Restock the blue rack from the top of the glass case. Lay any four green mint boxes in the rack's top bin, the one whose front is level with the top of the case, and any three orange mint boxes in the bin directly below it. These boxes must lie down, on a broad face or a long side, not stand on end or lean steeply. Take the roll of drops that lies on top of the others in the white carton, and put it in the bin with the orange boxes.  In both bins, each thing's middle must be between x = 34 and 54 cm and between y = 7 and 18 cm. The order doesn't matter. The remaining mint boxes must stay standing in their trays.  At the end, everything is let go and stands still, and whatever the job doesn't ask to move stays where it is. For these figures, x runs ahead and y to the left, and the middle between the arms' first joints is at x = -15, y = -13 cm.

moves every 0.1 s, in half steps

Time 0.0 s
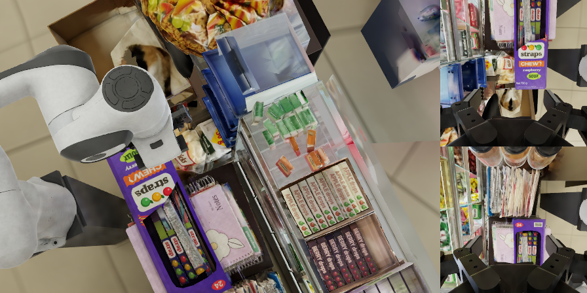C581 R509769212501600499410500457085e402683161 L467767304502600499408501460085e358683256

R503494511502500501475 L492498514500494500500
R507490525502500501475 L482498528500488500500
R514480548505498504478 L466496553500478500500
R518474568507498506487 L453494572500470500500
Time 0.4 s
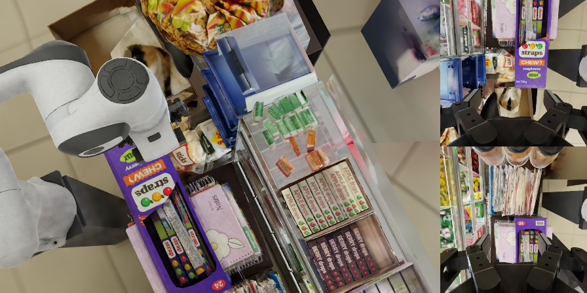C581 R510766214501600501410502456062e403683161 L465767308502600498411501455085e358683255

R523472581507496506500 L444494582501466502500
R525470588506496508500 L437494582501464502500
R526472593506498510500 L434494579501464502500
R527470595505498512500 L433494576501462504500
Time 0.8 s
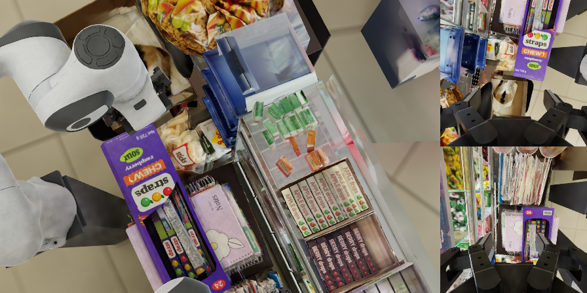C581 R514761225501600505411503454060e409680163 L458766320504600499420503441085e358684253

R520480574503500511500 L444494557501470504500
R519478574501500511500 L442494552499470504500
R518476576503500511500 L435492552499468504500
R520472585505500512500 L425492558498466506500
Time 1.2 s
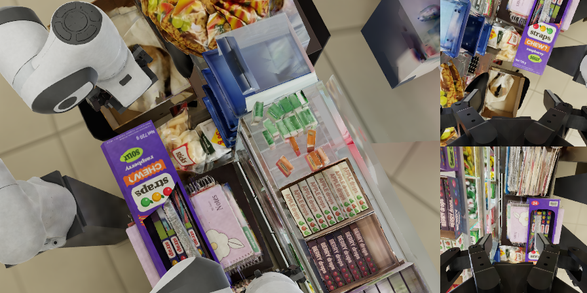C581 R517757235499600508412503453060e417677167 L450765329504600500429503429085e359684250

R515478571504500509500 L435492546498472506500
R521482572503500511500 L431492545498470506500
R525484574503498511500 L429492546501468504500
R528484583505498512500 L419492552501464504500
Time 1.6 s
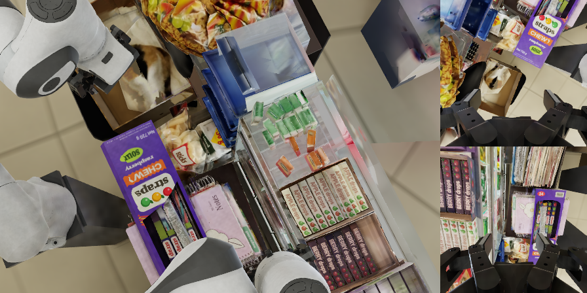C581 R520753244497599511412503452060e423676170 L441764337504600500440502420085e360684248

R524488569504498509500 L432494541499472504500
R529496573503500511500 L426494535499470504500
R535500574503500511500 L420492531498468506500
R543502583503498511500 L411492535498466506500
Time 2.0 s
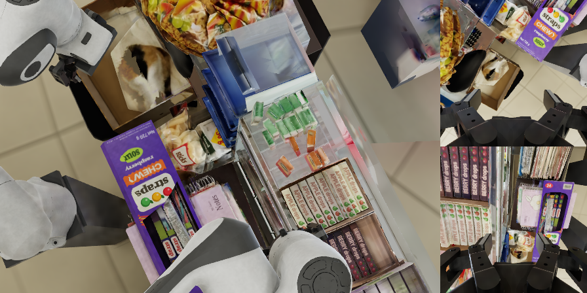C581 R525751254495599514413503451060e431675175 L431763344504600501453502412085e360685245

R537504569503498511500 L426492527499472504500
R541508574503498511500 L422492526499472504500
R544508579506498510500 L418492525497468503500
R551508585506498510500 L411492527496466505500
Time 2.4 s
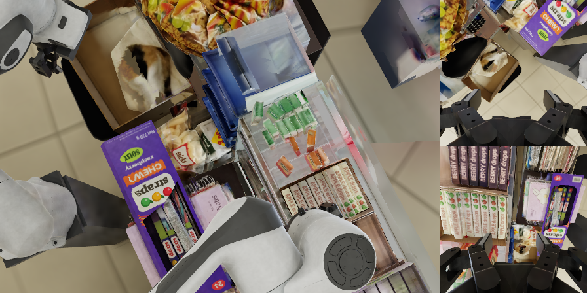C581 R531752263492598517413502450060e440675181 L420762349504600501465502406085e361686242

R555508592506496510500 L421494523497470503500
R560510596507496510500 L435494517497476503500
R560512596507496510500 L451496511499482504500
R544510573506496510500 L468498503498488506500
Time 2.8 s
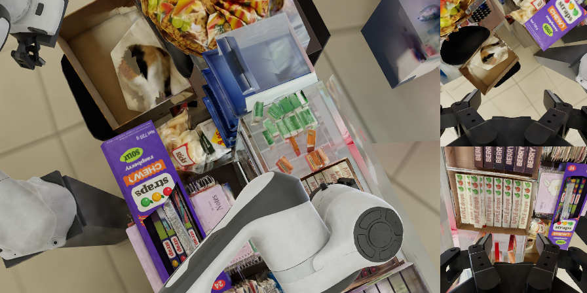C581 R539752274490597521414502449060e450677188 L411762352504600502476503403085e363686241

R540510565504496509500 L480498498498492506500
R533506559504496509500 L487500496496494505500
R530504556504496507500 L489500495496496505500
R527504551504496507500 L489500495496496505500
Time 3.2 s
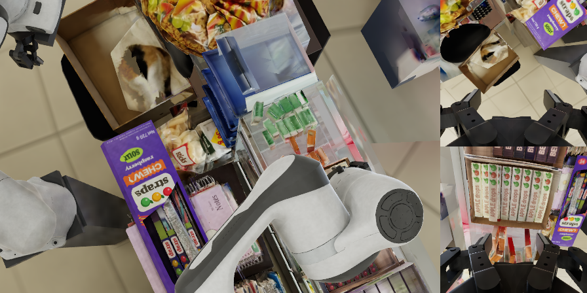C581 R544753281488597523414502449060e457679193 L410762352504600502477502403085e363686240

R520506545502496507500 L491500495496496505500
R516506538502496507500 L492498498
R514506533502496507500 L496500499
R512504530502496507500 L498500501
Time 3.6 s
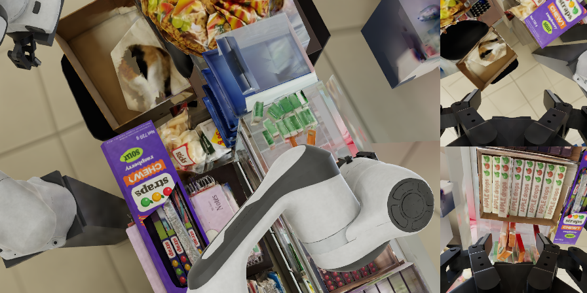C581 R547753285487596524414502448060e461681195 L409761352502600501479501402085e363686240

R511504528502496507500
R511504528500496506500
R509506527500496506500
R504506522501496504500
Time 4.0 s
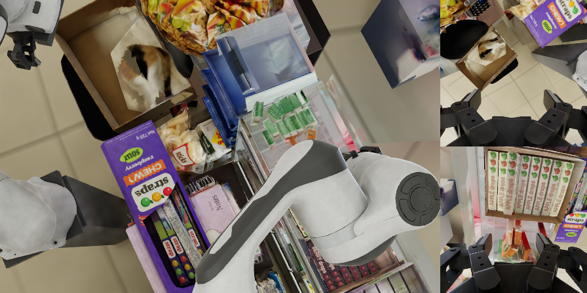C581 R549753288487596525415501448060e464682197 L409761352502600500479501402085e363686241

R501506517
R499506512
R497506512
R497506510
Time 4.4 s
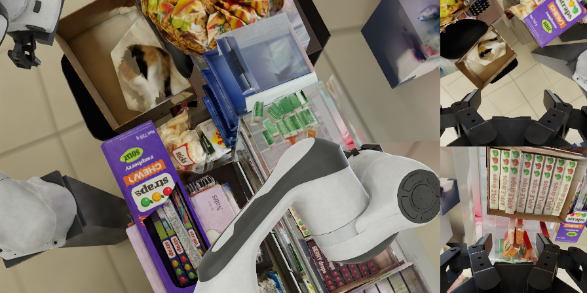C581 R549753289486596525415501448060e464683198 L409762352501600500479500402085e363685241

R497506510
R500504506
R501502504
hold
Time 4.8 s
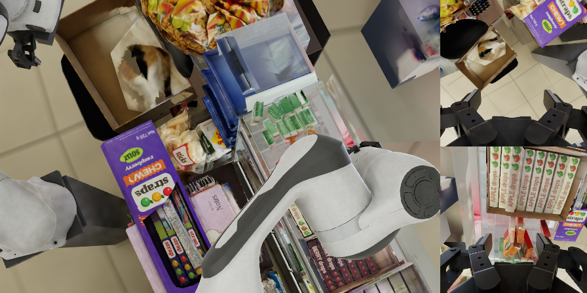C581 R549754290485596525415500447060e465684199 L409762352501600500479500402085e363685241

hold
hold
hold
hold
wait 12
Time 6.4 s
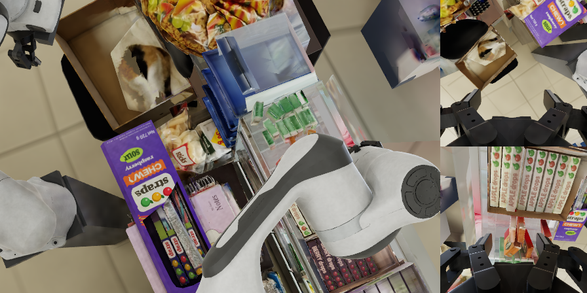C581 R549754290484596525415500447060e466684199 L409762352501600500479500402085e363685241

R495514503500502500476
R490528507500502500476
R486540513500502500479
R486550519500504500488
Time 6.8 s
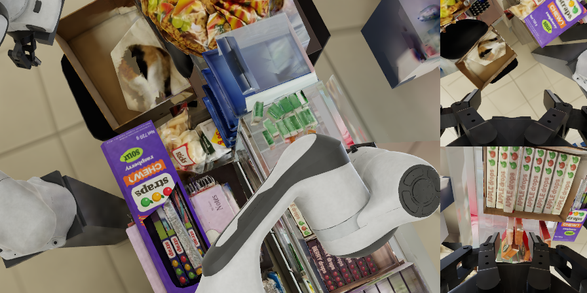C581 R548756290483596524416499446038e466684199 L409762352501600500479500402085e363685241

R490548520
R495546519
R499538518
R501532517
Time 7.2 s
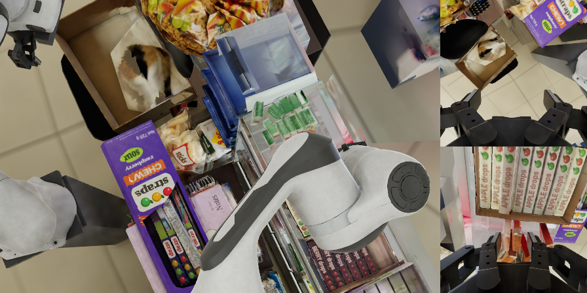C581 R546762291483596523416498446036e466684199 L409762352501600500479500402085e363685241

R504522514
R504516514
R507510512503504497495
R507508512503504497495
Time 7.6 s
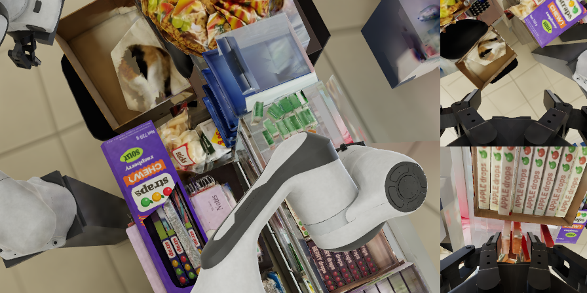C581 R546763292483596524416498447033e466684200 L409762352501600500479500402085e363685241

R505508512
R505508512
R504508509
R502506507
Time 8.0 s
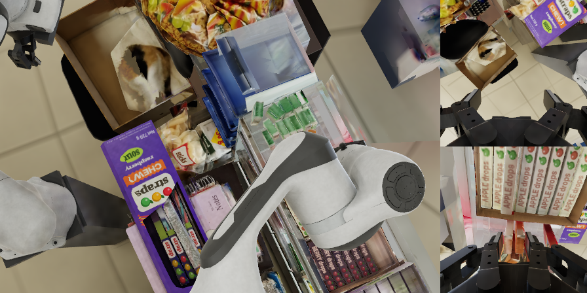C581 R546764293484596525415500447031e466684200 L409762352501600500479500402085e363685241

R501504504
hold
hold
hold
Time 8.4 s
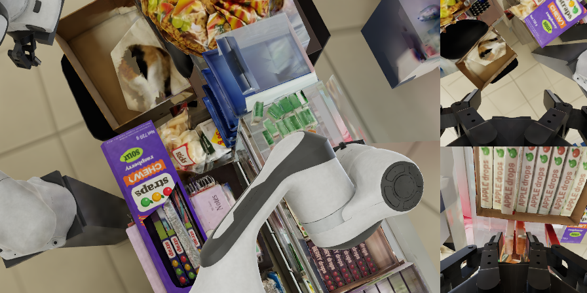C581 R546764293485596525415500448031e466684200 L409761352501600500479500402085e363685241

R502498501500500500469
R502498501500500500469
R502498501500500500472
R502498501500500500480
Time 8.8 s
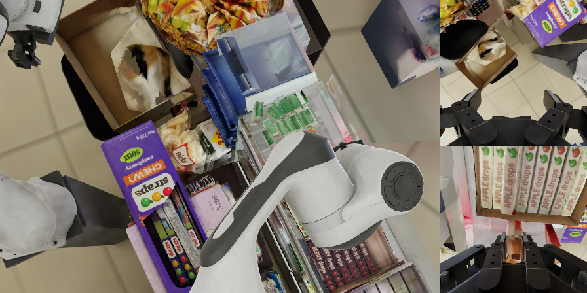C581 R546764293485596525415500448018e466684200 L409761352501600500479500402085e363685241

R500498500500500500482
R500498500500500500482
R500498500500500500482
R500498500
R500498500
R500498500
R500498500
R501494498
R501490498
R497474497
R495460496
R490442493
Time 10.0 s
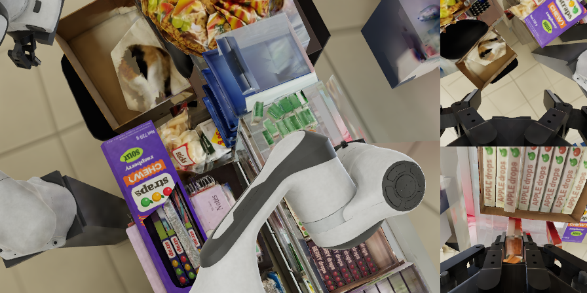C581 R547762294485596526414501448018e465684200 L409761352501600500479500402085e363685241

R482426489
R479410486
R477400485
R465408484495492496490
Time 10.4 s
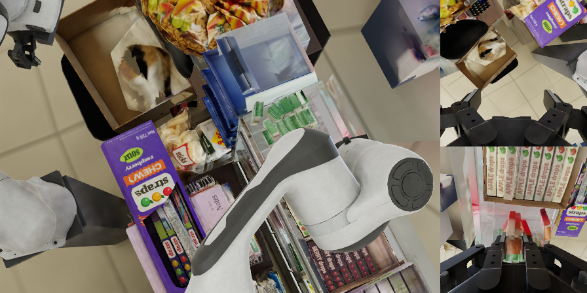C581 R545750294485595527414501448018e463682198 L409761352501600500479500402085e363685241

R453420483493486490490
R430448482487478480490
R410468479485470473490
R417488477484474477490
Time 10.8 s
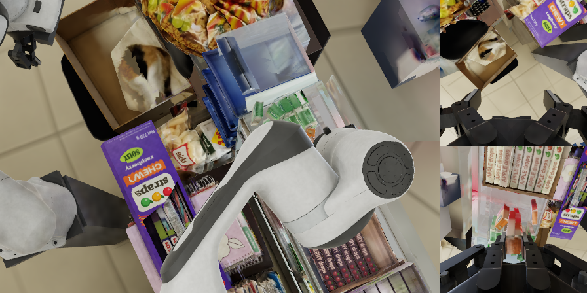C581 R537741295491597522420506441018e457680196 L409762352501600500479500402085e363685241

R411496470484470475490
R414500465486468469490
R431504466489472472490
R422504466488470470490
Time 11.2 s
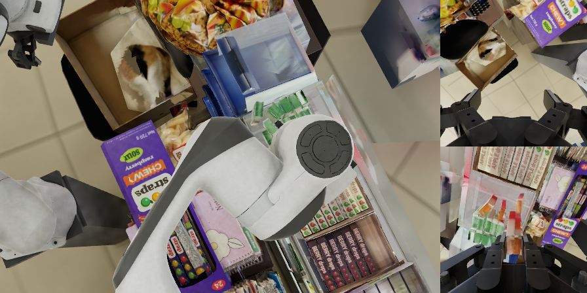C581 R525740294499599516429511431018e448677192 L409762352501600500479500402085e363685241

R416504466486466467490
R433506466489472472490
R429516480488468470490
R430528489487466465490
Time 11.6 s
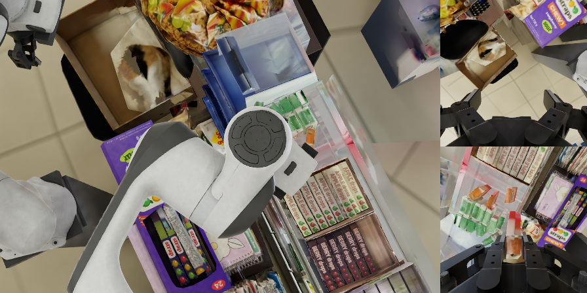C581 R513741294509599512440515421018e440675187 L409762352501600500479500402085e363685241

R449528488490470470490
R446540499488470470490
R451546505488468470490
R462542504489472472490
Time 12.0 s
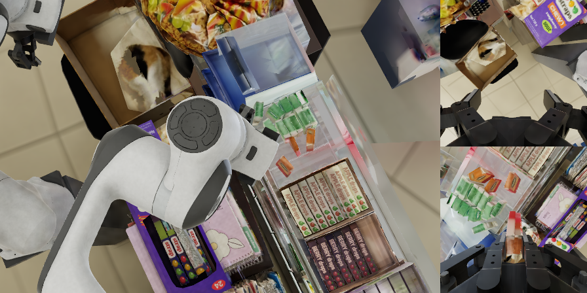C581 R505746298521597510455518413018e436675185 L409762352501600500479500402085e363685241

R456546510489472472490
R452548515488470468490
R461540512489476472490
R454544516490474470490
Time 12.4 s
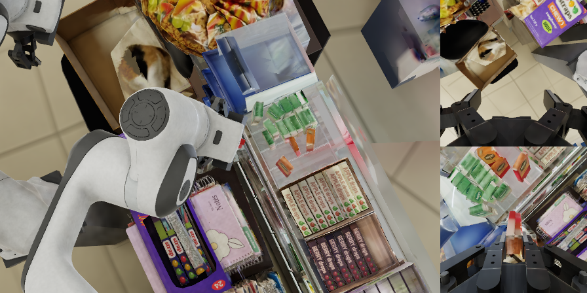C581 R497753302531595509470519407018e434675186 L409762352501600500479500402085e363685241

R452548522488472468490
R463542519489476472490
R458550523489474472490
R456554529489472472490
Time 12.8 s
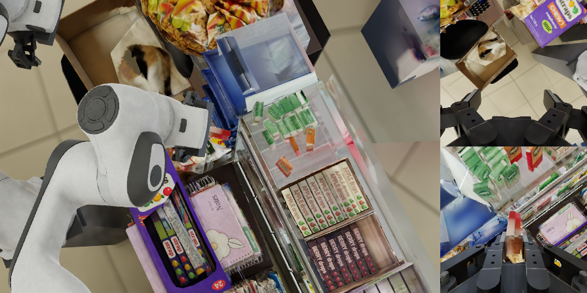C581 R489758306543590509485517403018e433675188 L409762352501600500479500402085e363685241

R466546526491474474490
R467556530489472472490
R471564535488470470490
R482554528491476474490
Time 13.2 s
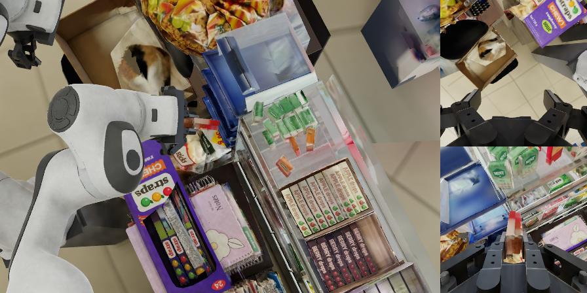C581 R483766311553584512501514401018e435676192 L409762352501600500479500402085e363685241

R486566534491474474490
R496568534491474474490
R501564532490476476490
R502564530491478479490
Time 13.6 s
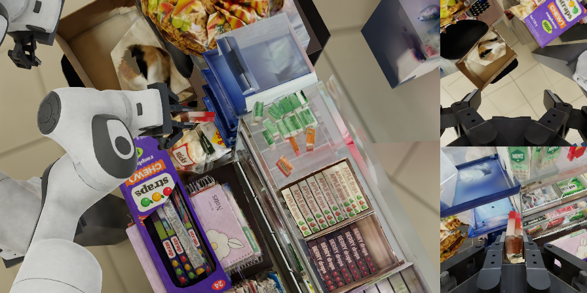C581 R481774316561578515514508401018e439677198 L409762352501600500479500402085e363685241

R503556526493480481490
R504544524494482484490
R504536522494484486490
R505526520496488486490
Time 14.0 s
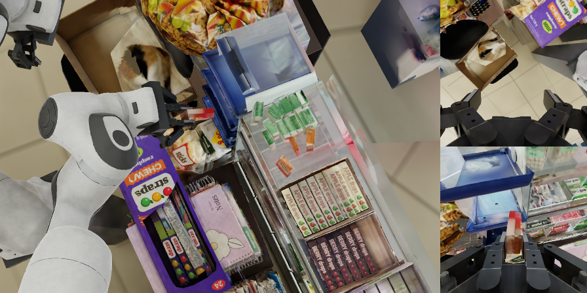C581 R481782319565574518522504403018e443679203 L409762352501600500479500402085e363685241

R505520518497490489490
R506516516497492489490
R508514517497492489490
R508514515497492489490
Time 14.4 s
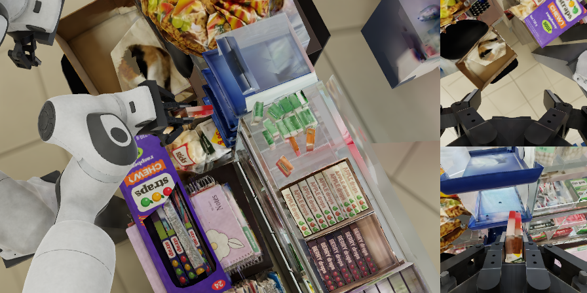C581 R480784320566572520527503404018e444680205 L409762352501600500479500402085e363685241

R508514515497494489490
R509510511496496491490
R510506507498498491490
R513500506498498493490
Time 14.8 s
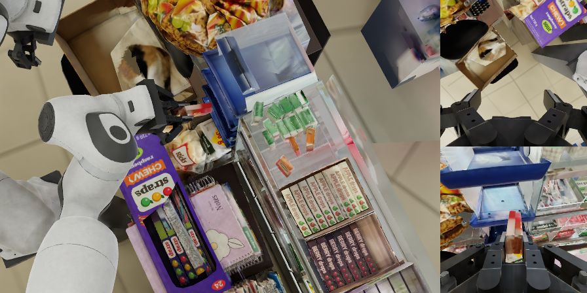C581 R479786322566572522529502404018e445681207 L409762352501600500479500402085e363685241

R513498504498500491490
R513496504498500493490
R513498504498500493490
R510498503498500493490
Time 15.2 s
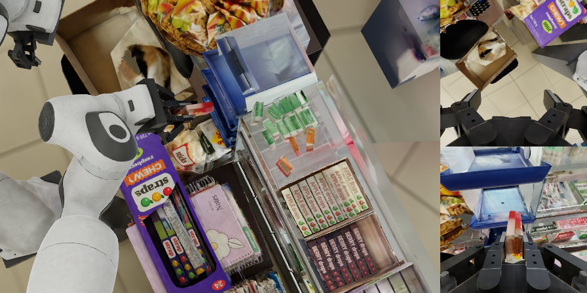C581 R480786322568570521529501404018e445681207 L409762352502600500479500402085e363685241

R508500502
R504502501
hold
hold
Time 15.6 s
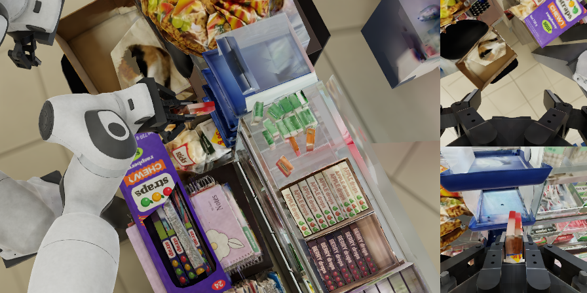C581 R481786322569569521529500404018e446682208 L409762352502600500479500402085e363685241

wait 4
R510502503
R519504507
R539514517
R557524527
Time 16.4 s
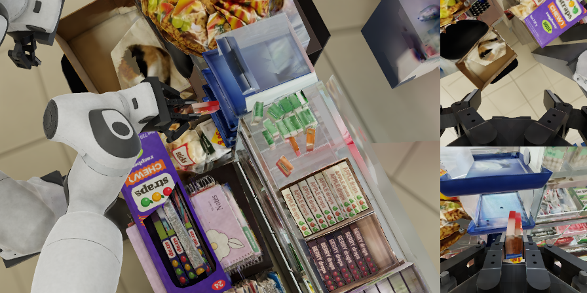C581 R484786323570568521529499404018e447682209 L409762352502600500479500402085e363685241

R568536532
R573546535
R571552537500498506490
R566554538502498507490
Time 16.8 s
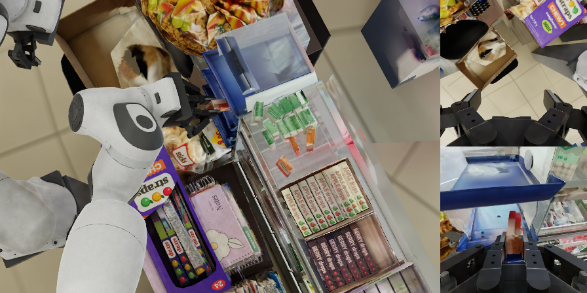C581 R495791326571568519528498404018e452686214 L409762352502600500479500402085e363685241

R546540530502498507490
R538536527502498507490
R532534526502496507490
R523524523505496505490
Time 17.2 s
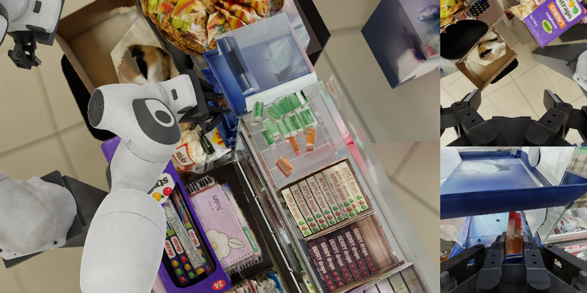C581 R501797329571568519528498404018e457689218 L409762352502600500479500402085e363685241

R521528521505496505490
R518530518503498505490
R515528515502498507490
R513526514502498507490
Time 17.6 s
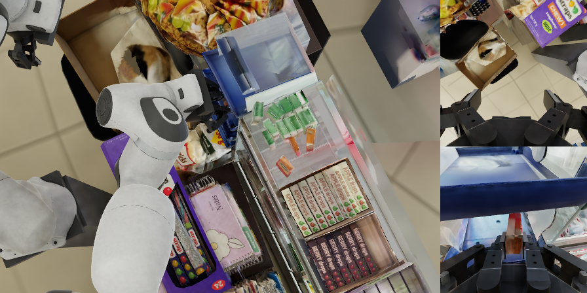C581 R504801330571568519528498404018e459692221 L409762352502600500479500402085e363685241

R511522513503498505490
R511520513505496505490
R509518513505496505490
R507514510503498505490
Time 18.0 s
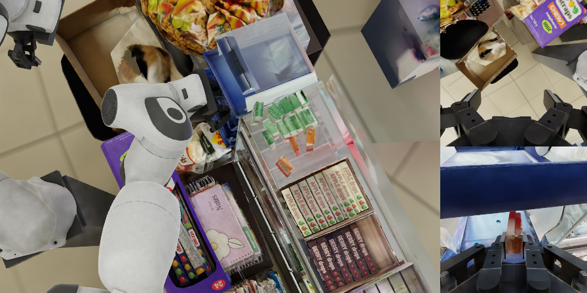C581 R506803331571568519528498404018e460693222 L409762352502600500479500402085e363685241

R506512510503498505490
R506512510503498505490
R506510510503498505514
R504506507503498505509
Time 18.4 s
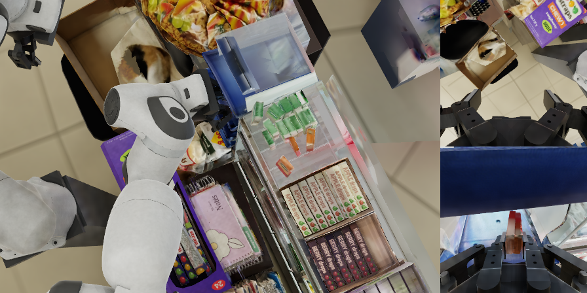C581 R506805331570568519528498404021e461694223 L409762352502600500479500402085e363685241

R502504507503498505509
R500502506503498505500
R500502506503498505500
R498504506503498505500
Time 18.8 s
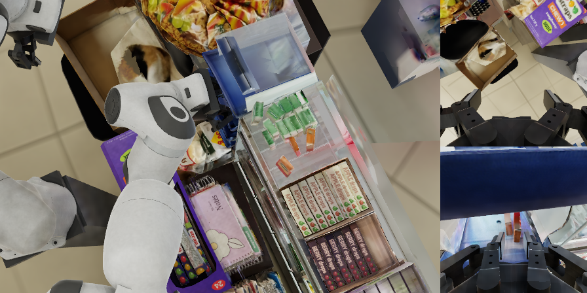C581 R506805332570568520528498404027e461695223 L409762352502600500479500402085e363685241

R499504504
R501504502
hold
hold
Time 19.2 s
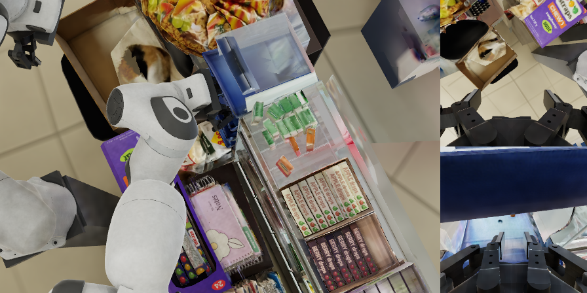C581 R507805332569569521529500404027e462695223 L409762352502600500479500402085e363685241

hold
hold
R496498501
hold
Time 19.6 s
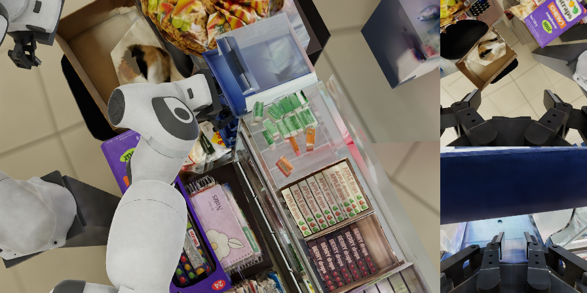C581 R507805332569570521529500404027e462695223 L409762352502600500479500402085e363685241

hold
hold
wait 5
R497492495
R493486494
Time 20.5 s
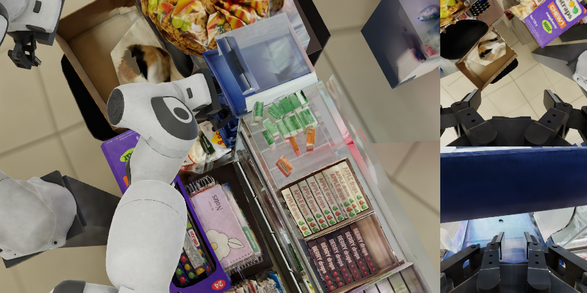C581 R506805333568570521529500404027e462695223 L409762352502600500479500402085e363685241

R482468489
R473452484
R456434473
R439422460
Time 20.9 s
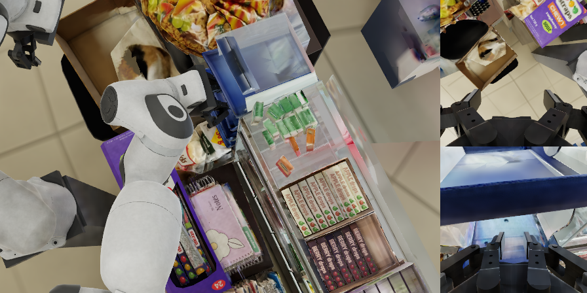C581 R503801334568570523530502404027e460693221 L409762352502600500479500402085e363685241

R422418445
R413416432496504501500
R429410422497512510523
R447406414499518518523
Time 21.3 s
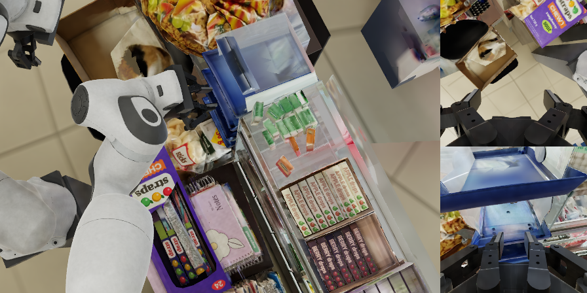C581 R491790330565573521527504404034e453686214 L409762352502600500479500402085e363685241

R476398410501526525520
R495394409503530532512
R512398408506532537500
R518404407507532540500
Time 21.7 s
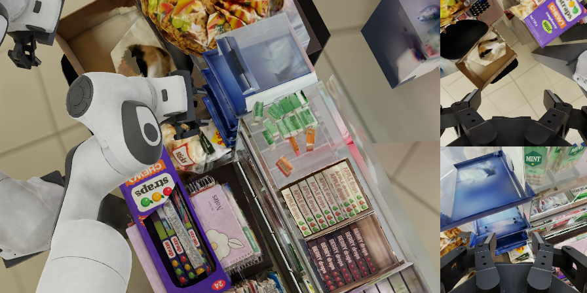C581 R490775320554583513510509401049e445680203 L409762352502600500479500402085e363685241

R529418404509532540500
R539428401509532540500
R547438399509534540500
R550440398507534540500
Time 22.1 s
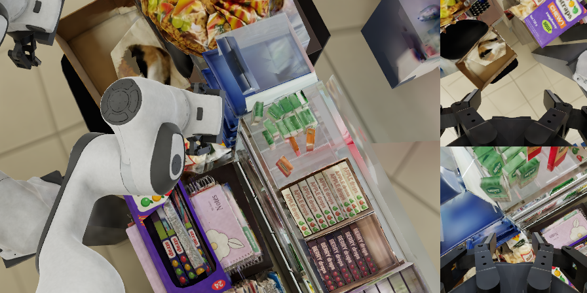C581 R496765309537592509490514401049e439676193 L409762352502600500479500402085e363685241

R549442400509534540500
R546440403509534542500
R543440408509532540500
R542440416509532540500
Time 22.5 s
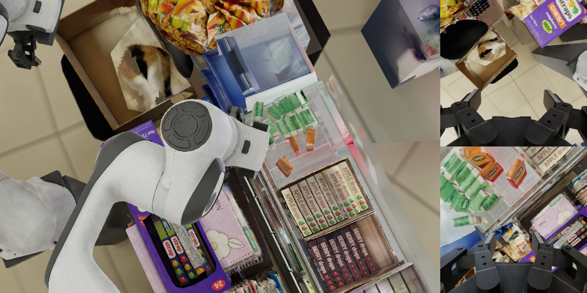C581 R505757296520598507469513406049e437675187 L409762352502600500479500402085e363685241

R527452441510522532500
R535460456509524534500
R547468466511526536500
R565480477511528541500
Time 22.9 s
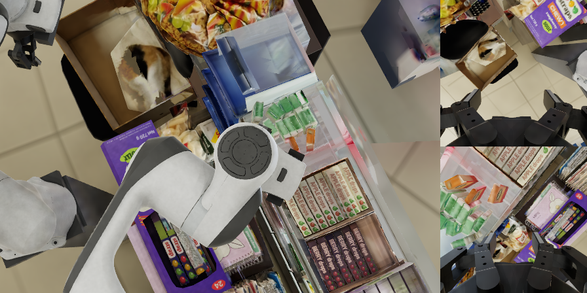C581 R512752288505599509454511412049e439675186 L409762352502600500479500402085e363685241

R577488491511528541500
R572498504511522536500
R563502514510518532500
R549502518509514527500
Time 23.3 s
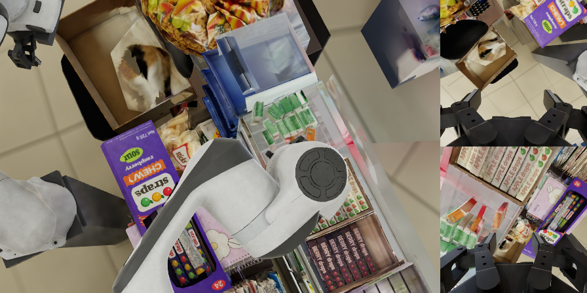C581 R524752285492599513442506419049e447676189 L409762352502600500479500402085e363685241

R539498517508512523500
R531494515507510521500
R526490511506508516500
R520488510504506514500
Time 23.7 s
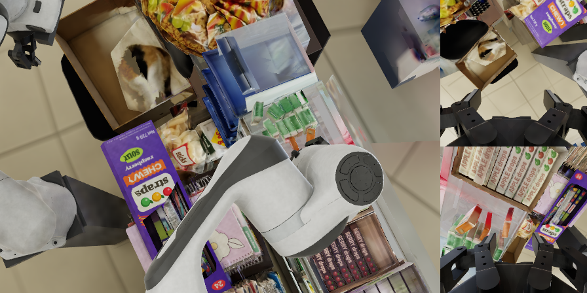C581 R529753286485598516437503422049e453678193 L409762352502600500479500402085e363685241

R516488509505506512500
R514490510505508512500
R514490508504508514500
R514492508504508514500
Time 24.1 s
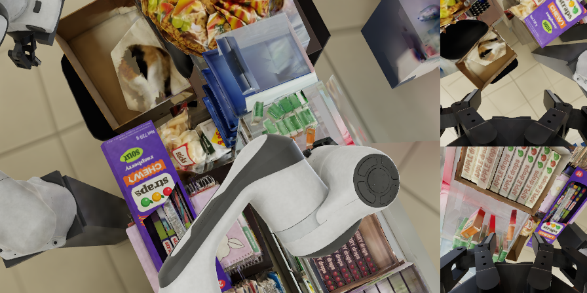C581 R532753287481597517436501423049e456679194 L409762352502600500479500402085e363685241

R510492507505506512500
R504490507504506507500
R498490508505504505500
R494488507503504505500
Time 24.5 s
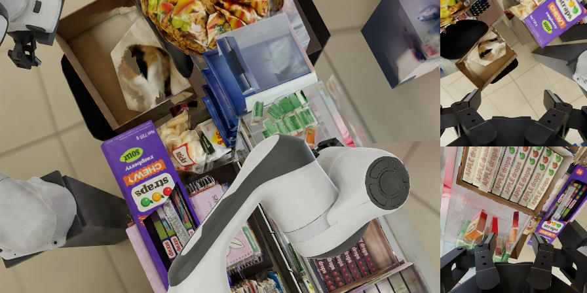C581 R533753287480596518435500424049e458680195 L409762352502600500479500402085e363685241

R494488507503504505500
R494488507503504505500
R495490505
R497494503
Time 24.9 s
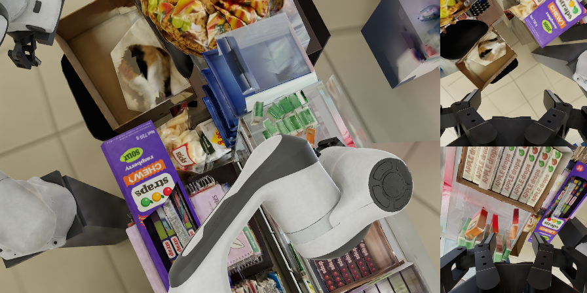C581 R533752287478596519434500425049e458680195 L409762352502600500479500402085e363685241

R497498503
hold
hold
hold
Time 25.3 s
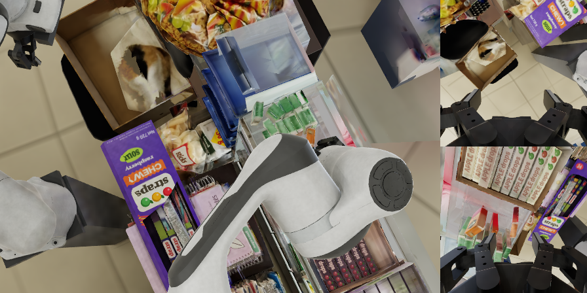C581 R532752288478596519433500425049e458680195 L409762352502600500479500402085e363685241

hold
hold
hold
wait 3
R498516501500498500472
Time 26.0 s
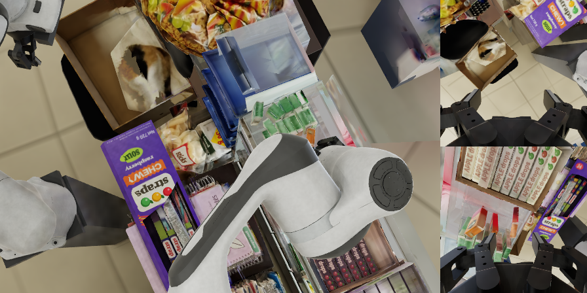C581 R532752288478596519433499426048e458680195 L409762352502600500479500402085e363686241

R496534505500500500472
R493548509500500500475
R491560510501500498484
R490558512503500497493
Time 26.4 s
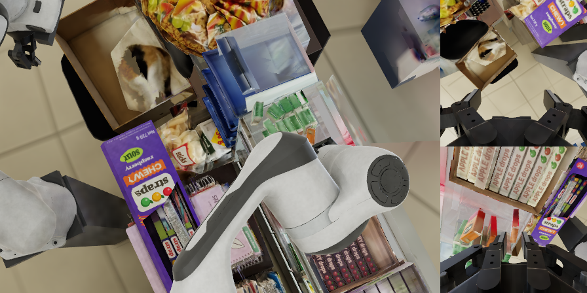C581 R532757289477596518433498425022e459681196 L409762352502600500479500402085e363686241

R489554509
R490540507
R490530506
R493518504
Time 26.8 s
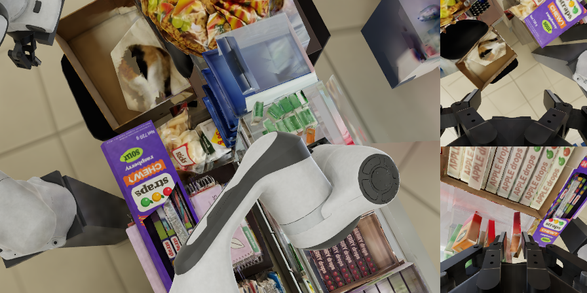C581 R531763290477596518433498426022e460681197 L409762352502600500479500402085e363686241

R495512503
R498508501
R498506501
R498506501
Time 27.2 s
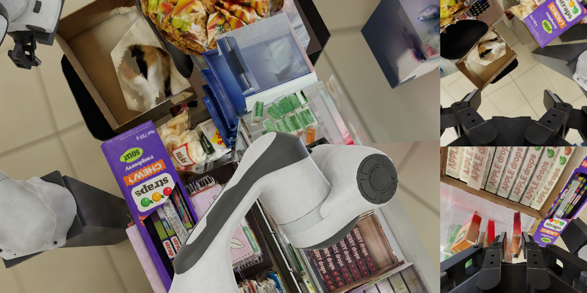C581 R531764290477596518433498426022e460681197 L409762352502600500479500402085e363686241

R498506501
R496504499
R494502498
R495498496
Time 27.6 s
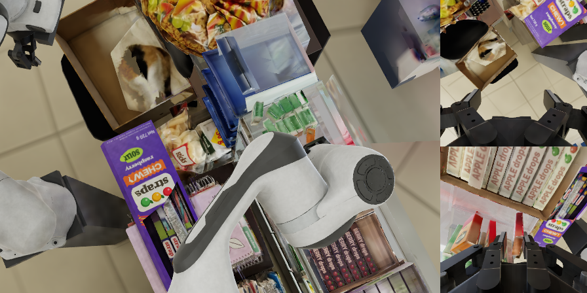C581 R531765291478596519433500426022e460681197 L409762352502600500479500402085e363686241

R495494495
R498494493
R500494494500500500478
R501498496500500500478
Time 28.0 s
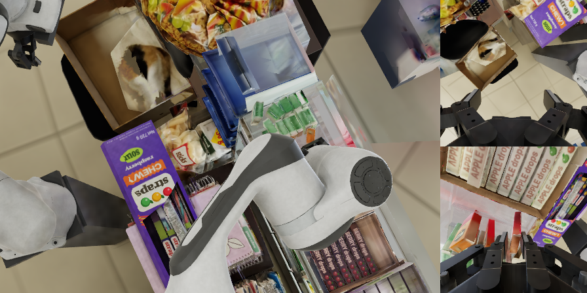C581 R530764290478596520433500425014e459680196 L409762352502600500479500402085e363686241

R501500498499500502481
R500502500499500502490
R500502500499500502491
R500502500499500502491
R500502500498500501491
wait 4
R500496500
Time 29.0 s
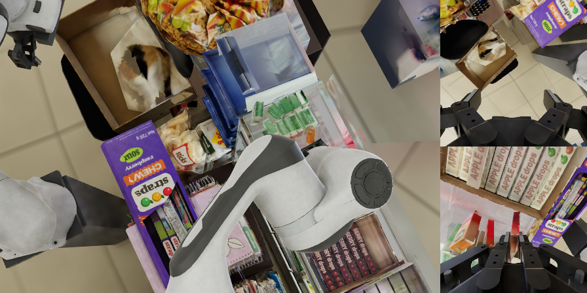C581 R530764290478596520433500425009e458680196 L409762352502600500479500402085e363686241

R500492500
R502476501
R503460503
R503438503
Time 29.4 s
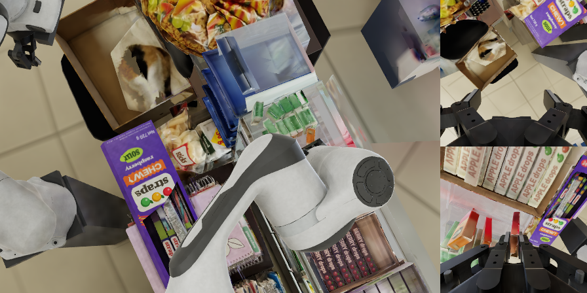C581 R529762289477595519434499425009e458680196 L409762352502600500479500402085e363686241

R504420501
R502404501501502496491
R501396498
R482404499499496487491
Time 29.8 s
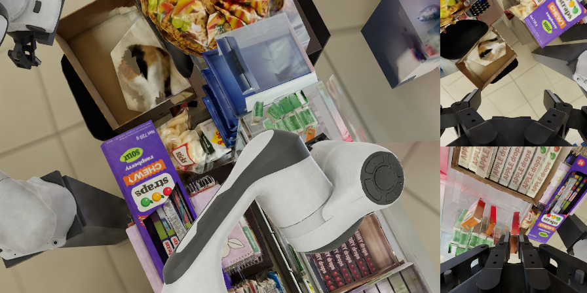C581 R529751290477595520435500424009e457679195 L409762352502600500479500402085e363686241

R465416500497490482491
R439442503494482471491
R418462504491476464491
R429480501494480469491
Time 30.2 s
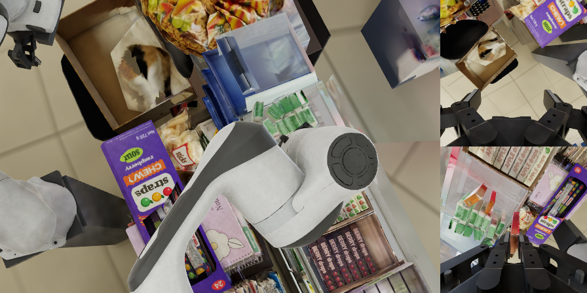C581 R521742292485598516443504418009e450677192 L409762352502600500479500402085e363686241

R426496504495476465491
R428508505497474460491
R431526516496470455491
R428538525497466453491
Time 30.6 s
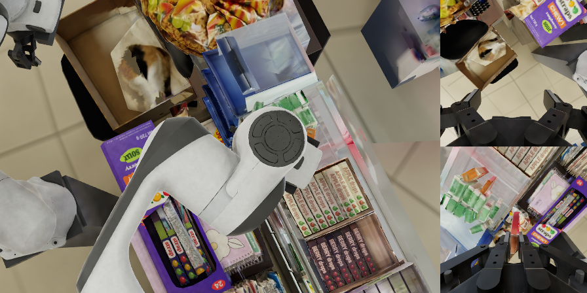C581 R510743295499599512456510411009e442676189 L409762352502600500479500402085e363686241

R447532518498474462491
R453536520500474465491
R458538523500474463491
R469530520501480467491
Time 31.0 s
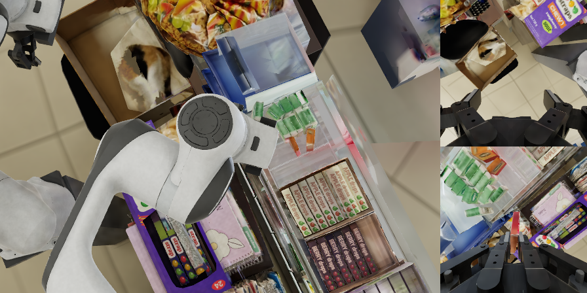C581 R501750299513599510472513405009e437675187 L409762352502600500479500402085e363686241

R459534526500476465491
R453536533500474463491
R461526526503480468491
R454532531503478468491
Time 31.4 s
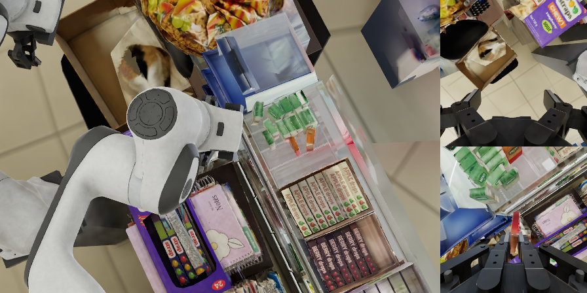C581 R494756304526596510487514402009e435675188 L409762352502600500479500402085e363686241

R451534534502476465491
R461526528502480470491
R452532536503478468491
R450538544504474466491
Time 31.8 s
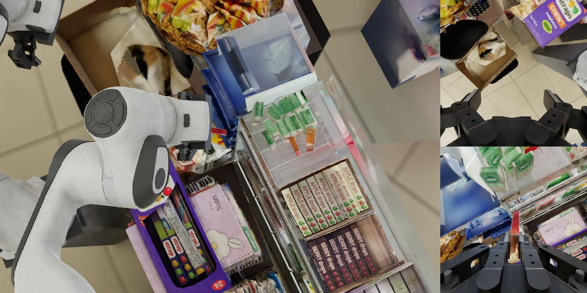C581 R488762308539591512501513401009e433675188 L409762352502600500479500402085e363686241

R462532539504478472491
R462546545504476472491
R469558550502472470491
R479546544503478476491
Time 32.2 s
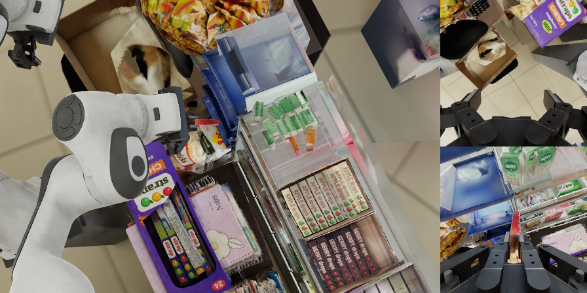C581 R483768312552584517516509402009e435676191 L409762352502600500479500402085e363686241

R481560546503476476491
R486562548503476476491
R489558547504476478491
R486558544503478482491
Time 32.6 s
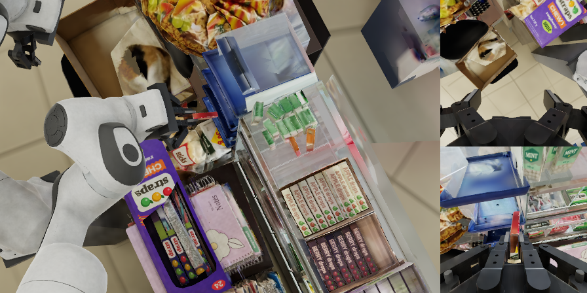C581 R482776317560577521528504404009e439677197 L409762352502600500479500402085e363686241

R487550540504480485491
R487540538504484487491
R488532536505486489491
R487526532505488491491
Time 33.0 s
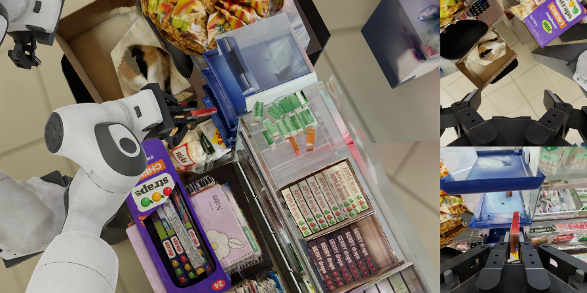C581 R482783319564573526536501407009e443679201 L409762352502600500479500402085e363686241

R489518530504490493491
R490516528504492493491
R492514529504494493491
R492514529504494493491
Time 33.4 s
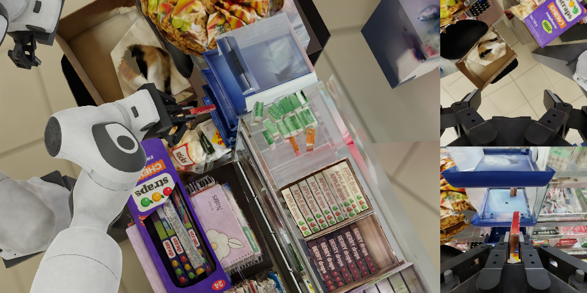C581 R481786321565571528540500409009e445680203 L409762352502600500479500402085e363686241

R494514527504494493491
R495510524504496495491
R496506522
R496502520
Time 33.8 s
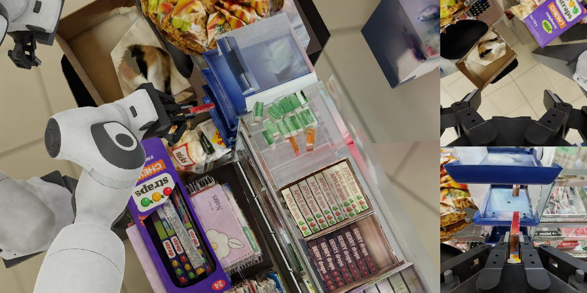C581 R481787322566570529542498409009e446680205 L409762352502600500479500402085e363686241

R497498518
R497498518
R498498516
R498500514
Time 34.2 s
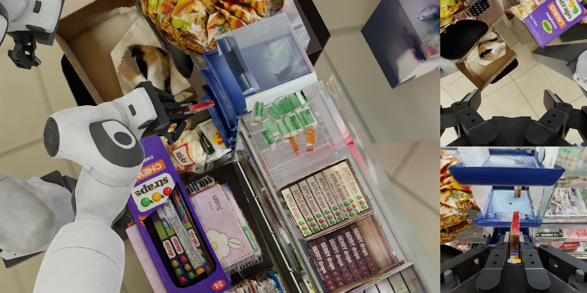C581 R481787323566569530542499409009e446681206 L409762352502600500479500402085e363686241

R499502510
R500502506
hold
hold
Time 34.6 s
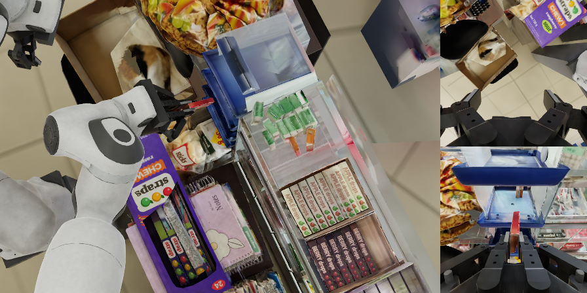C581 R480787324566568531542500409009e447681207 L409762352502600500479500402085e363686241

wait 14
R508500502
R517504505
R539512515
R559522527
R573534535
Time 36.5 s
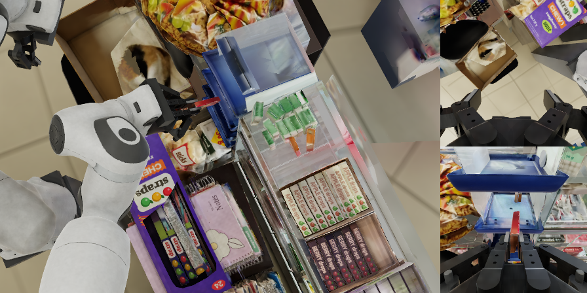C581 R485787325568567531542499409009e448682208 L409762352502600500479500402085e363686241

R577548543
R576556547
R574560548500498506491
R565560548502498507491
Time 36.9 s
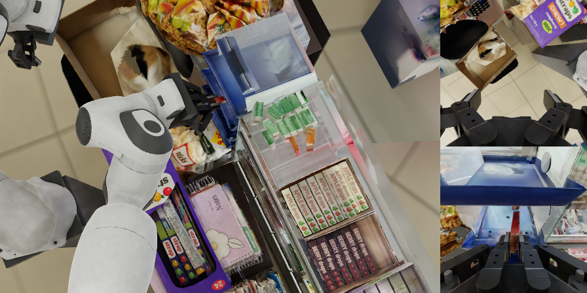C581 R496793329569566530542498409009e455686213 L409762352502600500479500402085e363686241

R560558546502498507491
R547556540502498507491
R538552536502498507491
R531550530504498507491
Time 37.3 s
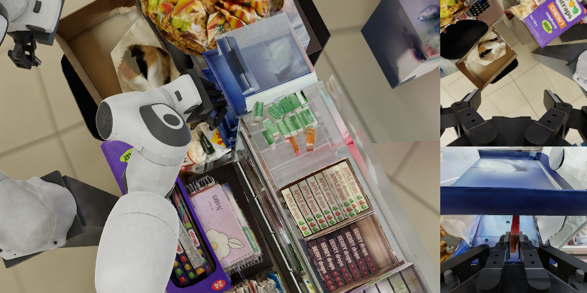C581 R503799333568567530542497409009e460691218 L409762352502600500479500402085e363686241

R526546526504498507491
R521540522502498507491
R517534519503500505491
R515530519503500505491
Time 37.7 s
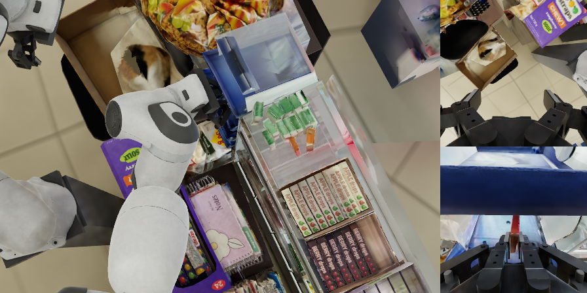C581 R505803334568567530542498409009e463694221 L409762352502600500479500402085e363686241

R515528519
R516528517
R514528516
R514526516
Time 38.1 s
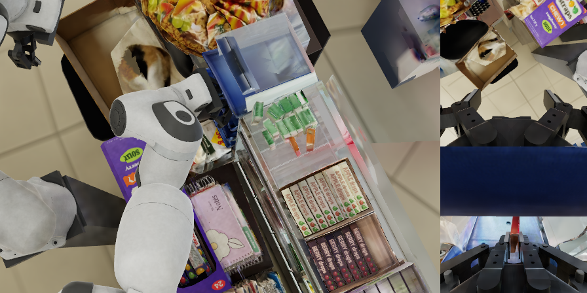C581 R507805335568567530542498409009e464695222 L409762352502600500479500402085e363686241

R510522515503498505514
R507518512503498505508
R505514512503498505508
R503512511
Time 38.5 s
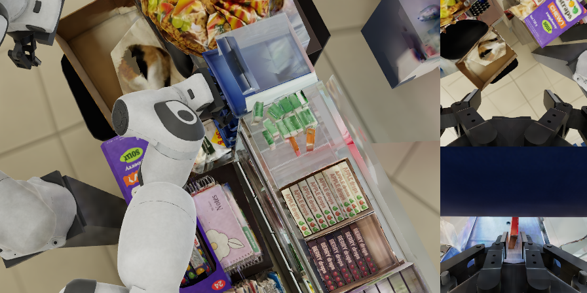C581 R508806336568567530542498409017e465696223 L409762352502600500479500402085e363686241

R503512511
R504514509
R504512507
R503510505
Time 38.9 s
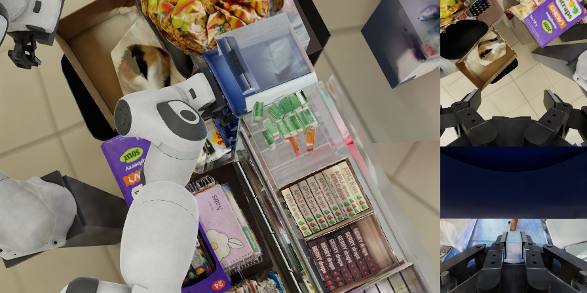C581 R508807337567568531542500409017e466697223 L409762352502600500479500402085e363686241

R501506502
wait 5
R495490496
R491484495
R480466490
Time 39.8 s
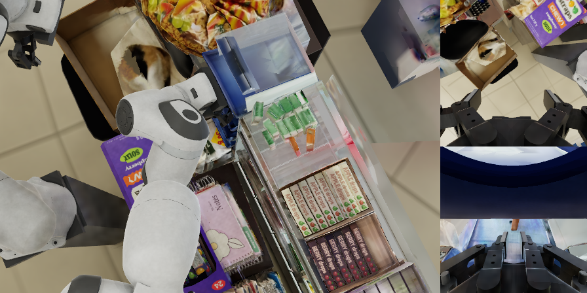C581 R508808337566568531543500410017e466697223 L409762352502600500479500402085e363686241

R469448483
R454432472
R439424460
R419420442
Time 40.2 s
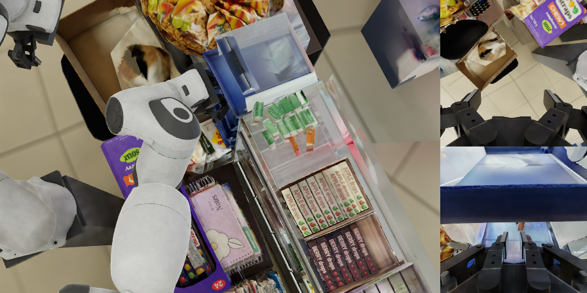C581 R502801338565568533543503410017e462693221 L409762352502600500479500402085e363686241

R406420428492502498500
R414414415492510498519
R425406406492518498519
R454390398492532498516
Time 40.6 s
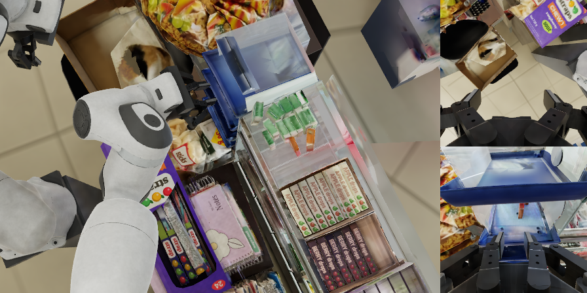C581 R490790332565569531538505408032e454686213 L409762352502600500479500402085e363686241

R478378394494542500508
R503378387493550502500
R517384382493554504500
R529410382493550504500
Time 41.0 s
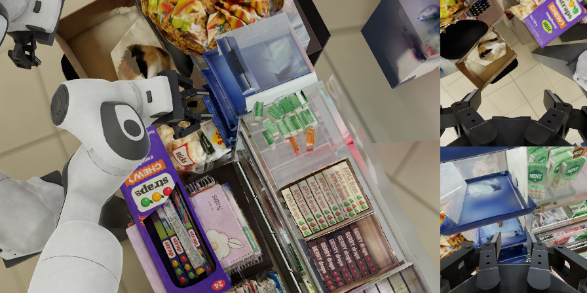C581 R491772320569571515514506401036e444679203 L409762352502600500479500402085e363686241

R535432385495546505500
R538452394494540507500
R542464396493540509500
R545466394493540509500
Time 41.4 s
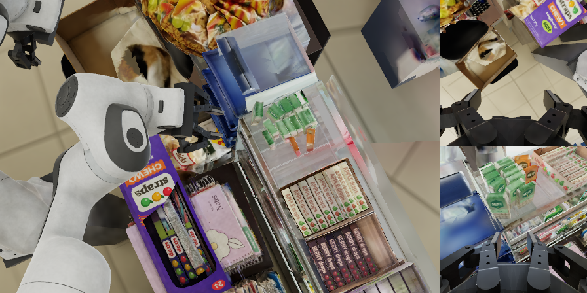C581 R497763309569573500493507401036e440677197 L409762352502600500479500402085e363686241

R539466399493538509500
R539462401495538509500
R536458402495538509500
R533458405497538510500
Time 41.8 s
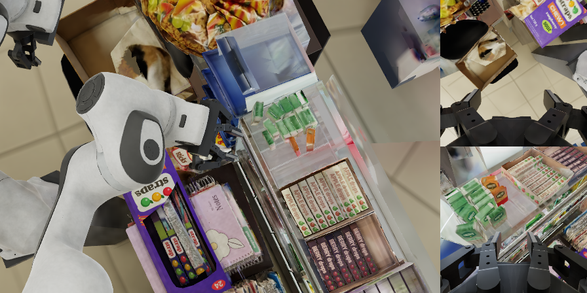C581 R506758297566574487474507404036e438676193 L409762352502600500479500402085e363686241

R537458407497540510500
R538460409497540510500
R534464416497538510500
R546476432499542512500
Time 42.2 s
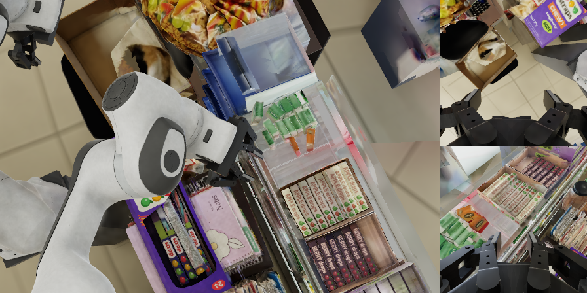C581 R514752286560576476456507410036e438676191 L409762352502600500479500402085e363686241

R556488447501544513500
R550498462501540513500
R559512481500540515500
R564524495498540514500
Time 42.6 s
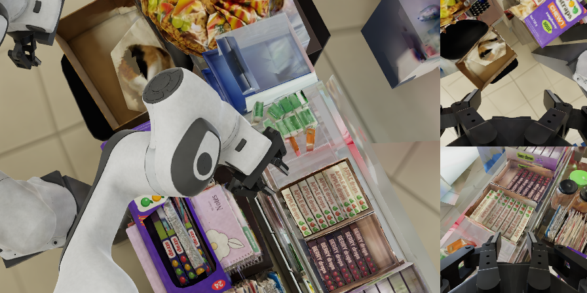C581 R525749280554577467440508421036e443677194 L409762352502600500479500402085e363686241

R567528505499540516500
R574530511499542516500
R580528512499542516500
R575524513500542515500
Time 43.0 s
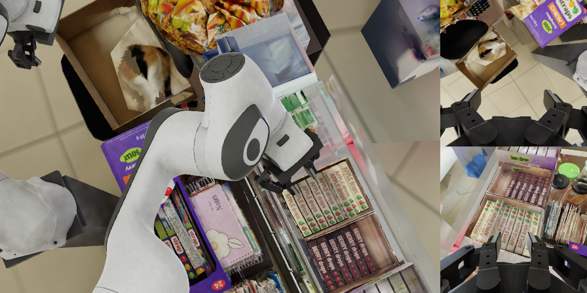C581 R538752280543580458425506434036e455681202 L409762352502600500479500402085e363686241

R568522515500538515500
R556518516500532515500
R544514514499528512500
R530512513499524512500
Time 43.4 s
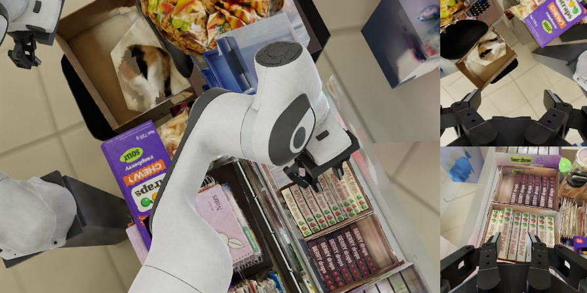C581 R549755281534581453416504446036e465688209 L409762352502600500479500402085e363686241

R520508512499520510500
R509506511499516510500
R503504511499512510500
R499504510499512510500
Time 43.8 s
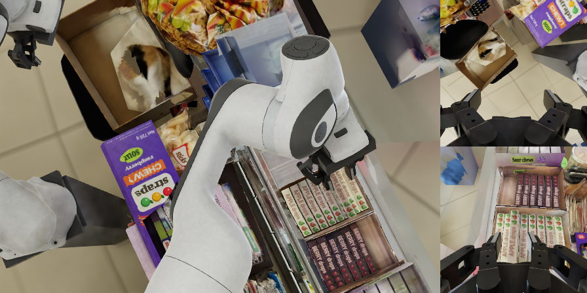C581 R554756281530582451412504452036e470692213 L409762352502600500479500402085e363686241

R497504510499510510500
R496504507499510510500
R494506507499510510500
R488504507499508510500
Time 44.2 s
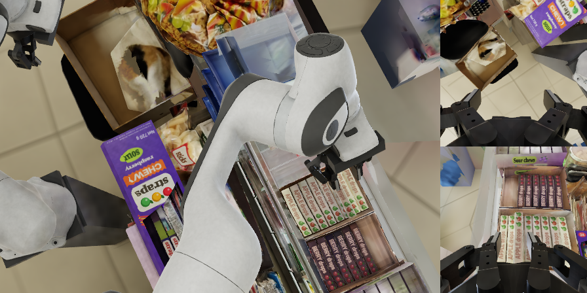C581 R557756281528582450410504456036e473695215 L409762352502600500479500402085e363686241

R483504508499506510500
R477502508498504508500
R475502507498502508500
R473502507498502508500
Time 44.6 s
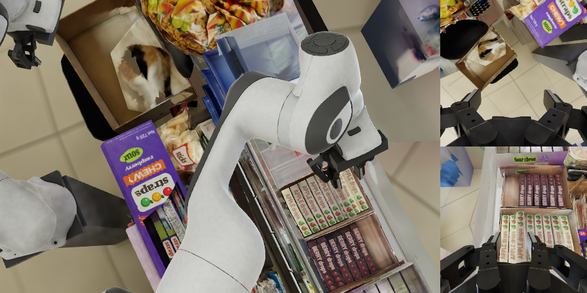C581 R558756282527582450410503457036e474696216 L409762352502600500479500402085e363686241

R474500505498502508500
R478500504498502508500
R487500502
R496502501
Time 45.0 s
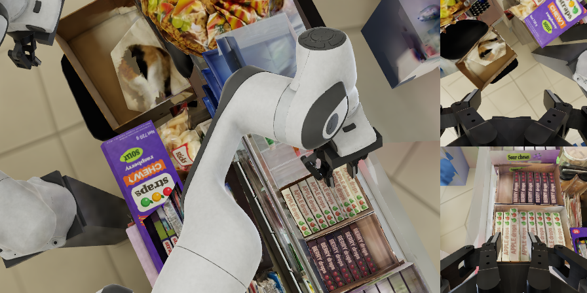C581 R554756282524583449409500458036e473696217 L409762352502600500479500402085e363686241

hold
R502502499
hold
hold
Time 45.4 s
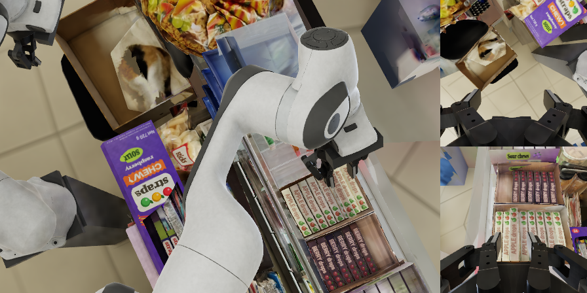C581 R555757282523583449409500458036e474697217 L409762352502600500479500402085e363686241

hold
hold
hold
hold
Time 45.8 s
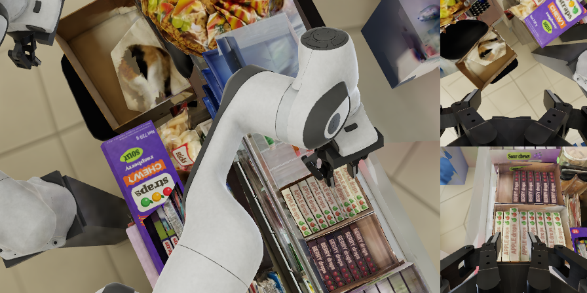C581 R555756282523583449409499458036e474697217 L409762352502600500479500402085e363686241

R501518498497500497500
R499538498495500496500
R499556498491498495500
R501568498488498492500
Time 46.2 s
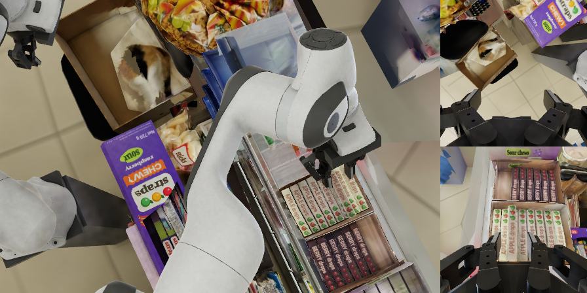C581 R554760282522582447410497457036e474698218 L409762352502600500479500402085e363686241

R504568499491498489500
R508562500495500488500
R509548498497500489500
R509534496499500489500
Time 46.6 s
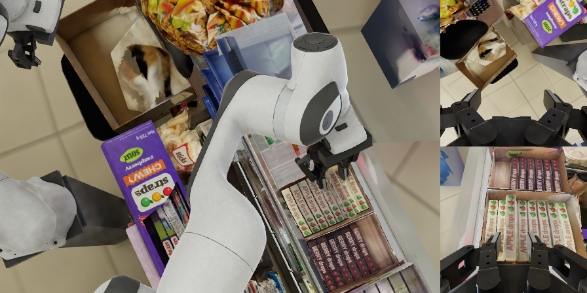C581 R553769282522580444410495457036e475700220 L409762352502600500479500402085e363686241

R511518497499500489500
R511510499501500490500
R511504499501500490493
R508504500501500490493
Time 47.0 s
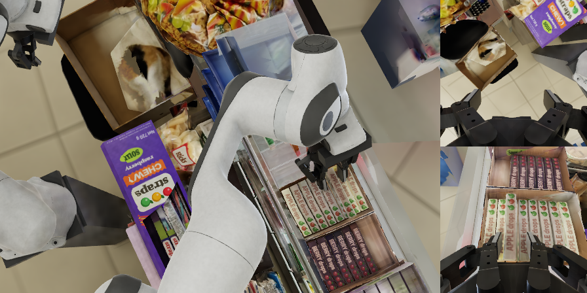C581 R553770282522580444410495457032e475700220 L409762352502600500479500402085e363686241

R508504500501500490495
R508504500501500490500
R507504498500498492500
R503502497500498494500
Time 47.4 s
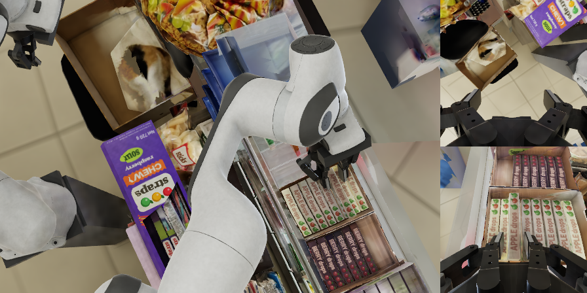C581 R555771283525579444410499457029e475700220 L409762352502600500479500402085e363686241

R499500496
R497498495
R497496495
R499496496
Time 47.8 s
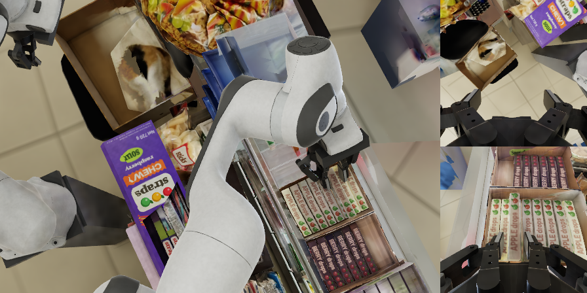C581 R555771282527579444410500457029e475699219 L409762352502600500479500402085e363686241

R499496496500500500471
R498498499500500500471
R500498500502500501474
R499498502502500501482
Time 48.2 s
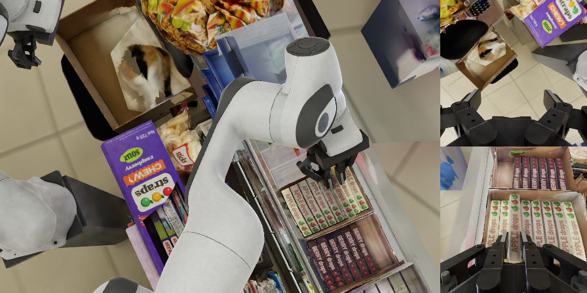C581 R555771282527578444410500457016e474699219 L409762352502600500479500402085e363686241

R499500502502500501484
R500500500499502502484
R500500500499502502484
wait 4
R498496501
R498490501
R499474502
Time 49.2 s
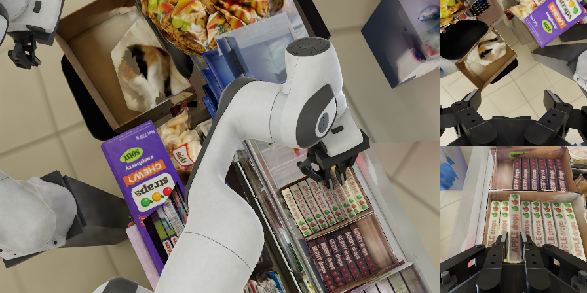C581 R555770282527578444410500457016e474699219 L409762352502600500479500402085e363686241

R499460504
R499438504
R496424505
R488410505499494502490
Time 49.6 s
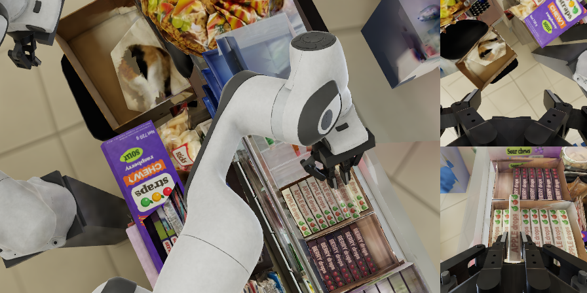C581 R555763281527578444409501459016e474698219 L409762352502600500479500402085e363686241

R484404506499492502490
R457418506499480502490
R434434506498472501490
R435460502498474501490
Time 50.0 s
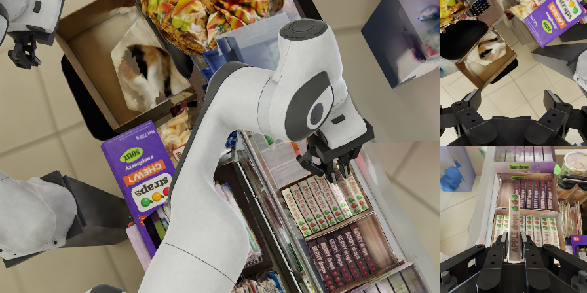C581 R551751283530579446412502453016e469694217 L409762352502600500479500402085e363686241

R419480500496468499490
R414494496496462499490
R408500495497458497490
R401498491497456497490
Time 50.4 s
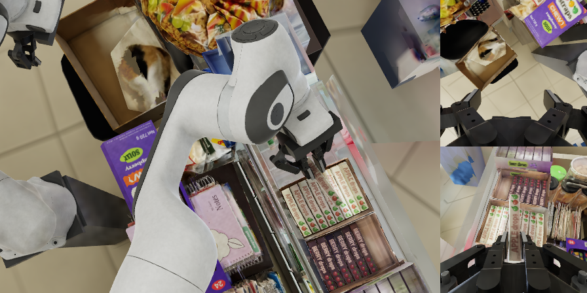C581 R539749285539578451420502440016e461687211 L409762352502600500479500402085e363686241

R396496487497454495490
R398494486497454495490
R398498488497454495490
R398500492495454495490
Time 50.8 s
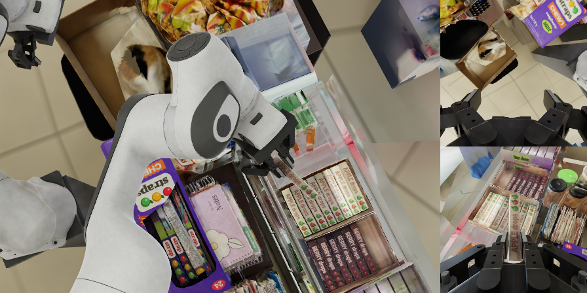C581 R525748286549577459433503426016e450680202 L409762352502600500479500402085e363686241

R407504497497456495490
R412514510497456495490
R417522522497454495490
R423526530497456495490
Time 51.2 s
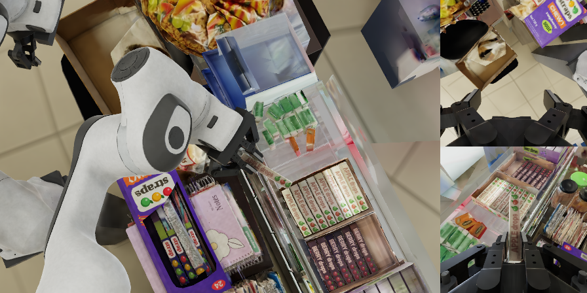C581 R512750289557576469449504414016e442677196 L409762352502600500479500402085e363686241

R427528537496454493490
R429528544496454491490
R433528545496454491490
R432528549496454491490
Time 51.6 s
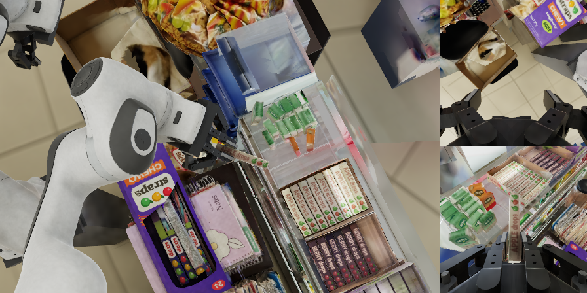C581 R500755296564574481466505406016e438676194 L409762352502600500479500402085e363686241

R431528551496454491490
R432526549496454491490
R431526551496454491490
R429528553494452490490
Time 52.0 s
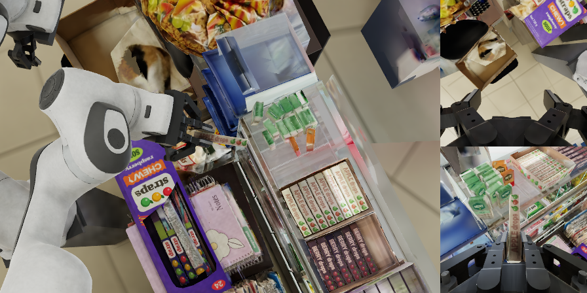C581 R490759304569573493485505401016e436676194 L409762352502600500479500402085e363686241

R431526551496454491490
R430532555496454493490
R432538558496452493490
R439540555496454493490
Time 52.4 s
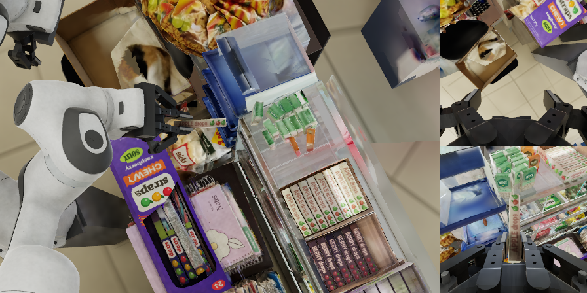C581 R480763311571570507506505400016e435677195 L409762352502600500479500402085e363686241

R451558557496454493490
R463572558494454492490
R472576554495456495490
R479580550495460496490
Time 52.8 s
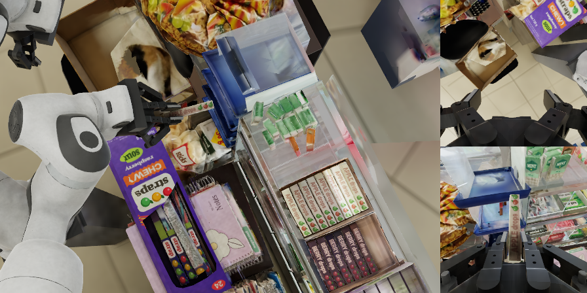C581 R475772318571568521526502403016e437677198 L409762352502600500479500402085e363686241

R483572545497466497490
R489562540499472498490
R492554535501476498490
R494544529500480500490
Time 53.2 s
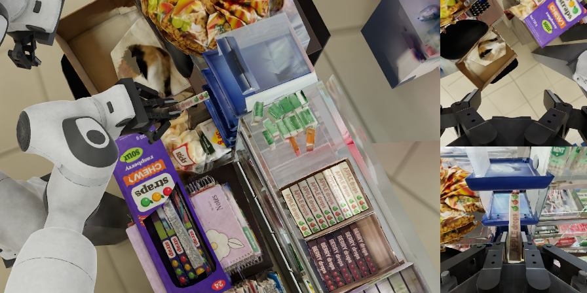C581 R473780322569567528538500408016e440679203 L409762352502600500479500402085e363686241

R495536526502482501490
R496530522502484501490
R495528519502486501490
R495528517502488501490
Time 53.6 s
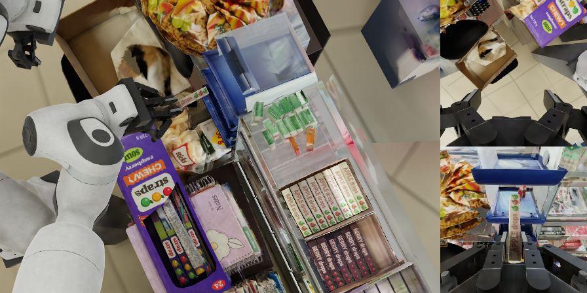C581 R473783324567567532543499410016e442680205 L409762352502600500479500402085e363686241

R495528517502488501490
R495528517502488501490
R496522515502490501490
R494516513502492501490
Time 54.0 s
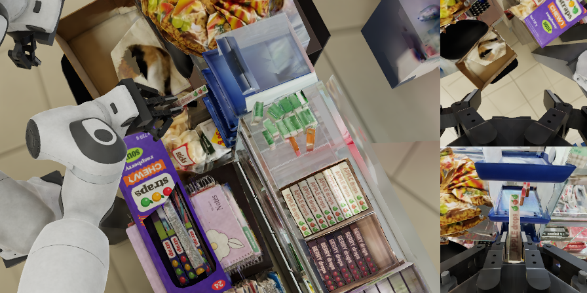C581 R473786325567566534546499411016e443681206 L409762352502600500479500402085e363686241

R495512511501494502490
R495508511501494502490
R495508509501494502490
R495508509
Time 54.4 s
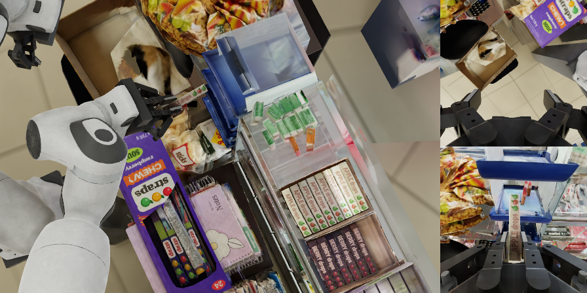C581 R473786326566567535547500412016e444681206 L409762352502600500479500402085e363686241

R498508508
R499508504
R499504504
R499502502
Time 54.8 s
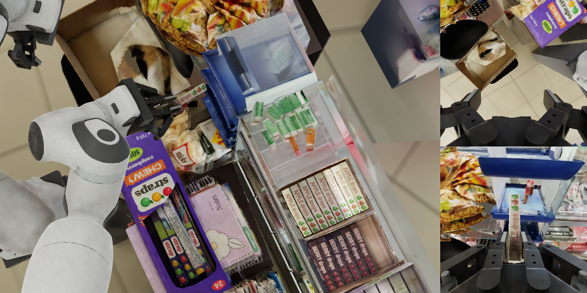C581 R473787327565567536549500413016e444681207 L409762352502600500479500402085e363686241

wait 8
R509500505
R516504509
R541512518
R559522525500502500490
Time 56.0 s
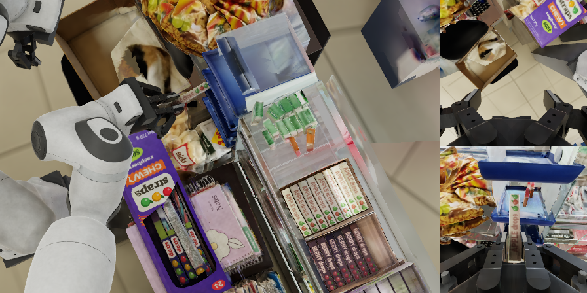C581 R475787328566566537549500413016e445681208 L409762352502600500479500402085e363686241

R576530534
R584536541497504503490
R583536544
R580532548
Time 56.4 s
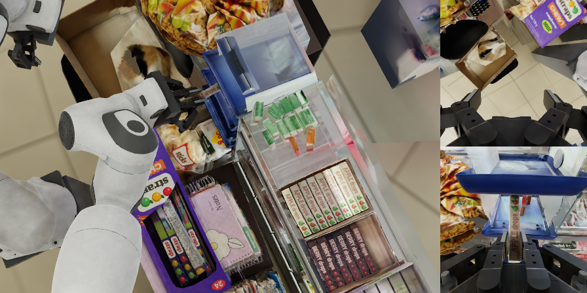C581 R487790332566566535546501411016e451685212 L409762352502600500479500402085e363686241

R574528548
R572526547
R561530542
R550534537495496503490
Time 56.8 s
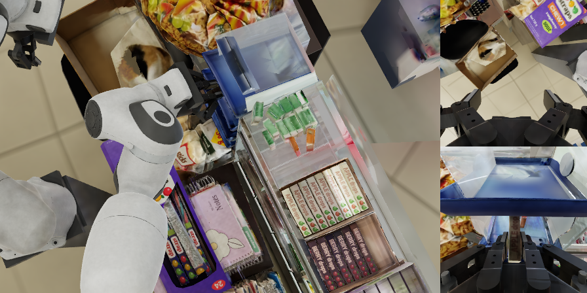C581 R497793337566567535545501411016e457689217 L409762352502600500479500402085e363686241

R535540529495496505490
R524544524495496505490
R517546519493496504490
R515542515493494504490
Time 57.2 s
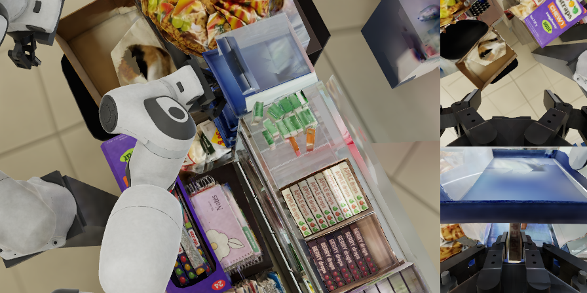C581 R501799339564569534545502411016e461693221 L409762352502600500479500402085e363686241

R511536513493494504490
R511530512495496503490
R511524512495496503490
R510522509496496501490
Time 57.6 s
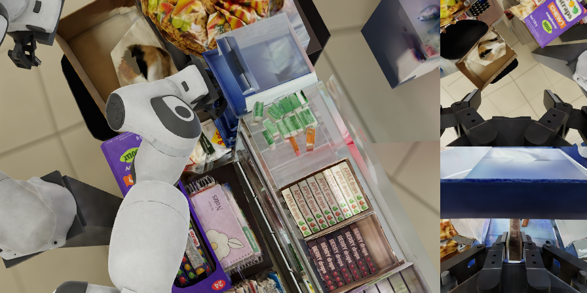C581 R502803340563571533545502411016e463695223 L409762352502600500479500402085e363686241

R510522509496496501490
R508520509496496501490
R508520509496496501490
R506516508496496501514
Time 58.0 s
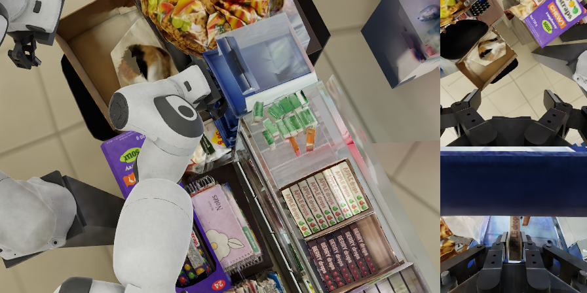C581 R503806340562571533545502411016e464696224 L409762352502600500479500402085e363686241

R507510506496494501508
R505506505496494499508
R505504505496494499500
R505504504496496499500
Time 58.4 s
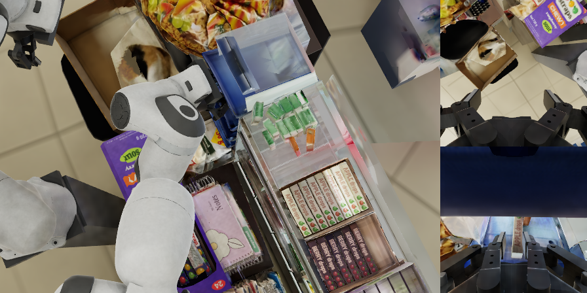C581 R503806341562572533546502411024e464697224 L409762352502600500479500402085e363686241

R505506504
R503506503
R501506502
R499504502
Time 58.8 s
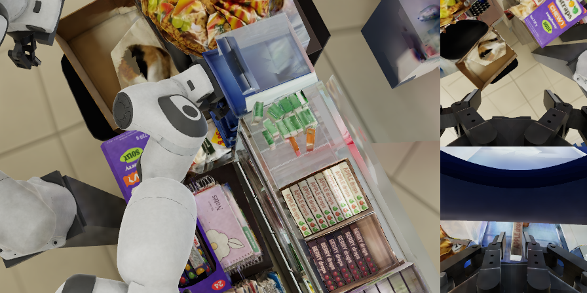C581 R504807341561572533547500412024e465697224 L409762352502600500479500402085e363686241

hold
R496498501
R496498501
hold
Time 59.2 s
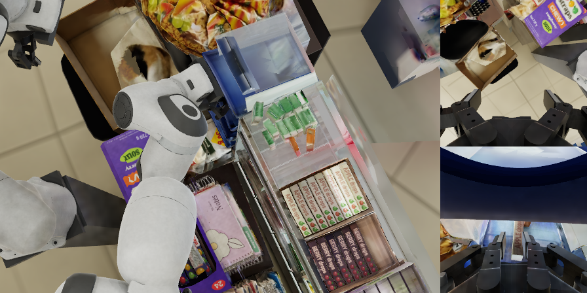C581 R503807341561572533548500412024e465697225 L409762352502600500479500402085e363686241

hold
hold
hold
hold
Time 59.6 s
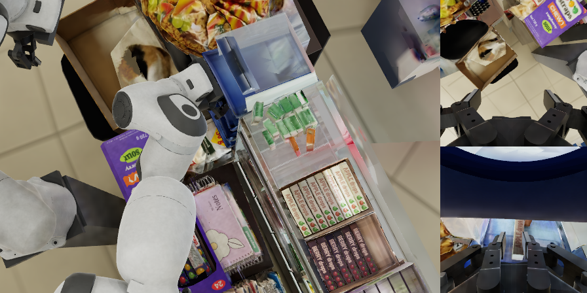C581 R503807341561572533547500412024e464697225 L409762352502600500479500402085e363686241

hold
hold
R499490498
R495482496501500498500
R490462493502500494500
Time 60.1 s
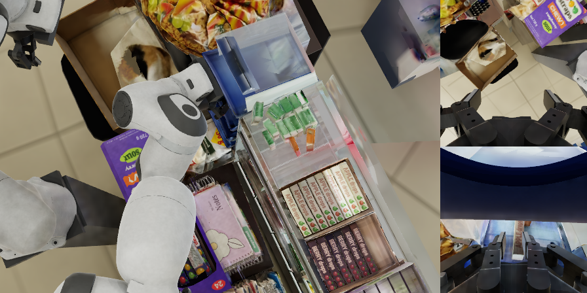C581 R503807341561572533547501412024e464697224 L409762352502600500479500402085e363686241

R484444489503500490500
R471430479503500488500
R459424468504500487500
R439432450503502490500
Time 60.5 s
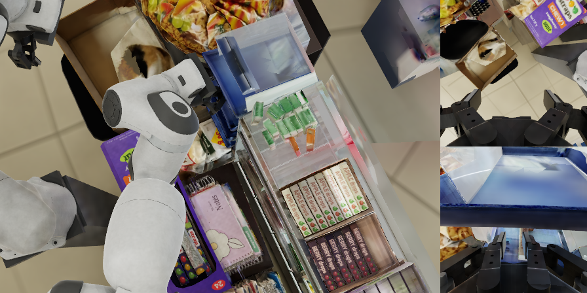C581 R500799343563569536549501413024e461694222 L409762352502600500479500402085e363686241

R424444437502504492500
R431458437502506494500
R437454428502510501540
R443446423502516507540
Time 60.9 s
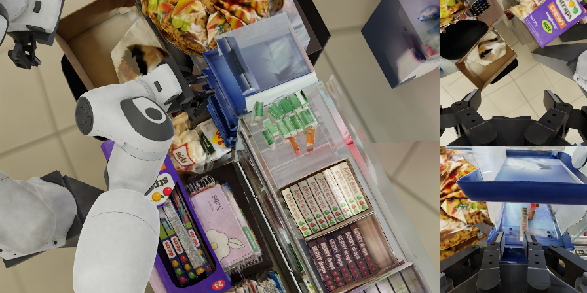C581 R489793338563569535547502412031e454688216 L409762352502600500479500402085e363686241

R465424419503526518540
R480406415504532524540
R499394415504536528540
R510390413504538530534
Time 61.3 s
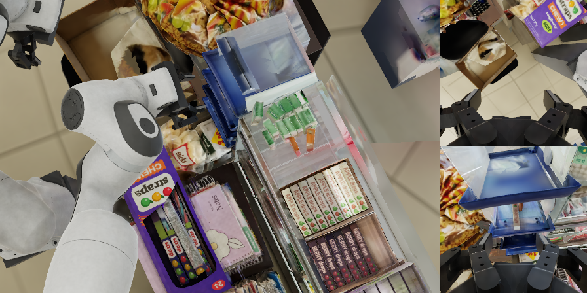C581 R485780330556578528531511406064e447682207 L409762352502600500479500402085e363686241

R522402408504538530525
R529414404503538532517
R539430399503538532509
R548440397501538534500
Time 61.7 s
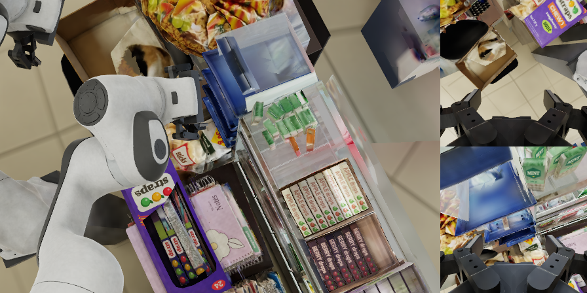C581 R489766321545587521509519402084e441677196 L409762352502600500479500402085e363686241

R557446396501538534500
R559448396501538534500
R558448398503538534500
R555446401503538534500
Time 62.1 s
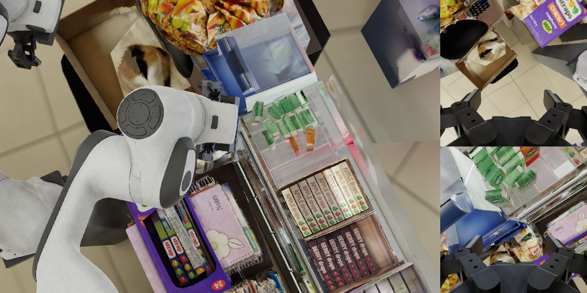C581 R498757308531594516485522403084e437676189 L409762352502600500479500402085e363686241

R558450419503538534500
R562454435502538536500
R571472470502536536500
R580486498502536538500
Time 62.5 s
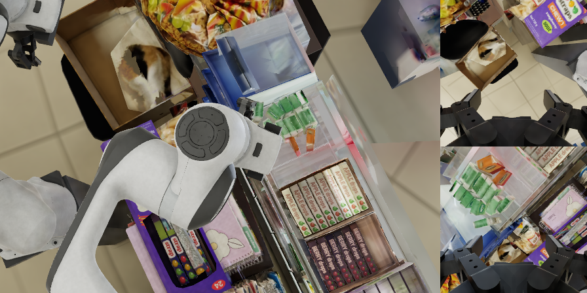C581 R508749300516597516463521410084e438675187 L409762352502600500479500402085e363686241

R563502514500526529500
R568512532500526529500
R571518543500528531500
R560514538498526529500
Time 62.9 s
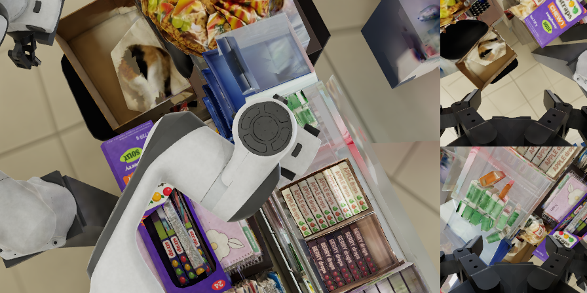C581 R517749303505598517449517415084e447677193 L409762352502600500479500402085e363686241

R565512548500528531500
R564512552500530531500
R555510549500528529500
R549510547499526527500
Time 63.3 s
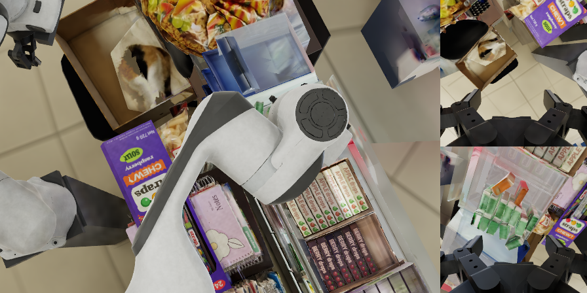C581 R525750310494598519438511422084e458682201 L409762352502600500479500402085e363686241

R542510543500524523500
R535508539498520520500
R528506533499518518500
R524506526498516516500
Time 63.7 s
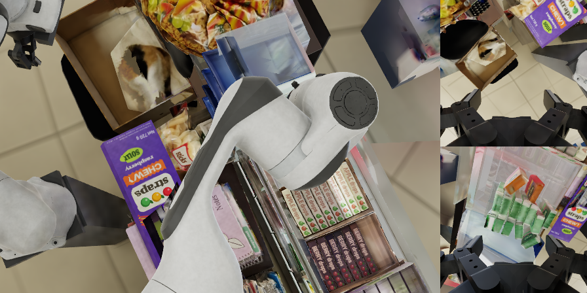C581 R530751316487597521431506428084e465686206 L409762352502600500479500402085e363686241

R522504519498514514500
R519504514497512512500
R520504512497512512500
R518504511497512512500
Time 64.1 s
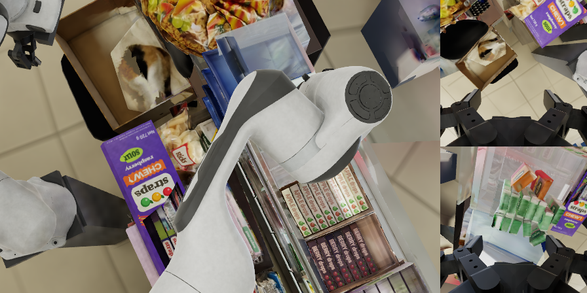C581 R532751319484596522428504431084e468689209 L409762352502600500479500402085e363686241

R518504511497512512500
R513506506497510510500
R510506501496508507500
R507504496496506505500
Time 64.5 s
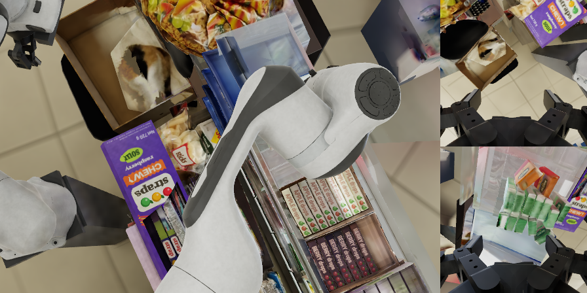C581 R533752320482596523426502432084e471691211 L409762352502600500479500402085e363686241

R506502493496506505500
R504502493496506505500
R504502493496504505500
R504504495
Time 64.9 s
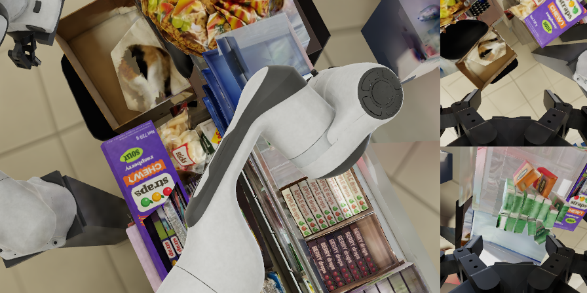C581 R533751320481596522425501433084e471692211 L409762352502600500479500402085e363686241

R503504497
hold
hold
R497498503
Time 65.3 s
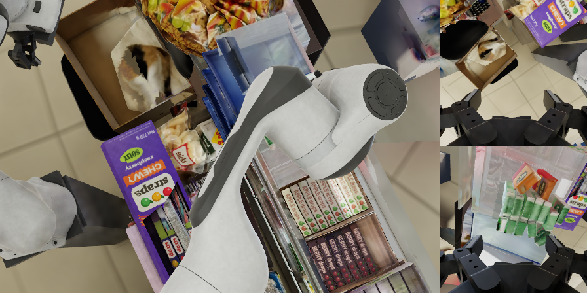C581 R534752320480595522425499434084e472692211 L409762352502600500479500402085e363686241

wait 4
R501502496
hold
hold
hold
R499514498502500501496
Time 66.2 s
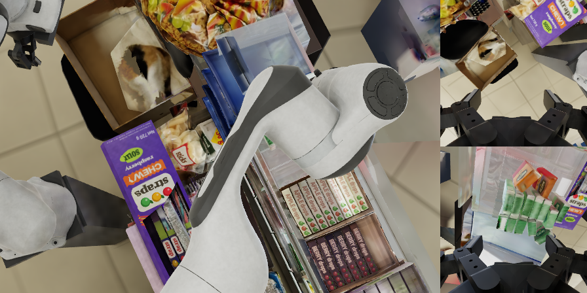C581 R534752320480595522425499434084e472692211 L409762352502600500479500402085e363686241

R498526499507498504500
R498526499507498504500
R498530501510498507500
R497528503511498505500
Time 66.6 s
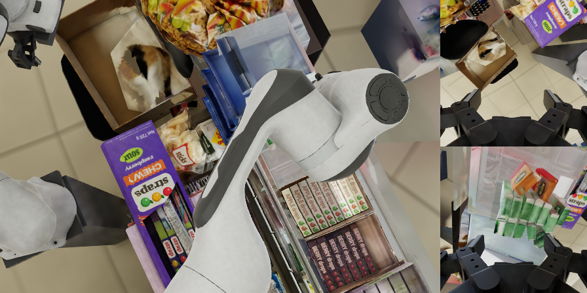C581 R534755319477595523425498434080e473692211 L409762352502600500479500402085e363686241

R496526505513496506500
R496522505512496503500
R494520507510496503500
R493520509508498500500
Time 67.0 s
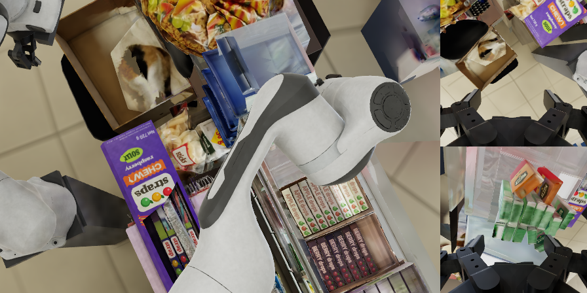C581 R533758319474593525425497434080e473693211 L409762352502600500479500402085e363686241

R493518509508498500500
R495516509507498498500
R496514507507498498500
R498510506507498498500
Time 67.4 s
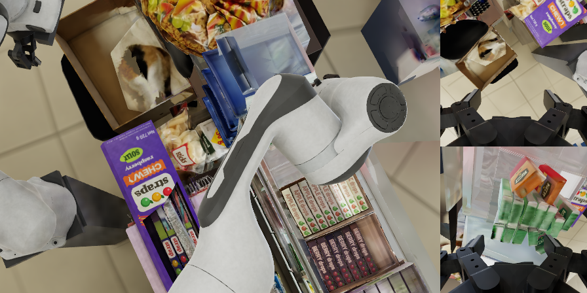C581 R533760320474593525425497434080e473693211 L409762352502600500479500402085e363686241

R498508506507498498500
R499506504506498500500
R499504504506498500500
R499504504506498500500
R499504504506498500500
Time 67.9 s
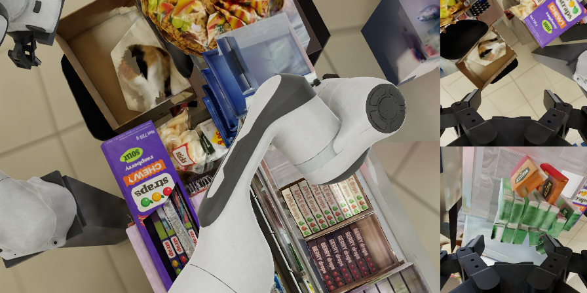C581 R532760321474593526425498433080e473693211 L409762352502600500479500402085e363686241

hold
hold
hold
R499496496
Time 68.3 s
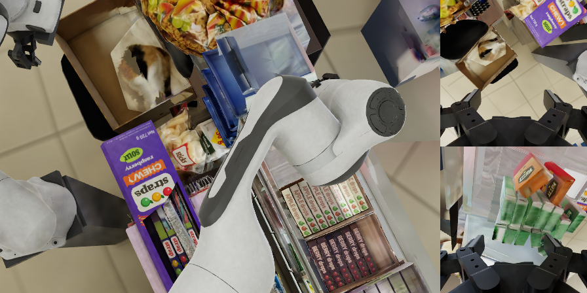C581 R533761321474592528426499433080e473692210 L409762352502600500479500402085e363686241

R499494496
R499494496
R497496495
R499498496
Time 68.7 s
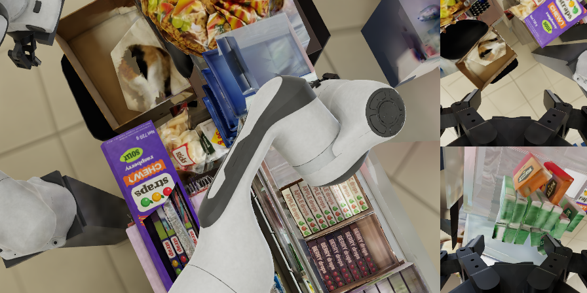C581 R532761321474592528426500433080e473692210 L409762352502600500479500402085e363686241

R499500496
hold
hold
hold
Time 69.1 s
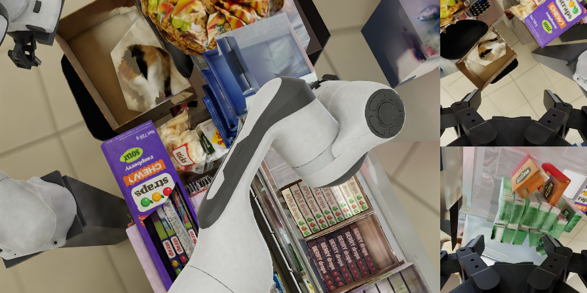C581 R532761320474593528426499433080e473692210 L409762352502600500479500402085e363686241

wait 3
R499502504
R498506506
R498510508
R495512509
R495514509
R495516511
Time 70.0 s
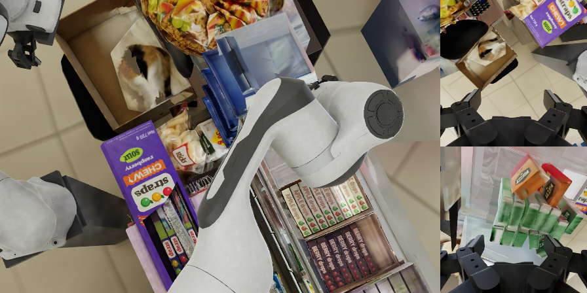C581 R532762320474593528426499433080e473692210 L409762352502600500479500402085e363686241

R495514511
R497512512
R497512510
R498512508
R498512508500500500493
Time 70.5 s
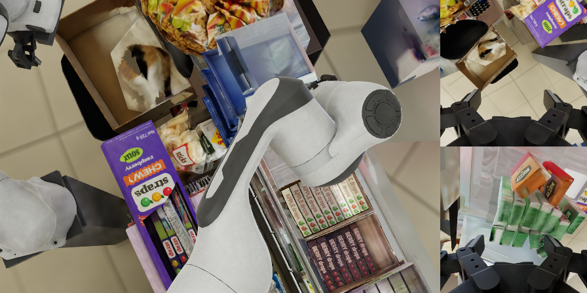C581 R532762321474592528426500433079e473692210 L409762352502600500479500402085e363686241

R498512508500500500493
R498512506499500498495
R500514506
R501512502
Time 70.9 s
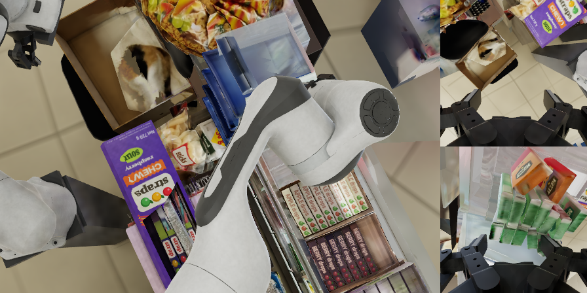C581 R531763322474592528426500433073e472692210 L409762352502600500479500402085e363686241

R504510501
R506508500
R509504498
R508502500
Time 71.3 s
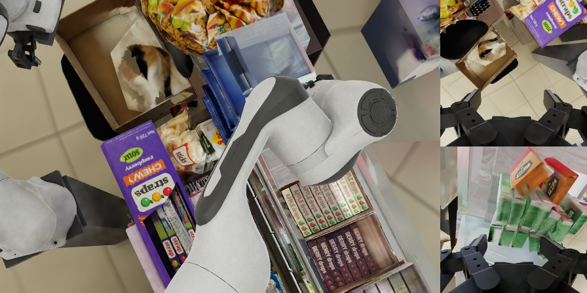C581 R531764322475593528426500433073e472692210 L409762352502600500479500402085e363686241

R506500500
R503498503500500500460
R501496502499500502460
R501496504499500502460
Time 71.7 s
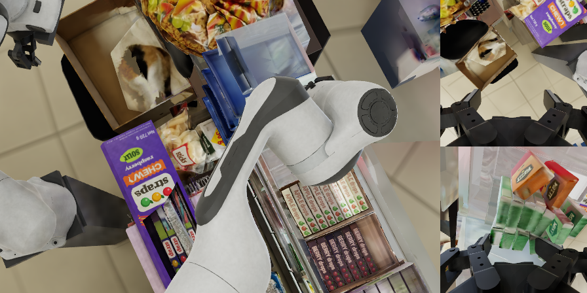C581 R531764321475593527426500433057e473692210 L409762352502600500479500402085e363686241

R501496504499500502460
R499496504499500502460
R498496501499500502460
R496500501499500502464
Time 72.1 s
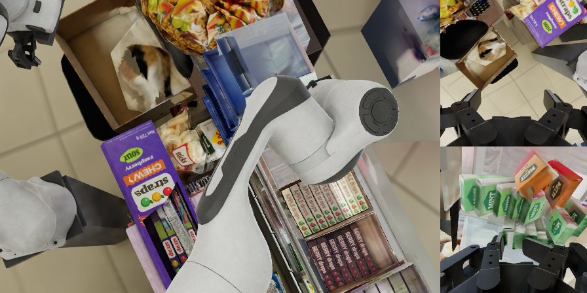C581 R532764322475593528426501433022e473692211 L409762352502600500479500402085e363686241

R496498499499500502473
R495498496499500502482
R495498496499500502491
R497498497
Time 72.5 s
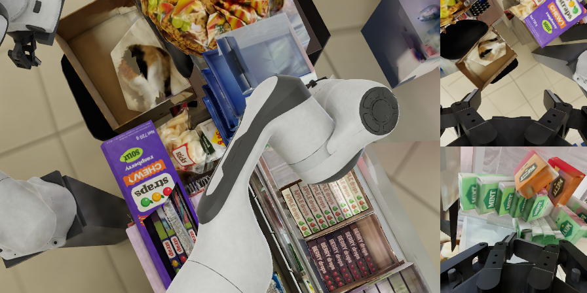C581 R532764322475593528426500433000e473693211 L409762352502600500479500402085e363686241

R497496497
R498496499
hold
hold
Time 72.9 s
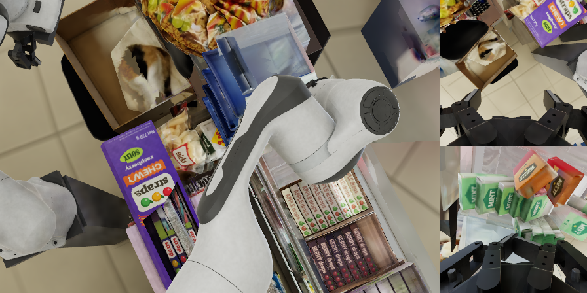C581 R532764322475593527426500433000e473693211 L409762352502600500479500402085e363686241

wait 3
R498492499
R498488499
R498472501
R497456503
R496436505
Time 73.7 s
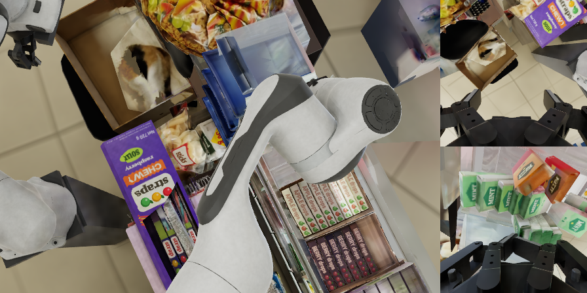C581 R532762322474593527426499433000e473693211 L409762352502600500479500402085e363686241

R495420509
R494408507
R493400504501498496500
R484408491499492489500
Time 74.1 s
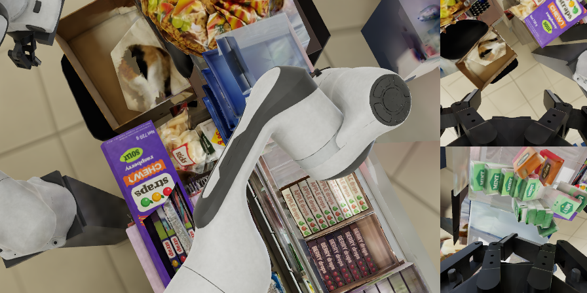C581 R531750323474592528426499433000e472692211 L409762352502600500479500402085e363686241

R475422478497486482500
R460448459494478471500
R445466445492470462500
R434484431492464456500
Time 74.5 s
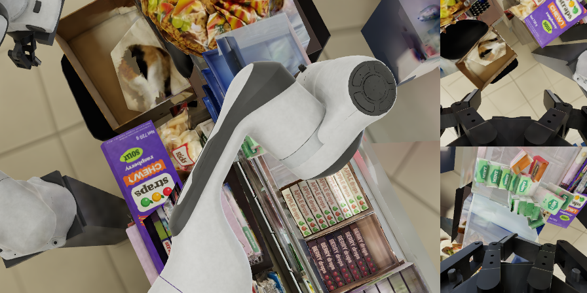C581 R526741319482596523433505426000e466688208 L409762352502600500479500402085e363686241

R428492423492462454500
R425496419493460452500
R426500415493460450500
R424504424493460450500
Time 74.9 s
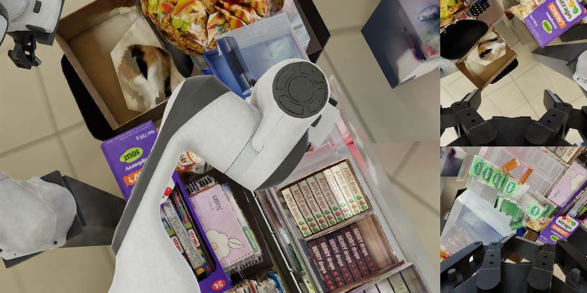C581 R516739312498599517449514415000e453680199 L409762352502600500479500402085e363686241

R420508431493460450500
R413514448493458450500
R411516460493458450500
R413520471493458450500
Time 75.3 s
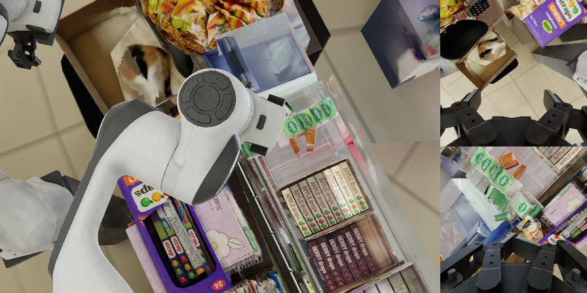C581 R504740307517598514469519407000e441676191 L409762352501600500479500402085e363686241

R417522478493458450500
R429528494493458450500
R440536508493458450500
R452544524493460452500
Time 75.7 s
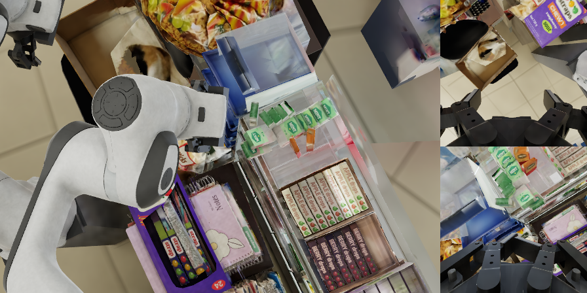C581 R493744309536592515493518402000e433675186 L409762352501600500479500402085e363686241

R456552537494462455500
R462554547494462455500
R463556556496462457500
R474556563495462459500
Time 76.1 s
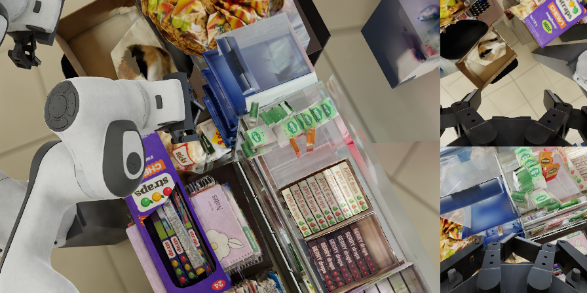C581 R487750315554582519515513402000e432675188 L409762352501600500479500402085e363686241

R486554565494464463500
R495544555495470474500
R503536549498476479500
R508526544499478483500
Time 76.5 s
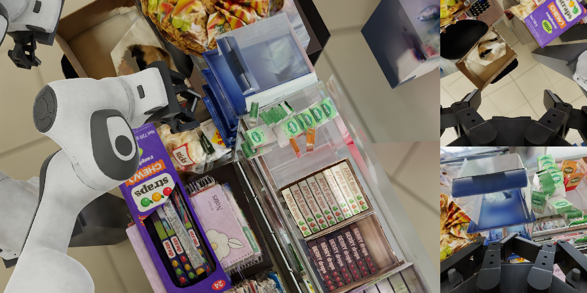C581 R486756322563573525530506405000e436676193 L409762352501600500479500402085e363686241

R509520540498482485500
R506516537499484487500
R504514537499486489500
R501512532500486492500
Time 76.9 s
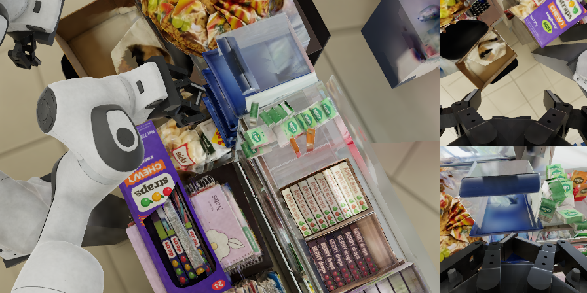C581 R488758325567569527536502407000e439677196 L409762352501600500479500402085e363686241

R500514529500488494500
R500514529500488494500
R500514529500488492500
R497512524502490494500
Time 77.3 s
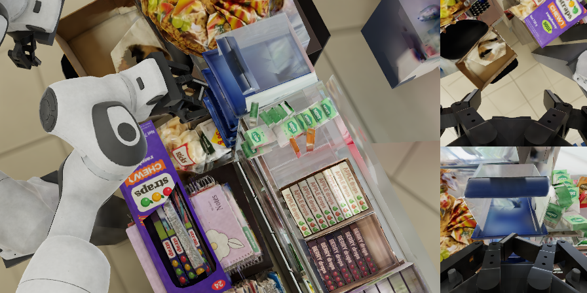C581 R490758328569566529539500408000e441678198 L409762352501600500479500402085e363686241

R495510519501492498500
R491508516500494500500
R492506514502494501500
R490504512500494500500
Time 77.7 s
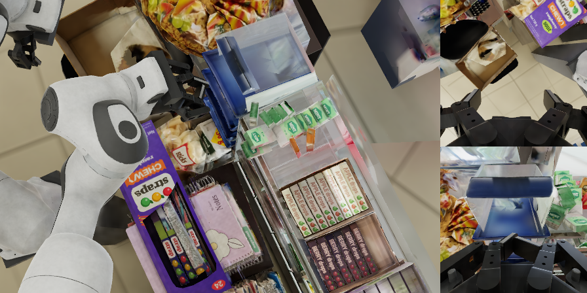C581 R490759329569566530540500408000e441678199 L409762352501600500479500402085e363686241

R491506510500494500500
R493506510
R496504507
R499502504
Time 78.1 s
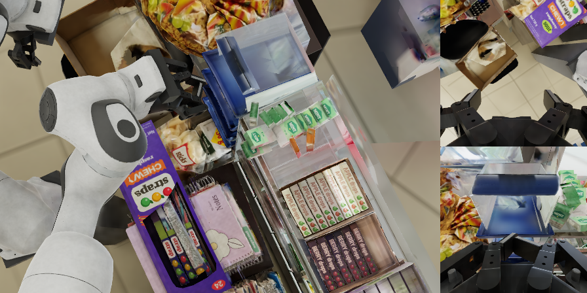C581 R489760330568566531542500409000e442678199 L409762352501600500479500402085e363686241

hold
hold
hold
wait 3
R504500495497496497540
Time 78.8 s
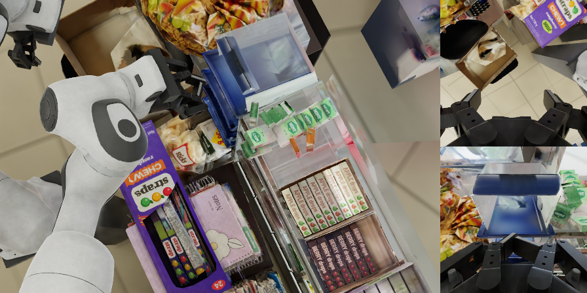C581 R489760330568566532542500409001e442678200 L409762352501600500479500402085e363686241

R505500491493494496540
R508502479484486491540
R509502467475478487539
R512502458468472481531
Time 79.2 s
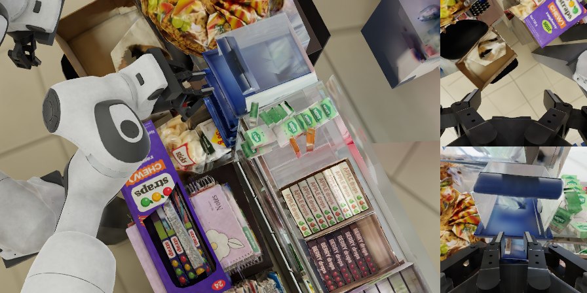C581 R490760330568566532548492413031e442678199 L409762352501600500479500402085e363686241

R513500446465468478523
R513498439463468475514
R515494433461468475506
R515492432461468475500
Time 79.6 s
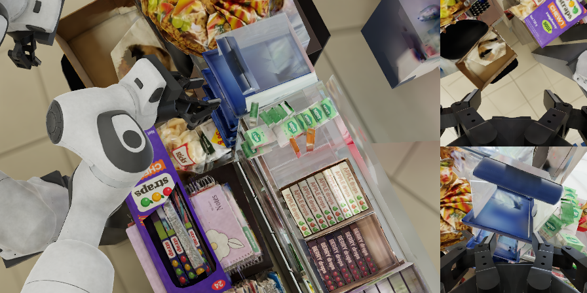C581 R492761325570564531559472425049e440677197 L409762352501600500479500402085e363686241

R515492432461466475500
R518492430461466475500
R518492430461466475500
R518494430461468475500
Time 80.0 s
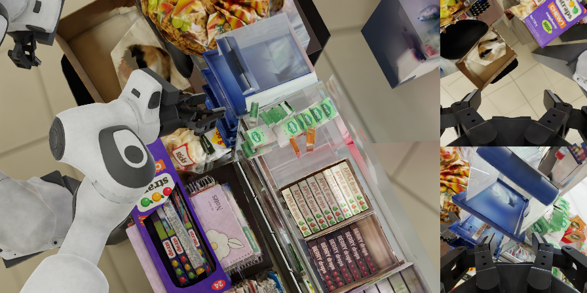C581 R494761319572562531567452443049e436676193 L409762352501600500479500402085e363686241

R519494433461468475500
R521494433461468475500
R522494436461468475500
R524494436461468475500
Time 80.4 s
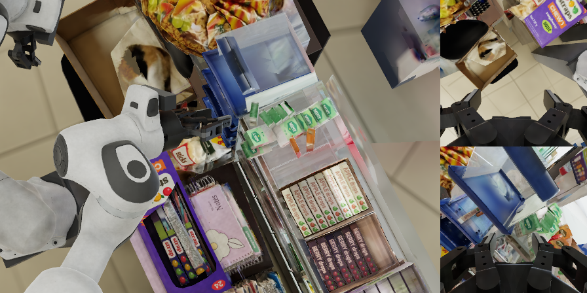C581 R497762313574560532568435465049e433675189 L409762352501600500479500402085e363686241

R526494437461468476500
R526496437461466476500
R526496437463466477500
R526494439463468477500
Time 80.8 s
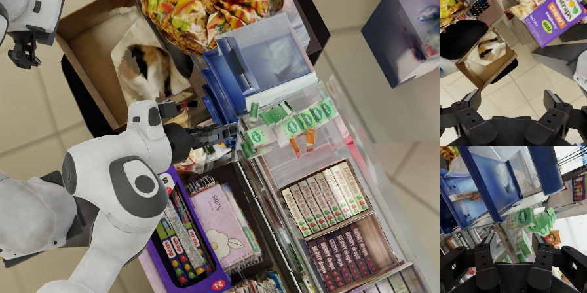C581 R501763307574558533564424490049e431675186 L409762352501600500479500402085e363686241

R523494442467472478500
R517492449474478482500
R513492456477482485500
R510492459481484486500
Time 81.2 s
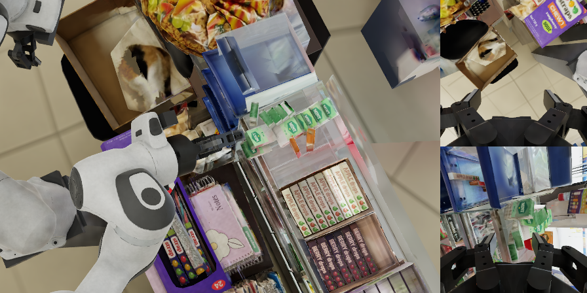C581 R504763303575556534557419508049e429675184 L409762352501600500479500402085e363686241

R511492462481484486500
R511492462482486489500
R511492462484488489500
R510492463486488490500
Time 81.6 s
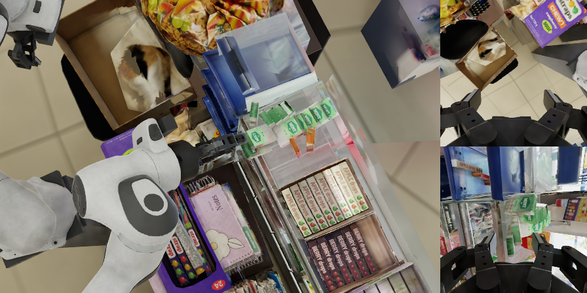C581 R505763301575555535552417519049e428675182 L409762352501600500479500402085e363686241

R507492469491492493500
R504492472495496496500
R503490476
R502490480
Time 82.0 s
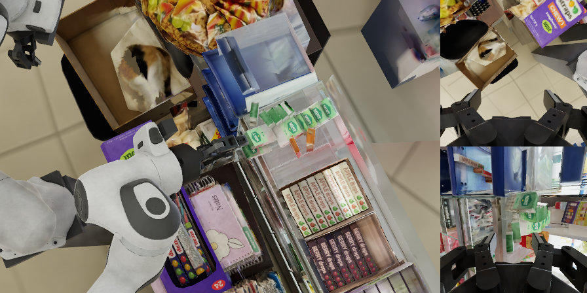C581 R506764299575555536550417523049e428675182 L409762352501600500479500402085e363686241

R502490480
R502490480
R499492481
R498494485
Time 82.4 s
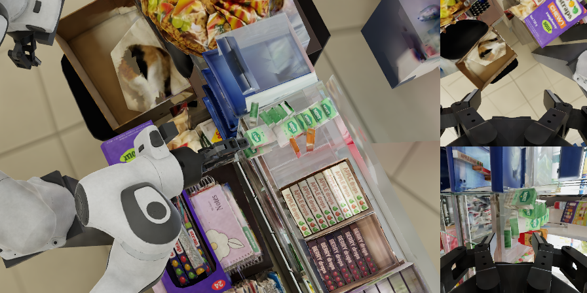C581 R506763298576555536550416523049e427675181 L409762352501600500479500402085e363686241

R496498491
R495500496
R496502501
R497502503
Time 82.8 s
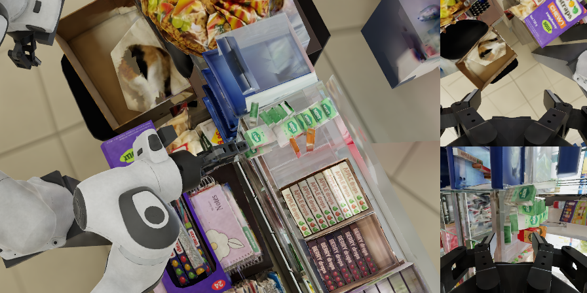C581 R506762296576554536549416523049e425675179 L409762352501600500479500402085e363686241

R498502506
R499502504
R501502504
R501502502
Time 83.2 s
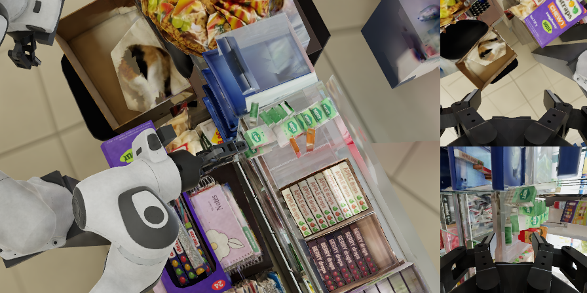C581 R505762296576555536550416523049e425675179 L409762352501600500479500402085e363686241

R503502503
R503502503
R501502502
R501502502
R501502504
R501502504
R501502504
R501502502
R503500503
R503498503
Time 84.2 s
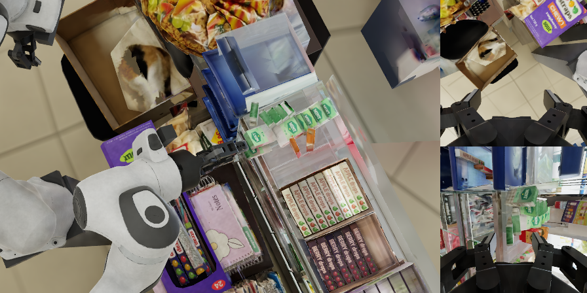C581 R505763297575555535550417523049e426675179 L409762352501600500479500402085e363686241

R501498502
hold
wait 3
R510508507497498497500
R523516515493494496500
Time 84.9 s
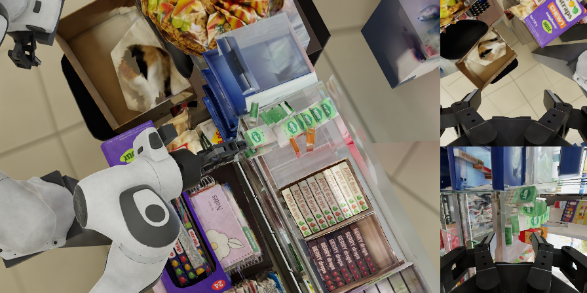C581 R506763297576555535550416524049e427675180 L409762352501600500479500402085e363686241

R530522519491492495500
R533524522491492495500
R536522521493494496500
R529514515497496497500
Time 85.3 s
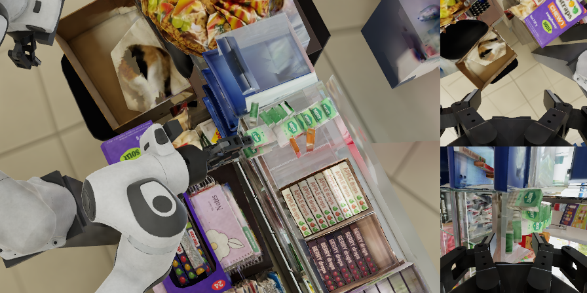C581 R509766299576555535547417528049e431675184 L409762352501600500479500402085e363686241

R528510512
R524508509
R525508507
R523508507
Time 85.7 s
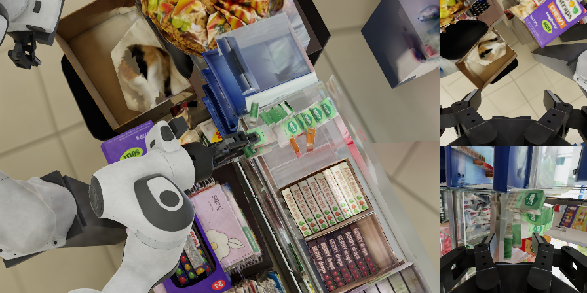C581 R511767301576555535546417530049e434675186 L409762352501600500479500402085e363686241

R521508506
R521508506
R517506505
R514504502
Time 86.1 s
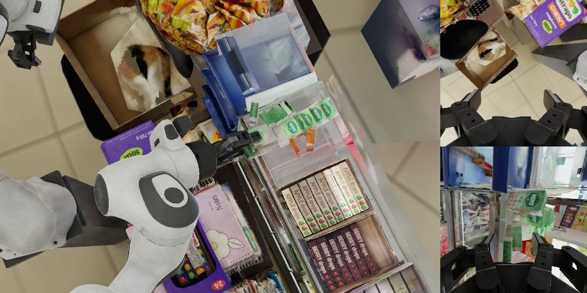C581 R513769302576555535546417531049e436675187 L409762352501600500479500402085e363686241

R512500501504500501489
R510498501504500499489
R509498498504500499491
R509498498
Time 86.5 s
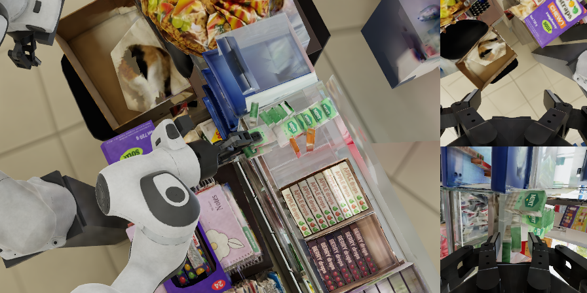C581 R514769302576555535546417530038e436675188 L409762352501600500479500402085e363686241

R507500498
hold
hold
R495502503
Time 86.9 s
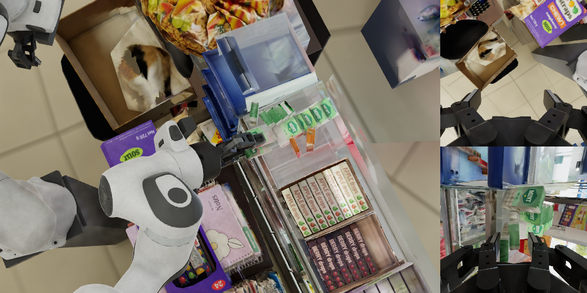C581 R515768301576554535546416529038e436675188 L409762352501600500479500402085e363686241

R495502503
R495500503
R498500501499500502462
R498500499500500500462
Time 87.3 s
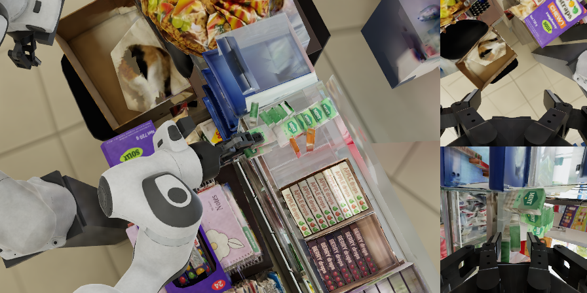C581 R514769302576554536546416529031e436675188 L409762352501600500479500402085e363686241

R500500500500500500465
R500500500498500499473
R501498498500500500477
R501498498500500500477
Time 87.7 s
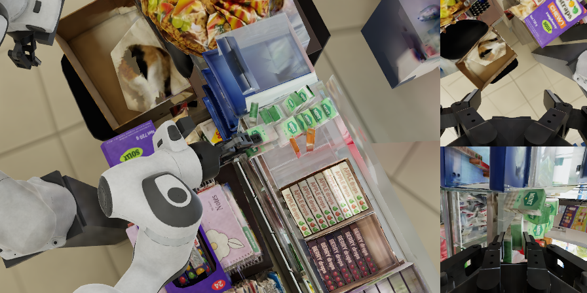C581 R514769302576554536546416529023e436675188 L409762352501600500479500402085e363686241

R501498498500500500477
R501498498
hold
hold
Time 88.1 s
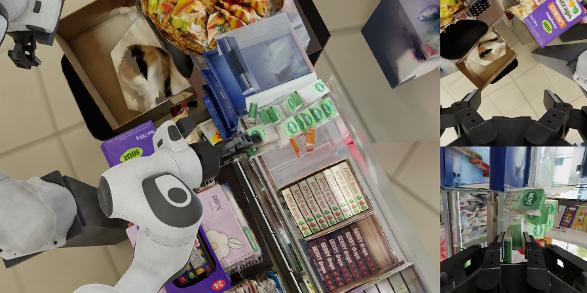C581 R514769302576554536546416529023e436675188 L409762352501600500479500402085e363686241

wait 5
R497496497
R495494496
R484484491
R475476487
R458462478
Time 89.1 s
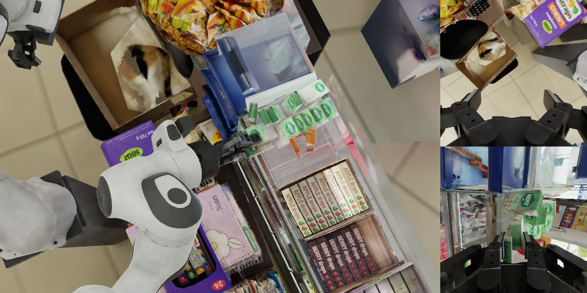C581 R513767302575555536547416528023e435675187 L409762352501600500479500402085e363685241

R444454470
R437454472506506502490
R434458475512512503490
R442468486521520508490
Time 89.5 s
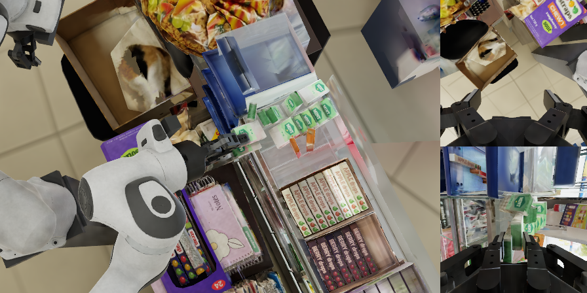C581 R507761301575555537550417523023e428675182 L409762352501600500479500402085e363685241

R449480496528526510490
R453486505536532512490
R456492510539536515490
R461492514541538516490
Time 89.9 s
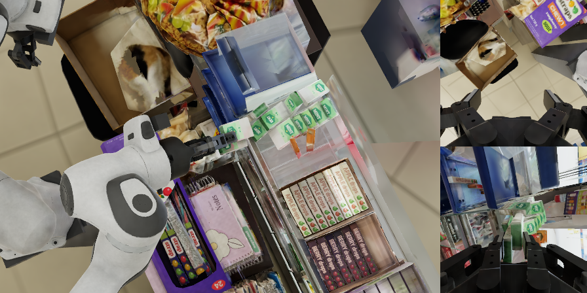C581 R500759302576554536558418502023e425675181 L409762352501600500479500402085e363685241

R463490519541538516490
R468488524541538516490
R470492531541538516490
R473498536541536518490
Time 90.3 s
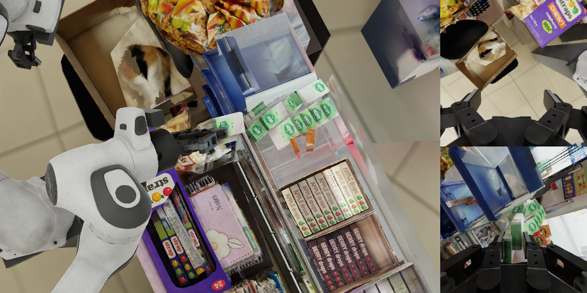C581 R496756305578553535562426474023e424675181 L409762352501600500479500402085e363685241

R474502540541536518490
R476506541540536520490
R475506543542538520490
R475506543542538520490
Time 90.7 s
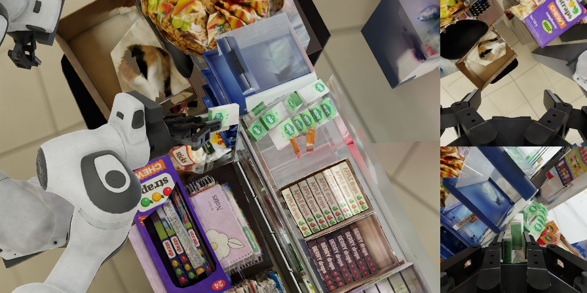C581 R493755311578552533562440449023e427675185 L409762352501600500479500402085e363685241

R475506545542538520490
R477508545540536520490
R481508545540536522490
R485508546540536522490
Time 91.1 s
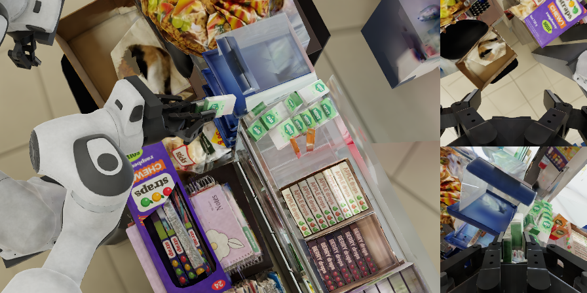C581 R491755316579553532557459429023e430676189 L409762352501600500479500402085e363685241

R491506547540538522490
R493506546538536519490
R494508544536534519490
R493510538529528516490
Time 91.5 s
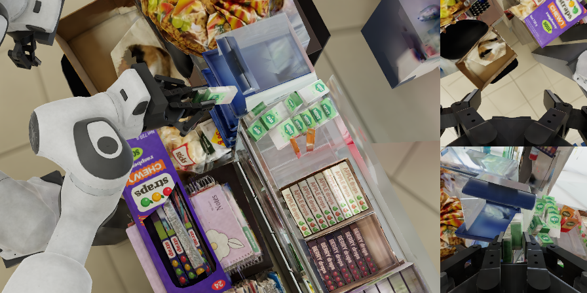C581 R491754322579554530547479414023e435676193 L409762352501600500479500402085e363685241

R493510531523524513490
R492510527520522510490
R493508525518520509490
R491508524516518509490
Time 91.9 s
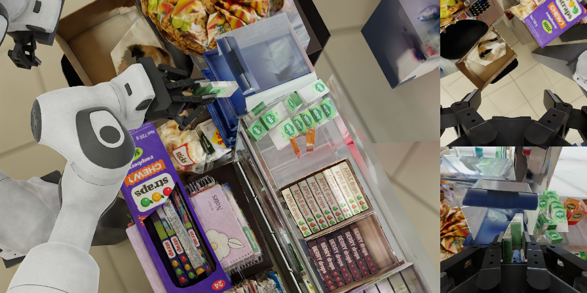C581 R492754325578555529540492409023e438677196 L409762352501600500479500402085e363685241

R492506523517518507490
R492508521515516506490
R491508516509512505490
R490508512504508501490
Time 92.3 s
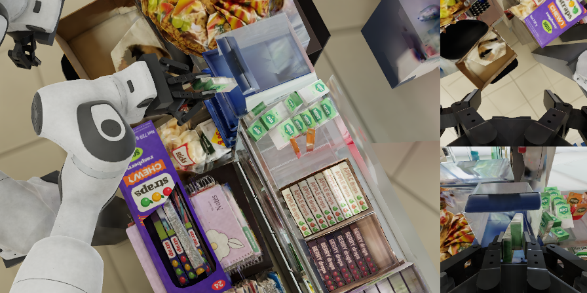C581 R492754327578556529535500406023e440678198 L409762352501600500479500402085e363685241

R491508508502506501490
R490508506
R491508504
R491508504
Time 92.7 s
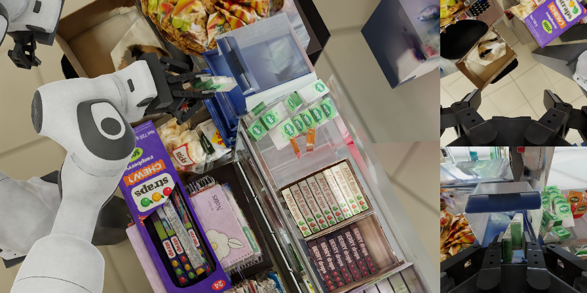C581 R491754328578556528534501406023e440678199 L409762352501600500479500402085e363685241

R493506504
R495504505
hold
hold
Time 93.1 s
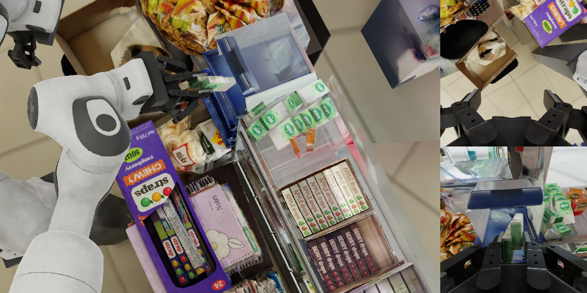C581 R490755328578556527533500405023e441678200 L409762352501600500479500402085e363685241

R504498499
R504498499
R502498499
R502498499
R503500497
hold
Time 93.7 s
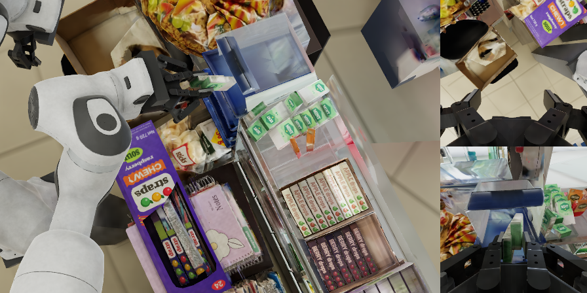C581 R491755328579556527533500405023e441678200 L409762352501600500479500402085e363685241

hold
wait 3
R504504501
R510508503
R526520510
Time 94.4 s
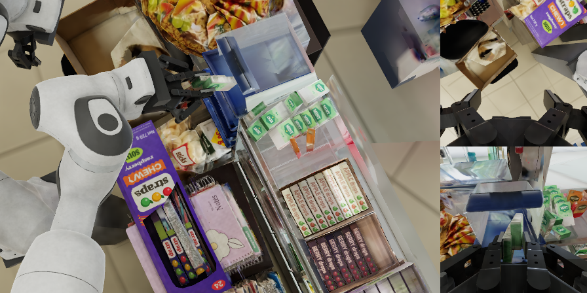C581 R492755328579555527532500405023e442678200 L409762352501600500479500402085e363685241

R541532518
R553544525
R563550534
R564552539
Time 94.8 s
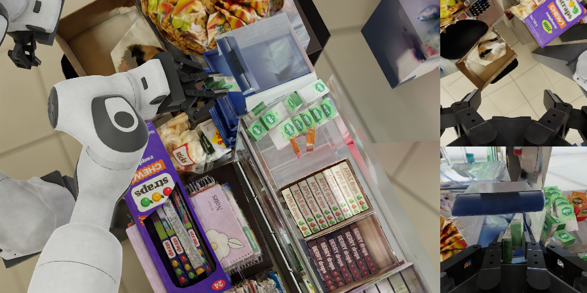C581 R499760329580554526532499405023e446680203 L409762352501600500479500402085e363685241

R559548540
R545538533
R533534530500498506490
R524530526
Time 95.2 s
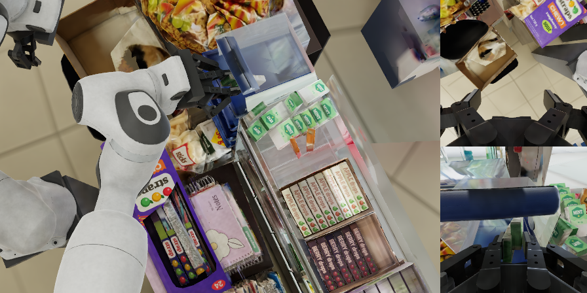C581 R506766332580555526532499405023e452683208 L409762352501600500479500402085e363685241

R518526524
R515526521
R512524518
R510524515
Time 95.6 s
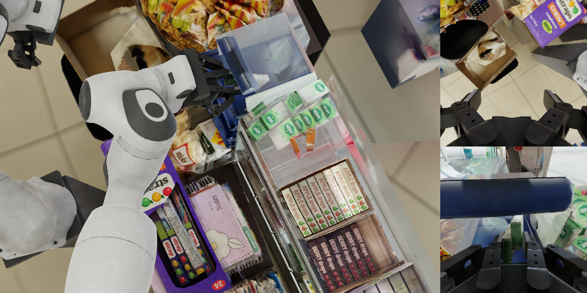C581 R508769334579555526532498405023e454684210 L409762352501600500479500402085e363685241

R508522515
R506520514
R506518514503498505490
R504512514503498505514
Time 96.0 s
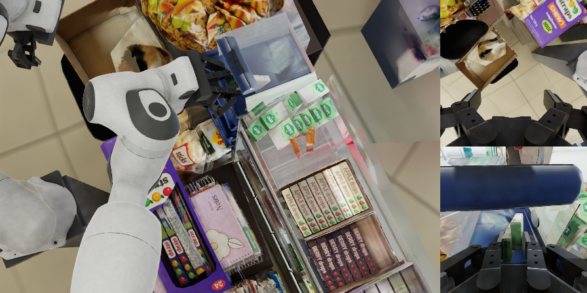C581 R509772334579555526532499405023e455685211 L409762352501600500479500402085e363685241

R505508512501498504508
R503504511501498504508
R503502511
R501504511
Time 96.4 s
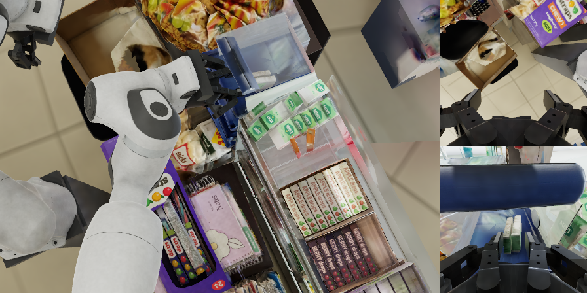C581 R509772334579556526532499405031e456685212 L409762352501600500479500402085e363685241

R501506511
R502506509
R503506505
R501504502
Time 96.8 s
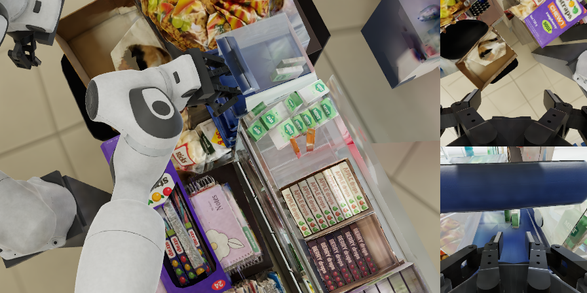C581 R509773336578556527533500405031e456686212 L409762352501600500479500402085e363685241

R502500501
hold
hold
hold
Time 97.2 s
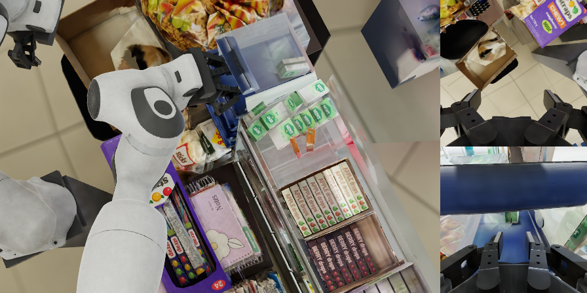C581 R509773336578557527533500406031e457686212 L409762352501600500479500402085e363685241

hold
R497500497
R497500497
R497500497
R497500497
R497500497
hold
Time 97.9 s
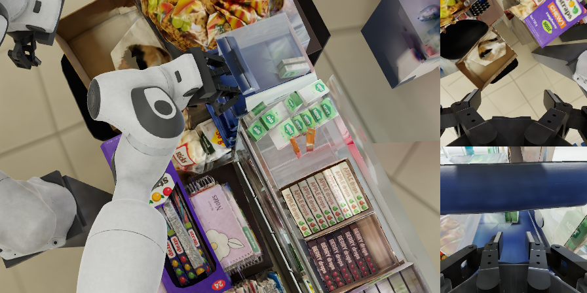C581 R509773336578557527533500406031e457686212 L409762352501600500479500402085e363685241

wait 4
R501500496
hold
hold
R497492495
R495486495
R486466492501500498500
R479448488
R457432477502500494500
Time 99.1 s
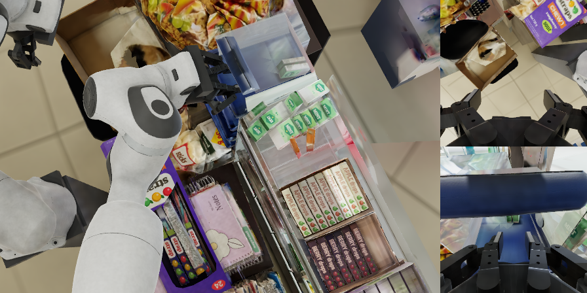C581 R507769336577558527533500406031e455685211 L409762352501600500479500402085e363685241

R437424466
R422426453501502496500
R414426442501506496500
R432436433503512503540
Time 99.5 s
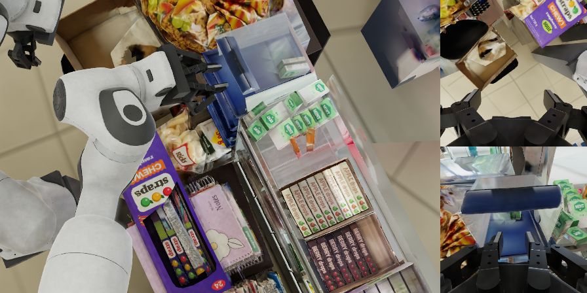C581 R496760333576558528533502406032e447680204 L409762352501600500479500402085e363685241

R450444426504520507540
R481456420508528517540
R501464417510534522540
R515470417513538527535
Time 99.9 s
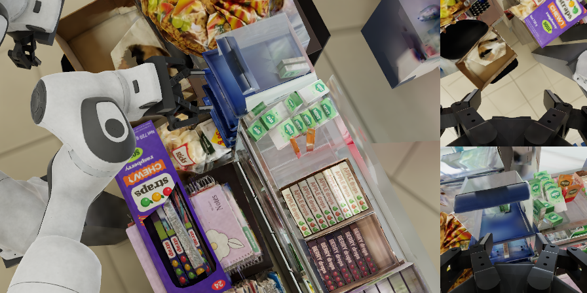C581 R490754323572566521520509402062e439677197 L409762352501600500479500402085e363685241

R526472416513540529527
R533474420515540529518
R538476424515540529510
R543480429514540531500
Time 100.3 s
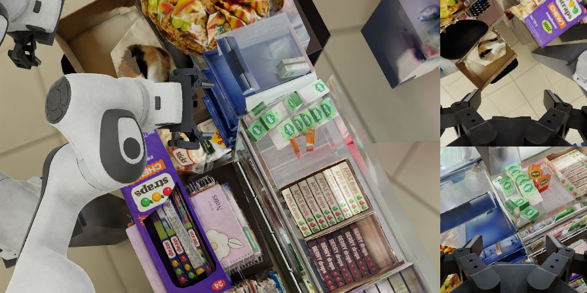C581 R495752313563576512498517402085e434676191 L409762352501600500479500402085e363685241

R546484432514540531500
R548486435514540531500
R549486437514540531500
R549486443514538533500
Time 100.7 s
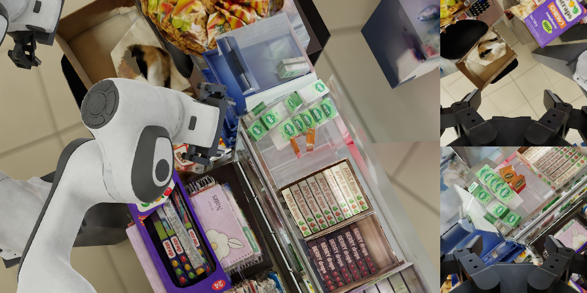C581 R502751305551586507475522406085e434675188 L409762352501600500479500402085e363685241

R549486452514538533500
R551486473514538533500
R556486493513540535500
R559490513515540535500
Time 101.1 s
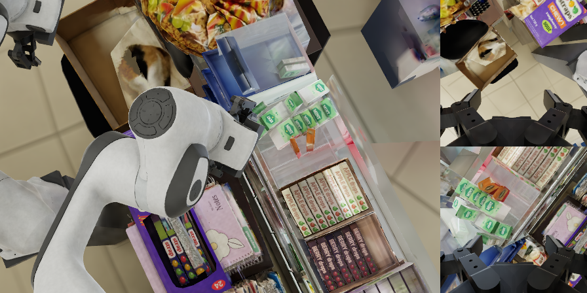C581 R509749299537593505454524414085e436675188 L409762352501600500479500402085e363685241

R564496531514540537500
R570502541514540539500
R570506545514542539500
R572506547514544539500
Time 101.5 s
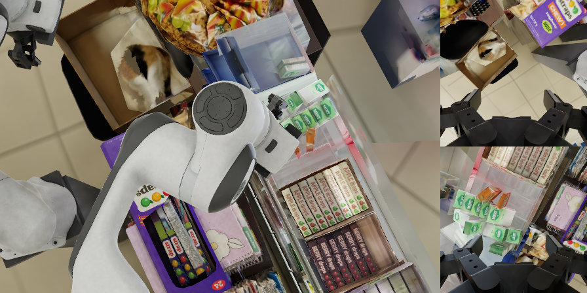C581 R518748302521597508436520426085e445677193 L409762352501600500479500402085e363685241

R569506549514544539500
R567504550512542539500
R559502548511538536500
R550502543508532529500
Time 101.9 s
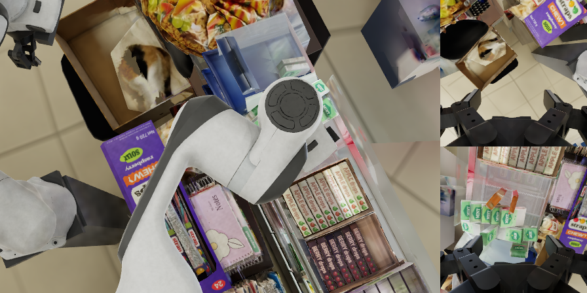C581 R527749307506599513421513440085e456680199 L409762352501600500479500402085e363685241

R541502539506528524500
R532502534504524522500
R527500530503522520500
R524500526501520517500
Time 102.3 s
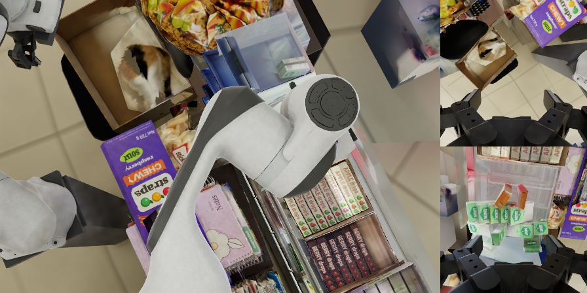C581 R531749310498599517415507449085e462683202 L409762352501600500479500402085e363685241

R523502521500518515500
R518502518499514510500
R518504516499514510500
R518504516501514513500
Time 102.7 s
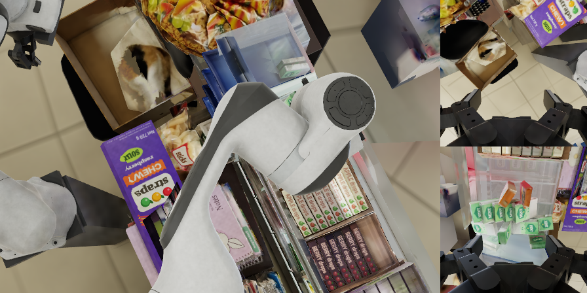C581 R533749312494598519412504453085e465685204 L409762352501600500479500402085e363685241

R517504513499514512500
R514504510498510508500
R510504509498508506500
R504504507496506505500
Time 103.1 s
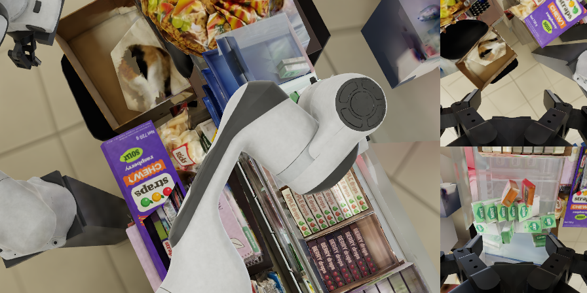C581 R535749313492598520411502455085e467686205 L409762352501600500479500402085e363685241

R503504505497506503500
R503504505497506503500
R505504505497506503500
R503504505
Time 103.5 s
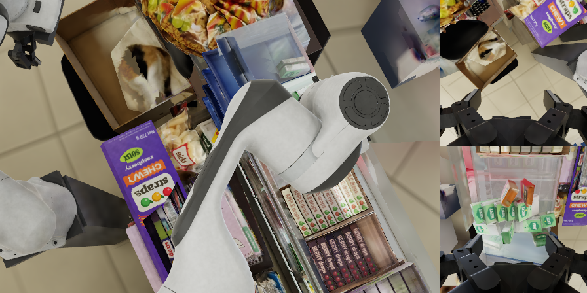C581 R535749313491598519410500457085e468687205 L409762352501600500479500402085e363685241

R501502504
R499502504
hold
hold
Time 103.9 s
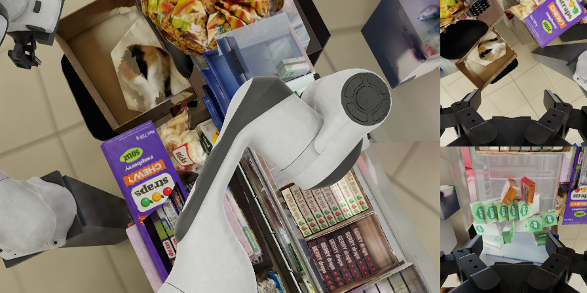C581 R535749314490598519409499458085e469688206 L409762352501600500479500402085e363685241

hold
R501498496
R501498496
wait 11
R507504498499498502500
R515510500498498506500
R534522504496498515500
R555534511495496524500
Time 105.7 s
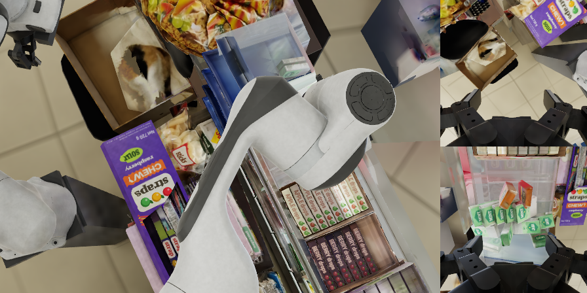C581 R536749312488598516409495458085e471690207 L409762352501600500479500402085e363685241

R575548521495496532500
R587556531498494537500
R574550533500494531500
R564552539503496528500
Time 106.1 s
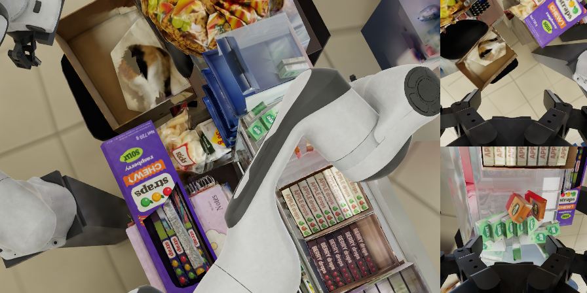C581 R545756311473596510411480458085e483703216 L409762352501600500479500402085e363685241

R551542541506496523500
R535534539506496516500
R523538538507498510500
R519532535510500503500
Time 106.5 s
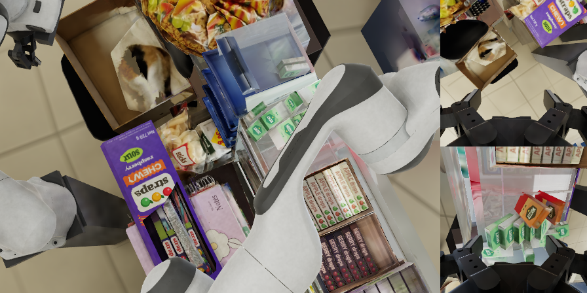C581 R548762314464593509414471457085e491720224 L409762352501600500479500402085e363685241

R510528524508500502500e507526510
R503526520
R499526518506500500500
R496530520506500500500
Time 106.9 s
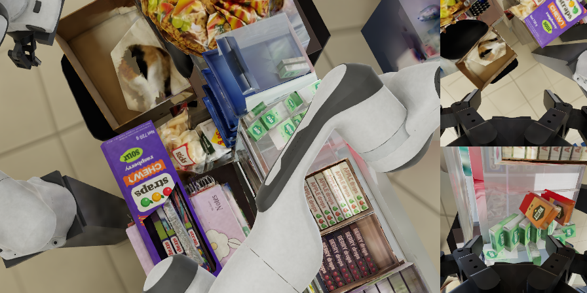C581 R549765316464593510414471457085e491722225 L409762352501600500479500402085e363685241

R496528515
R493524510
R491520508
R492516506
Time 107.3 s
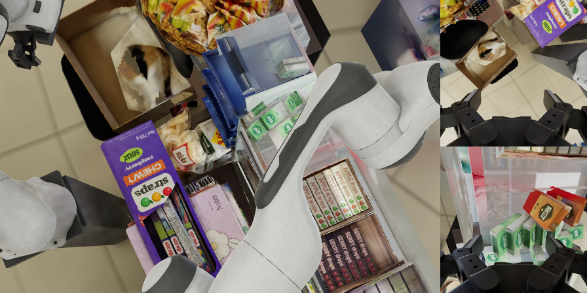C581 R548768317464593509414472457085e491720224 L409762352501600500479500402085e363685241

R495512505
R496510501506498502500
R498508501506498502500
R499506502506498502500
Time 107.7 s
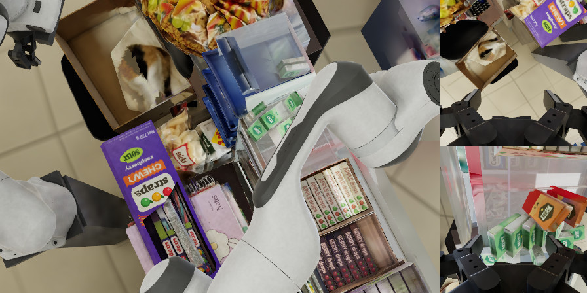C581 R547769317465593509414471457085e490719224 L409762352501600500479500402085e363685241

R501504502508500502500
R501504502508500502500
R501504502508500502500
R501504498
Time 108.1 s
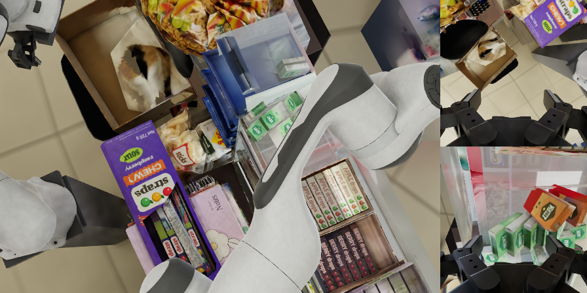C581 R547769318464593511414472457085e490718223 L409762352501600500479500402085e363685241

hold
hold
hold
hold
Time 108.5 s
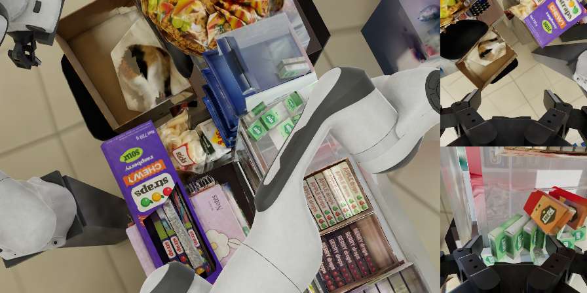C581 R547770317464592512414472456085e490716222 L409762352501600500479500402085e363685241

R499500504
hold
R501500504
R501500504
R501500504
R501500504
R501500504
R501500504
R501500504
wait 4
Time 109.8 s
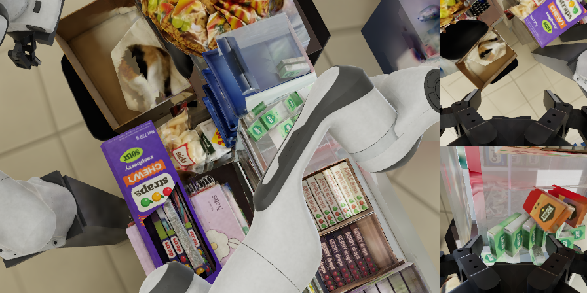C581 R547769317464592512415472456085e490716222 L409762352501600500479500402085e363685241

R502504501
R502504501
R502504501
hold
hold
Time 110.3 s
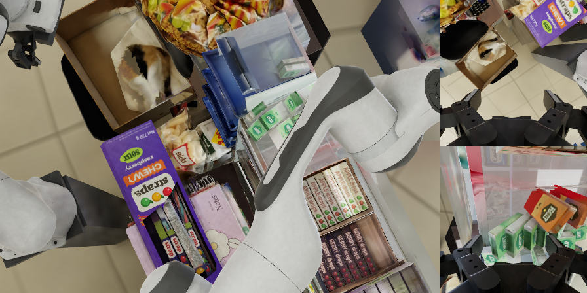C581 R547770318464592512414472456085e490717222 L409762352501600500479500402085e363685241

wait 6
R493500494
R490500493
R486500492
R480498488
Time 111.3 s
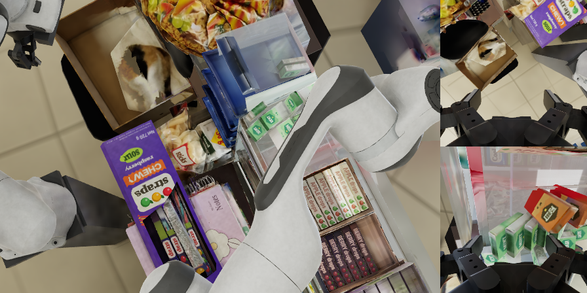C581 R547770318463592512415472456085e490717222 L409762352501600500479500402085e363685241

R479496488499500498500
R477490487497500495500
R477486485498500493500
R478486483498500491500
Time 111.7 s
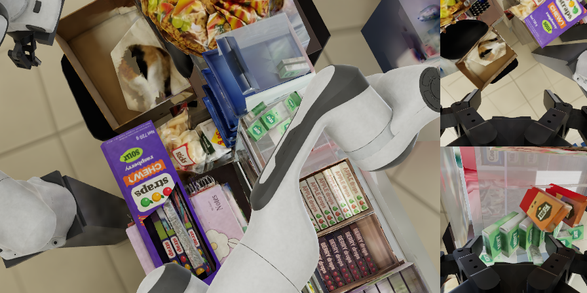C581 R545769318464593511415472456085e489714221 L409762352501600500479500402085e363685241

R478488483496500491500
R479490479497500489500
R479494478498500487500
R479496478496500484500
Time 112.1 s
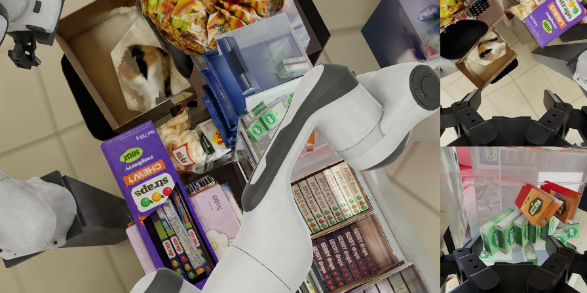C581 R543768318467594511414475455085e486709220 L409762352501600500479500402085e363685241

R480498474497500482500
R479498473497498480500
R479498471497498480500
R477498471497498480500
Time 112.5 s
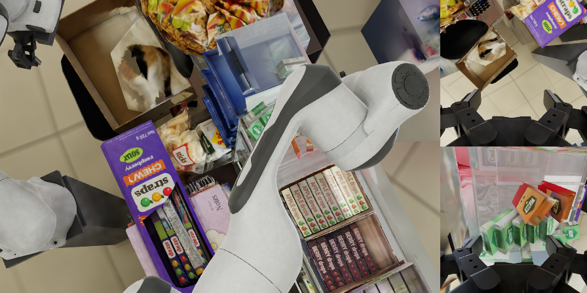C581 R541767317473596511413481455085e483704217 L409762352501600500479500402085e363685241

R478498469497500480500
R476500468497500480500
R476502468497500480500
R476502468497500480500
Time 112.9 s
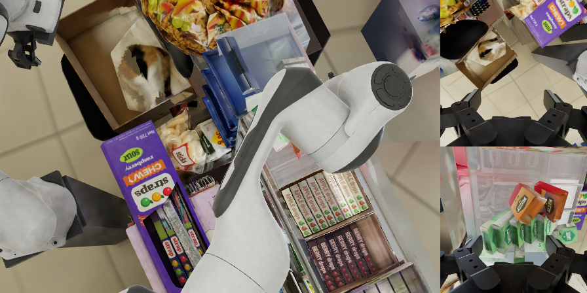C581 R539767316480597511412487454085e479699215 L409762352501600500479500402085e363685241

R476502468497502480500
R478502467497502480500
R482502468498502485500
R485504471497502489500
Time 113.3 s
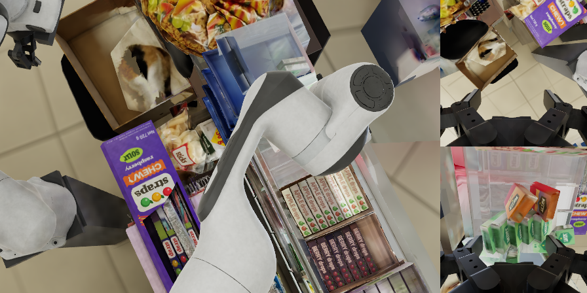C581 R537766315485598511412492454085e475695212 L409762352501600500479500402085e363685241

R489504472498502491500
R493506475498502493500
R494506477498502493500
R496506478497502495500
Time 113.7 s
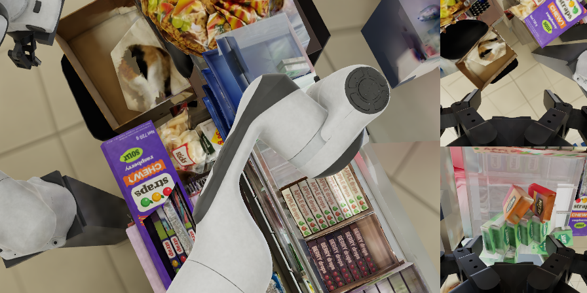C581 R537766314487599511412494454085e474693211 L409762352501600500479500402085e363685241

R493508479
R490510483
R489514487
R492516491
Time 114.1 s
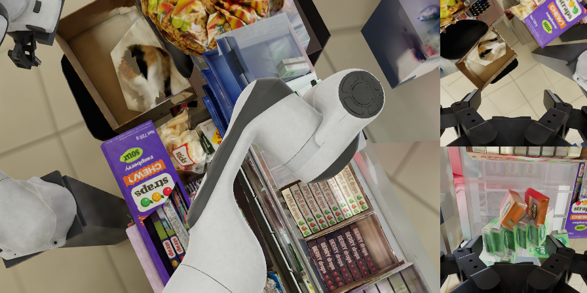C581 R537766312489599510411495454085e472691210 L409762352501600500479500402085e363685241

R497512497
R500508500
R503502503
R503498505
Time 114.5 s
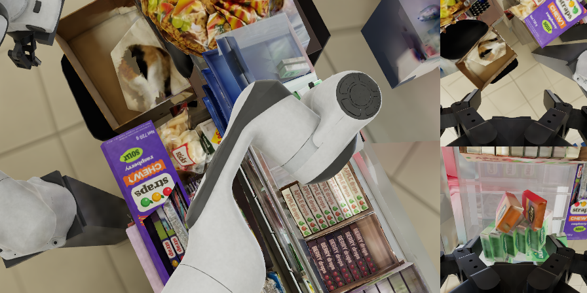C581 R536767311489599509411494455085e472691210 L409762352501600500479500402085e363685241

R503498505
R503498505
R503498505
R503498505
R503498505
R503498505
R503498505
R501500504
R501502502
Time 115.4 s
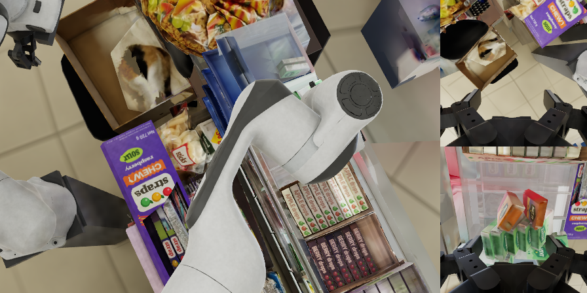C581 R536766312489599510411495455085e472691210 L409762352501600500479500402085e363685241

R501504502
R499504502
hold
hold
hold
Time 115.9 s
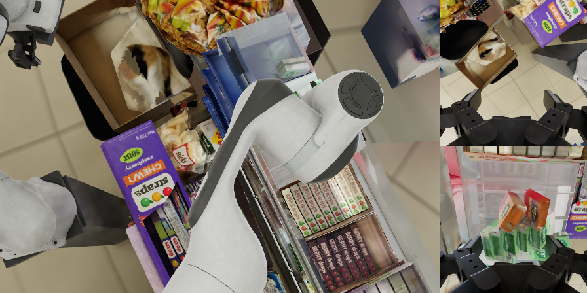C581 R537767312489599510411494455085e472691210 L409762352501600500479500402085e363685241

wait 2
R492498498501500498500
R487498494501500496500
R484500491502500492500
R481500486501500490500
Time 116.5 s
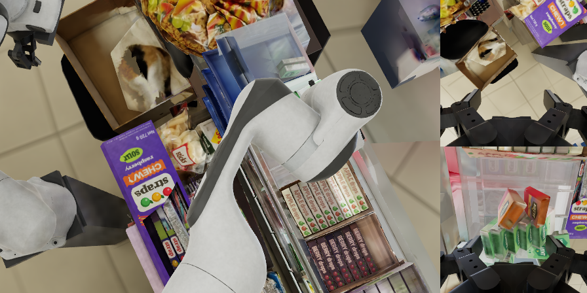C581 R536767313489599510411495454085e472691210 L409762352501600500479500402085e363685241

R480502482501500488500
R479502478499502487500
R482506476499502489500
R482512474497502489500
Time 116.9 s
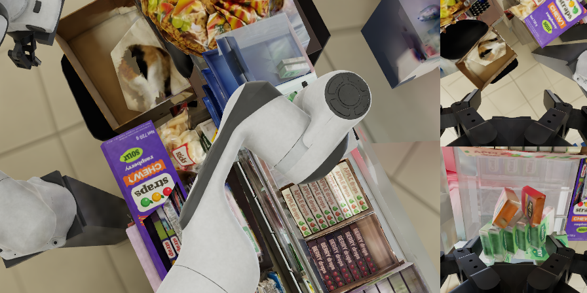C581 R534768312492599510411497454085e470690209 L409762352501600500479500402085e363685241

R486516475496502491500
R486518477496502491500
R488518478496502491500
R488518478496502491500
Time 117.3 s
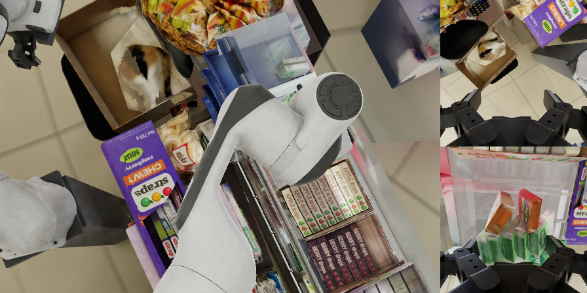C581 R534771311494599508411498454085e469689208 L409762352501600500479500402085e363685241

R488516478496502491500
R488516478496502491500
R490516478498502491500
R491514481498502491500
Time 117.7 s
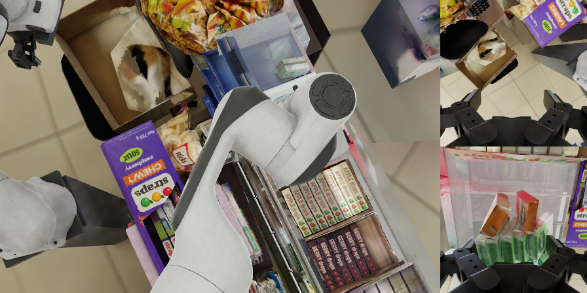C581 R533771310495600507411499454085e468688208 L409762352501600500479500402085e363685241

R493512481500502494500
R492512483500502494500
R494512484
R494510484
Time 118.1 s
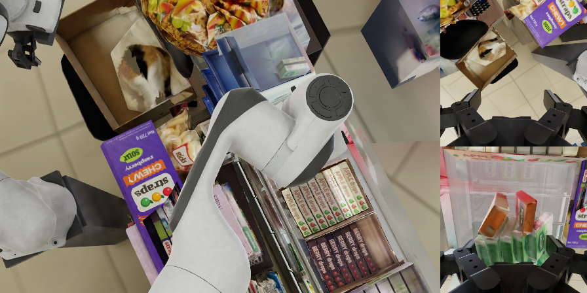C581 R533771310497600508411501454085e467688208 L409762352501600500479500402085e363685241

R494510484
R494512484
R498510487
R498506491
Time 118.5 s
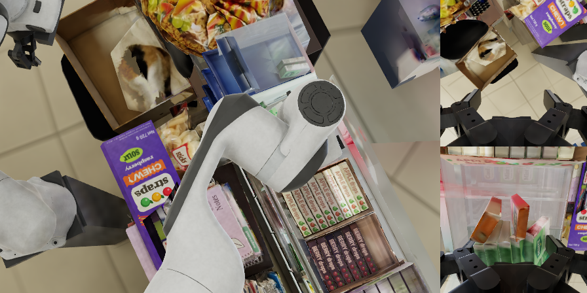C581 R532773308498600507411502455085e466687206 L409762352501600500479500402085e363685241

R501500498
hold
R503496505
R503496505
R503496505
R503496505
R503496505
R503496505
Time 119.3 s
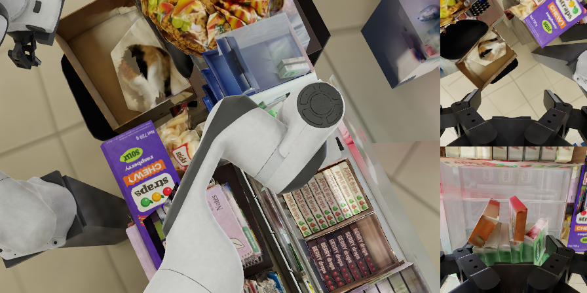C581 R532773308499600507411502455085e465686206 L409762352501600500479500402085e363685241

R503496505
R501498504
hold
hold
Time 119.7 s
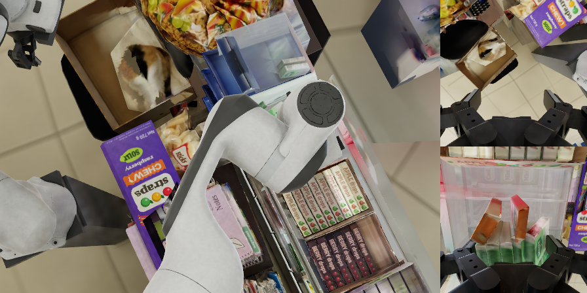C581 R532773308499600508411502455085e465686206 L409762352501600500479500402085e363685241

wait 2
R500500500
R501498498498498499500
R501496498499496498493
R501494498499496496493
R499494498499496496492
R498496493499494496500
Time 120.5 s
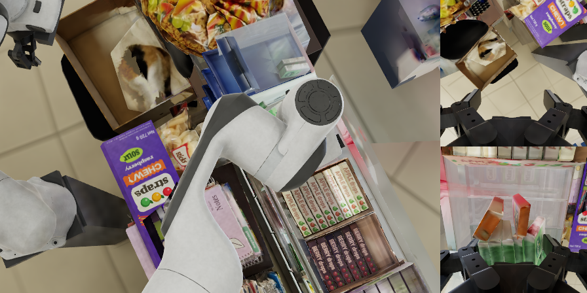C581 R532772309500600507411504454076e465686206 L409762352501600500479500402085e363685241

R500494494499496498493
R502494494498494499495
R502492494498494501491
R502490494498494501494
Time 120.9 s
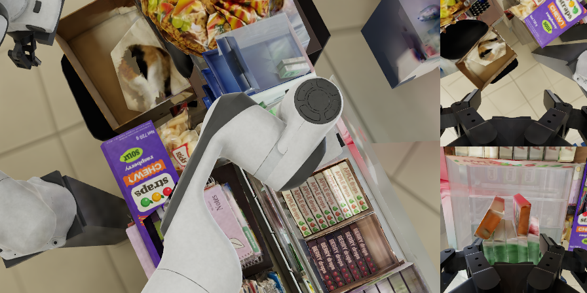C581 R532771309501600507412504453066e465686206 L409762352501600500479500402085e363685241

R504490495497494503491
R505492497497494503495
R505496497497494503488
R504500499497494503492
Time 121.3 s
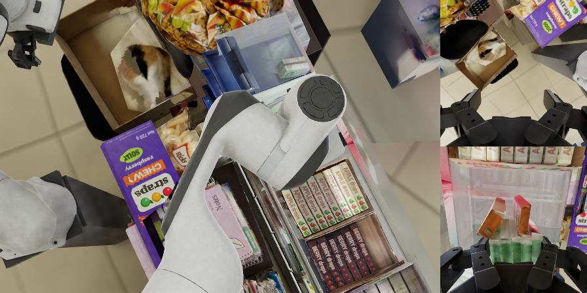C581 R533770308500600506412503453056e465687207 L409762352501600500479500402085e363685241

R502502499498494501494
hold
hold
hold
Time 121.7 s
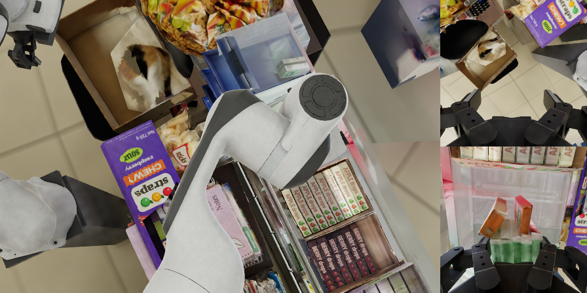C581 R533770308499600505413502451054e466687207 L409762352501600500479500402085e363685241

hold
hold
hold
hold
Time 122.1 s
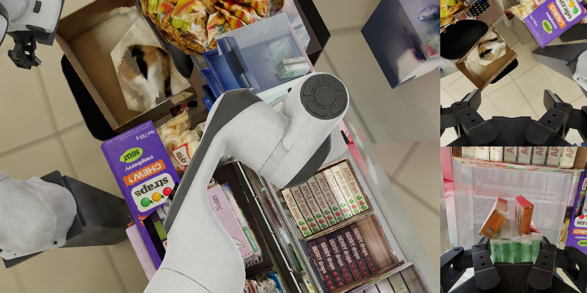C581 R533770308499600505413502450054e466687207 L409762352501600500479500402085e363685241

R500502500499500502486
hold
hold
hold
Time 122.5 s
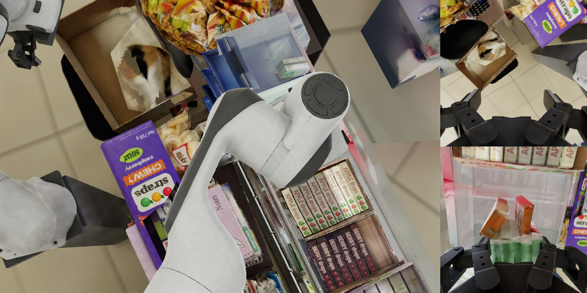C581 R533770308499600505413501450054e466687207 L409762352501600500479500402085e363685241

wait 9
R498502501500506500490
R497500503500510500490
R496500505500514500490
R496498507500518500490
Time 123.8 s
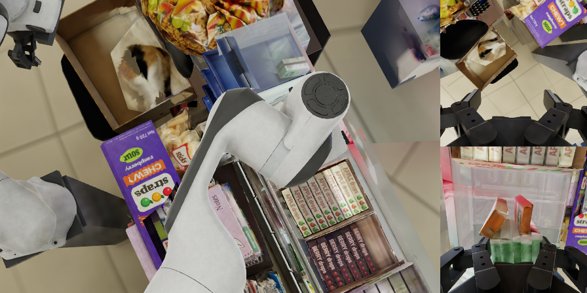C581 R533770308499600505412501452054e466687207 L409762352501600500479500402085e363685241

R501498511500516500490
R507498512500512500490
R512498516500508500490
R516498517501504498490
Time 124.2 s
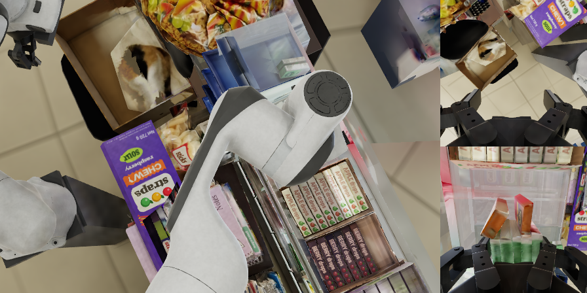C581 R534770309498600505411500455054e467688208 L409762352501600500479500402085e363685241

R515500515
R513500512
R513500512
R512502510
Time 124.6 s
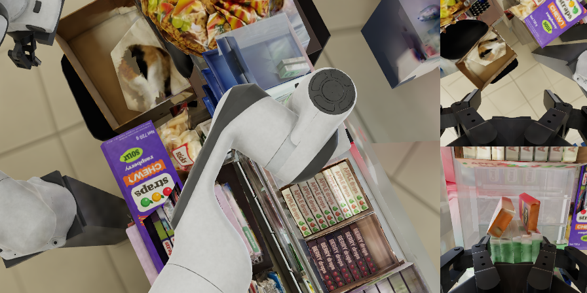C581 R535770310498600505410500455054e468689209 L409762352501600500479500402085e363685241

R510504509
R509504507
R507504506
R505504505501502498514
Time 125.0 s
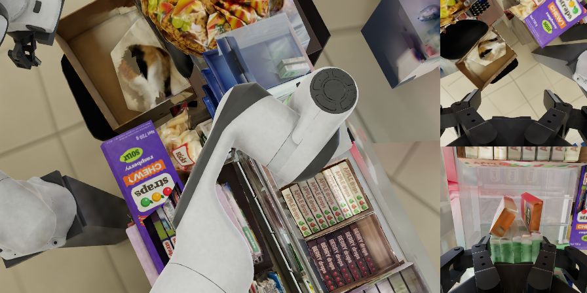C581 R535770310498600505410500455054e469689209 L409762352501600500479500402085e363685241

R505504505501502498506
R505504505501502498506
R505498505
R507488506
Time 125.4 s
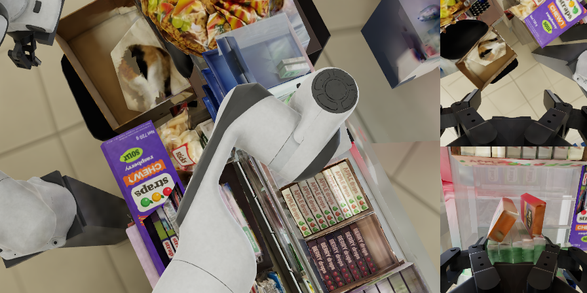C581 R535772310497600504410499455060e470690210 L409762352501600500479500402085e363685241

R507482506502502494500
R503484505
R499490502
R496494499
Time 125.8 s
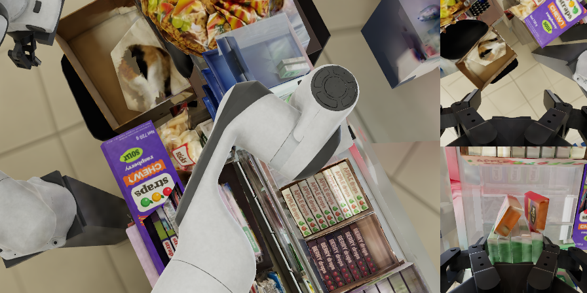C581 R536770311499600505410501456060e470690210 L409762352501600500479500402085e363685241

R497498497
R497498495500500500506
R498498493500500500506
R498498493
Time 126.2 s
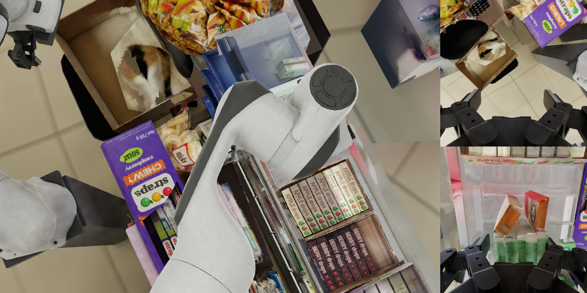C581 R536770311499600505410501456066e469690210 L409762352501600500479500402085e363685241

R497500495
R495502495
R495502496
R495502496
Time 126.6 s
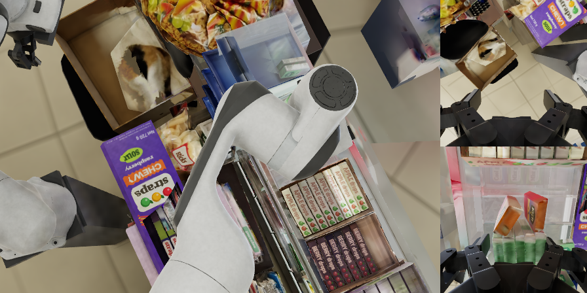C581 R536770311499600505410501456066e469690210 L409762352501600500479500402085e363685241

R497502497
hold
hold
hold
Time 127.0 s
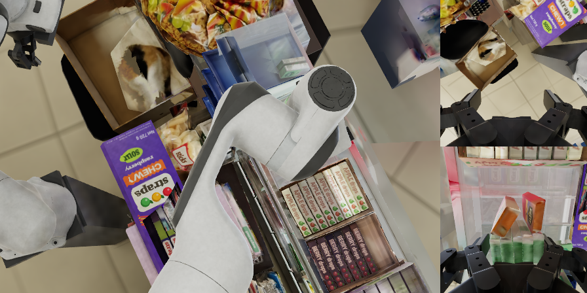C581 R536770311499600505410501456066e469689210 L409762352501600500479500402085e363685241

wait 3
R502496501
R500490500
R499474502
R499458502
R499440502
R499426502499498502500
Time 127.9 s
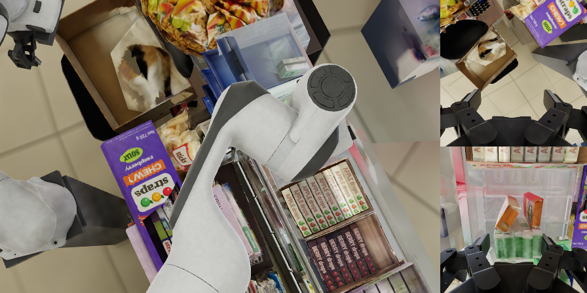C581 R536765311501600506410503456066e468689209 L409762352501600500479500402085e363685241

R501430502499488502500
R504438507499478502500
R507460510498464499500
R510478515499454498500
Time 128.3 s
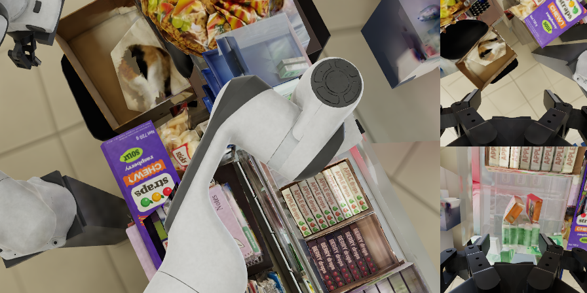C581 R537756311502600507415506448066e467688208 L409762352501600500479500402085e363685241

R514490516499446498500
R518496518497444495500
R524498519498442493500
R528500520498442493500
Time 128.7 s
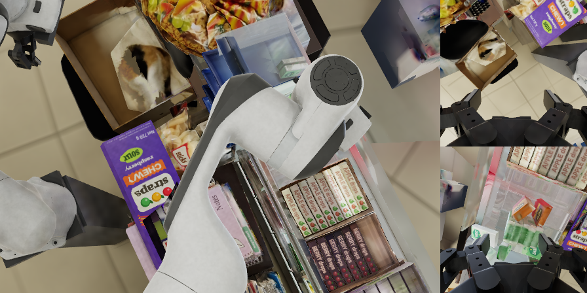C581 R538755312504600507432508427066e467688208 L409762352501600500479500402085e363685241

R531500523500442492500
R532500526500442492500
R534502528500440492484
R534502528500440492484
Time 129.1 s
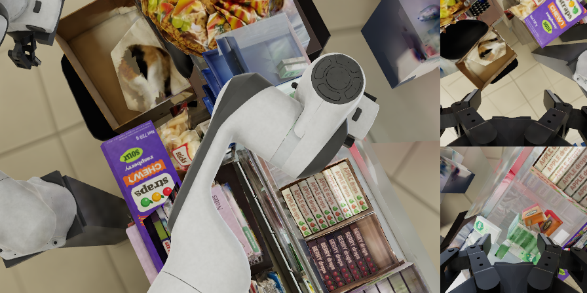C581 R540754313506599509456510411059e468689209 L409762352501600500479500402085e363685241

R533506530502440492487
R533506530502442492495
R533508530502442492500
R531508530502442492500
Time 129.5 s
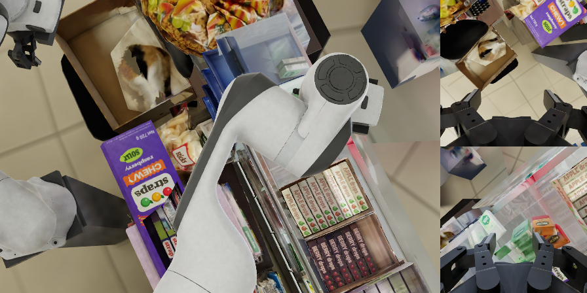C581 R543755315508599511483512402050e470690209 L409762352501600500479500402085e363685241

R531508532502442492500
R531508532502442492500
R533508530503442490500
R533508530503442490500
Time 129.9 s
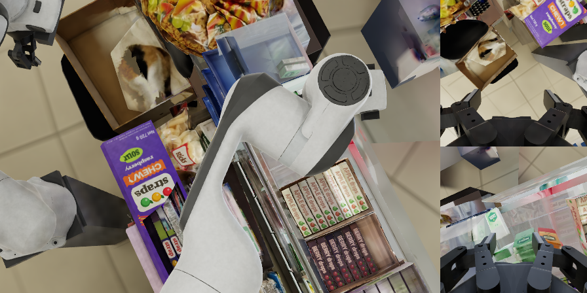C581 R545755318509599514512513402049e472691209 L409762352501600500479500402085e363685241

R531508530502442492500
R531506530502444492500
R528506527502458494500
R528506527504460495500
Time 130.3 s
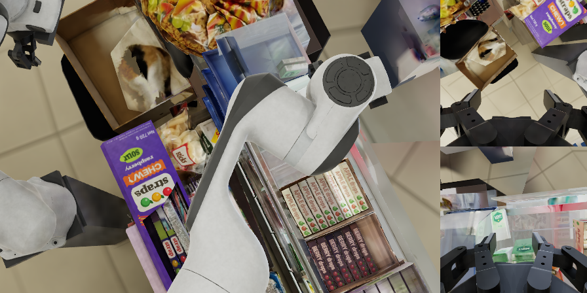C581 R547756320509598517536512408049e474692210 L409762352501600500479500402085e363685241

R528506527504456495500
R526504524504460495500
R527504522501468496500
R524504519501480498500
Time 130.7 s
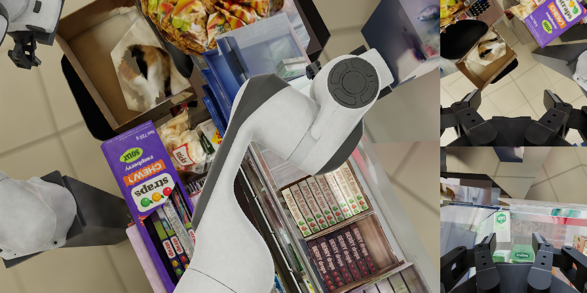C581 R549756321508598519552512415049e475693210 L409762352501600500479500402085e363685241

R520504516502488501500
R517504513502492501500
R516502511
R516502511
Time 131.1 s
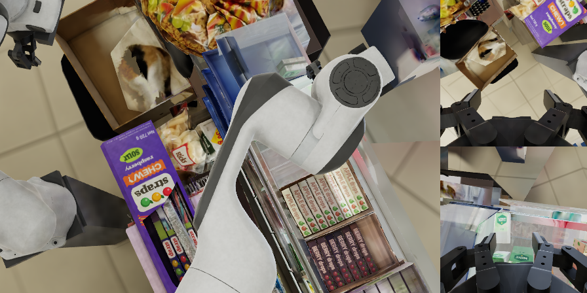C581 R549757322508598519555511417049e476694210 L409762352501600500479500402085e363685241

R515502513
R514502510
R510502507
R505500504
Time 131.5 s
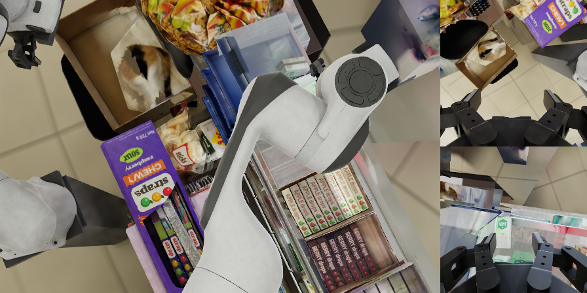C581 R551757323508598520556513418049e478696211 L409762352501600500479500402085e363685241

hold
R496498499
R495498496
R495498496
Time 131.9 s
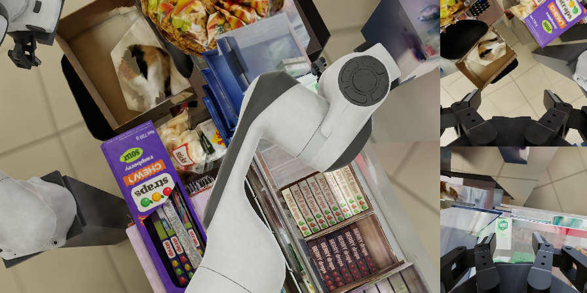C581 R551757323507598520556513418049e479696211 L409762352501600500479500402085e363685241

R497500497
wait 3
R499506498
R500512500
R500518500502502501500
R499522502
R501522502
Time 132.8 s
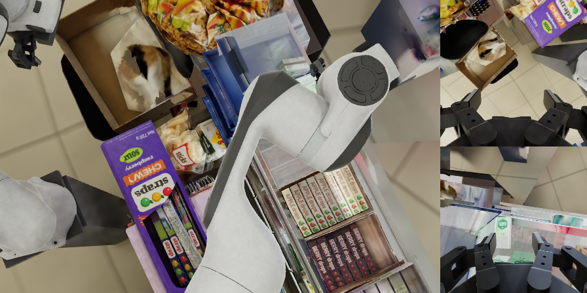C581 R551758323507598520556512418049e479697211 L409762352501600500479500402085e363685241

R503524503504502501500
R505524505
R507526506506502502500
R507528506508502502500
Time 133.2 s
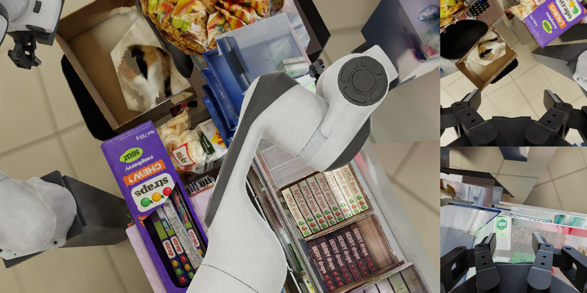C581 R551761323506598519556513418049e479697211 L409762352501600500479500402085e363685241

R507524506508502502500
R505524504506502502500
R501524504506502502500
R501524504506500502500
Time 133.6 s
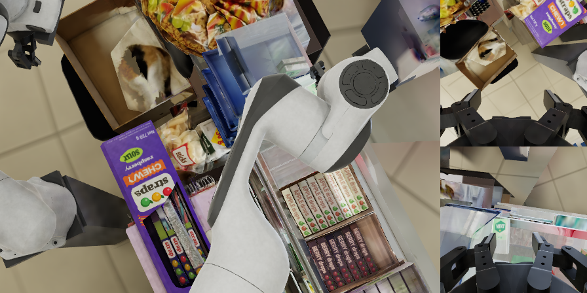C581 R551763324506598520556513418049e480698211 L409762352501600500479500402085e363685241

R501526504506500500500
R501522502506502500500
R501522502
R502524501
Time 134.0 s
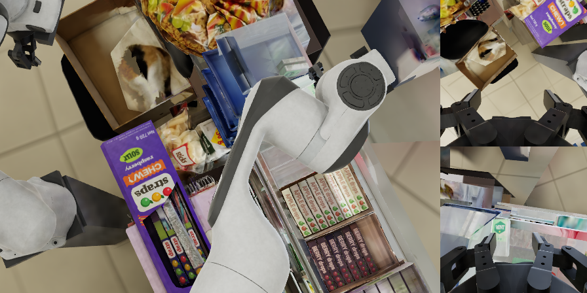C581 R551766324506598520556514418049e480698211 L409762352501600500479500402085e363685241

R502524501
R502522501
R502522501
R504524501
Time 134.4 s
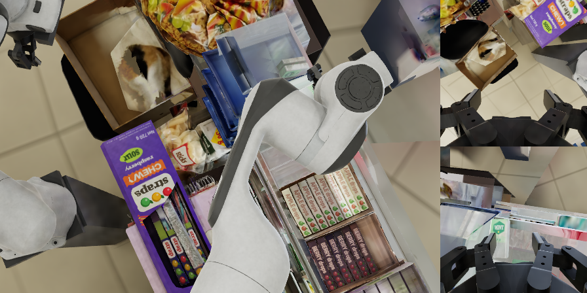C581 R551768324506598521556514418049e481698211 L409762352501600500479500402085e363685241

R504520501
R504520499
R506518500
R506518500
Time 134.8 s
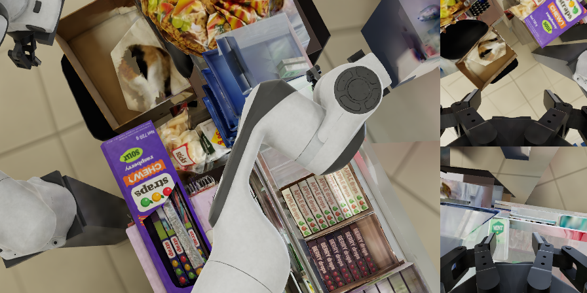C581 R551770324505598521556514418049e481698211 L409762352501600500479500402085e363685241

R506518500
R504518501
R504518501
R506516500
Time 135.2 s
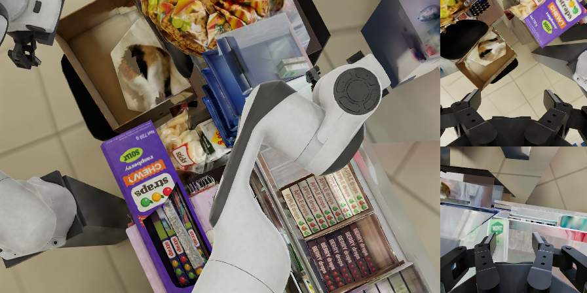C581 R551771324505598521556514418049e481698211 L409762352501600500479500402085e363685241

R506512500
R506510500
R506510500
R506508500
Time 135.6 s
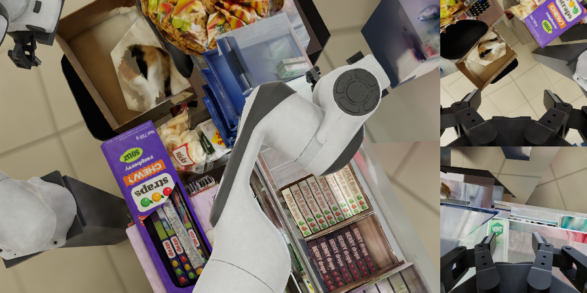C581 R551772324506598521556515418049e481698211 L409762352501600500479500402085e363685241

R505508497
R503506497
hold
hold
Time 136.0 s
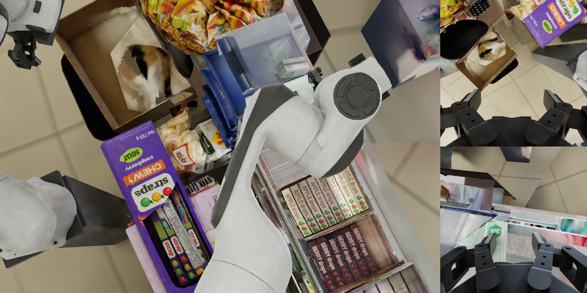C581 R552773324506597523556515418049e481698211 L409762352501600500479500402085e363685241

R494500498
R494500498
R494500498
R494498498
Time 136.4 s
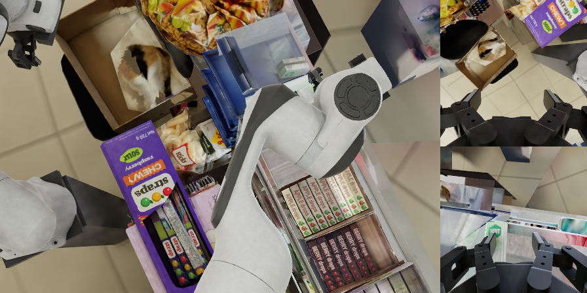C581 R552773324506597523555516418049e481698211 L409762352501600500479500402085e363685241

R494498498
R494498498
R497500497
hold
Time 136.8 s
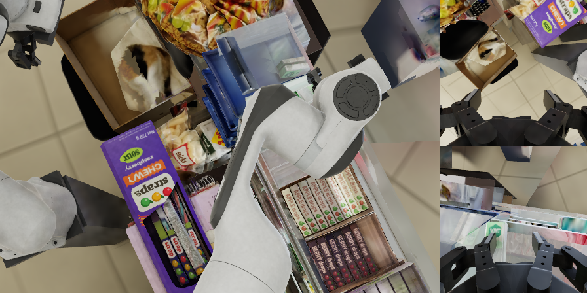C581 R551773324506597523555516418049e481698211 L409762352501600500479500402085e363685241

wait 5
R502504499
R504504493
R508504486
R510504478
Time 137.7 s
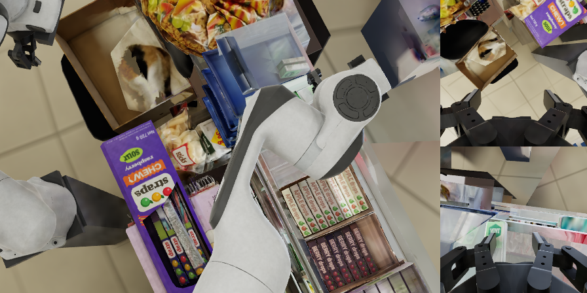C581 R552773323506597523555516418049e481698210 L409762352501600500479500402085e363685241

R514504473
R515504469
R516504467
R516504467
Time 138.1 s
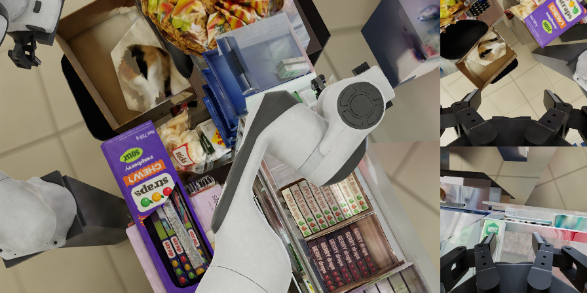C581 R553773320506597522553516417049e480696209 L409762352501600500479500402085e363685241

R515504469500494500500
R511504476500494500500
R507502483500494500500
R503492490500494500500
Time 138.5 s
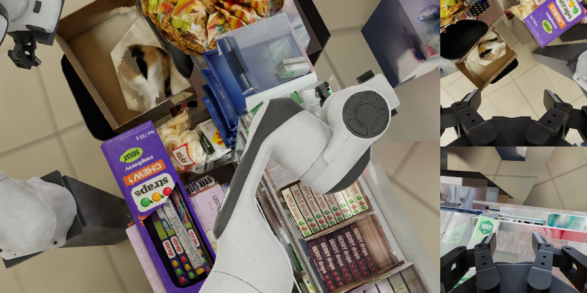C581 R555773317506597522553515416050e480695207 L409762352501600500479500402085e363685241

R501482496500492500500
R493472509499492496500
R484464520496494491500
R481468524494494490500
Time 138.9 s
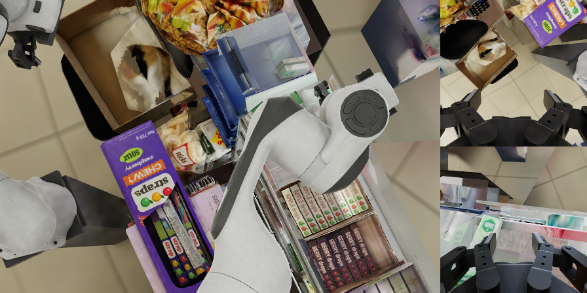C581 R554771318507597522554515417050e479695207 L409762352501600500479500402085e363685241

R481476524494496490500
R488486521494498492500
R496494515494498492500
R501496513494500492500
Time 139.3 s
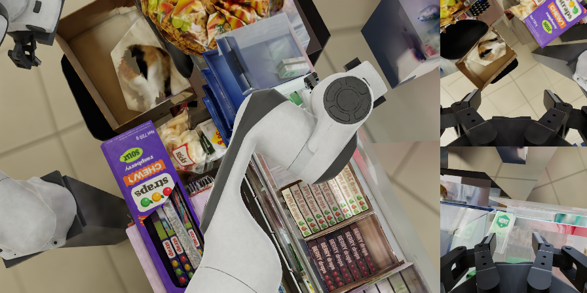C581 R550770321510597521555512418050e478694209 L409762352501600500479500402085e363685241

R506496510494500492500
R507494506495500495500
R509494505
R511494505
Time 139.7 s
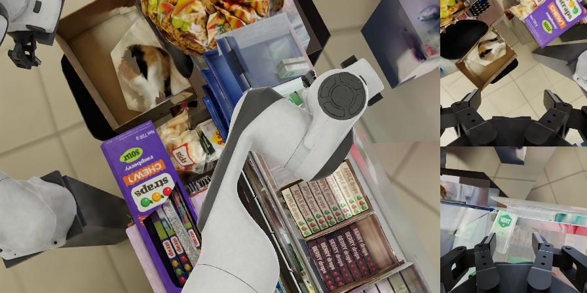C581 R550770321511597520555511417050e477694209 L409762352501600500479500402085e363685241

R512494503
R509492505
R509492507
R506494508
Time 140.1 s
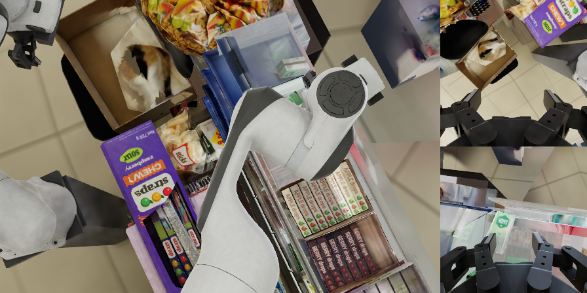C581 R550769321512598518556509417050e477694209 L409762352501600500479500402085e363685241

R504498507
R504502507
R502506507
R503506505
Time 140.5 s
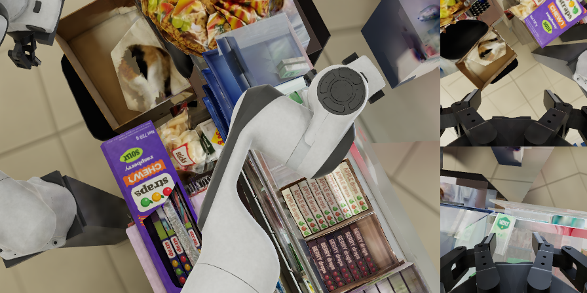C581 R551769321513598518556508417050e478695210 L409762352501600500479500402085e363685241

R501504504
hold
hold
hold
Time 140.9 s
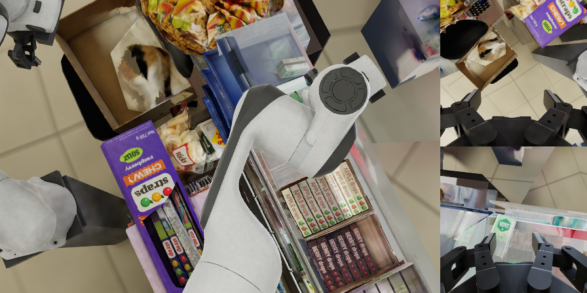C581 R551769322512598519556509417050e478695210 L409762352501600500479500402085e363685241

hold
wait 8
R498498499504510507500
R498496501509518513500
R496496505513528520500
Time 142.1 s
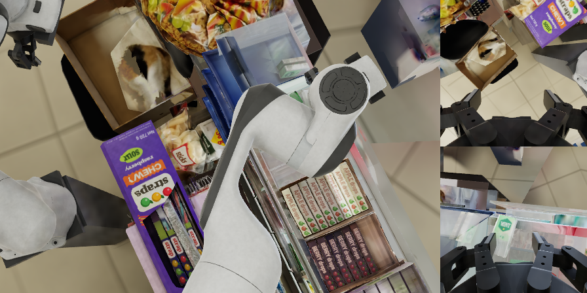C581 R551769322511598519551511415050e478695210 L409762352501600500479500402085e363685241

R495496509516532525500
R497498512517534528500
R496500515517534528500
R498506516516528525500
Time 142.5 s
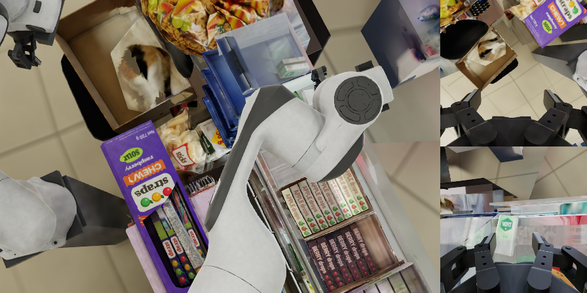C581 R550768323504597524535521409050e479696209 L409762352501600500479500402085e363685241

R497508518513522520500
R499508516510514515500
R500506515509508511500
R501502513509506507500
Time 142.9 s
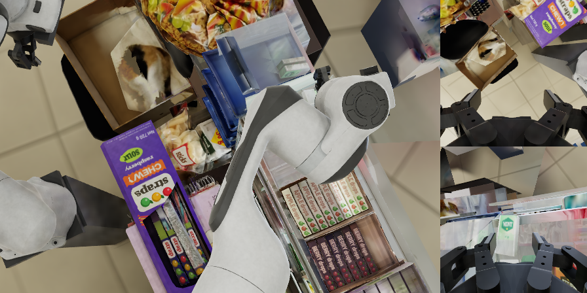C581 R550769323501597526528525407050e480696209 L409762352501600500479500402085e363685241

R503500511507504506500
R503500511507502504500
R503502511507502504500
R504502509
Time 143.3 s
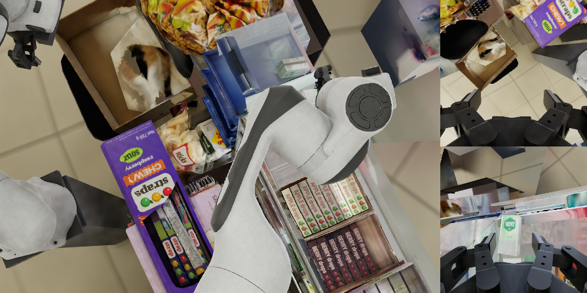C581 R549769324499596528525528407050e480696209 L409762352501600500479500402085e363685241

R503502505
R503502503
hold
hold
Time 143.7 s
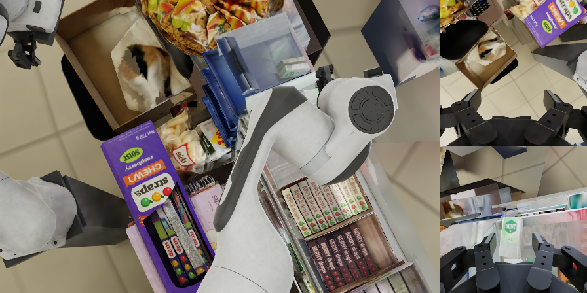C581 R550769325499596530525529408049e481697209 L409762352501600500479500402085e363685241

hold
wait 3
R499506502
R499512504
R498518506
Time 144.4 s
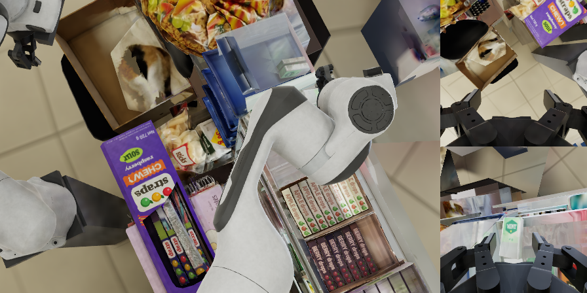C581 R550770325499595530525529408049e481697209 L409762352501600500479500402085e363685241

R498522506
R498522506
R498522506
R496520505
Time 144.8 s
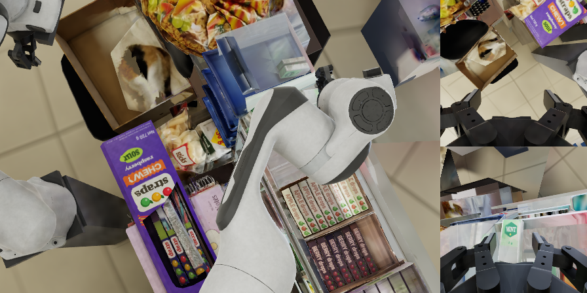C581 R550772326498595530525530408049e482698210 L409762352501600500479500402085e363685241

R496516505
R495512505
R495508503
R497506503
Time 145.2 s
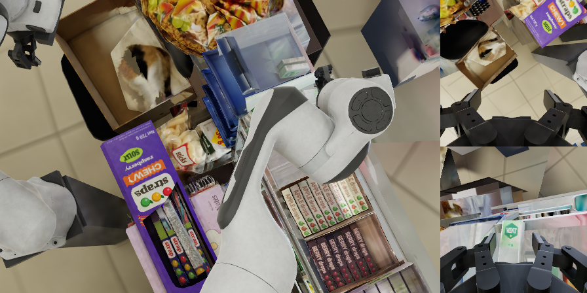C581 R550774326498595530525530408049e482699210 L409762352501600500479500402085e363685241

R498504501
R498504501497500497488
R498504501497500497488
R500504500497500497460
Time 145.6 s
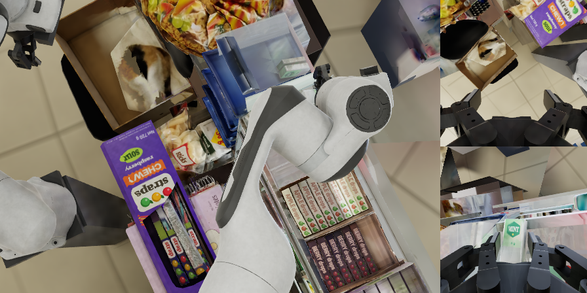C581 R549774327498595530526530408038e482699210 L409762352501600500479500402085e363685241

R502504499497500497461
R505504497497502497463
R504504495498502499464
R504504495498502499464
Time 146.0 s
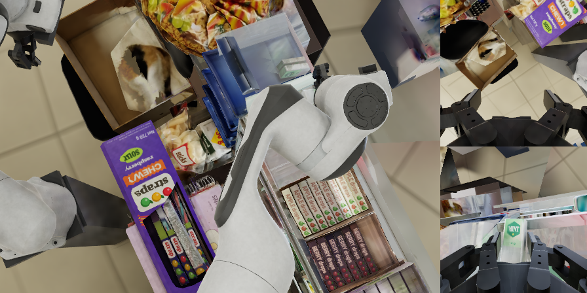C581 R549774327499595530527529408036e482699211 L409762352501600500479500402085e363685241

R504504495498502499464
R504504495
R501504496
R501504496
R499504496
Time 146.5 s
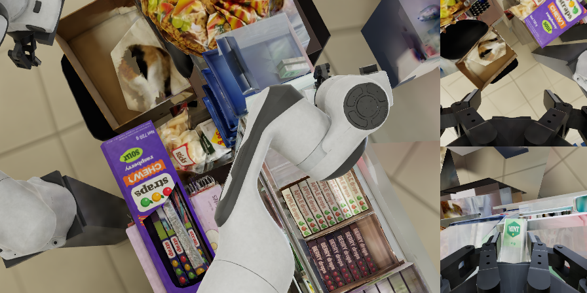C581 R550774327499595530526529408036e482699211 L409762352501600500479500402085e363685241

R499504496
R499504496
R499504496
R499504496
R499504496
R499504496
R499504496
R499504496
R499500496
R500494494
R503480488
R504466485
R506444479
R508424473
R506402473
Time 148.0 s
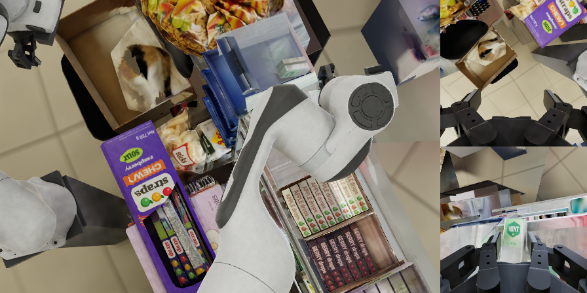C581 R552770325500596529525528407036e481698210 L409762352502600500479500402085e363685241

R501388475
R486384475500498500490
R471386477502498499490
R442410469502496492490
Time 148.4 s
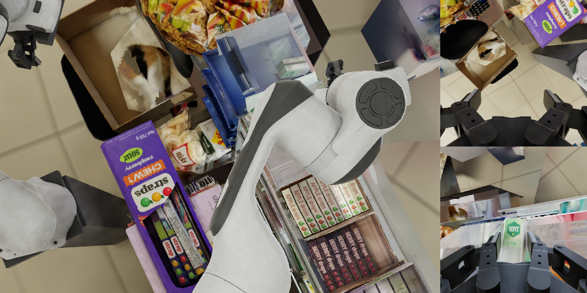C581 R553756323503596529526527407036e478694208 L409762352502600500479500402085e363685241

R417432462501496488490
R406456457502496486490
R396472450503498482490
R392484442502500480490
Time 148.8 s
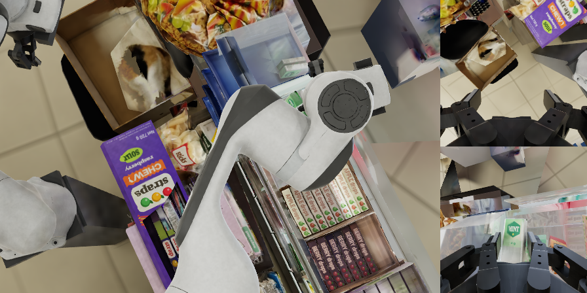C581 R543749321511595529530525408036e468687203 L409762352502600500479500402085e363685241

R388490433502500478490
R411494439501500484490
R412494438501500482490
R410494437502502480490
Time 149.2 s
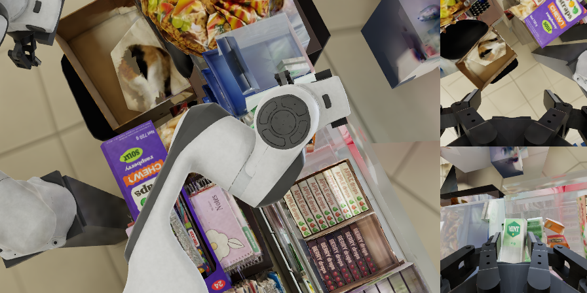C581 R532748315520593530533522408036e454680197 L409762352502600500479500402085e363685241

R402494437502502478490
R418496445501502482490
R413496448502500480490
R410498452502500478490
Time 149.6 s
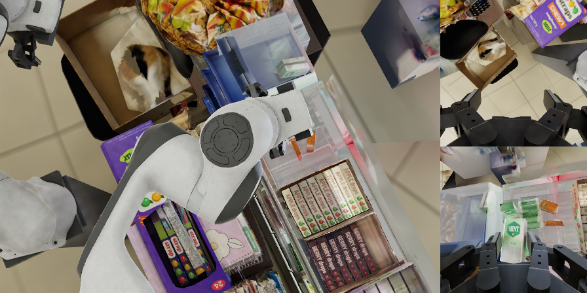C581 R521747310529591530536519409036e441676191 L409762352502600500479500402085e363685241

R401500453503500476490
R391506461501500473490
R387508466500502471490
R389510473499502468490
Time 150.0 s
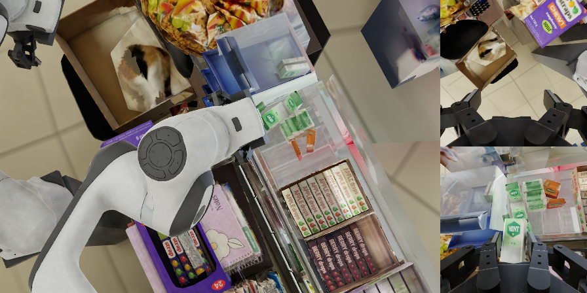C581 R507748308538587531538516409036e428675186 L409762352502600500479500402085e363685241

R397514489499502466490
R407520507501500467490
R421522515500500469490
R441528531500502469490
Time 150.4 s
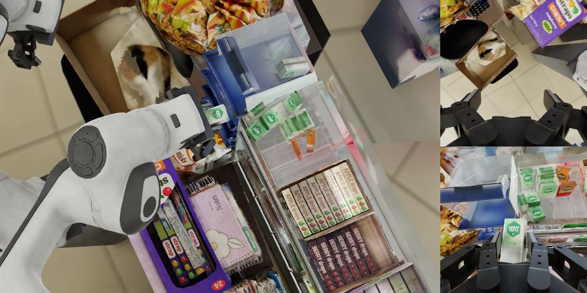C581 R492750311550580532541511410036e418677184 L409762352502600500479500402085e363685241

R460530547500502469490
R471530558500502469490
R486530563499502473490
R501526563500500479490
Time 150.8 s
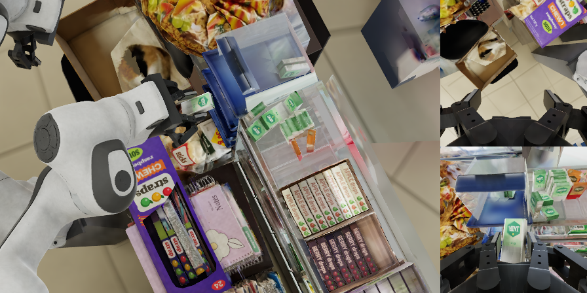C581 R486754318562571532542504409036e415678190 L409762352502600500479500402085e363685241

R510524559501500484490
R515520550501500490490
R513518543500500492490
R507514533
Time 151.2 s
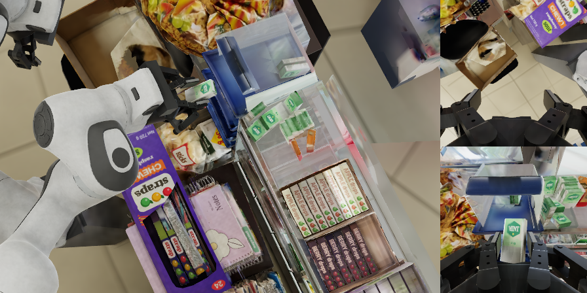C581 R487756325567567533542502409036e416680197 L409762352502600500479500402085e363685241

R507514527499500496490
R506514523
R509516521499500496490
R509516521500500494490
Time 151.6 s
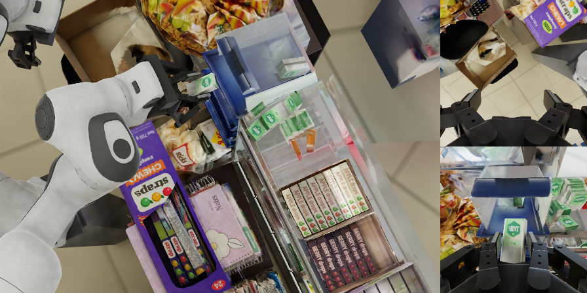C581 R488757328568565533543502410036e417680200 L409762352502600500479500402085e363685241

R511518520498500493490
R508516515498500493490
R508512509498502493490
R507510506498502493490
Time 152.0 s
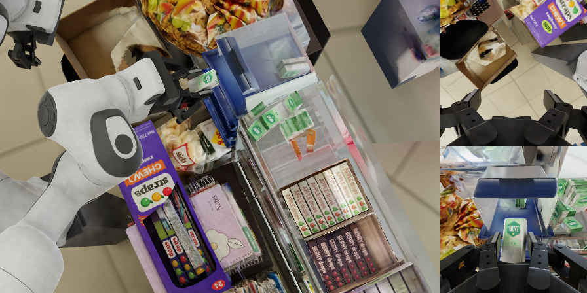C581 R488758330568565534543502410036e417681202 L409762352502600500479500402085e363685241

R505510504
R505510504
R506510502
R504510501
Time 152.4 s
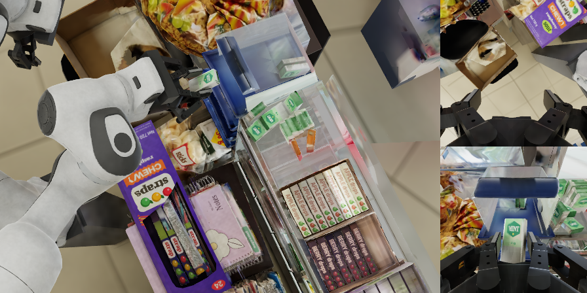C581 R489759330569564533543500410036e416682203 L409762352502600500479500402085e363685241

R504506501
hold
hold
hold
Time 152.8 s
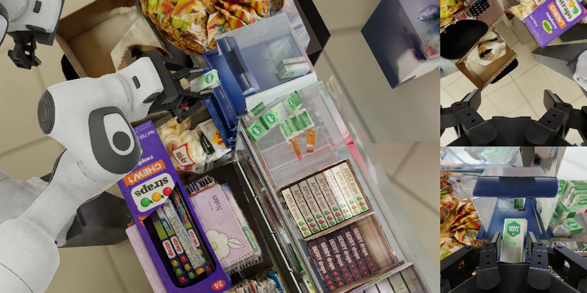C581 R489759330571563532542499409036e415683205 L409762352502600500479500402085e363685241

hold
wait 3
R504502501
R512504503
R530508513
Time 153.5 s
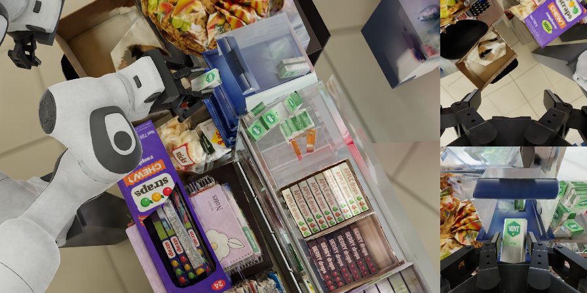C581 R490759331571563533542500409036e415683205 L409762352502600500479500402085e363685241

R544510521
R557514527
R564514531
R560516530
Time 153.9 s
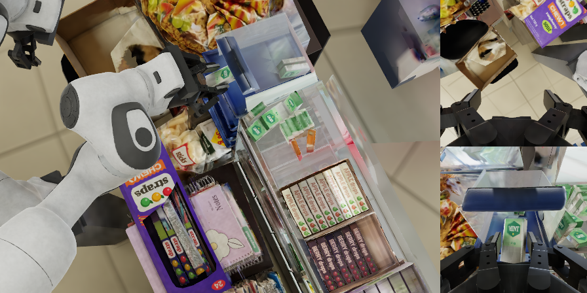C581 R498761334570564533541502409036e418684211 L409762352502600500479500402085e363685241

R554520530
R540526526
R529530523
R521534521
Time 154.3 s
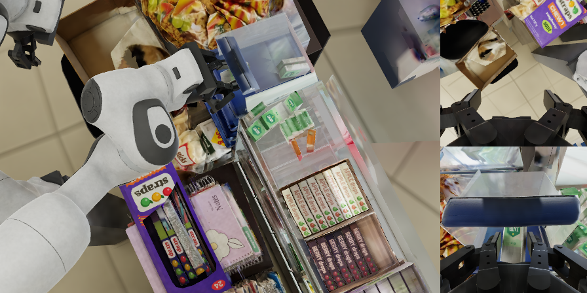C581 R505765336570564533541502409036e419687217 L409762352502600500479500402085e363685241

R517534519
R518532518
R516528517
R515522515
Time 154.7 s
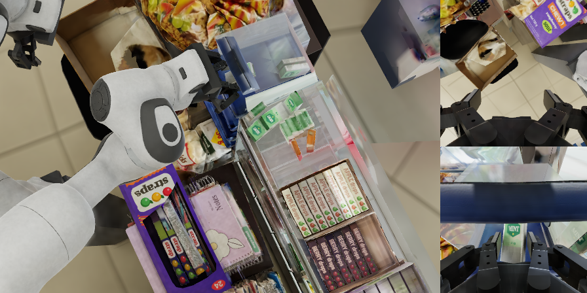C581 R507771338570564532541501409036e418690221 L409762352502600500479500402085e363685241

R513516514
R511514513
R509512513
R509510513
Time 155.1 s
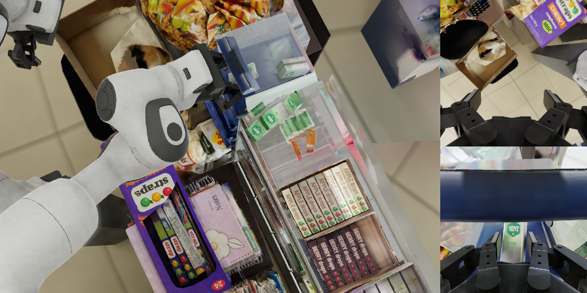C581 R509774338570564532541501409036e418692224 L409762352502600500479500402085e363685241

R507510512
R507508512
R504506509498496499514
R500506508498496499508
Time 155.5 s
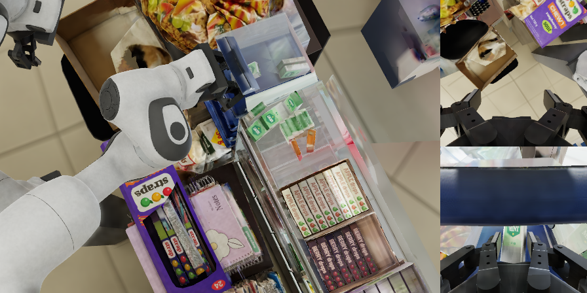C581 R510774339570563533541501409038e419693225 L409762352502600500479500402085e363685241

R498504506496496499508
R498504506
R498502506
R498500506
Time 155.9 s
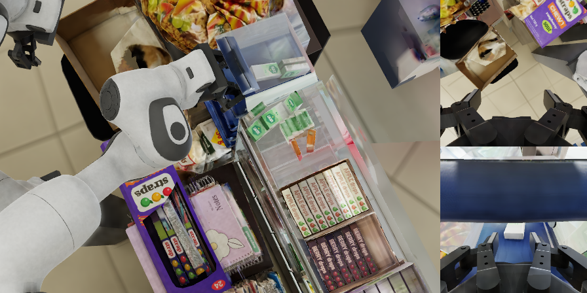C581 R510775339570564533542500409043e419693225 L409762352502600500479500402085e363685241

R498498506
R501498504
hold
hold
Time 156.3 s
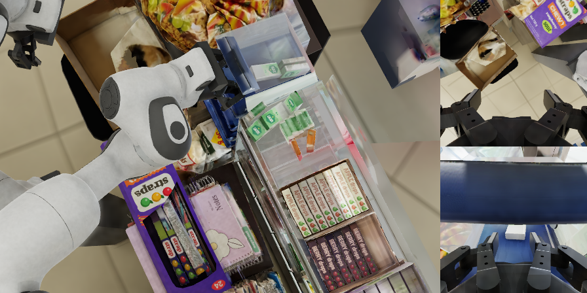C581 R510775340570564533543499410043e418694226 L409762352502600500479500402085e363685241

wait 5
R494492498
R493486496
R482468491
R473452486
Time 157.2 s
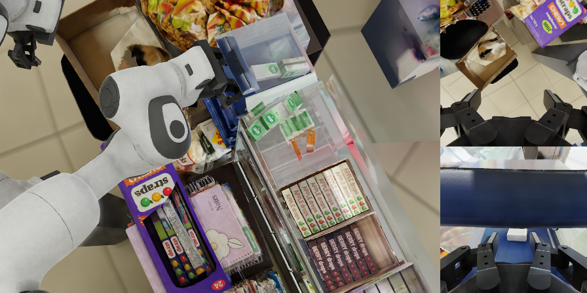C581 R510774341570563534543500410043e418693225 L409762352502600500479500402085e363685241

R463438477
R453430468
R436434455
R423446443
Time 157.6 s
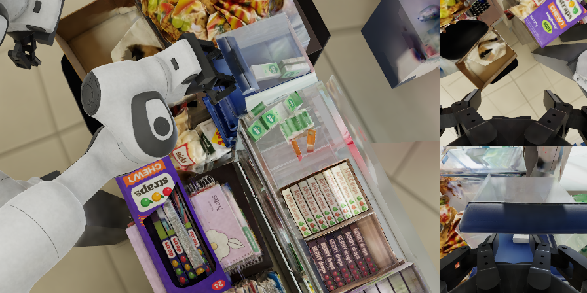C581 R504763341571561534544500410043e416690220 L409762352502600500479500402085e363685241

R437472443496502505500
R432490433497506510513
R431498426498510514513
R446504435499510512510
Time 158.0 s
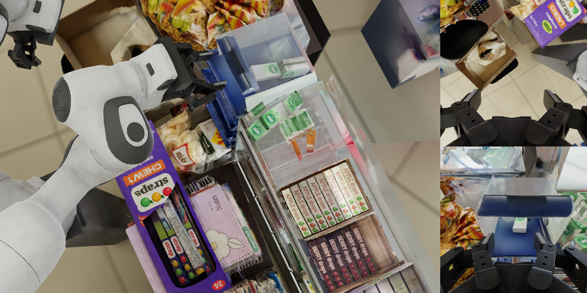C581 R494757336571562534543500410055e414685210 L409762352502600500479500402085e363685241

R459504430502516521500e531460428
R478504425504522528500
R494502417506530539500
R499506415505536547500
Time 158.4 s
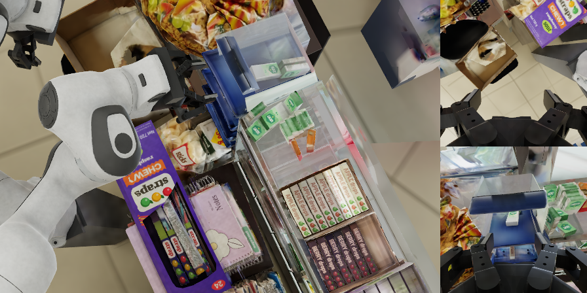C581 R492752328569567529533508406056e415681202 L409762352502600500479500402085e363685241

R501512415506538552500
R501518417506538554500
R502522421504536551500
R505522424502534551500
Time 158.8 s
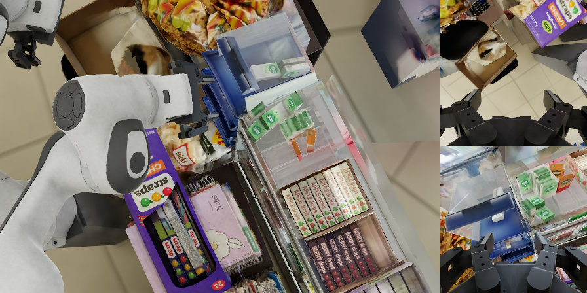C581 R494749319556579523511520403056e419678195 L409762352502600500479500402085e363685241

R513526427501534548500
R520526429501534546500
R525524432501536546500
R529522435501536546500
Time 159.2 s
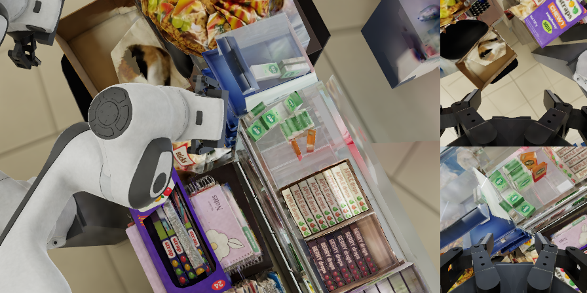C581 R499748310542589518489525404056e421677192 L409762352502600500479500402085e363685241

R528520439503536549500
R527522441503534549500
R526524451502534551500
R525528461502532551500
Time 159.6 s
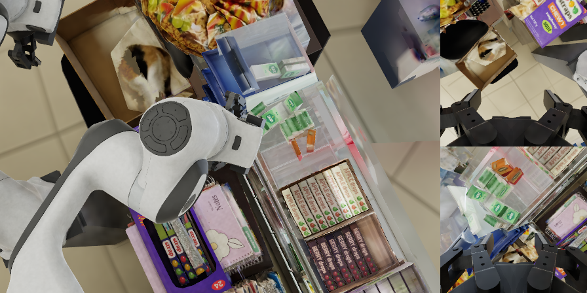C581 R505746302527595517466526410056e424677191 L409762352502600500479500402085e363685241

R524534488504534551500
R527540508504536553500
R530544527504538553500
R530546540505538555500
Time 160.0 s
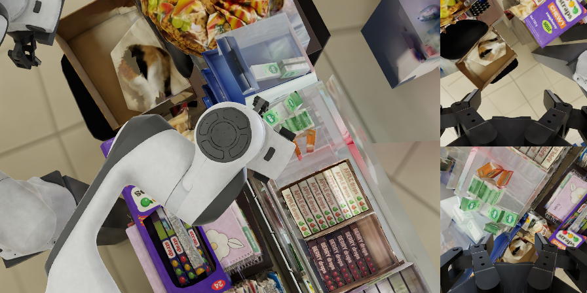C581 R511747303512597520447523418056e435676192 L409762352502600500479500402085e363685241

R531546546505536555500
R527546545504534553500
R518544538501528546500
R512542532499522539500
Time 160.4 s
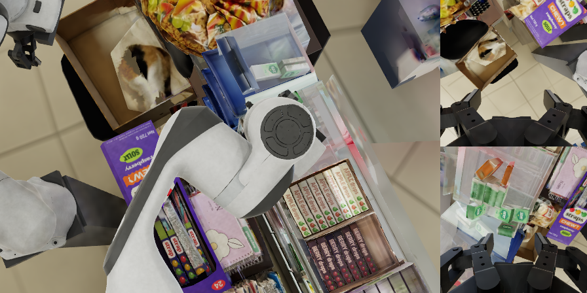C581 R517749309496597525431516429056e451678194 L409762352502600500479500402085e363685241

R506540524496518534500
R500538521496516530500
R495538517494514527500
R493538517494512527500
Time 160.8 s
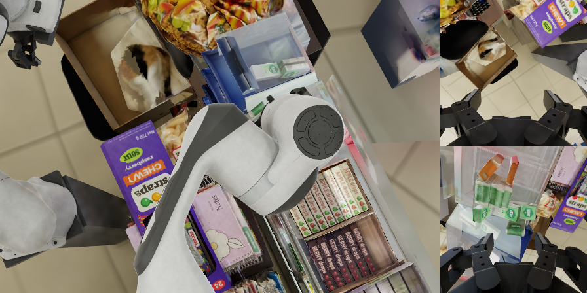C581 R520749312489595529425511435056e460680194 L409762352502600500479500402085e363685241

R491540516495512526500
R491542516495512526500
R488542513493510523500
R483542508491506518500
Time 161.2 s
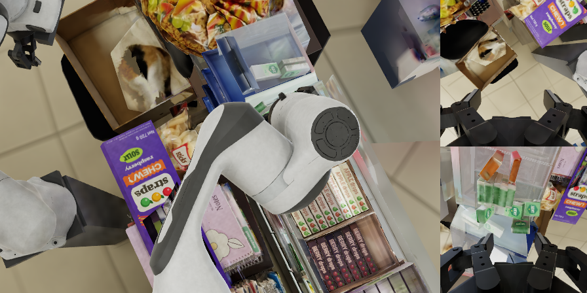C581 R522749314485594531421508439056e463682195 L409762352502600500479500402085e363685241

R480540505489502516500
R479540502490500514500
R479540500490500512500
R480540498490500512500
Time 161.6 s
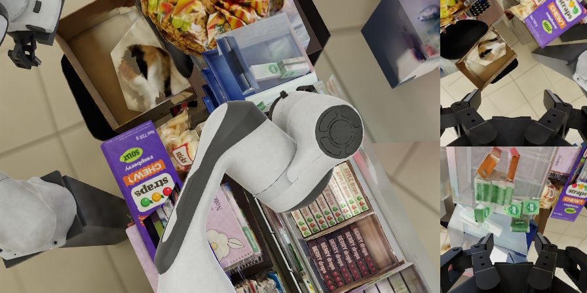C581 R521750314482594530420505440056e465682195 L409762352502600500479500402085e363685241

R485536500491500510500
R494528498492500506500
R502514499
R505502497
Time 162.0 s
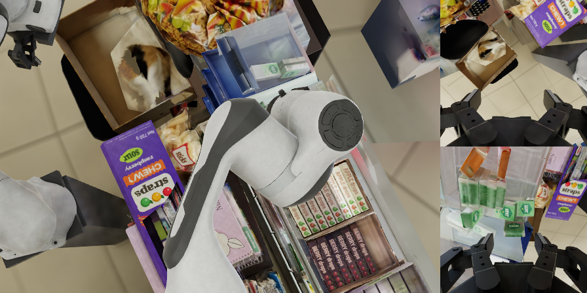C581 R519755314478594527420499440056e468684196 L409762352502600500479500402085e363685241

R505494497
R503492497
R501496498
hold
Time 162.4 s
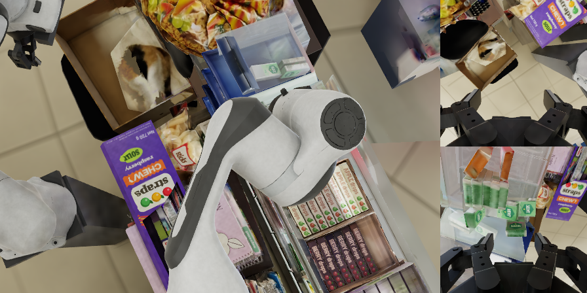C581 R519754315479594527420499440056e468684197 L409762352502600500479500402085e363685241

R497500497
R497500495
R499500496
R499500496
R499500496
R499500496
R499500496
R499500496
R499502496
R499502496
R499504496
R501502496
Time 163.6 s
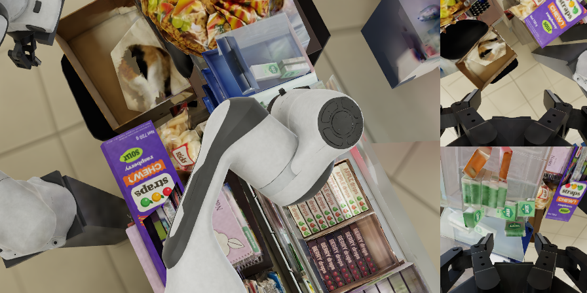C581 R519754314479594526420499439056e468684196 L409762352502600500479500402085e363685241

hold
hold
hold
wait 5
R494514507502498501493
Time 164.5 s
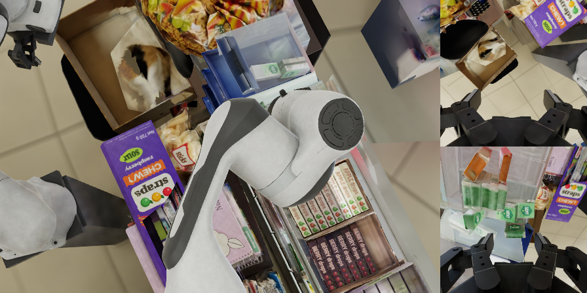C581 R519754314479594526420499440055e468684196 L409762352502600500479500402085e363685241

R491530510502496501493
R489542516502494501500
R488550520502492501500
R489550524504492499500
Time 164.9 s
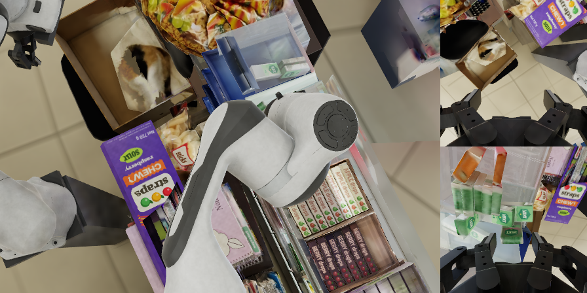C581 R518759313479594525421498439049e468684196 L409762352502600500479500402085e363685241

R490548526504492499500
R492540527504494499500
R495532526504494499500
R497522524504494499500
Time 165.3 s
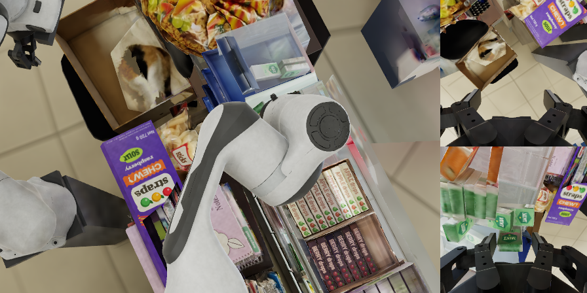C581 R517764314479594526421499439049e468684197 L409762352502600500479500402085e363685241

R500514523504494499500
R502510521504494501500
R502508521504494501500
R501506519
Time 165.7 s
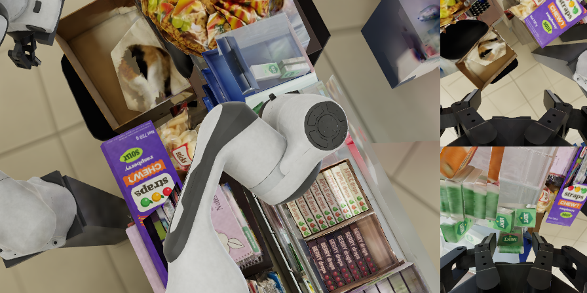C581 R516765315479594526422500438049e469685197 L409762352502600500479500402085e363685241

R501502517
R503498511
R504496507
R503496503
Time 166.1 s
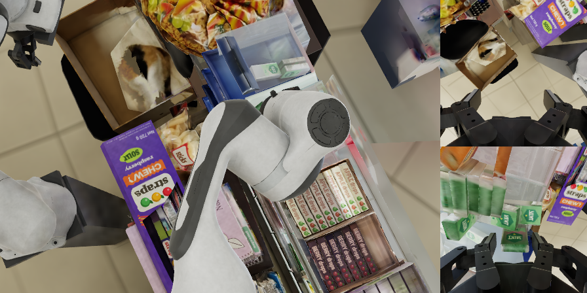C581 R517766317478594527423500437049e471686198 L409762352502600500479500402085e363685241

hold
R497498497
R495498495498500499460
R495500495498500499460
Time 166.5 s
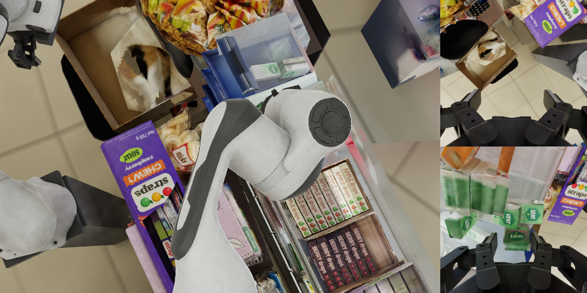C581 R517765318478594527423500437042e472686198 L409762352502600500479500402085e363685241

R497500495498500499460
R498500493498502499462
R498500493498502499465
R498500493498502499465
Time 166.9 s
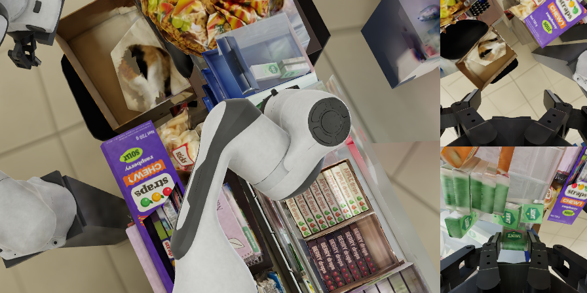C581 R517765318478594527423500437035e472686198 L409762352502600500479500402085e363685241

R498500493498502499465
R498500493
R498500493
R500500494
R500500494
R501496496
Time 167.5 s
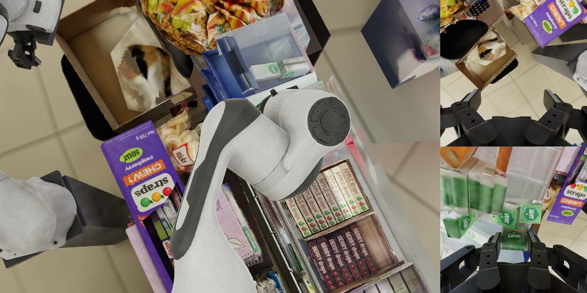C581 R516765318478594527423500437035e471686198 L409762352502600500479500402085e363685241

R501490496
R501476496
R501460496
R502438494
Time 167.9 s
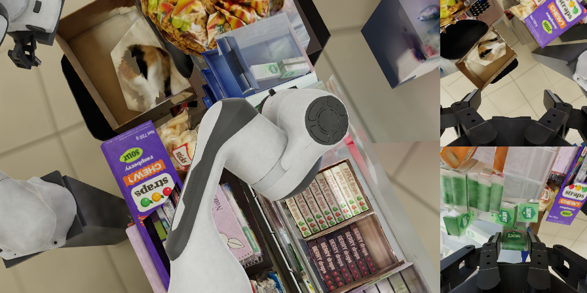C581 R516763317479594526422500437035e470685198 L409762352502600500479500402085e363685241

R502420494
R495412488501496498490
R488410482501492496490
R477430473501482488490
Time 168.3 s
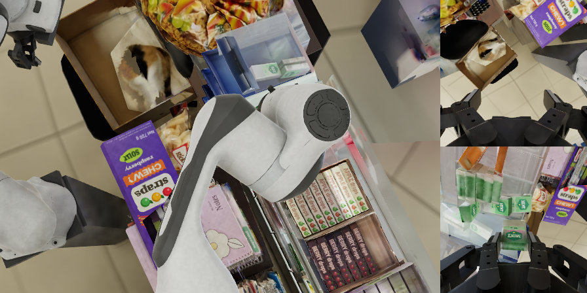C581 R516752314482595524423501436035e465683196 L409762352502600500479500402085e363685241

R466448465499472481490
R457470461497464474490
R452486457494460469490
R446498464495458465490
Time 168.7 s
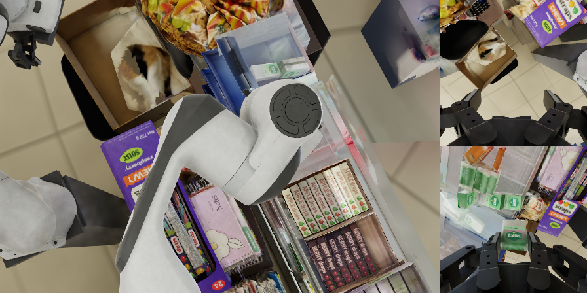C581 R510747310490598518435507424035e455679195 L409762352502600500479500402085e363685241

R444504470494456463490
R443506482496456462490
R443508490497456460490
R445508497497456460490
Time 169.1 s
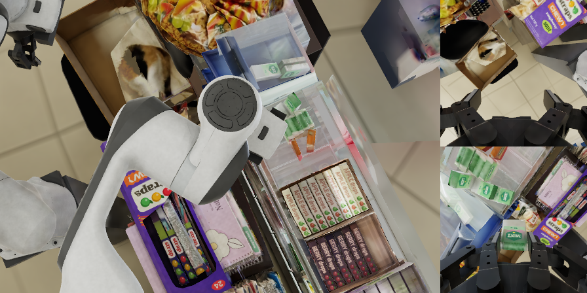C581 R500748307503599513454513412035e440676193 L409762352502600500479500402085e363685241

R448508502496456457490e407496484
R452510514496454457490e429498486
R458512523496454457490
R465514536497454460490
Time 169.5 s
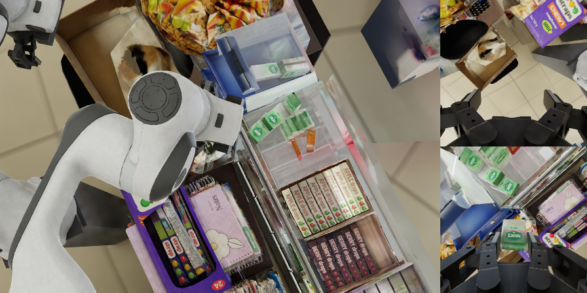C581 R492750308521597511476516404035e430676192 L409762352502600500479500402085e363685241

R471518544496454462490
R471520552496452463490
R469520558494452463490
R472520563493452465490
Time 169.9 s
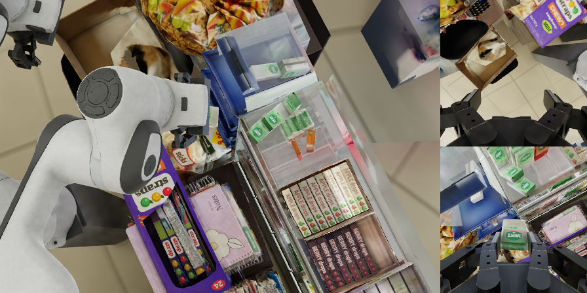C581 R487753313539591512500514401035e427677193 L409762352502600500479500402085e363685241

R476522568495452467490
R494526573496454470490
R507526571499458475490
R511524563500466485490
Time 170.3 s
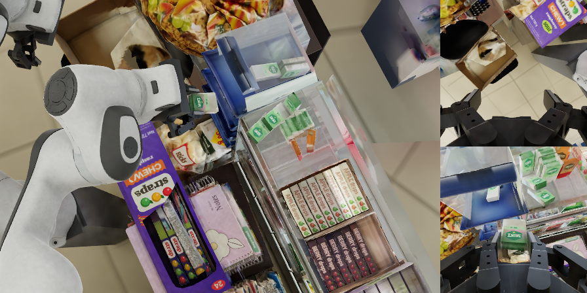C581 R486755319554583517523505403035e431677195 L409762352502600500479500402085e363685241

R511522557502472492490
R508518554504476495490
R504512553503478497490
R500508550504480499490
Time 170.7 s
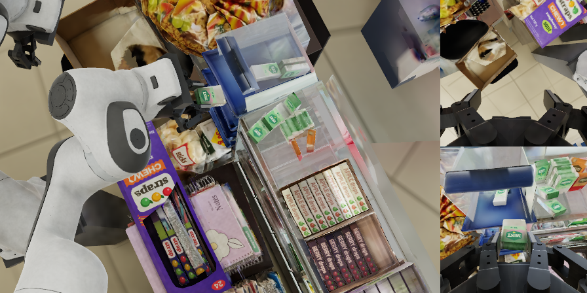C581 R489759323559578520533500406035e440677196 L409762352502600500479500402085e363685241

R497506549504482499490
R495504548504484499490
R493506546504484499490
R492504541504486501490
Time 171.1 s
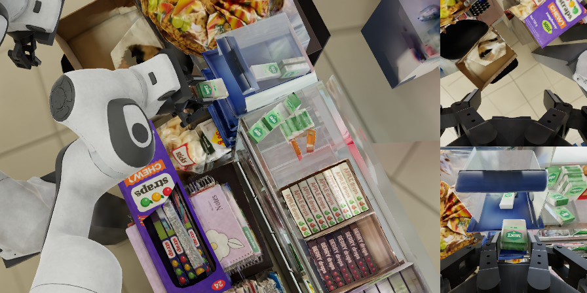C581 R490759326561576524539498408035e445678197 L409762352502600500479500402085e363685241

R495502534503492503490
R496500528503494505490
R495498526504496507490
R495498524502498507490
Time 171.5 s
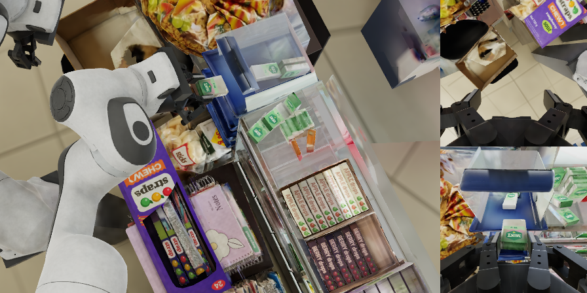C581 R489760327560575526541498409035e447678198 L409762352502600500479500402085e363685241

R496498522502498507490
R496500520503498505490
R499502512
R500502506
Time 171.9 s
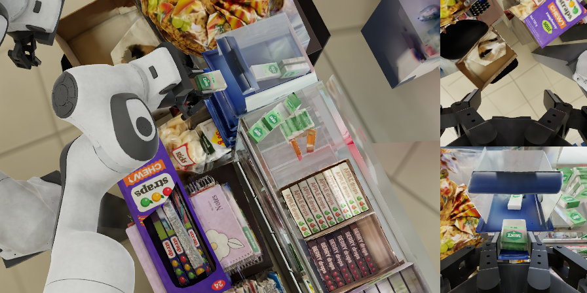C581 R489760330558577527542500409035e449679199 L409762352502600500479500402085e363685241

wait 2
R499496498
R499496498
R499498496
R501498496
R501498496
R501498496
R501498496
R501498496
R501498496
R501498496
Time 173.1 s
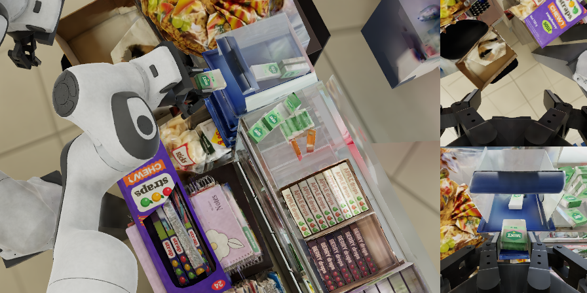C581 R489760330558577527542500409035e450679199 L409762352502600500479500402085e363685241

hold
hold
R501502496
R501504496
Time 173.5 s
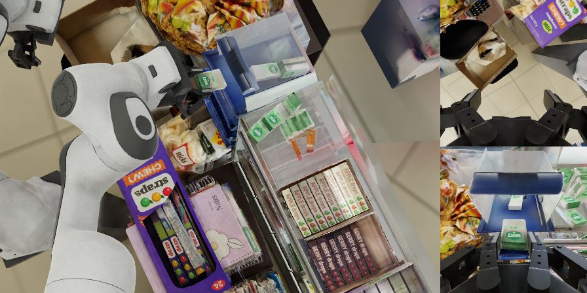C581 R489759330559576527542500409035e450679199 L409762352502600500479500402085e363685241

R501504498
hold
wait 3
R507502504
R512506508
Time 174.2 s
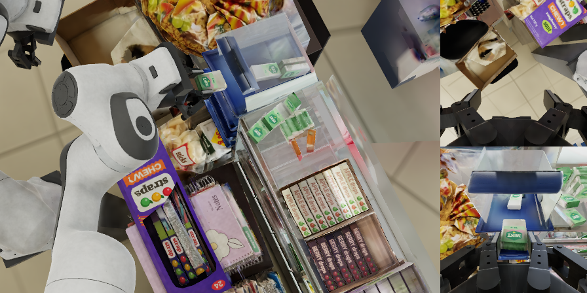C581 R489760330559576527542500409035e450679199 L409762352502600500479500402085e363685241

R531514517
R547524526
R554536536
R556546545500498506490
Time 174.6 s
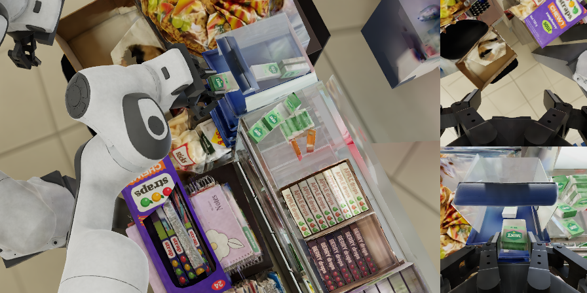C581 R497761330561574527541499409035e454680200 L409762352502600500479500402085e363685241

R547552549500498508490
R537554546500498508490
R518542538500498508490
R511538534500498506490
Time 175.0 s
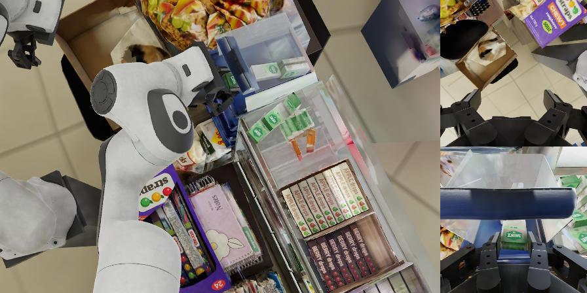C581 R503767333560575527542499409035e462684203 L409762352502600500479500402085e363685241

R508534531
R506530529
R506530529
R507528527
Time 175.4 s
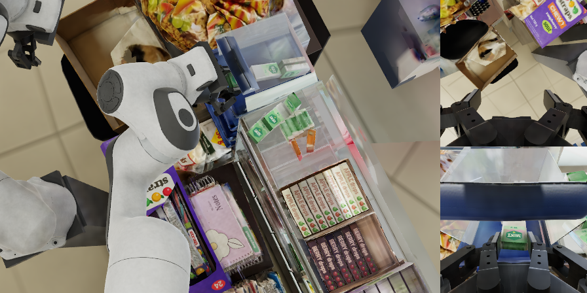C581 R504770334560576527542500409035e465686205 L409762352502600500479500402085e363685241

R507528527
R507528525
R506522524
R504522524
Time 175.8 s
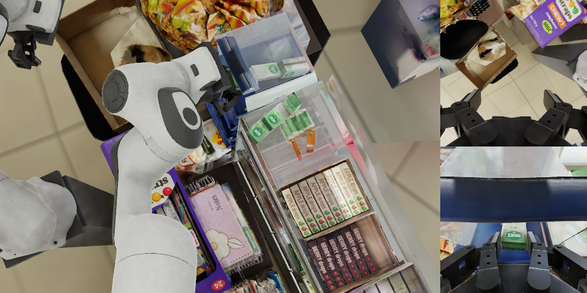C581 R506773335559576527542500409035e467687206 L409762352502600500479500402085e363685241

R504522524
R502518523499500504514
R500516523499500504508
R500512521499498504508
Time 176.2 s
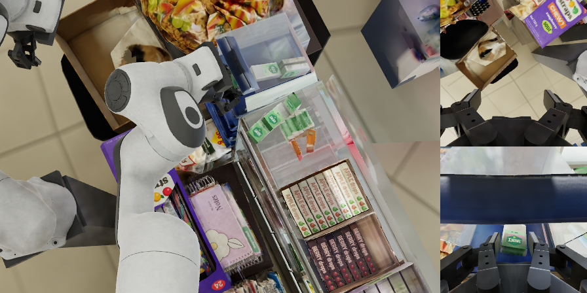C581 R506774336559576527542500409041e468688207 L409762352502600500479500402085e363685241

R498512520
R499512518
R499512518
R499512516
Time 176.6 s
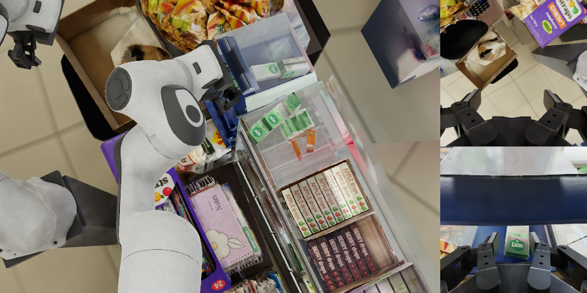C581 R506774337559576527542500409043e469688208 L409762352502600500479500402085e363685241

R501510513
R500506508
hold
hold
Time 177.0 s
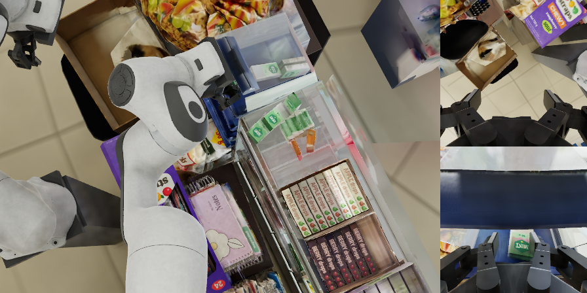C581 R506776338558577527542500409043e470690209 L409762352502600500479500402085e363685241

R501496498
R499496496
R499496496
R499496496
R499496496
R499496496
R499496496
R499496496
R499496496
R499496496
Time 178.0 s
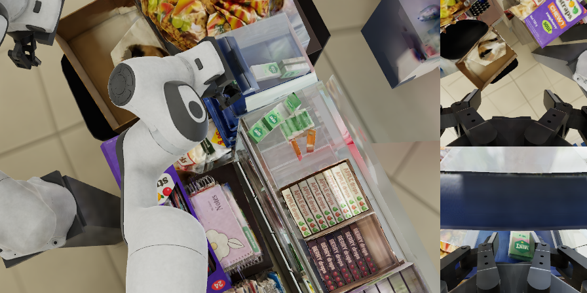C581 R506776338558577527543500410043e470690209 L409762352502600500479500402085e363685241

R499498496
R499500496
R499502496
R499502496
R499504496
R499502496
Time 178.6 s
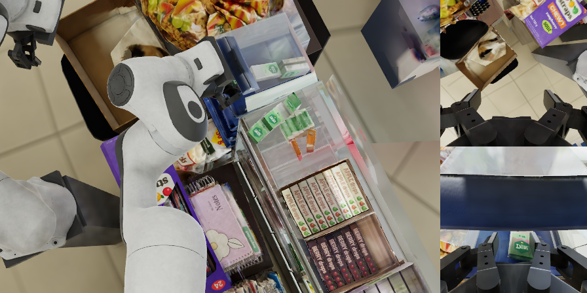C581 R506775338558577527543500410043e470690209 L409762352502600500479500402085e363685241

R499502496
hold
hold
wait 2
R499494498
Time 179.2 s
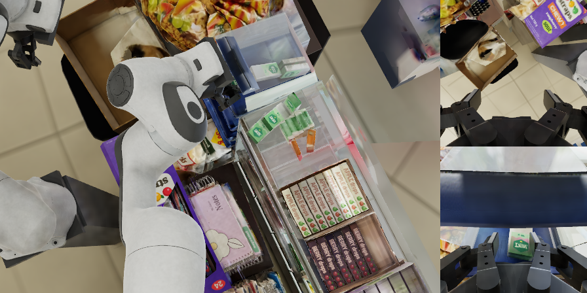C581 R506775338558577527543500410043e470689208 L409762352502600500479500402085e363685241

R493486496
R483468493
R472452490
R455438481
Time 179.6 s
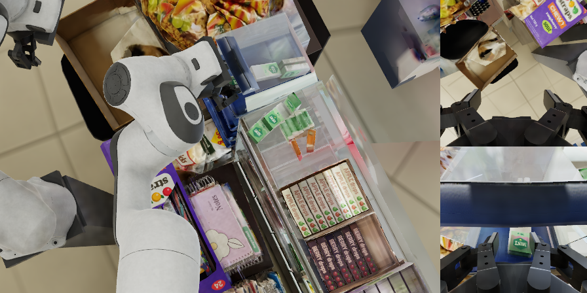C581 R504772337557577527542501409043e467687207 L409762352502600500479500402085e363685241

R441432473
R439438451502496492500
R442448434504494487500
R461466441504494487500
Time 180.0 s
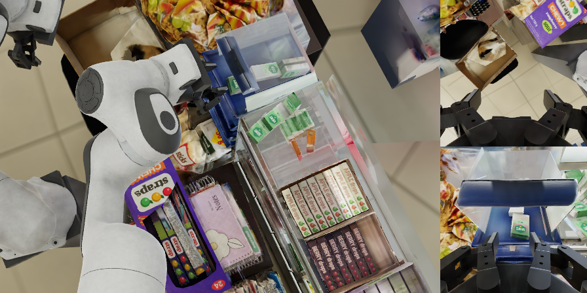C581 R495763332557577529543502410043e456681201 L409762352502600500479500402085e363685241

R490480426508492477500
R511486418512488472500
R522490415515488471500
R539492407514488465500
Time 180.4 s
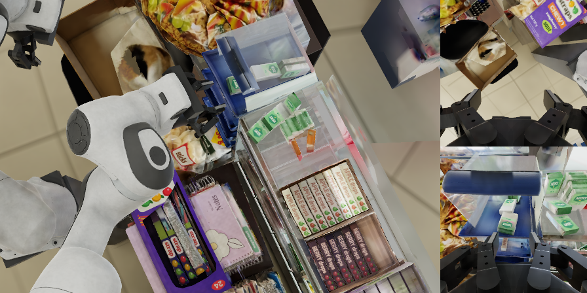C581 R496763322562569536548502412043e436677195 L409762352502600500479500402085e363685241

R547490407517488463500
R549488416519486464500e356522501
R554496426518486466500e373534529
R547500443516488471500
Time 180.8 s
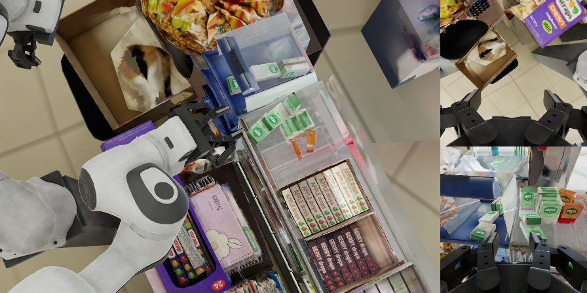C581 R505762310571554546554500416043e418679195 L409762352502600500479500402085e363685241

R533500464512490480500
R527502477511490484500
R509496496509492490500
R510498517510492494500
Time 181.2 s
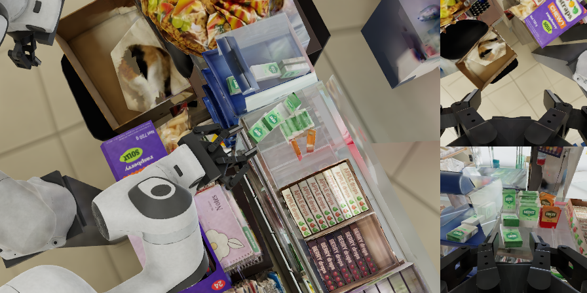C581 R511764302574547549556498417043e413681198 L409762352502600500479500402085e363685241

R516498532509492496500
R518502538507492498500
R518506540508492500500
R517506542508492502500
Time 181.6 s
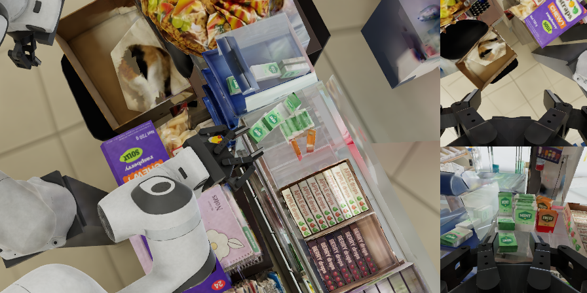C581 R514765302576543549556496417043e416680198 L409762352502600500479500402085e363685241

R511502541507492504500
R507502541507492504500
R506500543507492504500
R506500543505492504500
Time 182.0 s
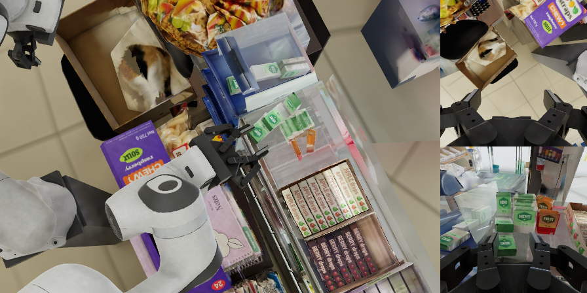C581 R516767303575543549556497417043e422679198 L409762352502600500479500402085e363685241

R504498543505492504500
R501496540505492504500
R500494537504492501500
R496492534504492501500
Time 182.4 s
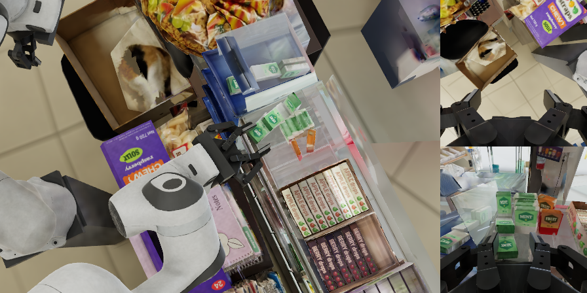C581 R517768305575544550556499417043e425678198 L409762352502600500479500402085e363685241

R497490532504492501500
R495490532502492501500
R495490532502492501500
R496492528502492501500
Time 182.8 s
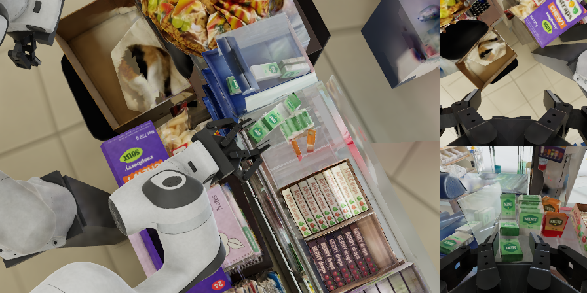C581 R517767307574543551557499418043e427678198 L409762352502600500479500402085e363685241

R499496518502494501500
R502500509
hold
hold
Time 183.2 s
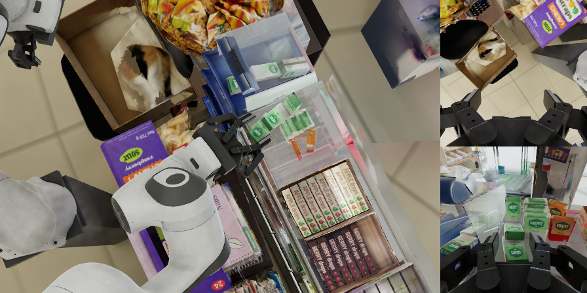C581 R517766309573543553559500419043e430677197 L409762352501600500479500402085e363685241

R497502497
R497500497
R497498497
R499498496
R499498496
R499498496
R499498496
R499498496
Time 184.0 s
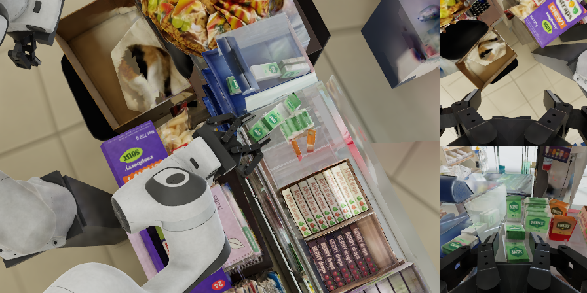C581 R517767309573543553559500419043e431677197 L409762352501600500479500402085e363685241

R499500496
R499500496
R499502496
R499502498
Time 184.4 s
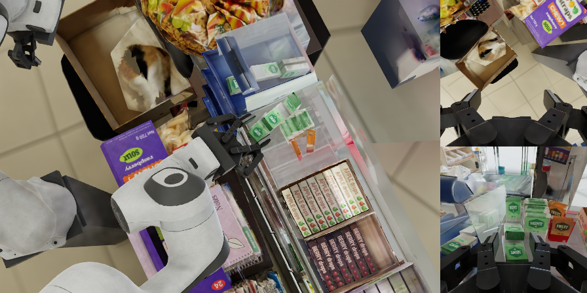C581 R517766309573543553559499419043e430677197 L409762352501600500479500402085e363685241

hold
hold
hold
R505506505
R512510510
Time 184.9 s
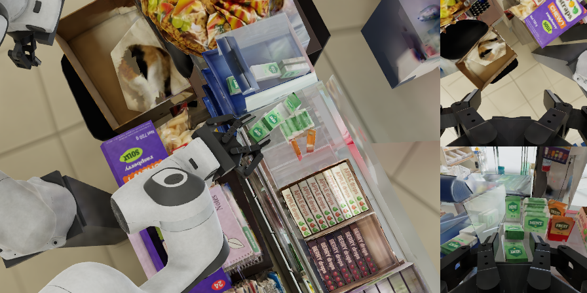C581 R517766309573543553559499419043e430677197 L409762352501600500479500402085e363685241

R517512513
R520516516
R520516518
R519516520
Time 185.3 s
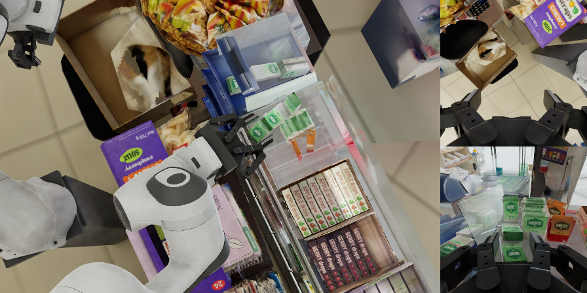C581 R519768309574542552558499418043e434677197 L409762352501600500479500402085e363685241

R521514522
R519508522
R517506521
R516504523
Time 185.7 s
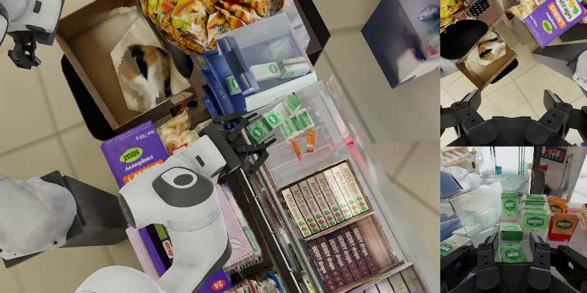C581 R520770310574542552557500418043e442677195 L409762352501600500479500402085e363685241

R515500521
R513500520
R510498517
R508496517
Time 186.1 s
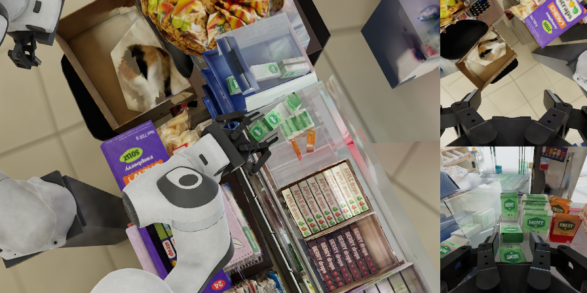C581 R521770311574543552557500418043e446677194 L409762352501600500479500402085e363685241

R506496516
R506494514
R505496512
R506498508
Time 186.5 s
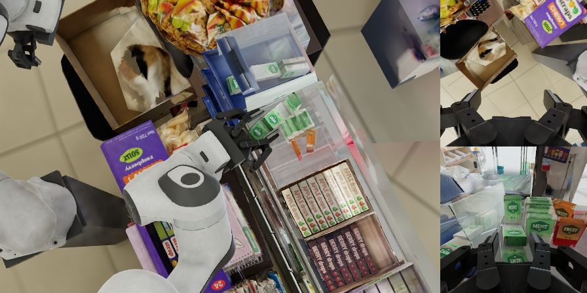C581 R522770312573543553559499419043e449677193 L409762352501600500479500402085e363685241

R505500504
hold
hold
hold
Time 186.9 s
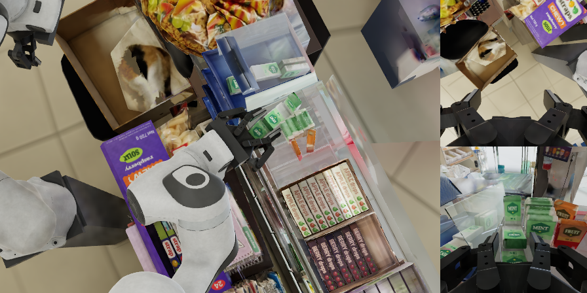C581 R523770313573543553559500419043e452678192 L409762352501600500479500402085e363685241

hold
R499498498500502500460
R499500498500502500460
R499500496500502500460
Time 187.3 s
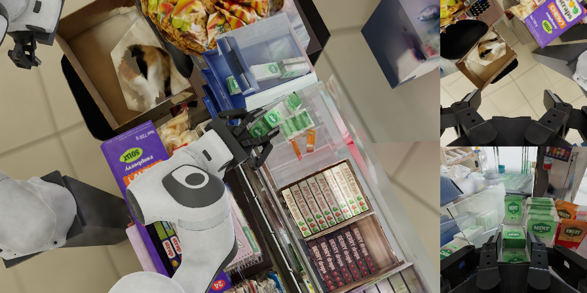C581 R522770313573543553559500419035e452678192 L409762352501600500479500402085e363685241

R499500496500502500465
R499500496500502500465
R499500496500502500465
hold
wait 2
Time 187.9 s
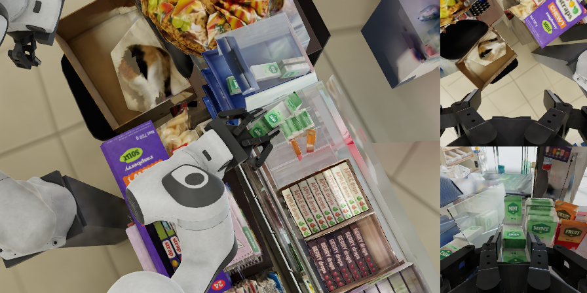C581 R522770313573543553559500419035e451678192 L409762352501600500479500402085e363685241

hold
hold
hold
hold
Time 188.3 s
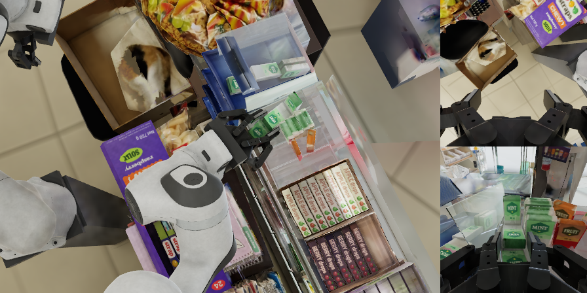C581 R522770312573543553558500419035e450677193 L409762352501600500479500402085e363685241

hold
hold
hold
R498498499
R496496499
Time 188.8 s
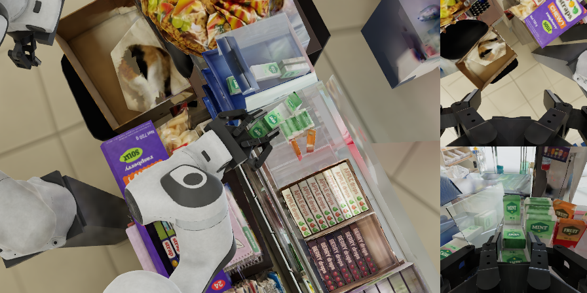C581 R522770312573543553558500419035e449677193 L409762352501600500479500402085e363685241

R490486493499498502490
R486478490497498503490
R478466483491500510490
R472454480485500515490
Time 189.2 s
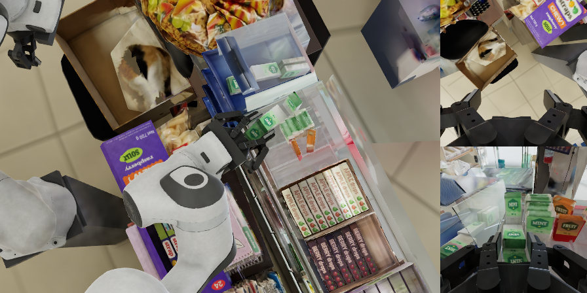C581 R519769311570549552559503419035e441677195 L409762352501600500479500402085e363685241

R474454480481500515490
R486450484483498510490
R494454484483498508490e447500483
R496472478480496511490e491490458
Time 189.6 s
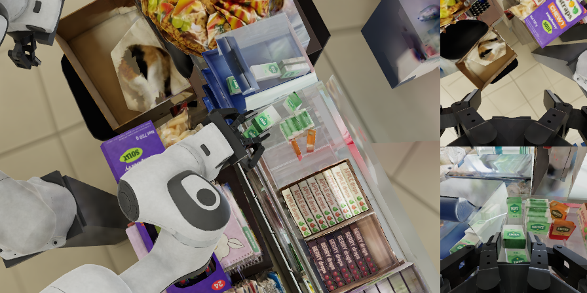C581 R517761310566558548557503418035e426678197 L409762352501600500479500402085e363685241

R491480479478496519490
R489504480478494521490
R487514482471492529490
R489522480464492538490
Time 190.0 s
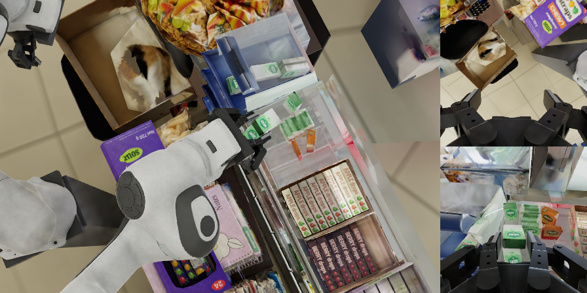C581 R516754307561567543556503417035e426676189 L409762352501600500479500402085e363685241

R494518477460492545490
R503520474459494549490
R516520471461494549490
R530524469461496549490
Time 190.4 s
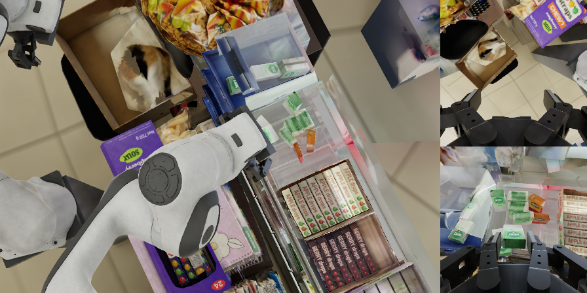C581 R518752300546584530552502415035e429675185 L409762352501600500479500402085e363685241

R538528469463496550490
R543534473464498552490
R545538480464500552490
R548542485466502553490
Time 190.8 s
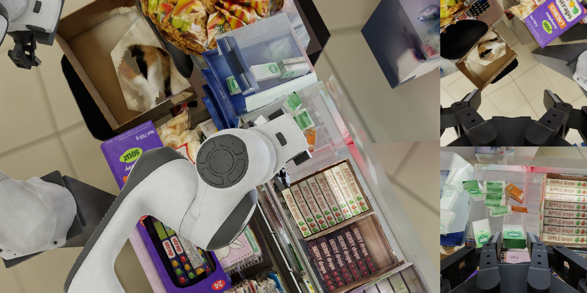C581 R523752292527595514548500412035e437675187 L409762352501600500479500402085e363685241

R550544491467502551490
R541540501476498541490
R540544505479498536490
R534544504483496531490
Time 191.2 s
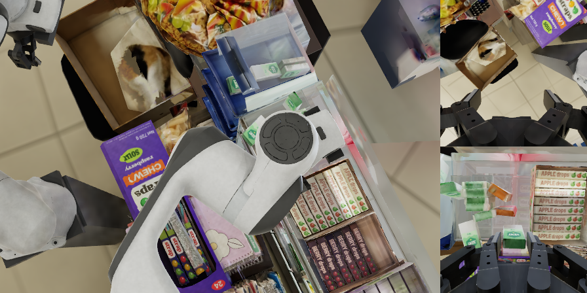C581 R529754290511599504544498410035e449677193 L409762352501600500479500402085e363685241

R527542501484496527490
R522542502488494521490
R518542503491494516490
R513542504492492512490
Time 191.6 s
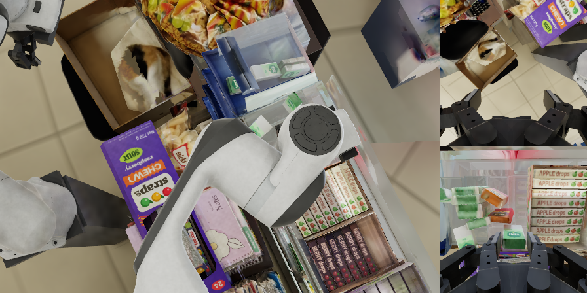C581 R533757290505600501542498409035e455679195 L409762352501600500479500402085e363685241

R510540501493492510490
R508540500493492510490
R508542500493492509490
R508538500493490509490
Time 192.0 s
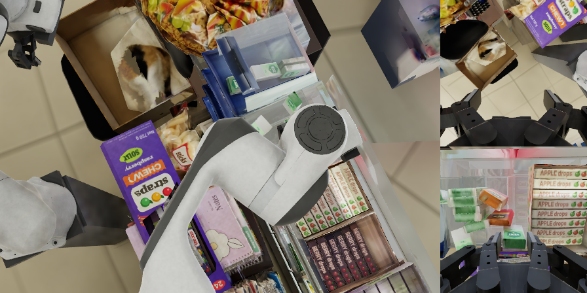C581 R533759290504600500542499409035e457680196 L409762352501600500479500402085e363685241

R506536500493490509490
R506534500494490507490
R506532500494492507490
R506530500494492507490
R506530500494492507490
R506530500494492507490
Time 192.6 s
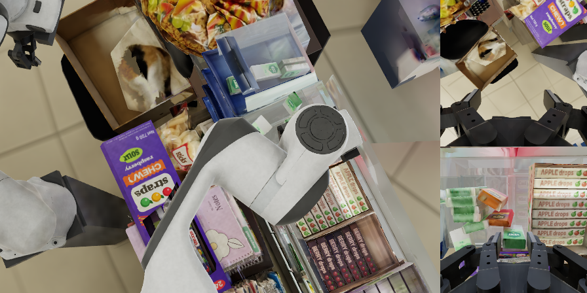C581 R533760290503600500542499409035e457680197 L409762352501600500479500402085e363685241

R506530500494492507490
R506528500494492507490
R506518500495494505490
R506508500
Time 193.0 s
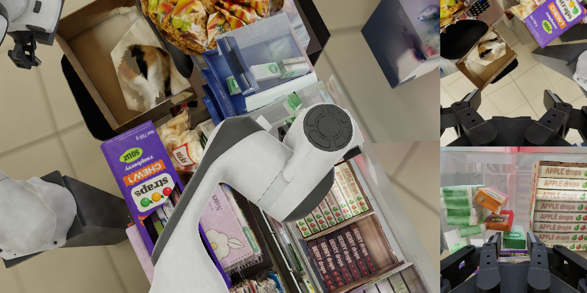C581 R534764290500600498545498411034e460681198 L409762352501600500479500402085e363685241

hold
hold
hold
R496500499
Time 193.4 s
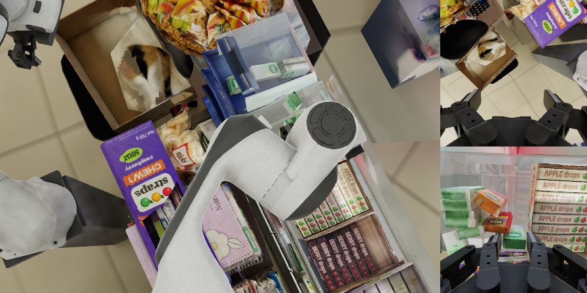C581 R534764290500600497546497411034e461682198 L409762352501600500479500402085e363685241

R496500501
R496498501
R496498501
hold
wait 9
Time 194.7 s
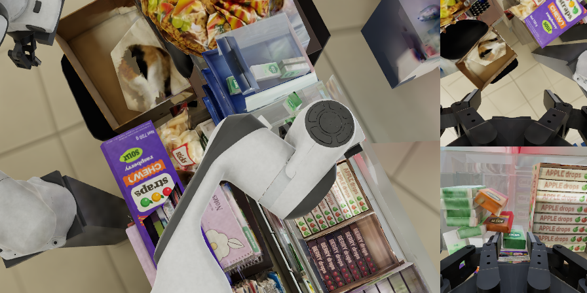C581 R534764290500600497546497411034e461682198 L409762352501600500479500402085e363685241

R499500498501500498514
R499500498501500498506
R499500498501500498506
hold
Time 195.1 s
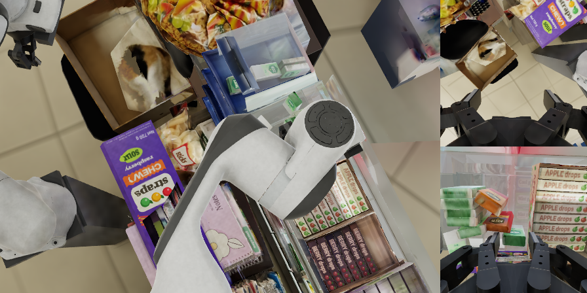C581 R534763290500600497546497411040e461682198 L409762352501600500479500402085e363685241

hold
hold
hold
hold
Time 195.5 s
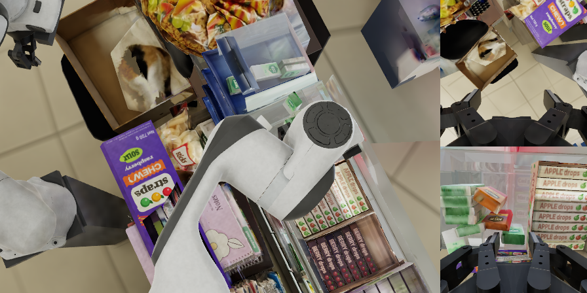C581 R534764289500600497546497411040e460681198 L409762352501600500479500402085e363685241

hold
hold
R501500502500500500506
R501498502500500500506
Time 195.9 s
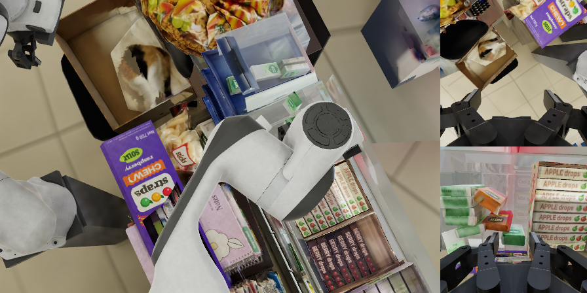C581 R534764290501600497546497411044e460681198 L409762352501600500479500402085e363685241

hold
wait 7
R502494501
R500490500
R498476499
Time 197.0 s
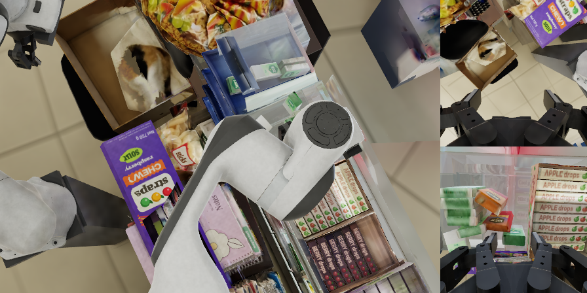C581 R534763290501600497546497411046e460681198 L409762352501600500479500402085e363685241

R494464498502500501500
R483456495506496493500
R469454493510494486500
R450464492519490476500
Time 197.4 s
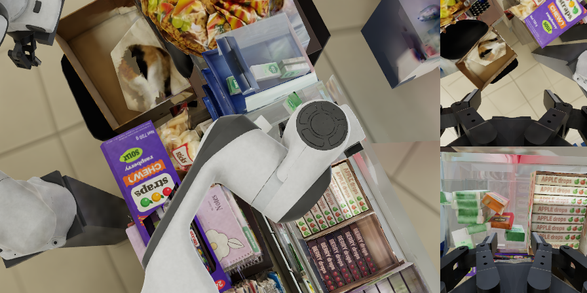C581 R534757291507600501546498411046e456680196 L409762352501600500479500402085e363685241

R434480490525486470500
R421494484529482465500
R415504476529480463500
R417512477530480461500
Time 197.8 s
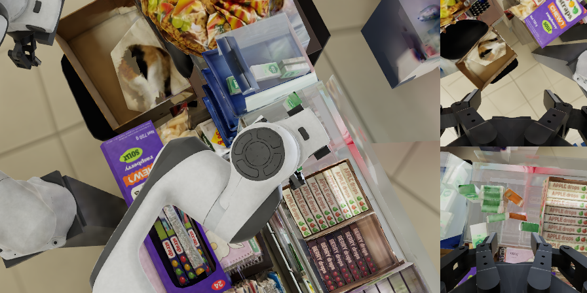C581 R526753294524596517552502415046e441676189 L409762352501600500479500402085e363685241

R421516478530482459500
R424522481530482459500
R428524484530482459500
R431526487530484459500
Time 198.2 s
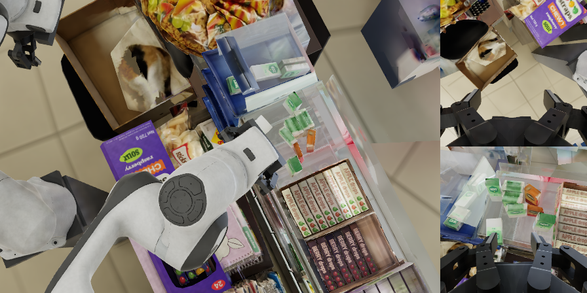C581 R516754296541584536561504421046e426675182 L409762352501600500479500402085e363685241

R435526488530486459500
R443532488530486459500
R452540486529488456500
R469548485527490458500
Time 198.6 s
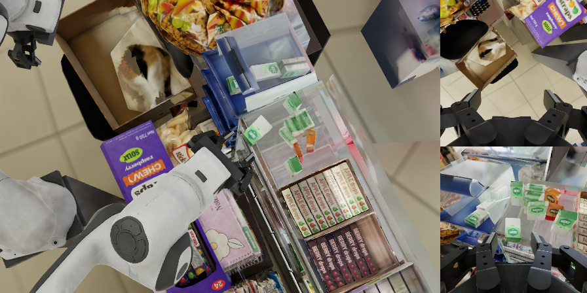C581 R506757298552566555570505428046e416677182 L409762352501600500479500402085e363685241

R484552483523494463500
R497546480514498473500
R511538484508500479500
R519526493504502485500
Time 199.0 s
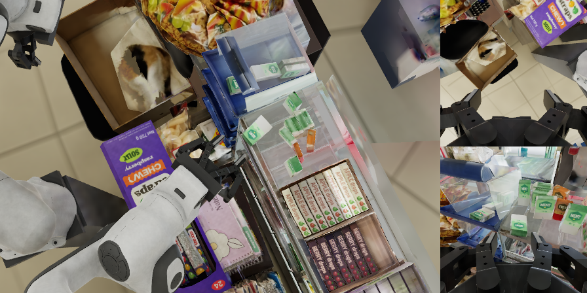C581 R503763298557553563573502432046e409681193 L409762352501600500479500402085e363685241

R523520498505504489500
R525518501504504493500
R523516500504506495500
R522514502503506497500
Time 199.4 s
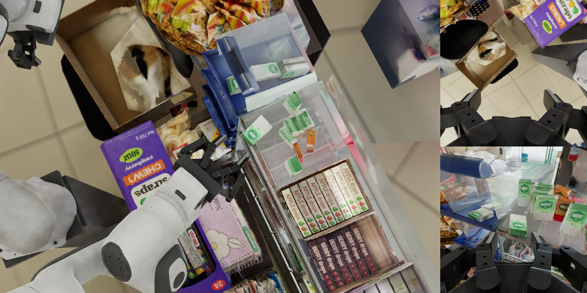C581 R504766299558550564574500433046e408683199 L409762352501600500479500402085e363685241

R523510507501506496500
R523508508
R521504506
R520502502
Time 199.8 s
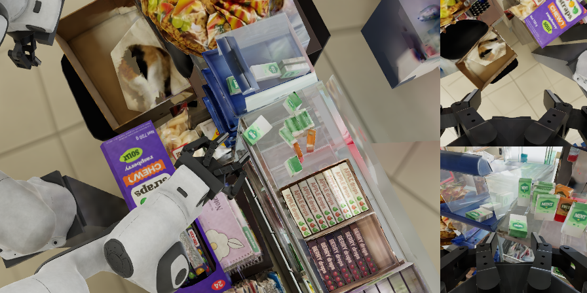C581 R505767300559550564574500432046e409683202 L409762352501600500479500402085e363685241

R517500499
R515500498
R515500498
R515500498
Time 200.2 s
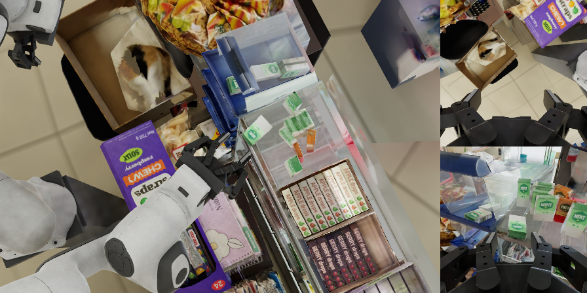C581 R506767300559550563573500432046e409684203 L409762352501600500479500402085e363685241

R513500498
R509500498
hold
hold
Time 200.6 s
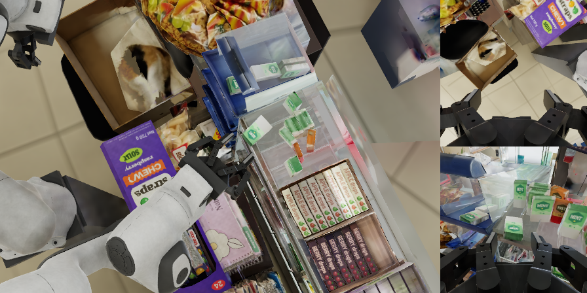C581 R507767300560549563572500431046e409684204 L409762352501600500479500402085e363685241

hold
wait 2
R506504508499498502500
R512508516
R519510522497496503500
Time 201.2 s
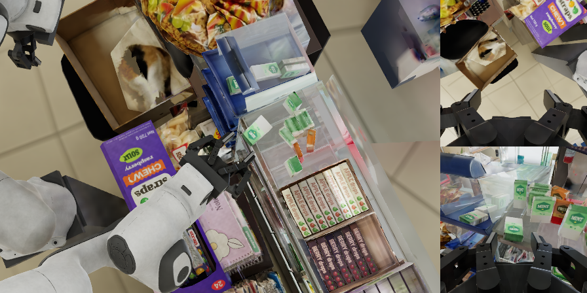C581 R508768300561549562572499431046e409685205 L409762352501600500479500402085e363685241

R520510524496496505500
R517508521496496505500
R513512520496494505500
R511516520496494505500
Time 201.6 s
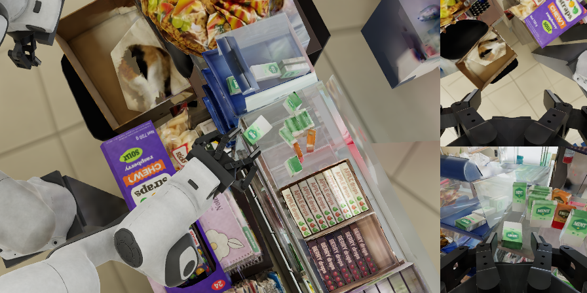C581 R511768303561549562572499430046e411685208 L409762352501600500479500402085e363685241

R509518519496494505500
R508514517496494505500
R506512516499494504500
R504508514499494504500
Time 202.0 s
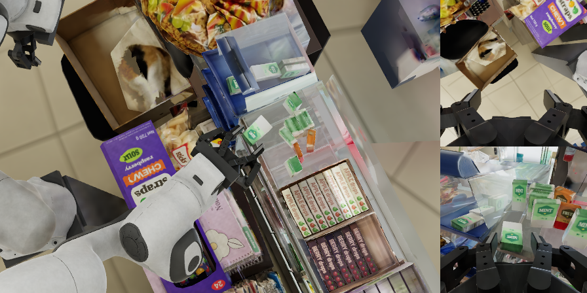C581 R513770304561550561572499430046e413686211 L409762352501600500479500402085e363685241

R501506513499494504500
R499502510499494504500
R496500507499494504500
R496502507499494504495
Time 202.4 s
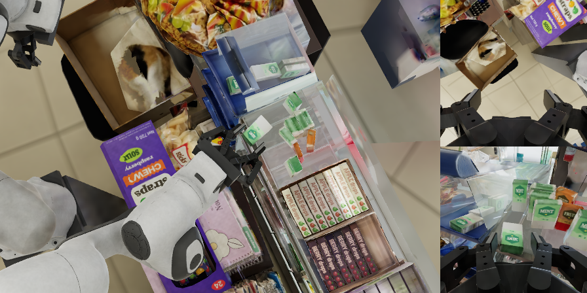C581 R513770305561550562572499430046e414686212 L409762352501600500479500402085e363685241

R495502505499494504495
R495502505499494504500
R497502503499496504500
hold
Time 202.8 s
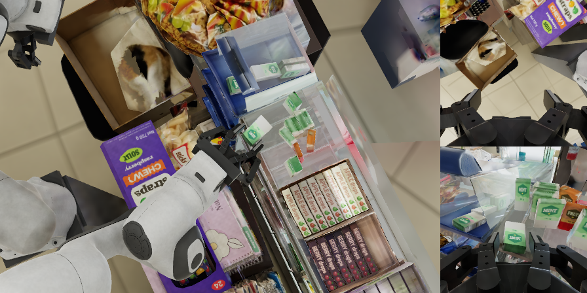C581 R513771306559551562573500431041e415685211 L409762352501600500479500402085e363685241

hold
hold
hold
hold
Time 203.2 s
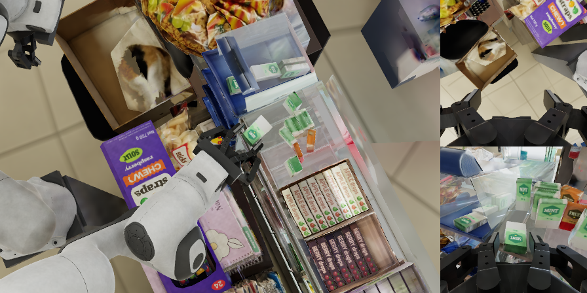C581 R513771306558552563573501432041e417684210 L409762352501600500479500402085e363685241

hold
R502500499500500500460
R502500499500500500460
R501500498500500500461
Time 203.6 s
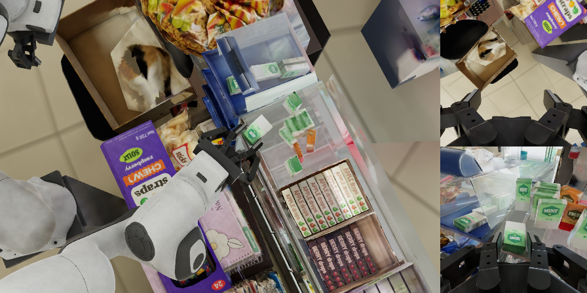C581 R513771306558552563574500432034e417684210 L409762352501600500479500402085e363685241

R501500498500500500466
R501500498500500500466
R500500500500500500466
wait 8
R498496499498502501490
R499494498
R497484497491504508490
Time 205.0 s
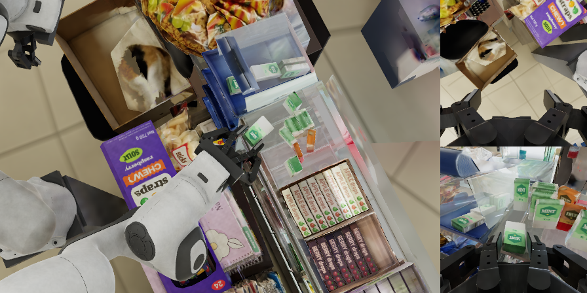C581 R514771305559553562573499431034e417684209 L409762352501600500479500402085e363685241

R492476498488504513490
R488470499481506522490
R485468500477506531490
R484472499471506537490
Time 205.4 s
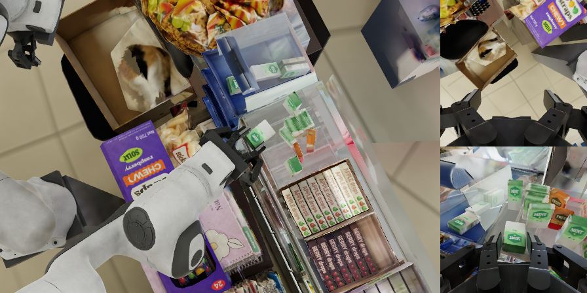C581 R514766303557564552569498428034e418680199 L409762352501600500479500402085e363685241

R484478499467506543490
R485484502467504545490
R486482504466506546490
R488480505470506548490
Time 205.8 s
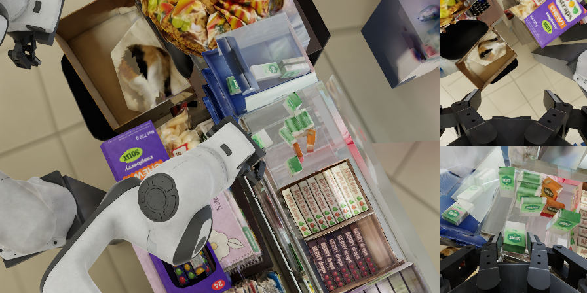C581 R514763300544583535565497424034e425676189 L409762352501600500479500402085e363685241

R493474504472508546490
R498472501474510547490
R502474501474512547490
R504474501474512549490
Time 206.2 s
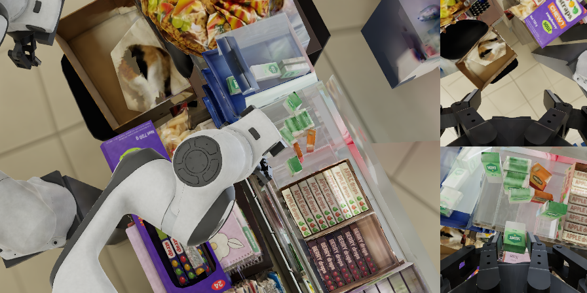C581 R515761295528595516560496420034e433676189 L409762352501600500479500402085e363685241

R505474504476512549490
R516476502477514552490
R526480497479514552490
R541486489481516553490
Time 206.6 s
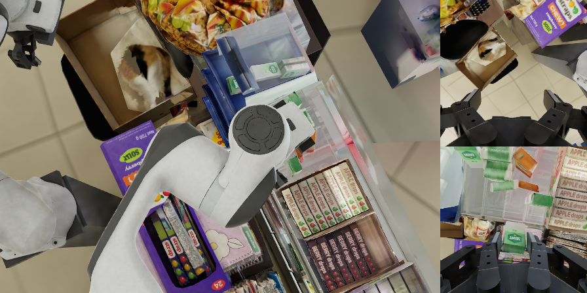C581 R518759290505600500555497417034e446677193 L409762352501600500479500402085e363685241

R549492487484516549490
R540494499490512537490
R536496504494510529490
R527498508495506524490
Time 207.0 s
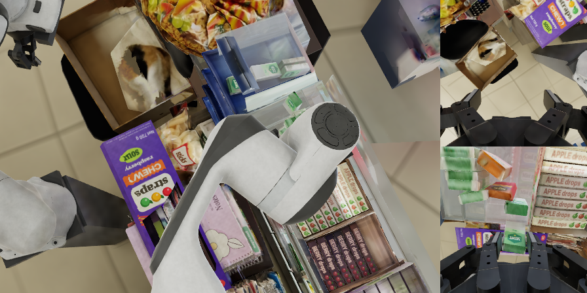C581 R525760285486599493550501414034e461681196 L409762352501600500479500402085e363685241

R516492511495504517490
R513496514499504510490
R510498517
R504496516
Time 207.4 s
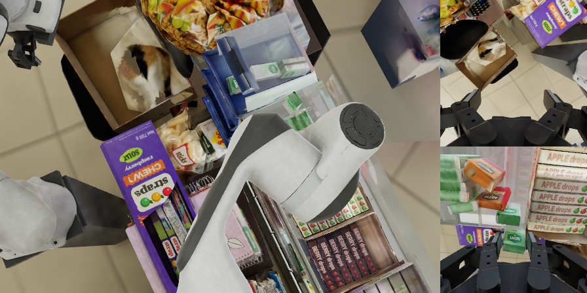C581 R529762285480598491549502413034e467684197 L409762352501600500479500402085e363685241

R500498515
R498500514
R498498516
R498500516
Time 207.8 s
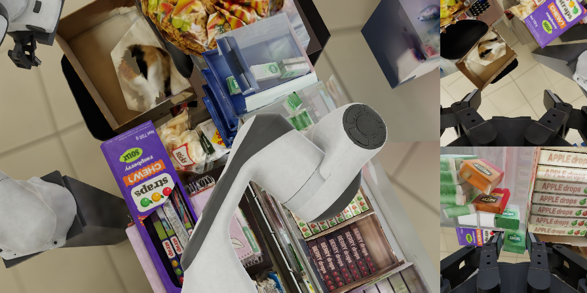C581 R529764284479597491549502413034e469684197 L409762352501600500479500402085e363685241

R496504515
R496502515
R496500515
R495500517
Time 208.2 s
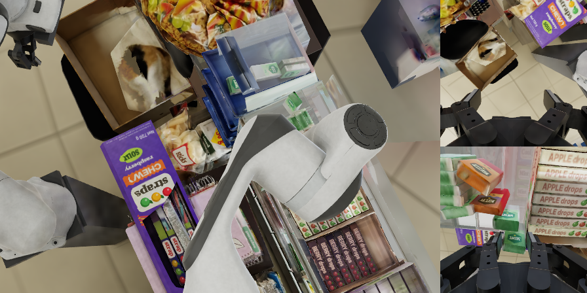C581 R529765284479597491549503413034e469685197 L409762352501600500479500402085e363685241

R495500517
R496500515
R496500515
R496500515
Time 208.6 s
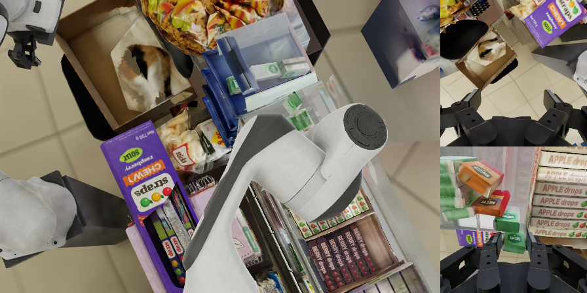C581 R529765285479597491549503413034e469685197 L409762352501600500479500402085e363685241

R494500513
R493500510
R492500506
R495500503
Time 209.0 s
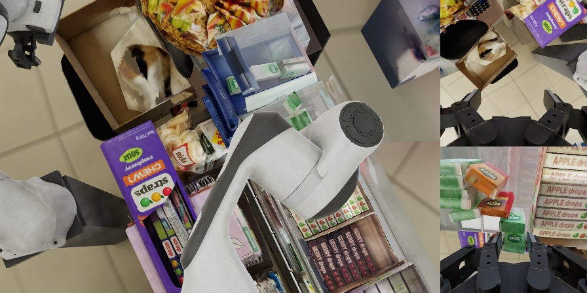C581 R529765287480598492548503413034e469685198 L409762352501600500479500402085e363685241

hold
hold
hold
R499500498500500500514
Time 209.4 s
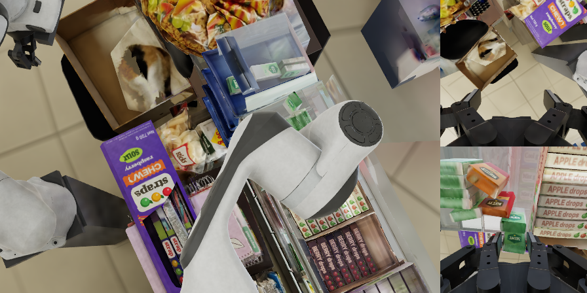C581 R529765287480598492548503413034e469685198 L409762352501600500479500402085e363685241

R499500498500500500506
R499500498500500500506
hold
R501496498
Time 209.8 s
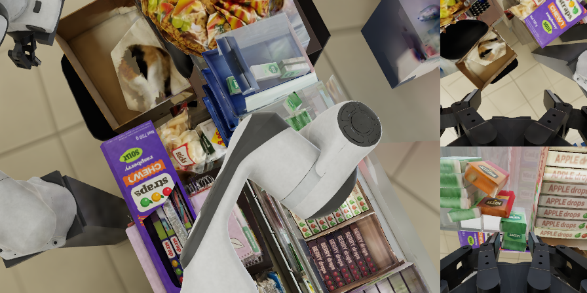C581 R528766287480598492548503413040e469685198 L409762352501600500479500402085e363685241

R502494499
R502494499
R502494499
R502494499
R501494498
R501496498500500500506
R501498498499500502506
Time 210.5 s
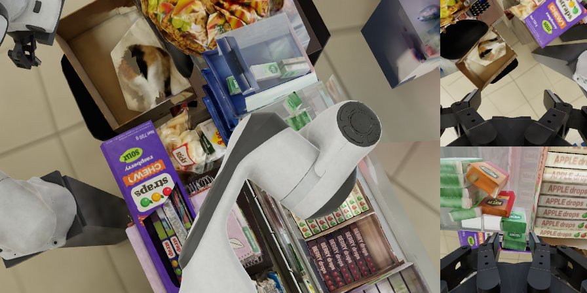C581 R528765287480598492548503413044e469685197 L409762352501600500479500402085e363685241

hold
hold
hold
hold
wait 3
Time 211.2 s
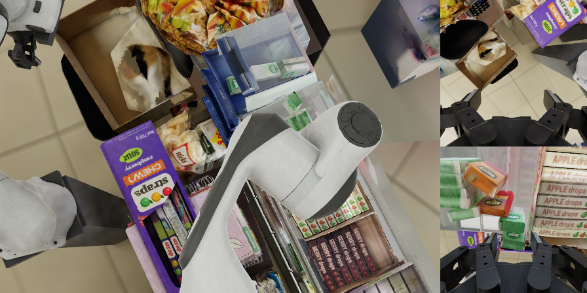C581 R528765286480598492548502412046e469685197 L409762352501600500479500402085e363685241

hold
R501494502
R501490504
R501474504
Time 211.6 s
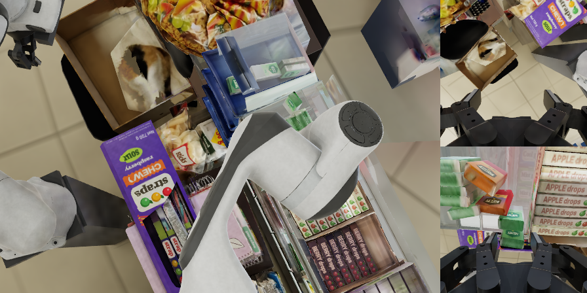C581 R528764286480598491548502412046e469685197 L409762352501600500479500402085e363685241

R501460504
R501454504500508500500
R498450506500516500500
R498464506500532500500
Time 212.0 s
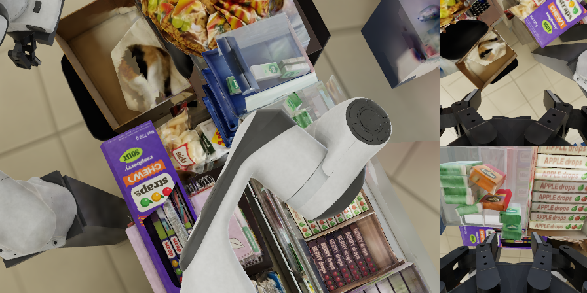C581 R529758286480598492545502411046e469684197 L409762352501600500479500402085e363685241

R497476503500542500500
R498488499500552500500
R501494496498556499500
R502496494499558498512
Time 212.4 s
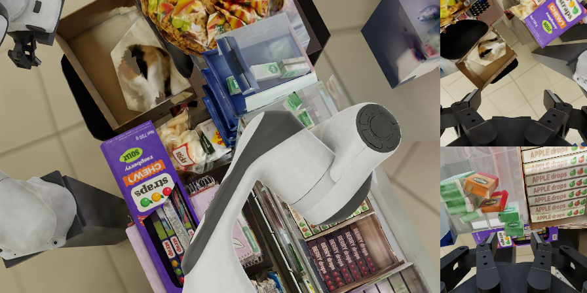C581 R530756287477597496522502403047e468684197 L409762352501600500479500402085e363685241

R503498497499558496512
R501500496501560496509
R500502494499560496500
R498504491499560496500
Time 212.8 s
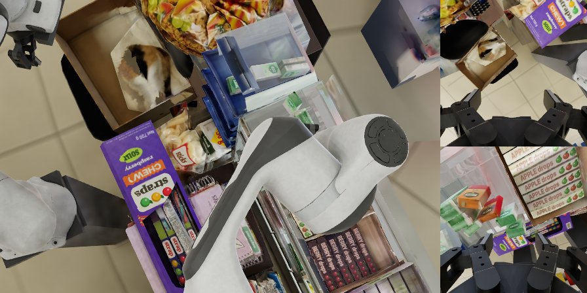C581 R531755287476597502494501400058e467683196 L409762352501600500479500402085e363685241

R498504491500560494500
R498504491500560494500
R498504491498560493500
R499502489497560495500
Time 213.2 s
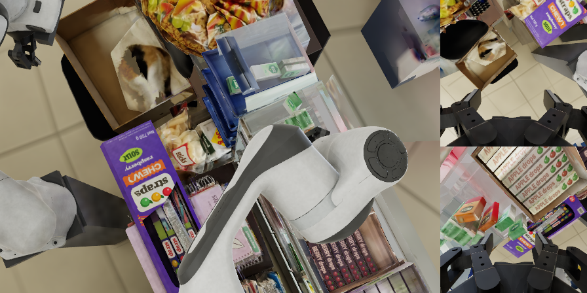C581 R531755287478597508466500406057e464682194 L409762352501600500479500402085e363685241

R499502489499562496500
R501504490500562494500
R501504488500562494500
R499504487498560493500
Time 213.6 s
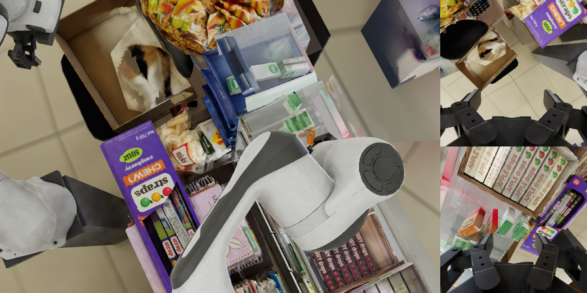C581 R532754287481597513440499420057e461680193 L409762352501600500479500402085e363685241

R499504487499560496500
R499504487499560496500
R499504487499558496500
R499504487500548494500
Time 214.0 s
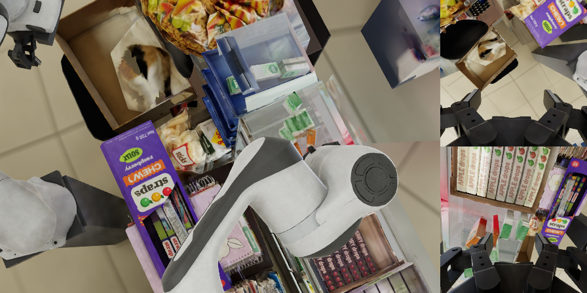C581 R533754286485597516421498439057e458679192 L409762352501600500479500402085e363685241

R499504489500538494500
R496504491500524494500
R496504491502514494500
R496504491501510496500
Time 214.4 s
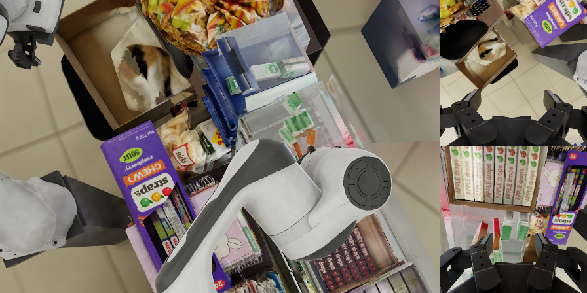C581 R533754286487598517415498447057e456678192 L409762352501600500479500402085e363685241

R498504493501508496500
R498504493501506496500
R498504493501504496500
R497502495
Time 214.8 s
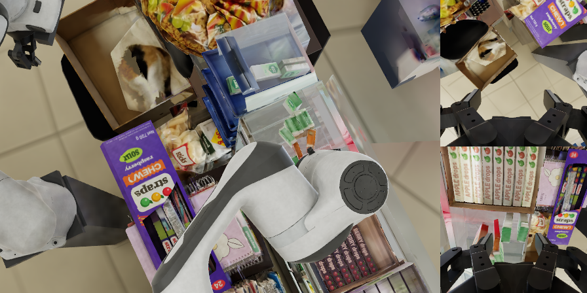C581 R533755285488598518414499450057e454678191 L409762352501600500479500402085e363685241

R497500495
R498500499
hold
hold
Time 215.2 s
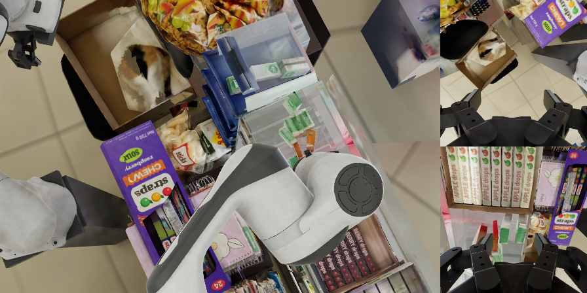C581 R532755285489598518413500450057e453678191 L409762352501600500479500402085e363685241

hold
hold
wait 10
R503498503
R503496503
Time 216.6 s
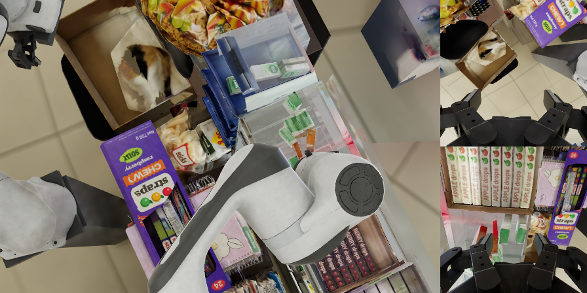C581 R532755285489598518413499450057e453678191 L409762352501600500479500402085e363685241

R501496502
hold
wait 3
R498516499493502496500
R501530498488504492500
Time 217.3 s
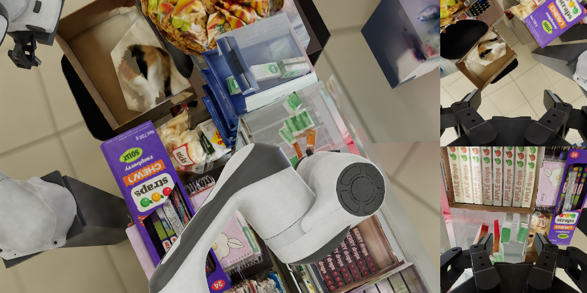C581 R533755285490598518413500450057e454678191 L409762352501600500479500402085e363685241

R501542498480506488500
R501548498479506488500
R500542500484506489500
R500536500490504493500
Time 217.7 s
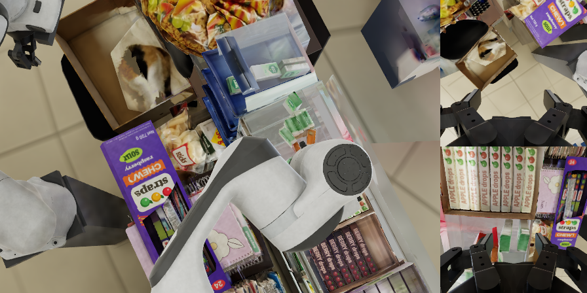C581 R533760286493599510412499452057e456679192 L409762352501600500479500402085e363685241

R501532496493502494500
R502530494495502495500
R502524494495502495500
R500524494495502495500
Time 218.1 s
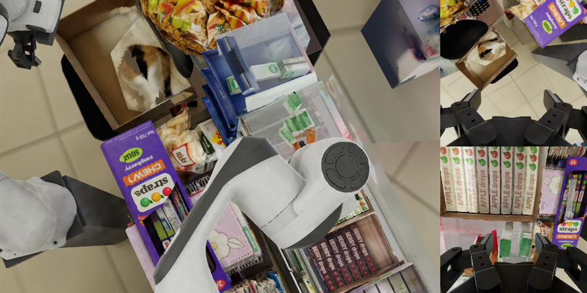C581 R533763286493599509412498452057e457679193 L409762352501600500479500402085e363685241

R499522496496502493500
R499520496496502493500
R497518495495502495500
R497514495497502495495
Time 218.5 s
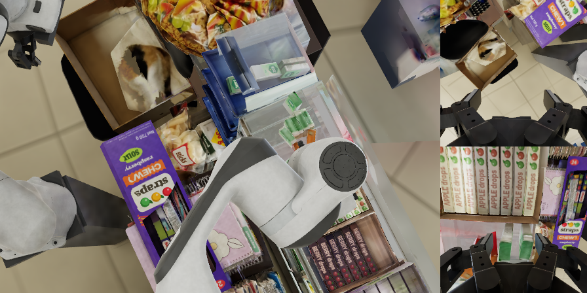C581 R533765286493599509412498453057e457679193 L409762352501600500479500402085e363685241

R499510496497502495495
R500510494497500495500
R500508494497500495500
R500508494497500495500
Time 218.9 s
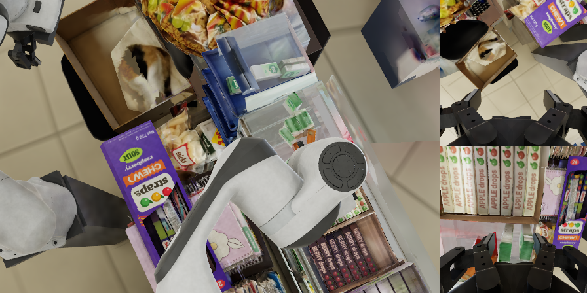C581 R533766286494599509412499452052e458679193 L409762352501600500479500402085e363685241

R500508494497502495500
R497504495
R497500495
R497496495
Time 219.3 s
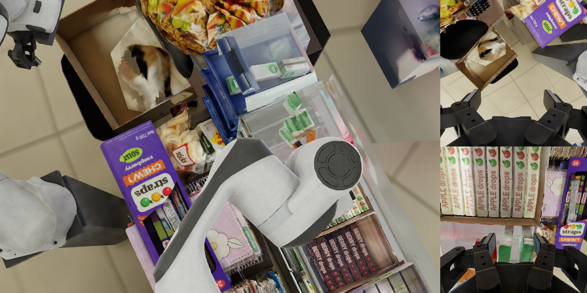C581 R533767286495600508412499453052e457679193 L409762352501600500479500402085e363685241

R499494496
R499494496499500498492
R499494496499500498492
R499496498500500500486
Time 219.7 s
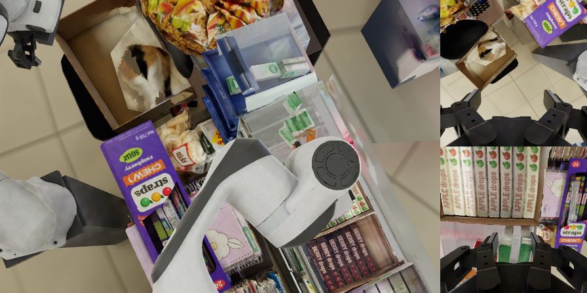C581 R533766285496600508412500453043e457679193 L409762352501600500479500402085e363685241

R499496498500500500492
R498496499499500502487
R500498500499500502493
R500498500499500502486
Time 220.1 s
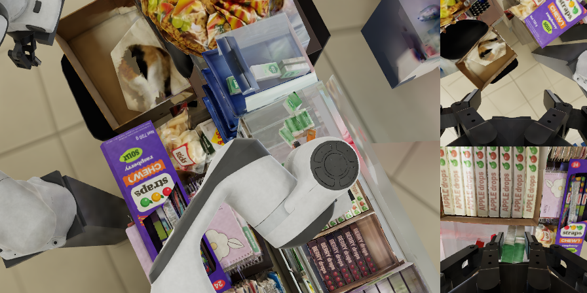C581 R533766285497600508412500453028e456679193 L409762352501600500479500402085e363685241

R500498500499500502491
R500498500499500502473
R500498500499500502474
R500498500499500502474
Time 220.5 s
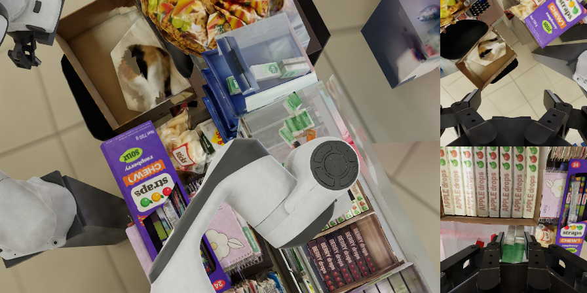C581 R533766285497600508412500453026e456679193 L409762352501600500479500402085e363685241

hold
hold
hold
hold
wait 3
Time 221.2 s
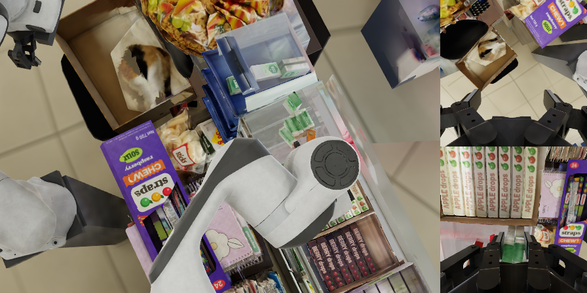C581 R533766285496600507412500453026e456679193 L409762352501600500479500402085e363685241

hold
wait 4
R500498500
R500492500
R500476500
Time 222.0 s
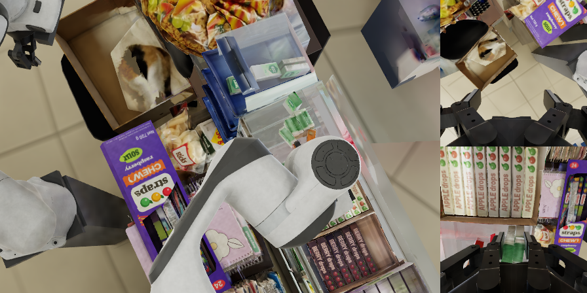C581 R533765285496600507412500453026e456679193 L409762352501600500479500402085e363685241

R500460500
R498436499
R496416499
R491404510
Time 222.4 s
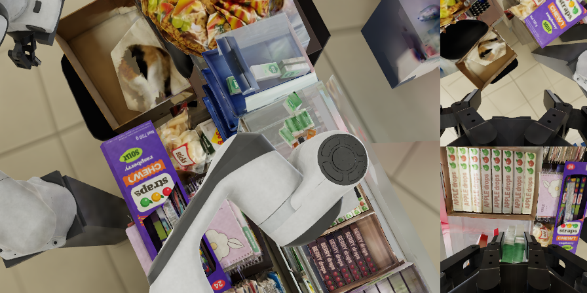C581 R533757285496600506412499453026e456679193 L409762352501600500479500402085e363685241

R488400521502498501490
R480420548502494501490
R474442576502490501490
R477468574502490501490
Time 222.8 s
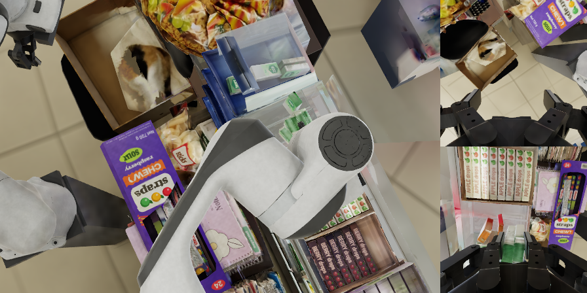C581 R531744290496600507413500451026e456679194 L409762352501600500479500402085e363685241

R482490586500488500490
R486502592499488502490
R491506589499488502490
R490508595501488502490
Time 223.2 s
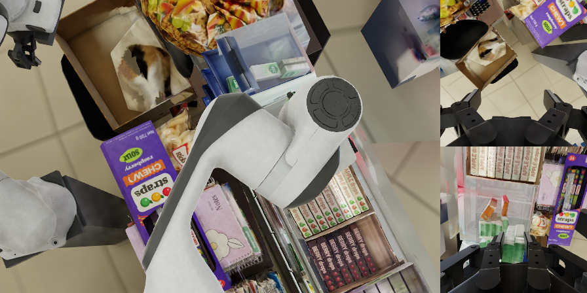C581 R528744302496600507416500446026e462682198 L409762352501600500479500402085e363685241

R489508599501488502490
R488514586501492502490
R489520574
R496532551
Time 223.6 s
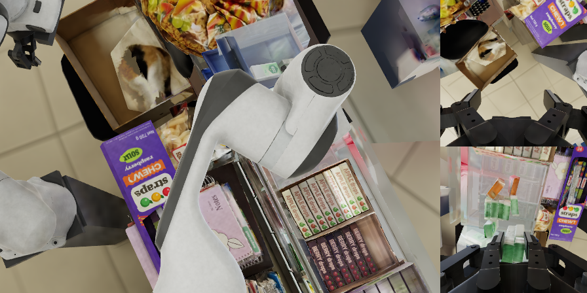C581 R526746312495600507418499443026e469687204 L409762352501600500479500402085e363685241

R501542534
R505554520
R506558516
R502548515e496500505
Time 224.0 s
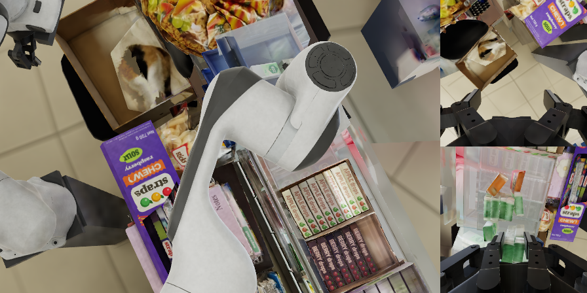C581 R527754314492600506418497443026e472689206 L409762352501600500479500402085e363685241

R499546510502498494490e493498502
R500540506502498494490
R498536506504498495490
R500534506504498495490
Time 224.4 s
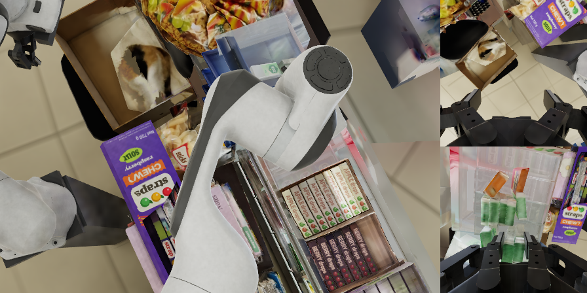C581 R527759315493600506418497443026e472690207 L409762352501600500479500402085e363685241

R500530506504498495490
R500528506504498495490
R500522506504498495490
R500520506504498495490
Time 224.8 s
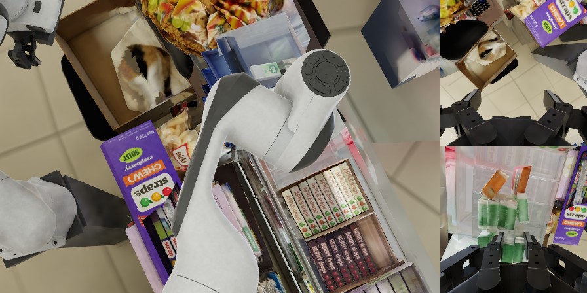C581 R527763315493600506418497444026e472690207 L409762352501600500479500402085e363685241

R501522504504498495490
R501520504504498495490
R501518504502498494490
R501514504502498494490
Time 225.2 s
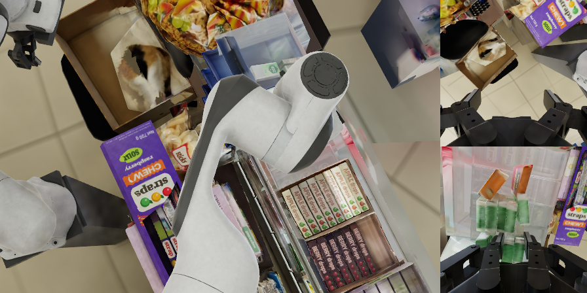C581 R527765315493600506418497444026e473690207 L409762352501600500479500402085e363685241

R501510504504498495490
R500508506504498495490
R500506506504498495490
R501506504504498495490
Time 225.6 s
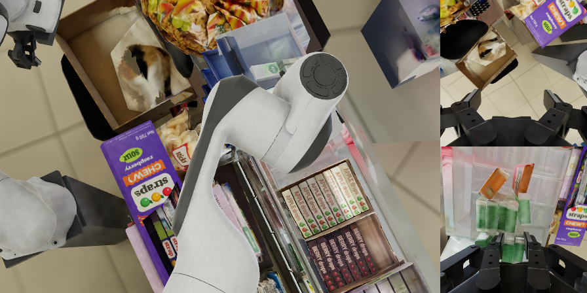C581 R527765315493600507418498444026e473690207 L409762352501600500479500402085e363685241

R499504502
hold
hold
R497500495
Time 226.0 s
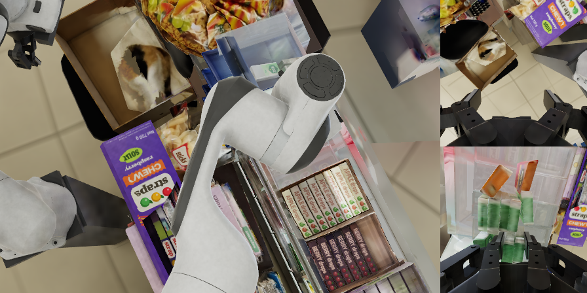C581 R527766316494600508418500443026e472690207 L409762352501600500479500402085e363685241

R497500495
R497500495
R499500496
hold
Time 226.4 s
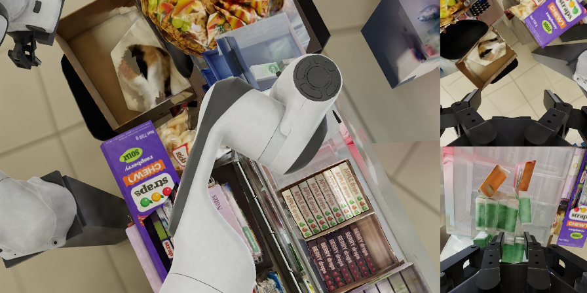C581 R527766316495600508418500443026e472689206 L409762352501600500479500402085e363685241

hold
hold
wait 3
R500500500499500502514
hold
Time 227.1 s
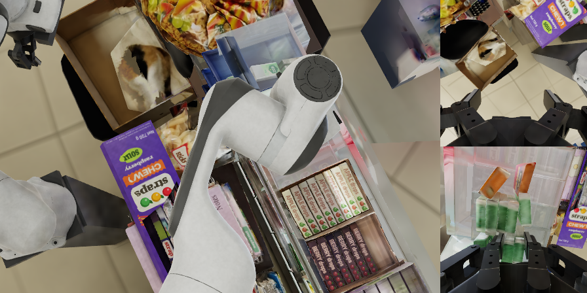C581 R527766315495600507418500443029e472689206 L409762352501600500479500402085e363685241

R499500502499500502507
hold
R497500503499500502495
R497500503
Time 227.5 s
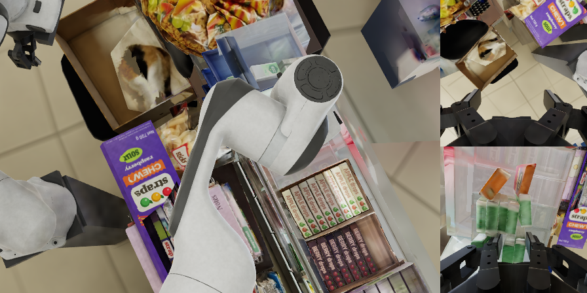C581 R527766315495600507418500443033e472689206 L409762352501600500479500402085e363685241

hold
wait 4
R501498504
R501496504
R501494504
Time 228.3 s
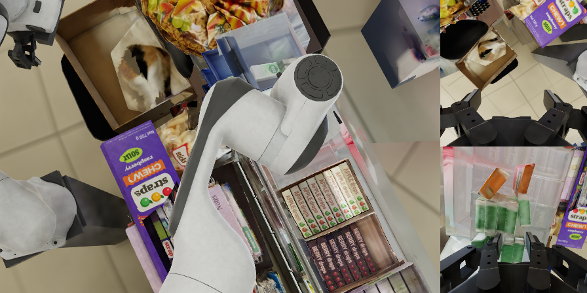C581 R527766315495600507418500443033e472689206 L409762352501600500479500402085e363685241

R501484504
R499474502
R498458499
R499444498
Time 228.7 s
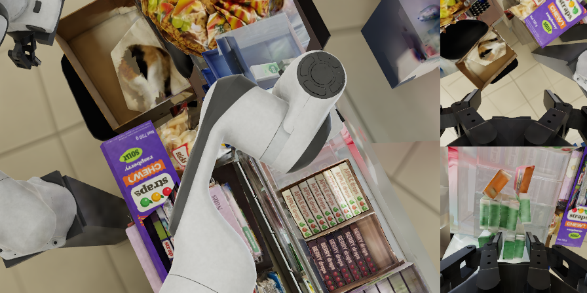C581 R527762315495600507418499443033e471689207 L409762352501600500479500402085e363685241

R492430485
R486418475
R478414459501498498540
R474412447501498498540
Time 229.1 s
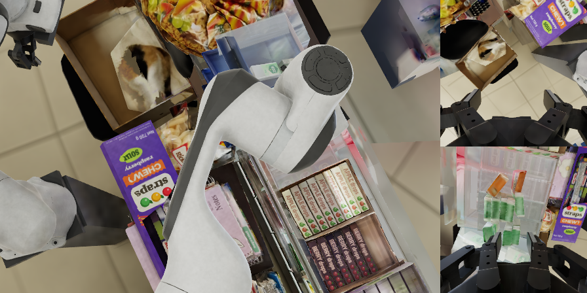C581 R526752314494600507418499443040e469688205 L409762352501600500479500402085e363685241

R475428447501498498540
R479446450501498498540
R484472462499500498533
R487494471498500499524
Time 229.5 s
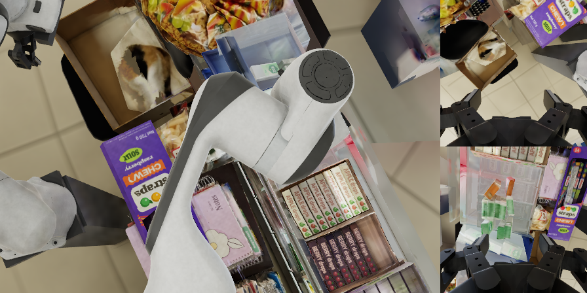C581 R525742309495600508418500443073e465685202 L409762352501600500479500402085e363685241

R488506478498500499516
R490510483498500499508
R490508483
R492504483
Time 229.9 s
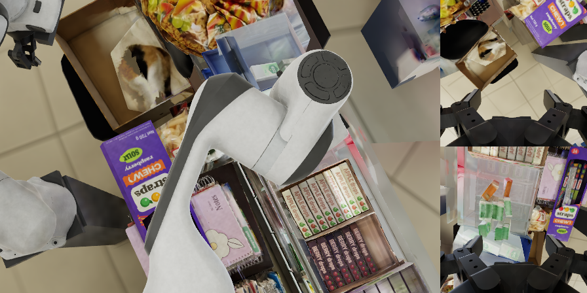C581 R524743308494600507418499443084e465684202 L409762352501600500479500402085e363685241

R494502486
R495500488
R497498495
hold
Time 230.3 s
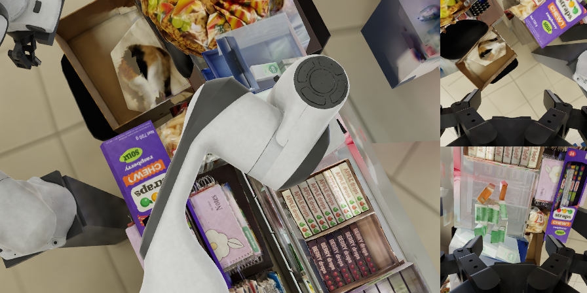C581 R523743306495600506418499443084e463683201 L409762352501600500479500402085e363685241

R501500504
R503502505
R503502505
R503502503
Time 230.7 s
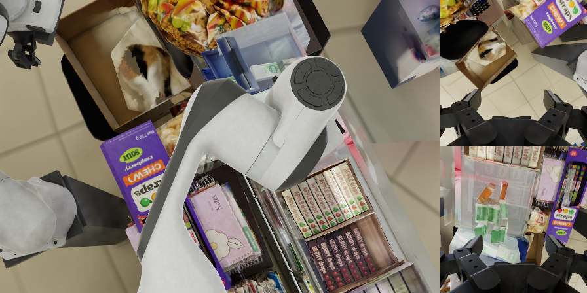C581 R523743306495600506418500443084e463683200 L409762352501600500479500402085e363685241

R503500503
hold
hold
hold
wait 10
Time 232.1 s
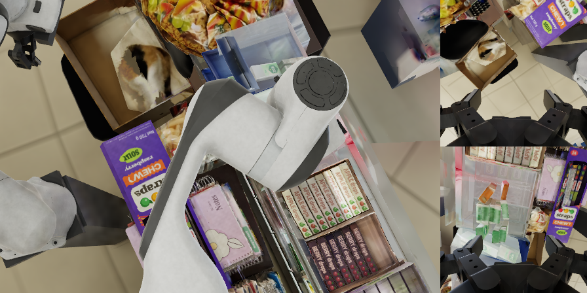C581 R523743307495600507418500443084e463683200 L409762352501600500479500402085e363685241

hold
hold
hold
hold
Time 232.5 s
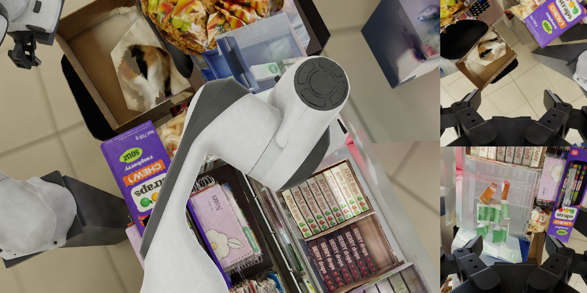C581 R524743307495600507418500443084e463683200 L409762352501600500479500402085e363685241

hold
hold
hold
hold
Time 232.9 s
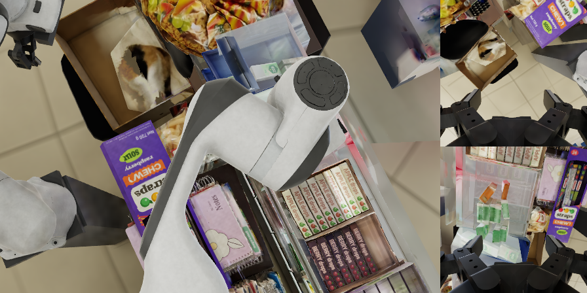C581 R524743307495600507418500443084e463683200 L409762352501600500479500402085e363685241

done
